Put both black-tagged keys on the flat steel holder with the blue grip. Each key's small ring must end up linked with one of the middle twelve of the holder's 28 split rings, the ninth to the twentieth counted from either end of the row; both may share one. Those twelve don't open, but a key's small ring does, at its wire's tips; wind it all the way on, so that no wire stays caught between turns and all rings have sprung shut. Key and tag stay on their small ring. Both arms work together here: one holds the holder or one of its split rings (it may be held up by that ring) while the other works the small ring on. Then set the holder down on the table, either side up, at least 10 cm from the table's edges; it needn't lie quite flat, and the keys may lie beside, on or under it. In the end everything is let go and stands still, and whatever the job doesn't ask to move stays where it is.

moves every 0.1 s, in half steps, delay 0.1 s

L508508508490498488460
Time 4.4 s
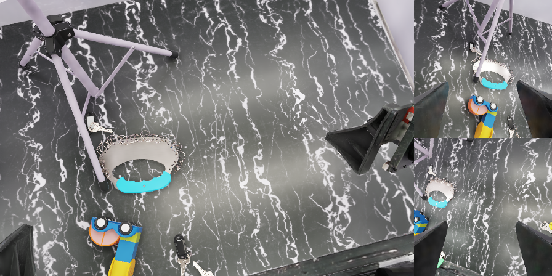C573 R554628293447546571584541535091 L430624254493526596592463516092

L518516518479494477460
L525522526470490467464
L525514528467486462490
L519502525472480461494
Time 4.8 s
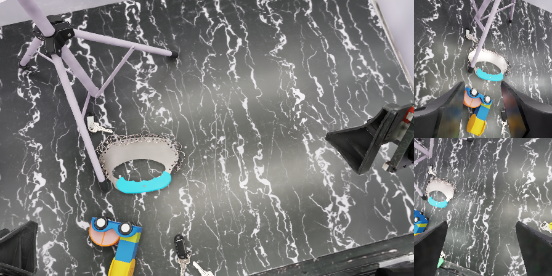C573 R554628293447546571584541535091 L433629256497537593589459520050

L517496524474478459500
L523498524474478461500
L525502524472478461500
L529506525471476465500
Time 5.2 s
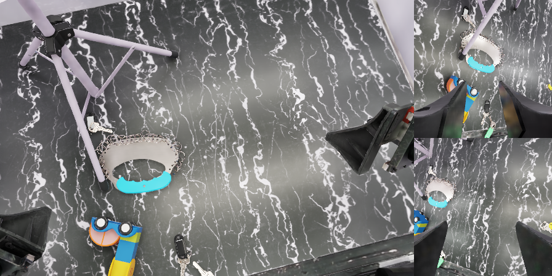C573 R554628293447546571584541535091 L437633261498554584578448535045

L527508525470472467500
L529512525468470468500
L528510523468468470500
L527512525467466472500
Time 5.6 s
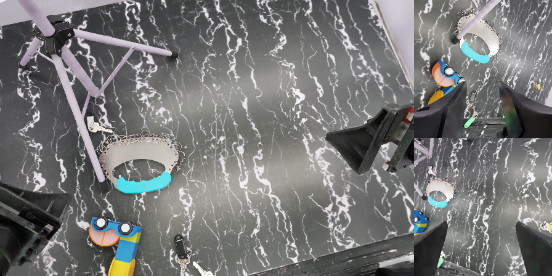C573 R554628293447546571584541535091 L443639266501572569564446555045

L528516523466464476500
L528522521466462480500
L528524521465460482500
L528528521464458486500
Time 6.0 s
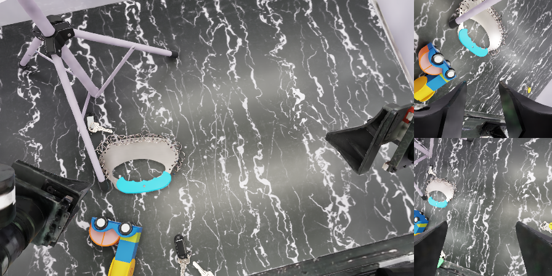C573 R554628293447546571584541535091 L448644269502583556551451571045

L526530520463458490500
L527534516464456494500
L526538514464456498500
L525542510465454502500
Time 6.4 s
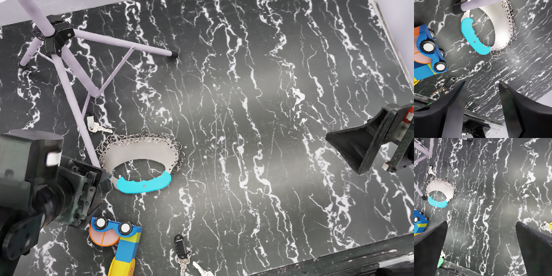C573 R554628293447546571584541535091 L455651273500592538535464586045

L523544507464454506500
L521548505465452511500
L520550500466454513500
L513554499470456514500
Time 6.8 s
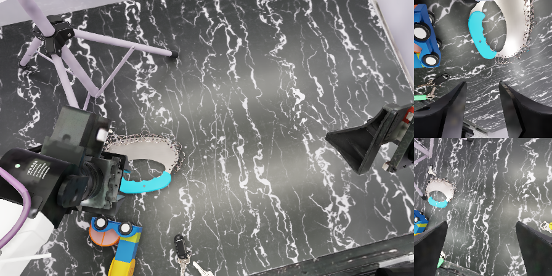C573 R554628293447546571584541535091 L461660276494598519519482597045

L506556499472460514500
L496554499479468514500
L489546502485476511500
L487536501490482510500
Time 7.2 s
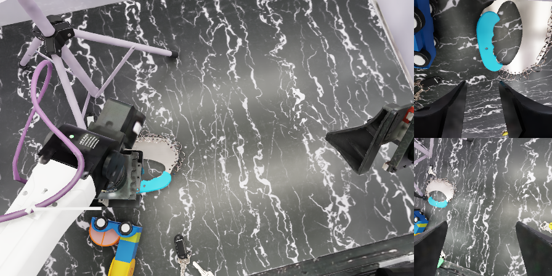C573 R554628293447546571584541535091 L466672277488599504503497600045

L485526503496488509500
L485526503496492507500
L483524502499496506500
L482524498496496507500
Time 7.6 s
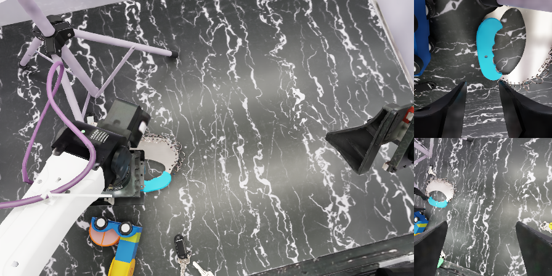C573 R554628293447546571584541535091 L466677278486599500497500600045

L479524495496496507500
L478524497496496507500
L477524495496496507500
L477522495494496507500
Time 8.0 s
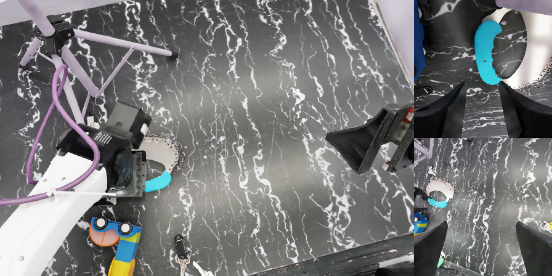C573 R554628293447546571584541535091 L466680279486599501497499600045

L477516495494496507500
L477510495494496507500
L477506493494498507500
L477504491494498507500
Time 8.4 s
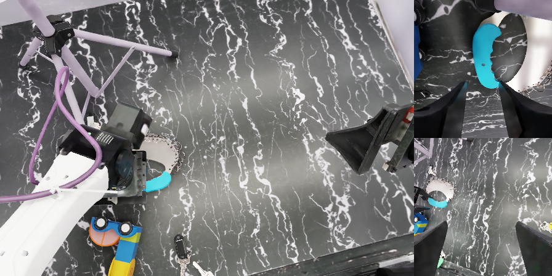C573 R554628293447546571584541535091 L466682279486599501496499600045

L477504491494498507500
L477504491494498507500
L480504489494498507500
L484504488495498505500
L491504486495500505500
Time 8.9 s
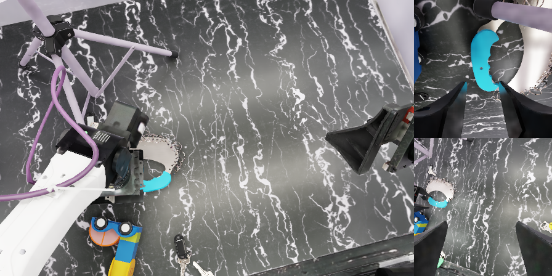C573 R554628293447546571584541535091 L464682280485599501495498600045

L494502489
L497500493
hold
hold
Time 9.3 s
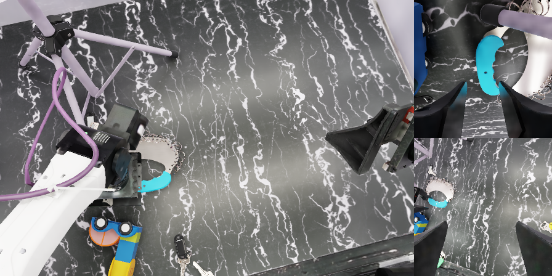C573 R554628293447546571584541535091 L463683278483598499495500600045

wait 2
L500504502
L499510504
L497514503
L497518505
L496518509
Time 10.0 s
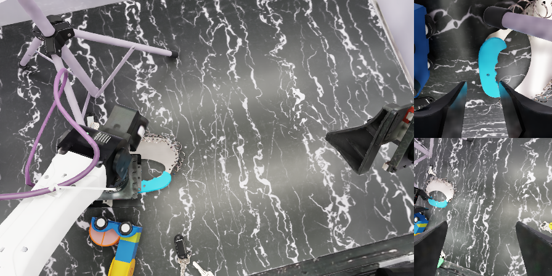C573 R554628293447546571584541535091 L463684277482598497495502600045

L497516516504500499500
L496516518
L496518518
L497516516506500499500
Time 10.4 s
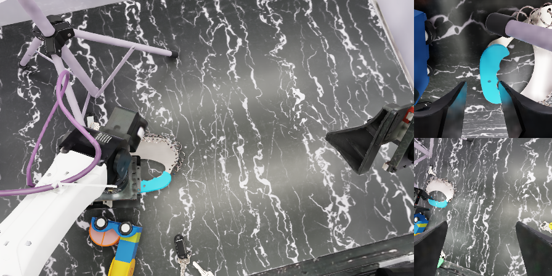C573 R554628293447546571584541535091 L462686277482598496494503600045

L498516516506500499500
L500516516506500499500
L501518515506502499500
L501518513506502499500
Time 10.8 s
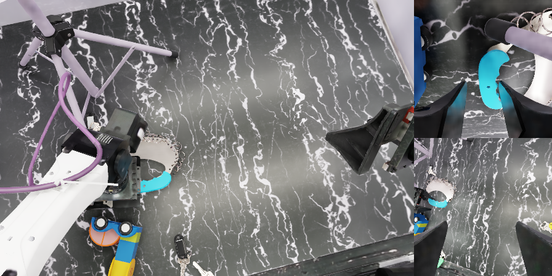C573 R554628293447546571584541535091 L461689278481598496494503600045

L501516513506502499500
L503512515507502497500
L503512515507500497500
L503512513505500497500
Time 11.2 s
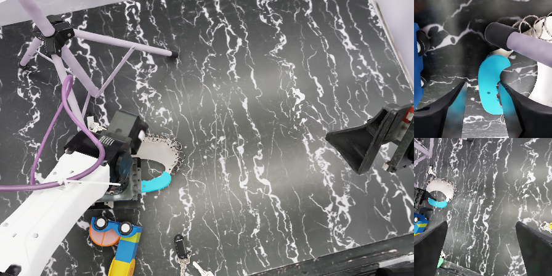C573 R554628293447546571584541535091 L461691278481598496494503600045

L503508513
L500500500500500500500
hold
L500498500
L500496500
L500494500
L500492500
L500490500
L500488500
L502486500
L502486500
L503486505
L504486511
L505486515500500500492
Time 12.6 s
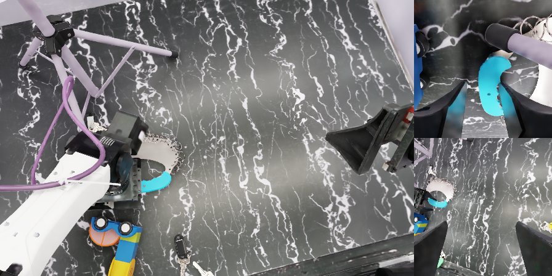C573 R554628293447546571584541535091 L461691278481598496494503600045

L507488522502500498492
L508488520502500498488
L507488516502500498493
L505486513502500498495
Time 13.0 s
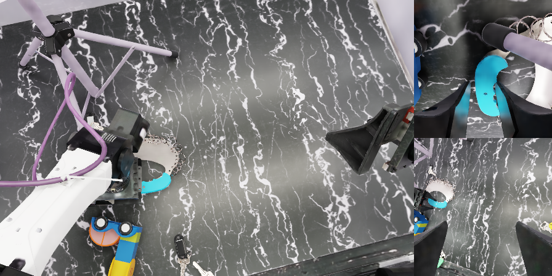C573 R554628293447546571584541535091 L461691278480598495494504600034

L506488511
L506488511
L506488511
L506490511505500497469
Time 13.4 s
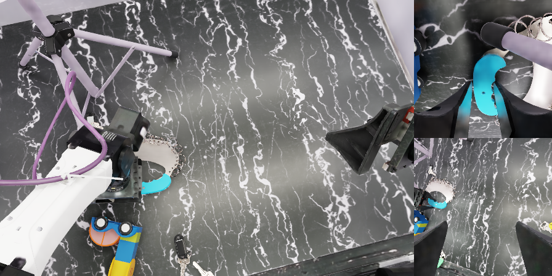C573 R554628293447546571584541535091 L461691279480598495494504600031

L504492509503500497469
L505496505502500498476
hold
hold
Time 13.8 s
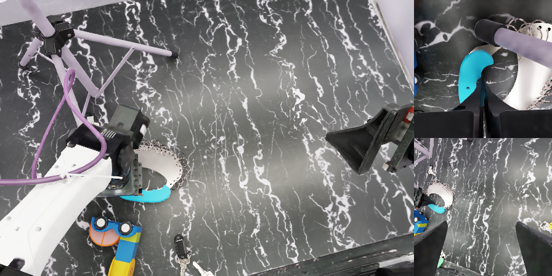C573 R554628293447546571584541535091 L461690280480598496494503600000

hold
hold
L504498501
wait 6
L502486502
L502474502
L499472496505514497540
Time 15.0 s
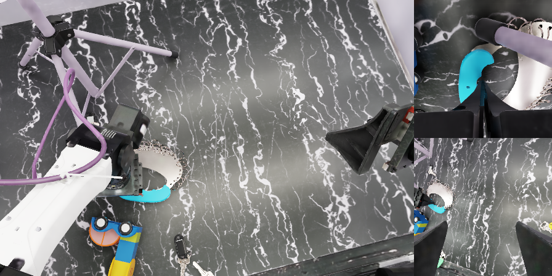C573 R554628293447546571584541535091 L462689280480598496494503600000

L497476487507524497540
L496482483507524497536
L496484481509530496507
L497488485511534496500
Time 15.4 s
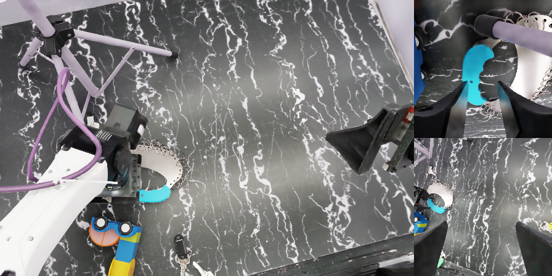C573 R554628293447546571584541535091 L461686279481598498501502600042

L497492487511532496500
L499496494511524498500
L500502500509516498500
L500504502506510499500
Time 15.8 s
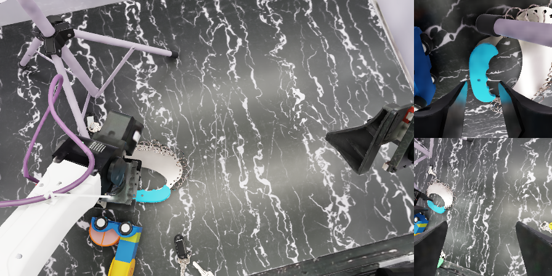C573 R554628293447546571584541535091 L461685277483598503511499599044

L498504500504508499500
L498502498504506499500
L498502498504506501500
L499502496
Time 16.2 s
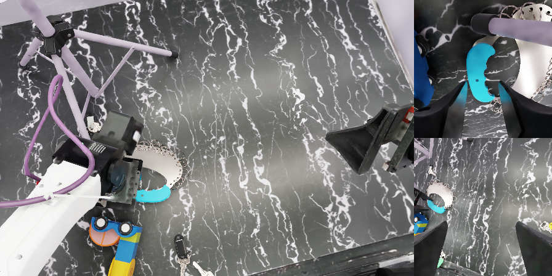C573 R554628293447546571584541535091 L461686277483599504514498599044

L499502496
L499500496
hold
L499494504
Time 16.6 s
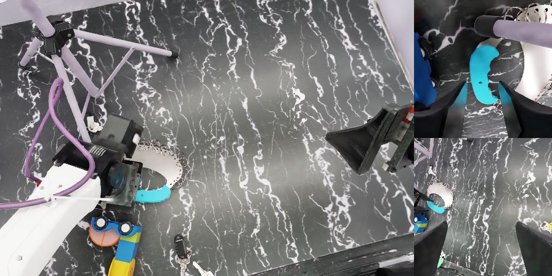C573 R554628293447546571584541535091 L461687276483599504515498599044

L497498503
hold
hold
hold
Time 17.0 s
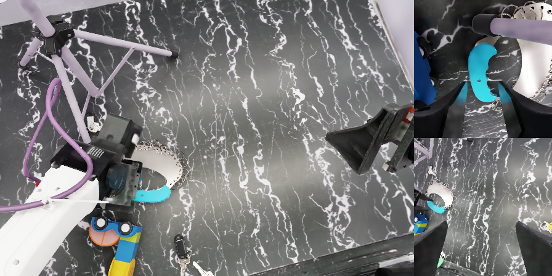C573 R554628293447546571584541535091 L461686277484599506516497599044

L497506497
L497512497496498501500
L499516496
L499518496494500501500
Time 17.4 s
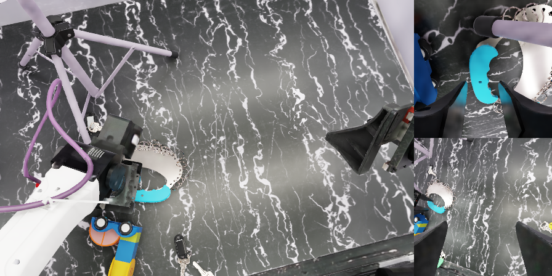C573 R554628293447546571584541535091 L461686276483598506516497599044

L499522496493500503500
L499528494491500502500
L500532492489500502500
L498536491489500504500
L498540489487500503500
L498540489487500503500
L498534491489498504500
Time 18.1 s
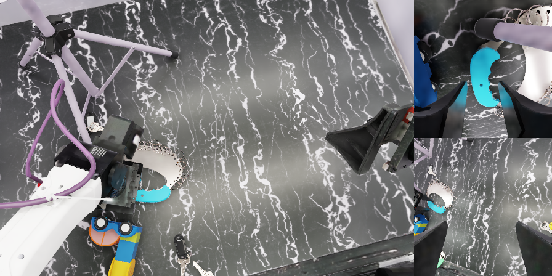C573 R554628293447546571584541535091 L461688276483598504516499599044

L497528493491498502500
L497522493493498503500
L497522495493498503500
L499522494493500503500
L497522493493498503500
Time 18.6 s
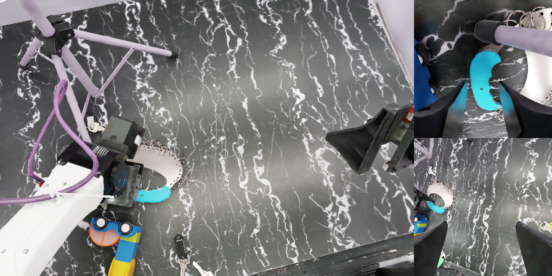C573 R554628293447546571584541535091 L461689276482598503516500599044

L499518496494498501500
L498512498
L500500500500500500500
L500500500
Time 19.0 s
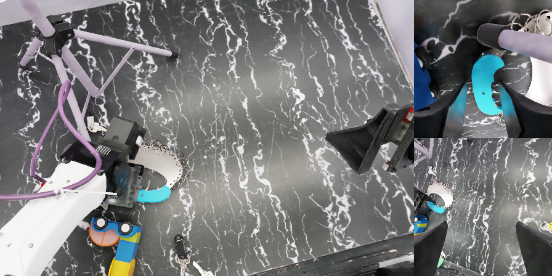C573 R554628293447546571584541535091 L460691276482598501516502599044

L500498500
L498496500
L500494500
L498492498
L498492498
L498488498
L498488498
L498486498
L498484498
L498482498
L498482498
L498482498500500500460
L498482498500500500460
L498482498500500500470
L498482498500500500474
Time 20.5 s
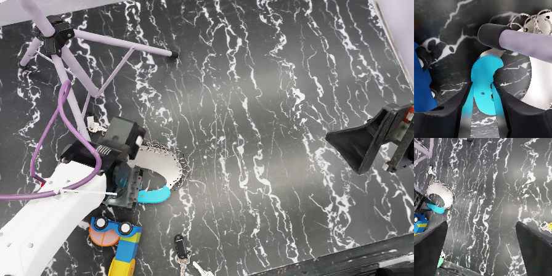C573 R554628293447546571584541535091 L460691275482598501516502599027

L498482498500500500474
L500484500500500500474
L502484502
L503488507
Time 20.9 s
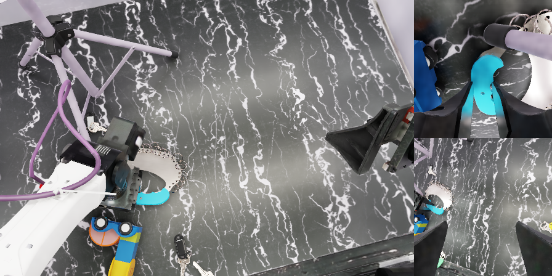C573 R554628293447546571584541535091 L460691274481598499516504599027

L502490509
L502492509
L502494509
L503498507
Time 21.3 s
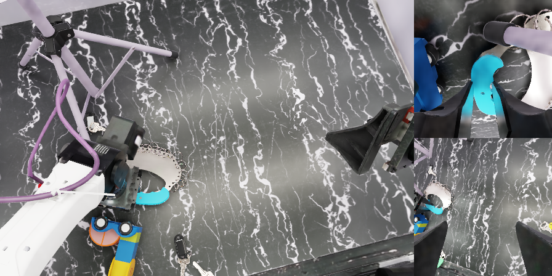C573 R554628293447546571584541535091 L460689274481598500516504599027

L503500507
L501502504
L501502504
L501502504
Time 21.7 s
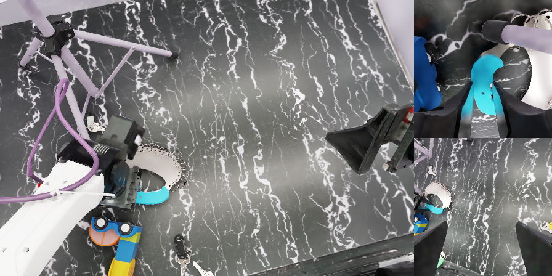C573 R554628293447546571584541535091 L460689275481598500516503599027

L501502504
L501502504
L501502504
L501502504
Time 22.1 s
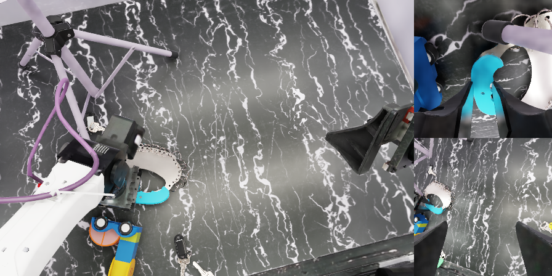C573 R554628293447546571584541535091 L460689275481598500516503599027

L501502504
hold
hold
hold
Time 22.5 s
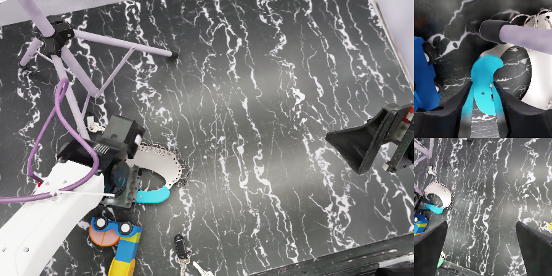C573 R554628293447546571584541535091 L460689275481598501516502599027

hold
hold
hold
hold
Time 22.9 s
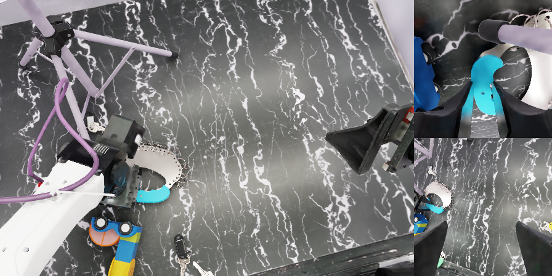C573 R554628293447546571584541535091 L460689275481598501516502599027

hold
hold
hold
hold
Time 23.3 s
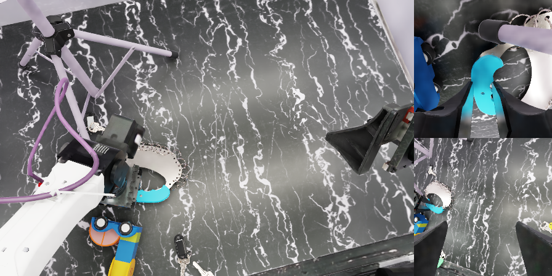C573 R554628293447546571584541535091 L460689275481598501516502599027

hold
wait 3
L521496509500502498490
L541492517500506498490
L556486525498512498490
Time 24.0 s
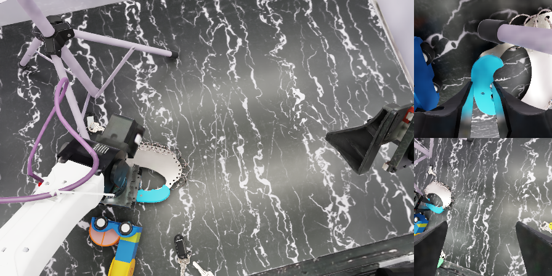C573 R554628293447546571584541535091 L461688276482598502516501599027

L561492520494518499490
L548498505489526502490
L532500493485532503490
L521496488485542505490
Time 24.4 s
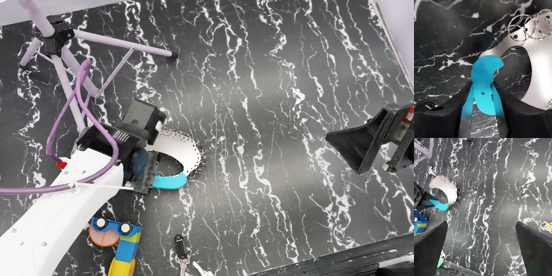C573 R554628293447546571584541535091 L470684283484598508526497596027

L517492489485548505490
L517490489485556505490
L515492489485558505490
L515492489486560507490
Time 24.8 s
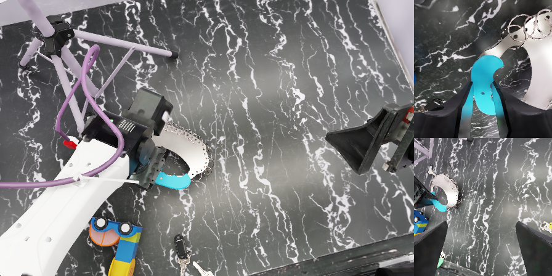C573 R554628293447546571584541535091 L472681284485598509542498591027

L515494489486560507490
L513494489486560509490
L508496490486560509490
L502498490485560511490
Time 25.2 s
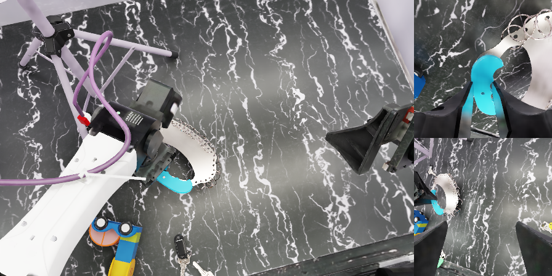C573 R554628293447546571584541535091 L475677285486598512568501574027

L498500489485560513490
L496500489486560515490
L496502489486560517490
L496500491486560517490
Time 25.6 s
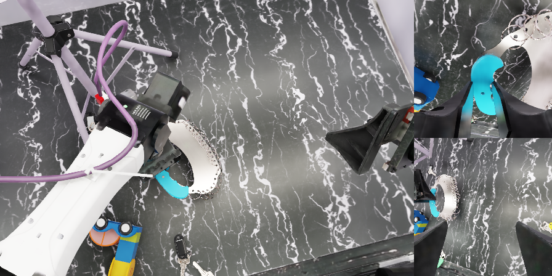C573 R554628293447546571584541535091 L475674286485598513585506553027

L497500493486560517490
L497500493488560516490
L496500491488558516490
L496500491488558518490
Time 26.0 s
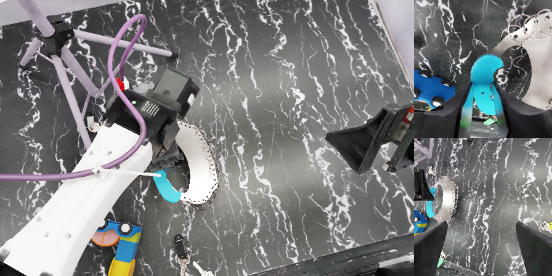C573 R554628293447546571584541535091 L475672287483597515595512528027

L497496495488558518490
L498494500491556521490
L496496499492554525490
L494494501495548534490
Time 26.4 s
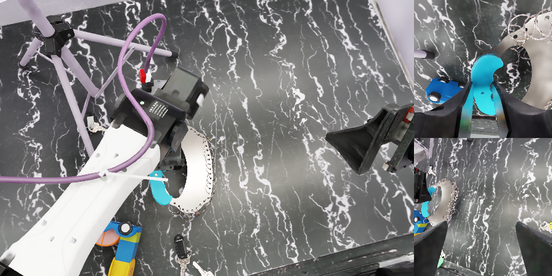C573 R554628293447546571584541535091 L475670287482597518598518505027

L493492503498544538490
L492490507501540543490
L490488506504536548490
L488484508505534550490
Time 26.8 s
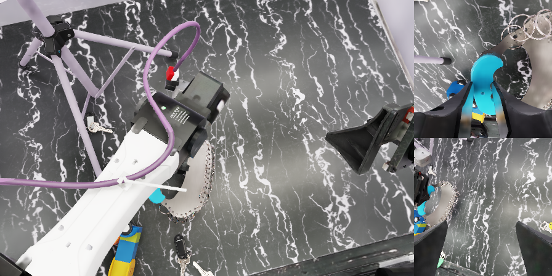C573 R554628293447546571584541535091 L475666288472593525593533482027

L486482509507534553490
L483480511509534553490
L483478513511534554490
L484478515511532554490
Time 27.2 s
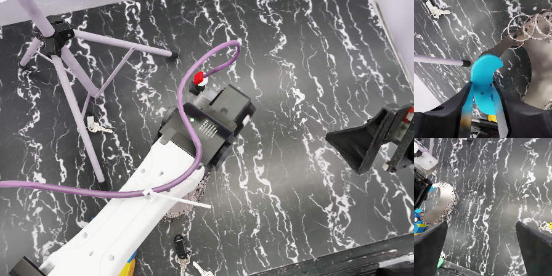C573 R554628293447546571584541535091 L476663290459584536580552469027

L484478517511532554490
L484482517511532554490
L484486517511532552490
R476518497505494495460 L486496517505526540490
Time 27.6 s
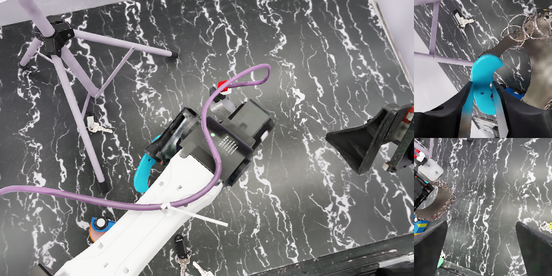C573 R554628293447546571584541535091 L475658291450572548562568461027

R454538494510488492460 L490494518505520526490
R439552490513484489460 L494490519503516513490
R439552497517486487460 L490502518498512502490
R443544508523490489460 L488510516493508492490
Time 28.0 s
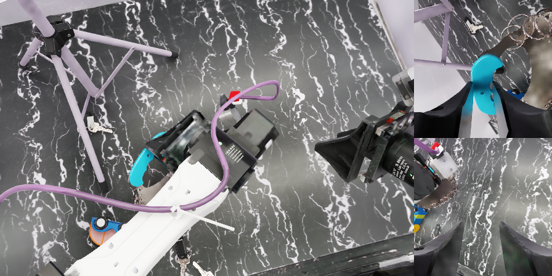C573 R546636289442548566581538544041 L475660293448567553549574454027

R444540512525492489476 L488510516489504483490
R444540514527492490500 L489514514487502475490
R441536516527492490500 L493518513484502470490
R443536518527492490500 L500518510483502467490
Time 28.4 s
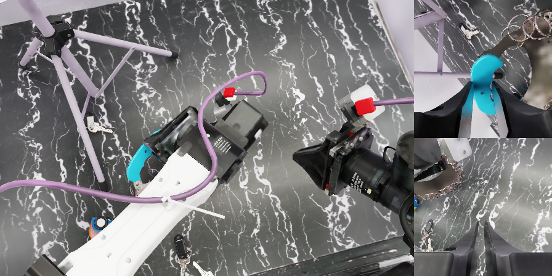C573 R536645287438548562578529555008 L474663296453573549553568449027

R441540518527492490500 L502522509481502465490
R439540515529490490500 L504522509479502465490
R439536515529490490500 L508522512482502463490
R437536515530490492500 L511522517482502461490
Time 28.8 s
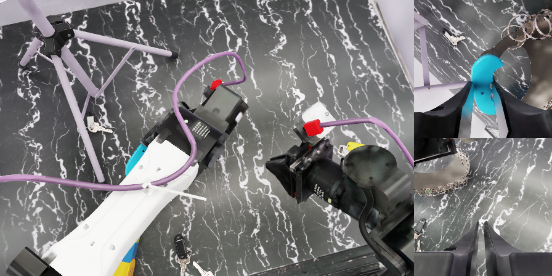C573 R525655286435548559574520564008 L472667297463584540562555444027

R435534516530490492500 L514526520482502461490
R439530515530490494500 L516526518482504461490
R440530513530490496500 L516538520478504460490
R438530513529488500500 L516552520475504457490
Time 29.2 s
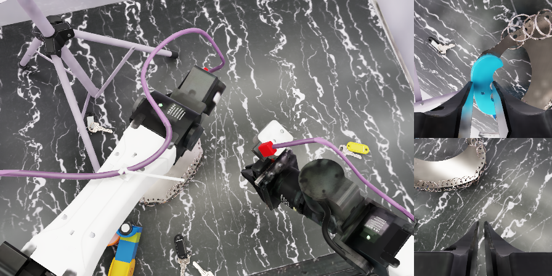C573 R515664284433549556568510572008 L471669299477591533570539440027

R452516512524492503500 L517550516477504466490
R455514510521492505500 L515560514475504464490
R457508507523494509500 L518562512474504461490
R464506506519496508500 L519552508479504467490
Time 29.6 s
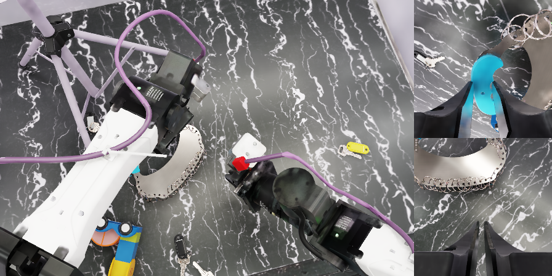C573 R509671284431547555564504577008 L470674302489596525575525438027

R471514502515496507500 L515552514479504467490
R474504505514498511500 L516550510479504467490
R472504504514496511500 L520548513479504467490
R481502502512498509500 L516540503481504473490
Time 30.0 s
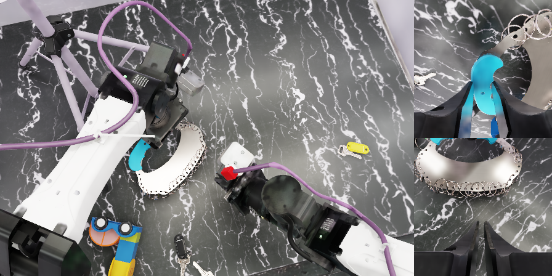C573 R504676283428544553560501580008 L470680305503599516577508437027

R483498504510498508500 L515530495486504480490
R485494505510498508500 L515520487489504487490
R485500503508498508500 L517514487490504490490
R486504499509498506500 L515514489490502490490
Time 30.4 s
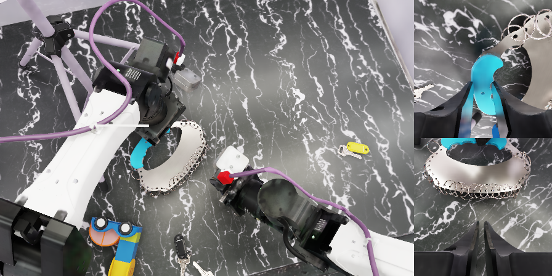C573 R501677283426541553558501581008 L470683306509599513577501436027

R484504497509498506500 L515514489492502492490
R484502497509498506500 L512514490492502492490
R490500500507498506500 L506512493495500497490
R495496503507500506500 L503508495
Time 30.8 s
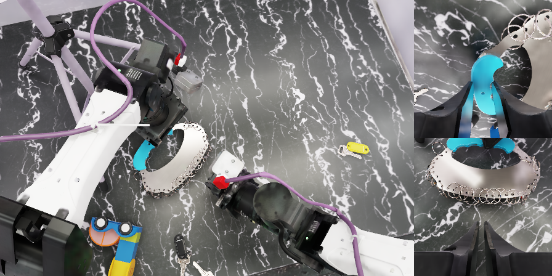C573 R499680282424539552556501583008 L472684305513599510577497436027

R499492504507502506500
R499492504505502503500
R499494504
R501496504
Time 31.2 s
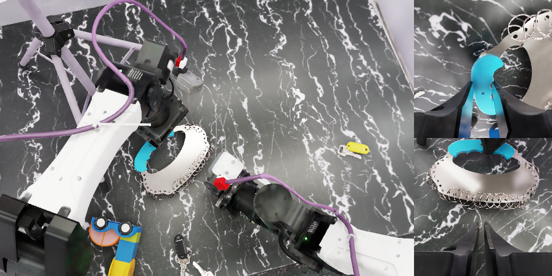C573 R499679282423538552556501583008 L472685305513599509576495436027

R501496504
hold
hold
hold
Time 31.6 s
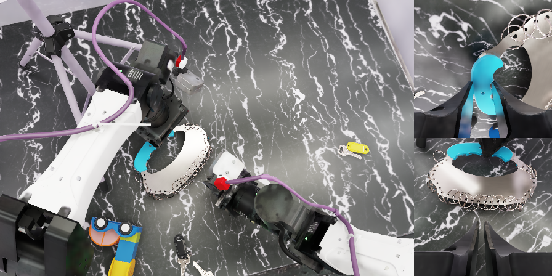C573 R498679283423536553557500582008 L472685305513599509576495436027

hold
hold
hold
hold
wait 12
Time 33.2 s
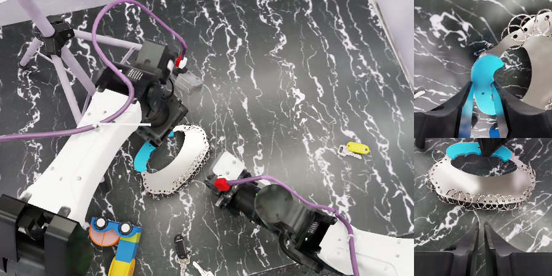C573 R499679283424536553557500582008 L472685305513599509577496436027

hold
hold
hold
hold
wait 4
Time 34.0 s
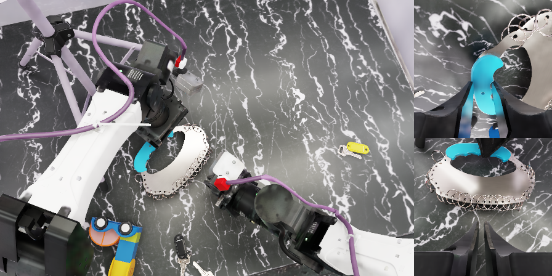C573 R499679283424536553557500582008 L472685305513599509577496436027

hold
hold
hold
hold
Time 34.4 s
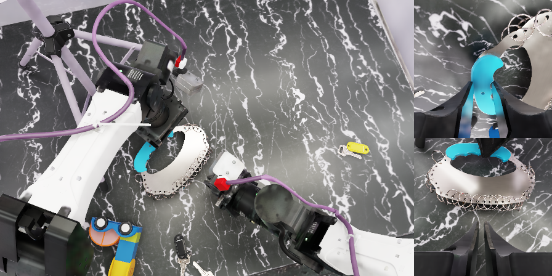C573 R499679283424536553557500582008 L472685305513599509577496436027

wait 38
R523480499
R545462500498500502500
R561444501499502504500
R561432510495504513500 L506492499500494492490
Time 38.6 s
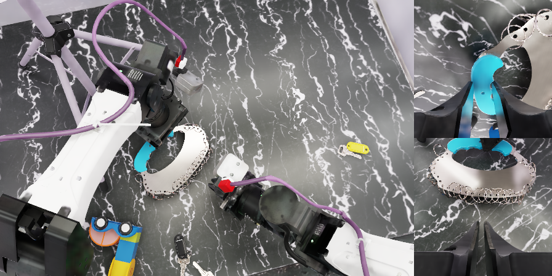C573 R502677281423537552557501582008 L472685305513599509577496436027

R556444506486506515500 L513484499499486485490
R545468502476508517500 L516476500500478480490
R533480499466508523500 L520468500501474476490
R521484498462510531500 L522464503502472472490
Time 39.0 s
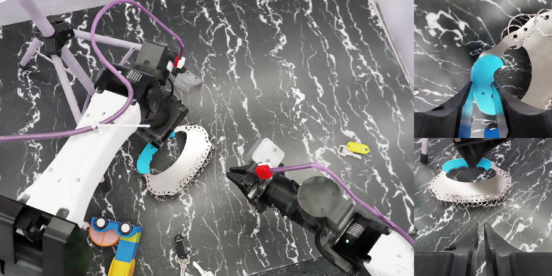C573 R509666284423531555560506580008 L473685304515599509579493439027

R514482501460512534500 L521464505500470471490
R510474502460514540500 L521464507499470469490
R507462506462514543500 L523466507499470469490
R508456508463514545500 L523466505497470469490
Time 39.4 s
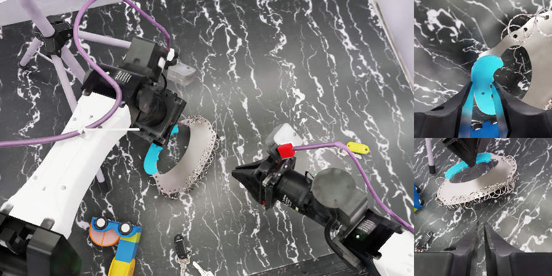C573 R512665285422530555562528573008 L476680304523596512585486449027

R508448510465514548500 L524464503497472469490
R508444508466514550500 L525460506497472467490
R508442508466512550500 L525458506497472467490
R508440508468512550500 L525456506497472467490
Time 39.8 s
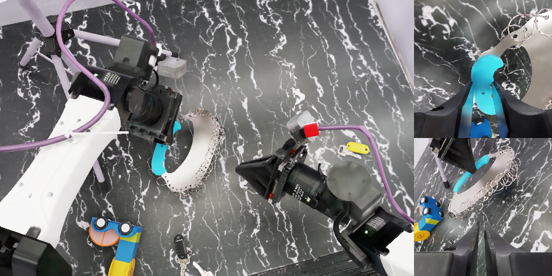C573 R515661286422526556560555558008 L479675303533593515589474462027

R510438510468512550500 L525454508497474467490
R512436509468510550500 L525454506498474465490
R515434507468510552500 L525452506496474464490
R517434508468508552500 L525450506496476464490
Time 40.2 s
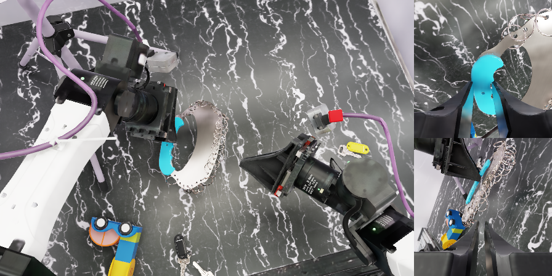C573 R516657287421521558552573545008 L481671302541590517590465473027

R519434506468508550500 L525448508496476462490
R521434505468506550500 L525446508496478462490
R522432503470506551500 L523446505494478462490
R524434501470504551500 L523442507494478462490
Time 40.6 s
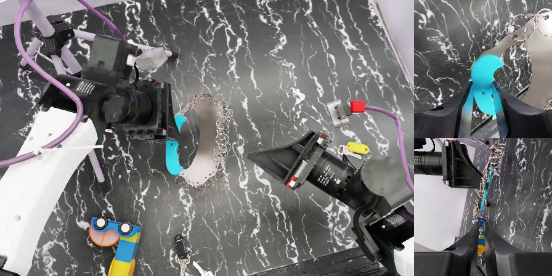C573 R519649289421513560534591526008 L483665301550584521586452486027

R526436504468502550500 L523442505494480462490
R524436503471502549500 L524440503492480461490
R522436503471502547500 L524438503493480459490
R510442502476500542500 L519452506497486469490
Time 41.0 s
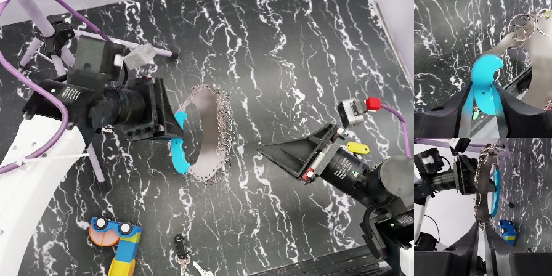C573 R523643290421506561514599508008 L486658300558578523580441498027

R501448504482500537500 L514466509499492475490
R486458509488500526500 L511476513502498482490
R477466513492502519500 L510486512503500486490
R478470518497504514500 L506488511503500488490
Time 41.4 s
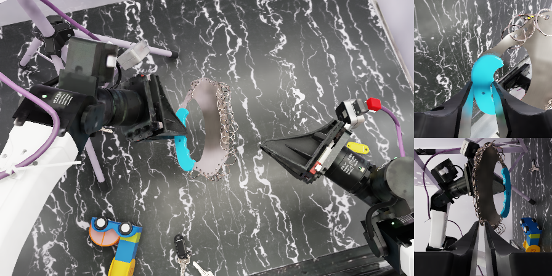C573 R522639290420502560500600496008 L487654299563574525576435503027

R479464522504506511500 L504490511502502490490
R484458527508508510500 L504490511502502490490
R484456525510506508500 L503494507501502494490
R485456523512506509500 L505496507
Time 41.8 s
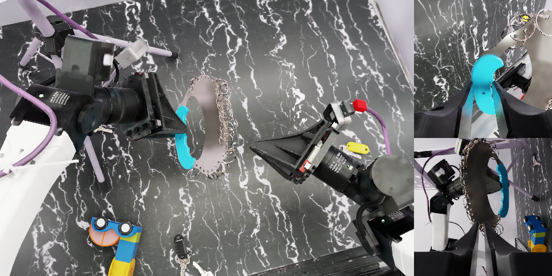C573 R519641290420504560498600491008 L487653300565571525573432503027

R485458523513506507500 L503500505
R483460521511506507500 L503502505
R487460520511506507500 L501502504
R494460519511506507500 L501502504
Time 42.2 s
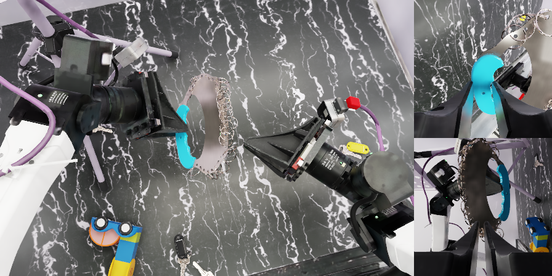C573 R516640291420503559497600491008 L488653300566570525572431503027

R498464518511506507500 L501502504
R500464516511506507500 L501502504
R500464516511506507500 L502506502
R501462515511506507500 L500510500
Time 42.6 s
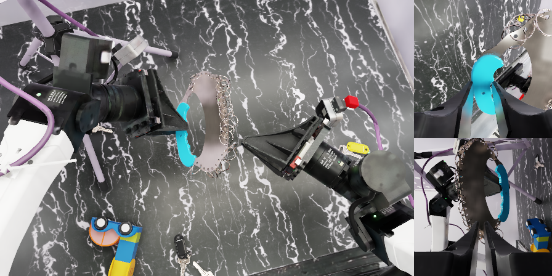C573 R516640292420503560497600492008 L488652301567570526572431502027

R499466512509504506500 L500512498
R500478508507502504500 L498510498
R500490502 L498508498
L498504498
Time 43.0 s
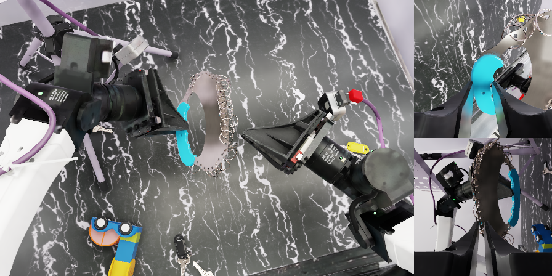C573 R515635294421498562495600497008 L488652301567570526572431502027

L498502498
L498502498
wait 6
R497502503498500500507
R496502507498500500507
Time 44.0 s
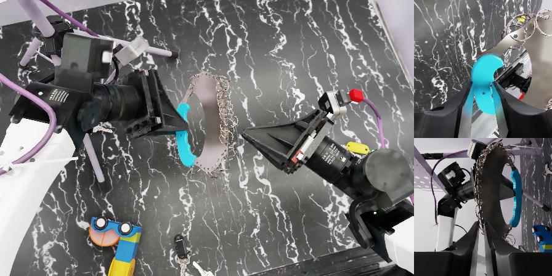C573 R515635294421497562494600497009 L488653301566570525572431503027

R493500511498500500506
R493498515
R491496514
R491498514
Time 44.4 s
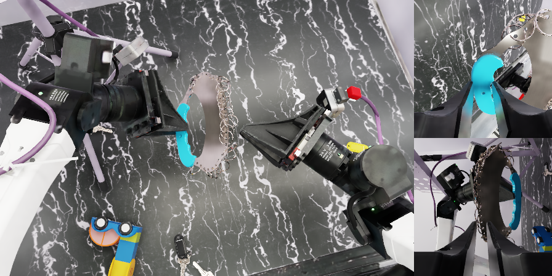C573 R515635295421498562495600496015 L488653301566570525572431503027

R494498509
R497496505
R500492502
R500492500
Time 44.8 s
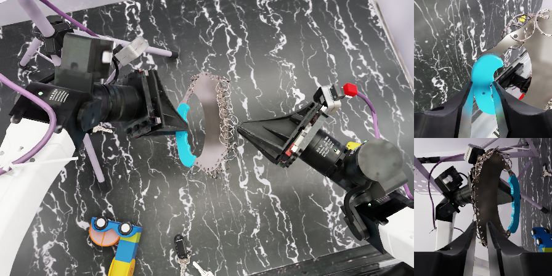C573 R514636297421499562495600495015 L488653301566571525572431503027

R500492500
R500492500
R500494500
R500494500
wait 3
R498498502
R495498505
R490498506
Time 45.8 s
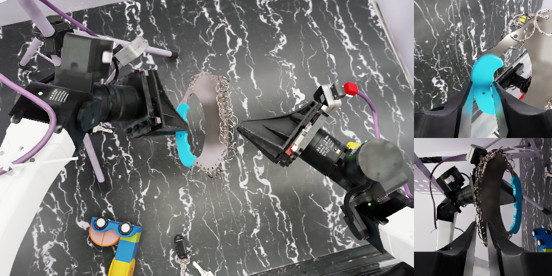C573 R514635297421498562495600496015 L488653301566571525572431503027

R490502508
R490506510
R491508512
R494508509
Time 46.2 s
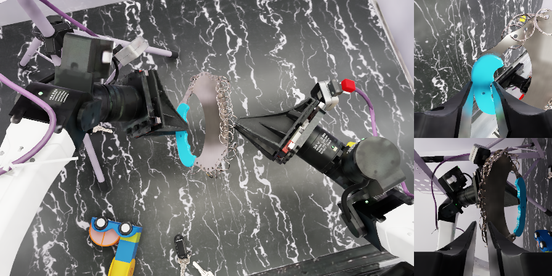C573 R512634298421497561494600497015 L488653301566571525572431503027

R497508505
R497510503
R500510502
R500510502
R500510502
R500510502
R500508502
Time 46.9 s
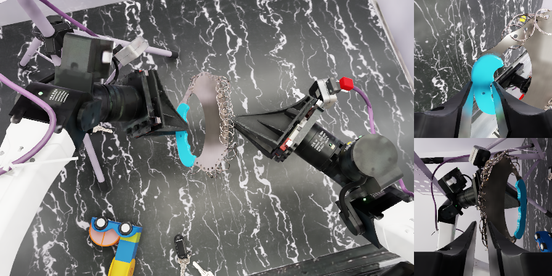C573 R511634298421497562494600497015 L488653301566571525572431503027

R500504500
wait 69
R500502502
hold
R499504504500502500493
R501504504500502500493
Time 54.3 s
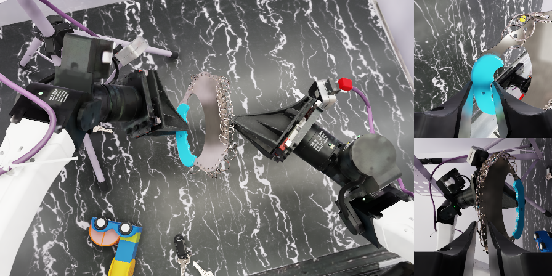C573 R511634299421498562495600496015 L488653301566571525572431503027

R501504504500502500495
R499504504
R499502504
R499502504
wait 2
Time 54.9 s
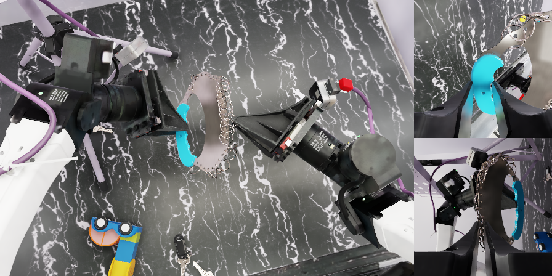C573 R512635299422498562495600496007 L488653301566571525572431503027

hold
hold
hold
hold
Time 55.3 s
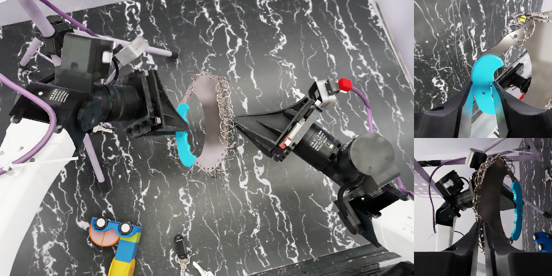C573 R512635299422499562495600496007 L488653301566571525572431503027

hold
hold
hold
R500500500500500500492
R500500500500500500492
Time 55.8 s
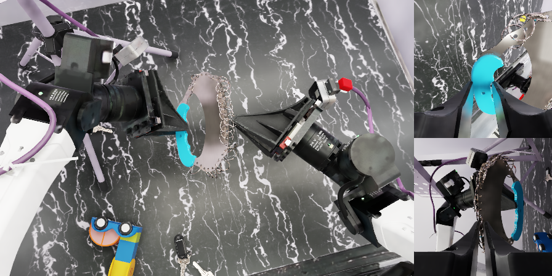C573 R512635299422498562495600496005 L488653301566571525572431503027

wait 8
R502498500509500496498 L506504501501500496490
R504494501518500494498 L510506502502500492490
R504492501527500490498 L516508503501502488490
R506486499535500489498 L520504502502502484490
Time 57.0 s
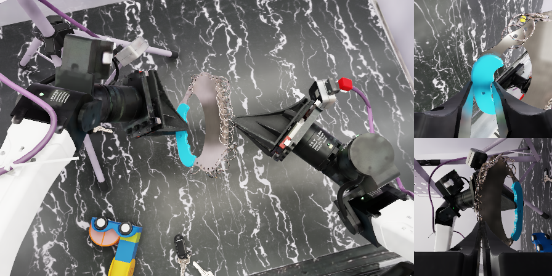C573 R512636299422499563497600498002 L488654301566570526572431502027

R505480497541498489498 L524500503500502480490
R507478495544498487498 L526500502500502480490
R507476495544496487498 L526500502499502477490
R507474495544496487498 L529498500499502477490
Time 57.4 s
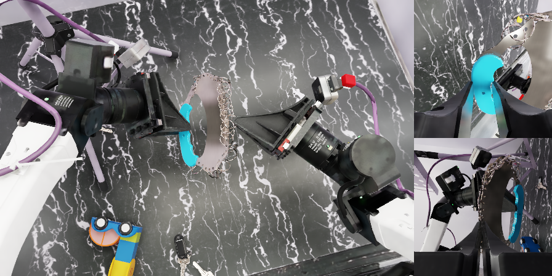C573 R512636299421495562503599511002 L489655302570566526569427500027

R507474495544496487498 L529498500497502477490
R507476497544496487498 L528498502497502479490
R507474497546496488498 L528496502497502477490
R508476500546496486498 L530500505495502476490
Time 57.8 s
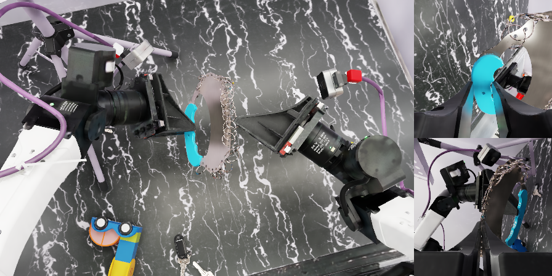C573 R512634299420490559508596527002 L492656302575560526563423497027

R506482499535498489498 L526502502492500480490
R506484501524498493498 L520498502493500484490
R504484501517500496498 L514496501492498488490
R504486501513498497498 L512496501492498490490
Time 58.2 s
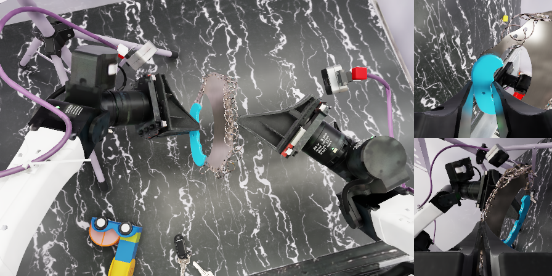C573 R513633299418486556511591539002 L494657302579556526559419495027

R502488502511498498498 L510496500492498492490
R502488502509498498498 L511498498492498492490
R502490502507500497498 L508498500492496492490
R500492502 L506498501495496495490
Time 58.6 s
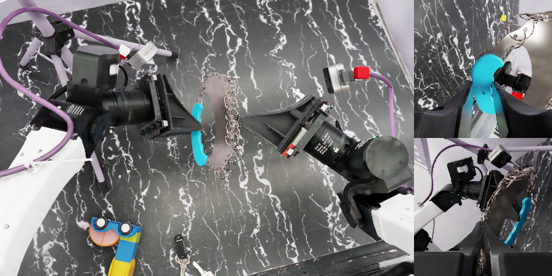C573 R513632299418485555512590542002 L494656302580555525557418497027

R500494500 L504496501
L502496502
hold
hold
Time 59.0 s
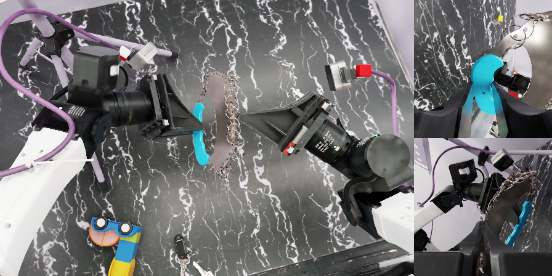C573 R513631300418484555513589544002 L495656302581554525556417499027

R499500496
hold
hold
hold
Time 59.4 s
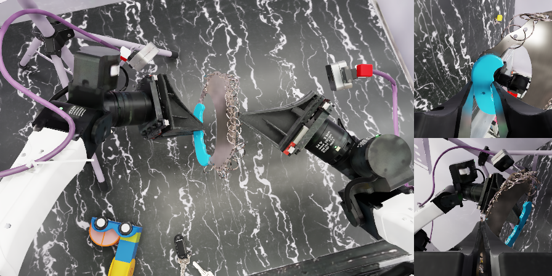C573 R514631300418484556513589544002 L495656302581554524555417499027

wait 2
R500500498511498496498 L505502505501500496490
R502498498523496491498 L511504505502502490490
R503494497534492487498 L517506506503502484490
R499492494541488482498 L521508505502502482490
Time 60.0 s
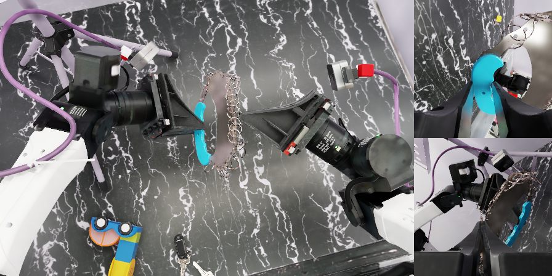C573 R514631300418484555514587547002 L496656303582552525554416498027

R497492493545486481498 L522508503500504480490
R498492491547486482498 L521506505500504480490
R498492491547484482498 L524506503498504479490
R498494489547484482498 L524506501498504479490
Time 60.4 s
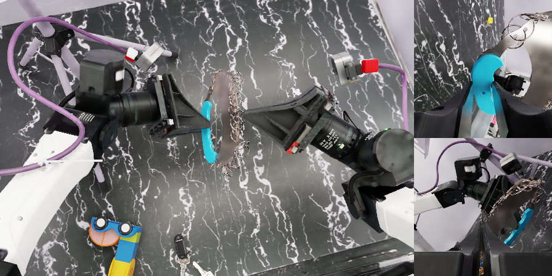C573 R515630300415482549518578560002 L499657303586545525547412497027

R498494489545484481498 L522506503500504480490
R496496489543482481498 L522506503502504482490
R496500489534484485498 L516506502501502486490
R496502491532484485498 L516506503503502488490
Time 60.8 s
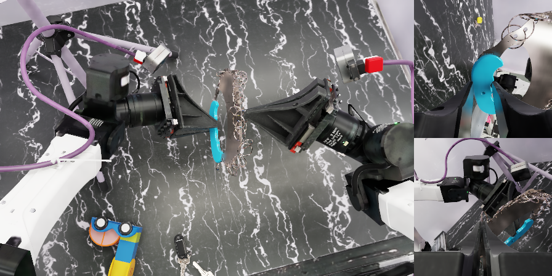C573 R515628299411480541520563575002 L502657304590536523538408497027

R496504489532484485498 L516508503503502488490
R498506491526484485498 L514510503502502490490
R496510491517488487498 L508512502501500494490
R495514493508490492498 L502512500
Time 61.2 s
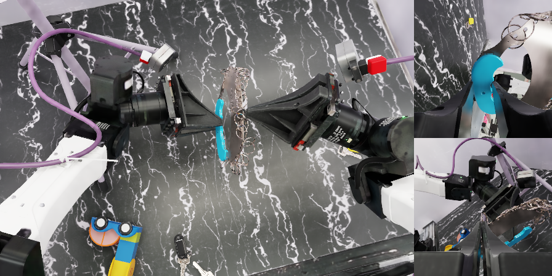C573 R515626299408480532520547586002 L505657304593529522531405496027

R495516493501492494498 L500514500
R497518495499494496498 L498514500
R497518495497494495498 L498514500
R497516495497494497498 L498514500
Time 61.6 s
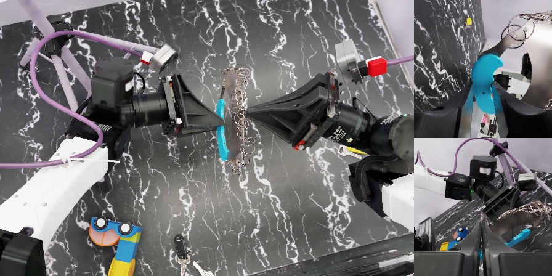C573 R515626299407480530519544588002 L506657304594528522529404496027

R497514497497494497498 L498510502
R498510498 L499506504
R498506498
hold
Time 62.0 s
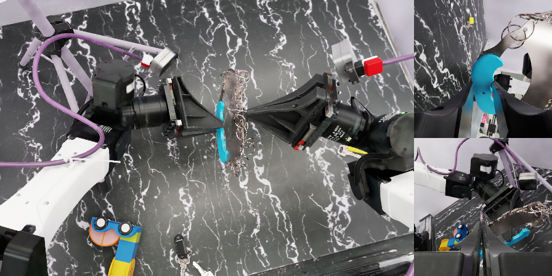C573 R515628299406482529519544588002 L505659304593529521530405497027

L500496502
hold
L500498502
L500496502
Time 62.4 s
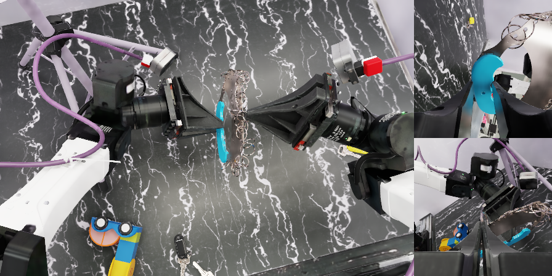C573 R515628299406482528518544588002 L505659304593529522530405497027

L500496502
L500496502
hold
L500496502
hold
hold
L500496500
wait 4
R500498498509496496498 L508498502501502494490
R502496498521492490498 L514498503503502488490
R503494497530486484498 L521498505502502484490
R503496495537482480498 L526504502498504479490
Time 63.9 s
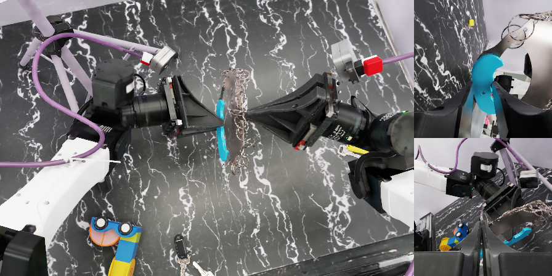C573 R515627299405482527517541589002 L506658305593527523529405493027

R504504493538478476498 L529512498495506478490
R502508490539476474498 L528516494491506477490
R502508490536476475498 L528516492491508477490
R503508488534476477498 L526512492491508477490
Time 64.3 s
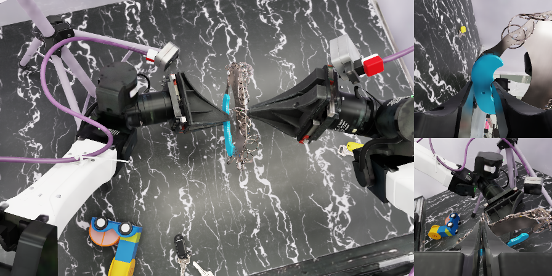C573 R516626299402487516513524596002 L509657307595518524521403490027

R503508488527480481498 L523512491490506481490
R505508487527480481498 L523512489489508483490
R505506487527478481498 L523510489489508483490
R505504487522480482498 L521508488491508484490
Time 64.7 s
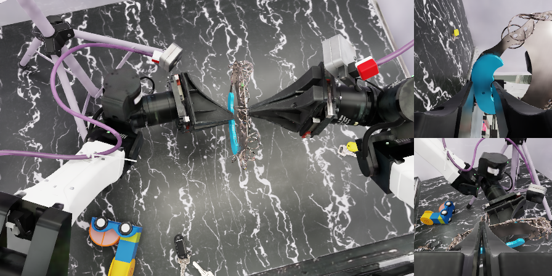C573 R515626299400494506506510599002 L511658308597511524514402489027

R505506487515484487498 L517508487490508488490
R505506489508490492498 L513508487492508492490
R504506491505494495498 L509508488491506494490
R504506493501496496498 L509508488491506496490
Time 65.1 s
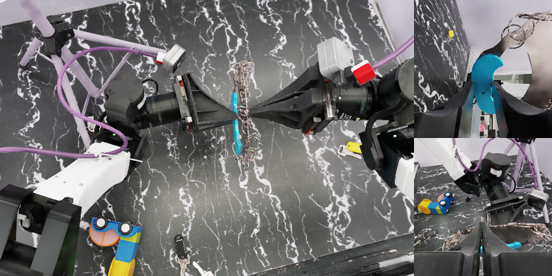C573 R516626298400499500500502600002 L513658308597507523509401489027

R504506493 L507508487491506496490
R503504495 L507508489490506498490
R503504497 L504506493492504498490
L501502496
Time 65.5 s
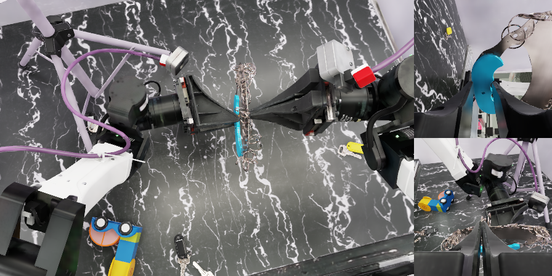C573 R516626297400500499499501600002 L514659307598506521508401491027

hold
hold
hold
hold
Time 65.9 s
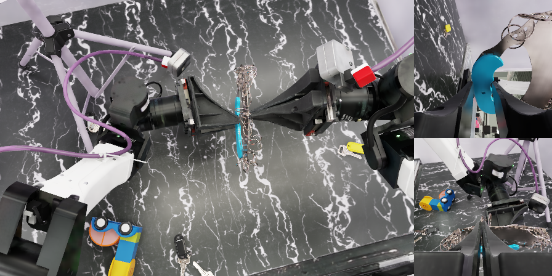C573 R516626297400501498498501600002 L514659306598506519507400493027

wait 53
L502504490490500498490
L502508480478498497490
R500498500 L503510468464498494490
L502508462454496494490
R500492500 L503502460453496492490
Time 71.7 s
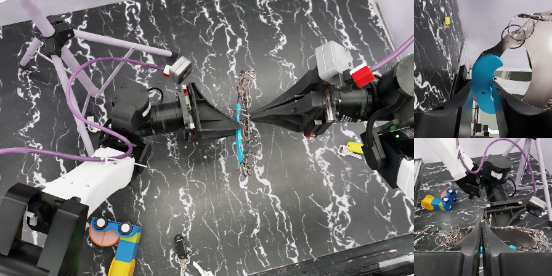C573 R516627297400501498498503600002 L514661302598507518507400505027

R500492502 L505500460451494491490
R500492502 L504496462451494491490
R500492502 L505492466455494492490
R500492502 L503492478467494493490
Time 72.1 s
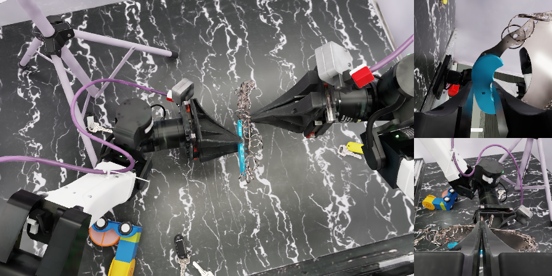C573 R516627296400501497497503600002 L515662295598509516504405530027

R500492502 L502492490481494494490
R500492502 L502492500491494496490
R500492502 L501492506497494497514
R500492502 L498492508498494498512
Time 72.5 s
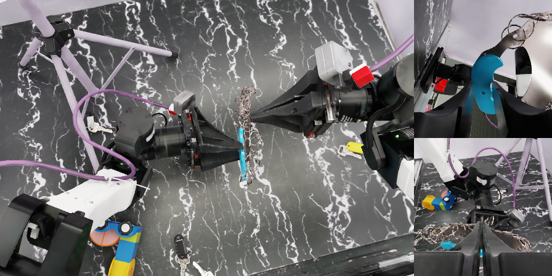C573 R516627297400501498498503600002 L515661292598509515503409540027

R500492500 L498492508500494498512
R500492500 L500494502
R500492500
R500492500 L499500496
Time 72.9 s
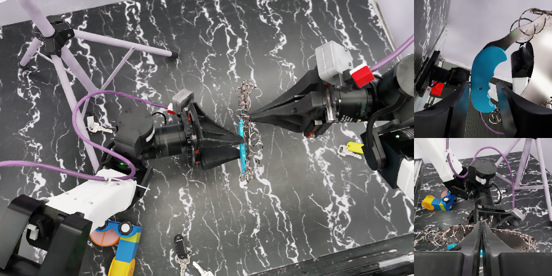C573 R516627297400501498498503600002 L516660294598509519501409541038

R500494502 L499504496
R500496502 L499504496
R502496502 L495504495
R503498503 L491502496
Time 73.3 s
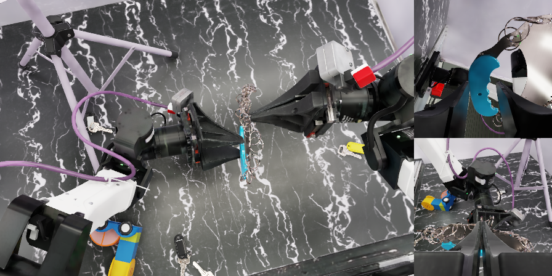C573 R516626296400501498498502600002 L516660294598509519500409541038

R508498502 L487502495
R514500501 L485498493
R512500501 L487496495
R515500499 L482496496
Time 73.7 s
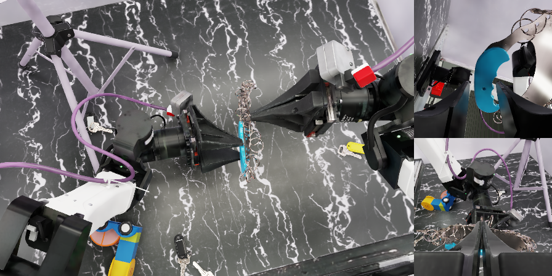C573 R516626297400501498498502600002 L515661293598509519500409541038

R521500498 L480498498
R519500498 L482500500
R519500498 L484500500
R515502495 L485500501
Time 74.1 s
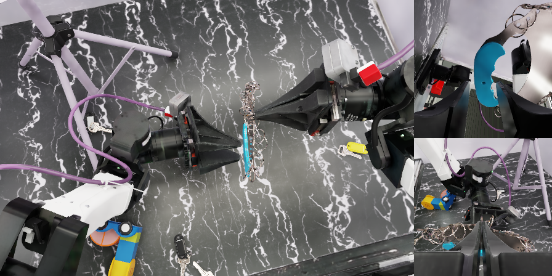C573 R518626297400501498498502600002 L514660292598509518500409541038

R513502495 L488500499
R511504496 L487500501
R509504496 L487500501
R509506496 L489500502
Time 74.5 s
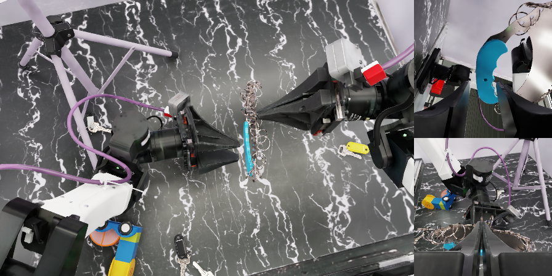C573 R518626297400501498498502600002 L514660292598509518500409542038

R509506496 L494500501
R507506497
R503508497
R501508496
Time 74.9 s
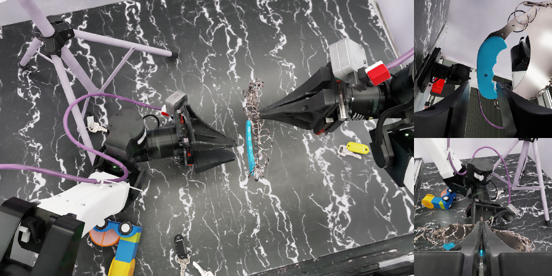C573 R519625297400500497497500600002 L512660292598508518500409541038

R501508496
R500506498
hold
hold
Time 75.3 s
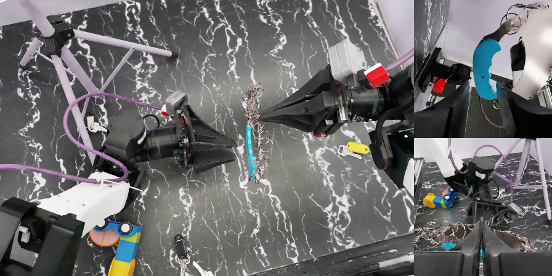C573 R519626296400501497497502600002 L512660292598508518501408540038

hold
hold
hold
hold
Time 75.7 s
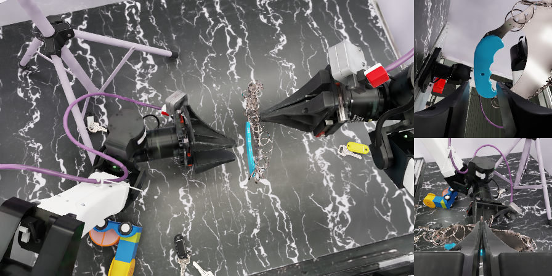C573 R519626296400501497497502600002 L512660292598508518501408540038

hold
hold
hold
hold
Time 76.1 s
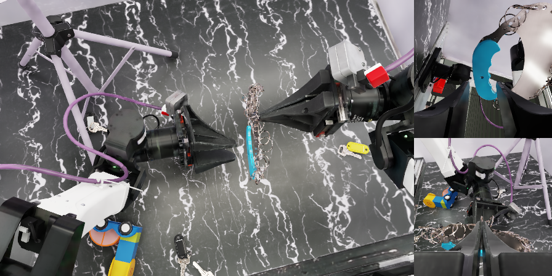C573 R519626296400501497497502600002 L512660292598508518501408540038

hold
hold
hold
hold
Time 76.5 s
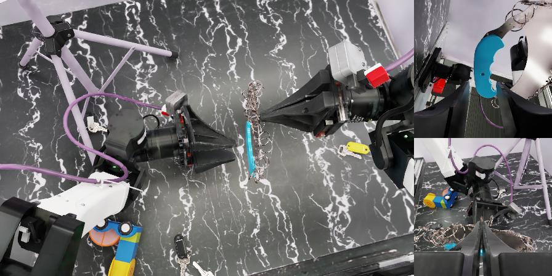C573 R519626296400501497497502600002 L512660292598508518501408540038

hold
hold
hold
hold
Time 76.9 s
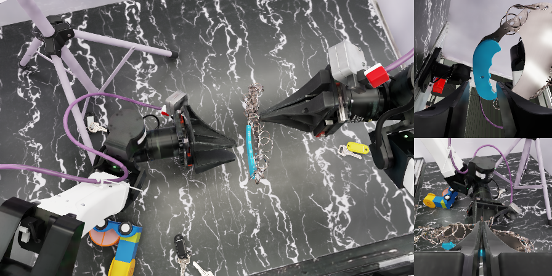C573 R519626296400501497497502600002 L512660292598509518501409540038

hold
hold
hold
hold
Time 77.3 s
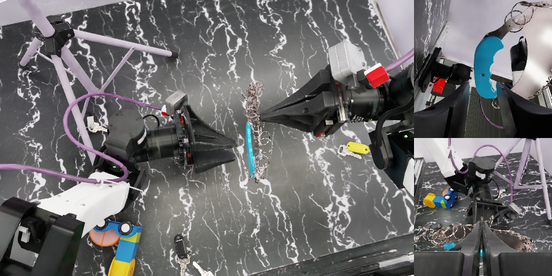C573 R519626296400501497497502600002 L512660292598509518501409541038

hold
hold
hold
hold
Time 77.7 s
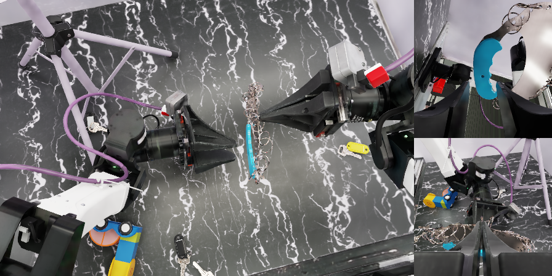C573 R519626296400501497497502600002 L512660292598509518501409541038

hold
hold
hold
hold
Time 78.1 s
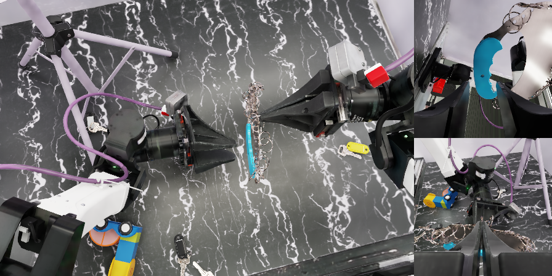C573 R519626296400501497497502600002 L512660292598509518501409541038

hold
hold
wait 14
L490506473501496515474
L482514445502492527474
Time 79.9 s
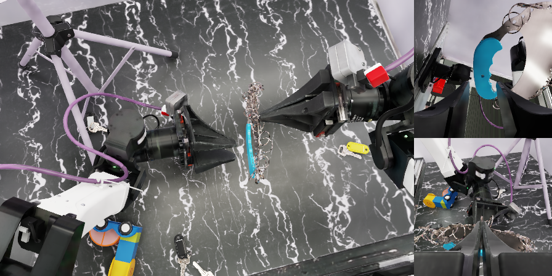C573 R519626296400501497497502600002 L512660292598509518501409541035

L479516440502492529482
R498500508502506500498 L475524435506492538500
R495500515502512500498 L475544435504492546500
R491502521502518500498 L472566424500494557500
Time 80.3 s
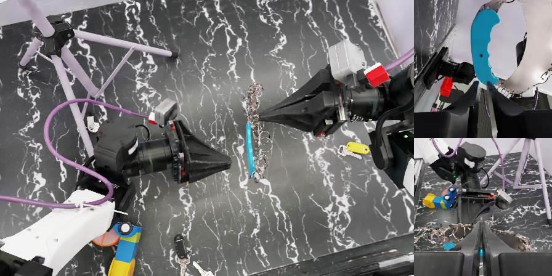C573 R519626297400501498498502600002 L509656284595520523510408537013

R490502525502522500498 L471568420501496562500
R490504526502524500498 L471566428502500564500
R488504526502524500498 L469572430502504566500
R489504524504522501498 L468576433500506566500
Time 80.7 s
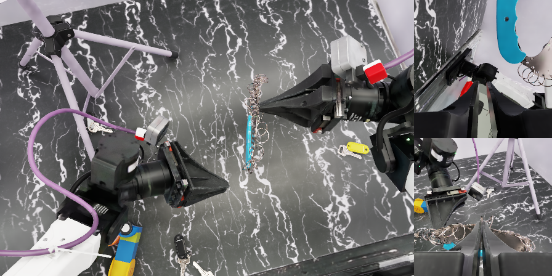C573 R520626300400500508508502600002 L507657275589538527528410533013

R489504524504522501498 L469574438500510566500
R490502525504522501498 L471562444502512564500
R490500525506522501498 L474548453507516563500
R493498523505522503498 L476536462509518561500
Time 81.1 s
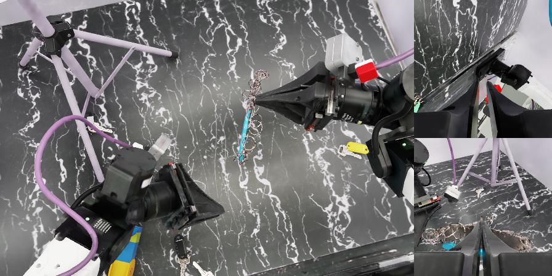C573 R519627304402500521521503598002 L505665264573564523557423529013

R495496523505522503498 L473532463509520561500
R495494523507522504498 L473534465509522559500
R495488523509522504498 L471534465509524559500
R495486521509522504498 L472534467507524559500
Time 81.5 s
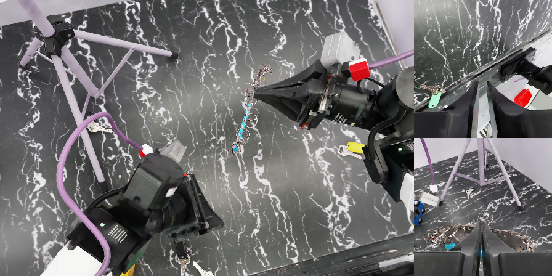C573 R519629308405501532532504595002 L504666259557579521577439518013

R498484520511522505498 L474534470507526559500
R498482520511522505498 L473538474505526561500
R500482520511522505498 L471546475505528562500
R500480520511522505498 L469552475502528564500
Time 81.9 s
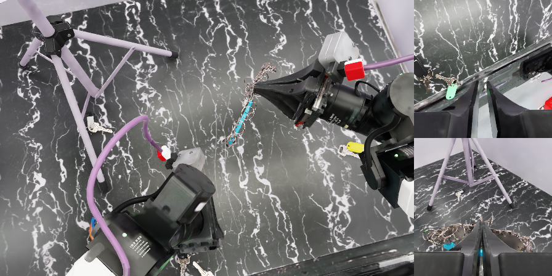C573 R519629311410500543543504590002 L504666255542588522590457503013

R502478521513522505498 L468548477503530562500
R502478521513522507498 L470544479503530560500
R502476519513522507498 L471540481503532560500
R501474515513514505498 L471538483503532560500
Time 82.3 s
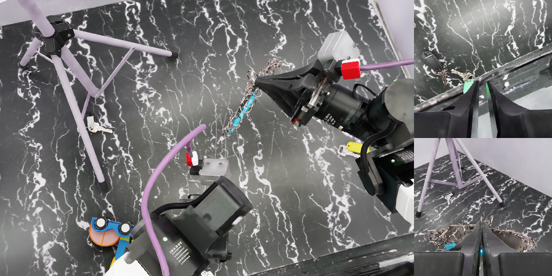C573 R520630314415500553553505585002 L503668251523595521597479487013

R498470508515508505498 L473538484503532562500
R495468503515502505498 L470536485503534562500
R494470501515500505498 L470534487503534562500
R492470498515498505498 L468532489503534562500
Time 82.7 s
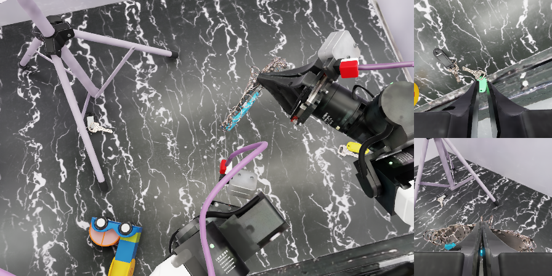C573 R521630315419500558558505581002 L504670248506597523596501471013

R491470496515496505498 L467530491505536562500
R491472496514496503498 L467530491505536562500
R493480496510498502498 L467528493503536562500
R497488497506498501498 L462532494501532562500
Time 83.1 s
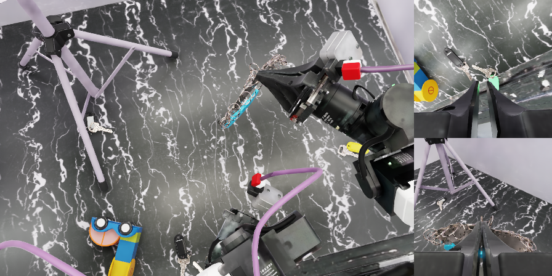C573 R520628315418497558558502582002 L505672247489596527587522455013

R498492498 L456536496498530563500
R500496500 L444544496496524563500
L439546497495518560500
L443540498495512552500
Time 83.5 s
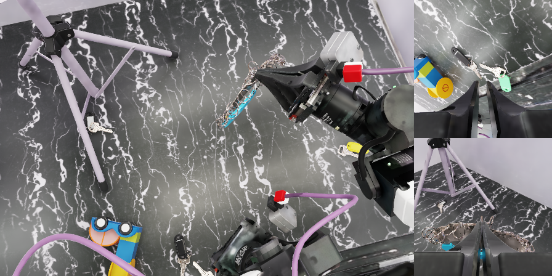C573 R520626315418495557557501582002 L504675245476592530575537445013

L449534499494510546500
L455528500496508538500
L457524501494506536500
L457524499495504534500
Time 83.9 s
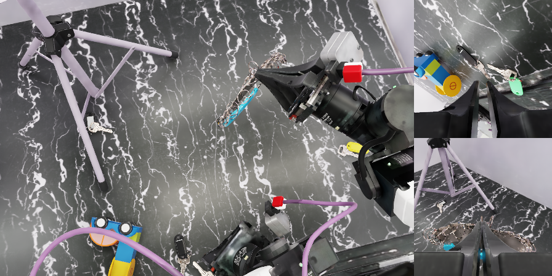C573 R520626315418495557557501582002 L500679245463588530566547441013

L458526497495504534500
L458528497495504534500
L458528497493504533500
L460524495493504531500
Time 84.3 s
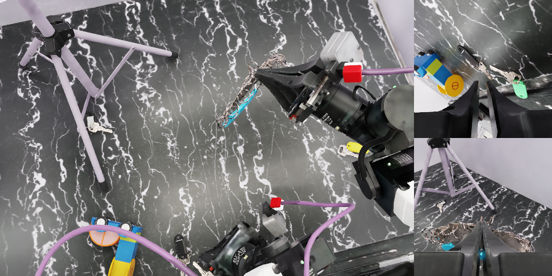C573 R520626315418495557557501582002 L498681244459586529563550440013

L462520496494504527500
L466514497494504525500
L468512497495504523500
L468512497495504523500
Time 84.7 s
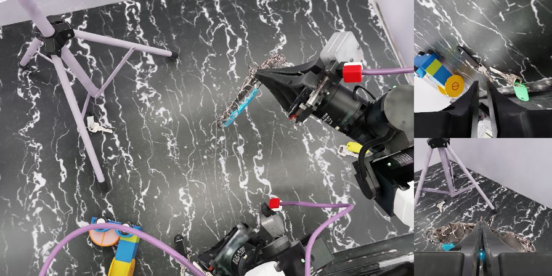C573 R520626315418495557557501582002 L497682244457585529561551440013

L468512497495504523500
L470512497495502521500
L478506497497502516500
L486500499498500508500
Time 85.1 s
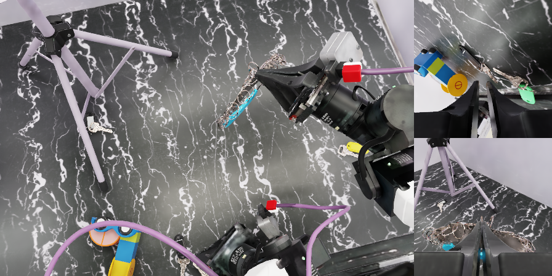C573 R520627315418495557557501582002 L494684244451582528556555438013

L494496501
hold
hold
hold
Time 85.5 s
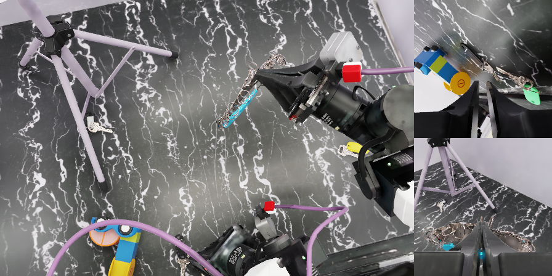C573 R520627315418495557557501582002 L493684244448581528554556438013

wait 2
L500504502502498498500
L499510506
L498514508505496497500
L496518509507496497500
L495524511507494495500
L497526514508494493500
L501522513508494493500
L504516509508496493500
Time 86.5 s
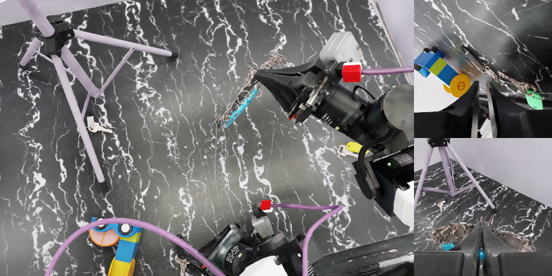C573 R520627315418495557557501582002 L492685245448580528555557439013

L507512508505496495500
L505510505505496495500
L505510503505496495500
L505510503505496495500
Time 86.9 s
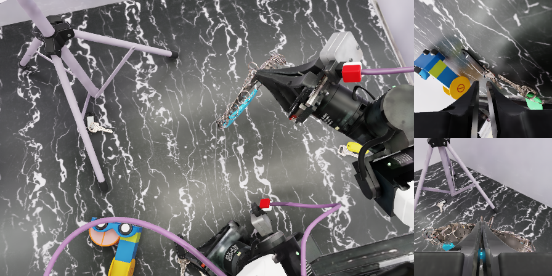C573 R520627315418495557557501582002 L492686245448581529555557439013

L503510503503496497500
L502506502
L500504502
hold
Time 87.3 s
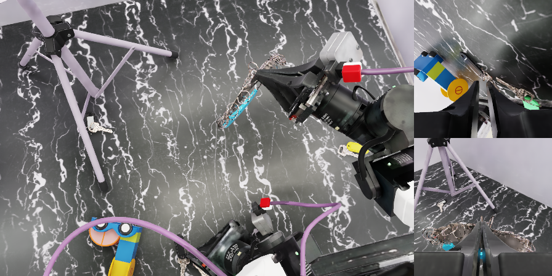C573 R520627315418495557557501582002 L492687246449581529557557441013

hold
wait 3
L498504500
L496508499
L494510501
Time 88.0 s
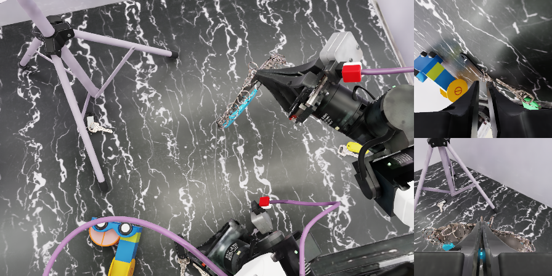C573 R520627315418495557557501582002 L492687246449581529557557441013

L494512501
L495510503
L497510503
L501508504
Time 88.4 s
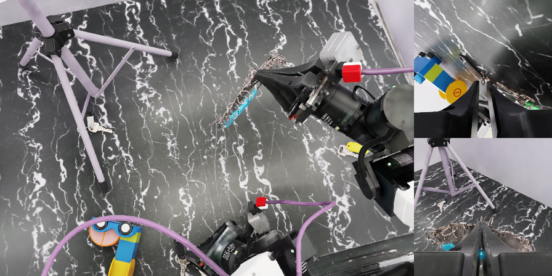C573 R520627315418495557557501582002 L491688246449581529557557441013

L501504504
L503502503
hold
hold
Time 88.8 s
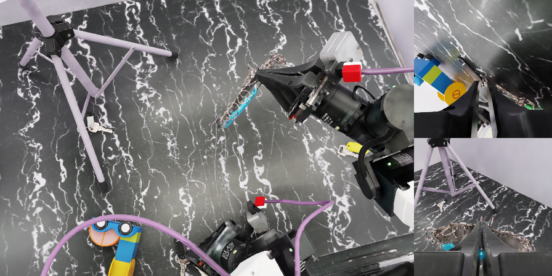C573 R520627315418495557557501582002 L491689246449581529558557442013

hold
L502500502500502500488
L502500502500502500488
L502500502500502500494
L500498500
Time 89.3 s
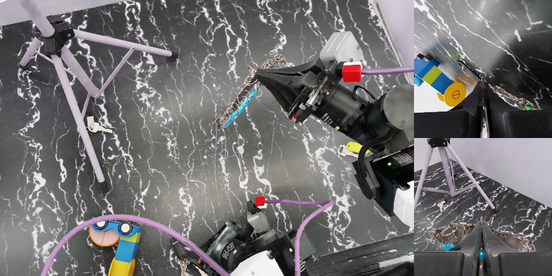C573 R520627315418495557557501582002 L491690246449581529558557442002

hold
hold
hold
hold
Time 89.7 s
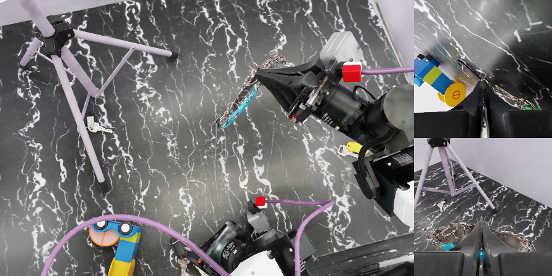C573 R520627315418495557557501582002 L491690246449581529558557442002

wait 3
L500482500505500489499
L500464502507498477499
L499448504512496464499
L512432511515492450499
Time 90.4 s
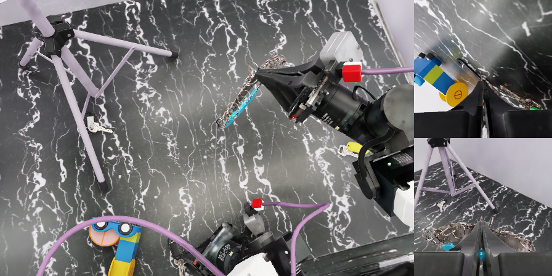C573 R520627315418495557557501582002 L488689246449581530557558441002

L515424514517490442499
L518428512517488440499
L514434509515486442499
L515438507515486442499
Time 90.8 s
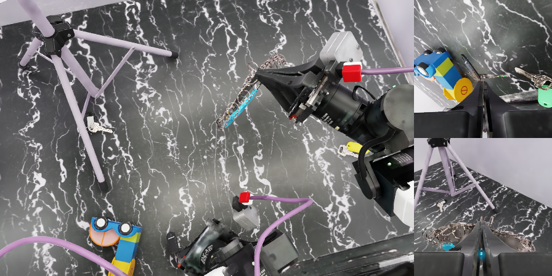C573 R520627315418495557557501582002 L487679247467587536571548449002

L516438510516484438499
L516436510516484438499
L523452509511488449499
L529468507508492463499
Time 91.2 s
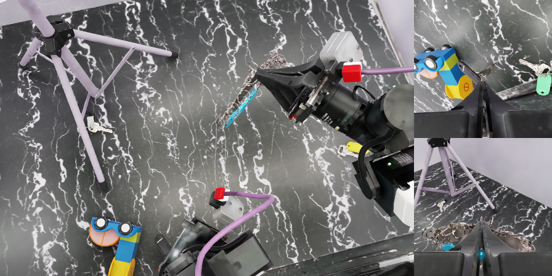C573 R520627315418495557557501582002 L484671248482590540582537455002

L530488503503494476499
L527498500500496482499
L523496499500496484499
L523496499500496484499
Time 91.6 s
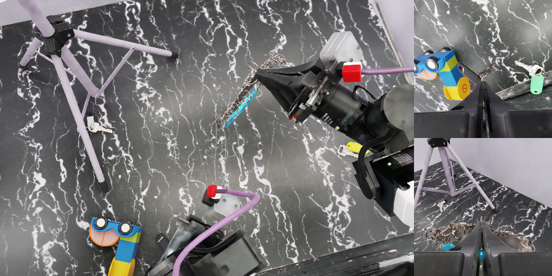C573 R520627315418495557557501582002 L485668249489590543586531458002

L518494500501496486499
L514492501500496490499
L508492502501498494499
L504492501
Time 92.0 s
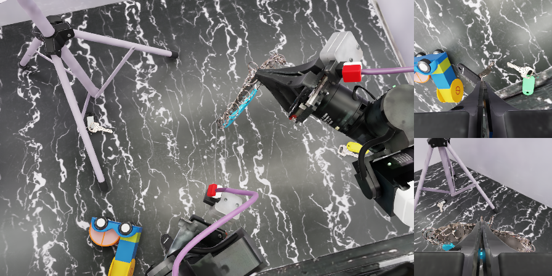C573 R520627315418495557557501582002 L488669248493590542588525460002

L502492502
L502494502
L500496502
hold
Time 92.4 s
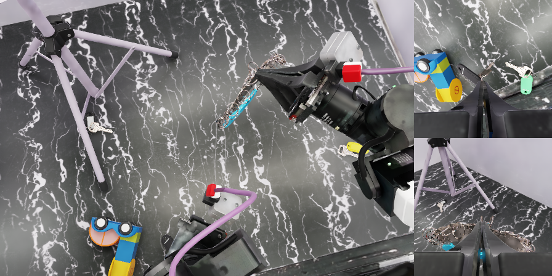C573 R520627315418495557557501582002 L488668248494590542588524460002

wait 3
L505496513507490489499
L509492525513482478499
L513490536520472467499
L510492539523468462499
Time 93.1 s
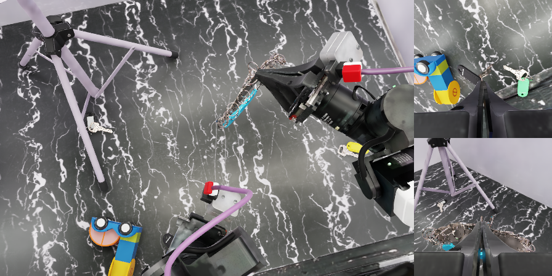C573 R520627315418495557557501582002 L489667250498589545591521464002

L512494539523466462499
L513494544523464460499
L514490546525464461499
L514488548526464459499
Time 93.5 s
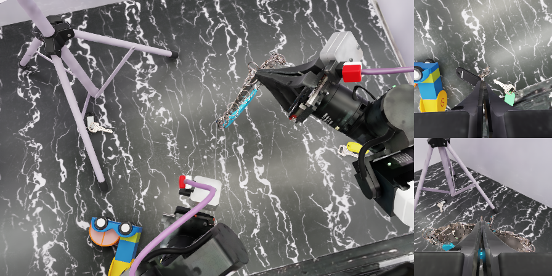C573 R520627315418495557557501582002 L490666254506584553598506480002

L512482550526464459499
L512478550526464457499
L507474551526464457499
L506472548526464455499
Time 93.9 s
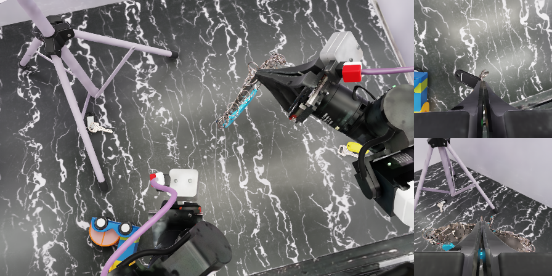C573 R520627315418495557557501582002 L491664259512577563599488495002

L504468548525466454499
L504466548525466454499
L502462548525466452499
L498462547525466452499
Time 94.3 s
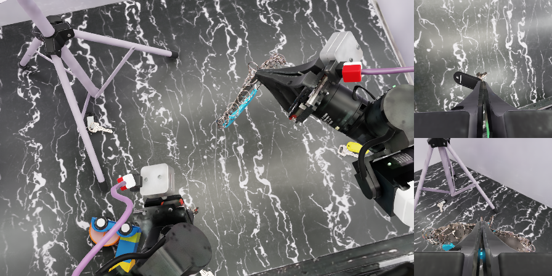C573 R520627315418495557557501582002 L491660265517567572594467508002

L494458544525468452499
L492454543527468453499
L491452541527470451499
L489450541525470450499
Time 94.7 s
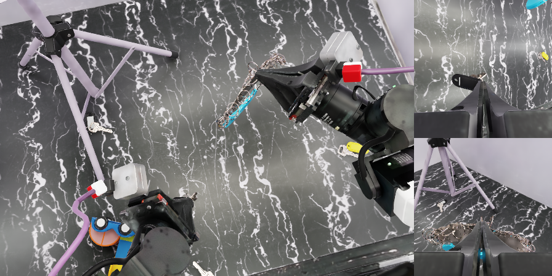C573 R520627315418495557557501582002 L490654269519555581583447517002

L485448538526472448499
L484444535526472448499
R480504487502502500498 L479444530526474448499
R459508474504504501498 L477442530526474448499
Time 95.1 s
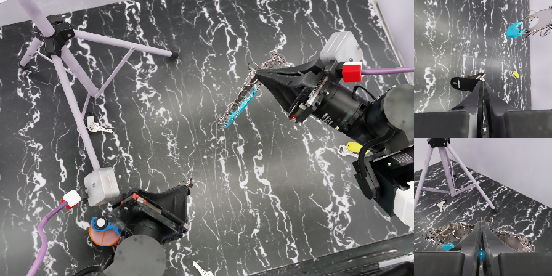C573 R520627315418495557557501582002 L488648273519542589567428520002

R441512462505504503498 L474440527528474447499
R442518456507508504498 L472440523528476447499
R454526459507514504498 L467440517528478447499
R460526460508518502498 L466436517528478447499
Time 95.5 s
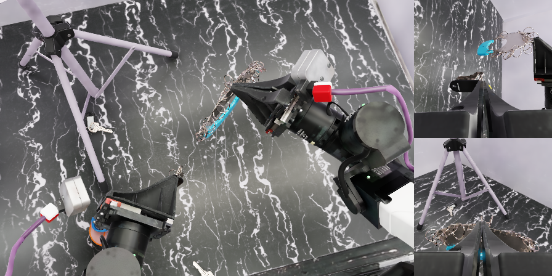C573 R509627308416493554554500584002 L484641276517528594546413518002

R464520457507518504498 L462434512529480445499
R469518456507518504498 L461434510529480445499
R475518454507520506498 L458438505528482447499
R480518452507520506498 L456438503528482447499
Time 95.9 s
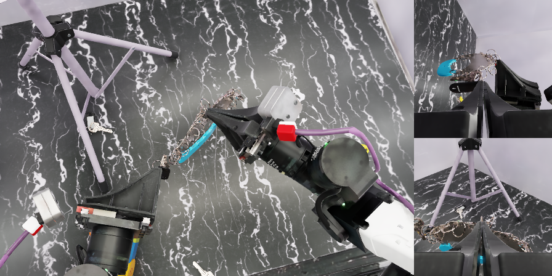C573 R499630299417491556556499583002 L479633277512513598522403510002

R485518448507520506498 L479460503521488460499
R491518447505520505498 L501482504514492474499
R496520446503520505498 L519502506509496486499
R501520449503520505498 L530518505504500493499
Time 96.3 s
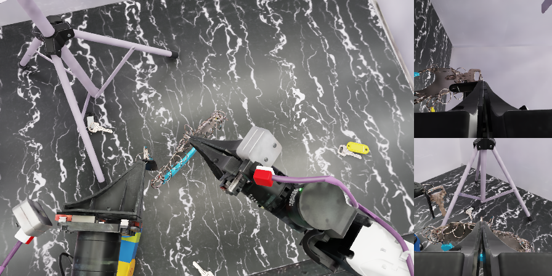C573 R493632288419488558559498581002 L475626278506502600503400502002

R509516467503518505498 L528522504
R516516475503518503498 L522518503
R516516481502516502498 L518516502
R515522479500514500498 L518520502
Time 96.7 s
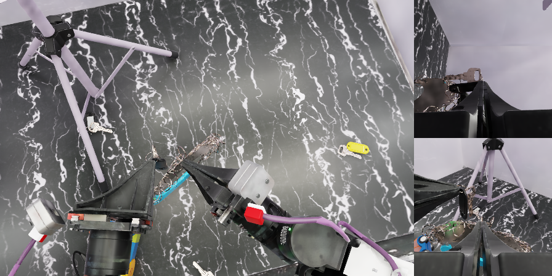C573 R491633281422485561562499579002 L478627279506501600501400501002

R511522476500510498498 L518522500
R512524482500508498498 L518520500
R512524490501508496498 L515518499
R513524497501506496498 L516522502
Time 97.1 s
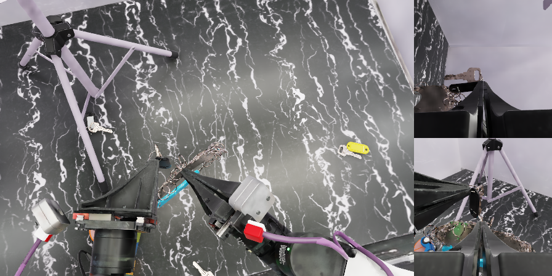C573 R491633277424483563564500577002 L480628279506500600501400500002

R513524499499506496498 L520524500
R510528500499504494498 L524528501
R511530498499502494498 L525526499
R509530498499502494498 L516518500
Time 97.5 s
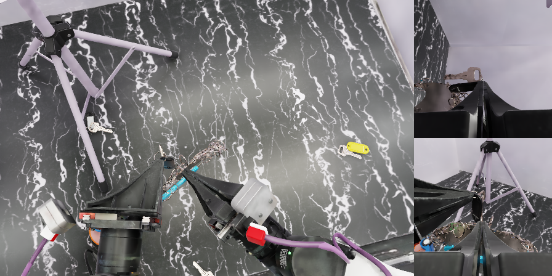C573 R491632277426482565566501575002 L481629279506501600501400501002

R507526497499502494498 L512514501
R502516498 L508512500
R500504498 L510514500
L510514500
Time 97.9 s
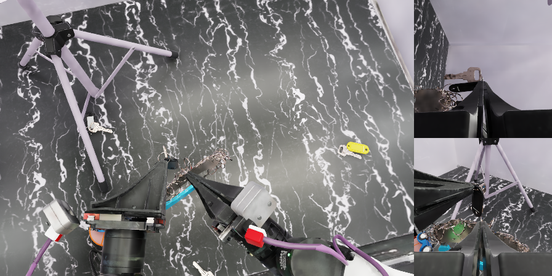C573 R492636276426485565566499575002 L482630279506500600501400500002

L510516500
L508514500
L504510499
L503506497
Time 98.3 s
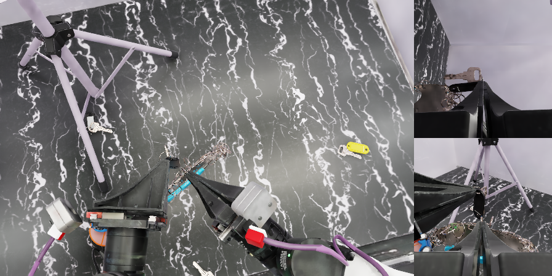C573 R492635277426484566567499575002 L483631279506500600501400500002

L502504498
L500502498
hold
hold
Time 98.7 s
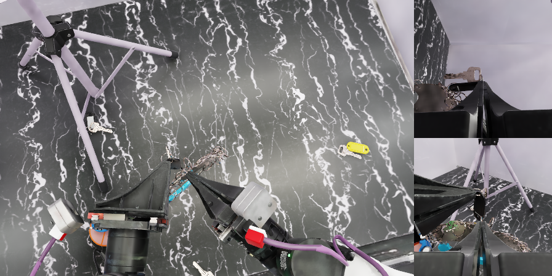C573 R492635277426484566567499575002 L483631279506500600501400500002

hold
hold
hold
hold
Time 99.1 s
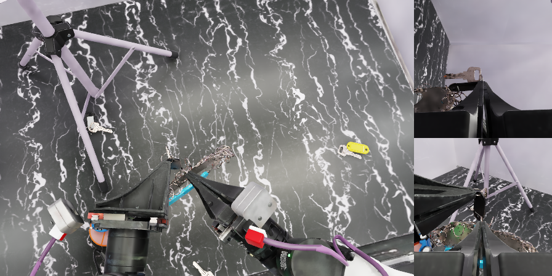C573 R492635277426484566567499575002 L483631279506500600501400500002

hold
hold
hold
hold
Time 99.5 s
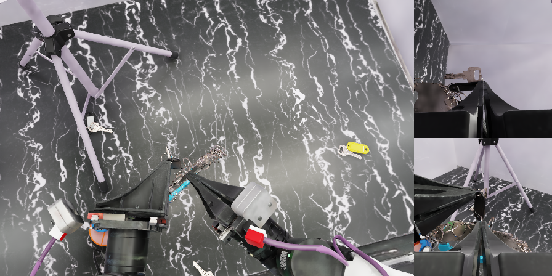C573 R492635277426484566567499575002 L483631279506500600501400500002

hold
hold
hold
hold
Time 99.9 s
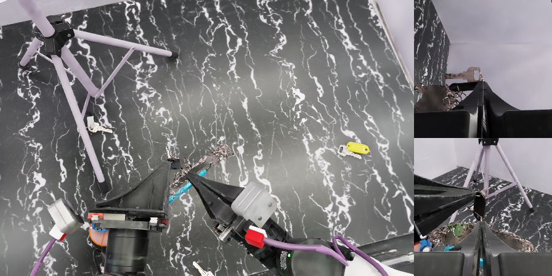C573 R492635277426484566567499575002 L483631279506500600501400500002

hold
hold
hold
hold
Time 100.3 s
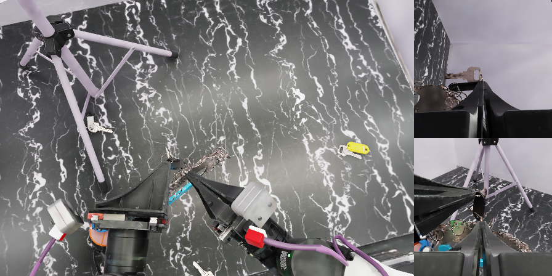C573 R492635277426484566567499575002 L483631279506501600501400501002

hold
hold
hold
hold
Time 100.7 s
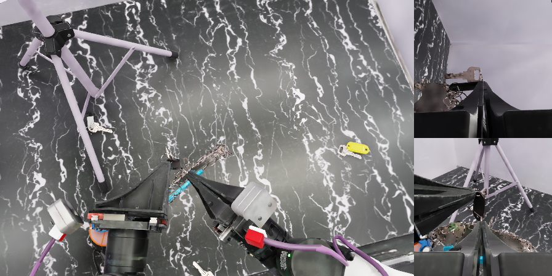C573 R492635277426484566567499575002 L483631279506501600501400501002

hold
hold
hold
hold
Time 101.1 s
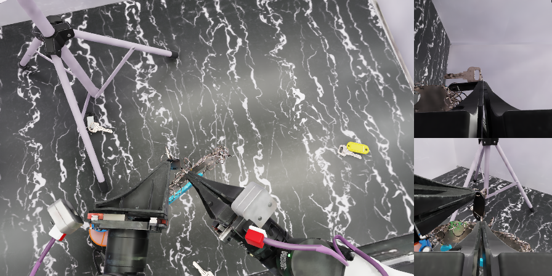C573 R492635277426484566567499575002 L483631279506501600501400501002

hold
hold
hold
hold
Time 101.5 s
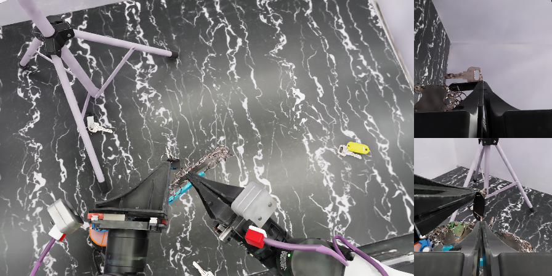C573 R492635277426485566567499575002 L483631279506501600501400501002

hold
hold
hold
hold
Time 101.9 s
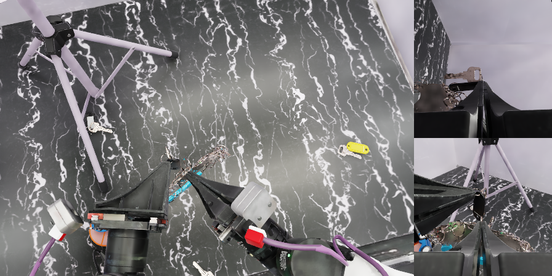C573 R492636277426485566567499575002 L483631279506501600501400501002

hold
hold
hold
hold
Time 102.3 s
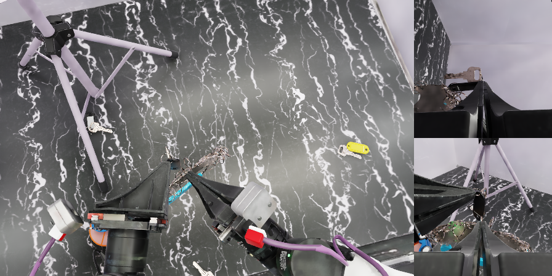C573 R492636277426485566567499575002 L483631279506501600501400501002

hold
hold
hold
hold
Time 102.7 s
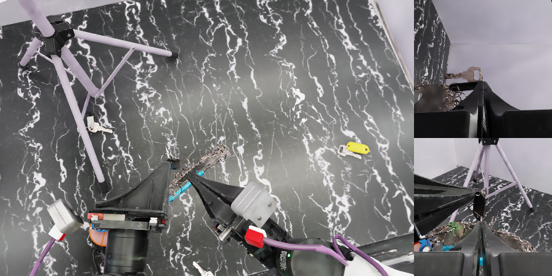C573 R492636277426485566567499575002 L483631279506501600501400501002

hold
hold
hold
hold
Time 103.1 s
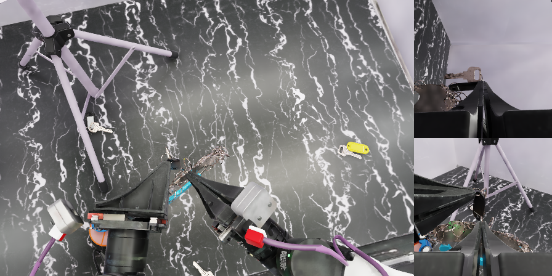C573 R492636277426485566567499575002 L483631279506501600501400501002

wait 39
L500498502485500503499
L497496503469500503499
L499490504454500502499
L501480504447500498499
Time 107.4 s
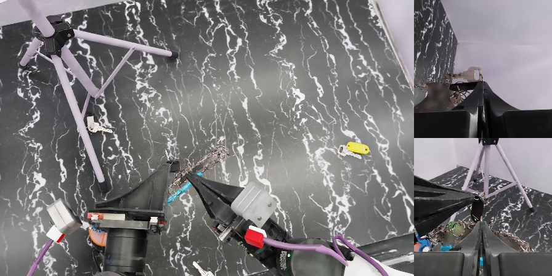C573 R492636277426485566567499575002 L483631279506508600504400507002

L497502505440500501499
L491528502433498506499
L488538499429498507499
L490538498429498507499
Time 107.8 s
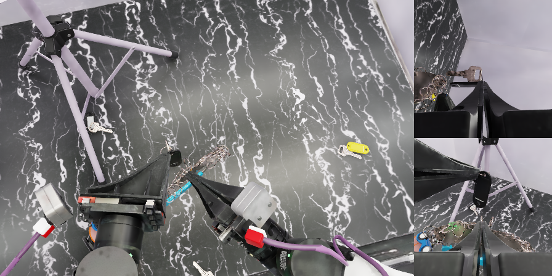C573 R492636277426485566567499575002 L484624280507528596502404528002

L488538497429498507499
L487536493429498505499
L486532489434498504499
L487528487438498503499
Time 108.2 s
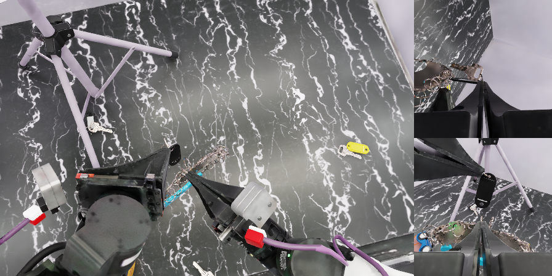C573 R492636277426485566567499575002 L484624282506554584505416554002

L487526483452498502499
L489524483467498501499
L491522484492496500499
L492514492511496498499
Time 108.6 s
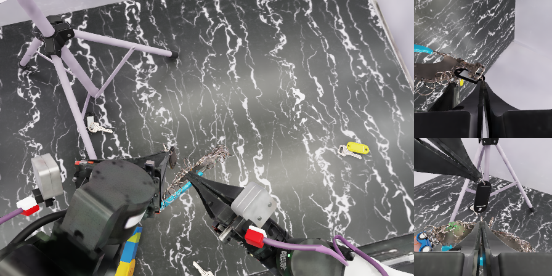C573 R492636277426485566567499575002 L483626281505569573507427568002

L495512497530494494499
L496498501547494492499
L502480509559494491499
L504466519568494490499
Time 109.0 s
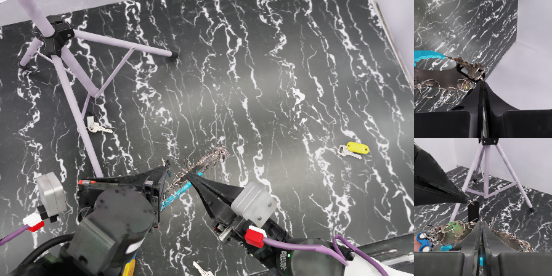C573 R492636277426485566567499575002 L482634276505564577508423563002

L505460526570492491499
L502460527570492491499
L503456525570492489499
L502450521572494487499
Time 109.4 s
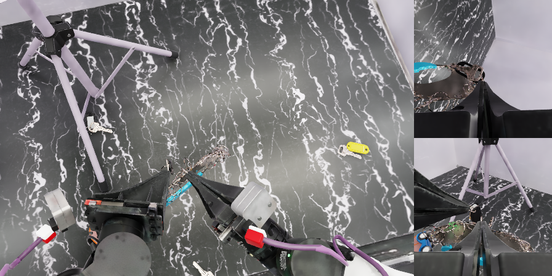C573 R492636277426485566567499575002 L483637276507542591508409541002

L502446517573494485499
L501442515573494485499
L501440515556494486499
L501442513539496488499
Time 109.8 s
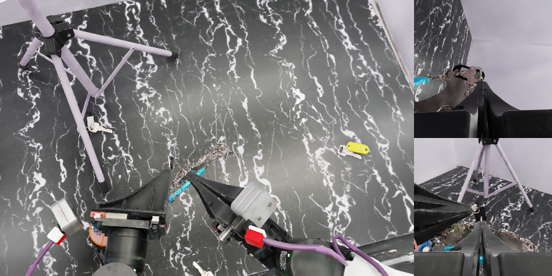C573 R492636277426485566567499575002 L483638278507515599507401515002

L501444506527498490499
L499458504516498491499
L500478502509498496499
L500492502
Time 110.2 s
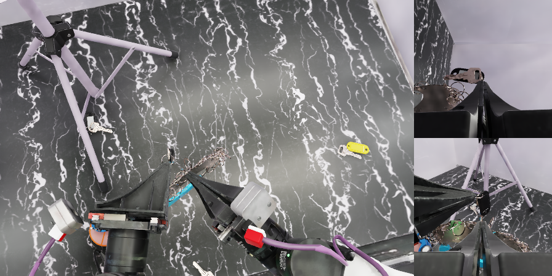C573 R492636277426485566567499575002 L483632279507502600502400502002

L500496502
hold
L502506502
L502508500
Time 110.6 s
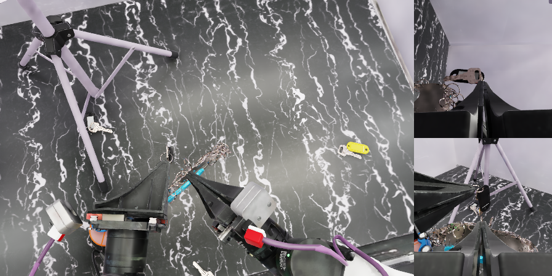C573 R492636277426485566567499575002 L483631279506500600501400500002

L502506500
hold
hold
hold
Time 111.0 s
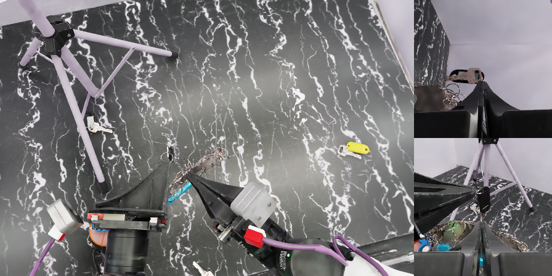C573 R492636277426485566567499575002 L483631279506500600502400500002

hold
hold
hold
hold
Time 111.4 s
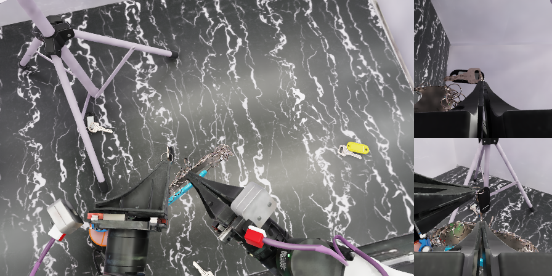C573 R492636277426485566567499575002 L483631279506500600502400500002

hold
hold
hold
hold
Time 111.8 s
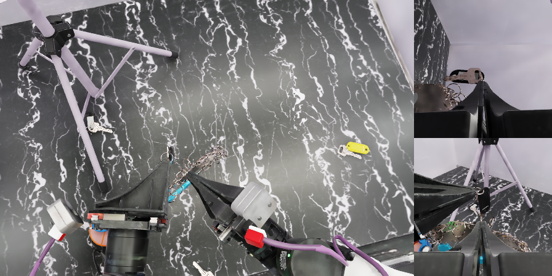C573 R492636277426485566567499575002 L483631279506500600502400500002

hold
hold
hold
hold
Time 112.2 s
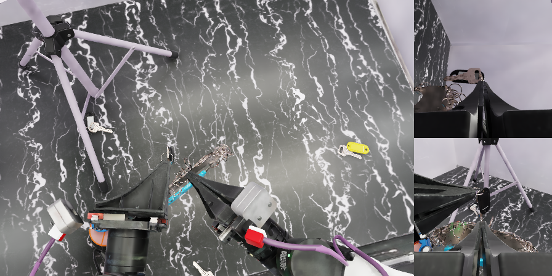C573 R492636277426485566567499575002 L483631279506500600502400500002

hold
hold
hold
hold
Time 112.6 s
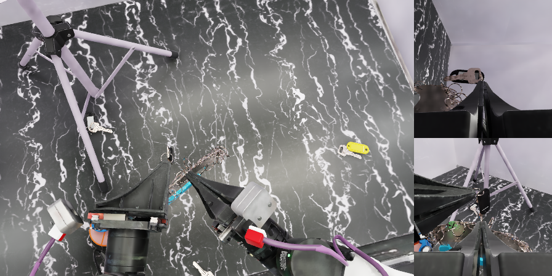C573 R492636277426485566567499575002 L483632279506501600502400500002

hold
hold
hold
hold
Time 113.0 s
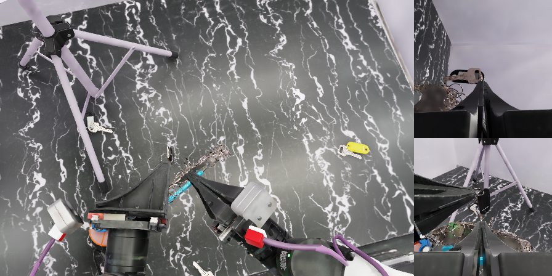C573 R492636277426485566567499575002 L483632279506501600502400500002

hold
hold
hold
hold
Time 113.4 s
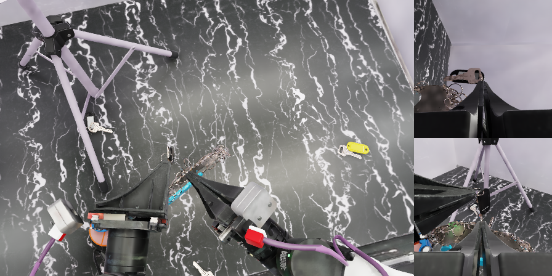C573 R492636277426485566567499575002 L483632279506501600502400501002

hold
hold
hold
hold
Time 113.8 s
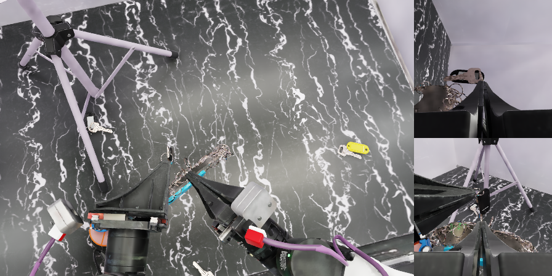C573 R492636277426485566567499575002 L483632279506501600502400501002

hold
hold
hold
hold
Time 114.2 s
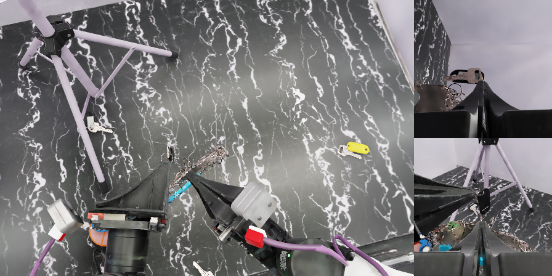C573 R492636277426485566567499575002 L483632279506501600502400501002

hold
hold
hold
hold
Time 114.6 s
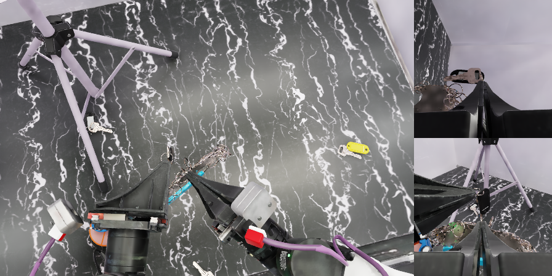C573 R492636277426485566567499575002 L483632279506501600502400501002

hold
hold
hold
hold
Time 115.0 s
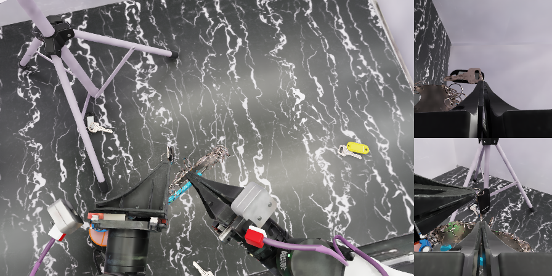C573 R492636277426485566567499575002 L483632279506501600502400501002

hold
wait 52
L504504499
R500500502 L509508498498502502500
L513512497
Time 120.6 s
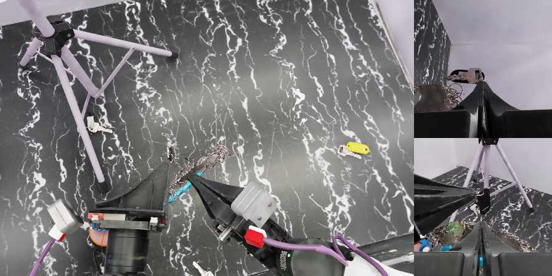C573 R492636277426485566567499575002 L484632279506501600502400501002

L513514497498504502500
L508510500
R500500502 L506510499498502502500
R502500502 L509510498
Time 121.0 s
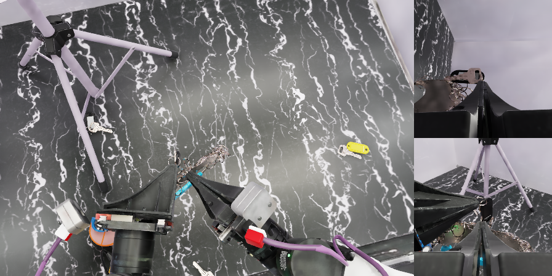C573 R492636277426485566567499575002 L486634278508502600504400502002

L509508498
L509512498498502502500
L509508496498502502500
L507506497
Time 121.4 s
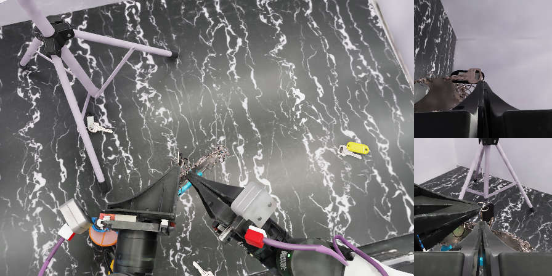C573 R492636276426485566566499575002 L487635278509504600505400503002

L504506499
L502506500
hold
hold
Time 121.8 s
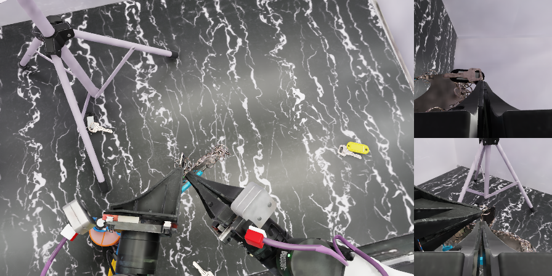C573 R492636276426485565566499575002 L488636278510504599505400504002

hold
hold
hold
hold
hold
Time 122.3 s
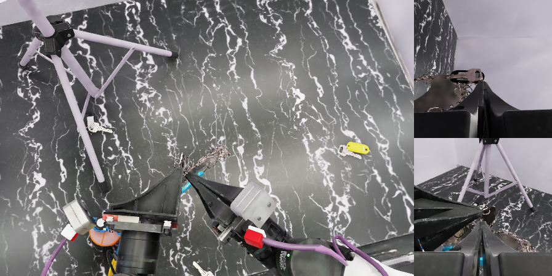C573 R492636276426485565566499575002 L488636278510504599505400504002

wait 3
R502498502 L500502500
L500504502
L502506502
R502500502 L502508502500502502500
R502498502 L502510500
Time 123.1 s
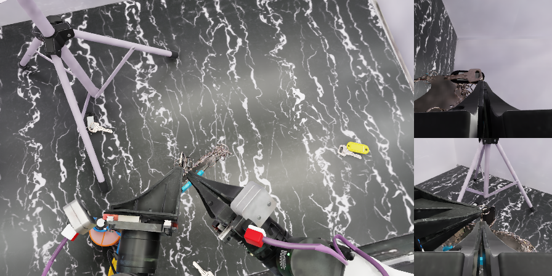C573 R492636277426485566566498575002 L488636278509504599505400504002

R502498502 L502510500497502503500
L502510498
L502510498
L502510498
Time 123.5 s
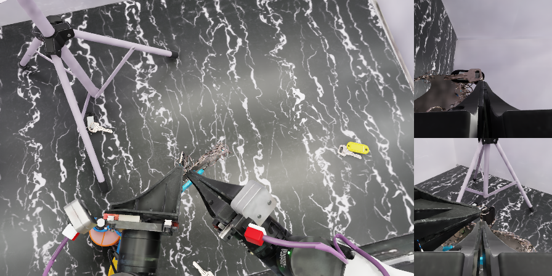C573 R493636277426485565566498575002 L488636278509504600504400503002

L502510498
L502510498
L502510498
L502510498
L502508498
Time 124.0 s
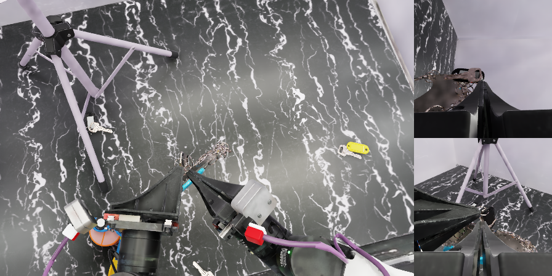C573 R493636277426485566566498575002 L488637278509505599505400504002

L502504498
L500502500
L500502500
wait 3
L500502500
L502504500
L502506500500500502500
R500498500500502500499 L502508500
L500506500
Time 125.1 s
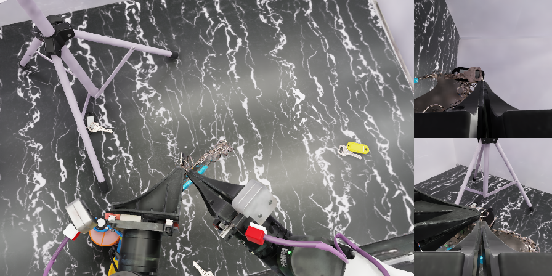C573 R493636277426485566566499575002 L488638278509505599506400505002

R500496500 L500506500
R500496502 L500504500
R500496502 L500504500
R500496502 L500504500
R500496502 L500504500
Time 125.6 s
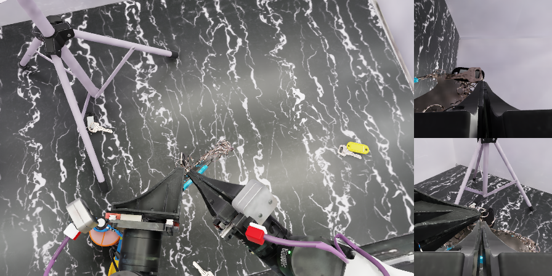C573 R493636277426485566567499574002 L488638278509505599506400505002

R500496502 L500504500
R500496502 L498504500
R500496500 L498504500
R500496500 L498504500
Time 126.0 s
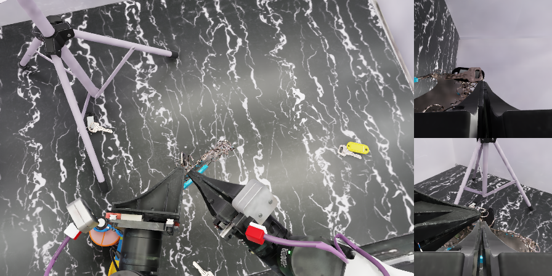C573 R493636277426485566567499574002 L488638278509505599506400505002

R498496500 L498504500
R500496502 L498504500
R500496502 L498504500
R500496502 L498504500
R498496500 L498504500
R498496500
R498496500
R500494500
R500494502
R500494502
R500494500
R498494500
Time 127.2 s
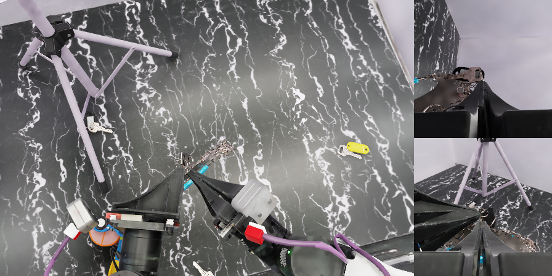C573 R493637277426486566567498574002 L488638278509505599506400505002

R498494500
R500494502
R500494502
R500496500
R500496500
R501496504
R505496507502502502499
R504496509 L498504502
R506496511502504502499 L498504502
R509496514 L498502502
R511496517502506502499 L496504501
R511496517502506502499 L496504501
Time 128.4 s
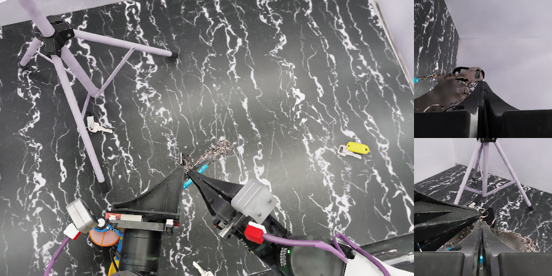C573 R493636277426486566567498574002 L488638278509505599506400504002

R511496517500506502499 L496504501
R509496514500506502499 L496504501
R509496514500506502499 L496504501
R509496514502506502499 L498504502
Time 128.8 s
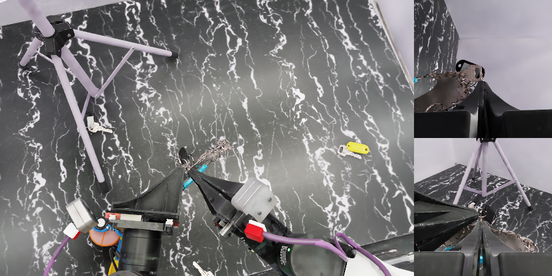C573 R493637278426486566567498574002 L488638278510505599506400504002

R510494512502506502499
R510494512502506502499
R508494512502506502499
R508494512502506502499
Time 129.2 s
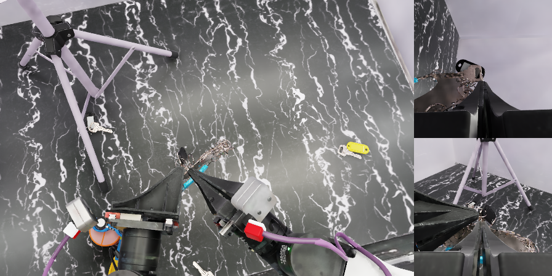C573 R493637278426486566567498575002 L488638278510505599506400504002

R508496510502506502499
R508494510500506502499
R508494510500506502499
R508494510500506502499 L498500500
R510494512502506502499
R509496514500508502499
R511496515500508502499 L496498499
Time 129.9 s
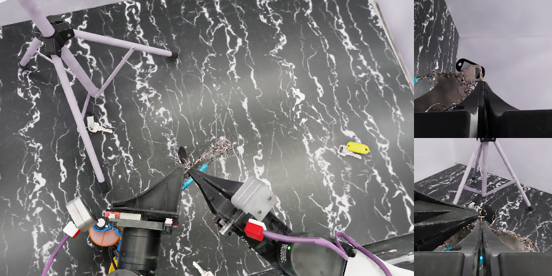C573 R493637278426486566566498575002 L488638279510505599506400504002

R511496515500508502499
R511496515500508502499
R511496513500508502499
R511496513500508502499
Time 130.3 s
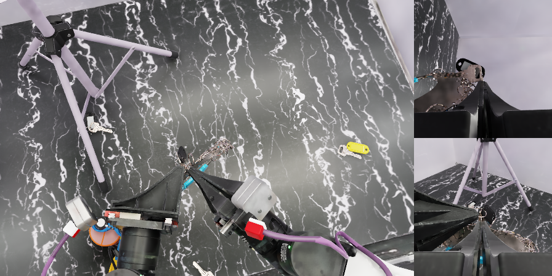C573 R493637278426486565566498575002 L488638279511505599506400504002

R511496513500508502499
R511496513500508502499
R511496513500508502499
R511496513500508502499
R508496510500508502499 L498498498
R507496506500506502499
R503496503 L501498496
R502496498500504502499
R501496496 L501498496
R498496491500502502499 L501498496
R498496491 L501498496
R499496494 L501498496
R499496494
R499496494
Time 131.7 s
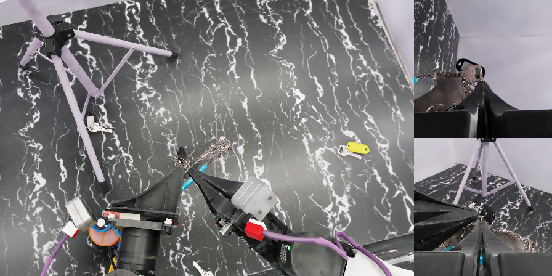C573 R493637278426486566566498575002 L488638278511505599506400505002

R499496494
R499496494
R499496496
R499496496
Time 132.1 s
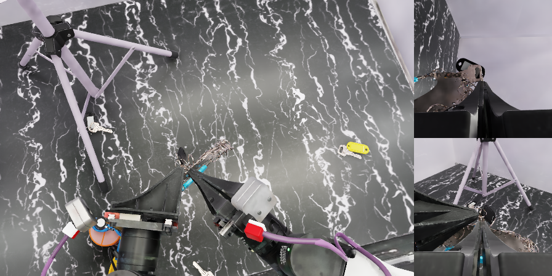C573 R493637278426486566567498574002 L488638278511505599506400505002

R498496498
R498496498
R498496498
R498496498
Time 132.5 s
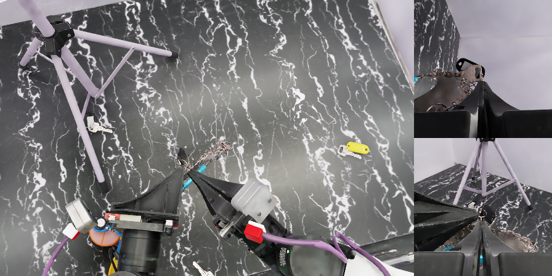C573 R493637278427486567567499574002 L488638278510505599507400505002

R498496498 L502494500
R498496498 L500490500502500498500
R497496495 L500488500
R497498495 L500486498503500497500
R497500495 L500490498
R498502498 L500492500
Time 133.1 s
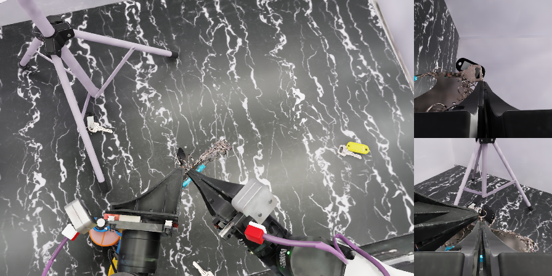C573 R493636278427486567568499574002 L488637278510505599506400505002

R498502498 L502492500
R498502498 L502494500
R498504498 L502494500
R498504498 L502494500
R498504498 L502494500
R498502498 L502494500
R498504498 L502494500
R498504498 L502494500
R498504498 L500494500
L500494500
R498504498 L500494500
R498504498 L500494500
R498504498 L502494500
R498504498 L502494500
R498504498 L502496500
R498504498 L500496500
R498504498 L500496500
R498504498 L502496500
R498504498 L502496500
R498504498 L500496500
L500496500
L500496500
L500496500
L500492500
R498504498500498500499 L500490498503502497500
R498504498 L500488498
R498506498 L498486498
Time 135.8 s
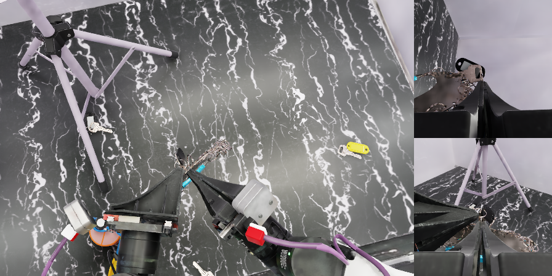C573 R493635277427485567568499574002 L488636278510505599506400504002

R498508498 L500488498
R498510498 L500490498
R498512498 L500494500
R498512500 L502494500
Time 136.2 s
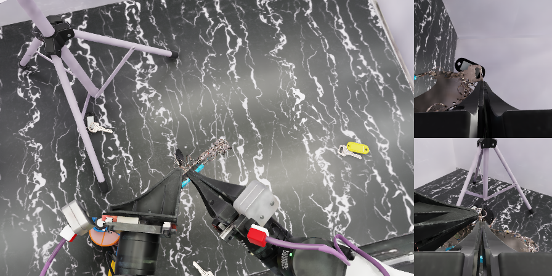C573 R493634277427483566567500574002 L488636277510504599505400504002

R498512500 L502494500
R500512500 L502494500
R498512500 L502494500
R498512500 L500494500
R498512500 L500494500
R500510500 L500494500
R500510500 L500492500
R500508498 L500492500
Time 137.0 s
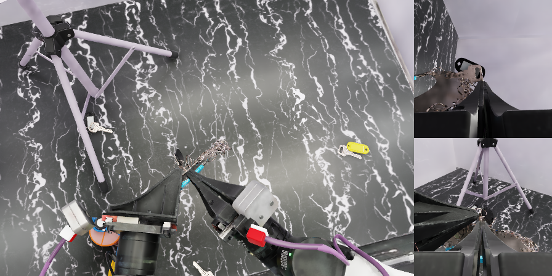C573 R493635277427483566567499574002 L487636277510505599506400504002

R500508498 L500492500
R500508500 L500492500
R502508500 L500492502
R502508500 L500492502
R500508500 L500492500
R500508500 L500492500
R500508500 L500494502
R500508500 L500494500
R500508500 L500494500
R500508500 L500494500
R502508500 L500494500
R502508500 L500494500
R500508500 L500494500
R500508498 L500492500503500497500
R500506498 L500490500
R500506498 L500486500505500495500
R500506498498498498499 L498484498505500495500
R500506500 L498484498505500495500
R502506500 L498484498505500495500
R500506498 L498486498505498495500
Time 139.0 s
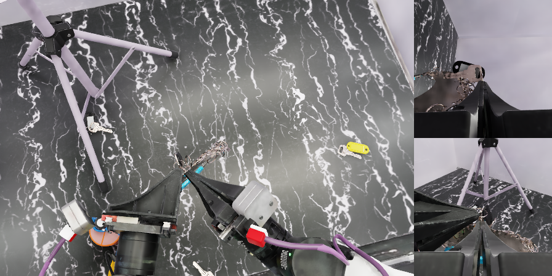C573 R492635277426484566567499575002 L487635277510504599505400504002

L498490500
R498486500
R498480500503500507499 L502512500
R498480500503500507499 L502514500
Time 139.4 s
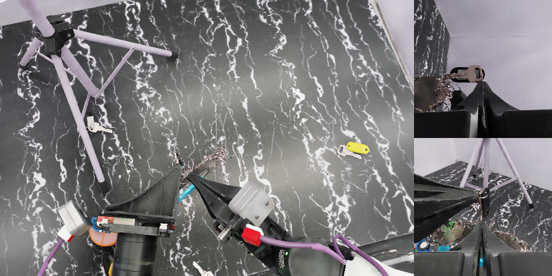C573 R493638277426488566566497575002 L487632277510500599502400500002

R498480500503500507499 L502514500
R498480500503500507499 L502514500
R498480500503500507499 L504514501
R498480500503500507499 L504514501
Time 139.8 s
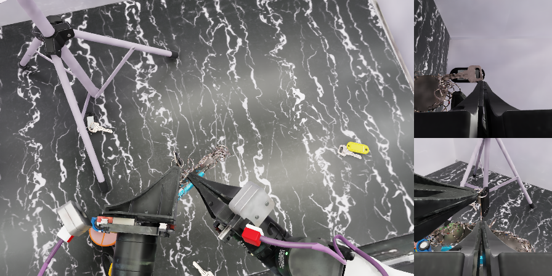C573 R493638277426488566566498575002 L487632277510500600502400500002

R498482500503500507499 L502512500
R498484500 L500506498
R498488500 L500504498
R498492500 L500504498
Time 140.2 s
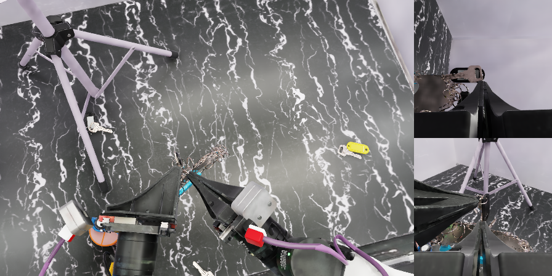C573 R493637277426485566566498575002 L487633278509501600503400501002

R498496502 L500504500
hold
hold
hold
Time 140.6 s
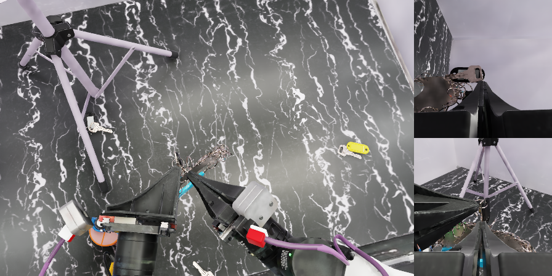C573 R493635277426484565566499575002 L487633278509502600503400501002

R500504500
R500504500
R500504502
R502504502
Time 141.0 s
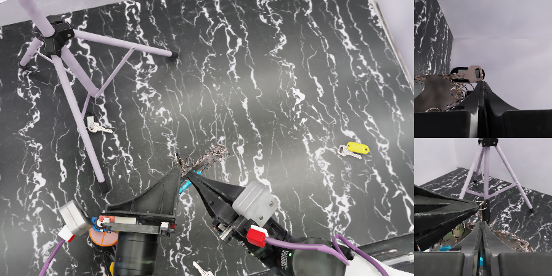C573 R493635277426484566566499575002 L487634277509502600503400502002

R502504502
R500504500
R500504500
R500504500
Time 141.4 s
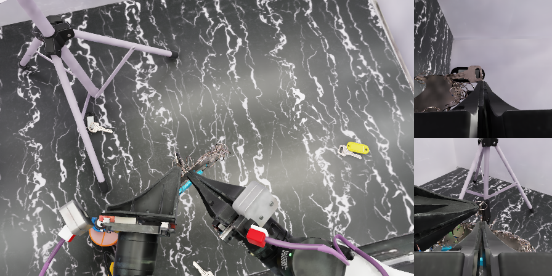C573 R493635277426484566567499575002 L487634277509502600503400502002

R500504500
R500504500
R500504500
R500504500
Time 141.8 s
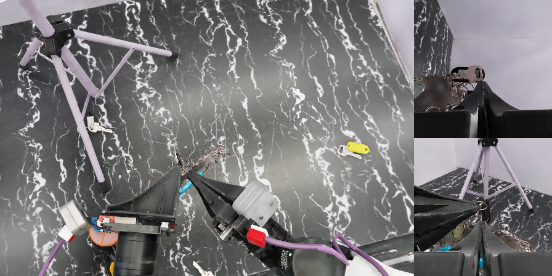C573 R493635277426484566567499575002 L487634277509502600503400502002

R500504500
R500504500
hold
hold
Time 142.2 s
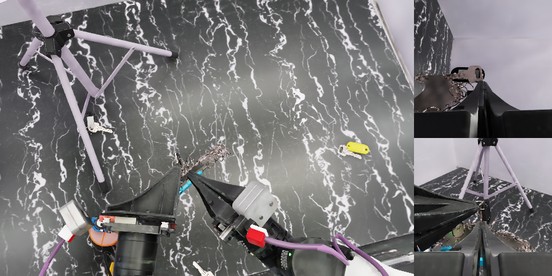C573 R493635277426484566567499575002 L487634277509502600503400502002

hold
hold
hold
hold
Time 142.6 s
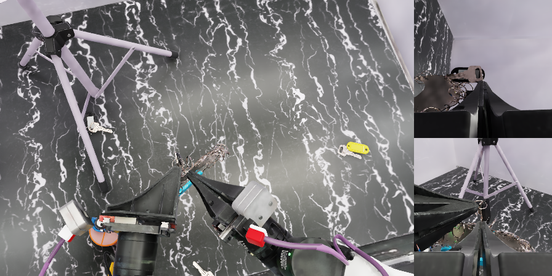C573 R493636277426484566567499575002 L487634277509502600503400502002

hold
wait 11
L500502500500506500500
L502504502500512500500
L502506502500516500500
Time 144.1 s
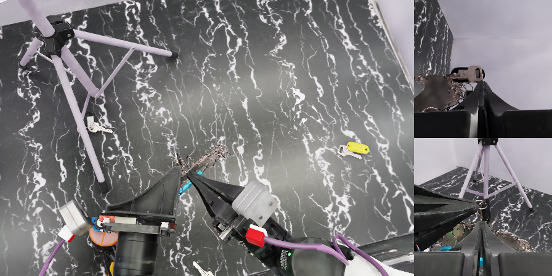C573 R493636277426484566567499575002 L487634277510502599503400502002

L499508504500518500500
L500512502500520500500
L502514498500522500500
L503514497500522500500
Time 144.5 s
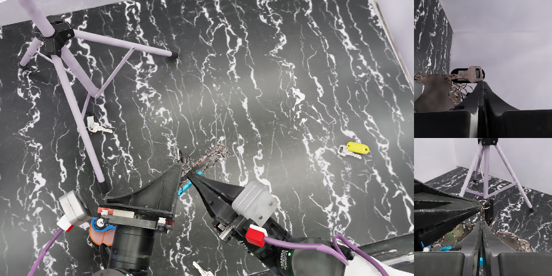C573 R493636277426484566567499575002 L487634279516503599504400502002

L503510497500522498500
L503506495502518498500
L501504494502512498500
L502502492502508498500
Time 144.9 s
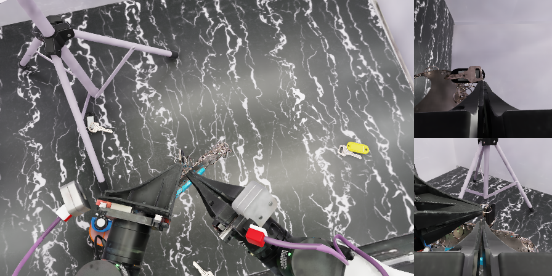C573 R493636277426484566567499575002 L488636279523504597504400503002

L499502494502506498500
L495502495
L495502497
L496502499
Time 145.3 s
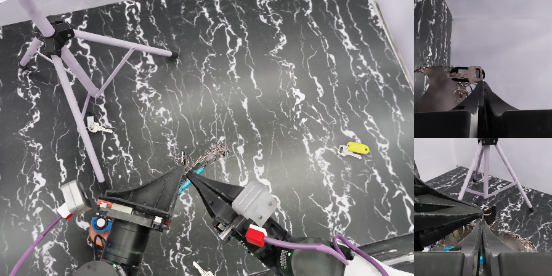C573 R493636277426484566567499575002 L488636279527503596504400502002

hold
hold
hold
hold
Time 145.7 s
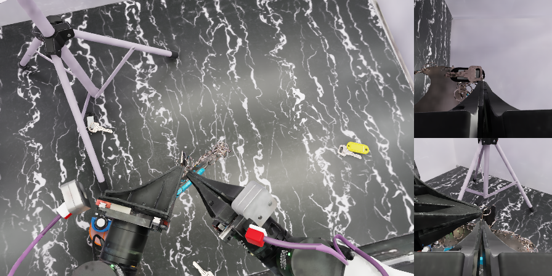C573 R493636277426485566567499575002 L488636279528503596503400502002

hold
L498502502
R502498502 L496502501
R501498504 L496504501498498500500
R501498504 L497504503
R502498502 L500504502
L500504502
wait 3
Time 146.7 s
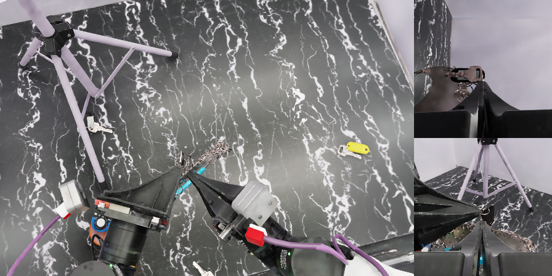C573 R493636277426485566567499574002 L488636279527503596503400502002

L500504502
hold
hold
hold
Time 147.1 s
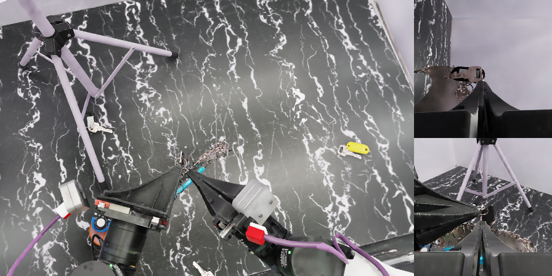C573 R493636277427485566567499574002 L488636279527503596503400502002

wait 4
L502504502
L502508502498500502500
L502510502
L502510502
L502508502498500502500
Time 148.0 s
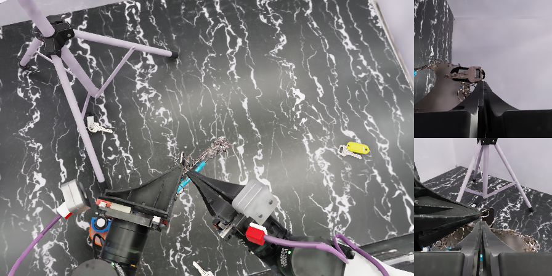C573 R493636277426485566567499574002 L488637279527503596504400503002

L502512502
L502510502
L502510502
L502510500
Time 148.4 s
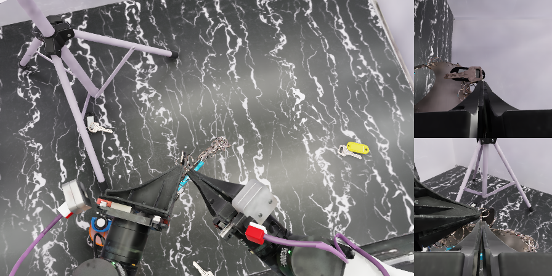C573 R493636278426485566567499574002 L488638279527504596503400503002

L500508500
L500508500
L500508500
L500508500
L500508500
L500508500
R500496500 L500506500
R500496500 L500506500
R500496500 L500506500
R498496500 L500506500
R498496500 L500504500
R498494500 L500504500
R500496500 L500504500
R500496500 L500504500
R500496500
R498496500 L500504500
R498496500 L500504500
R498496500 L500504500
R500496500
R498496500
R498496500
R498496498
R502496502500502500499
R505496507 L498504502
R506496511500504500499 L498504502497498503500
R507496514500506500499 L498504502
R509496516500506500499 L495504503
R512496521500508500499 L495504503
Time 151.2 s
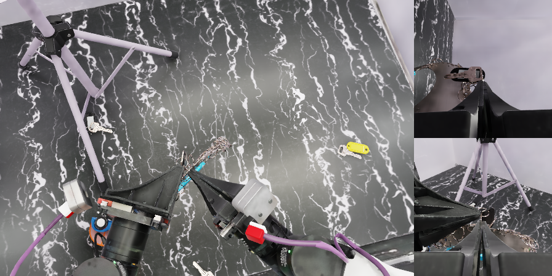C573 R493636278426485566567498574002 L488638279527504596503400503002

R512496519500508500499 L495504503
R511496517500508500499 L498504502
R511496517500510500499 L498504502
R511496517500510500499 L498504502
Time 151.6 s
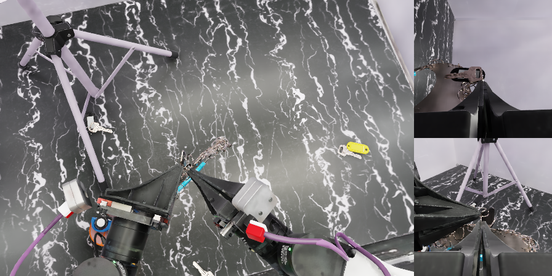C573 R493636278426485565566498575002 L488638279527504596504400503002

R511496517500510500499 L498504502
R513496517500510500499 L498504502
R511494517500510502499
R511492515502508502499
R509492514502508502499
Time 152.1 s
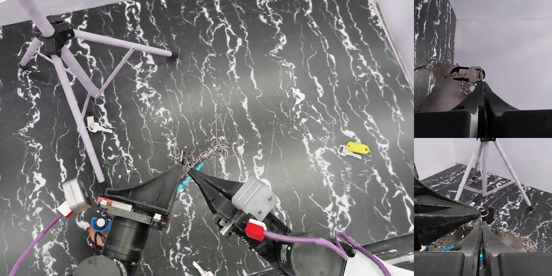C573 R493637278426486566566498575002 L488639280527505596505400504002

R510492512502508502499
R510492512502508502499
R511492517502508502499 L498500500
R512492519502510502499 L496500499
R514492521502510502499 L496498501502498498500
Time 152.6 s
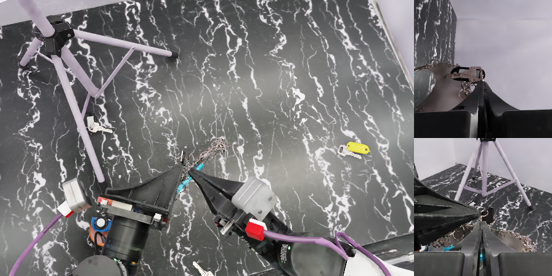C573 R493637278426486566566498575002 L488639280527506596505400504002

R517492524502512502499 L494498501
R518492529502512502499 L494498501
R520492531502514502499 L494496501
R520492531502514502499 L494498501
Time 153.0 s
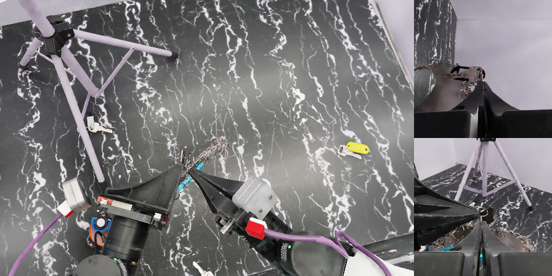C573 R493637278426486565566499575002 L488639280527506596505400504002

R520492529502516502499 L494498501
R520492529502516500499 L494498501
R520492529502516500499 L494498499
R520492529502516500499 L494498499
R520492529502516500499 L494498499
R520492529502516500499 L494498501
R520492529502516500499 L494498501
R522492531502516500499 L494496501
R524492532502518500499 L492496500
R525492534502518500499 L491496502
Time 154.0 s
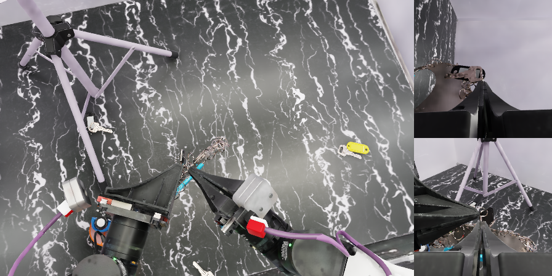C573 R493637279425486565566499576002 L488638280527506596505400504002

R527494537502520500499 L489496502
R525494536502520500499 L489496502
R525494534502520500499 L489496502
R525492534502520502499 L490496500
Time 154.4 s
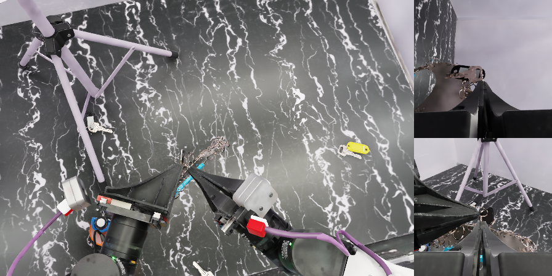C573 R493637279425486565565499576002 L488638280527506596505400504002

R525492534502520502499 L490496500502494498500
R525494534502520500499 L490496500502494498500
R525492534502520500499 L489496502502494498500
R525492534502520500499 L489496502502494498500
R525494534502520500499 L490496500502494498500
R525492534502520502499 L490492500503494497500
R525492534502520500499 L490488500505494497500
R525494534502520500499 L488486499505494495500
R525494534502520500499 L488482497505494495500
R525494534502520500499 L488482497505494495500
R525494534502520500499 L488482497505494495500
R527496535500520500499 L488486499505494495500
R527498537500520500499 L488486499505494495500
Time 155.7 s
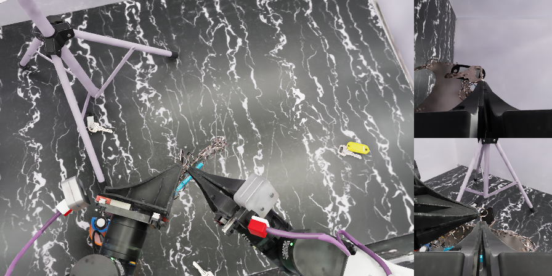C573 R493636279425485564565499576002 L488638280528505596505400504002

R527498537500520500499 L490488500505494497500
R527498537500520498499 L490488500505494497500
R527498535500520498499 L490488500505494495500
R527498535500520498499 L490486500505494495500
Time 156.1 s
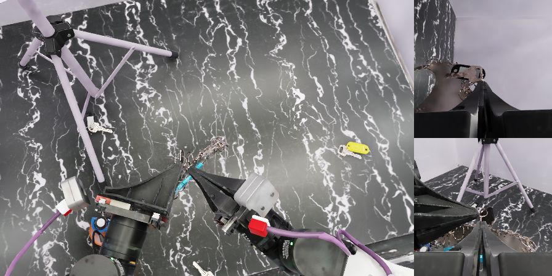C573 R493636279425485564565499576002 L487638280528505596505400504002

R527498535500520498499 L490488500505502495500
R527498537500518498499 L490488500505510495500
R527498535500516498499 L492488500506518493500
R527498535500514498499 L494488501506522493500
R527498535500512498499 L494490499506524493500
R528500533500512498499 L495490497506526491500
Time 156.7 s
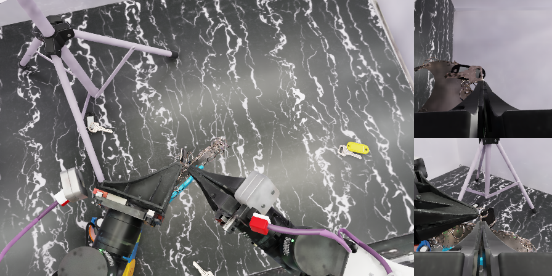C573 R493636279424485563563500577002 L487638280536505593504400504002

R528500533500512498499 L497490497506526491500
R528500531500512498499 L498492498506526491500
R526502528501512496498 L501494496506520493500
R526502528500514498499 L503494497506512493500
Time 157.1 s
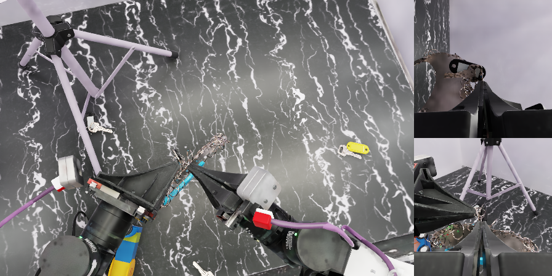C573 R493636280422484561562500579002 L487637280546504589503400503002

R528502529500516498498 L503492497504508493500
R528502529500518498498 L500492498504504493500
R527502526500518498498 L501492496503504495500
R529502527500518498498 L500492498503504495500
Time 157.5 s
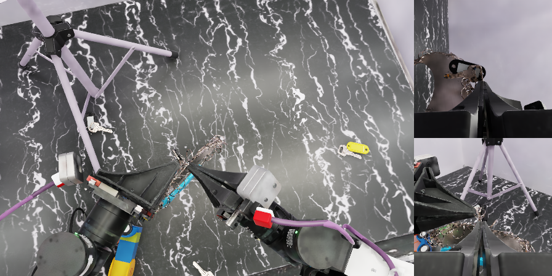C573 R493636280421485560561500580002 L487637281549503587503400502002

R528502529500518498498 L500492498503504495500
R529502527500518498498 L500492498503502495500
R528502529500518498498 L500492498503502495500
R528504529500518498498 L500494498503502495500
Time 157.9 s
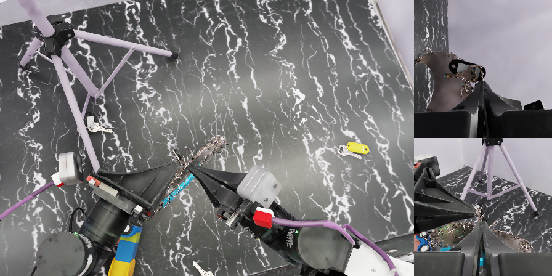C573 R493636280421484560561500580002 L487637281550503587503400502002

R528502529500518498498 L500494498503502495500
R526502528500518498498 L500494498503502495500
R527502526500518498498 L500492498503502495500
R528504529500518498498 L500492498503502495500
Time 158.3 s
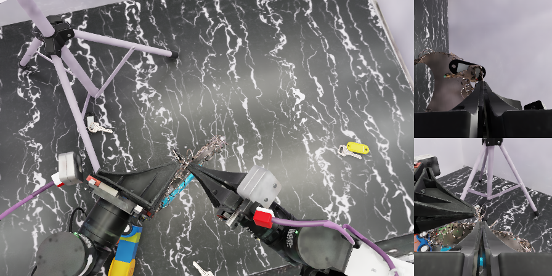C573 R493636280421484560561500580002 L487637281550503587503400502002

R528502529500518498498 L500492498503502495500
R527504526500518498498 L500494498503502495500
R527504526500518498498 L500492498503502495500
R528504529500518498498 L500492498503502495500
R528504529500518498498 L500494498503502495500
R527504526500518498498 L500494498503502495500
R527504526500518498498 L500494498503502495500
R527504526500518498498 L500492498503502495500
R527504526500518498498 L500492498503502495500
R527502516500508498498 L501492486503510495500
R525500506500500498498 L502490472503518495500
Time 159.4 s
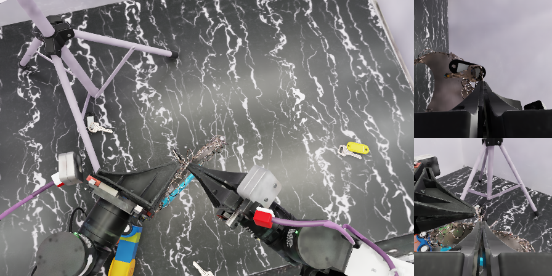C573 R493636280421484560561500580002 L487637281550503587503400502002

R526498495500492498498 L505488460503524495500
R523498487498486498498 L507488452501528494500
R522506484499482496498 L506496446499530496500
R518516484497480493498 L506506444497532497500
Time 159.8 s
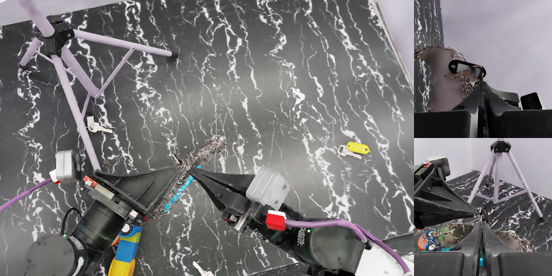C573 R494632277417482552553500585002 L487634277557500582502400499002

R515522481496480491498 L506512444495532497500
R515522481496480491498 L507512442495534497500
R513520478496480491498 L509508441497534497500
R511518478497478493498 L511506439497536497500
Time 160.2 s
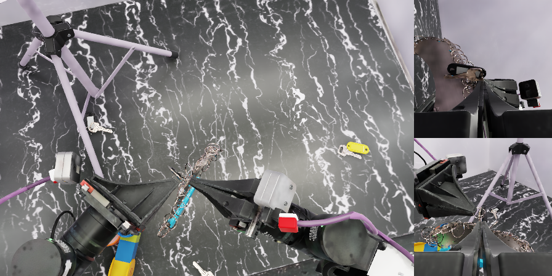C573 R494631272410482540540500591002 L487633272566500576501400499002

R511520488497486493498 L509508449497530497500
R511520488497488493498 L511510449497530497500
R511520488495488493498 L513508450497528497500
R509518486497488495498 L514506446497530497500
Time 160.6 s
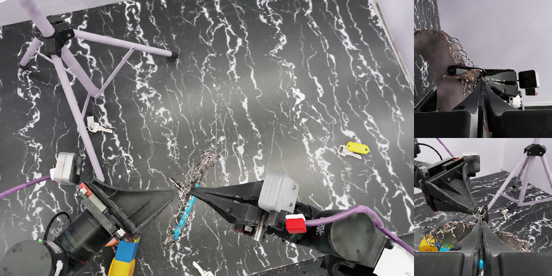C573 R494631269406483530530499595002 L487633269572501570501400499002

R508516492497492495498 L513506452497526497500
R508518492497492495498 L513506452497528497500
R507518489497490495498 L513506450497528497500
R507516487497488495498 L514504446499530496500
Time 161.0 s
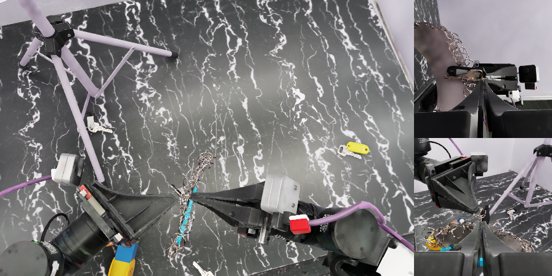C573 R494631267404483524524499597002 L487632267575501566502400500002

R507514485497488495498 L516502446499530496500
R506514491497494495498 L515502450499528496500
R505514495 L516500456499526496500
R504514499 L515502458499524496500
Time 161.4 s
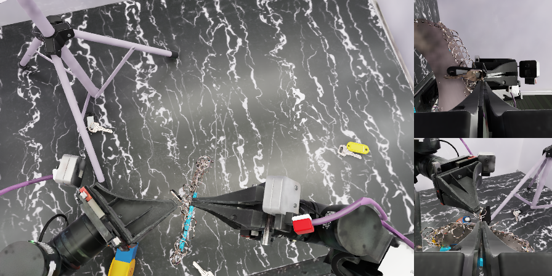C573 R494630265403483518518499598002 L487632265577502563502400500002

R506516501495502495498 L515504460499522496500
R506516501495502495498 L515504462499522496500
R506516501 L515504462499520496500
R503516503 L514502464499520496500
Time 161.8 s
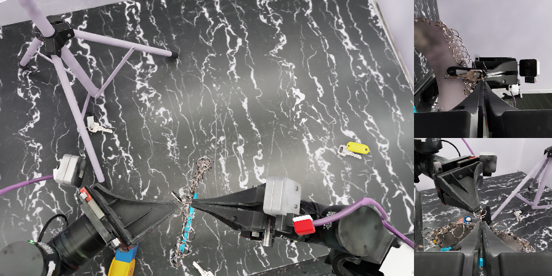C573 R494630265403483517518499598002 L487632264578501562502400500002

R503516503 L512504464499520496500
R503516505 L512504464499520496500
R503516505 L512502464499520496500
R503516505 L512502466499518496500
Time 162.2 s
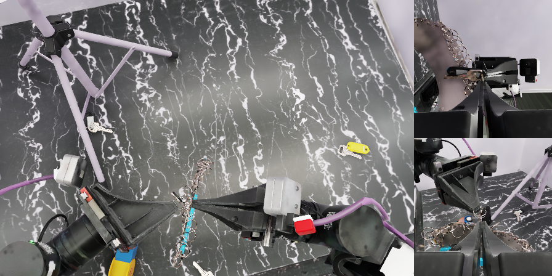C573 R494630264403484517518500598002 L487632264578502562502400500002

R503516505 L512502464499518496500
R503514505 L512502466499518496500
R503514505 L512502466499518496500
R503514505 L512500466501518496500
R503514505 L512500466501518496500
R503512505 L512500466501518496500
R503512505 L512500466501518496500
R503512505 L512500466501518496500
R503512505 L512500466501518496500
R503512505 L512498466501518494500
R503512505 L512500466501518494500
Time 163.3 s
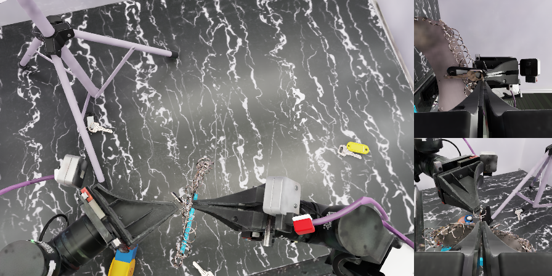C573 R494631264403484517518500598002 L487633264579502562502400501002

R503512505 L512500466501518494500
R503512505 L512498466501518494500
R503512505 L512498466501518494500
R503512505 L512498466501518494500
R503512505 L512498466501518494500
R503512505 L512498466501518494500
R503512505 L512498466501518494500
R503512505 L512498466501518494500
R503512505 L512498466501518494500
R503512505 L512498466501518494500
R503512505 L512498466501518494500
R503512505 L512498466501518494500
R503512505 L512498466501518494500
R503512505 L512498466501518494500
R503512505 L512498466501518494500
R503512505 L512498466501518494500
R503512505 L512498466501518494500
R503512505 L512498466501518494500
R503512505 L512498466501518494500
R503512505 L512498466501518494500
R503512505 L512498466501518494500
R503512505 L512498466501518494500
R503512505 L512498466501518494500
R503512505 L512498466501518494500
R503512505 L512498466501518494500
R503512505 L512498466501518494500
R503512505 L512498466501518494500
R503512505 L512498466501518494500
R503512505 L512498466501518494500
R503512505 L512498466501518494500
R503512505 L512498466501518494500
R503512505 L512498466501518494500
R503512505 L512498466501518494500
R503512505 L512498466501518494500
R503512505 L512498466501518494500
R503512505 L512498466501518494500
R503512505 L512498466501518494500
R503512505 L512498466501518494500
R503512505 L512498466501518494500
R505508497499494496498 L518496457501528494500
R507506487497484493498 L523492450501536494500
R509502479498476491498 L528488441501544494500
R508500475498474489498 L530484437501550494500
R506494475498472489498 L530478437503552495500
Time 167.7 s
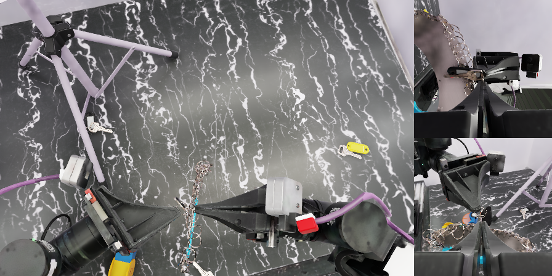C573 R496632262401486510510500599002 L489634262582503557502400503002

R504488474498470489498 L530474437505554495500
R502486474498468489498 L531472435505556495500
R499488467497464487498 L532472429505558495500
R498488463497462487498 L533474423505560495500
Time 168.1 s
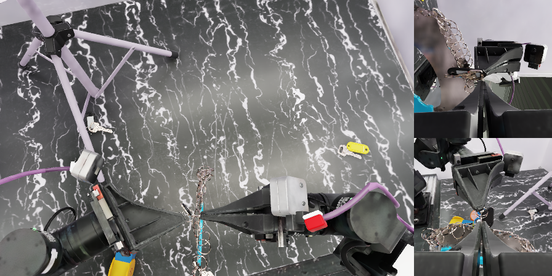C573 R497630260401489501501499600002 L490633260588503548502400503002

R497490456497460487498 L534474420506562493500
R497492460496466489498 L531476427506556493500
R495492458496466489498 L531476425506556493500
R493490457496466489498 L529472425510556494500
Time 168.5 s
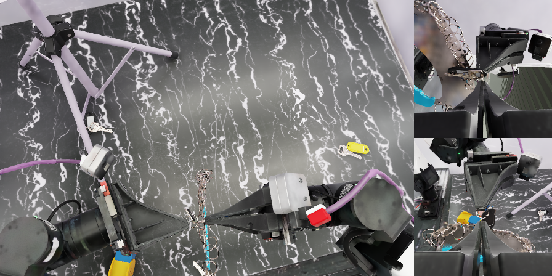C573 R499630258401493489489499599002 L492632258593504537502400506002

R493486459498466491498 L531468427510554494500
R493488459498466491498 L531468427510554494500
R493490457498466489498 L531472427510554494500
R491494457496466489498 L533474427510554494500
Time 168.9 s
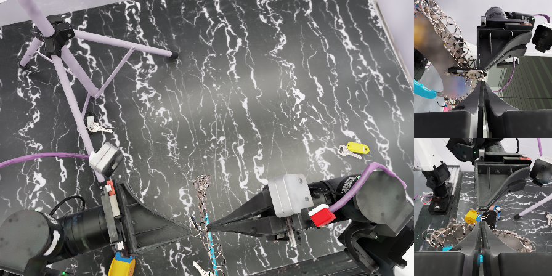C573 R500628255402495479479499598002 L493630255596503527502400505002

R489498465496472489498 L531478435510548494500
R490498471498476491498 L525482442508540493500
R489500477497482493498 L514486456507530495500
R488498479499484496498 L511484457507526495500
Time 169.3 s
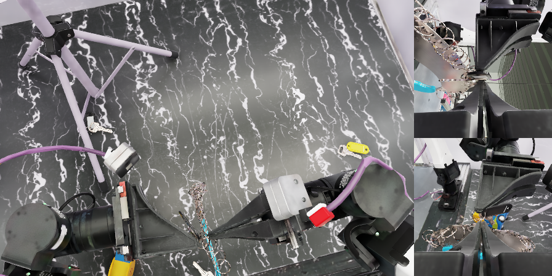C573 R500627252404498472472501596002 L496629251599502516502400505002

R490498481499486496499 L513484460507526495500
R490498481499486496498 L513484460507524495500
R490500488499490496498 L510486463507522495500
R492500492500494498498 L509486467507520495500
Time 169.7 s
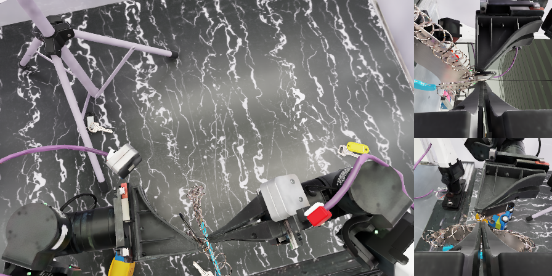C573 R500627251405499469469502595002 L496629250599502513502400505002

R493500494 L511486470507518495500
R493500496 L510488472507518495500
R492500498 L510488474507516495500
R492500498 L510488474507516495500
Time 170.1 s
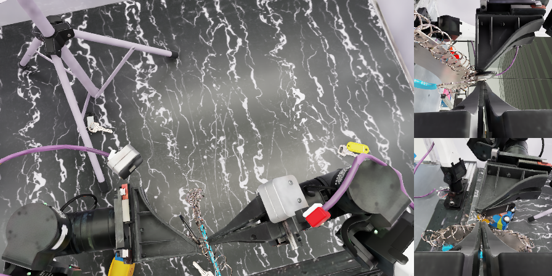C573 R499627251406499467467502594002 L496629250599502512502400505002

R496500499 L505494487503508497500
R500500500500500500498 L500502500500500498500
L500502500500500498517
L502502498500500498517
R499500496 L502500498500500498514
R501512488495496495498
R503522486492494492498 L502494500507498497500
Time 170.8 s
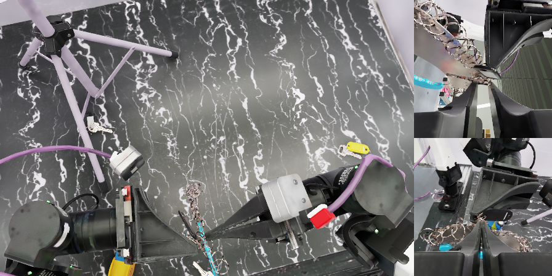C573 R499624252405497469469497595002 L496630249599503511502400508017

R505522487492494492498 L502492500507498497500
R505522489492496492498 L502492502507498497500
R505520489493496492498 L500492502507500497500
R504520491493496492498 L500492502507500497500
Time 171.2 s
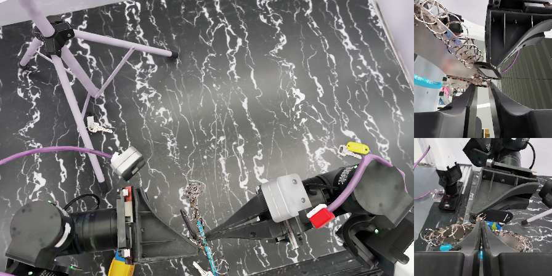C573 R499624252405497469469498595002 L496630249599503511503400508017

R504516491495496495498 L494492499507500497500
R504512493497496497498 L489494495
R503508495 L483496492
R501504496 L479494491
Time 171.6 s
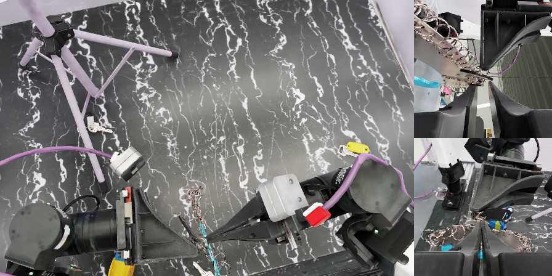C573 R499627251405499468468501595002 L496630249599503511502400506017

R496504509499510504498 L477490503504488499500
R493506523498524508498 L477490513504478499500
R490508535498534510498 L478492524504470501500
R488498544499542514498 L480494536504464501500
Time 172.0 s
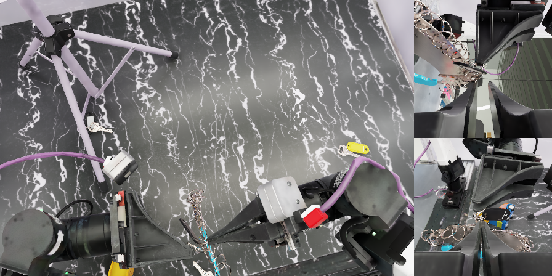C573 R499629251405499469469502595002 L494631248599503513502400506017

R484490552502546517498 L480498543502460502500
R485488556504550519498 L482504545501458504500
R485488558504550519498 L481506547501456504500
R487484561503552521498 L481504547501456504500
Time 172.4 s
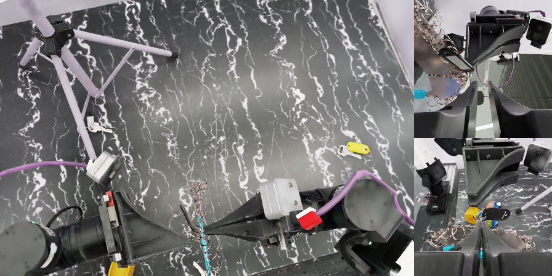C573 R498633255401497486485503599002 L493631252596503529501400505017

R487482561505552522498 L481506547501456504500
R488482563507552522498 L484506546501456504500
R488484565508554520498 L484506546503456505500
R489484567509554516498 L484506544503456505500
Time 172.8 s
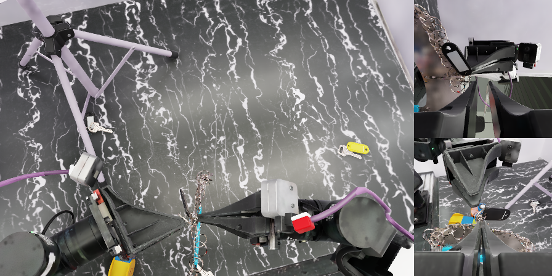C573 R496635260400492505505503600002 L490632259588504548502400505017

R491478568509554514498 L482506545503456505500
R493476568511554513498 L481506547505456505500
R496478565510552512498 L482504545505458505500
R497478559510548512498 L482502543505460503500
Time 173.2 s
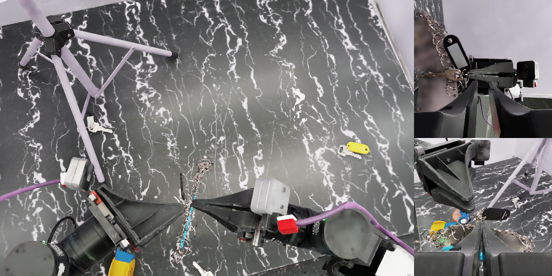C573 R494638266404491527527502596002 L490634264576506565503400506017

R500472555510544512498 L482498537505466503500
R502464546511532515499 L483496529508474502500
R501460541511530515498 L484492525508478502500
R500458537511528515498 L487492524508480502500
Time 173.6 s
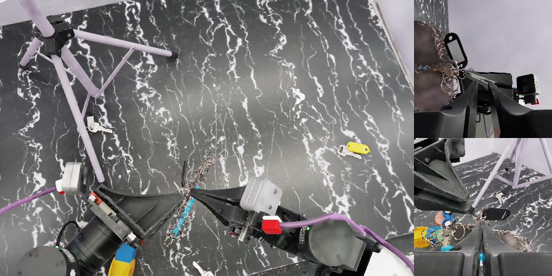C573 R493640271409493542542501591002 L489636268566508575504400507017

R495460534509528514499 L490492526508478502500
R494458536509528514498 L490492526508478502500
R495452534511522517499 L493492521508484502500
R496444528511516517499 L490488516508488500500
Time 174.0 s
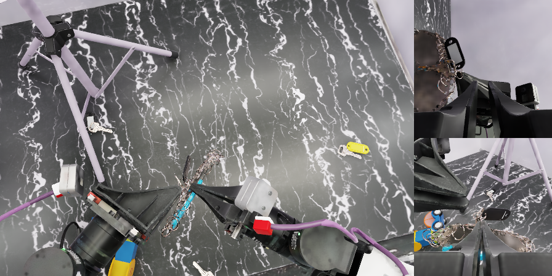C573 R493643273413494549549499587002 L488637271560508580505400507017

R495438521512512519498 L492486510508492500500
R494438517510508519499 L494486507508494500500
R493440515510506519499 L497486505508496500500
R493442513510506519499 L497486503508498500500
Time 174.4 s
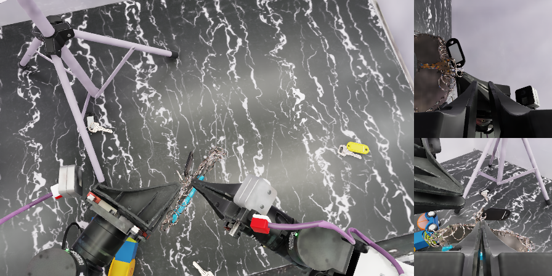C573 R494643275416494553554499584002 L487637272556508582505400506017

R493448511509504516499 L497488503506498499500
R496466507506504511499 L500492502
R499486504503502505498
hold
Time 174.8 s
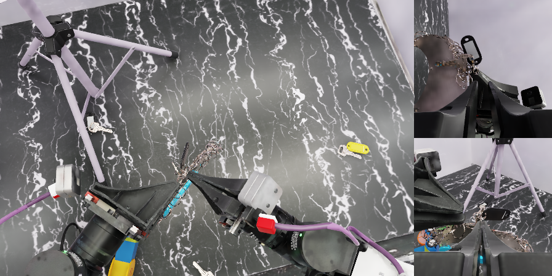C573 R493635277418485555556499583002 L487635273556505583504400504017

R500504500
R500506500
R500506498
R500506498
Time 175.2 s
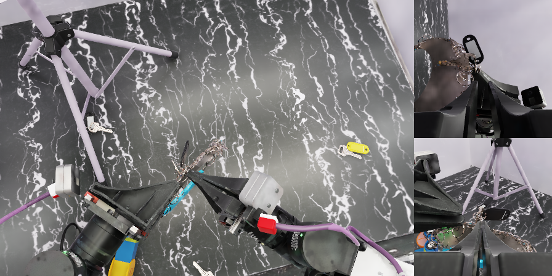C573 R493635277418484555556499583002 L487635273556505583504400503017

R500506498
R500506498
R500506498
R500506498
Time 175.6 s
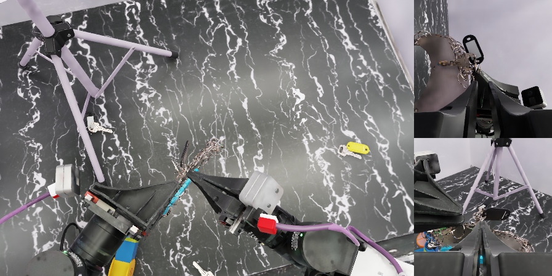C573 R493635277418484555556499583002 L487635273556505583504400503017

R500506498
R500506498
R498506498
R498504498
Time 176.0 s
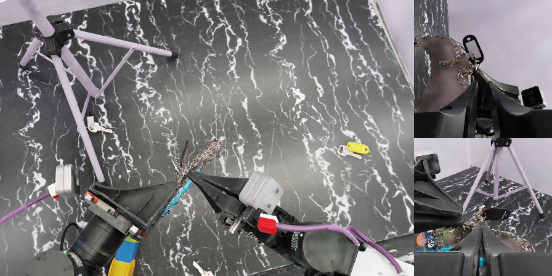C573 R493635277418484555556499583002 L487635273556505583504400503017

R500504500
R500504500
hold
hold
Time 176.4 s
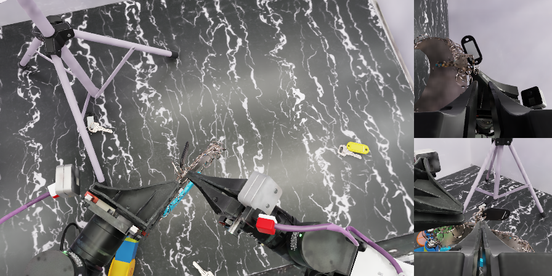C573 R492636277418485555556499583002 L487635273556505583504400503017

hold
hold
hold
hold
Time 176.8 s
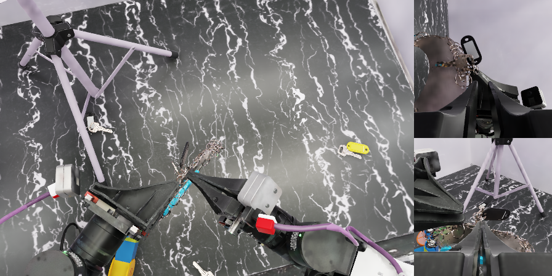C573 R492636277418485555556499583002 L487635273556505583504400503017

hold
hold
hold
hold
hold
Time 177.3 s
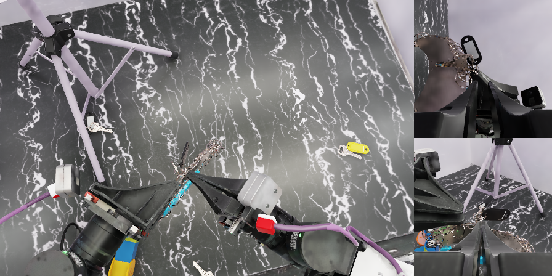C573 R492636277418485555556499583002 L487635273556505583504400503017

hold
hold
hold
hold
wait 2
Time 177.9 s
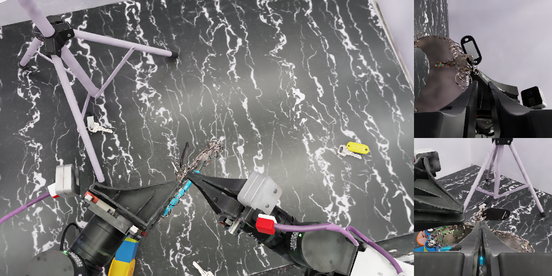C573 R492636277418485555556499583002 L487635273556505583504400503017

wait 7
L499500504498500491500
L498502510498500481500
L498506510497500477500
L496504509499500475500
L491504502500500480500
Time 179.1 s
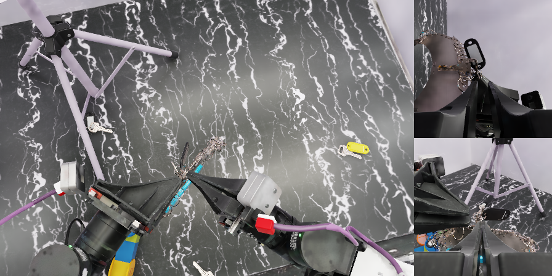C573 R492636277418486555556499583002 L488637274556505583499400506017

L490504500503500484500
L490502498504500491500
L490502498504500493500
L491502496
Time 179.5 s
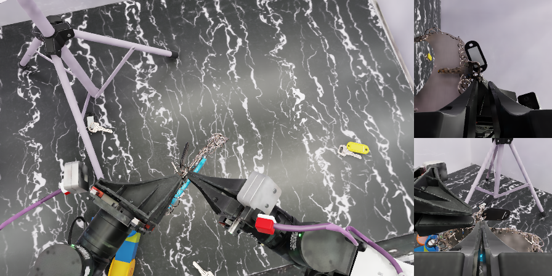C573 R492636277418486555556499583002 L488637275556501583494400505017

L491504496
L491508496
L491510496
L493508496
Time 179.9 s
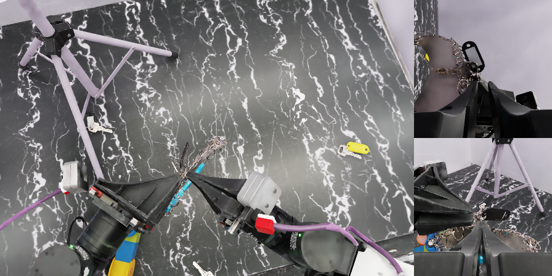C573 R492636277418486555556499583002 L487637275556499583492400504017

L497504497
hold
hold
hold
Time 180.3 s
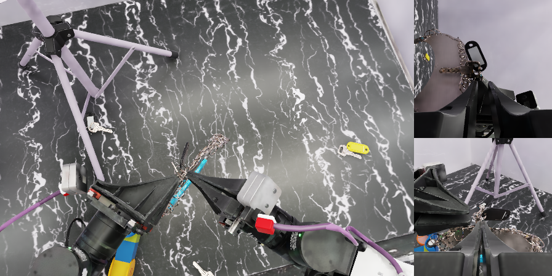C573 R492636277418486555556499583002 L487638275556499583491400505017

hold
hold
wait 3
L500506500
L500508500
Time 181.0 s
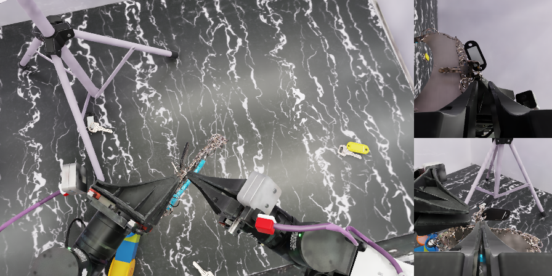C573 R492636277418486555556499583002 L487638275556499583491400505017

L503508503
L505504507
L508500512
L509496514
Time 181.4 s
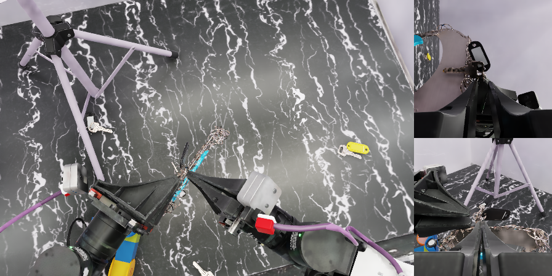C573 R492636277418486555556499583002 L487639275556500583492401506017

L510492512
L508488510
L506482510
L506484510
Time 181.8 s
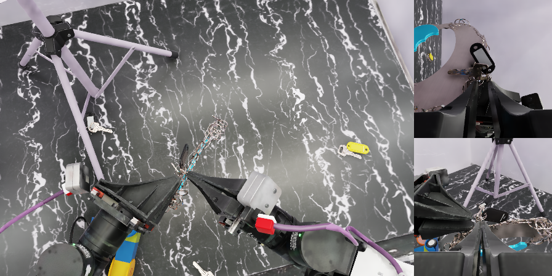C573 R492636277418486555556499583002 L487641275556501583492401507017

L506484510
L506484510
L507484508
L505486505
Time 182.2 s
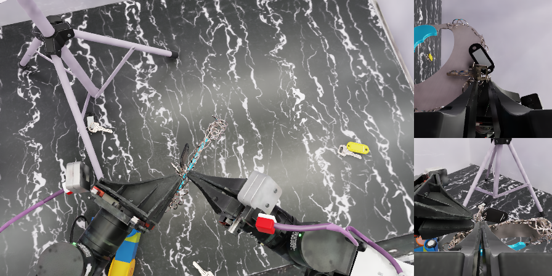C573 R493636277418485555556499583002 L487640276556501583492401506017

L503490503
L504496501
L502502498
L502504498
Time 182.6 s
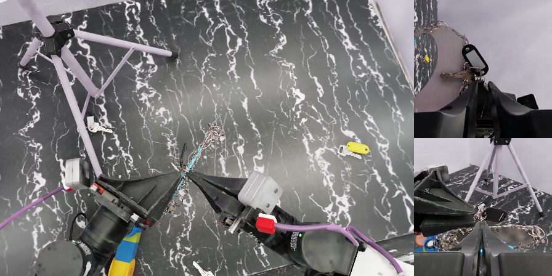C573 R493636277418485556556499583002 L488638277556499583491401505017

hold
hold
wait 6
L500502500498500502483
L500504500498500502483
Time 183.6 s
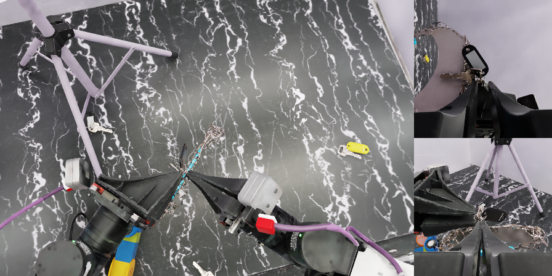C573 R492635277418485555556499583002 L488638277556499583491401505013

L500500500500500500491
hold
hold
hold
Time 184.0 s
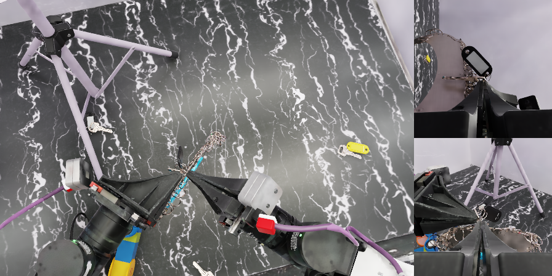C573 R492635277418485555556499583002 L488639277555500583491401505003

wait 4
R504500493500492500499 L501494488502508502499
R505498485500484500499 L501490478503516503499
R506496475500474500499 L503488468505524505499
R505492468498470500499 L505484460507532506499
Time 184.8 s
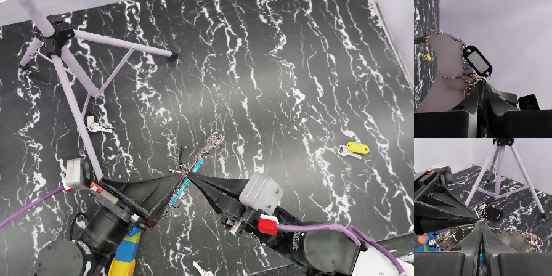C573 R493635276416484552553498585002 L488638276557500582492400506002

R505496466496468499499 L506488456507534506499
R506500464497468497499 L506492454505534507499
R507504467495468497499 L508492453505536507499
R505506466495468497499 L509492451505536507499
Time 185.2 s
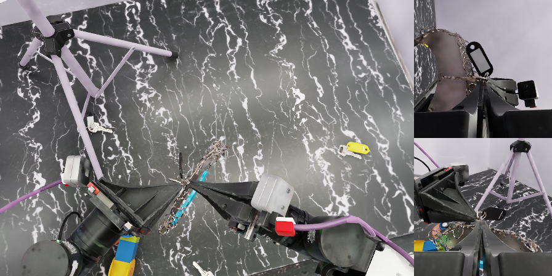C573 R494632272410483539540498592002 L488636272568499574494400504002

R507504469495470497499 L509492451505534507499
R506506473495474497499 L510492455505532507499
R505506477495478497499 L510492457505530507499
R505508485497486497499 L507492467503524505499
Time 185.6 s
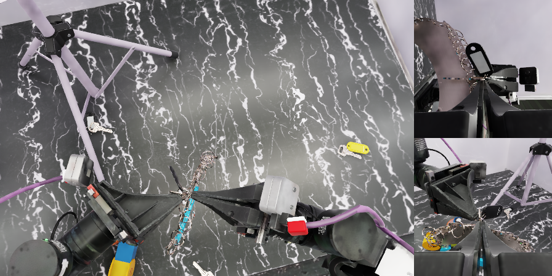C573 R494631267405483526526498596002 L489635267576499565496400503002

R505508489495488497499 L507494469503522505499
R506506491495488495499 L507492469503522503499
R507506489495488495499 L507490467505522503499
R506504491495488495499 L505488468505522503499
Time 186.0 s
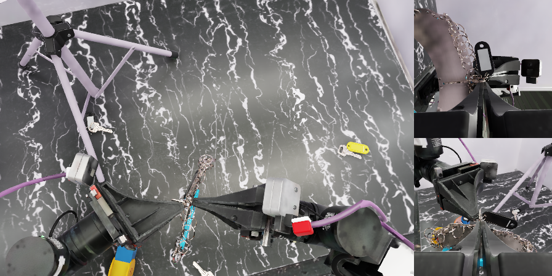C573 R495631265403484518519498598002 L490635264581501559498400504002

R503504495495494497499 L504488474505516503499
R502504500495496497499 L502490480505512503499
R501506504495500497499 L502490484506510501499
R501506506495502497499 L501490486504508501499
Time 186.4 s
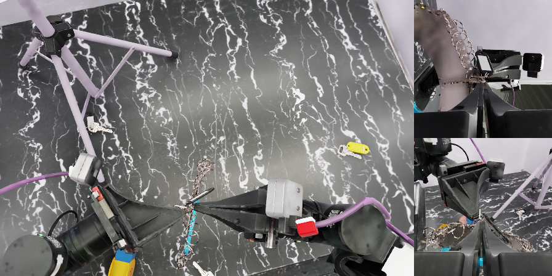C573 R495631263402484513514498599002 L490635262584502555500400503002

R501504506495502497499 L501490488504508499499
R500504508495504497499 L501490488504508499499
R500502508 L500488490506506499499
R500502508 L500488492506504499499
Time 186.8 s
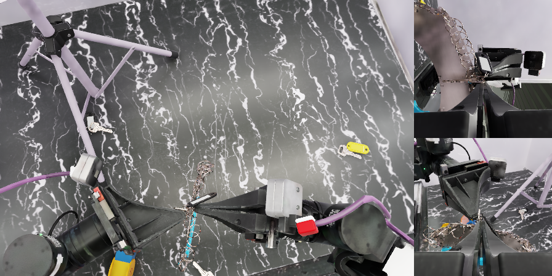C573 R495632263402485513513499599002 L490635261585502553500400504002

R500502510 L499488494504504499499
R500502510 L499488496
R500504510 L501490496
R500506508 L501492494
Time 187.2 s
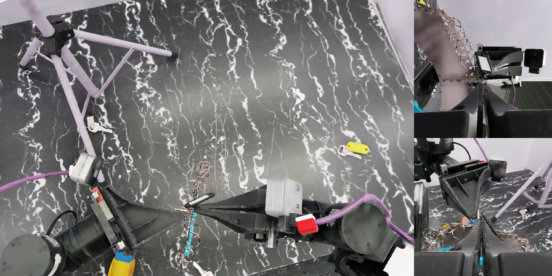C573 R495631263402485513513500599002 L490635261585502552501400503002

R502506509 L501494494
R502506509 L501494494
R502508509 L501494496
R500508508 L501496496
R500508508 L501496496
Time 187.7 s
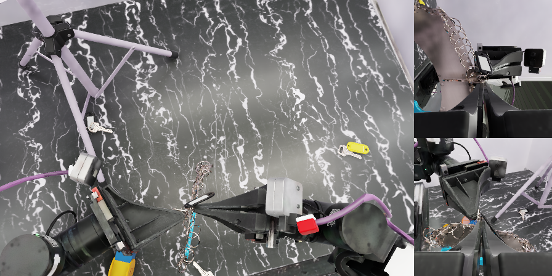C573 R495631263402485513513500599002 L490634261585502552500400502002

R500508508 L501496496
R500508508 L501496496
R500508508 L503496497
R502504498499494496498 L505494487502510498499
R507502489499484494498 L509490477502520498499
R509498479498476491498 L513488468502530498499
R510496472498468489498 L519486459502538498499
R509504477496474489498 L518492465500532500499
R510510475495474487498 L518500463498532500499
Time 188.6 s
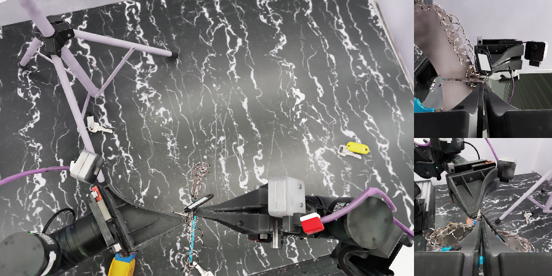C573 R495628261401486504504498600002 L490632259589500546500400500002

R508514475495476487498 L516502465496532501499
R510514475495474487498 L516502465496532501499
R510512475494474489498 L516500465496532499499
R510514474494474489498 L518502465496532501499
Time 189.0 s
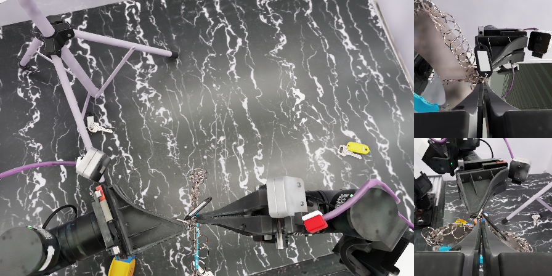C573 R496627259401489496496498600002 L491631257592500539500400500002

R508514473495474487498 L518504463496534501499
R507512477494478489498 L516502467496530501499
R506514481494482490498 L514502472496524501499
R505516485493486492498 L511504476496520501499
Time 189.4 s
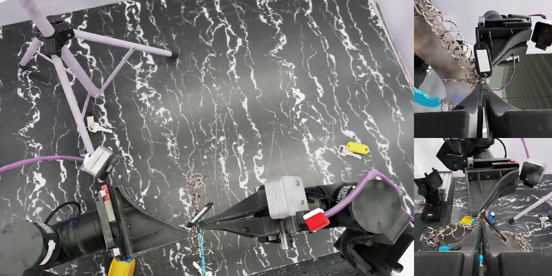C573 R497626256401492486487498599002 L492630254595500530500400499002

R505518489493490492498 L513506480496516501499
R504518493493492492498 L512506482496514501499
R504518493493492492498 L512506484496514501499
R503518495493494492498 L512508484496514501499
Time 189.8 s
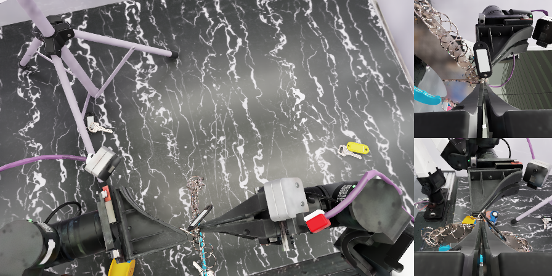C573 R497626255402492484484498599002 L492630253596500528500400500002

R503518495493494492498 L512506484496514501499
R503518495493494492498 L511508486496512501499
R503518495493494492498 L511506486496512499499
R505518495493494492498 L511506486496512499499
R503508497497496497498 L506504493498506500499
R500498500500500500498 L500500500500500498499
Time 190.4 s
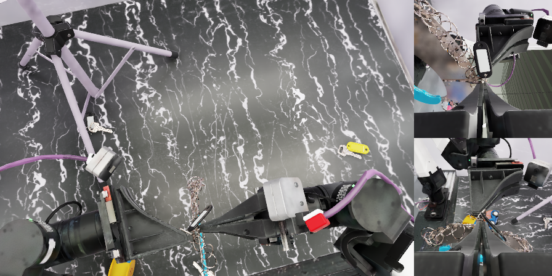C573 R497626255402492484484498599002 L492630253596500527500400500002

L500500500500500498514
L500500498500500498514
L503502497500502500512
R500494480503488503498 L503510513494492501500
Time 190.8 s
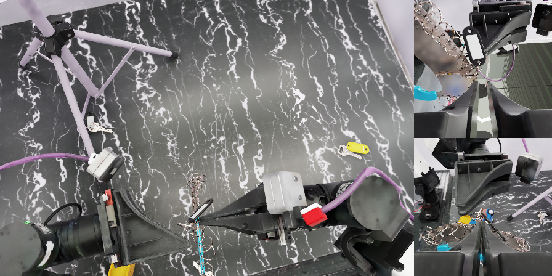C573 R497627258401493490490500600002 L492628251598498522499400496014

R500492471505484503498 L503516523489488502500
R500492471505484503498 L502518529487484501500
R502490472505484503498 L502516529487484501500
R501492478505486503498 L502516529489484502500
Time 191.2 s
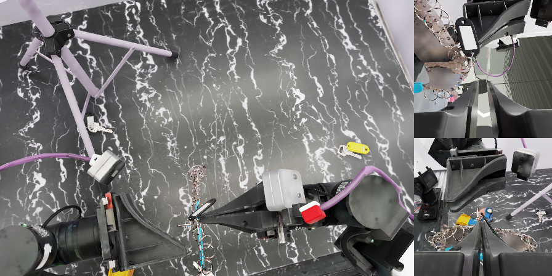C573 R497627258401494490490500600002 L492628249598497519498400495015

R502492484503490503498 L501516525489486502500
R500494490502494502498 L497516516489490502500
R501498496 L491512504492492500500
L487510493494496501500
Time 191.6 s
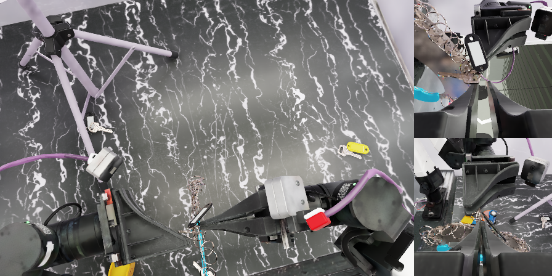C573 R497626256401492485485497599002 L492629252597498524499400497015

L485508484
R497508514496514501498 L480512498496488499500
R495514523495524505498 L478512516497478497500
R492518535494536509498 L479514532497468497500
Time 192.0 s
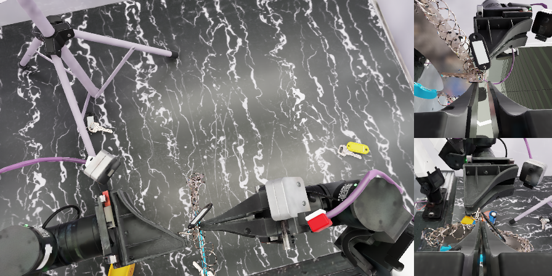C573 R497626256402492484485497599002 L492629251597499526499400499015

R493526541494542509498 L478512542498462498500
R493526550493546511498 L475508546501460496500
R494522554495548511498 L475506548503458497500
R496520556498550510498 L475504546503458497500
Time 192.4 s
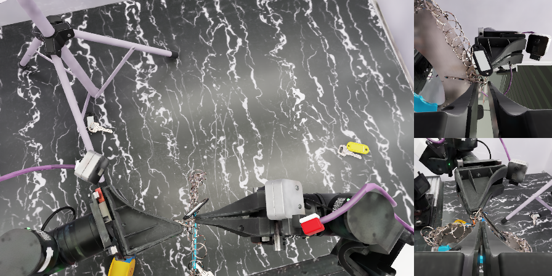C573 R495629259401488500500498600002 L490632258591500542499400504015

R498516557500550510498 L476502544503458497500
R500512557500552508498 L479502538503458497500
R502514558501552504498 L480500534505458495500
R502514556502550502498 L483500531505460495500
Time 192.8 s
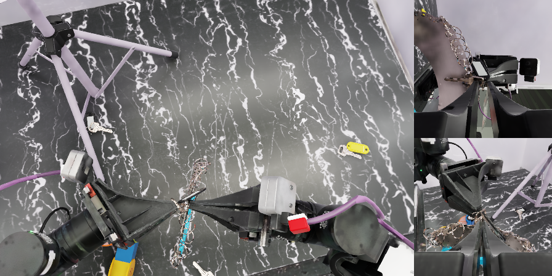C573 R493632265403485519519501598002 L487635265581502559498400506015

R505514552504546501498 L483498529505464495500
R508514549504542501498 L482494525507468497500
R510508537504532501498 L484492515507478497500
R509502533503528503498 L485492511507480497500
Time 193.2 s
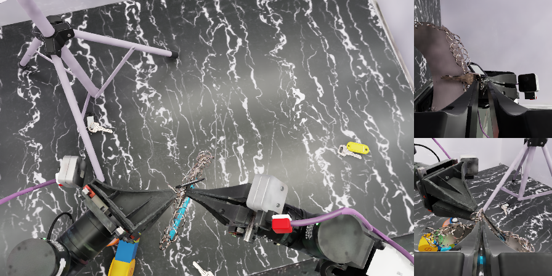C573 R492634270408486536536501593002 L486636270570503571497400507015

R508500528505526503498 L488494510507482497500
R506502528504526501498 L490496508507480497500
R504502528504526501498 L490496510505480497500
R507496522506522501498 L490494506507486497500
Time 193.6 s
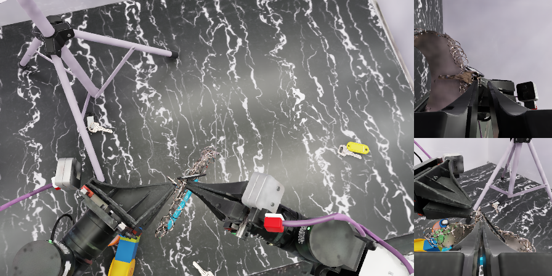C573 R492636273411487544544501590002 L485637272564503577497400507015

R506490518505516503498 L491492502507490497500
R507486514505510503498 L492490498507496497500
R506484511505508505498 L495492495507498497500
R504484509505506503498 L495490493507500497500
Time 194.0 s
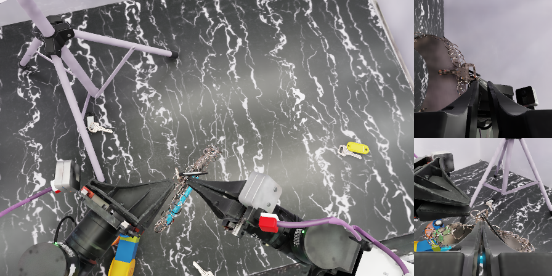C573 R492637274414488549550501587002 L485637273560504580497400507015

R505484507505506503498 L498490491507500497500
R503486507505504503498 L498492491507500497500
R501486504503502503498 L499492494505500497500
R500488502 L499490496
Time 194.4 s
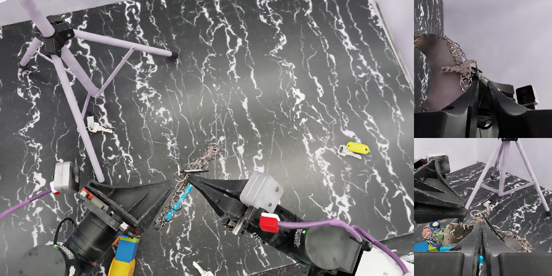C573 R493637275415487551552500586002 L485637273559503580496400506015

R500492500 L498490498
R500494500 L500492498
R500496500 L500498500
R500496500
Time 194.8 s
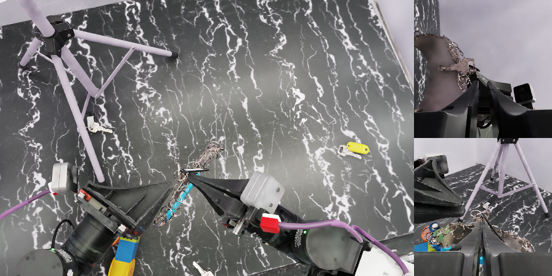C573 R493636276415486551552499586002 L485636273559500581495400503015

L500504502
L502504500
L502504500
L500504500
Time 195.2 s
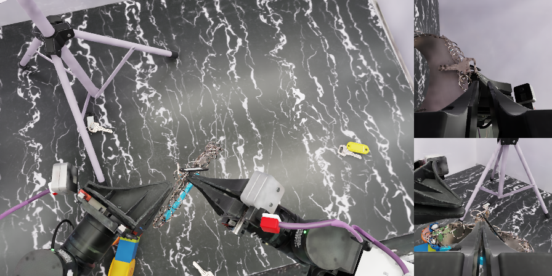C573 R493635276415486551552499586002 L485636273559500581495400503015

L500504502
L500504500
L502504500
L500504500
L500504500
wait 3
L505506503488504508500
L511510507475510513500
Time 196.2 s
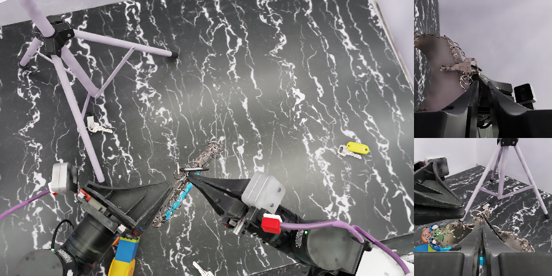C573 R493635276415485551552499586002 L485636273559500581495400503015

L510506508477508511500
L507488506488508508500
L502492502495504505500
L498492502
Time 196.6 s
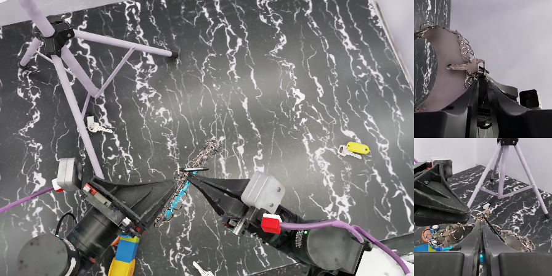C573 R493635275415486551552499586002 L486638273561511578500401515015

L500484502
L499478504506502501500
L499476504508502502500
L499482504508502502500
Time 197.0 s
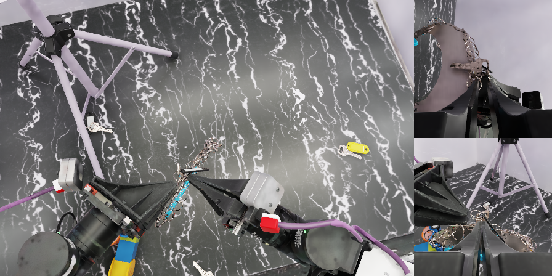C573 R493636275415486551551499586002 L486639273562514578501401517015

L500490502
hold
hold
hold
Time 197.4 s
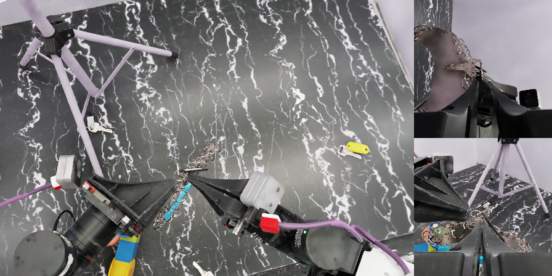C573 R493636275415486551551499586002 L486637273562512577501401515015

hold
hold
hold
hold
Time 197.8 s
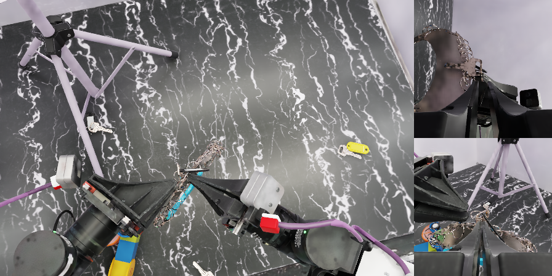C573 R493636275415486551551499586002 L486637273562512577502401514015

hold
hold
hold
hold
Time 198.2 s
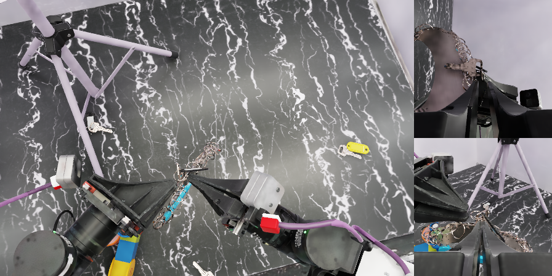C573 R493635275415486551551499586002 L486637273562512577502401514015

hold
hold
hold
hold
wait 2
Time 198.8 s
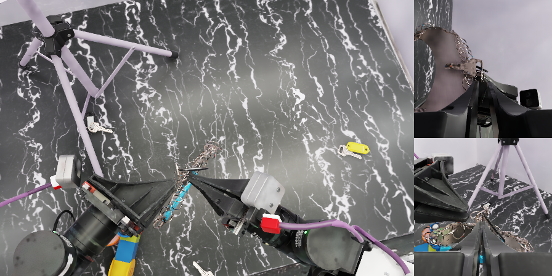C573 R493635275415486551551499586002 L486637273562512577502401514015

hold
hold
hold
hold
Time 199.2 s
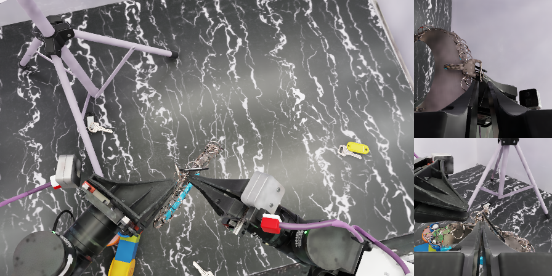C573 R493635275415486551551499586002 L486637273562512577502401514015

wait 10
L498504502506498491500
L495508503514498485500
L499510504514498485500
L502512502507498489500
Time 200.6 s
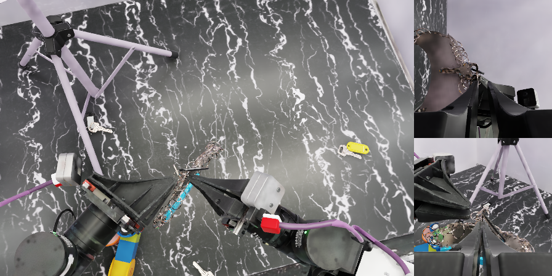C573 R493635275415486551551499586002 L486636274562508578499401510015

L503494503506500491500
L505488503506500493500
L506498501
L506502499
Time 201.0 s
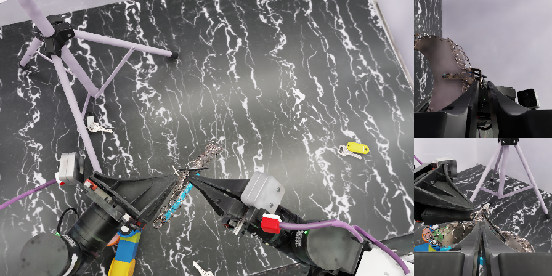C573 R493635275415486551551499586002 L486638276562503578496400507015

L505500497
L505498497
L505500497
L505502497
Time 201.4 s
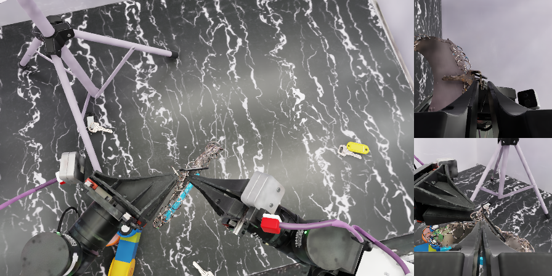C573 R493635275415486551551499586002 L486637276562502578495400506015

L505502497
L503502497
L500504498
L500504498
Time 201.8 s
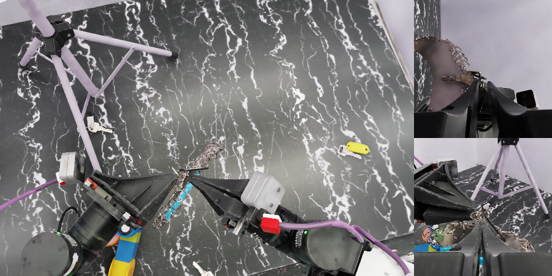C573 R493635275415486551551499586002 L486637276562502579494400507015

L500504498
L500504498
L500504498
L500504498
L500504500
L500504500
L498504500
L500504500
L500504498
L500504498
L500504500
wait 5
L498502498500500500486
L498502500500500500485
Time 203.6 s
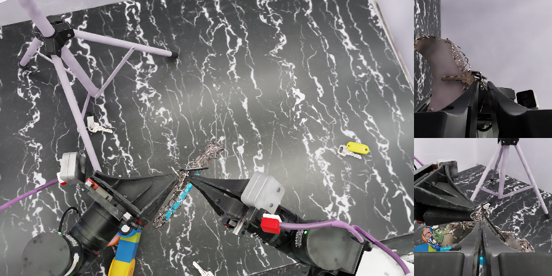C573 R493635275415486551551499586002 L486637276562502579494400507012

L500500500500500500492
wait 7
R502498492500492500498 L502496490502508500499
R506496483500484500498 L502492480504516501499
R508494473500476500498 L505490470504524501499
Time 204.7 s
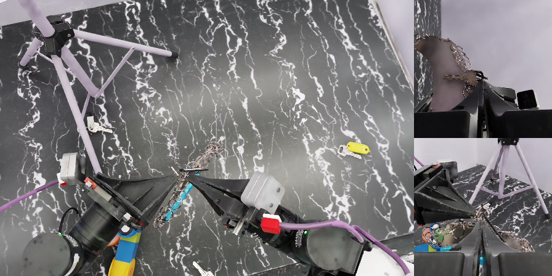C573 R493635275415486550551499586002 L486638276562502578494400507002

R507492467500470502498 L509488461505530503499
R508492463500466502498 L508488455505534503499
R506492462500466502498 L508488453505534503499
R508496463500466500499 L511492449505536505499
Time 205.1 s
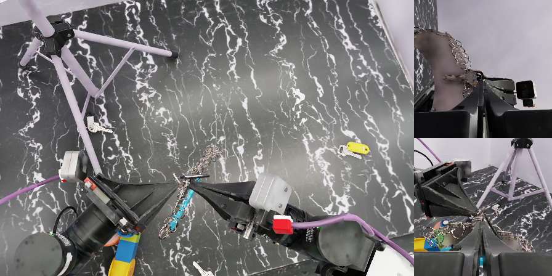C573 R493633272409485539540499592002 L487636272570500572494400506002

R510498465498466500499 L511494449507538508499
R510498465498466500498 L514494448507538508499
R510498465498466498498 L514494446507540508499
R511496468499470496498 L516492446507538508499
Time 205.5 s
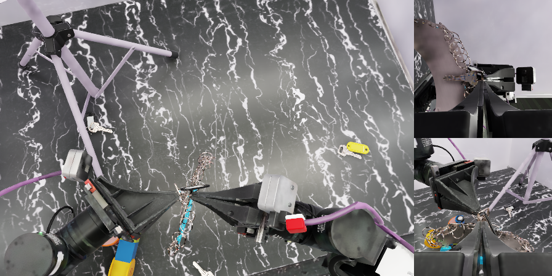C573 R494632267404485524525500597002 L488635268578499563495400505002

R510494472499474496498 L516492448507538508499
R509492477499478496498 L515490452507534508499
R505492489498486498499 L510490463505528505499
R503490495498488498498 L510488465505526505499
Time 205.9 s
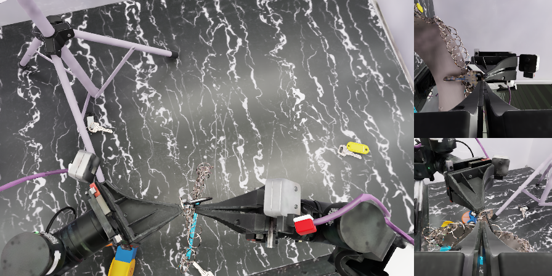C573 R495632263402487512512500599002 L489635264584499554496400504002

R503486497498490498499 L510486465507526506499
R503484497498488498499 L510482465509526506499
R503482497500490498498 L510480465509526504499
R502484500500494498499 L507482469509524504499
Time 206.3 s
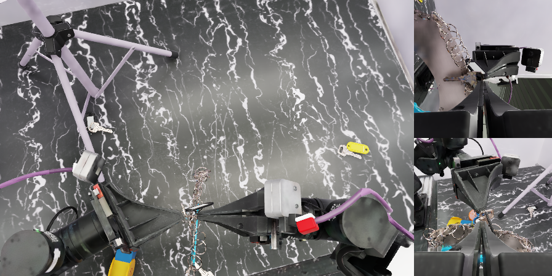C573 R496632260401489504504501600002 L490635261587500549498400505002

R501486504 L506484473507520504499
R500486508 L505486477507518504499
R499486512 L505486479505514503499
R499486514 L504486480505514503499
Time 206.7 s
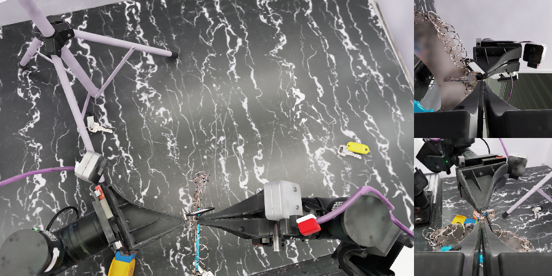C573 R496632258400491500500501600002 L490635260589500545498400504002

R498486516 L504486482505514503499
R499486514 L504486482506512501499
R501492515 L504492482504512501499
R501500513 L506500481502512500499
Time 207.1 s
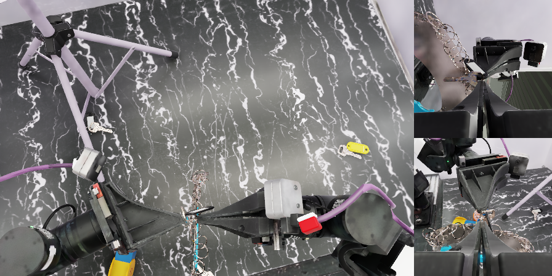C573 R496630259401490499499500600002 L490633260589500545499400502002

R501502513 L506502483500510500499
R501500513500506502498 L505500485500510500499
R501500515500506502498 L503500486500508500499
R501500515500506502499 L503500488500506500499
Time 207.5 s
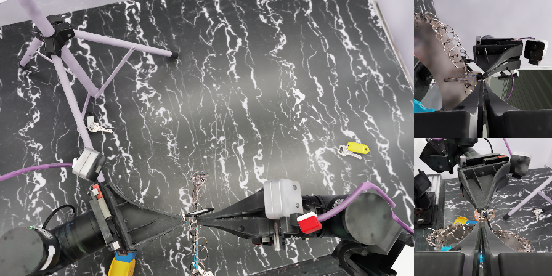C573 R496630258400490499498501600002 L490633259590500544499400501002

R501500515502508500498 L502500490
R500500516502508500498 L502500490
R500500516502508500498 L502500490
R502498509502500498498 L506498481500514500499
R504494499503492497498 L511496470500522500499
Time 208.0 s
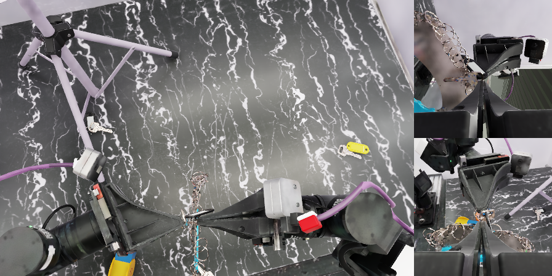C573 R496630258400490498498502600002 L490633259590500543500400501002

R506492493503484495498 L515494462500528500499
R507494487502480492498 L516496454500534500499
R508498483502478492498 L517500451498536500499
R507502485500480492498 L520504449496536501499
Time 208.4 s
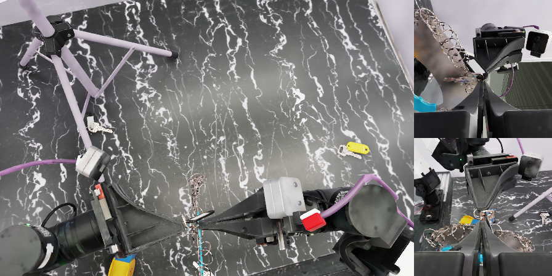C573 R496629256401491490490501600002 L491631257593499538499400500002

R507504487500484492498 L519506451496534501499
R505506497499490494498 L517508459494528501499
R502508498497492493498 L517510461494528501499
R502508498497494493499 L517510461493528503499
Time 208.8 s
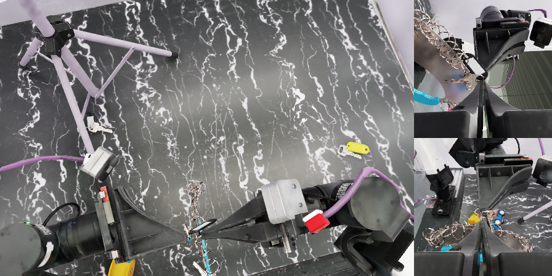C573 R497627253403494478478500598002 L492629253596499528499400498002

R502508500499492494498 L517510459494530501499
R502506500499494494498 L517508459494530501499
R499508504499496494498 L516510463494526501499
R498508510 L513510468494522501499
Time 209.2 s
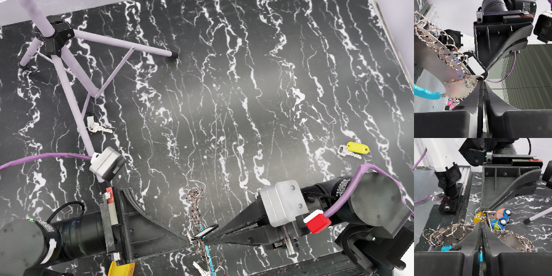C573 R498627251404496472472501596002 L493629251598499522499400499002

R497506514 L510510472494518501499
R497508516500506498499 L510510474494516501499
R496508518502508500498 L510512475494514501499
R496508518502508500498 L509512477494514501499
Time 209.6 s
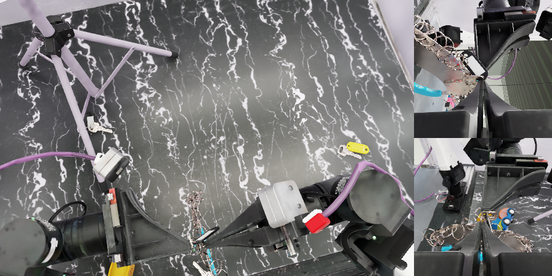C573 R498627250405497470470502595002 L493629250598499520499400499002

R494508517502508500498 L509512477494514501499
R494508517502508500498 L509512477494514501499
R496508520502508500498 L509512477494514501499
R496508520502508500498 L509512477494514501499
R498504510500504500498 L505506489496508499499
R500500500500500500498 L500502500500500500499
L500502500500500500514
L500502500500500500514
L500502500500500500512
R501506488 L502500519498490498500
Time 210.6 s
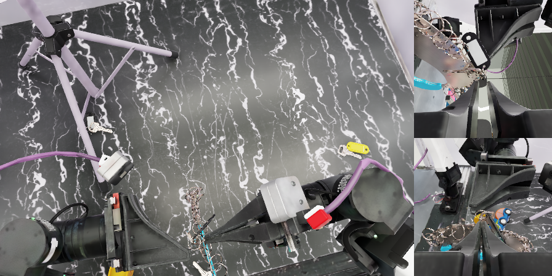C573 R498626252404496473473501596002 L493629247599499513499400498014

R500508482498492498498 L503500525498484498500
R500508482498492498498 L502500527498484498500
R502508484498492498498 L500500527498484498500
R501508486498492498498 L501502525496486499500
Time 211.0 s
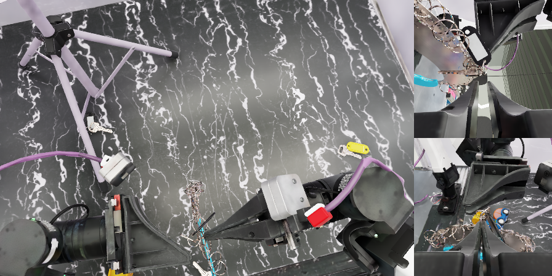C573 R498626252404496474474501596002 L493629247599499512499400497015

R501508486498494498498 L500502518496488499500
R502508490 L495504511496492499500
R501508494 L487504505
R502508498 L482506498
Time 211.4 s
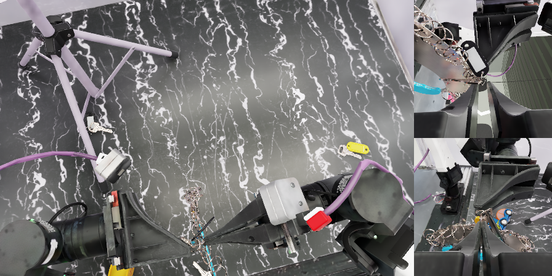C573 R498626251404496471471501596002 L494628249598498517499400497015

R502508500 L477508495
R499512512498512502498 L476510507496492501500
R496516526497524503498 L479510520496484501500
R492516537498534508498 L481510529494478501500
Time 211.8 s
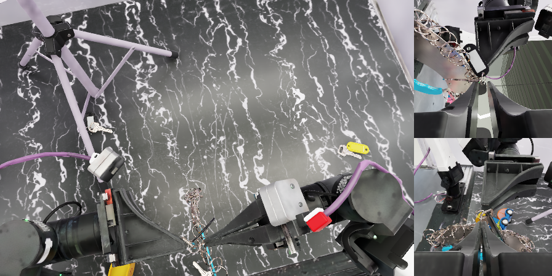C573 R499627251404497472472502596002 L492629251598498521499400498015

R488510546500542510498 L482514537494472501500
R486504552501544515499 L480516543492468500500
R487500557503546515499 L480514545491468502500
R492494547503538513498 L482512533494476501500
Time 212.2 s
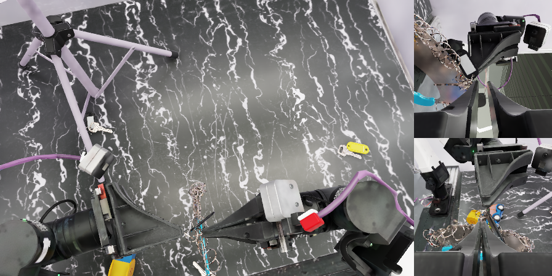C573 R498631254401495484484503599002 L490630255595499530499400500015

R492492545503536513499 L483512531493476503500
R492494543503534513498 L486512528493478503500
R493498541504534511498 L486514528493478503500
R494496536504526509499 L488514518495484503500
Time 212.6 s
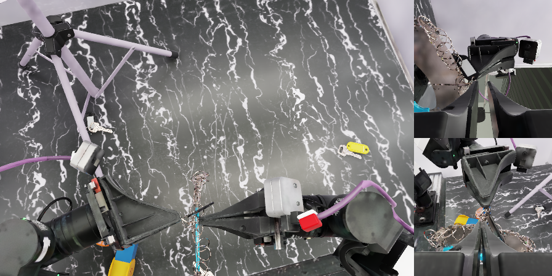C573 R497631258400491499498503600002 L489631261591499541499400501015

R496496536506526510499 L489514514495486503500
R496496536506524510499 L489514512495486503500
R497498534506526510498 L489516512495486503500
R495498534506526510498 L489514514495486503500
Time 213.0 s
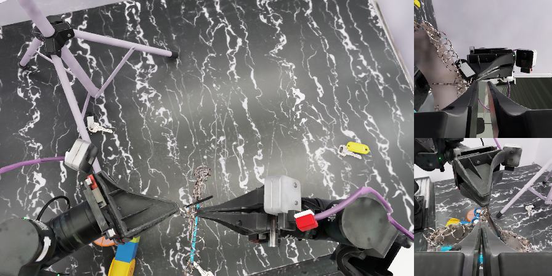C573 R496633262401489509509503600002 L488631265587500549499400503015

R497492530506522510498 L492514508495488503500
R499490524506518510498 L493512503495492503500
R502488521505514507499 L497510497
R503488515505510507498 L497510493
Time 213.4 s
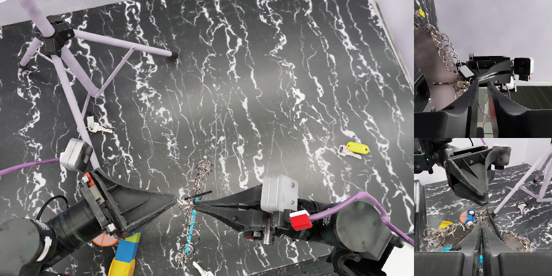C573 R495633264402488516516502599002 L487632267584501555499400504015

R501490513505508505498 L498508489
R502490511505506505499 L498508489
R500492508505506505499 L500506490
R501496506 L502504492
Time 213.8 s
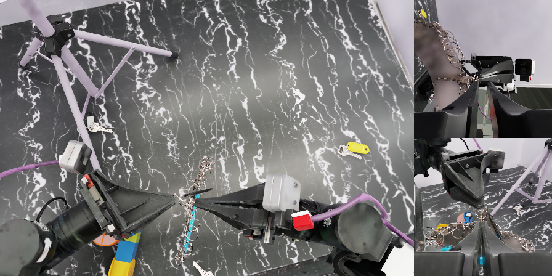C573 R495632265403486519519501598002 L487633267583502556499400505015

L501504496
L500504498
hold
hold
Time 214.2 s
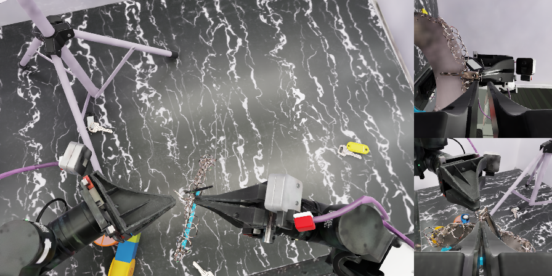C573 R495632266403484520520500598002 L487633266583503556500400506015

hold
hold
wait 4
R496504507498508498499 L499502506500492498500
R495508515498516500499 L497506514498484498500
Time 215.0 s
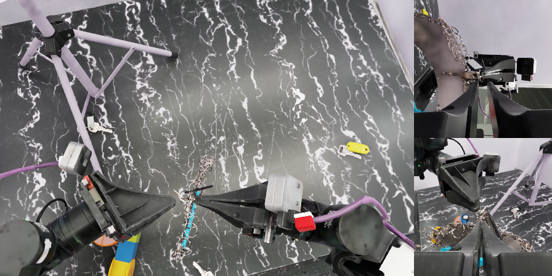C573 R495632266403484520520500598002 L487633266583503556500400505015

R493510523498524500499 L493508521498474498500
R495512532498530498498 L492502529499468496500
R496508536500532500499 L487494532501466496500
R500502537502532500499 L487488532501468494500
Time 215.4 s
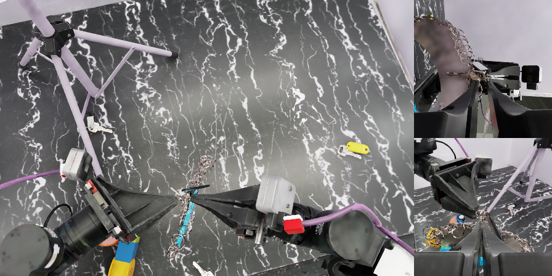C573 R494634267405486528528501596002 L487637268578506562501400509015

R498500534502528502499 L485484530502470492500
R501494533503526503498 L488488528500472492500
R499490531503526505499 L488488526500472492500
R498486528505524505499 L488486526502472492500
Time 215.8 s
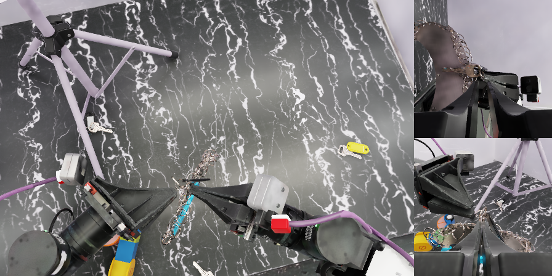C573 R493637271409488540540500592002 L486639270571507570501400510015

R498482520505518507499 L489482522502478492500
R500476516505512507499 L488480518504484493500
R501470513504508509498 L489476512504488493500
R498470508504504509499 L490476508504492491500
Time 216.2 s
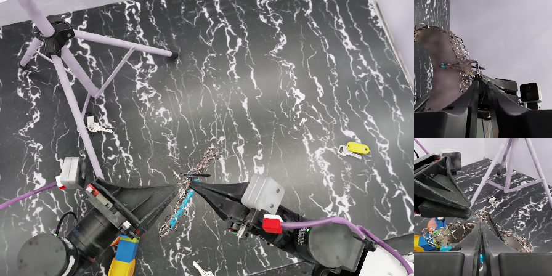C573 R493639273412489546547500588002 L486640272565508575500401511015

R499470506505502507498 L492476507504494491500
R497472503505502507499 L495478505504496493500
R497474503505502507499 L495482505503496495500
R497474503505500507499 L497486503503496495500
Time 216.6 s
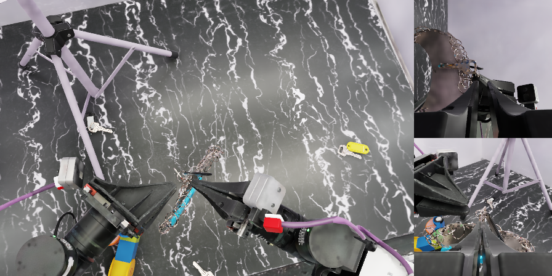C573 R494638274413488548548500588002 L486638273564507576498401510015

R496476501503500507498 L497488503
R496484499 L500494502
R498494498
hold
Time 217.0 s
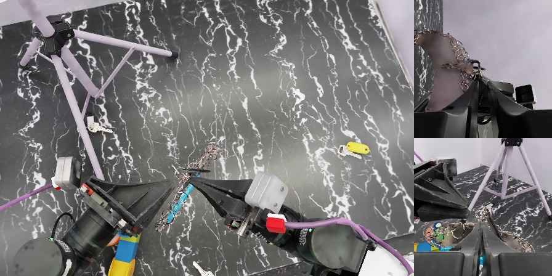C573 R493635275414485548548500587002 L485636273563504578496400509015

hold
hold
L500504500
hold
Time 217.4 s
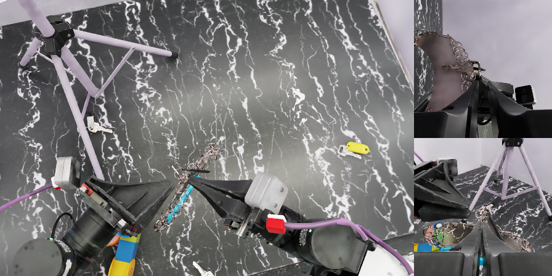C573 R493635274413485548548500588002 L485636273563504578496400508015

hold
L502504498
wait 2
R500504500
R500504500
R500504500
R500504500
R500504500
R500504500 L495504505503500497500
R500504500 L490506508505500489500
R500504500 L492506507505502489500
L495498511504500491500
R500504500 L500482510508500492500
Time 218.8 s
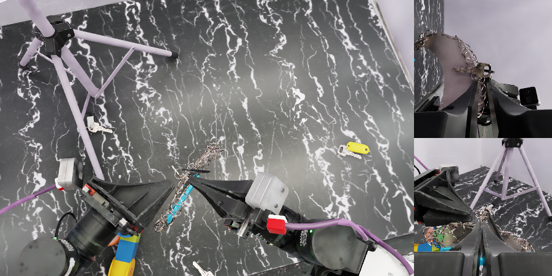C573 R493634274414484548548500588002 L485640274563504578494401509015

R500504500 L503476513508500493500
R500504500 L507482516505500495500
L508484518
L510480519505500495500
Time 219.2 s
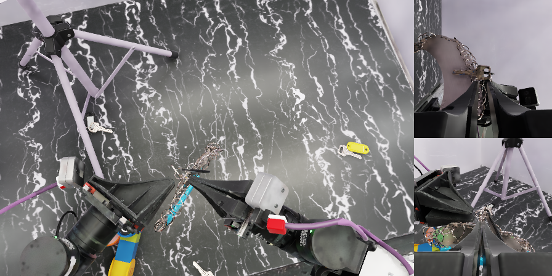C573 R493634274414484548548500588002 L485640275563502578493401508015

R500504500 L508476518505500495500
L507468516507500495500
L505464513507500495500
L505466513507500495500
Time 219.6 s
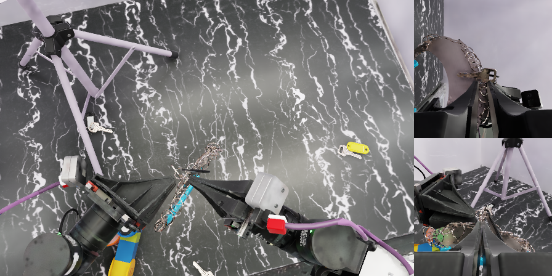C573 R493634274414484548548500588002 L485641275563503578493401509015

L505468513507500495500
L505470513507500495500
L504474511505500495500
L503486507
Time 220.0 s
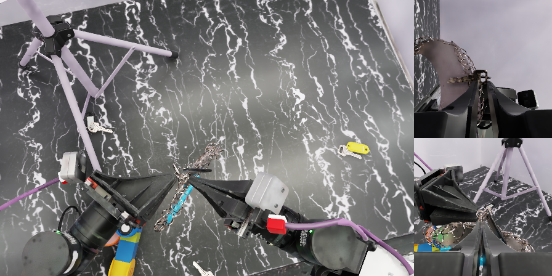C573 R493634274414484548549500587002 L486638276563500578492401507015

hold
hold
hold
hold
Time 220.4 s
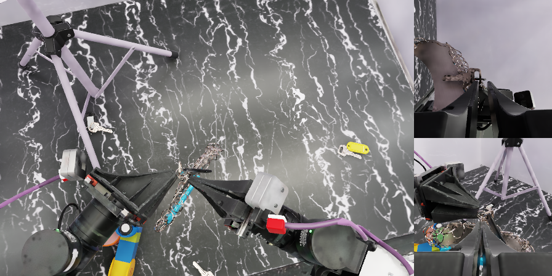C573 R493635274414485548549500587002 L486637277563499578491401506015

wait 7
L502502502
L503502505
L503502507
L502500509
L501498506
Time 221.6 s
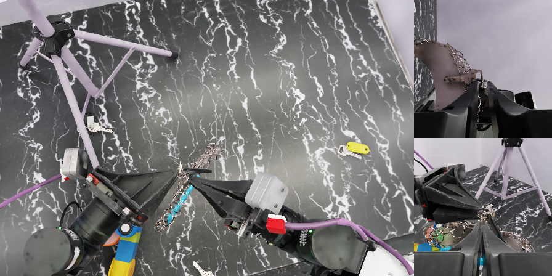C573 R493635274414485548549500587002 L486638278563499578491401507015

L502498502
hold
hold
hold
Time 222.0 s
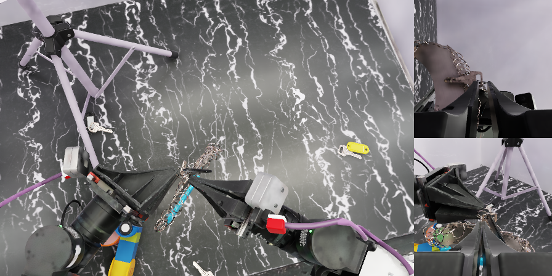C573 R493635274414485548549500587002 L487638278563499578491401507015

hold
hold
L500498500500500500486
L500498500500500500486
L500498500500500500492
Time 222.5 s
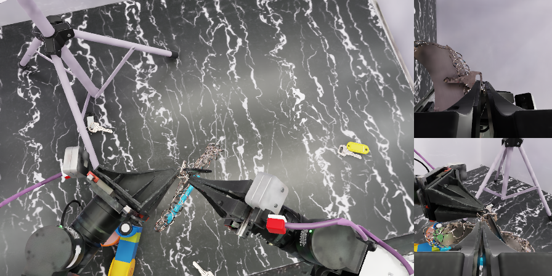C573 R493635274414485548549500587002 L487638278563499578491401506006

hold
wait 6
R504498493500492500498 L495496487503508505499
R505496487500486500498 L489492475507514508499
R506494481500480500498 L488490462508520512499
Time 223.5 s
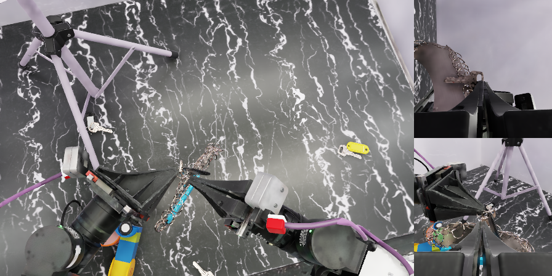C573 R493635274413485547548500588002 L486638278563499578491401507002

R508492475500476500498 L486488452511526513499
R510496475500476498498 L487494448511528515499
R515504481499478496498 L487502448509528514499
R517508487497482493498 L492508453505526513499
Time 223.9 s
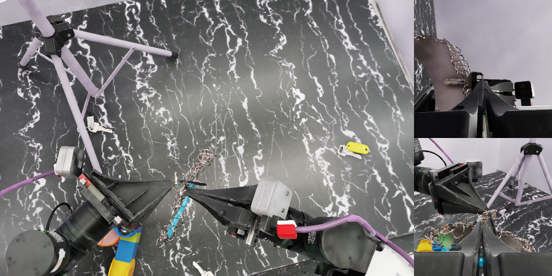C573 R492632269407482533534500594002 L486634273571498570495400503002

R520510494497484493498 L497510460504526509499
R521508498497486493498 L500510465503524507499
R520508500497488493498 L501508467501526504499
R520506500497490493498 L501506469501524504499
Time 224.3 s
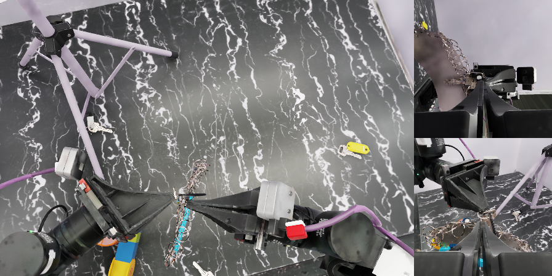C573 R493631264403483519520500598002 L486634267579499561498400502002

R520504502497492493498 L503504470501524504499
R517504506497496493498 L499504475501522504499
R515504507498496491498 L499504477501520504499
R514504509498496491498 L499504477502520502499
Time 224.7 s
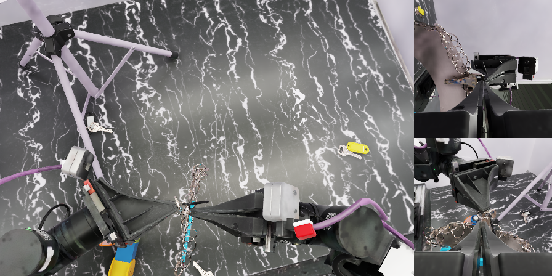C573 R494631261402484510510500599002 L488633264584500554498400502002

R514502511498496491498 L499504477502520502499
R511502517498500491498 L495502485502514502499
R508502520495506493498 L494502489502510502499
R507504524495508493498 L492504492502508502499
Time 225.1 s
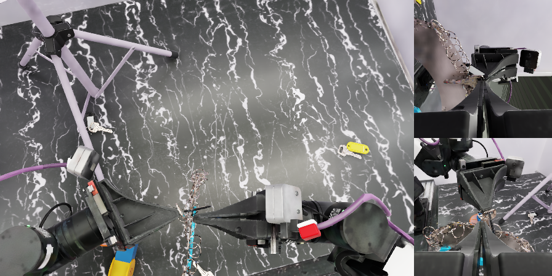C573 R495630259401485504504499600002 L489633262588500548499400503002

R507504524497510495498 L491506494503506503499
R507504526497510495498 L491504494504506501499
R507502526497510495498 L491504494504506501499
R507502526497512495498 L491504496504506501499
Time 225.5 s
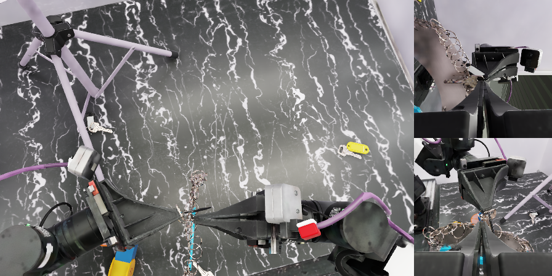C573 R495631259401486503503499600002 L489633262588501547499400503002

R507502526497512495498 L491502496504504501499
R507502526497512495498 L491502496
R507502526497512495498 L491502496504504501499
R506502528497512495498 L491502496504504501499
R506502528497512495498 L491502496504504501499
R506502528497512495499 L491502496
R506502528497512495499 L491502496
R506502528497512495498 L491502496
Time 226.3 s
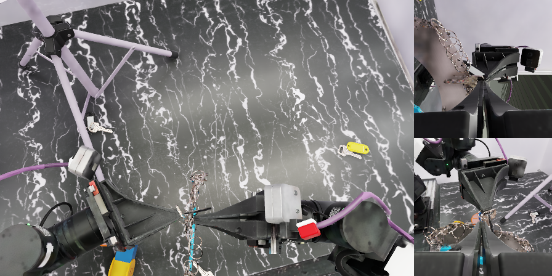C573 R495631258401486502502500600002 L489633261588501547499400503002

R506502528497512495499 L491502496
R508502528497512495499 L492502498
R508502528497512497499 L492502498
R504504538498524500499 L490504516504492501499
R502508548498534502499 L488508534504482501499
R500510557499544504499 L489512551504472501499
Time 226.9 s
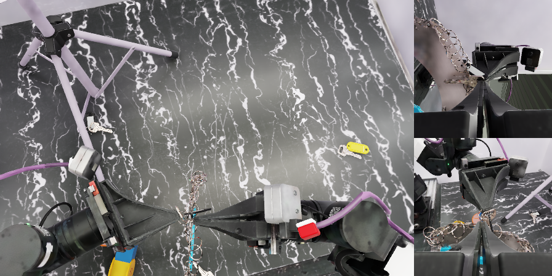C573 R495631258401486503503500600002 L488633261589501546499400503002

R500514564499550504498 L490514563504464501499
R500514566502554502498 L488514563503458503499
R500510564504552501498 L485512558504454501499
R500508557504550499499 L482510553504452501499
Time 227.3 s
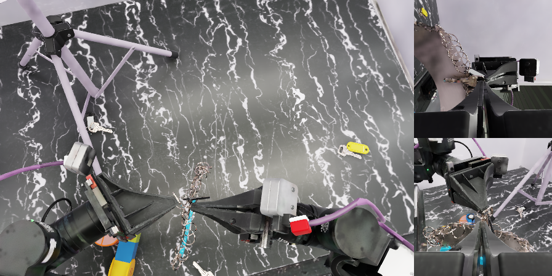C573 R494632264403485518518502598002 L487635266584501554499400503002

R498512553504548499499 L481514547504450501499
R497514549503546497498 L478518542503450503499
R496516546503544497499 L475520538503450503499
R494512544503542497498 L476516536504452501499
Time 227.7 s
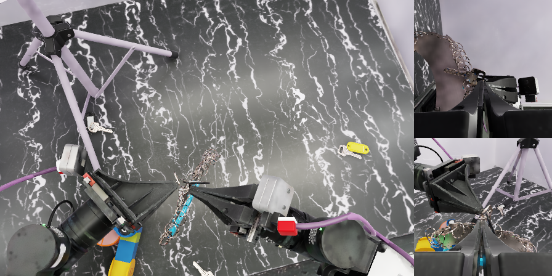C573 R493634270409484538538502592002 L487636273573502569499400503002

R495506542505540497499 L474510533506452501499
R495498534505532497498 L475504527508460502499
R497492524505522497499 L476498517508470500499
R498490516505514497498 L476494507508480500499
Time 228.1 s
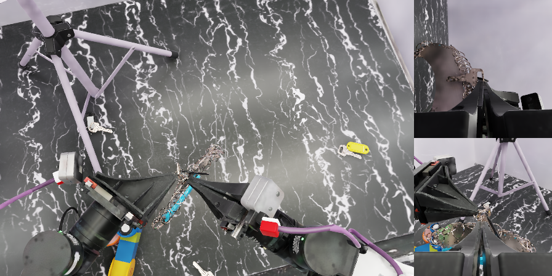C573 R493637275417485553554501584002 L486639277560505580501400505003

R499490512504508499498 L478496499508486500499
R497492512505506497498 L476496497508488500499
R499492512505506497498 L475498494508488500499
R499492512502506498498 L473498494508488500499
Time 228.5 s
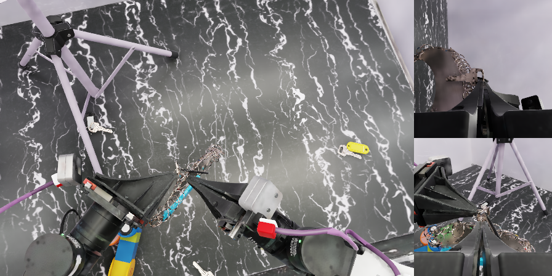C573 R492636275418485555556501583002 L485639277557504582500400504002

R502494511502506498498 L473500492506490499499
R504498509500506498498 L475504490504492501499
R506502510500506498498 L475506490504492501499
R506504510498506498498 L476508489502492502499
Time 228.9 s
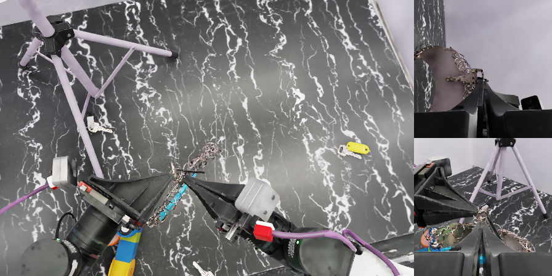C573 R491635275418484555555499583002 L484637276556502583500400502002

R508506510498506498498 L477510491502492502499
R510506512498508498498 L479512493502494502499
R511508513498508498498 L481514494502494502499
R511510513498508498498 L481514494502494502499
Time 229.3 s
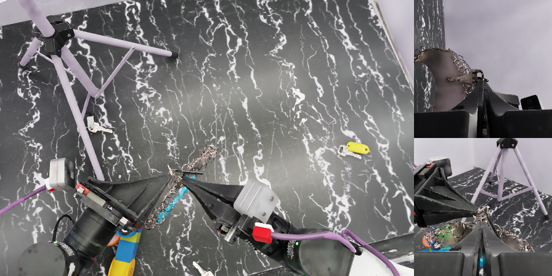C573 R491634274417484554555499584002 L484637276556501583500400502002

R511510513498508498498 L480514496502492502499
R511508513498508498498 L480514496502492502499
R511508513498508498498 L480514496502492502499
R511508513498508498498 L480514496502494502499
R511506515500508500498 L482510496502494502499
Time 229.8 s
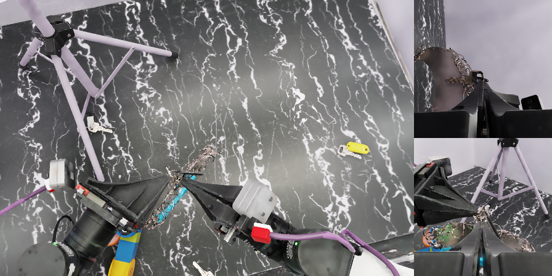C573 R490635274417484554555499584002 L483637276556501583500400502002

R513502515500508500498 L484506498502494500499
R513500515500508502498 L484506498502494500499
R513500515500508502498 L484506498502494500499
R513500515500508502498 L484506498502494500499
R513500515500508502498 L484506498502494500499
R513500515500508502498 L484506498502494500499
R513500515500508502498 L484506498502494500499
R513500515500508502498 L484506498502494500499
R513500515500508502498 L484506498502494500499
R513500515500508502498 L484506498502494500499
R513500515500508502498 L484506498502494500499
R513500515500508502498 L484506498502494500499
R513500515500508502498 L484506498502494500499
R513500515500508502498 L484506498502494500499
R513500515500508502498 L484506498502494500499
R513500515500508502498 L484506498502494500499
R513500515500508502498 L484506498502494500499
R514500520500510502498 L484506498502492500499
R518500522500510502498 L482506500502492500499
R519500525500512502498 L479506502502492500499
R521500527500512502498 L479508502502492500499
R522500531500514502498 L477508503502490500499
R523500534500514502498 L477508503502490500499
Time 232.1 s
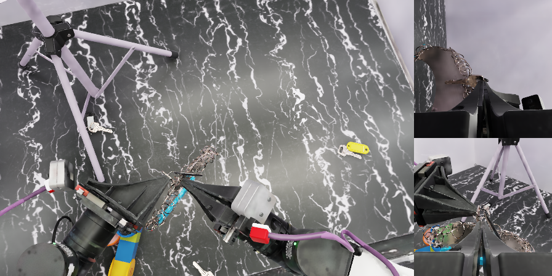C573 R490635274417485553554499584002 L483638275556502583500400502002

R523500534500514502498 L477508503502490500499
R524500532500514502498 L477508503502490502499
R524500532500516502498 L479508503502490502499
R524500532500516502498 L479508503502490502499
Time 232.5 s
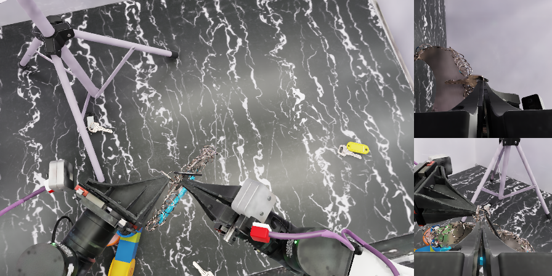C573 R490635274416485553554499584002 L483638275556502583500400502002

R524500532500516502498 L479508503502490500499
R524500532500516502498 L479508503502490500499
R524500532500516502498 L479506503502490500499
R524500532500516502498 L479508503502490500499
R525500534500518502498 L479508503502490500499
R526500539500518502498 L479508503502490500499
R528500541500520502498 L479508503502490500499
R531500544500520502498 L477506503502490500499
R533500546500522502498 L479506503502490500499
R534500551500522502498 L477508503502490500499
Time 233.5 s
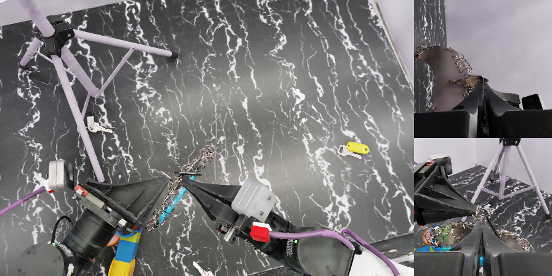C573 R490635274416485553553499585002 L483638275556502583500400502002

R534500551500524502498 L479508503502490500499
R534500549500524502498 L479506503502490500499
R534502549500524502498 L479506503502490500499
R534500549500524502498 L479508503502490500499
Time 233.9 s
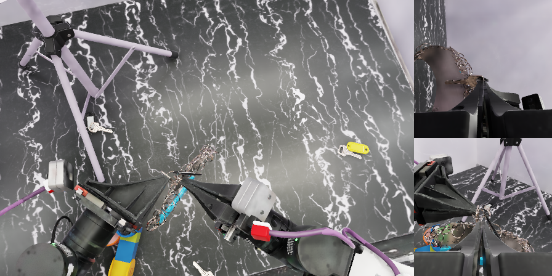C573 R490635274416485552552498585002 L483638275556502583500400502002

R534500549500526502498 L479508503502490500499
R534500549498526502498 L479508503502490500499
R534502549498526502498 L479506503502490500499
R534502549498526502498 L479508503502490500499
R534502549498526502498 L477504503502490500499
R534502549498526502498 L477500503504490501499
R534502549498526502498 L475498503504490501499
R534500549498526502498 L475496503506490499499
R534500549498526502498 L473492500506490499499
R534502549498526502498 L473490500506490499499
R534504549498526502498 L473492500506490499499
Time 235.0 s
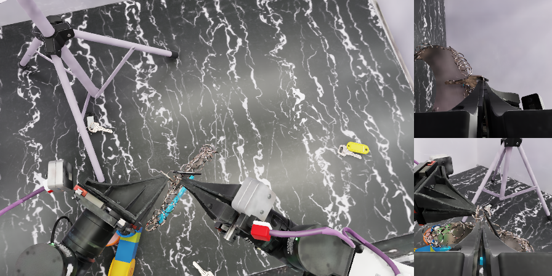C573 R490635274415485551552498585002 L483637275556501583500400502002

R536506549498526502498 L475494501506490499499
R536508549498526502498 L477498501504490499499
R536510549498526500498 L477498503504490501499
R536510549498526500498 L477498503504490501499
R536510549498526500498 L477498501504490499499
R536510549498526500498 L477498503504490499499
R536510549498526500498 L477498503504490499499
R540510552498528500498 L475498503504490499499
R541510554498528500498 L472498504504488499499
R544510559498530500498 L472498504504488499499
R546510561498532500498 L470498506504488499499
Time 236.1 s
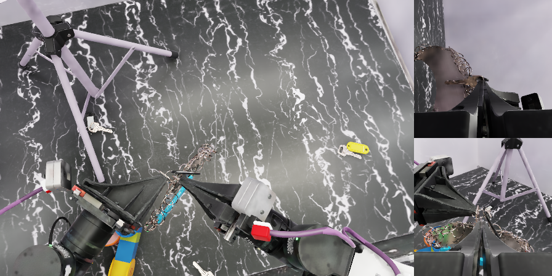C573 R490634274415484551552498586002 L482637275556501583500400501002

R547510564496532499498 L468498505504488499499
R550510569496534501498 L468498507504486499499
R552510571496536501498 L465498509504486499499
R553510573498538500498 L465498509504484499499
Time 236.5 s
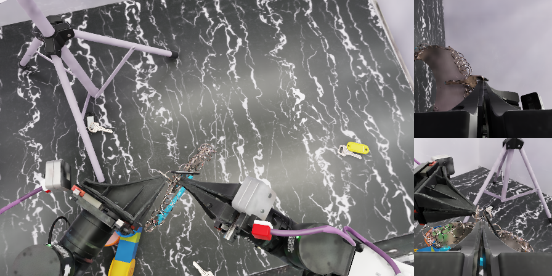C573 R490634274415484550550498586002 L482637275556501583500400501002

R555510574498538500498 L465498509504484499499
R555510574498538500498 L465498509504484499499
R555510574498540500498 L465498509504484499499
R553510573496540499498 L465498509504484499499
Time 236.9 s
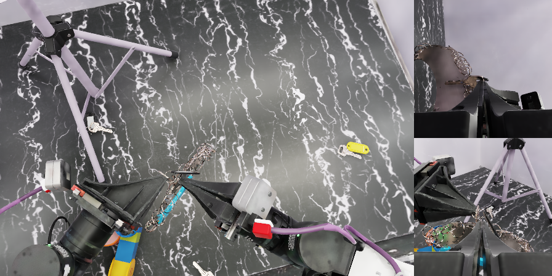C573 R490634274414484549550498587002 L482637275556501583500400501002

R553510573496540499498 L465498509504484499499
R555510574496540499498 L465498509504484499499
R555510574496540499498 L465498509504484499499
R555510574496540499498 L465498509504484499499
R547508564498536500498 L470498508504486499499
R541508554498530500498 L474500507504488499499
R535506547498526500498 L478500505502490498499
R529506537498522500498 L483500504502492498499
R520504529498516500498 L487500503502494498499
R514504520500512500498 L491500502502496498499
R508502512500506500499 L493500503502498498499
R502500502500502500498 L498500502500500498499
R501500504 L498500502500500498514
R503500505 L495500503500498498511
R503500505 L495500503500498498509
R496494491502494502499 L500504500
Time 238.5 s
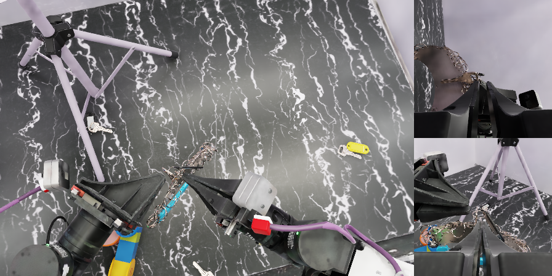C573 R491635276416486553554498584002 L482636276555500583499400500013

R490488481501488504498 L500506500
R488486479501486506498 L500506500
R488486479501486506499 L500508500
R488486481501488506499 L500508500
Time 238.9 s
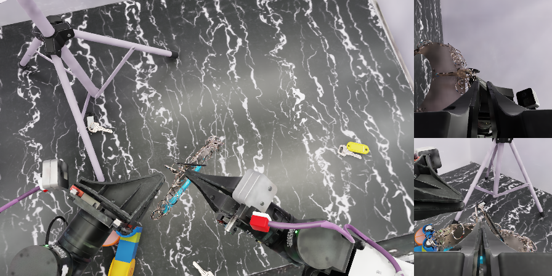C573 R491636277417487554555497583002 L481635276555499583499400499013

R491486484501490506499 L495510495
R494486489501494506499 L490510492
R497486493501496506498 L481510485
R498490498 L476508480
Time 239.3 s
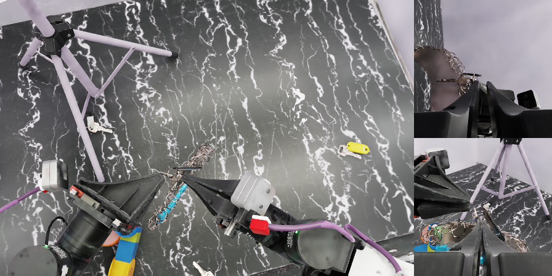C573 R490636275415487551551497586002 L481636276555499583499400500013

R503490497501498504499 L484500478510506512500
R503494495500496502499 L497500479518512522500
R506498493500492500498 L506502481523516534500
R508498490500490500498 L511502480528518541500
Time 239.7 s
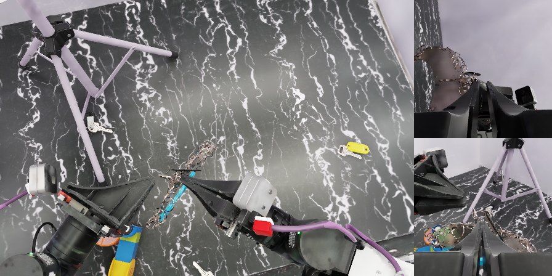C573 R490634274414484548549498587002 L478634274556496583502400494013

R510500490500490500499 L511496480531518544500
R512506490498492498499 L513490480535520547500
R512512490497492495498 L512486484537520547500
R512516490497492493499 L513482487537520547500
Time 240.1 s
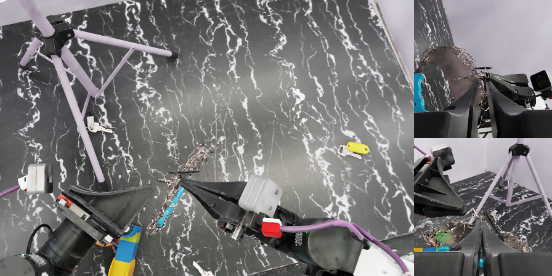C573 R490631273412481543544499590002 L478635271562496578518404481013

R514520493495492493499 L513484487537518547500
R512528490496490491498 L514488485534518549500
R512532490494490489498 L514490485534518549500
R512532490494490489498 L513492487532518550500
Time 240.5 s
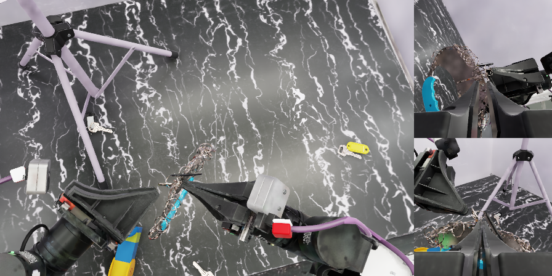C573 R491629271410480539540499592002 L480632269569496572533413463013

R512530490494490489498 L513494487530518550500
R512530490494490490498 L513496487530518550500
R510532490494490489498 L514498485530518552505
R510534490494492489499 L516500481528520551505
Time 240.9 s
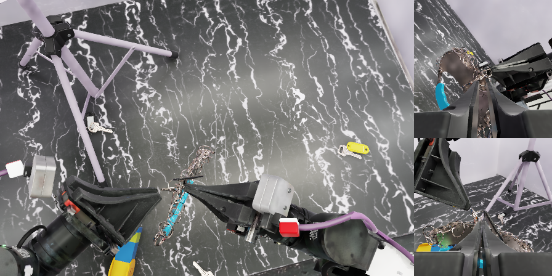C573 R492629270408480534535498594002 L481630269574500567547429448013

R510532490494492489499 L519502480528520551507
R512530490494492490498 L519502480526522551500
R512530492494492490498 L517506479525520553506
R512532492494492490498 L515506479525520553500
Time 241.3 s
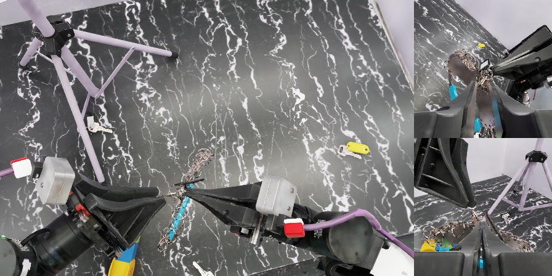C573 R492629268406480529530498595002 L482629268578508562556448436020

R512532490494490490499 L515508477525520553507
R512532490494490490499 L515510479523518552500
R512528490494490490499 L512508482523516552506
R510528490494490490498 L510510484523516554500
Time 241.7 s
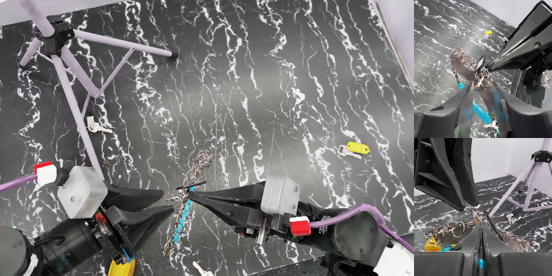C573 R493629267405480525526498597002 L485628266581517556558467426027

R510528490494492490498 L507514485523516554506
R510530490492492490498 L507520487520514556505
R510532494492494490498 L500524490511510543500
R509534498492498488498 L495522493505506532500
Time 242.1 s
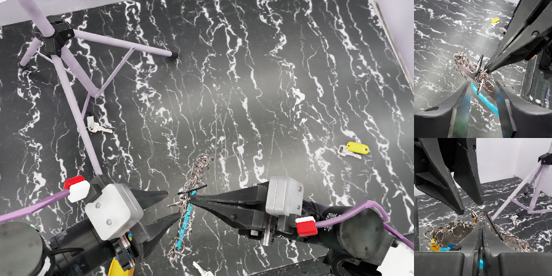C573 R494628265404480519520498598002 L488627264581528552556492418034

R506534501492500488499 L491518496500502520500
R506534501492502488498 L493514496499500514500
R505532503494502490498 L497506497500502510500
R507530506494504490498 L499500496501502506500
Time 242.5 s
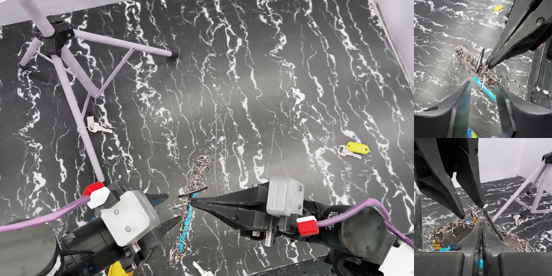C573 R494628265403481517518498598002 L487629263578534552556498417034

R505528505493504492498 L501498496
R503520505495504493498 L503500497
R503510505
R501504504
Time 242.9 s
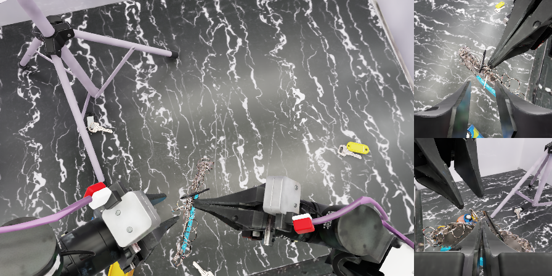C573 R495632265403485518518501598002 L487629263578536552556499417034

R501498504
R501498504
hold
hold
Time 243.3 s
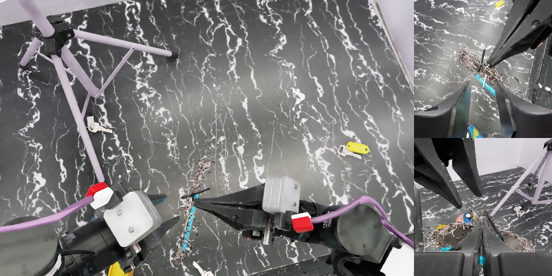C573 R495632265403486519519501598002 L487630263578537551555499417034

hold
hold
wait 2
L503502503500494500492
L509506504500488500492
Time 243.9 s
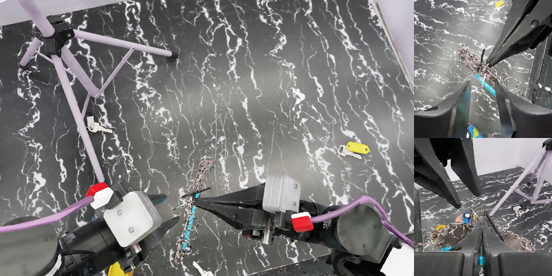C573 R495632265403486520520501598002 L487630263578537551555499417034

L511508507500484500494
L506508510498484498500
L503510515498482498500
L504516517498482498500
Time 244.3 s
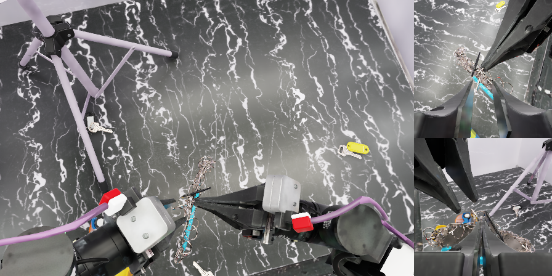C573 R495632265403486520520501598002 L490629262576537553557501418027

L505518513498484498500
L508520512497488497500
L505522513497488497500
L505526515496492499500
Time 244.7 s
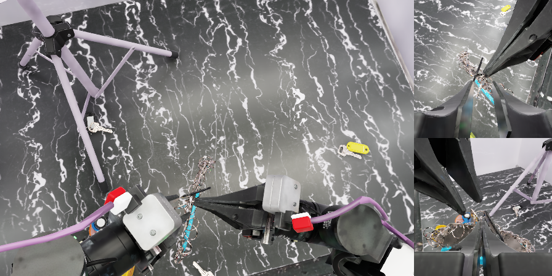C573 R495632265403486520520501598002 L491629264573536558562502421027

L507528514496494499500
L504524509496496499500
L503520505497496497500
L500516502497496497500
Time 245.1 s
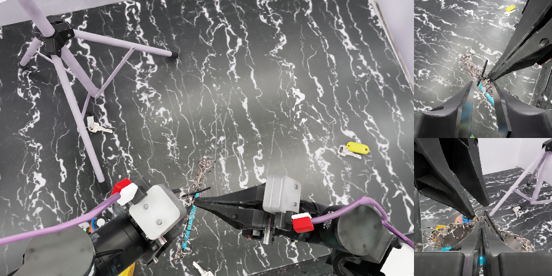C573 R495632265403486520520501598002 L492630266571537560564502423027

L500516500497496497500
L500518500
L498518500
L498518500
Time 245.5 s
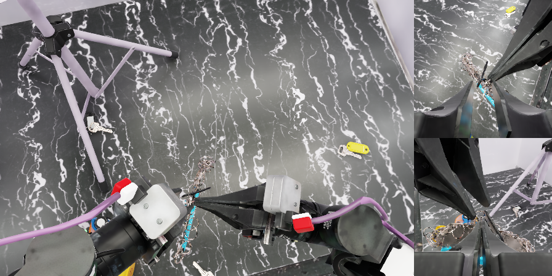C573 R495632265403485520520500598002 L492631266571536560564501423027

L498514500
L500504500
hold
hold
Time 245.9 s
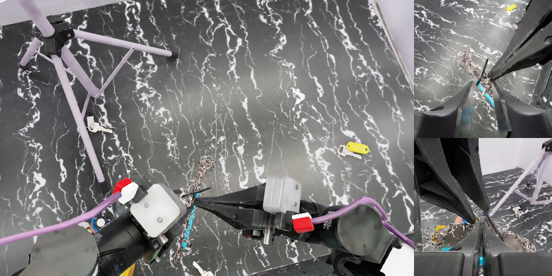C573 R495632265403485520520501598002 L492632266571537560565500424027

hold
hold
hold
hold
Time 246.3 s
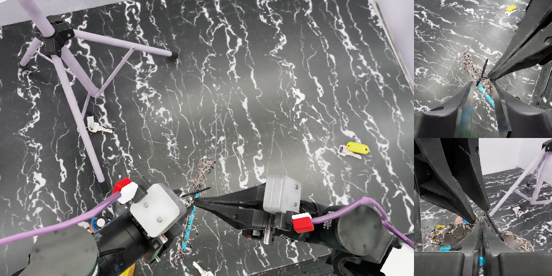C573 R495632265403485520520501598002 L492632266571536560565500424027

hold
hold
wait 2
L500500498500500500484
L500500498500500500484
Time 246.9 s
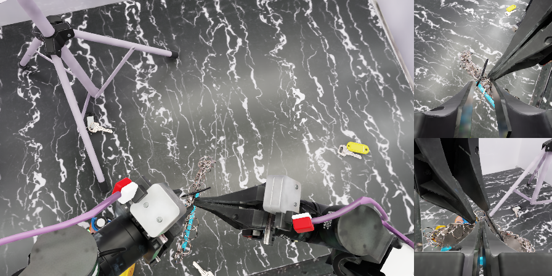C573 R495632265403485520520501598002 L492632266571536560565500424025

L500500498500500500488
L498500500500500500492
L498500500500500500493
L498500500500500500493
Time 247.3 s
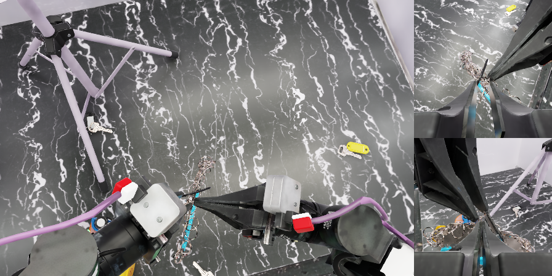C573 R495632265403485520520500598002 L492632266571536560565500424019

hold
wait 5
R501498496500494500499 L500500484500508500490
R502496490500490498499 L498498471500514500490
R503496486498486498499 L499498457500520500490
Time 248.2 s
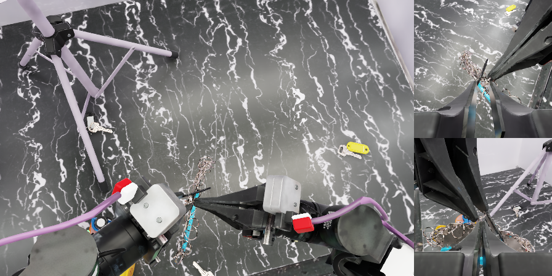C573 R495632265403485519519500598002 L492632266571536560565500424019

R505494489499486496499 L501496449500524502490
R504494493497488495499 L500498445500526502490
R504498499495490493499 L500500443499528504490
R503500505493492492499 L501502441497528503490
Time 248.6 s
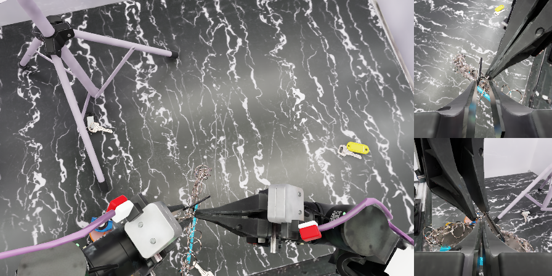C573 R495631261402485509509498600002 L492631261576535555559499419019

R504502511492496490499 L500504443497528505490
R504504519492500490499 L501508451495524505490
R505506522492502490499 L502508453495526505490
R505508524490502490499 L504508456495528505490
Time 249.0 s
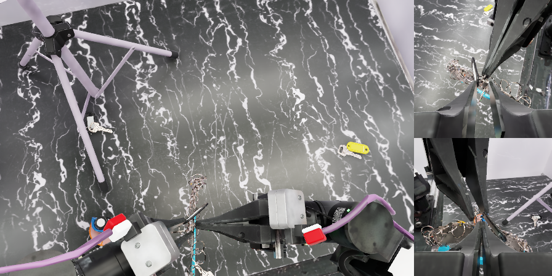C573 R495629257401486498499497600002 L493630256581534549552501414019

R505508522490502490499 L506508456493530505490
R505504522490502490498 L506504456493532505490
R505502522492502490498 L508502457493534503490
R505500524492502490498 L510498457493534503490
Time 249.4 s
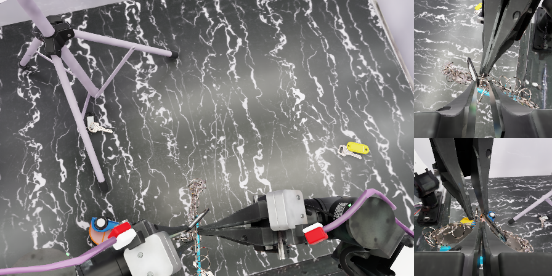C573 R496630255401488491491497600002 L493630254584534542544502410019

R502500527494506490499 L506498462491528502490
R501500533493510492499 L505498468491522502490
R500498535493514494499 L505496470491518502490
R500498537495516497499 L504496474491516502490
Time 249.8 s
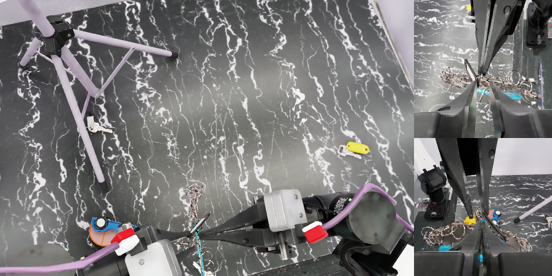C573 R497630253402491485485498599002 L494631251587534535537503407019

R500498539495516497499 L504496474491514502490
R498498536495516497499 L504496474489514502490
R498498536495516497499 L504496474489514502490
R498498534495516497499 L504496474489514502490
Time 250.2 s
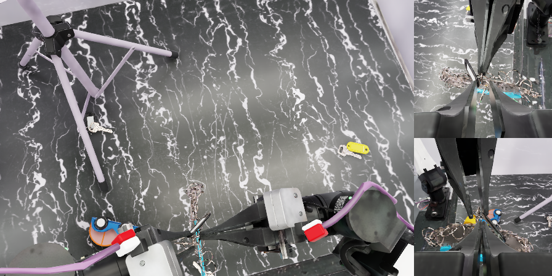C573 R497630253402491485485499599002 L494631252587534535536504407019

R498498534495516497499 L504496474487514501490
R499500533497516497499 L504498472488514499490
R499504531497514497499 L505502470488514499490
R499504531497514497499 L505502468488514499490
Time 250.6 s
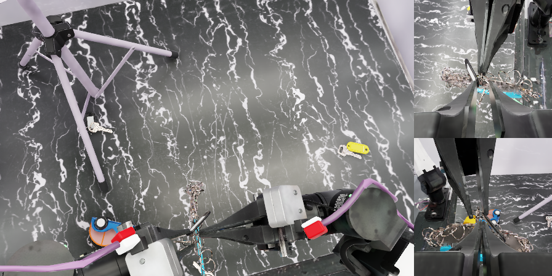C573 R497629254401491485485499599002 L494630252587535535536504407019

R500504529496514499499 L505502468488514499490
R499504531496514499498 L505502468488514499490
R500502527497510497498 L506500462488518499490
R502502521497506495498 L510498455488522499490
R502500519497504495499 L511498449488526499490
R502500517497502493498 L514496446487528501490
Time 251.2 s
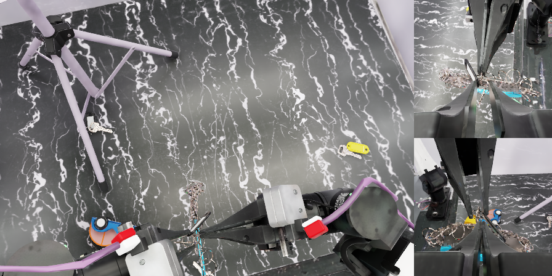C573 R497629253402492484484499599002 L494630252587534535535504407019

R502502517497504495499 L511498449487526501490
R500502516497502495499 L512498447487526501490
R500504516497502495499 L515500444485526501490
R500504516497502493498 L515500444485526501490
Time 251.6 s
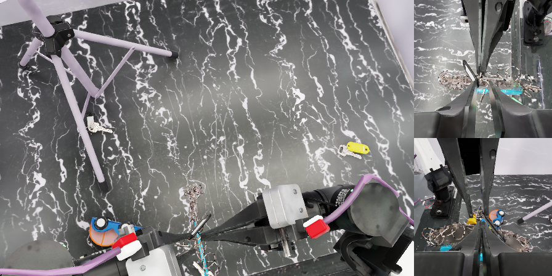C573 R497628252402493480480499598002 L495629251588535532532505405019

R500504516495502493499 L515500444485528501490
R499504514495500493499 L515500440485532501490
R498506516497502493498 L515500444485530501490
R498506518497506495499 L514502446485526501490
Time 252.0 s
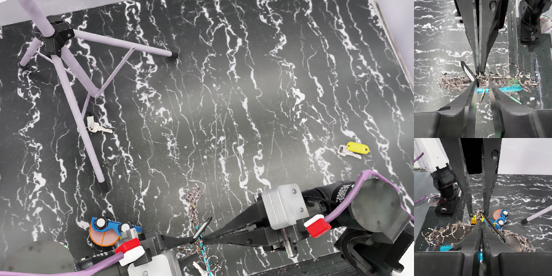C573 R498627251403494475475499597002 L495628249589535529528506404019

R497508522497508495498 L513502450484524498490
R497508524497510497498 L511502451484522498490
R497506524497510497499 L510502453484522498490
R496506526497510497499 L510502453484522498490
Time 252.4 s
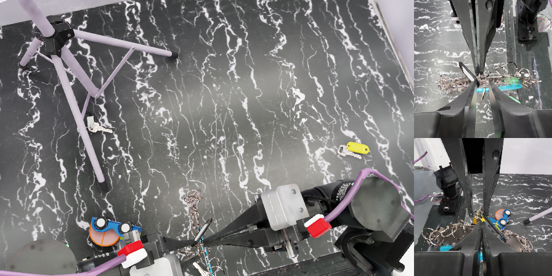C573 R498627250404495473473500596002 L496628249590535527527506404019

R496506526497512497499 L510502453486520499490
R494506525497512497499 L510502455486520499490
R494506525497512497498 L510502455486520499490
R495506523497510497498 L509502461488518499490
R496504520498510498499 L508502465488516499490
R497504516498508498498 L507502471490512500490
R497504514498506498498 L506502475492510500490
R498502510 L504502480494508499490
R498502508498504500498 L503502484496506499490
R499502504500502500498 L502502490498504500490
R500502502 L501502494498502500490
L501502494498502500514
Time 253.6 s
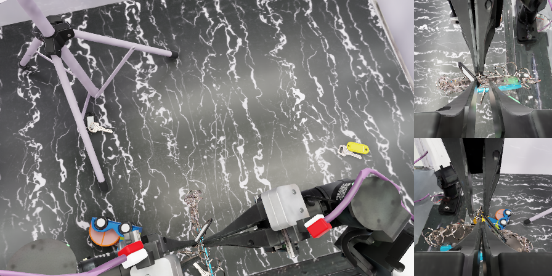C573 R498627250404495473473500596002 L496629248590535526526506404019

L501502494498502500510
L501502494498502500508
R499502494 L501502494
R500502490 L501502496
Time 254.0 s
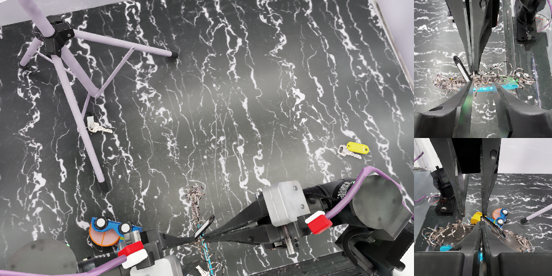C573 R498627252403495476476500597002 L496628248590535526526506404028

R500502490 L501502496
R500502492 L501502496
R499502494 L501502496
R499504496 L497502495
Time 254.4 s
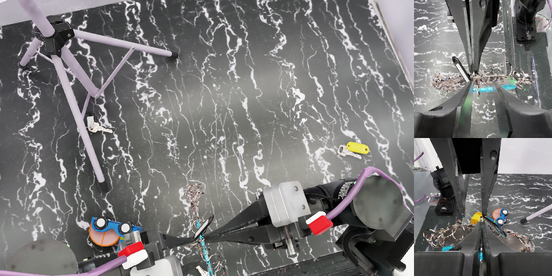C573 R498627252403494476476499597002 L496628248590535526526506403028

R499504496 L495500495
R501504496 L487498493
R500504498 L483494494
L477492491
L474490496
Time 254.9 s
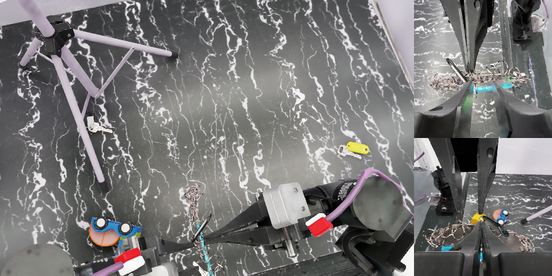C573 R498627251403494475475499597002 L495628246591535524524505403028

L473490502
L479488503
L478486505
L478482505508498502500
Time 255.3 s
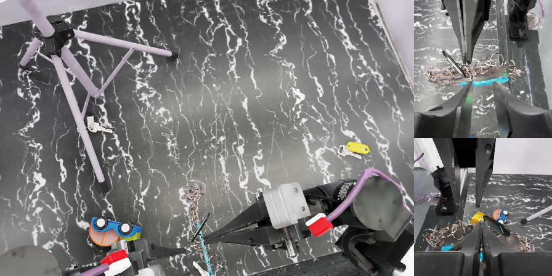C573 R498627251403494475475499597002 L492628244591536523524501403028

L476478507508498502500
L480476508510498500500
L486476509510498500500
L492476510510498500500
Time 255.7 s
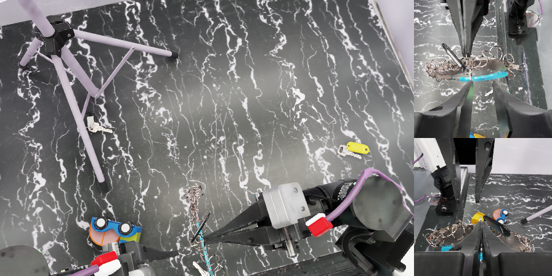C573 R498627251403495475475499597002 L490628244590536523524501403028

L493478513510498500500
L493478515510498500500
L495476515510498500500
L495480513510498500500
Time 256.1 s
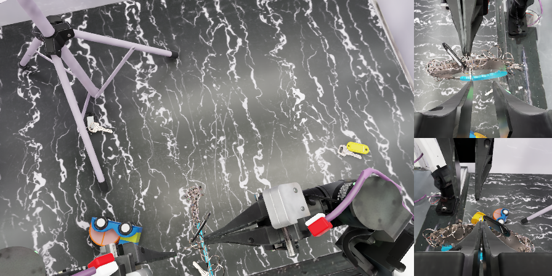C573 R498627251403495475475499597002 L489627244590536523524502403028

L498490508
L499502506
L499504504
L499504504
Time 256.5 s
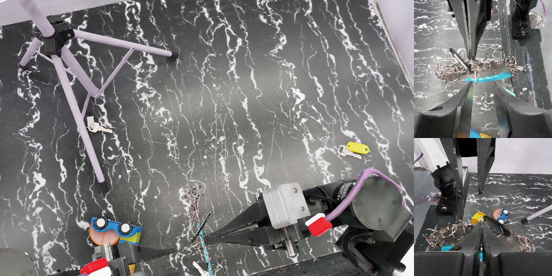C573 R498627251403495475475499597002 L489624245591535524524506403028

L499504504
L499504504
L499504504
L500502502
L498502502
hold
L484510525489490502484
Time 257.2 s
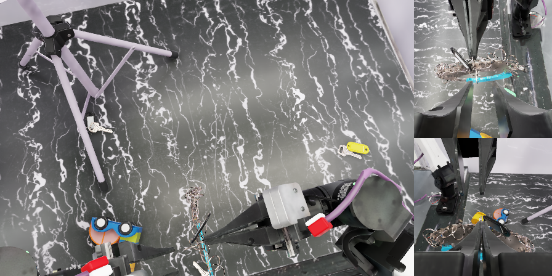C573 R498627251403495475475499597002 L489625245590535525524505403028

L470518551483482502484
L464520562479480502489
L462520561475480501500
L462516553474482498500
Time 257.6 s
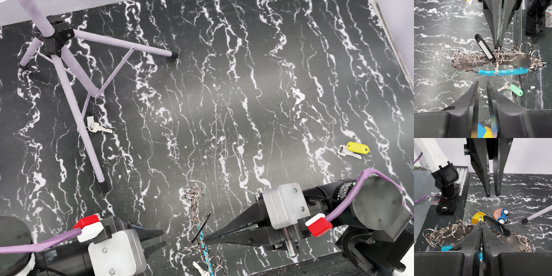C573 R498627251403495475475499597002 L484628254586540532535500406013

L467512548476484497500
L463516547475482494500
L459520544471482493500
L460516542473482492500
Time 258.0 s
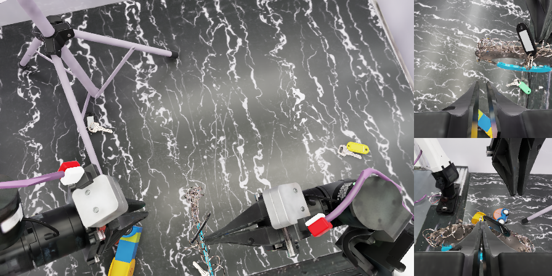C573 R498627251403495475475499597002 L477631263581544538546492411013

R492502508500506500499 L457516544472482490500
R486502517500512502499 L454518539472482490500
R483504523501518504499 L455516537472482488500
R479500528503524505499 L451520534472482488500
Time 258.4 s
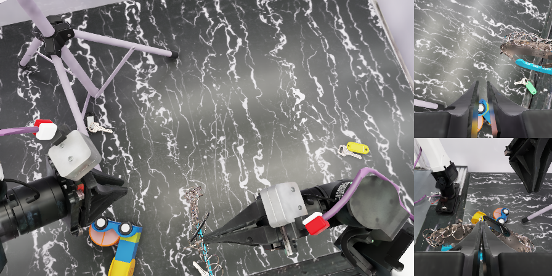C573 R498628252403495476476501597002 L467636273575549544559480421013

R479496532505528507499 L450520532472480486500
R478490536508528510499 L450518530474482486500
R477492538508530510499 L446520529475480484500
R479490540508530510499 L446520529475480482500
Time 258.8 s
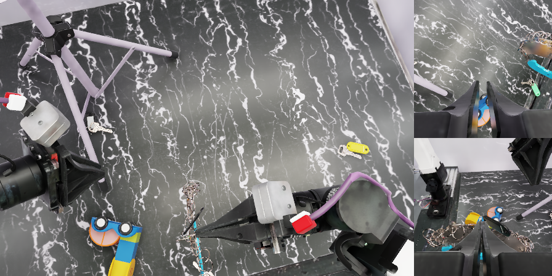C573 R495630254401495484484502599002 L457640280571553547567471432013

R481486539510530512499 L447520525475480482500
R483480539510530512499 L444520522474480480500
R485482538511530513499 L442520520476480480500
R486480536511530513499 L441520518476480478500
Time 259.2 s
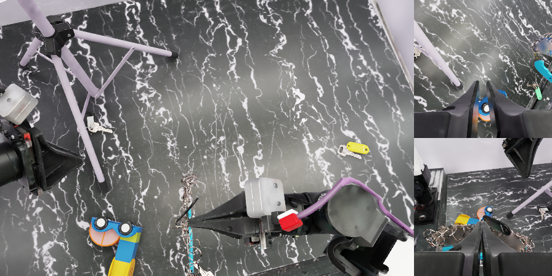C573 R493632258400495495495502600002 L446645286566555551574462445013

R488480536511530513499 L440522513476480478500
R488478536510530512499 L440524511477480476500
R490476537509530514499 L441522509479480477500
R492476537511532515499 L444528512479480475500
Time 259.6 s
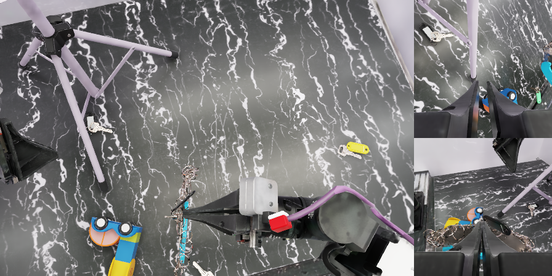C573 R490634261400495508508501600002 L431651290561558554579452462013

R494476538511532515499 L448532515479480475500
R496474536511530515499 L462528512483484476500
R498470538511532515499 L477538520485486476500
R500470539511534515499 L489546530488486479500
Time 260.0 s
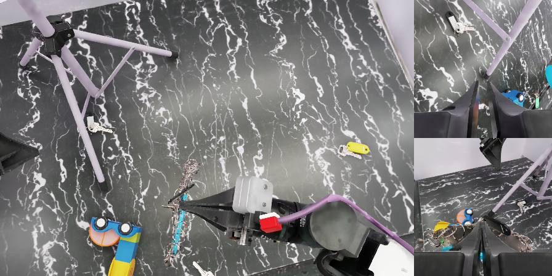C573 R489635265402494519519500598002 L421658293558560555579443477013

R501468531511528515499 L499532531494490482500
R503470531511530515499 L512538539499494485500
R505472534511532515499 L523542546503496488500
R504470528509528514499 L526538541504498491500
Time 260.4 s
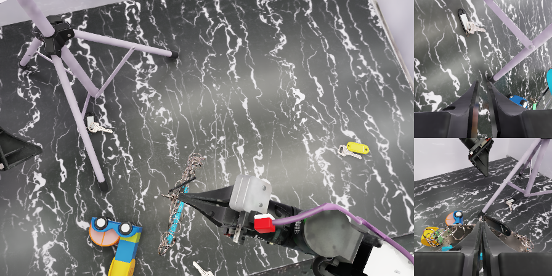C573 R489636268405493531531499595002 L418666296558560555577438485013

R508470530509530514499 L538552539502500492500
R511468531509532516499 L548556533500500492500
R510468527509528516499 L542550524499500494500
R511470525509528514499 L537554518497500493500
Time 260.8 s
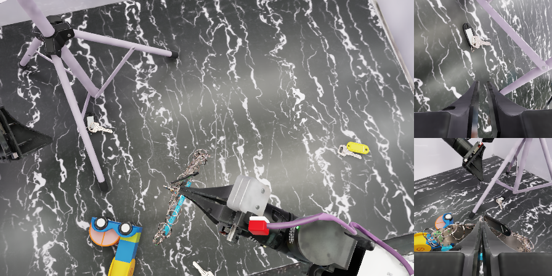C573 R489638271409493542542499591002 L422672303559558557576437484013

R513470525509528514499 L531548515
R513468523509526516499 L528546514
R512468519509520514499 L525538506
R512466519507520514499 L526534504
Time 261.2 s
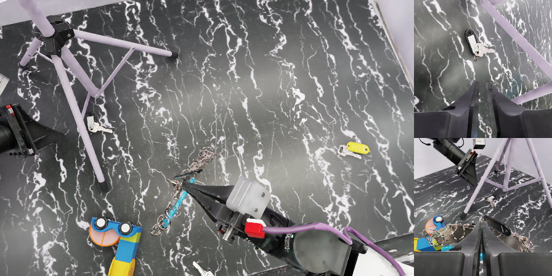C573 R490639273414492551551498586002 L424678306559557557576437484013

R509464514507518514499 L526530502
R508464512507516514499 L528530502
R508466512507514514499 L527534500
R508468512507514514499 L527534498495500495500
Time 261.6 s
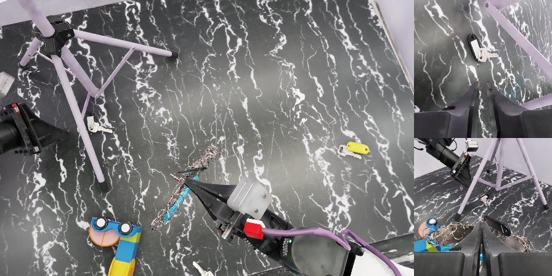C573 R491639275418492556556498583002 L425680308559557558576437484013

R508468512507514514499 L525532497495500495500
R506470510508512512499 L528532496
R507468508508510512499 L524526495
R505468505508508512499 L522522493
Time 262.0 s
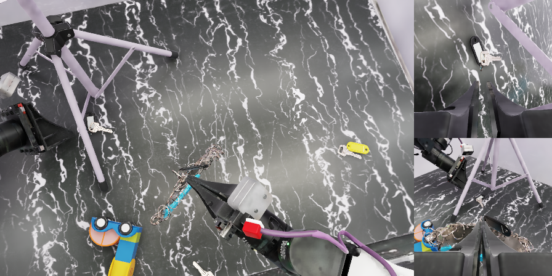C573 R492640276421491560560498580002 L426683309559557558576437485013

R503466503508504512499 L521518490
R502468502506504511499 L519516488
R502470502506502511499 L519516488
R502472502506502511499 L515514489
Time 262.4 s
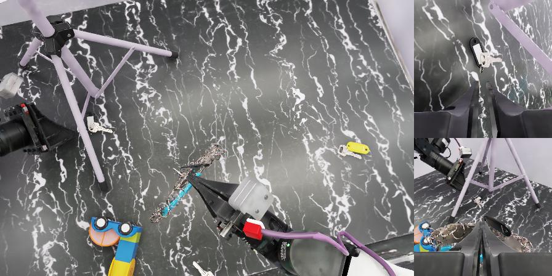C573 R492639276422490561562498579002 L427684309559557558576437485013

R502476500504502509499 L511506494
R500486500 L507502497
R500494498
hold
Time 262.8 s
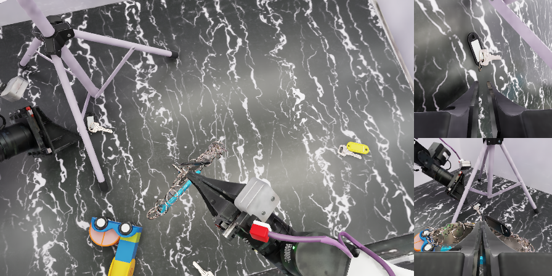C573 R493636277423485562563499578002 L429686308560557556575436486013

hold
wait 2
L503502503502494500500
L507506508502488500500
L506508511502482498500
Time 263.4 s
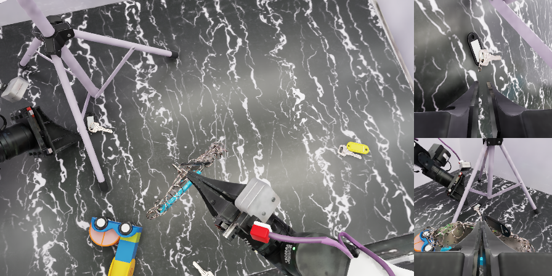C573 R493635277423484562563500578002 L429686308559557557575435487013

L502502521504478501500
L496496528507476504500
L493494531507474504500
L488492526507480506500
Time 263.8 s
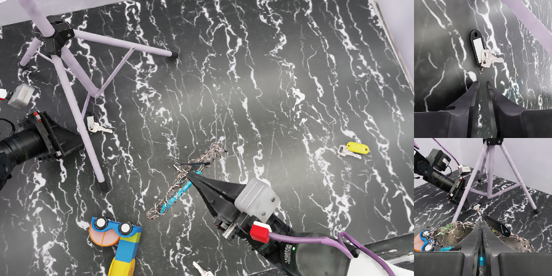C573 R493636277423485562563499578002 L432689308557556560574433493013

L487492520505484507500
L487492513502488509500
L486492509502492509500
L486492507502492509500
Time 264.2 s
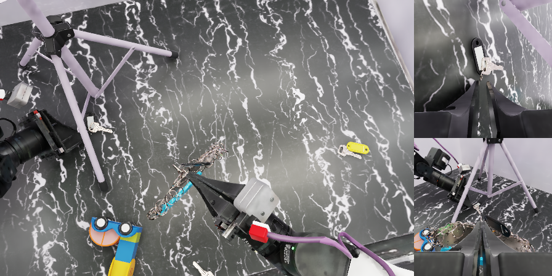C573 R493636277423485562563499578002 L432689310554555564573432496013

L486492507502494509500
L489492506502494509500
L489492506503496507500
L493492503
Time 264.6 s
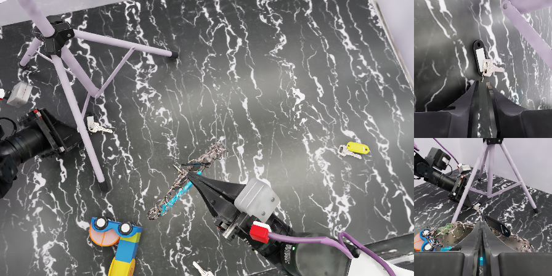C573 R493636277423485562563499578002 L432689310552556565575434497013

L496494501
L500494500
L500494500
L502494500
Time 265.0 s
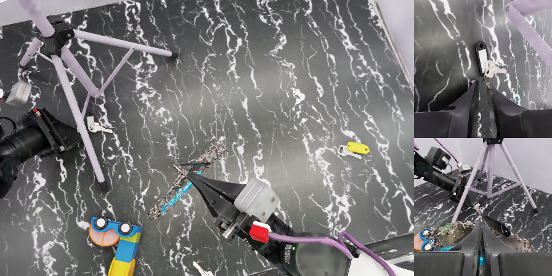C573 R493636277423485562563499578002 L431689311550557566576435498013

L502494500
L502494500
L502494500
L502494500
L502494500
L502494500
L502496498
hold
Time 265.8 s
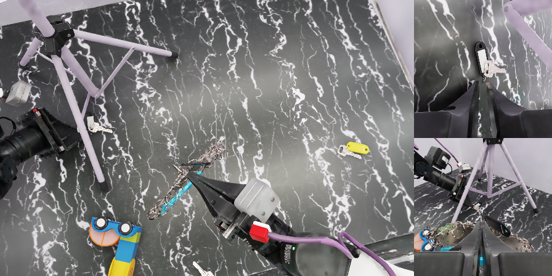C573 R493636277423485562563499578002 L431689311550557566576436498013

hold
hold
hold
hold
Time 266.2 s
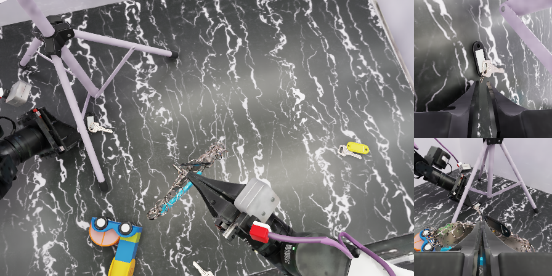C573 R493636277423485562563499578002 L431689311551556566576435497013

L500502502502502498500
L499504504505504495500
L499506506508506493500
L500510510510508492500
L502514511510510492500
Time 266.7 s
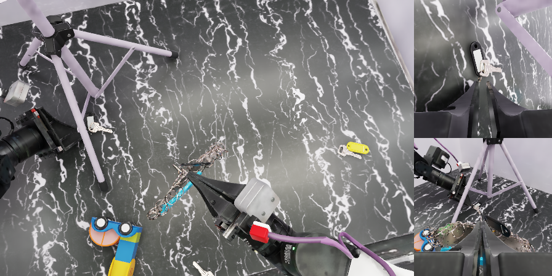C573 R493636277423485562563499578002 L431687311553553566574434494013

L504522511510510492500
L502528509506508493500
L500528508503506495500
L500524508
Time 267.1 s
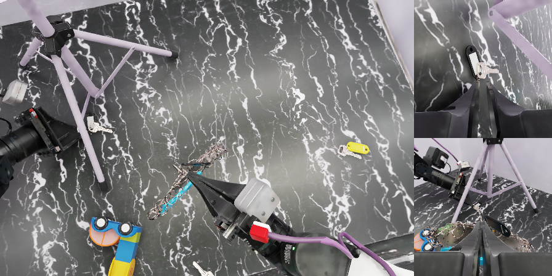C573 R493636277423485562563499578002 L432687311557548566572431488013

L500522508
L498522508
L498524508
L498522508
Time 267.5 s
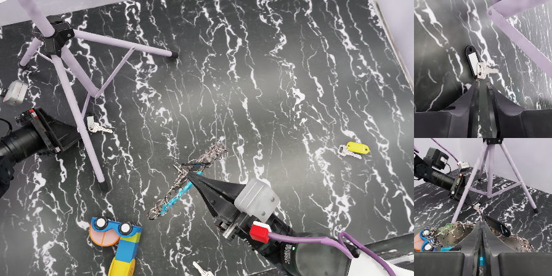C573 R493636277423485562563499578002 L432687311558547566571431487013

L498510508
L496504507
L497504503
L498504502
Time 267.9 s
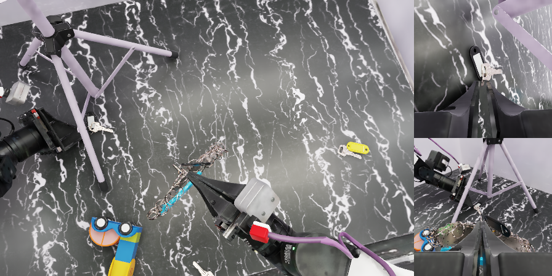C573 R493636277423485562563499578002 L432689312560546566570430486012

L498504500
L498504500
L498504500
L498504500
L498504500
L498504500
L498504500
L498504500
L498504500
hold
L500502500498498502488
L500502500498498502488
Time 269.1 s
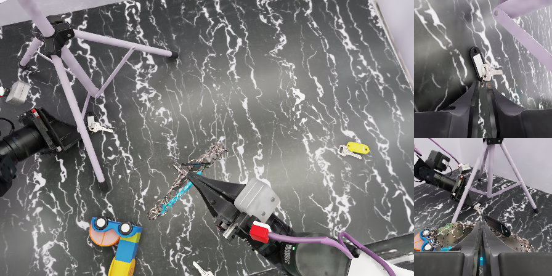C573 R493636277423485562563499578002 L432689312560546566570430486012

L502500498498500500495
L503500497
L503500497
L503500497
L503500497
L503500497
L503500497
hold
L503500497
L503500497
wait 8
L496484491
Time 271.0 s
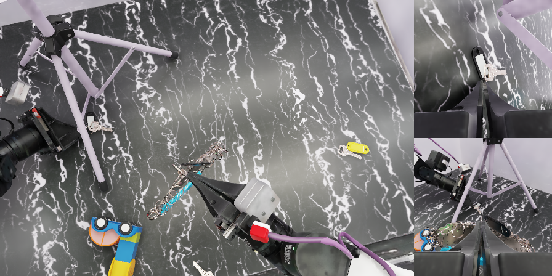C573 R493636277423485562563499578002 L431690313558548566571431487003

L487468483
L481450475
L472432471
L466412470510500502499
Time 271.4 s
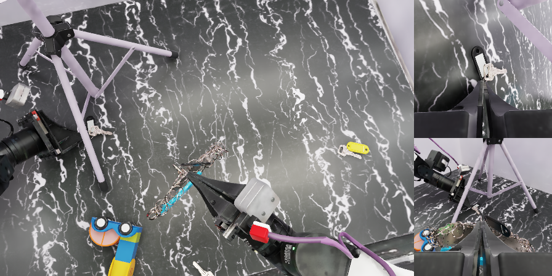C573 R493636277423485562563499578002 L431690310559550563570429490003

L469402466514500503499
L475400456512502501499
L481400447511504498499
L486400444511506498499
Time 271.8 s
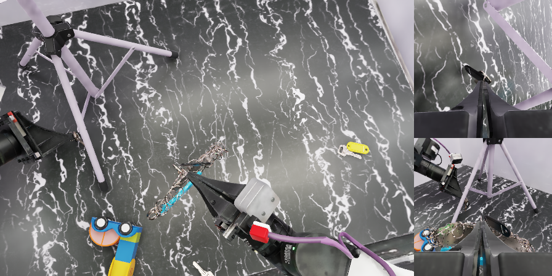C573 R493636277423485562563499578002 L425677305556551565572431492003

L489398440511508498499
L500404445514512503499
L507410448515514507499
L518416463521518515499
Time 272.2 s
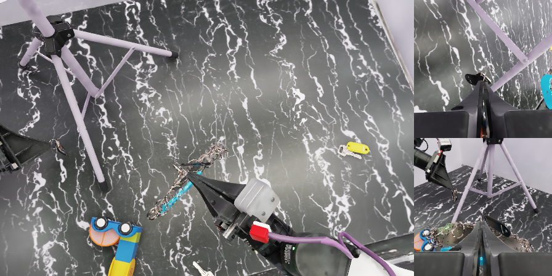C573 R493636277423485562563499578002 L423666298556551566573432491003

L526420473526520522499
L534424485532524530499
L542428495537526537499
L545434500538528541499
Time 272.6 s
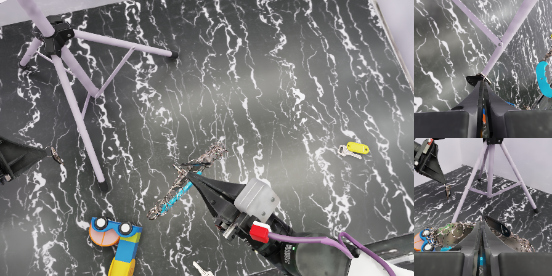C573 R493636277423485562563499578002 L426656292556552564578441480003

L540438503539526544499
L536440506541524546499
L533440507543522546499
L533440509545522545499
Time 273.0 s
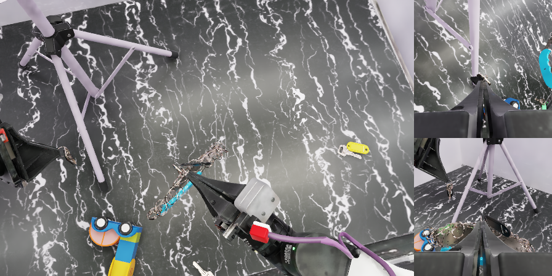C573 R493636277423485562563499578002 L434651290557554563582457463003

L531440509545520545499
L531444509544520543499
L532448511544520543499
L532450511544520541499
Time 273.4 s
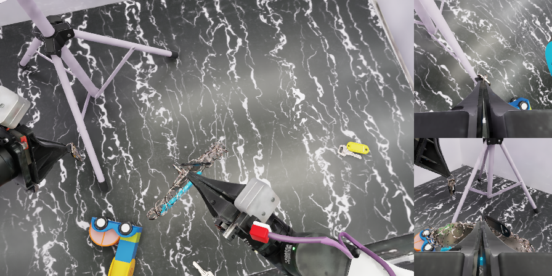C573 R493636277423485562563499578002 L440644290553554565583481448003

L532452513546520541499
L531452515548518541499
L531452517551518540499
L530450521553518540499
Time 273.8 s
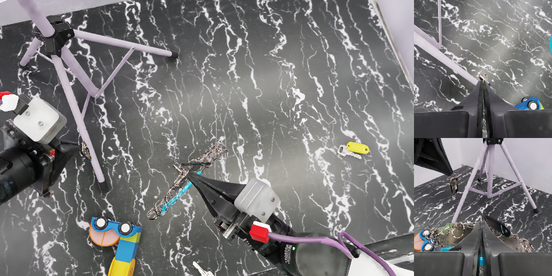C573 R493636277423485562563499578002 L448639289551555566576508435003

L529448525555518539499
L531446525557516537499
L531444525558516535499
L531444525560516536499
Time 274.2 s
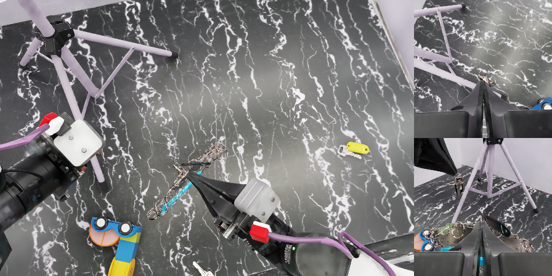C573 R493636277423485562563499578002 L454637289549553569564532430003

L533442526562516534499
L533442526562514532499
L534442524562514532499
L532438521565512531499
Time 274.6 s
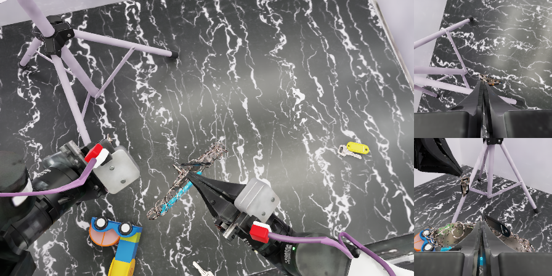C573 R493636277423485562563499578002 L460635289549549572550552431003

L533436518567512529499
L532436511568510527499
L533434509568510525499
L534432503571510524499
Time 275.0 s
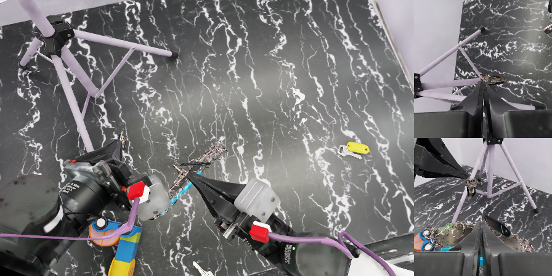C573 R493636277423485562563499578002 L466635288548543576532572439002

L533430497571508522499
L531432489571506520499
L531430482574506518499
L528430475572504516499
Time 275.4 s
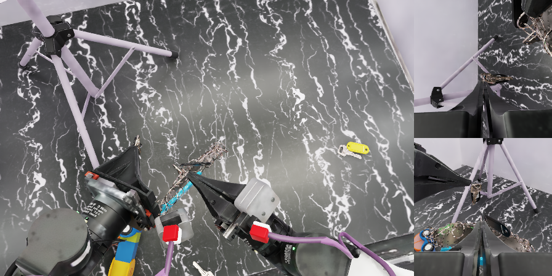C573 R493636277423485562563499578002 L474635285550533580511589456002

L525432471571502514499
L525434473566500508499
L524438477561498503499
L510436490548496494499
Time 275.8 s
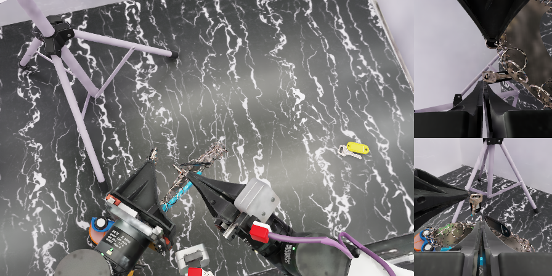C573 R493636277423485562563499578002 L480636279553522582496597477002

L509444498541494491499
L507454504531494489499
L514468501527496490499
L515474499521496488499
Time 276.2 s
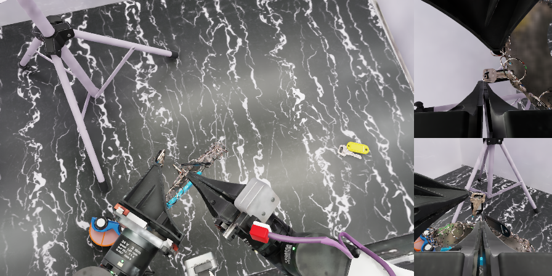C573 R493636277423485562563499578002 L483634278552514584492599489002

L510472500520496486499
L508470502518496484499
L507472504516496483499
L508476502516496485499
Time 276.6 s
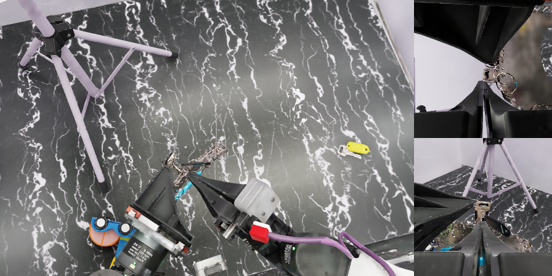C573 R493636277423485562563499578002 L486635277553512584491599491002

L504474501514496485499
L500470500514496485499
L496468501514498485499
L496468501514498485499
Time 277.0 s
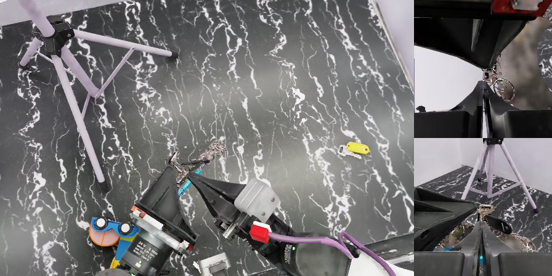C573 R493636277423485562563499578002 L487636278552511585491599492002

L496470499514498485499
L498472498511500486499
L498472500511498486499
L498470502511498488499
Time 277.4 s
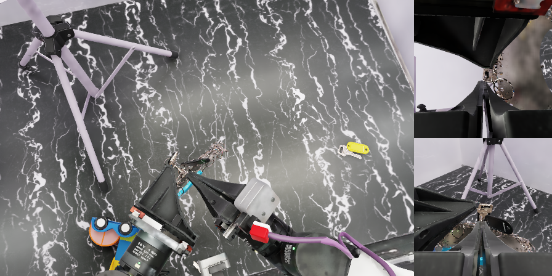C573 R493636277423485562563499578002 L486636278552509585493600494002

L500472500508500490499
L498480500506500493499
L500488500503500495499
L500492498
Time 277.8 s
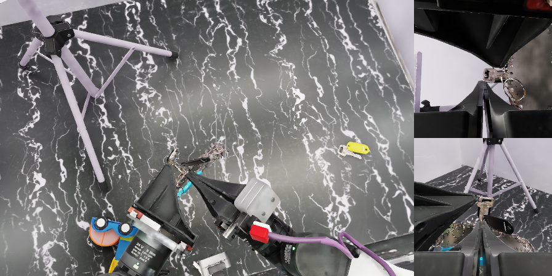C573 R493636277423485562563499578002 L486633278552504586496600497002

L500496500
hold
hold
hold
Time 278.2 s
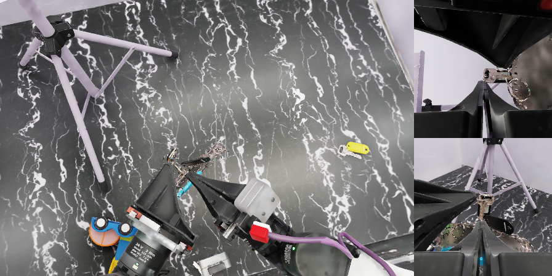C573 R493636277423485562563499578002 L486632278552503586498600498002

L505504497
L509506496
L511510494
L511512496
L511514498
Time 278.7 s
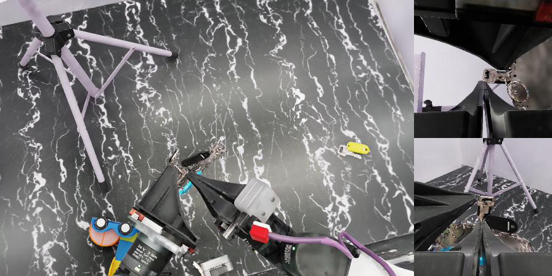C573 R493636277423485562563499578002 L488632277552502585498600498002

L508514500
L508512500
L509510498
L506508499
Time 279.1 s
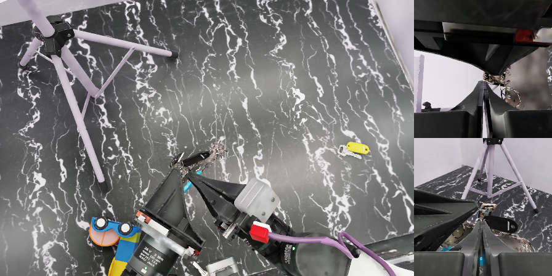C573 R493636277423485562563499578002 L489633276552503585497600498002

L502506500
L499506504
L499506504
L499506504
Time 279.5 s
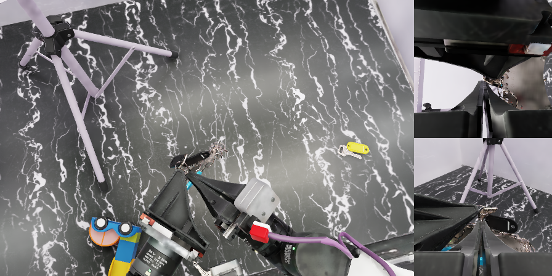C573 R493636277423485562563499578002 L491634276553503585498600498002

L499506504
L498504502
L500502502
hold
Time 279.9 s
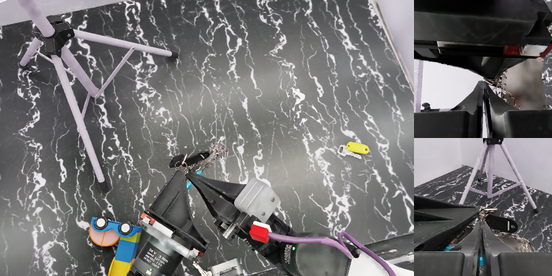C573 R493636277423485562563499578002 L491635276552503585498600498002

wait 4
L500500500
R500498500 L500502502
R500496500 L500504502
R500494500502500500499 L500504502
R502494500 L500506500500500502499
R502494498 L500506500
R502494498 L500506500
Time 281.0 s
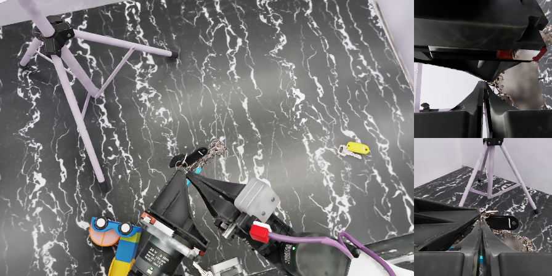C573 R492635277423485562563499578002 L491635276552503585498600498002

R504494501 L500506500
R502496500 L500504500
L500504500
L500506500
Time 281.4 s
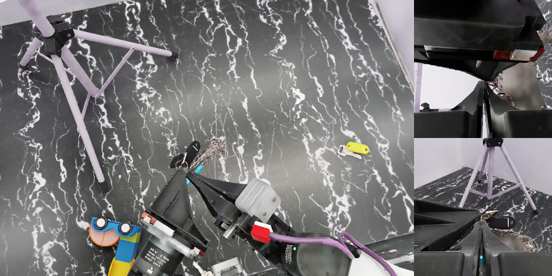C573 R493635277423484562563500578002 L491635276552503585498600498002

L500506500
L500506500
L498506500
L498506500
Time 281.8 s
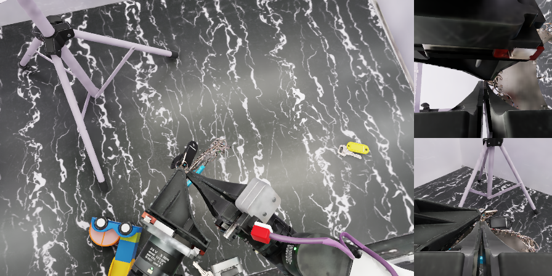C573 R493635276423485562563499578002 L491635276552503585498600498002

L500504500
L500504500
hold
hold
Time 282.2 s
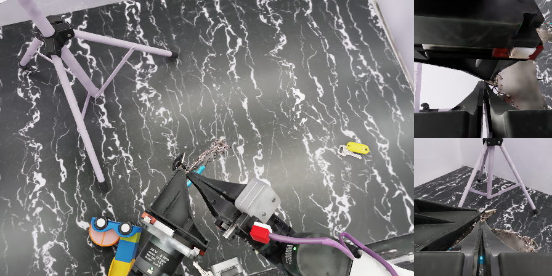C573 R493635277423485562563499578002 L491635276552503585498600498002

hold
R503498505 L498504500
R505498507500502502499 L498504502
R506498510 L498502502
R508496512500504502499 L498502502
R509496516 L495502503
R511496517500506502498 L495502503
R509496514499506504499 L495502503
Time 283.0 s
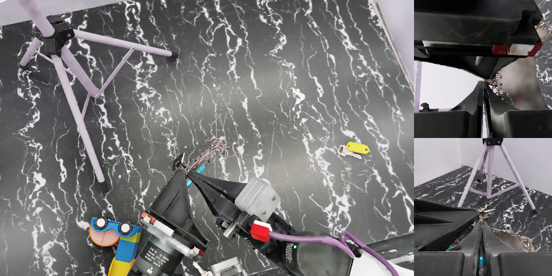C573 R493635277423485562563499578002 L491635276552503585498600498002

R508496512499506504499
R508496512501504504499
R508496512499504504499
R508496512499504504498
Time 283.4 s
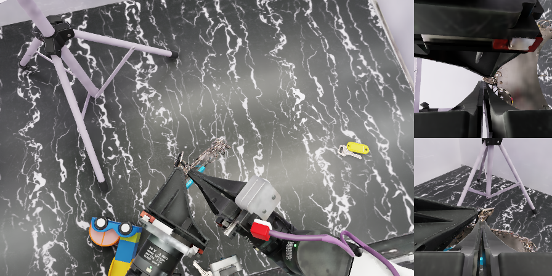C573 R493635277423485562563498578002 L490635277552503586498600498002

R508496510499506504499
R508496510499506504499
R508496510499506504499
R508496510499506504499
R508496510499506504499
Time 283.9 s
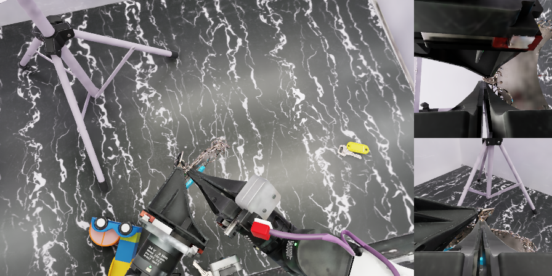C573 R493635277423485562563498578002 L490635277552503585497600498002

R508496510502506502499
R507496508
R507496508
R510496512502506502498
R511496515502508502499 L498500500
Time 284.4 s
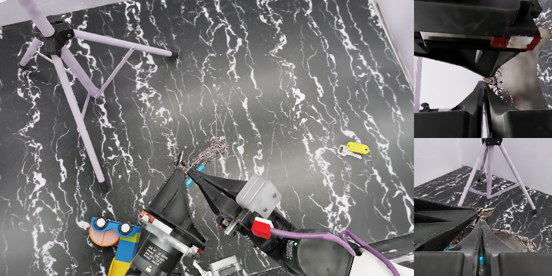C573 R493635278423485562563499578002 L490635277552503585497600498002

R515496518502508502498
R516498522502510502499 L498500500498498500499
R517498524500510500499
R521500527500512500499
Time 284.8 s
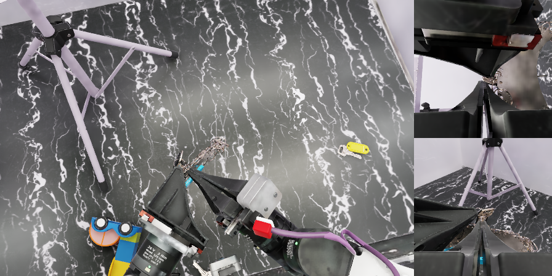C573 R493635278423484561562500578002 L490635277552503585498600498002

R521500527500514500499
R521500527500514500499
R521500527500514500499
R521500527500514500499
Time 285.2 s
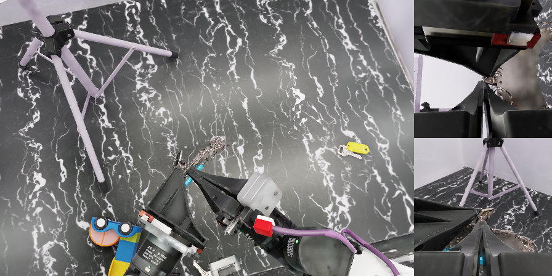C573 R493635278422484561562500579002 L490635277552503585498600498002

R521500527502516498499
R521500527502516498498
R521500525502516498498
R521500527502516498499
R521500527502514498499 L497502497498506502499
R521500527500512498498 L495502497498514500499
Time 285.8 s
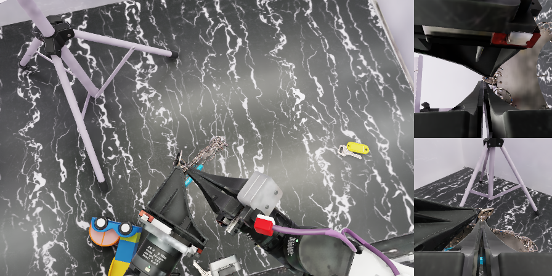C573 R493635278422484561561500579002 L490635277552503585498600498002

R521500525500510498498 L493502494498522500499
R521502525501508496498 L493504492498524500499
R521504525501508496498 L494504490498526500499
R523504526499508496499 L493504492498526500499
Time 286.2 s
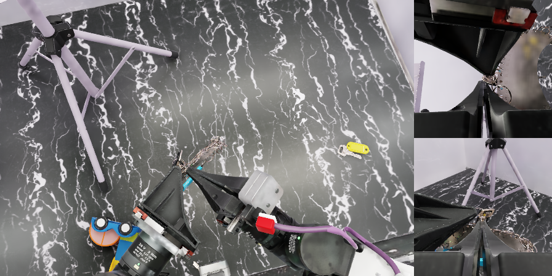C573 R493634278421483559559500580002 L490634277561502579498600499002

R521504523499506496498 L493504492498526500499
R521504523499508496498 L494504490498526500499
R523506524499510494498 L495506493498520502499
R523508524499512494498 L495508493498512502499
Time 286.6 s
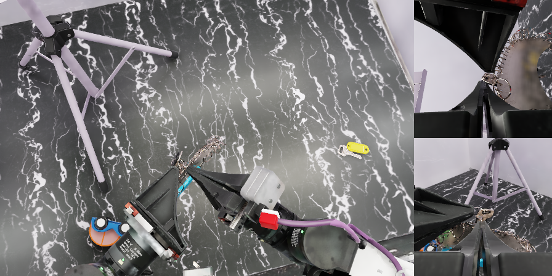C573 R492634278419483555556500583002 L489633276570502571498600500002

R525508526499514494498 L497508495498506502499
R523510526497516493498 L497510495
R523510526497516493498 L497510495
R523510526497516493498 L497510497
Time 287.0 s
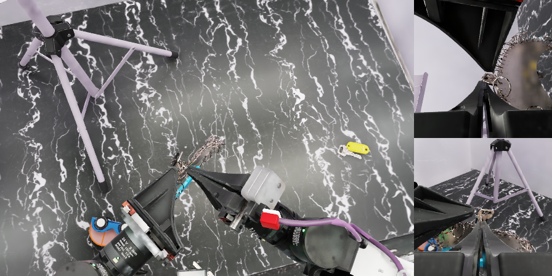C573 R492633278418483554555500583002 L489633276573501569498600500002

R525510526497516493498 L497510497
R523510526497516493498 L497510497
R523508515497508493498 L497508485496504501499
R523508505499498494498 L498506471496508501499
R524506495499490494498 L501504459496510501499
R525510491497486493498 L504508456496514501499
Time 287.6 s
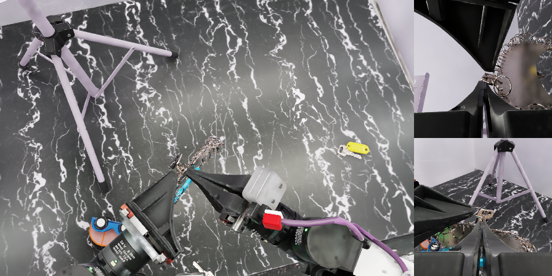C573 R492632276416482550551500586002 L488632274574500567499600501002

R526518492496486491498 L508516455493514503499
R525524491496486489498 L510522455493516505499
R523524491496484489498 L512522454491516504499
R521524490496484491498 L512520454491516504499
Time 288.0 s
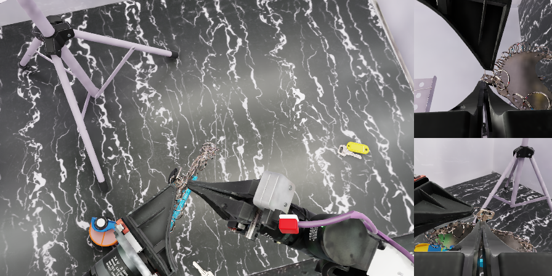C573 R493630271409481537538500593002 L488630268578499563500600502002

R521524488496484491498 L512520454491516504499
R519524488496484491498 L512520454491518504499
R519524498496492491498 L512520464493516505499
R516524500496494491498 L514520466493516505499
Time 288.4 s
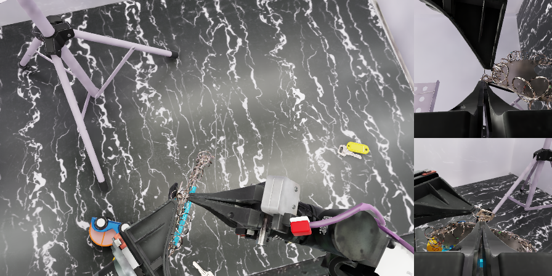C573 R493629266405481523523499597002 L489629263581499559500600502002

R516526502494496490498 L515520469493514505499
R514526501494496490498 L514520466493514505499
R513524505494498490498 L512520472493512505499
R513526505494498489498 L512520474493512505499
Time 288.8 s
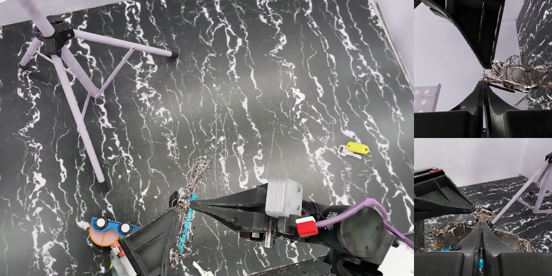C573 R494629264403481515515499599002 L489629260583499556500600502002

R511524505494498489498 L514520474493514505499
R512522503493496486498 L515518470493514505499
R510522502493496486498 L513516470493514503499
R507520506492500488498 L514516474493512503499
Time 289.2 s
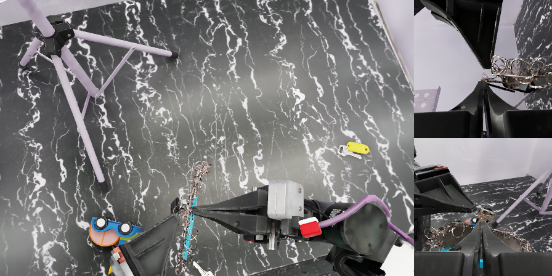C573 R495629261402482508509498600002 L490629257585500553499600501002

R505520513492504490498 L510514482495510503499
R504518517492508490498 L511514486495508503499
R504516519494508490498 L511512488496508501500
R504516519493510492498 L511512488496508501499
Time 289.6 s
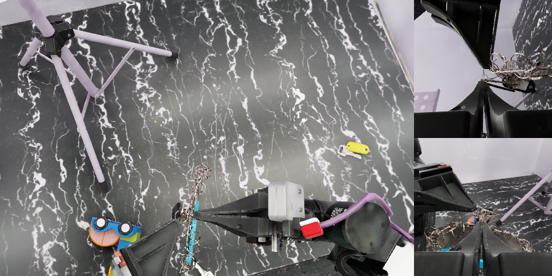C573 R495629260402484506506498600002 L490630256585501552498600500002

R504516519493510492498 L509510488496508501499
R504514519493510492498 L509510488496508501499
R504514519493510492498 L511510488496508501499
R506512511494502490498 L513506480496516501500
R507510504494494489498 L516504473496524501499
R509508498495488487498 L518502465496530501500
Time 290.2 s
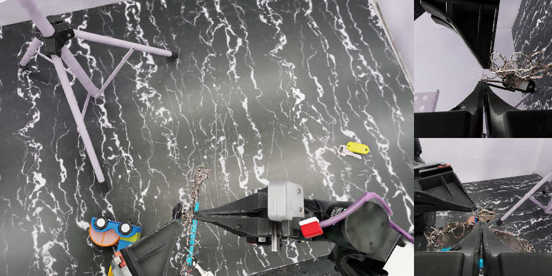C573 R495630260401484505506499600002 L490630256586502552498600500002

R509504496495484485498 L521500462498534500500
R506506499495490487498 L520500466496528501500
R507508497493490486498 L520502466496530501500
R505508495493490486498 L520500464496530501500
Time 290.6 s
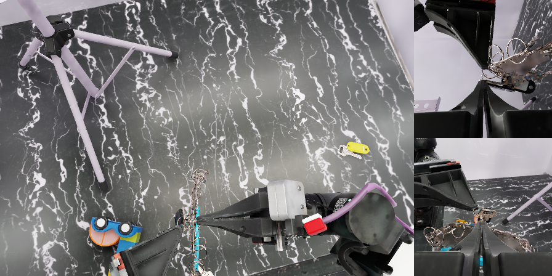C573 R496629258401487495496498600002 L491629253590501544498600501002

R505506495493490486498 L520500464496530501500
R506504493495488487498 L523498462496532501500
R507504489495486487498 L525496461496536501500
R506506491494486489498 L525496461496534501500
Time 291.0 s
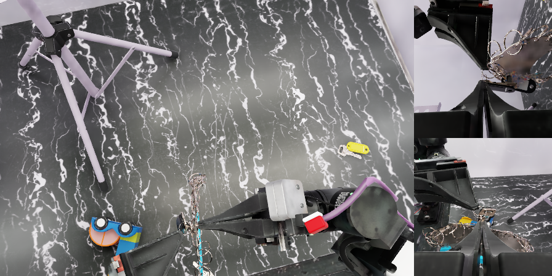C573 R497628256401490489489498599002 L491629252593501538498600501002

R503506495494490489498 L524496466496530501500
R502506498494494490498 L523498470496526501500
R500506502493498492498 L520496474496522501500
R500506502493500492498 L520498476496520501500
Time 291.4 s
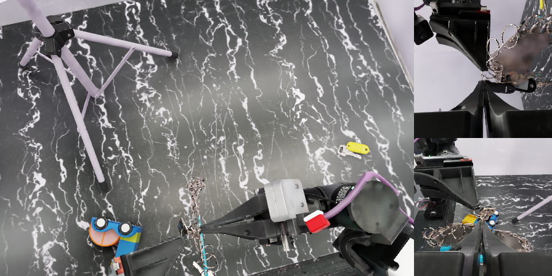C573 R497628255402492484484498599002 L492629250594501533499600501002

R499506504493502492498 L520498476496520501500
R499506504493502492498 L519498478496520501500
R499506504493502492498 L520496476496520501500
R502506502495502495498 L520496476496520501500
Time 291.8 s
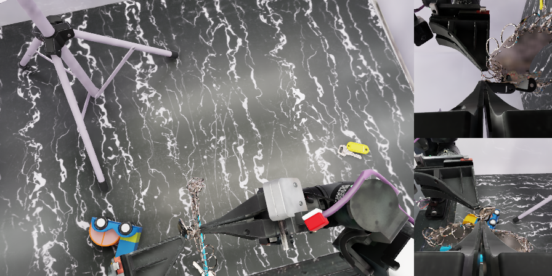C573 R497628255402493484484499599002 L492629250594501533498600501002

R502508502 L518494475496518499500
R500508502 L515498479498516500500
R498508502 L513498478498514500500
R498506502 L513498478498514500500
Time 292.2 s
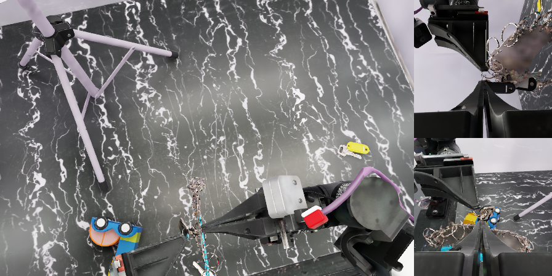C573 R497628255401494484484501599002 L492629250595502532498600499002

R498504502 L513496478498514500500
R498504502 L513496480500514498500
L511496480500514498500
L511496480500514498500
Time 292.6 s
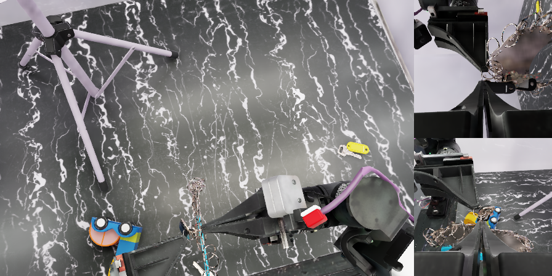C573 R497628255401494484484501599002 L492629250595503531497600499002

L511494480500512498500
L510494482500512498500
L510494482500510498500
L510494484500510498500
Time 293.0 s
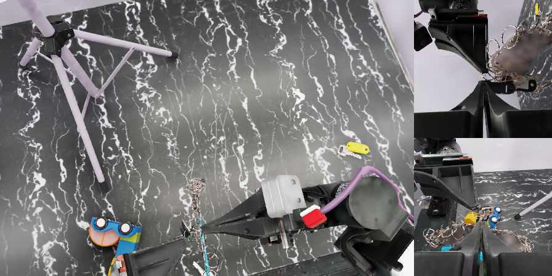C573 R497629255401494484484502599002 L493630250595503530497600499002

L510494484500510498500
R498500502 L505496489500506498500
R500500502 L501498494500502500500
R500498500 L498498500500500500500
L497500505500496500500
L497500503500496500514
L497500503500496500507
L497498505
R502506482498490498498 L490488516507488497500
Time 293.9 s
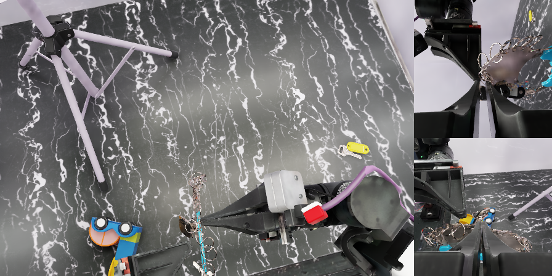C573 R497628258401493490490501599002 L494632248597506525495600496008

R502510474499486496498 L487482522509484496500
R502510474499484496498 L487482522509484496500
R502510474499486496498 L487482520509486496500
R502508480497488495498 L486482515509488496500
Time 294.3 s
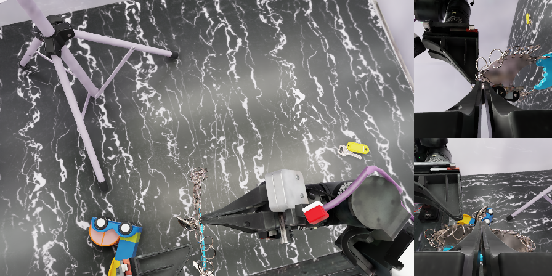C573 R497627258401493490490500599002 L494632247597506524495600495006

R501508486497492497498 L486484507507492495500
R502506492 L480488498505494497500
R501506496 L475492490
R498506502500504484498 L472498496491494496507
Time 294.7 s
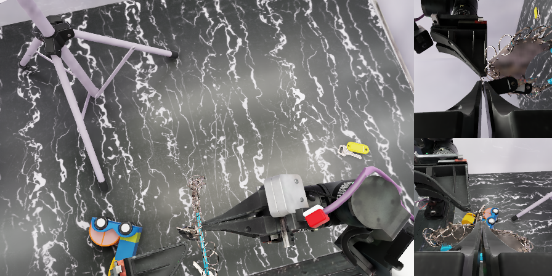C573 R498628256401493485485500599002 L492628248596502528498600500006

R494506507503506468498 L474512505475492494507
R492504508508510457498 L483524511461492493505
R493510511509512451498 L490524510455492490500
R497536514507516442498 L492520510454490488500
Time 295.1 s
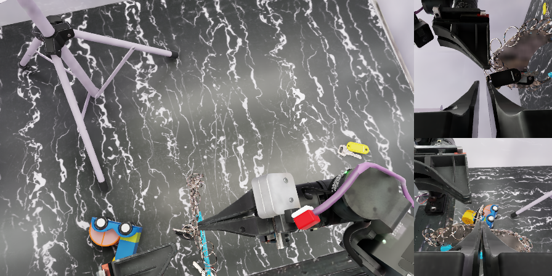C573 R496624256401503485485498599002 L489625248595499532503600495012

R501554515504516435498 L492510510454488486500
R502560517503516433498 L492502510456488486500
R505558515503516433498 L493498513456488486500
R509554514511514441498 L493492513456488486500
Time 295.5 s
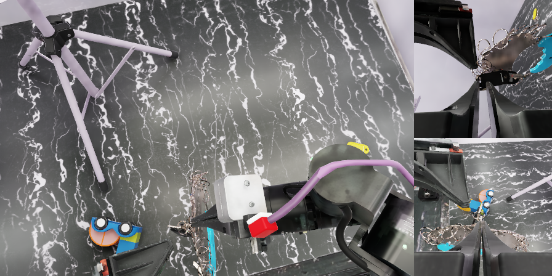C573 R494624257404527490489497599002 L488627249593500537510597476012

R512548511517512451498 L493488513458488485500
R514542509530506468498 L493490511458488485500
R514534509539502482498 L493492511458488487500
R510524512548498494498 L495490511458488487500
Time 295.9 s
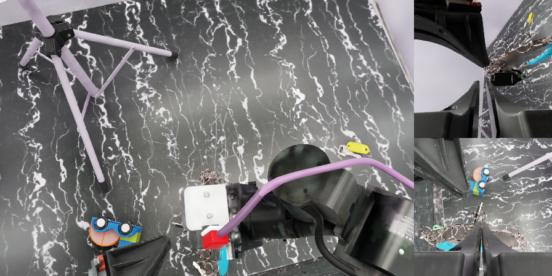C573 R494628258412547497492491599002 L487626250591500541518590460012

R508516512553496502498 L495490513458488487500
R506512511553494512498 L495492513456486486500
R501504515552494522498 L495498515456486488500
R496500518551494530498 L495498513456488488500
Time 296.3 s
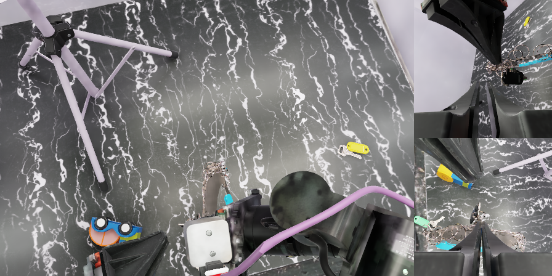C573 R496632257412548504488471595002 L486624251589501546527580447012

R492492517551492536498 L497500516455488490500
R488484516550490542498 L498504516455488490500
R488478516547490545498 L498504516455488490500
R488474516544490551498 L497504516457488490507
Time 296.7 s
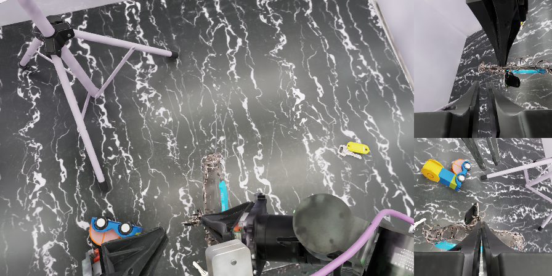C573 R497635258407536508489452587002 L486623253587505550533568434012

R489470514539488556498 L497504516457488490507
R490464516527492555498 L496502518457486490508
R491460514513494552499 L494502519457486490500
R489452512493498548498 L493504521457486492505
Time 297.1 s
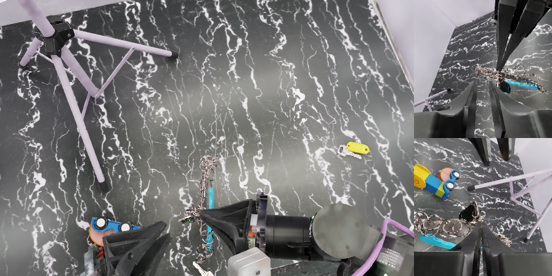C573 R496638260402521508494441581002 L486623254585510551538555425019

R491458512476502542499 L493506523457486492500
R495470511462506534499 L493508521457486492505
R497478512454506531499 L494506519457486492500
R499486512450508530499 L494506519459486493505
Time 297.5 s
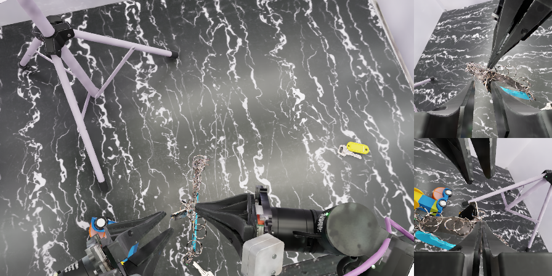C573 R495633262400502508506449586002 L486625258582519554545535418025

R501494515448508530499 L496506520459486493500
R503498515446510529499 L496508520458486495505
R504494517446512529499 L496508520458486495500
R505490522446514531499 L496506520458486495505
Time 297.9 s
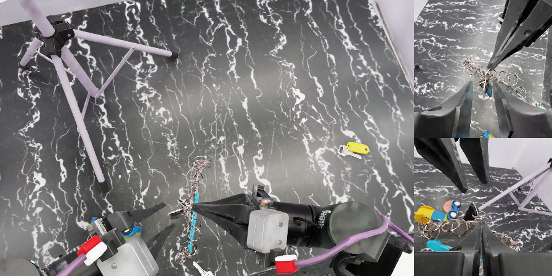C573 R494633263401495511512472595002 L487626260580527554551518416030

R507488522446516531499 L494508519458486495500
R508492520460514524499 L493506511468490497500
R509492514475510519499 L495504505478494497500
R510490512487508513498 L496502499488498499500
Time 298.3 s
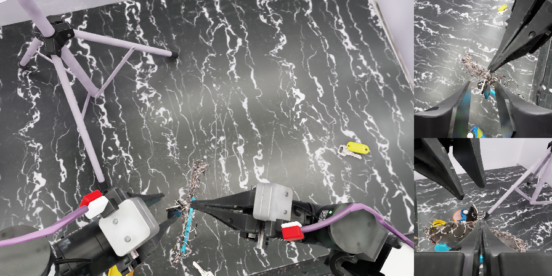C573 R494633265402489517518495598002 L486627263577535554556503417034

R510496512493508511499 L496498499494498499500
R510500512494508507499 L498494502
R508502510497508505498 L497492503
R508504510497506503499 L497492503
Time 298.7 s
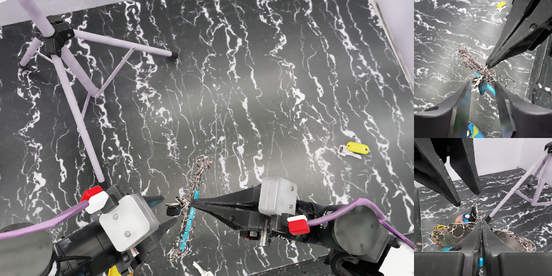C573 R494632265403486519519499598002 L486628262577537553557500418034

R505500507 L499494504
R503500505
hold
hold
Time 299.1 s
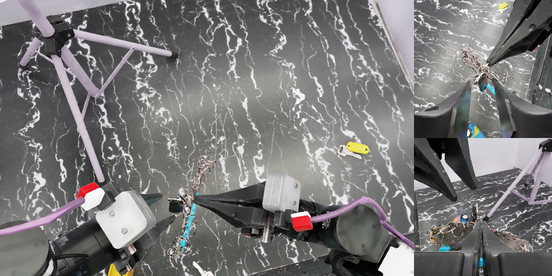C573 R495632266404485521521501598002 L486627263576536554558500418034

hold
hold
hold
hold
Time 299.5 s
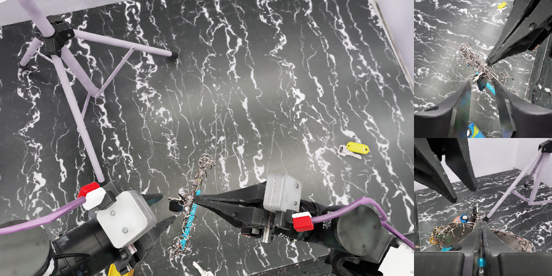C573 R495632266404484521521500598002 L486627263576537553557500418034

hold
hold
hold
hold
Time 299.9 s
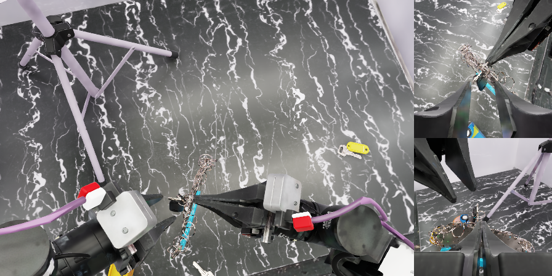C573 R495632266404484521522500598002 L486627263576537553557499418034

hold
hold
hold
hold
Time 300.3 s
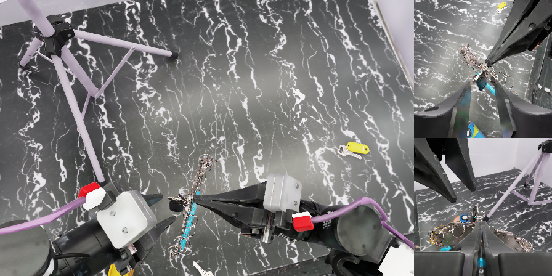C573 R495632266404484521522500598002 L486627263576537553557499418034

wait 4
L503504503500498500509
L507506506500496500509
L508508508500496500506
L512510511500492500500
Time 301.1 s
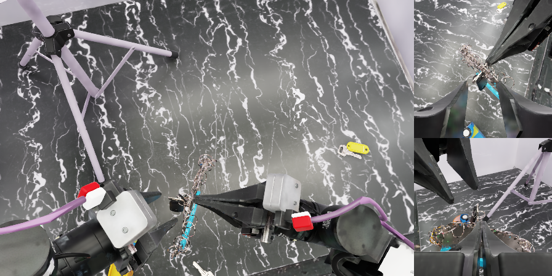C573 R495632266404485521522501598002 L486627263576537553557499418042

L513512513502490500500
L511512513502490500500
L509514516502488500500
L506520518500488500500
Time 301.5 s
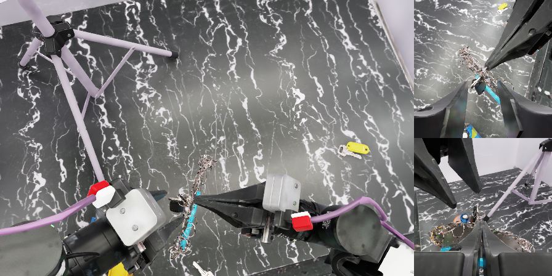C573 R495632266403485521521501598002 L488628263576537554559499419042

L507522516500488500500
L509524514500488500500
L509528514500488500500
L508530512500490502500
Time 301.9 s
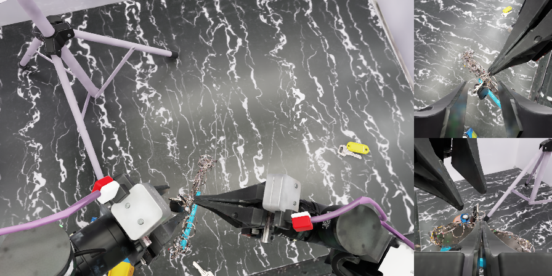C573 R495632266403485521521501598002 L489628265573536558562500421042

L507532514498488502500
L507530514500488502500
L508528512500488502500
L502528511500490502500
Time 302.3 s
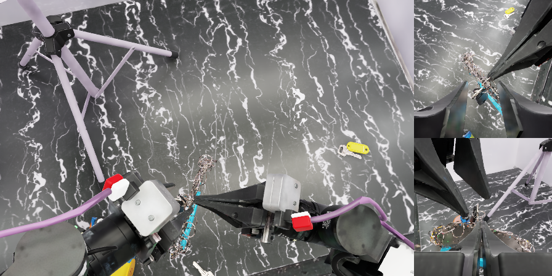C573 R495632266403485521521501598002 L491629267572536560564500423042

L501524506500492502500
L497522505500494502500
L497522503
L498522502
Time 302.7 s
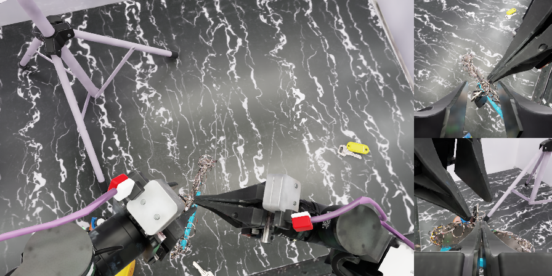C573 R495632266403485521521501598002 L492629267571536561565500424042

L500522502
L498520502
L500510502
hold
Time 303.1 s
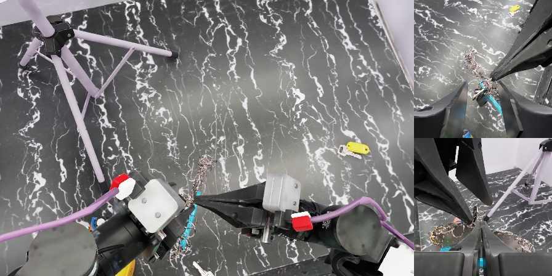C573 R495632266403485521521501598002 L491632267569537562567500426042

hold
hold
hold
hold
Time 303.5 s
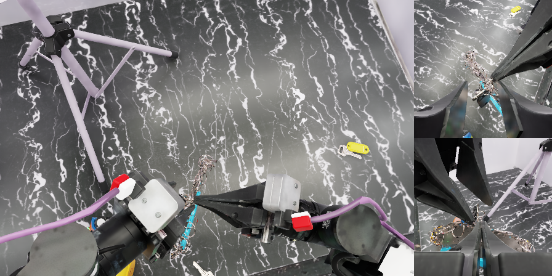C573 R495632266403485521521501598002 L491632268569536563567500426042

hold
L500502498498500500493
L501502496500500500493
L501502494500500498494
L502504492
L501502496
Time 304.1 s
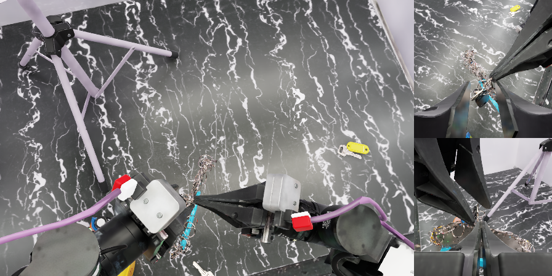C573 R495633266403485521521501598002 L491633267569537562567500426035

L500500498500498500500
hold
L498494500
L498496500
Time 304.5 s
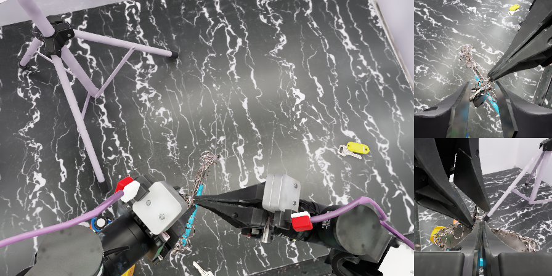C573 R495633266403485521521501598002 L492634267569537562567500426035

L498494500
L498494498
L498496498
L498496498
L498496500
L498496500
L498496498
L500496498
L500496498
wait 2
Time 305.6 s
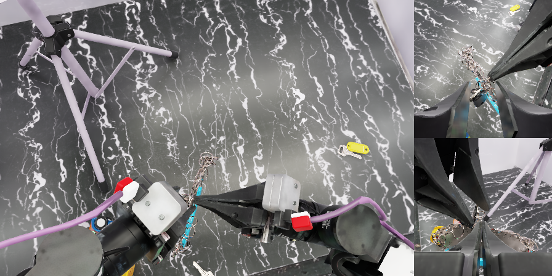C573 R495633266403485521521501598002 L492634267569537563567500426035

hold
hold
hold
hold
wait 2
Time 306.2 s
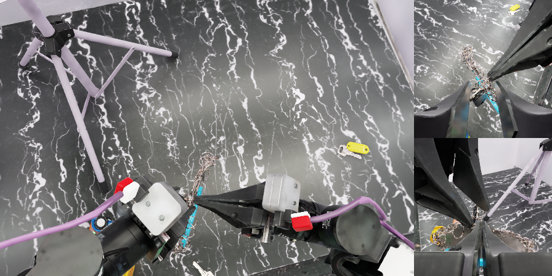C573 R495633266403485521521501598002 L492634267569537562567500426035

hold
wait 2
L500498502500500500491
L500496502500500500491
L500498502500500500494
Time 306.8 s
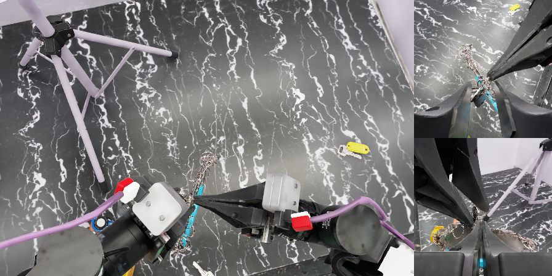C573 R495633266403485521521501598002 L492634266569537562567500426030

hold
hold
hold
L500498502502500500492
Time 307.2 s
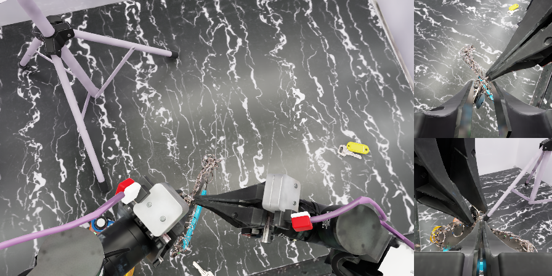C573 R495633266403485521521501598002 L492633266569537562567499426027

L500500502502500500492
L500500502502500500494
hold
hold
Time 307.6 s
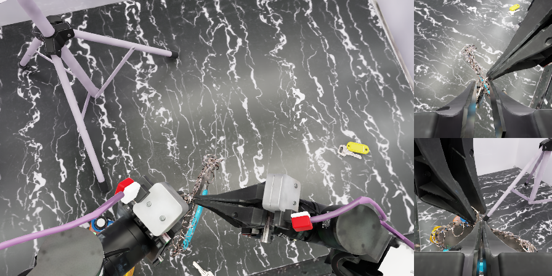C573 R495633266403485521521501598002 L492633266569537562567500426020

hold
L500500500500502498493
L500500500500502498493
L500500500500502500494
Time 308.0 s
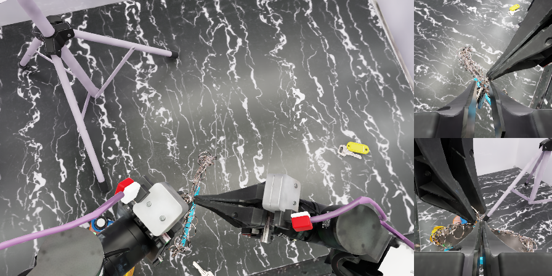C573 R495633266403485521521501598002 L492633266569537562567500426019

L500500500500502500494
L500500500500502500494
L500500500500502500504
hold
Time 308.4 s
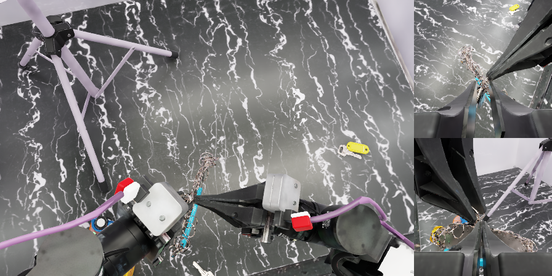C573 R495633266403485521521501598002 L492633266569537562567500426019

hold
hold
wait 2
R501498494500496500499 L501498486500506500500
R502496490500490498499 L500496473500514500490
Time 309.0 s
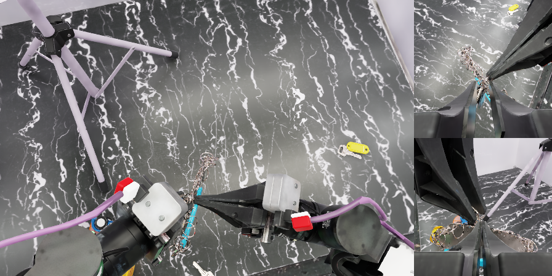C573 R495633266403485521521500598002 L492633266569537562567499425019

R503494484500486498499 L499496459500520500490
R504492482499482496499 L500494447500526500504
R503494484497482493498 L499496440500528500500
R505500489496484491499 L499502438498528500500
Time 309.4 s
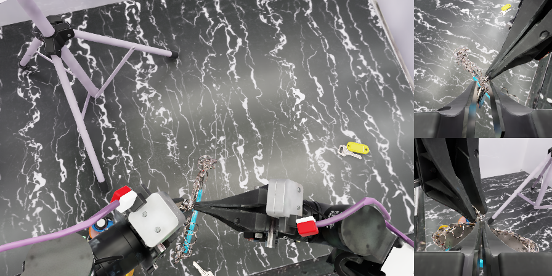C573 R495630263402483513514498599002 L492631263574535557561500421018

R506508493492486488499 L502510437495530503500
R507518497491490486499 L504518435493530505500
R505522507489496485499 L502524445491524504500
R506522511489496485498 L503522449491526504500
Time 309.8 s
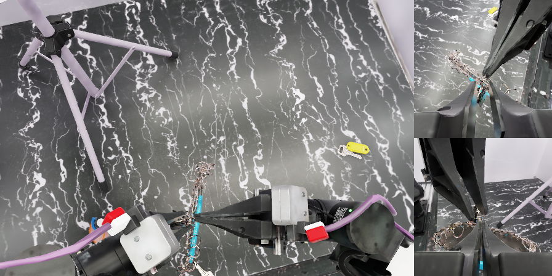C573 R495628259401483501502496600002 L492628258580533550552502415018

R505520513489496485498 L505522452489528504500
R506520518489500485499 L506522456489524504500
R504520517489500485499 L506522456489526504500
R505518515489500485499 L508520455489528506500
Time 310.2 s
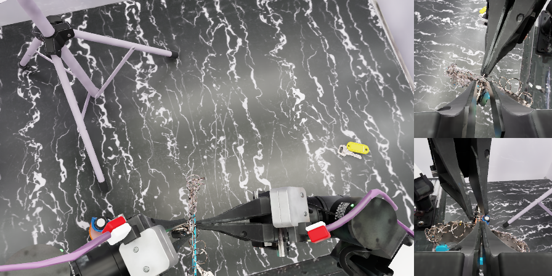C573 R496628256401485494494495600002 L493628256584533544545503411018

R506516518489502485499 L508518457489526504500
R506514518489502485499 L510516455487526503500
R507510516490500488499 L512512456487528503500
R506510520490504488499 L511512459485526503500
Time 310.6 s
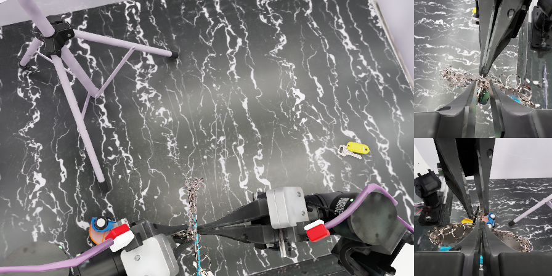C573 R496628254401488488488496599002 L493629253586533538539505408018

R503512523490506490499 L509512461485522503500
R503512525490510490498 L508512465485518503500
R503510525492512492498 L506512464485514503500
R502510529492512492499 L505510468485512501500
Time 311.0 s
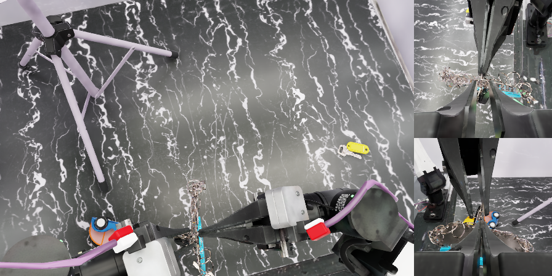C573 R497628254402490485485497599002 L494629253588534534534505406018

R502510529492512492498 L505510468485512501500
R502510529491512494498 L505512470485512501500
R500512527493514494498 L505512470485512501500
R500512527495514495499 L505514468485512501500
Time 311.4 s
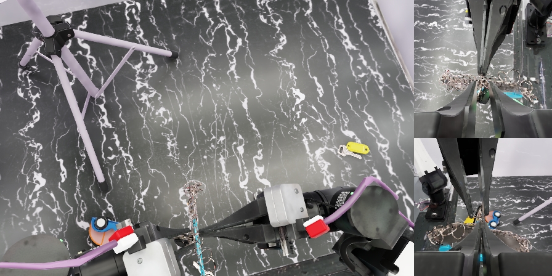C573 R497628254402491484484498599002 L494628252588534533534505406018

R500512527495514495499 L505512468485510501500
R500512527495514495499 L505512468485510501500
R500512527495514495499 L505512468485510501500
R500512527495514495499 L505512468485510501500
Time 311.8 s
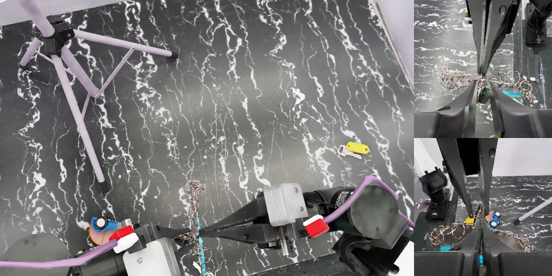C573 R497628254402491484484499599002 L494629252588534533533505406018

R500512527495514495498 L505512470485510501500
R500512527495514495499 L505512470485510501500
R500512527495514495498 L505512470485510501500
R502510521495508495498 L508510463485516501500
R503508515495502493499 L514508456485522501500
R504506509496496491499 L517506451485528501500
R505506505496492489499 L518506445485532503500
R503508505496496491498 L516510448485528503500
R501510504496496491499 L516510446485528501500
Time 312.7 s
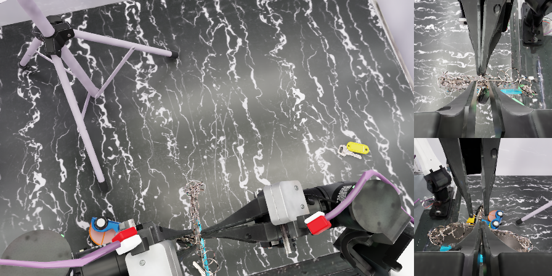C573 R497627253402493479479499598002 L495628252589534529529506404018

R502510502496494491498 L516512444484528500500
R502508502498494491499 L516510446484528500500
R502508502498492491499 L516508446484530500500
R500508500498492491498 L517508442483532502500
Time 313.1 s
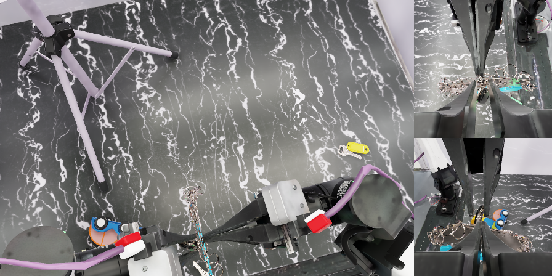C573 R498626252404494474474500597002 L496627250591534524523506403018

R500508500500492492499 L516510444483530502500
R497508503499496494499 L516510448484526500500
R497508505 L513510452486522499500
R496508507 L512510454484520500500
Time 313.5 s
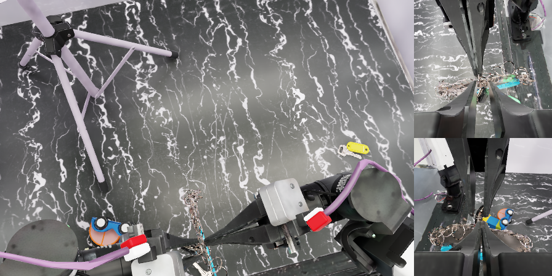C573 R499626250405496470470501595002 L497627249592535519518506402018

R496508509 L512510456484518500500
R495508511 L511510457484518500500
R495508511 L511510459486516499500
R495504513500506498499 L508506463488516499500
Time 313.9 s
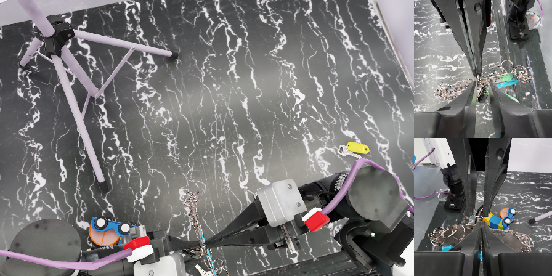C573 R499627250405498468467502595002 L497628248592536517517505401018

R495500515502508500499 L510504463488514497500
R495500515502508500499 L508502465488514497500
R495500515502508500499 L508502465488514497500
R495500515502508500499 L508502465488514497500
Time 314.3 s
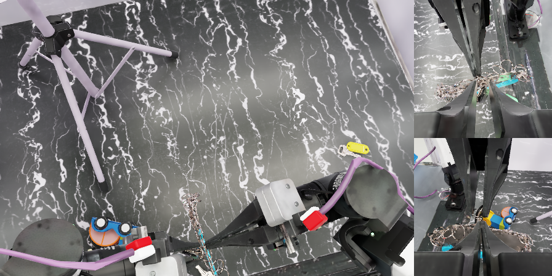C573 R499627249406498467467502594002 L497628247591537517516504401018

R495500515502508500499 L508502465488514497500
R495500515502510502499 L508502465488514497500
R495500513502506500499 L511502461488516497490
R496498509502504500499 L511500457488520497490
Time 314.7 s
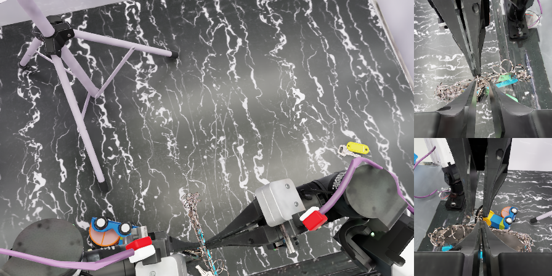C573 R499627249406498467467502594002 L497628247591537517516504401018

R496498507502500498498 L514500454488522497490
R497496505502498498498 L515498452488524497490
R497496503504498499498 L517498451488526497490
R497496503504498499498 L517498451488528497490
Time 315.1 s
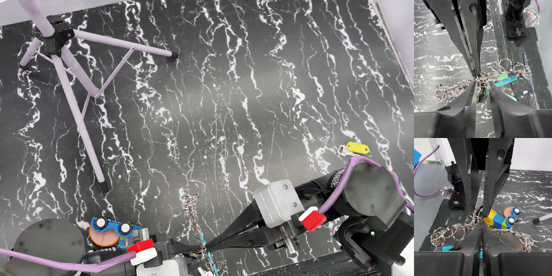C573 R499627249407499464464503593002 L497628247592537515514504401018

R497494503504498499499 L519498451489528495490
R497492503504496499499 L520496449491530496490
R496492507 L519496453491526494490
R493492511 L516496456491524496490
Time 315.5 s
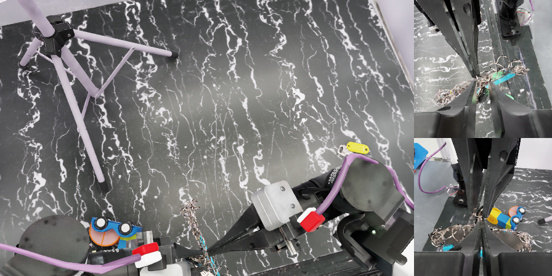C573 R499627247409501459459504591002 L498628245592538510510503401018

R493494513505506503499 L515496460491522494490
R493494515505508505498 L515498462489520495490
R493494515505508505498 L513496462489518493490
R492494517505508505498 L513496462489518493490
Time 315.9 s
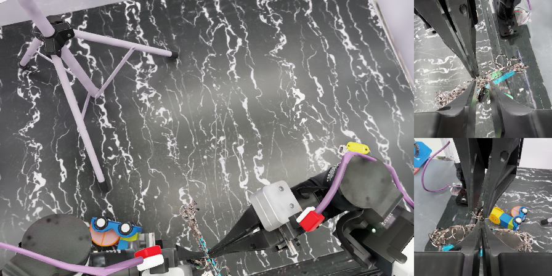C573 R500627246409502457458504590002 L498628244592538508508504400018

R492494517505508505498 L513496462491518494490
R492494517505508505498 L512496464491518496490
R492494517505508505499 L515496462491518496505
R492494517505510505498 L515496460491518494500
R492492517505510505498 L515496458489516493506
R492492519505510505499 L515496458489516493500
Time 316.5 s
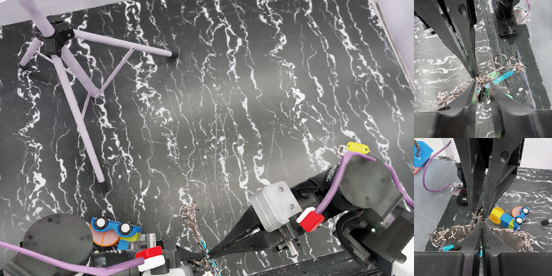C573 R500627246410502457457504590002 L498628244592539508507504400018

R492492519505510505498 L515496458489516493500
R490492518505512505498 L515496460491516494500
R489492520505512505498 L513496460491516494500
R489492520505512505498 L513496462489516493500
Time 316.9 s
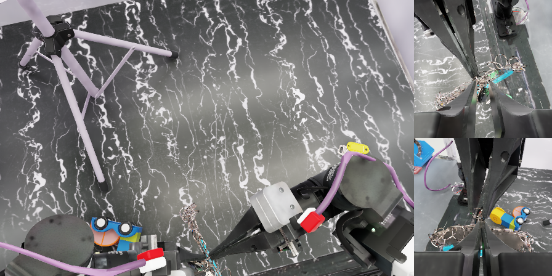C573 R500627246410502456456504590002 L499628243592539507506504400019

R489492520505512505499 L513496462491516494500
R489492520505512505498 L513496462491516494500
R489492520505512505498 L513496462491516494500
R490494516505510505499 L508498473491512496500
R493496515503510503498 L503498484493510496500
R493496511502508502499 L502500490495508497500
R496498507502506502498 L498500498497504497500
R497498503 L497502503498502500500
R500500502500504500498 L493502511500498500500
L496502509498498500514
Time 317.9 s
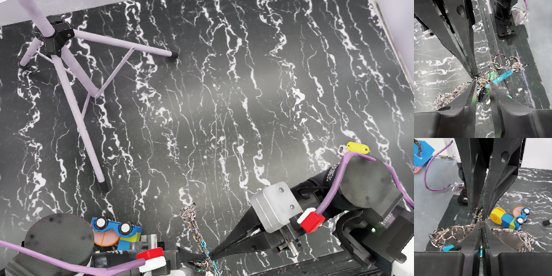C573 R500627246410502456456504590002 L499628243592538506506503400019

L497502505498500500506
L497502505
R499500496 L495502511
R499498496 L495502511
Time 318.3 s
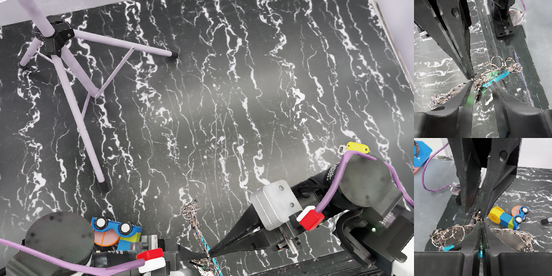C573 R500627247410502457457505590002 L499628243593538505504503400026

R499498496 L495502511
R501500494 L496504509
R501500494 L494504507500496502505
R502502492 L493502505500496502505
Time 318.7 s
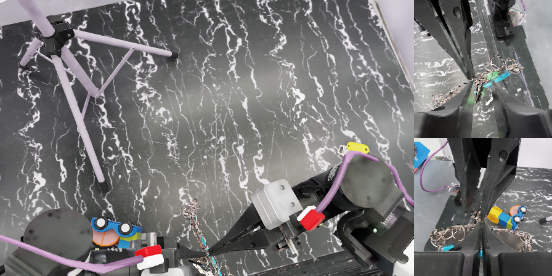C573 R500627247409502459459505591002 L499627243593537504504503400026

R502502492 L483498504
R502502492 L474490505
R504502493 L465482502
R504502493 L459472501506498501500
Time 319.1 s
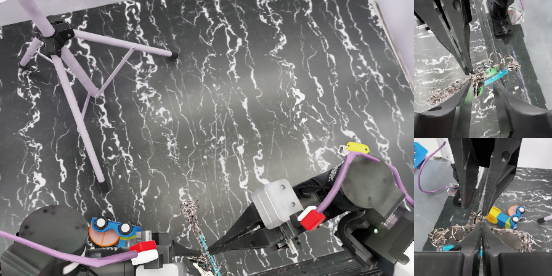C573 R500627248408502460460504592002 L497628243592538504504499400030

R502504498512502509498 L465474509508494500507
R501506504524508520498 L472480514508488500507
R500508510535516528498 L480488518508486500505
R496506518542520532498 L483490523506482499500
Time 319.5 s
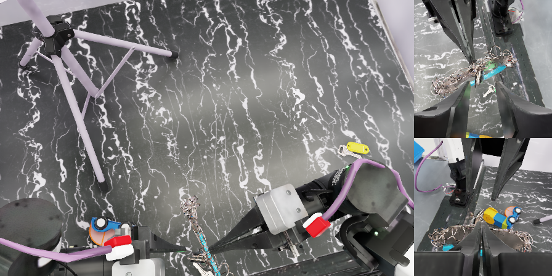C573 R500627248408501461461500592002 L492625244592538505506498400036

R493498521548522535498 L481492529506478499500
R491492523551522536498 L482492533504476499500
R491492523554522534498 L482494537504474499500
R490492525554522534498 L482498543504472499500
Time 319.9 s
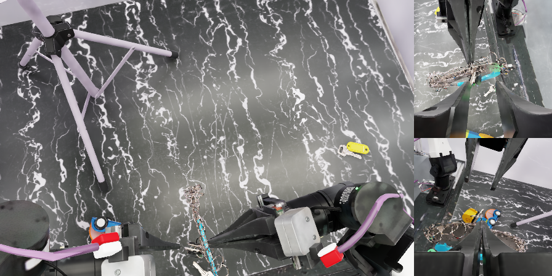C573 R500630250405494470472474593002 L490623245593537509511498401036

R490494526554524533498 L482502545506472501500
R490498526555524531498 L481504547506470501500
R490500526555524529498 L481506547506470501500
R490498528556524527498 L479508547504470501500
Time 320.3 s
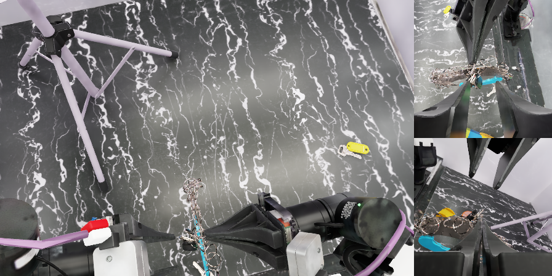C573 R499630252404488476485449585002 L489622248592536515518497402036

R491496531529524519498 L482510545504468501500
R491492531500522510498 L484512544506466501500
R493492531476522505498 L484514544506464501500
R493496531461522500498 L486510544508464502500
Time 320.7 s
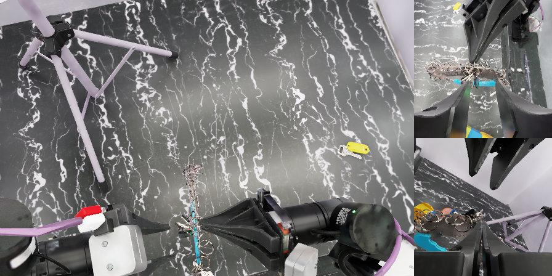C573 R497631256403484484497438579002 L488624252590536523526495404036

R491500531451522499498 L488508544508464502500
R491502531445522498498 L490510543508464502500
R491500531442522502498 L490512543508464502500
R491498533440522501498 L489510543510464502500
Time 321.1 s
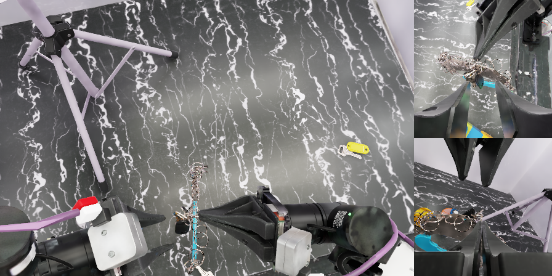C573 R497631259402483495504451587002 L486625255587537532536495407036

R491494531444520504498 L488508544510464500500
R491490531447520507498 L488506544510466500500
R492484525457516509498 L489504541510470500500
R490482525459516509498 L489502539510470500500
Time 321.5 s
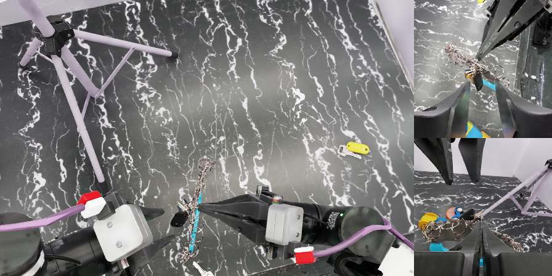C573 R496634263402485509513475596002 L486627257583539540545495411036

R490480525459516509498 L489504539511470498500
R491480521463514508498 L490506537509470498500
R493480515474510508498 L491502533511474498500
R494478509484506509498 L492496529511480498500
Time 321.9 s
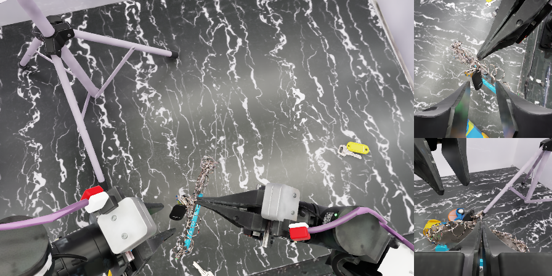C573 R496635266403487521522494597002 L486629260579540546552496415036

R493474505492502508498 L490492525511482498500
R493472503496500507498 L491494523511484498500
R492472500498500508498 L493494521511486498500
R492472498498498508498 L494494519511486498500
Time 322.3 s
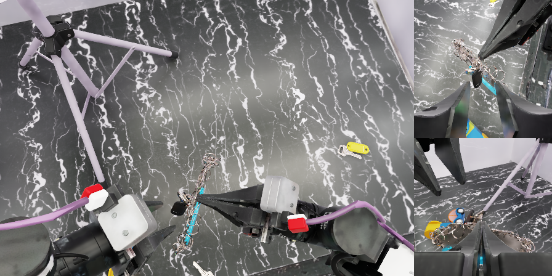C573 R496636267404488524524499597002 L486629260578540548554496416036

R494474499500498508498 L494494519511488498500
R496482499 L495492515509490498500
R498488498 L495490511507494497500
R500492498 L499494506
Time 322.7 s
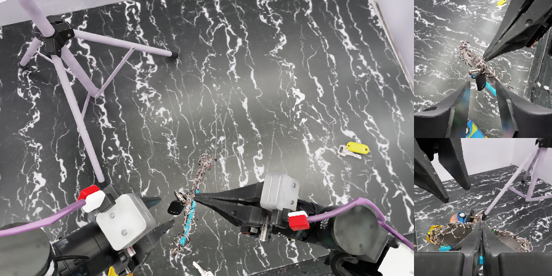C573 R495634267404486524524501597002 L485628262576537553558499419036

R500492498
R500494500
L501504496
L500504498
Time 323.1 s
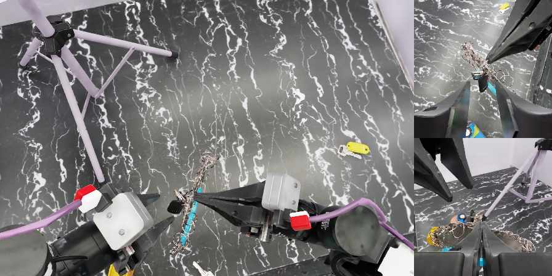C573 R495633267404485524524501597002 L485628263576536555559500419036

L500504498
L500504498
R500504500 L501504496
R498504498 L501502496
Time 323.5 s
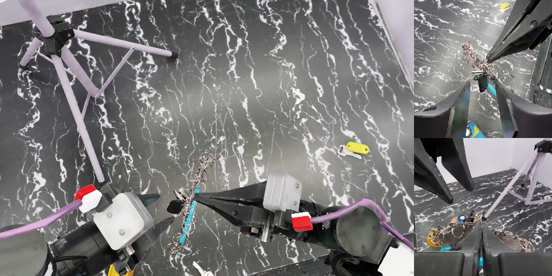C573 R495632267404484524524500597002 L485628263576536555559500419036

R498504498
R498504500
R500504502
hold
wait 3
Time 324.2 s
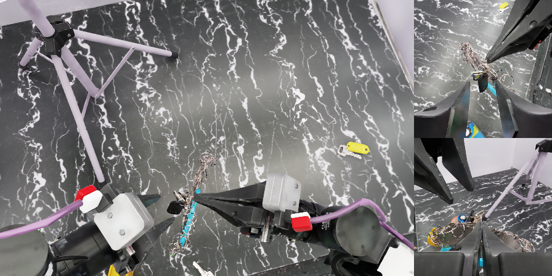C573 R495632267404484523523500597002 L485628263576536554559499419036

hold
hold
R502498492498494498498 L501502494495506497512
R503496484499486496498 L502502490490512490512
R505494479499480494498 L505502487487518485509
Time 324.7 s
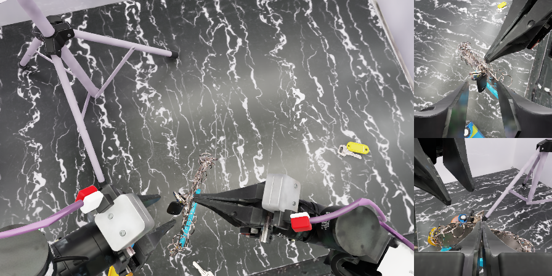C573 R495632266404485522522500598002 L486628262577536553557498418043

R510494475497476493498 L503504488484520482500
R510494472497474493498 L507508485482524480500
R509496469496472491499 L509512486482526480500
R509500467494470490498 L511512486482524480500
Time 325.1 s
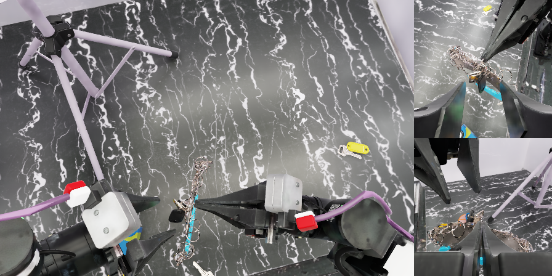C573 R495630264402486512512498599002 L485628260584533543549489414048

R509500467494470490498 L513506487484524480500
R508504475493478492498 L514504491487520483500
R506506481493486492498 L515506495489516485500
R505508487493494494498 L518510504492510490500
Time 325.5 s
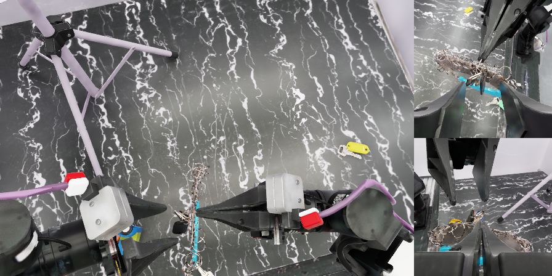C573 R496629261401488499500498600002 L487629257590528532538478410048

R506508493493498494498 L519512508495506493500
R505506497495500497498 L520512513497504495500
R505506497495500497498 L522514511
R504504499 L520514511
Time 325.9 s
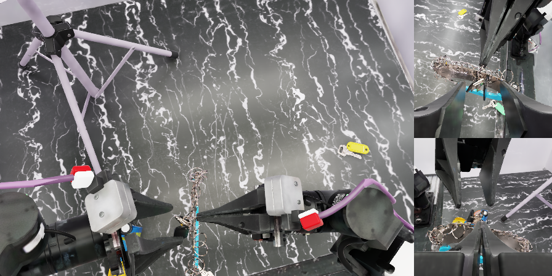C573 R496629259401490497497499600002 L489629258592526529535475410048

R504504501 L518514512
R502504502 L515516514
R502504502 L515516516
L509516516
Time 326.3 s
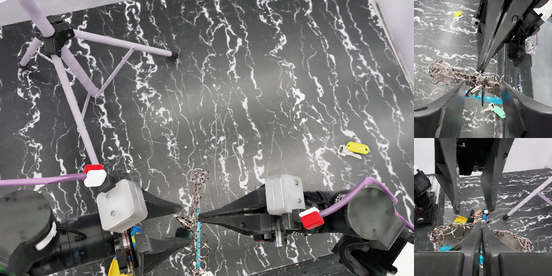C573 R496630259400490497497501600002 L492630258593525526532475409048

L505514515500494500500
L500512516500494500500
L501512515500494500500
L501510515500494502500
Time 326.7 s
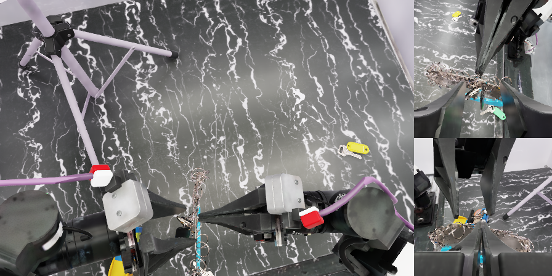C573 R496630259400491498498501600002 L493631257594525525531474409048

L501510515500494502500
L499510512
L500508508
L499504504
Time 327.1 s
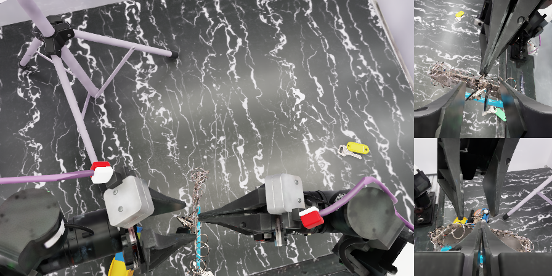C573 R496630259400491498498501600002 L493631259593526527534475409048

hold
hold
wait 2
L501498494500500500493
L502494492500500500493
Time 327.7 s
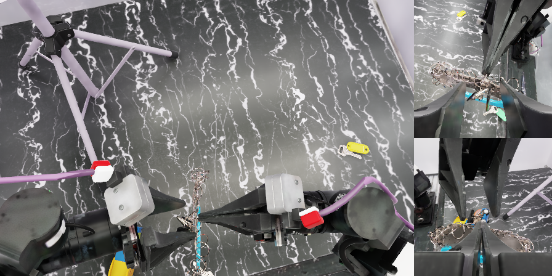C573 R496630259400491498498501600002 L493632259592526528535475410047

L502494490500500500494
L501492488
L498492489500500500492
L498492489500500500492
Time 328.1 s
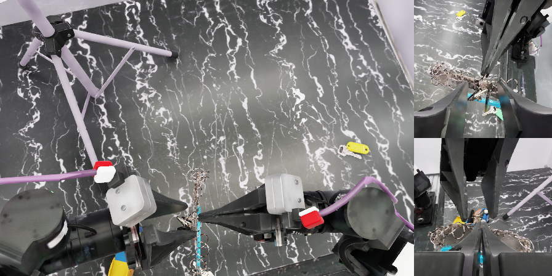C573 R496630259400491498498501600002 L494632259592526528535474410040

L496492491500500500495
L496492491
L496492491
L496492491
L498494491500500500492
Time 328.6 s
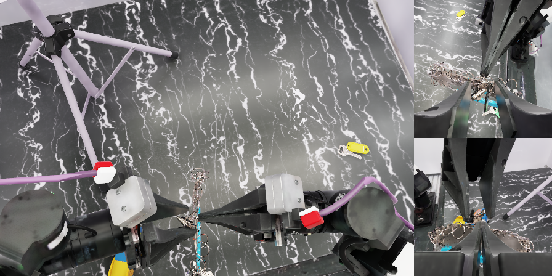C573 R496630259400491498498501600002 L494632259592526528535475410034

L497498493498500500493
L499500496498500500495
hold
hold
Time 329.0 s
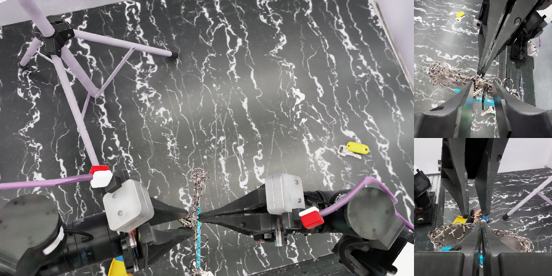C573 R496630259400490498498501600002 L493631258592525528535475410027

hold
L500502500500500500492
L500502500500500500492
L500502500500500500494
hold
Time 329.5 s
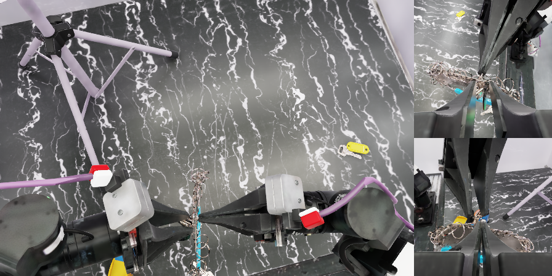C573 R496630259400490497497501600002 L493631258592526529535474410021

hold
hold
L500500498500502500492
L500500498500502500492
L502498498500502500494
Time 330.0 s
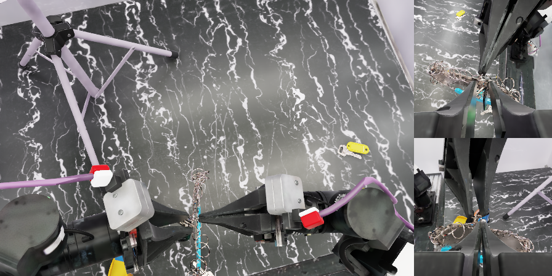C573 R496630259400491497497501600002 L493631258592526529535474410019

L502498498500502500494
L502498498500502500494
L500498500500502500504
hold
L502500502
L503502503
L503502503
L503502503
L503502503
L503502503
L503500503
L503498503
R500494500 L504496501
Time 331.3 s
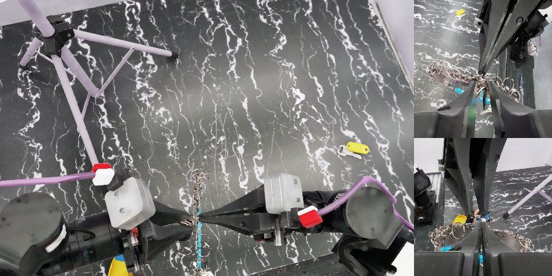C573 R497631259400491498497502600002 L493632258592527528535473410019

R498492500 L502494500
R498492500 L502494500
R498490500 L502492502
R498492500 L502492500
R498492500 L502492502
R500492500 L500494502
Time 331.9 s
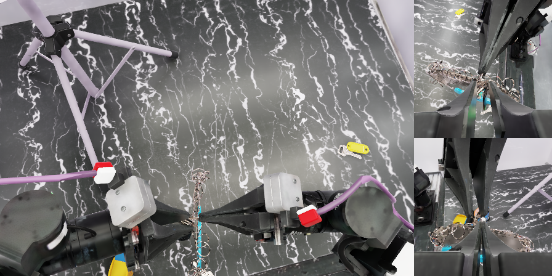C573 R497631259400492498498502600002 L493632258592527528535473410019

R500494500 L500494502
R500496500 L500498500
R498496498
R498496498
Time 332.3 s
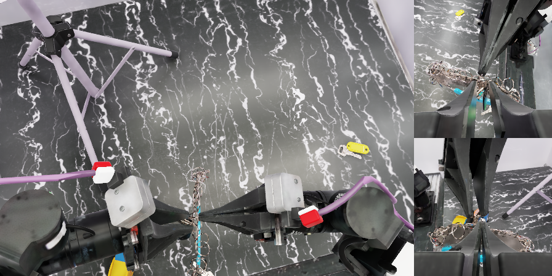C573 R497631260400491498498501600002 L493632259592526528534474410019

hold
R502494492500492498498 L504496482512502501490
R503492486501484496499 L506494462522506503490
R505490477501476494498 L510492447530510505504
R505492470500472492499 L513496433533514507500
R506498473499472487498 L516502428533518509500
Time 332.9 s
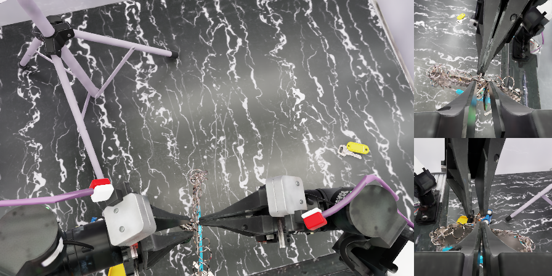C573 R497628257401490490490499600002 L494629256593524529533484407019

R507504479495476485499 L518510426528518512500
R505510489493484486498 L518516438516516510500
R504512493493488486499 L517518440514518509500
R502512498493490486498 L518520445514520511500
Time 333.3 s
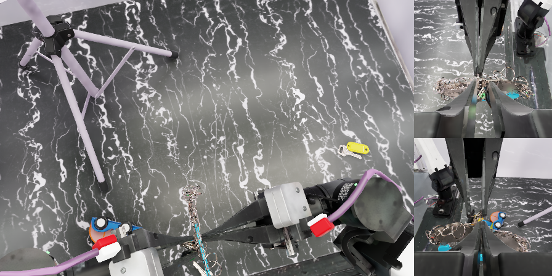C573 R498626251404493475475497597002 L495627249593524529530502405019

R501512504493494486498 L517520451510518508490
R499508506495494487499 L516516454512518509504
R498508510495496487498 L516516456512518511500
R496506509496496489499 L515516458512518511500
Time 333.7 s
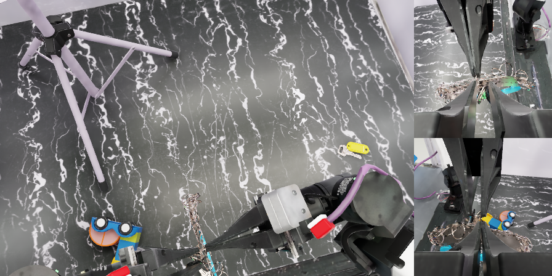C573 R499626248406496465465499594002 L497627245593526527524512404019

R496504509498496489498 L515514458512518511490
R496500509502496492499 L515510460512518511490
R496496509501496494499 L515506460512518511504
R493496513 L514504464508516510500
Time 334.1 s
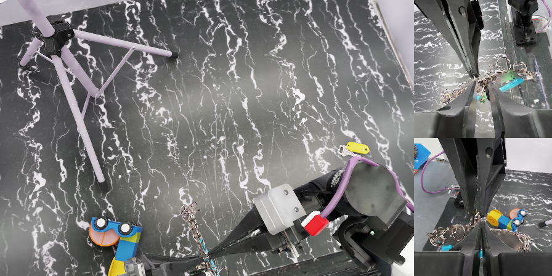C573 R500627246410500457457502590002 L498628242593528524519521404019

R492496519502506498498 L510506472505512507500
R489498522502510498498 L508506475501510504490
R489498524502512498498 L507508479498510502504
R488498526502512498498 L507506479496508501500
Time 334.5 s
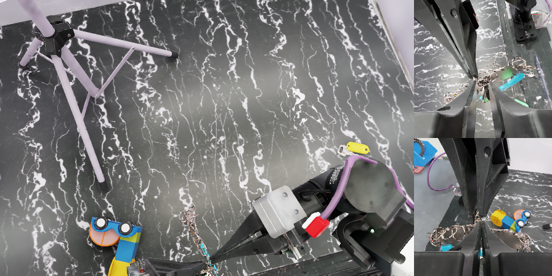C573 R500626245411500454454502589002 L499627241593530523515525404019

R488498526500512498498 L507506479496508501500
R488498526500512498499 L507506479496508501490
R488498526500512498499 L507506479496508501490
R488498526500514500498 L507506479496508501504
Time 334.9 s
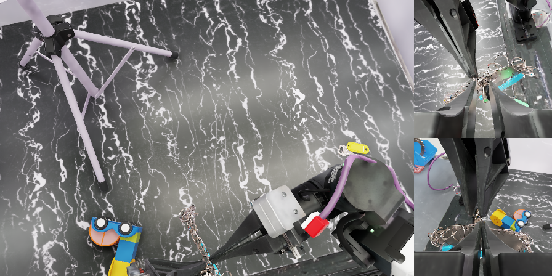C573 R500627245412501453453502588002 L499627241592530523515525405019

R488496526502514500498 L507506479496508501500
R488496526502514500498 L507506479496508501500
R488498526502514500498 L507506479496508501500
R491498521500512500498 L506506483496508501500
R493498515500510500498 L503504486496506501490
R495498511500506500498 L502504490498504502490
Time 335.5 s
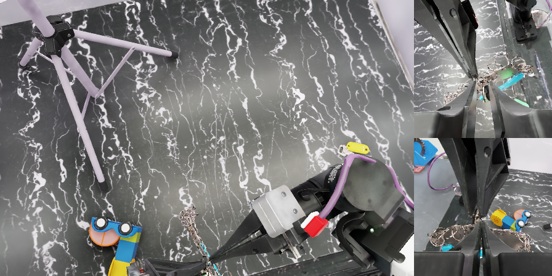C573 R500627245412501453453502588002 L499627241592530523515526405019

R497500505 L501502494498504500504
R500500502500502500499 L500502498
R501502496 L500502502498502500500
L500502500498502500514
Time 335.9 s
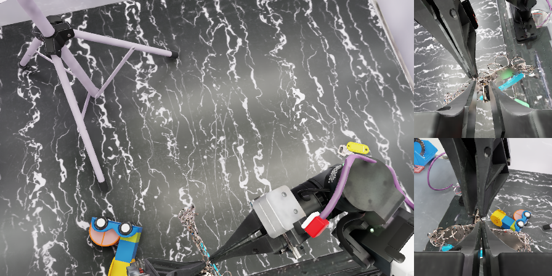C573 R500626245412500453453501588002 L499627241593530523515526405019

L502504498498502502509
R502504500 L502504498498502502506
R502508498 L500504502
R502508500495502495498 L498506502
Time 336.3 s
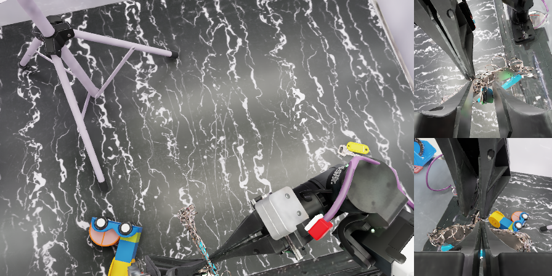C573 R500625245411500454454499589002 L500627241593530521513526404028

R502510500495500495498 L498508502
R500512500495500495498 L496510501
R500512500495500495498 L494508501
R500512500495500495498 L492506500
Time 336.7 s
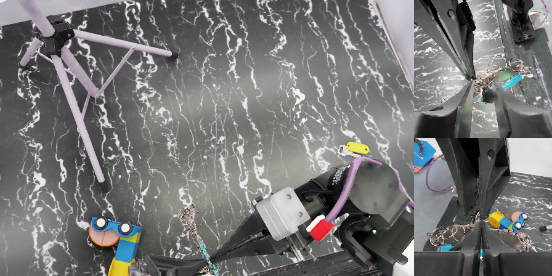C573 R500625245411500454454499589002 L500626241593530521513526404027

R497512512495510497498 L489510514488494497511
R495514521496518501498 L486510526479490493511
R493514529495526503498 L484512537469486491508
R493512529497528505498 L484512546463484490500
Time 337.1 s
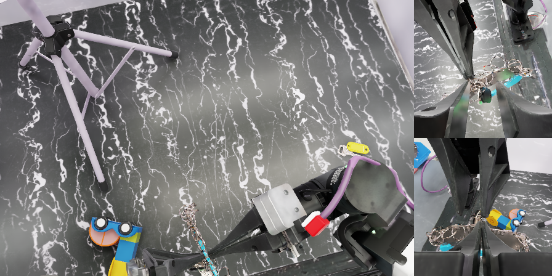C573 R500626246409500458458501591002 L499627241593530520514523404037

R493500529500528510498 L486506546462484487500
R493494529501528513498 L488498546464484486500
R493494531501528513498 L490488545464484486500
R491492531501528513498 L490482547466484486500
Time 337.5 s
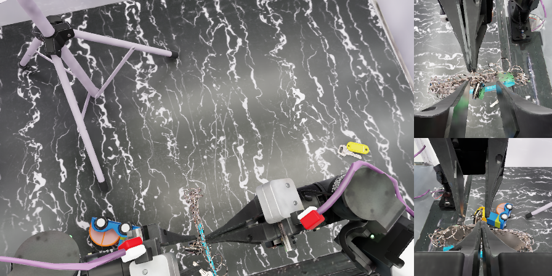C573 R499630252403498475475503597002 L496633248592533521522500402037

R492490529501528513498 L490482545470484489500
R493488521503524513498 L489486541473484492500
R494486517503520513498 L491488533477486493500
R498484510503512513498 L491488523483490494500
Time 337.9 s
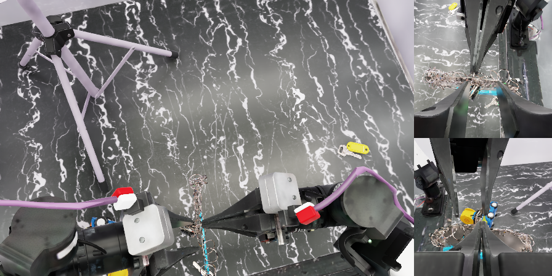C573 R497632257401497489489503599002 L495632254592533521527486405037

R497482505503508513498 L491492521484490497500
R497482503506506511498 L492492519484490498500
R495484505504508511498 L491496521482490498500
R495486505504508511499 L489498522480490500500
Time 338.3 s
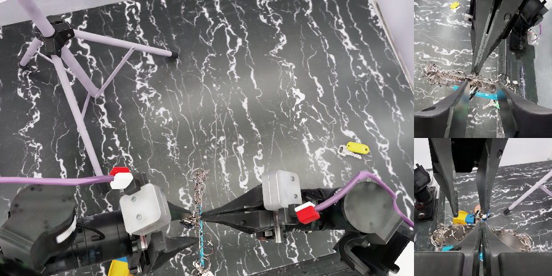C573 R497632260400495498498503600002 L495632257592533522530478407037

R495486505504508511498 L488500518482490500500
R496486501504504509498 L489498514485490501500
R497484497504500509498 L490496508490492500500
R497486493504496509498 L491496504494494499500
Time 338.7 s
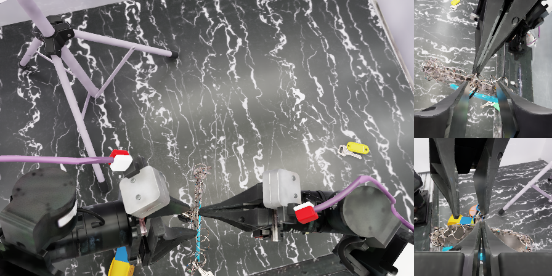C573 R497632262400493504503503600002 L494632259591534522532472410037

R499486494505496507498 L493496505494494499500
R497486493505496507498 L493496505494494499500
R500486492505496507498 L493496505494494499500
R499488494505496507498 L493498505496496501500
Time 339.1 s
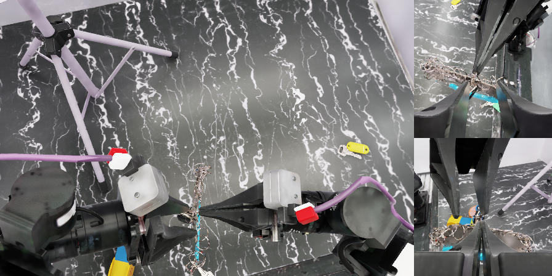C573 R497632262400493504504502600002 L494632259591534522533471410037

R500490492503496505498 L495496503
R497494493 L498498502
R499496494
R499500494
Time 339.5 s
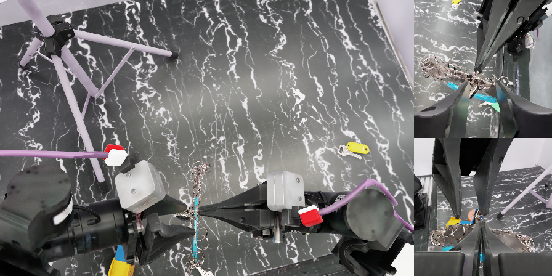C573 R497630262401490504504500600002 L493631259591535523534469411037

R499502494
R499502496
R499502496
hold
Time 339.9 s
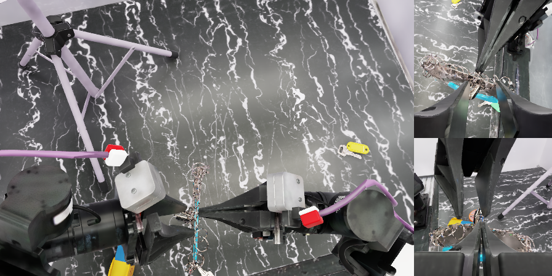C573 R496630261401490503502500600002 L493632259591535523534469411037

hold
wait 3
R499502506500504502498 L498504510494494501509
R497504512500510502499 L496508518485492501509
R496506518499516504499 L497510524479488502506
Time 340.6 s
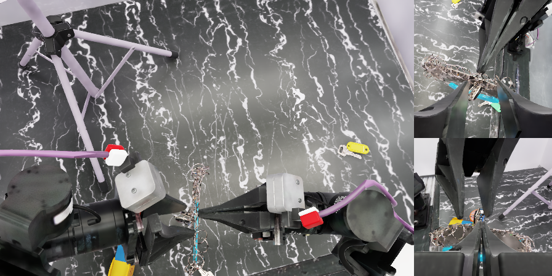C573 R496630261401490502502501600002 L493632260591535523535468412043

R497506522501520506498 L496508528477488501500
R499504522501520506498 L496504518482490500500
R501500525503520507499 L495502515484490500500
R500494527505520507498 L495502513483490502500
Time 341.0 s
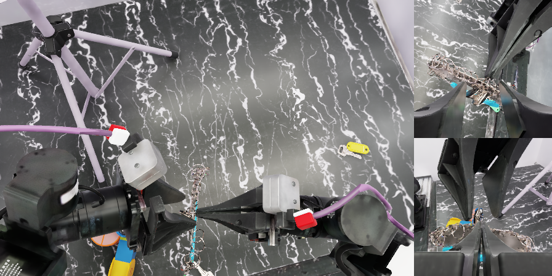C573 R496632261401490506506502600002 L493634263589538523538461416046

R501494525505520507498 L497502514483490502500
R500498527505520507498 L495502515481490504500
R500500527505522507498 L493506515480488506500
R501498525507520508499 L493504515482490506500
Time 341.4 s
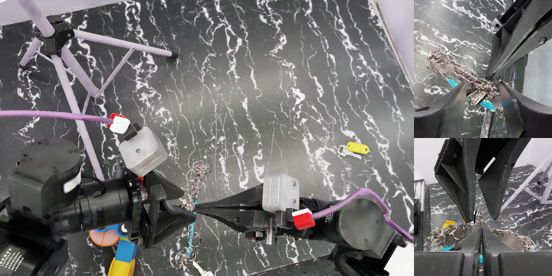C573 R495633263402488513513503599002 L493634265588541524543455421046

R502494521507516508498 L494502509487492503500
R504490517507512506498 L495502503491494502500
R505488515507510506498 L496502499494496501500
R504490511507508506499
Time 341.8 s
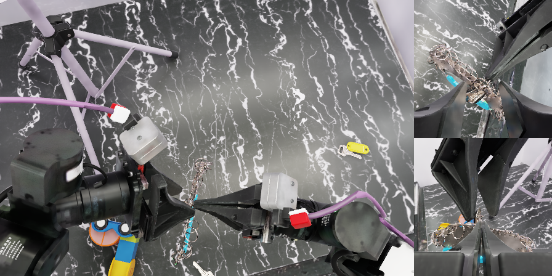C573 R495633265402487517517503598002 L492635267586544524546452425046

R504490511507508504498
R504492509507506504498
R503494505503504503498
R502496502
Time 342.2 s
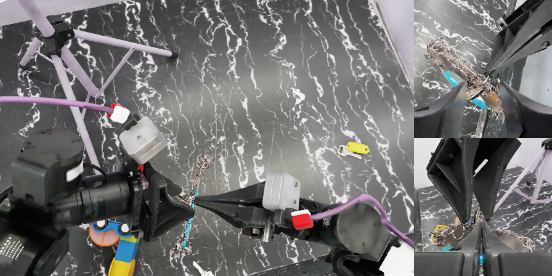C573 R495633266403486520520501598002 L492635266586545524546451426046

hold
hold
hold
hold
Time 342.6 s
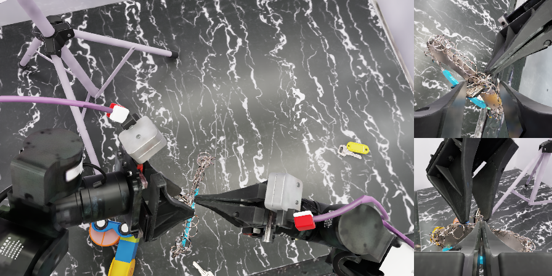C573 R495632266403484521521501598002 L492635266586545524547451427046

hold
hold
L500498500502500500493
L500498500502500500493
L500498500502500500494
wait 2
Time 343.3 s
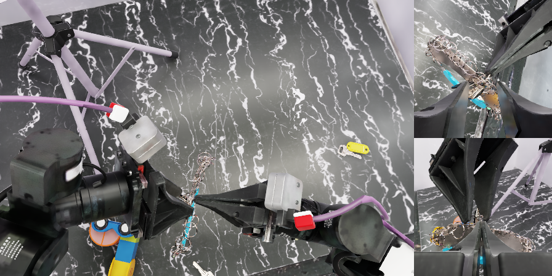C573 R495632266403484521521501598002 L492635267586545525547451427039

hold
L500498498500502500491
L500498498500502500491
L500498498500502500494
hold
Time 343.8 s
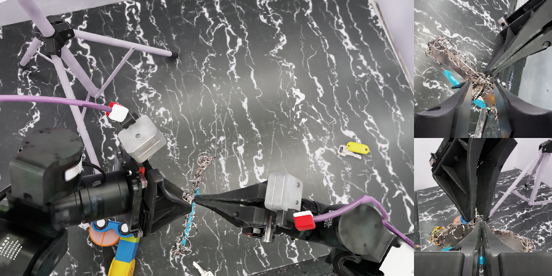C573 R495632266403484521521501598002 L492634267586545525547451427031

hold
hold
L500502500500500500492
L500502500502500500492
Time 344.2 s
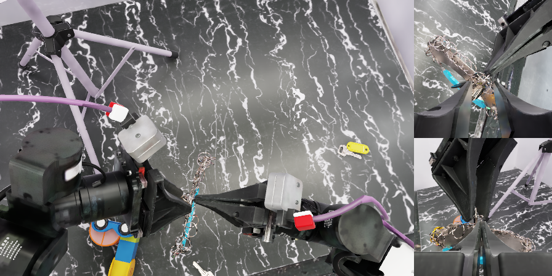C573 R495632266403484521521501598002 L492635267586545525547451427030

L500502500502500500494
hold
hold
hold
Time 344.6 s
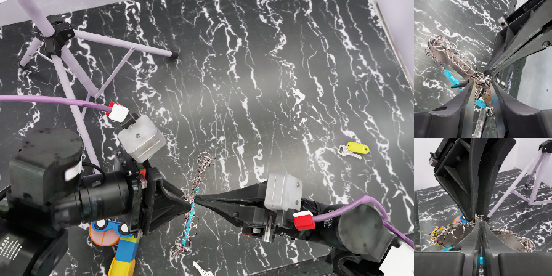C573 R495632266403484521521501598002 L492635267586545525547451427023

L500502500500500500489
L500502500500500500489
L500502500500500500492
L500502500500500500494
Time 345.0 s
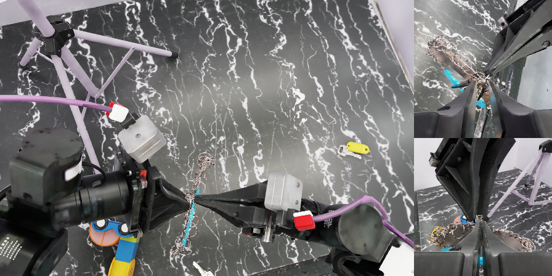C573 R495632266403484521521501598002 L492635267586545525547451427019

L500502500500500500494
L500502500500500500494
L500502500500500500504
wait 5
R502500492501492496498 L502498484511506496490
R503496484499484496498 L503496468522512495490
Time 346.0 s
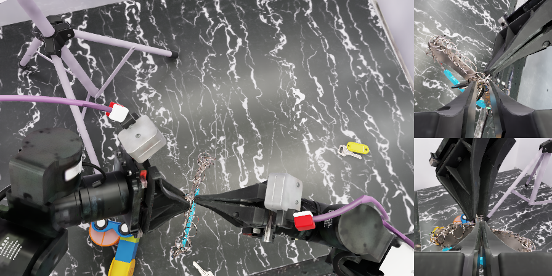C573 R495632266403484521521501598002 L492635267586545525547451427019

R505492477499476494498 L506490454532518493490
R508480475501474496499 L510476447539522490490
R509476479501476496498 L514470446543526489490
R508478481501476494499 L515472442541526491490
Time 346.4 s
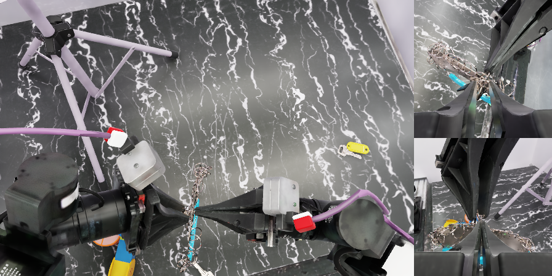C573 R495633261401488507507501600002 L492635261588541526542461418019

R509482486500478492498 L517478440541528493490
R509486488500478492499 L518482436538528494490
R510486490500480490499 L519484434538528496490
R510488490500482490499 L521486433537528498490
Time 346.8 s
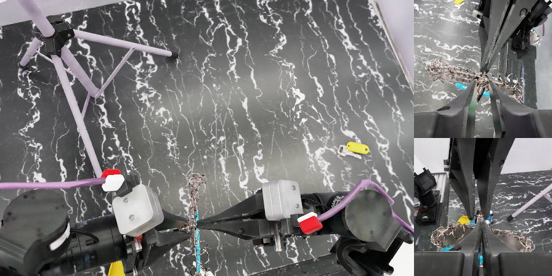C573 R496630256401490491491500600002 L493633255591533526534479408019

R510488494500484490498 L522486437537528500490
R511488498500486492499 L523486444536528502490
R508490502500486492499 L522488446536528504490
R507490504500486490499 L524490448534530503490
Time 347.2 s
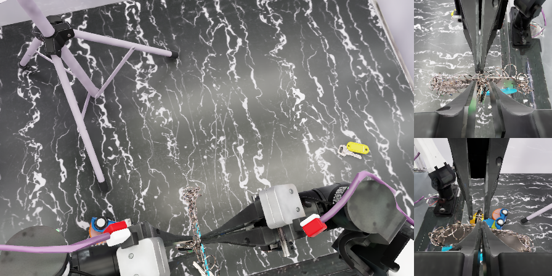C573 R497628251403494476476500597002 L495631249593530523525499403019

R502494509500494492499 L518494457524524503490
R500496510500496492498 L517496459522524503490
R499498512500498492498 L517500459520522504490
R500498510502496492498 L518500457519522506490
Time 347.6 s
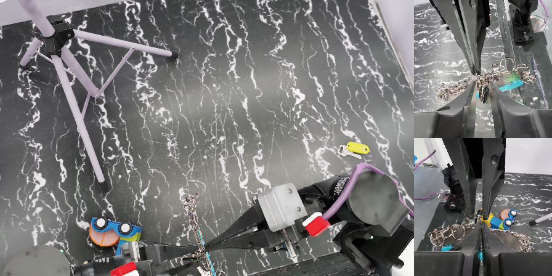C573 R499627248406497466466501594002 L497630246594528520517514402019

R497498514 L514500464513518505490
R497498514503500497498 L512502466511516507490
R497498516503500497498 L512502466511516507490
R497494512503496497498 L513500462515518507490
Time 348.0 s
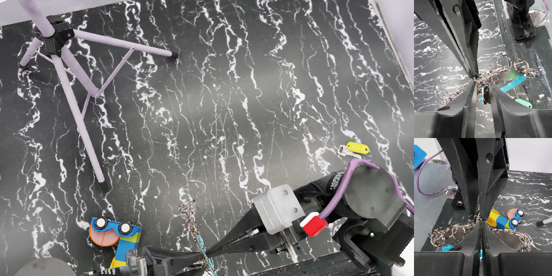C573 R499627246408499460460502592002 L498629244594529518511525404019

R497492514 L512498464513516507490
R496492518 L511496470507514504490
R493492523504508501498 L508498473502512502490
R492492525504510501499 L507498477498510502490
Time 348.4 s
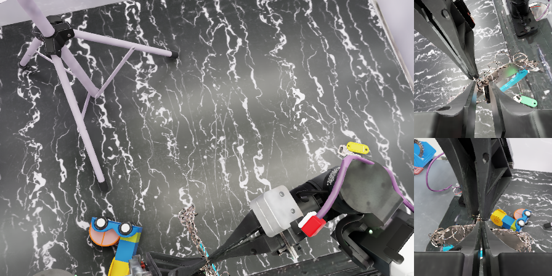C573 R500627245411500455455503589002 L499629242594531517507533406019

R492492527504510501498 L507496477496510501490
R492492525504512501498 L507496477494510501490
R492492525506512501498 L507496477494510501490
R492492525505512503499 L507496477494510499490
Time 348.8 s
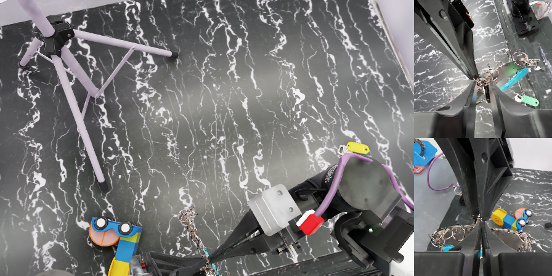C573 R500627245411501454454504589002 L499629242593531517506534406019

R493492523505512503498 L507496477492510498490
R493494523503512503498 L507498477492510498490
R493494523503512503498 L507498477492510498490
R493494523503512505498 L507498477492510498490
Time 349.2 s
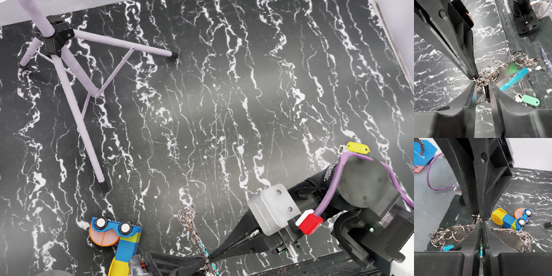C573 R500627245411502454454504589002 L499629242593531518506535406019

R493494523505512505498 L507498477492510498490
R493494523505512505498 L507498477492510498490
R494494519505512505499 L507498479492510498490
R495496515505512505498 L504498482492510498490
R495496513505512505498 L503500486492510498490
R495498511505512505498 L503500488492510498490
R498498508505512505498 L502500490492510498490
R499500504503512505498 L501500494492510498490
R499500506503512503498 L502502492492510498514
R497504505502512502498 L504504491490510500500
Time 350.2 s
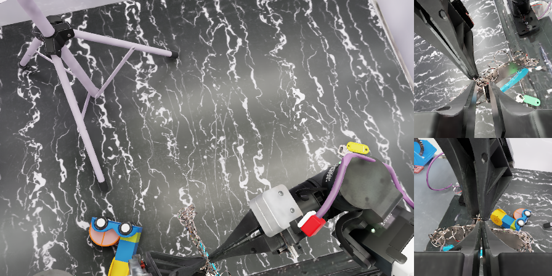C573 R500626245411501454454503589002 L499629242594531517505535407019

R497506505502510502498 L502506490490508500500
R498506502500508502498 L503504497492506500490
R498506502502506502498 L503504497494506501489
R500506502502506502498 L503504497492506500491
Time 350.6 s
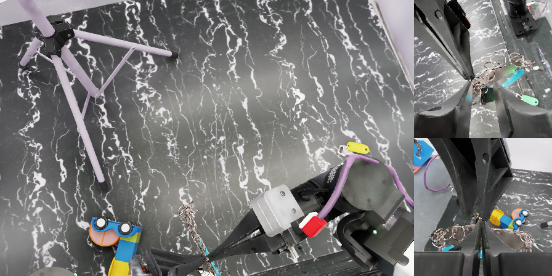C573 R500626245410501456456502590002 L499629242594531515504534406026

R499504504502508502498 L504504493492506498500
R497500503502506502498 L502502492494504499500
R497498503 L502498492
R497498505 L501498494498502500508
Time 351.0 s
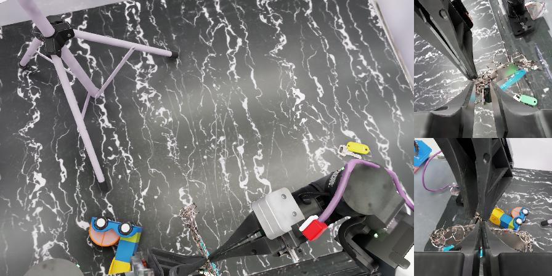C573 R500627245409501458458502591002 L499630242594531514503532405022

R497498503 L501498496498502500508
R497498503 L501498496498500500507
hold
hold
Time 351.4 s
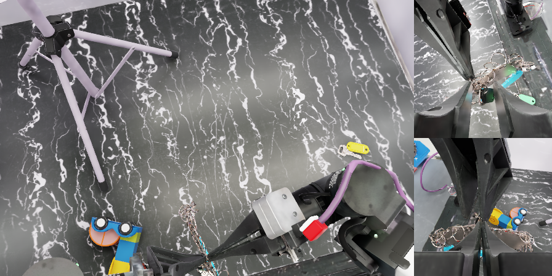C573 R500627245409501458458502591002 L499630242594532513502531405030

hold
L498496500
L494496499
L486494499
L478492497
L473490494
L471492492
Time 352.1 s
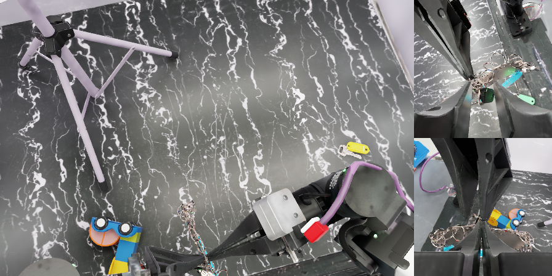C573 R499626246409500459459500591002 L498629241594531512502531405031

R502504498 L473492492
R503502497 L474496496
R507502487498492498498 L470496514507494504500
R508502481498488498498 L468494526511488505500
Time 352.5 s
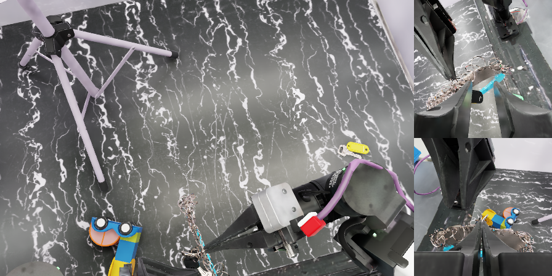C573 R498627248407500464464500593002 L496628236595530505497526403031

R508502481498488498498 L471494528513488505500
R508502481498488498498 L477496528513488505500
R507502487498492498498 L483498529513488505500
R504502491 L485502531515486505500
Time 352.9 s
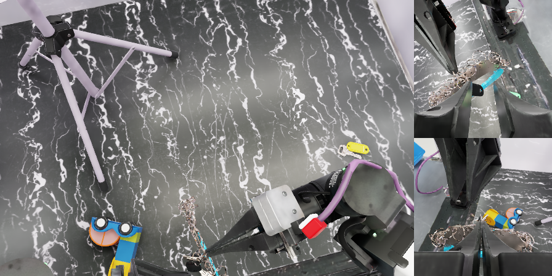C573 R499627247408500461461501592002 L494627236595529504496525403031

R503500495 L486502534515484505500
L486500534515484505500
L487502532513484505500
R500496500 L490502528511486505500
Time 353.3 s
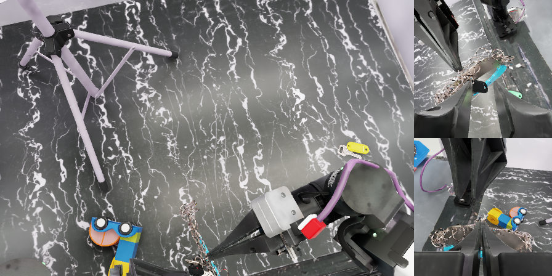C573 R499627246409501459459502591002 L493627237595530505497527404031

R500496500 L493502523507488504500
L497502516503492503500
L498500510
L499498504
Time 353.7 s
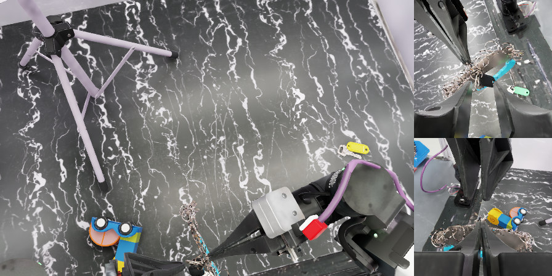C573 R500627246409501459459502591002 L492627239594532511501531405031

hold
hold
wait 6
R493508531500510500498 L489496495
R487518559500522500498 L475492494
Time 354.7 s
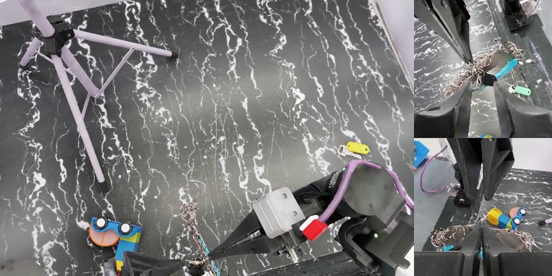C573 R500627246409501459459502591002 L492627240594532512502531405031

R483528584500530500498 L463488490
R486524571502526500498 L471494481
R486524573503526503499 L473498474498508500500
R485522575505528503498 L472502471496510501500
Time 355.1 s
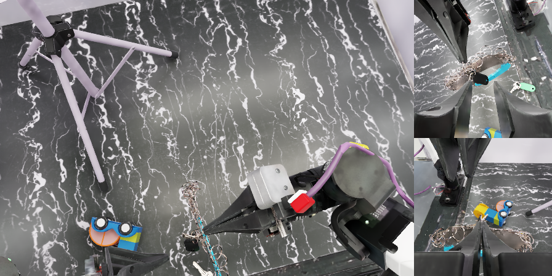C573 R498631255405502470470504595002 L487624242594530516505533406031

R484528591505534503498 L463500473494508501500
R488524571503526503498 L473500474494508501500
R488520573505528503499 L474502470494510501500
R487518577507528504498 L472504467493512503500
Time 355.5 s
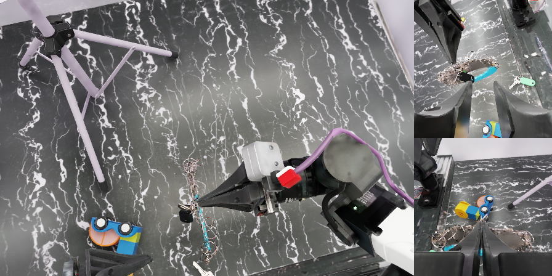C573 R496635266401503484484505599002 L482622241594530517506534406031

R485524593507534504498 L464500469494510501500
R489518575507526504498 L476504470492510500500
R489512577509528506498 L477510466488512499500
R486508581511528507498 L477512464486512499500
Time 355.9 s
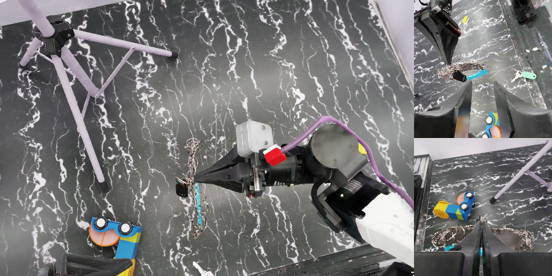C573 R494640276400505496496506600002 L476619241594530519506538408031

R483510595511534507498 L468504468488510499500
R489508575509528506498 L479506467488510497500
R494512574509528504498 L494508462489512495500
R495514579509528504498 L506512462487512493500
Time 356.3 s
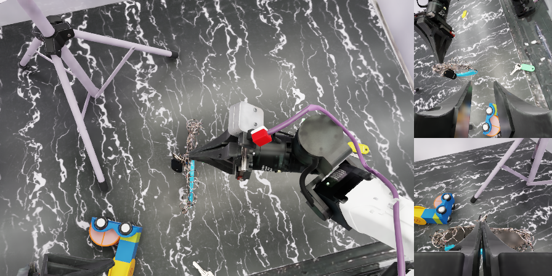C573 R492645287401505511511505599002 L471619241593533518505537407031

R493516576509526504498 L509508467487510493500
R499534567508524502499 L508504473489508493500
R504542554508522500498 L507504477489506493500
R519546535509514498498 L506504481489504493500
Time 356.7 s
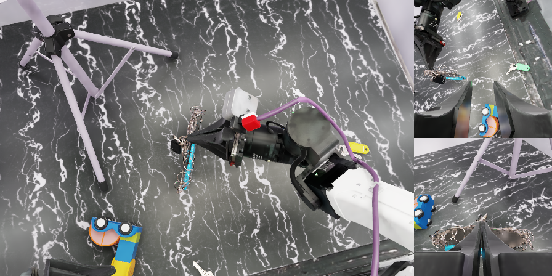C573 R491650296403507522523505597002 L471620238594532514502535406031

R531550517508510493498 L505504487491502496500
R551546499506504491498 L504504493493502496500
R567558484502502484499 L501506496
R580572473493500478499 L500506498
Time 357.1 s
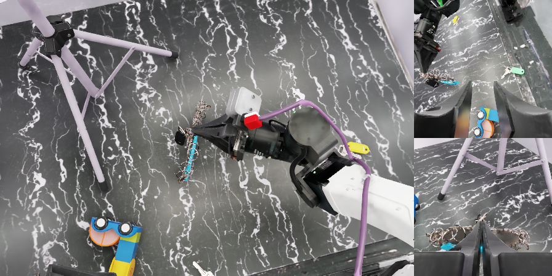C573 R494653301404506529529500596002 L472620236595530512501532405031

R584586461486498472498 L500506502
R580600452480494469498 L500506502
R575612447477492466499 L499506504
R570620444475492466498 L500506502
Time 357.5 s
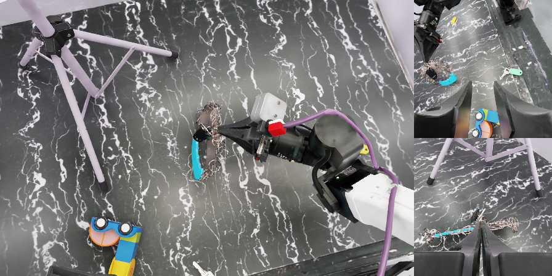C573 R506658301406513533533495594002 L472620236595530511501531405031

R565608447478490470498 L500504502
R545580453482490480498
R540582447480488479498
R534584446478490479498
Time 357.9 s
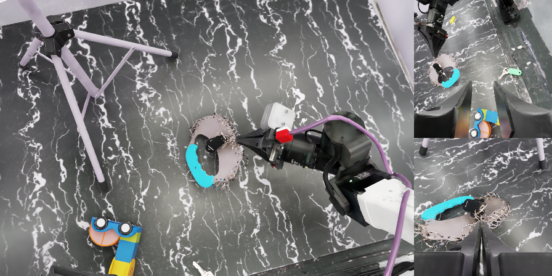C573 R514666300409524533533494594002 L472620236595530511501530405031

R534586446476492480498
R534588446474494480498
R532588448472494479498
R530586447471494481498
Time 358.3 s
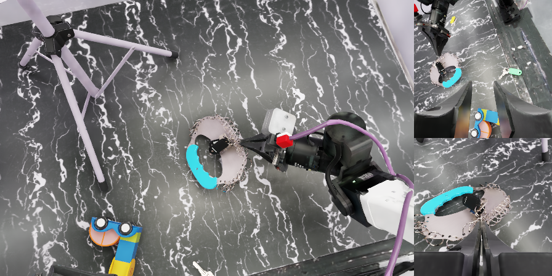C573 R516669299409528532531492595002 L472621236595530511501531405031

R528582449473494484498
R526582448473494484498
R525582450473496484498
R523580452473496484498
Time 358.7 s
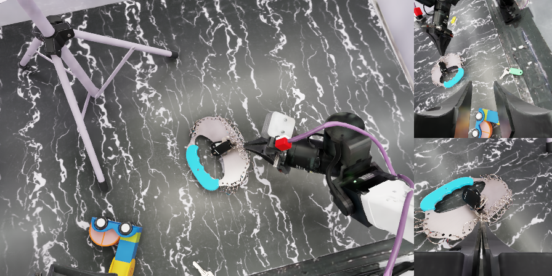C573 R518673298411532532530491595002 L472620236595530511501531405031

R523580452473496484498
R523574454472496486498
R521568453474496488498
R518562455475498490498
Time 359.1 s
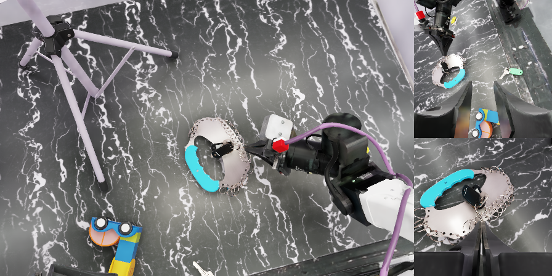C573 R519676298411535531530492595002 L472620236595530511501531405031

R518558457475498490498
R516556456477498491498
R516554456477498491498
R515548460479498493498
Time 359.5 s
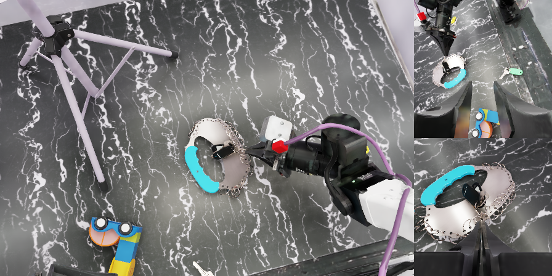C573 R519678296412537530530494595002 L472620236595530511501531405031

R511536470483498494498
R504518482490496498498
R502506492
R501504494
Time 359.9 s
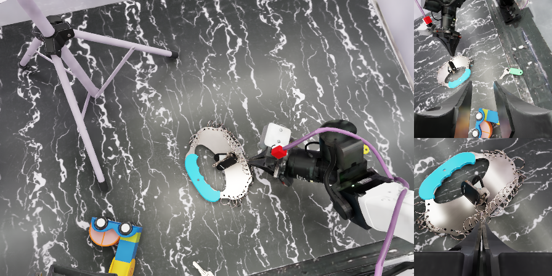C573 R521683292413541526529499596002 L472620236595530511501531405031

R501504496
R501504496
R500504498
hold
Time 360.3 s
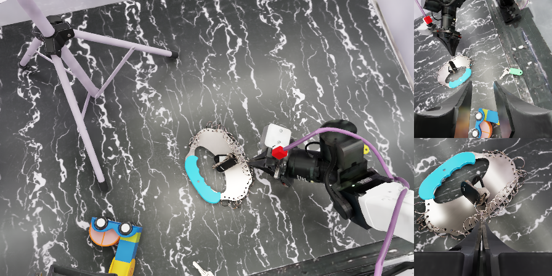C573 R521683292413541525528500596002 L472620236595530511501531405031

hold
hold
R501498504
R499494506
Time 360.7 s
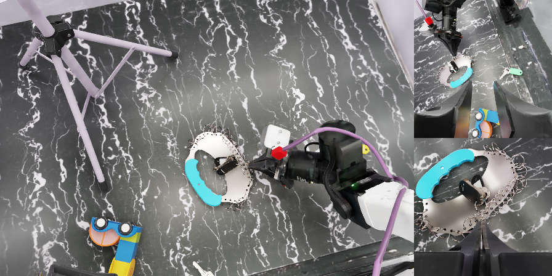C573 R521684291413543524527502596002 L472620236595530511501531405031

R498492508
R498492508
R498492508
R498492508
R498492508
R499492506
R499492506
R499492506
R499492506
R499492506
R499492506
R499494506
R499494506
R499494506
R499494506
R499494506
R499494506
R497494503
R497494503
R497494503
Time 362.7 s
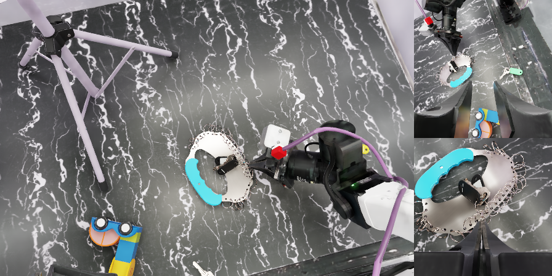C573 R521684291413543525528502596002 L472620236595530511501531405031

R498494502
R498494502
R498496500
R498496502
R498496500
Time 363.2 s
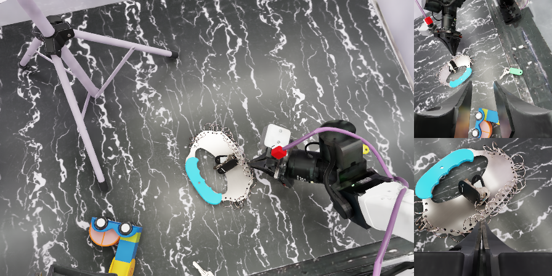C573 R521684292413543525528501596002 L472620236595530511501531405031

hold
hold
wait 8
R498500498500500500518
R498500498500500500518
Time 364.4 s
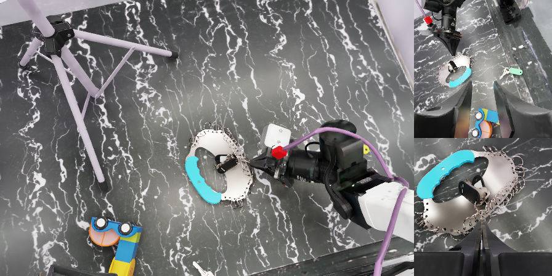C573 R521683292413542526528501596002 L472620236595530511501531405031

R498500500500500500516
R500504498
R500506498
R500506498
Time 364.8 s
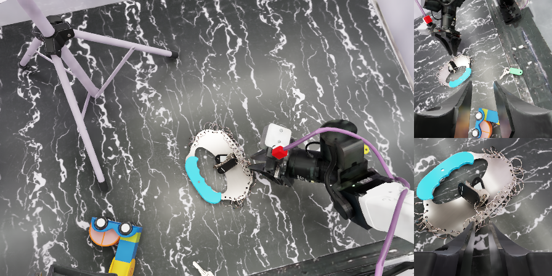C573 R521683292413542526528500596019 L472620236595530511501531405031

R500506498
R500506498
R500506498
R514494493
R529484490
R538462484
R547448482
R547436474495496497500
R546430469491496496500
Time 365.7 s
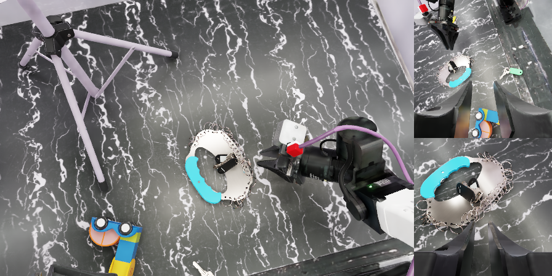C573 R526675292413540529531498595019 L472620236595530511501531405031

R543410471491494496500
R544396467489494495500
R532434466487494495500
R518476465482494496500
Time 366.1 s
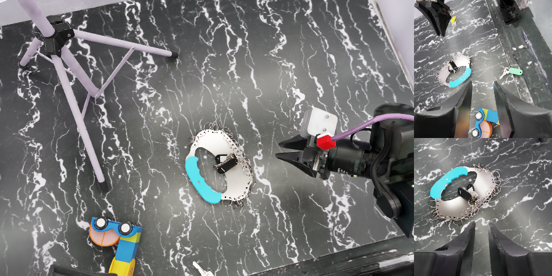C573 R532657293413538531531494595019 L472620236595530511501531405031

R508518465480494496500
R506524473482496496500
R503516484490496498500
R503512488492496498500
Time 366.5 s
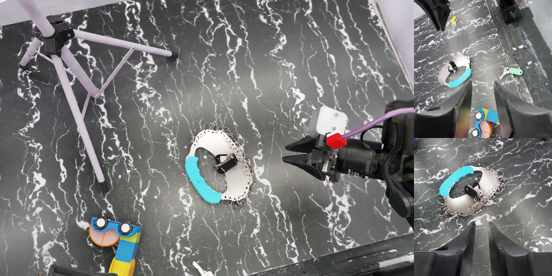C573 R534656289413540528530499595019 L472620236595530511501531405031

R504508493494498499500
R503504497
hold
R500496502
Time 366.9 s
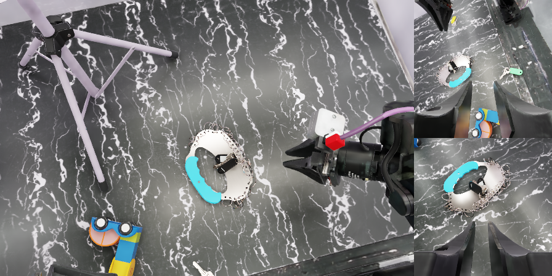C573 R534658288413542525529502596019 L472620236595530511501531405031

R499494504
R499494504
R499494504
R499494504
R499496504
hold
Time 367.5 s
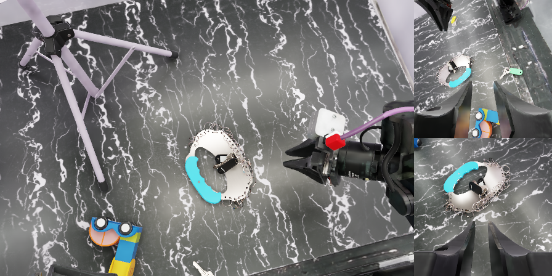C573 R534657288413542525528502596019 L472620236595530511501531405031

hold
hold
hold
hold
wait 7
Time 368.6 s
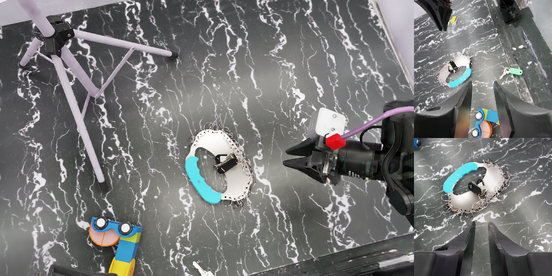C573 R534657288413542525528501596019 L472620236595530511501531405031

hold
hold
hold
hold
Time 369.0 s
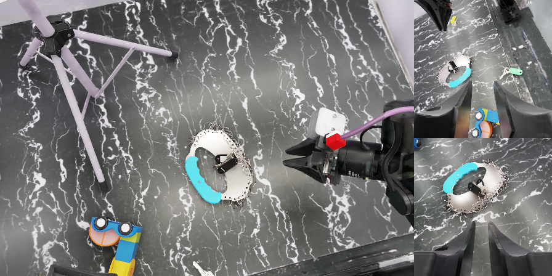C573 R534657288413542525528501596019 L472620236595530511501531405031

done
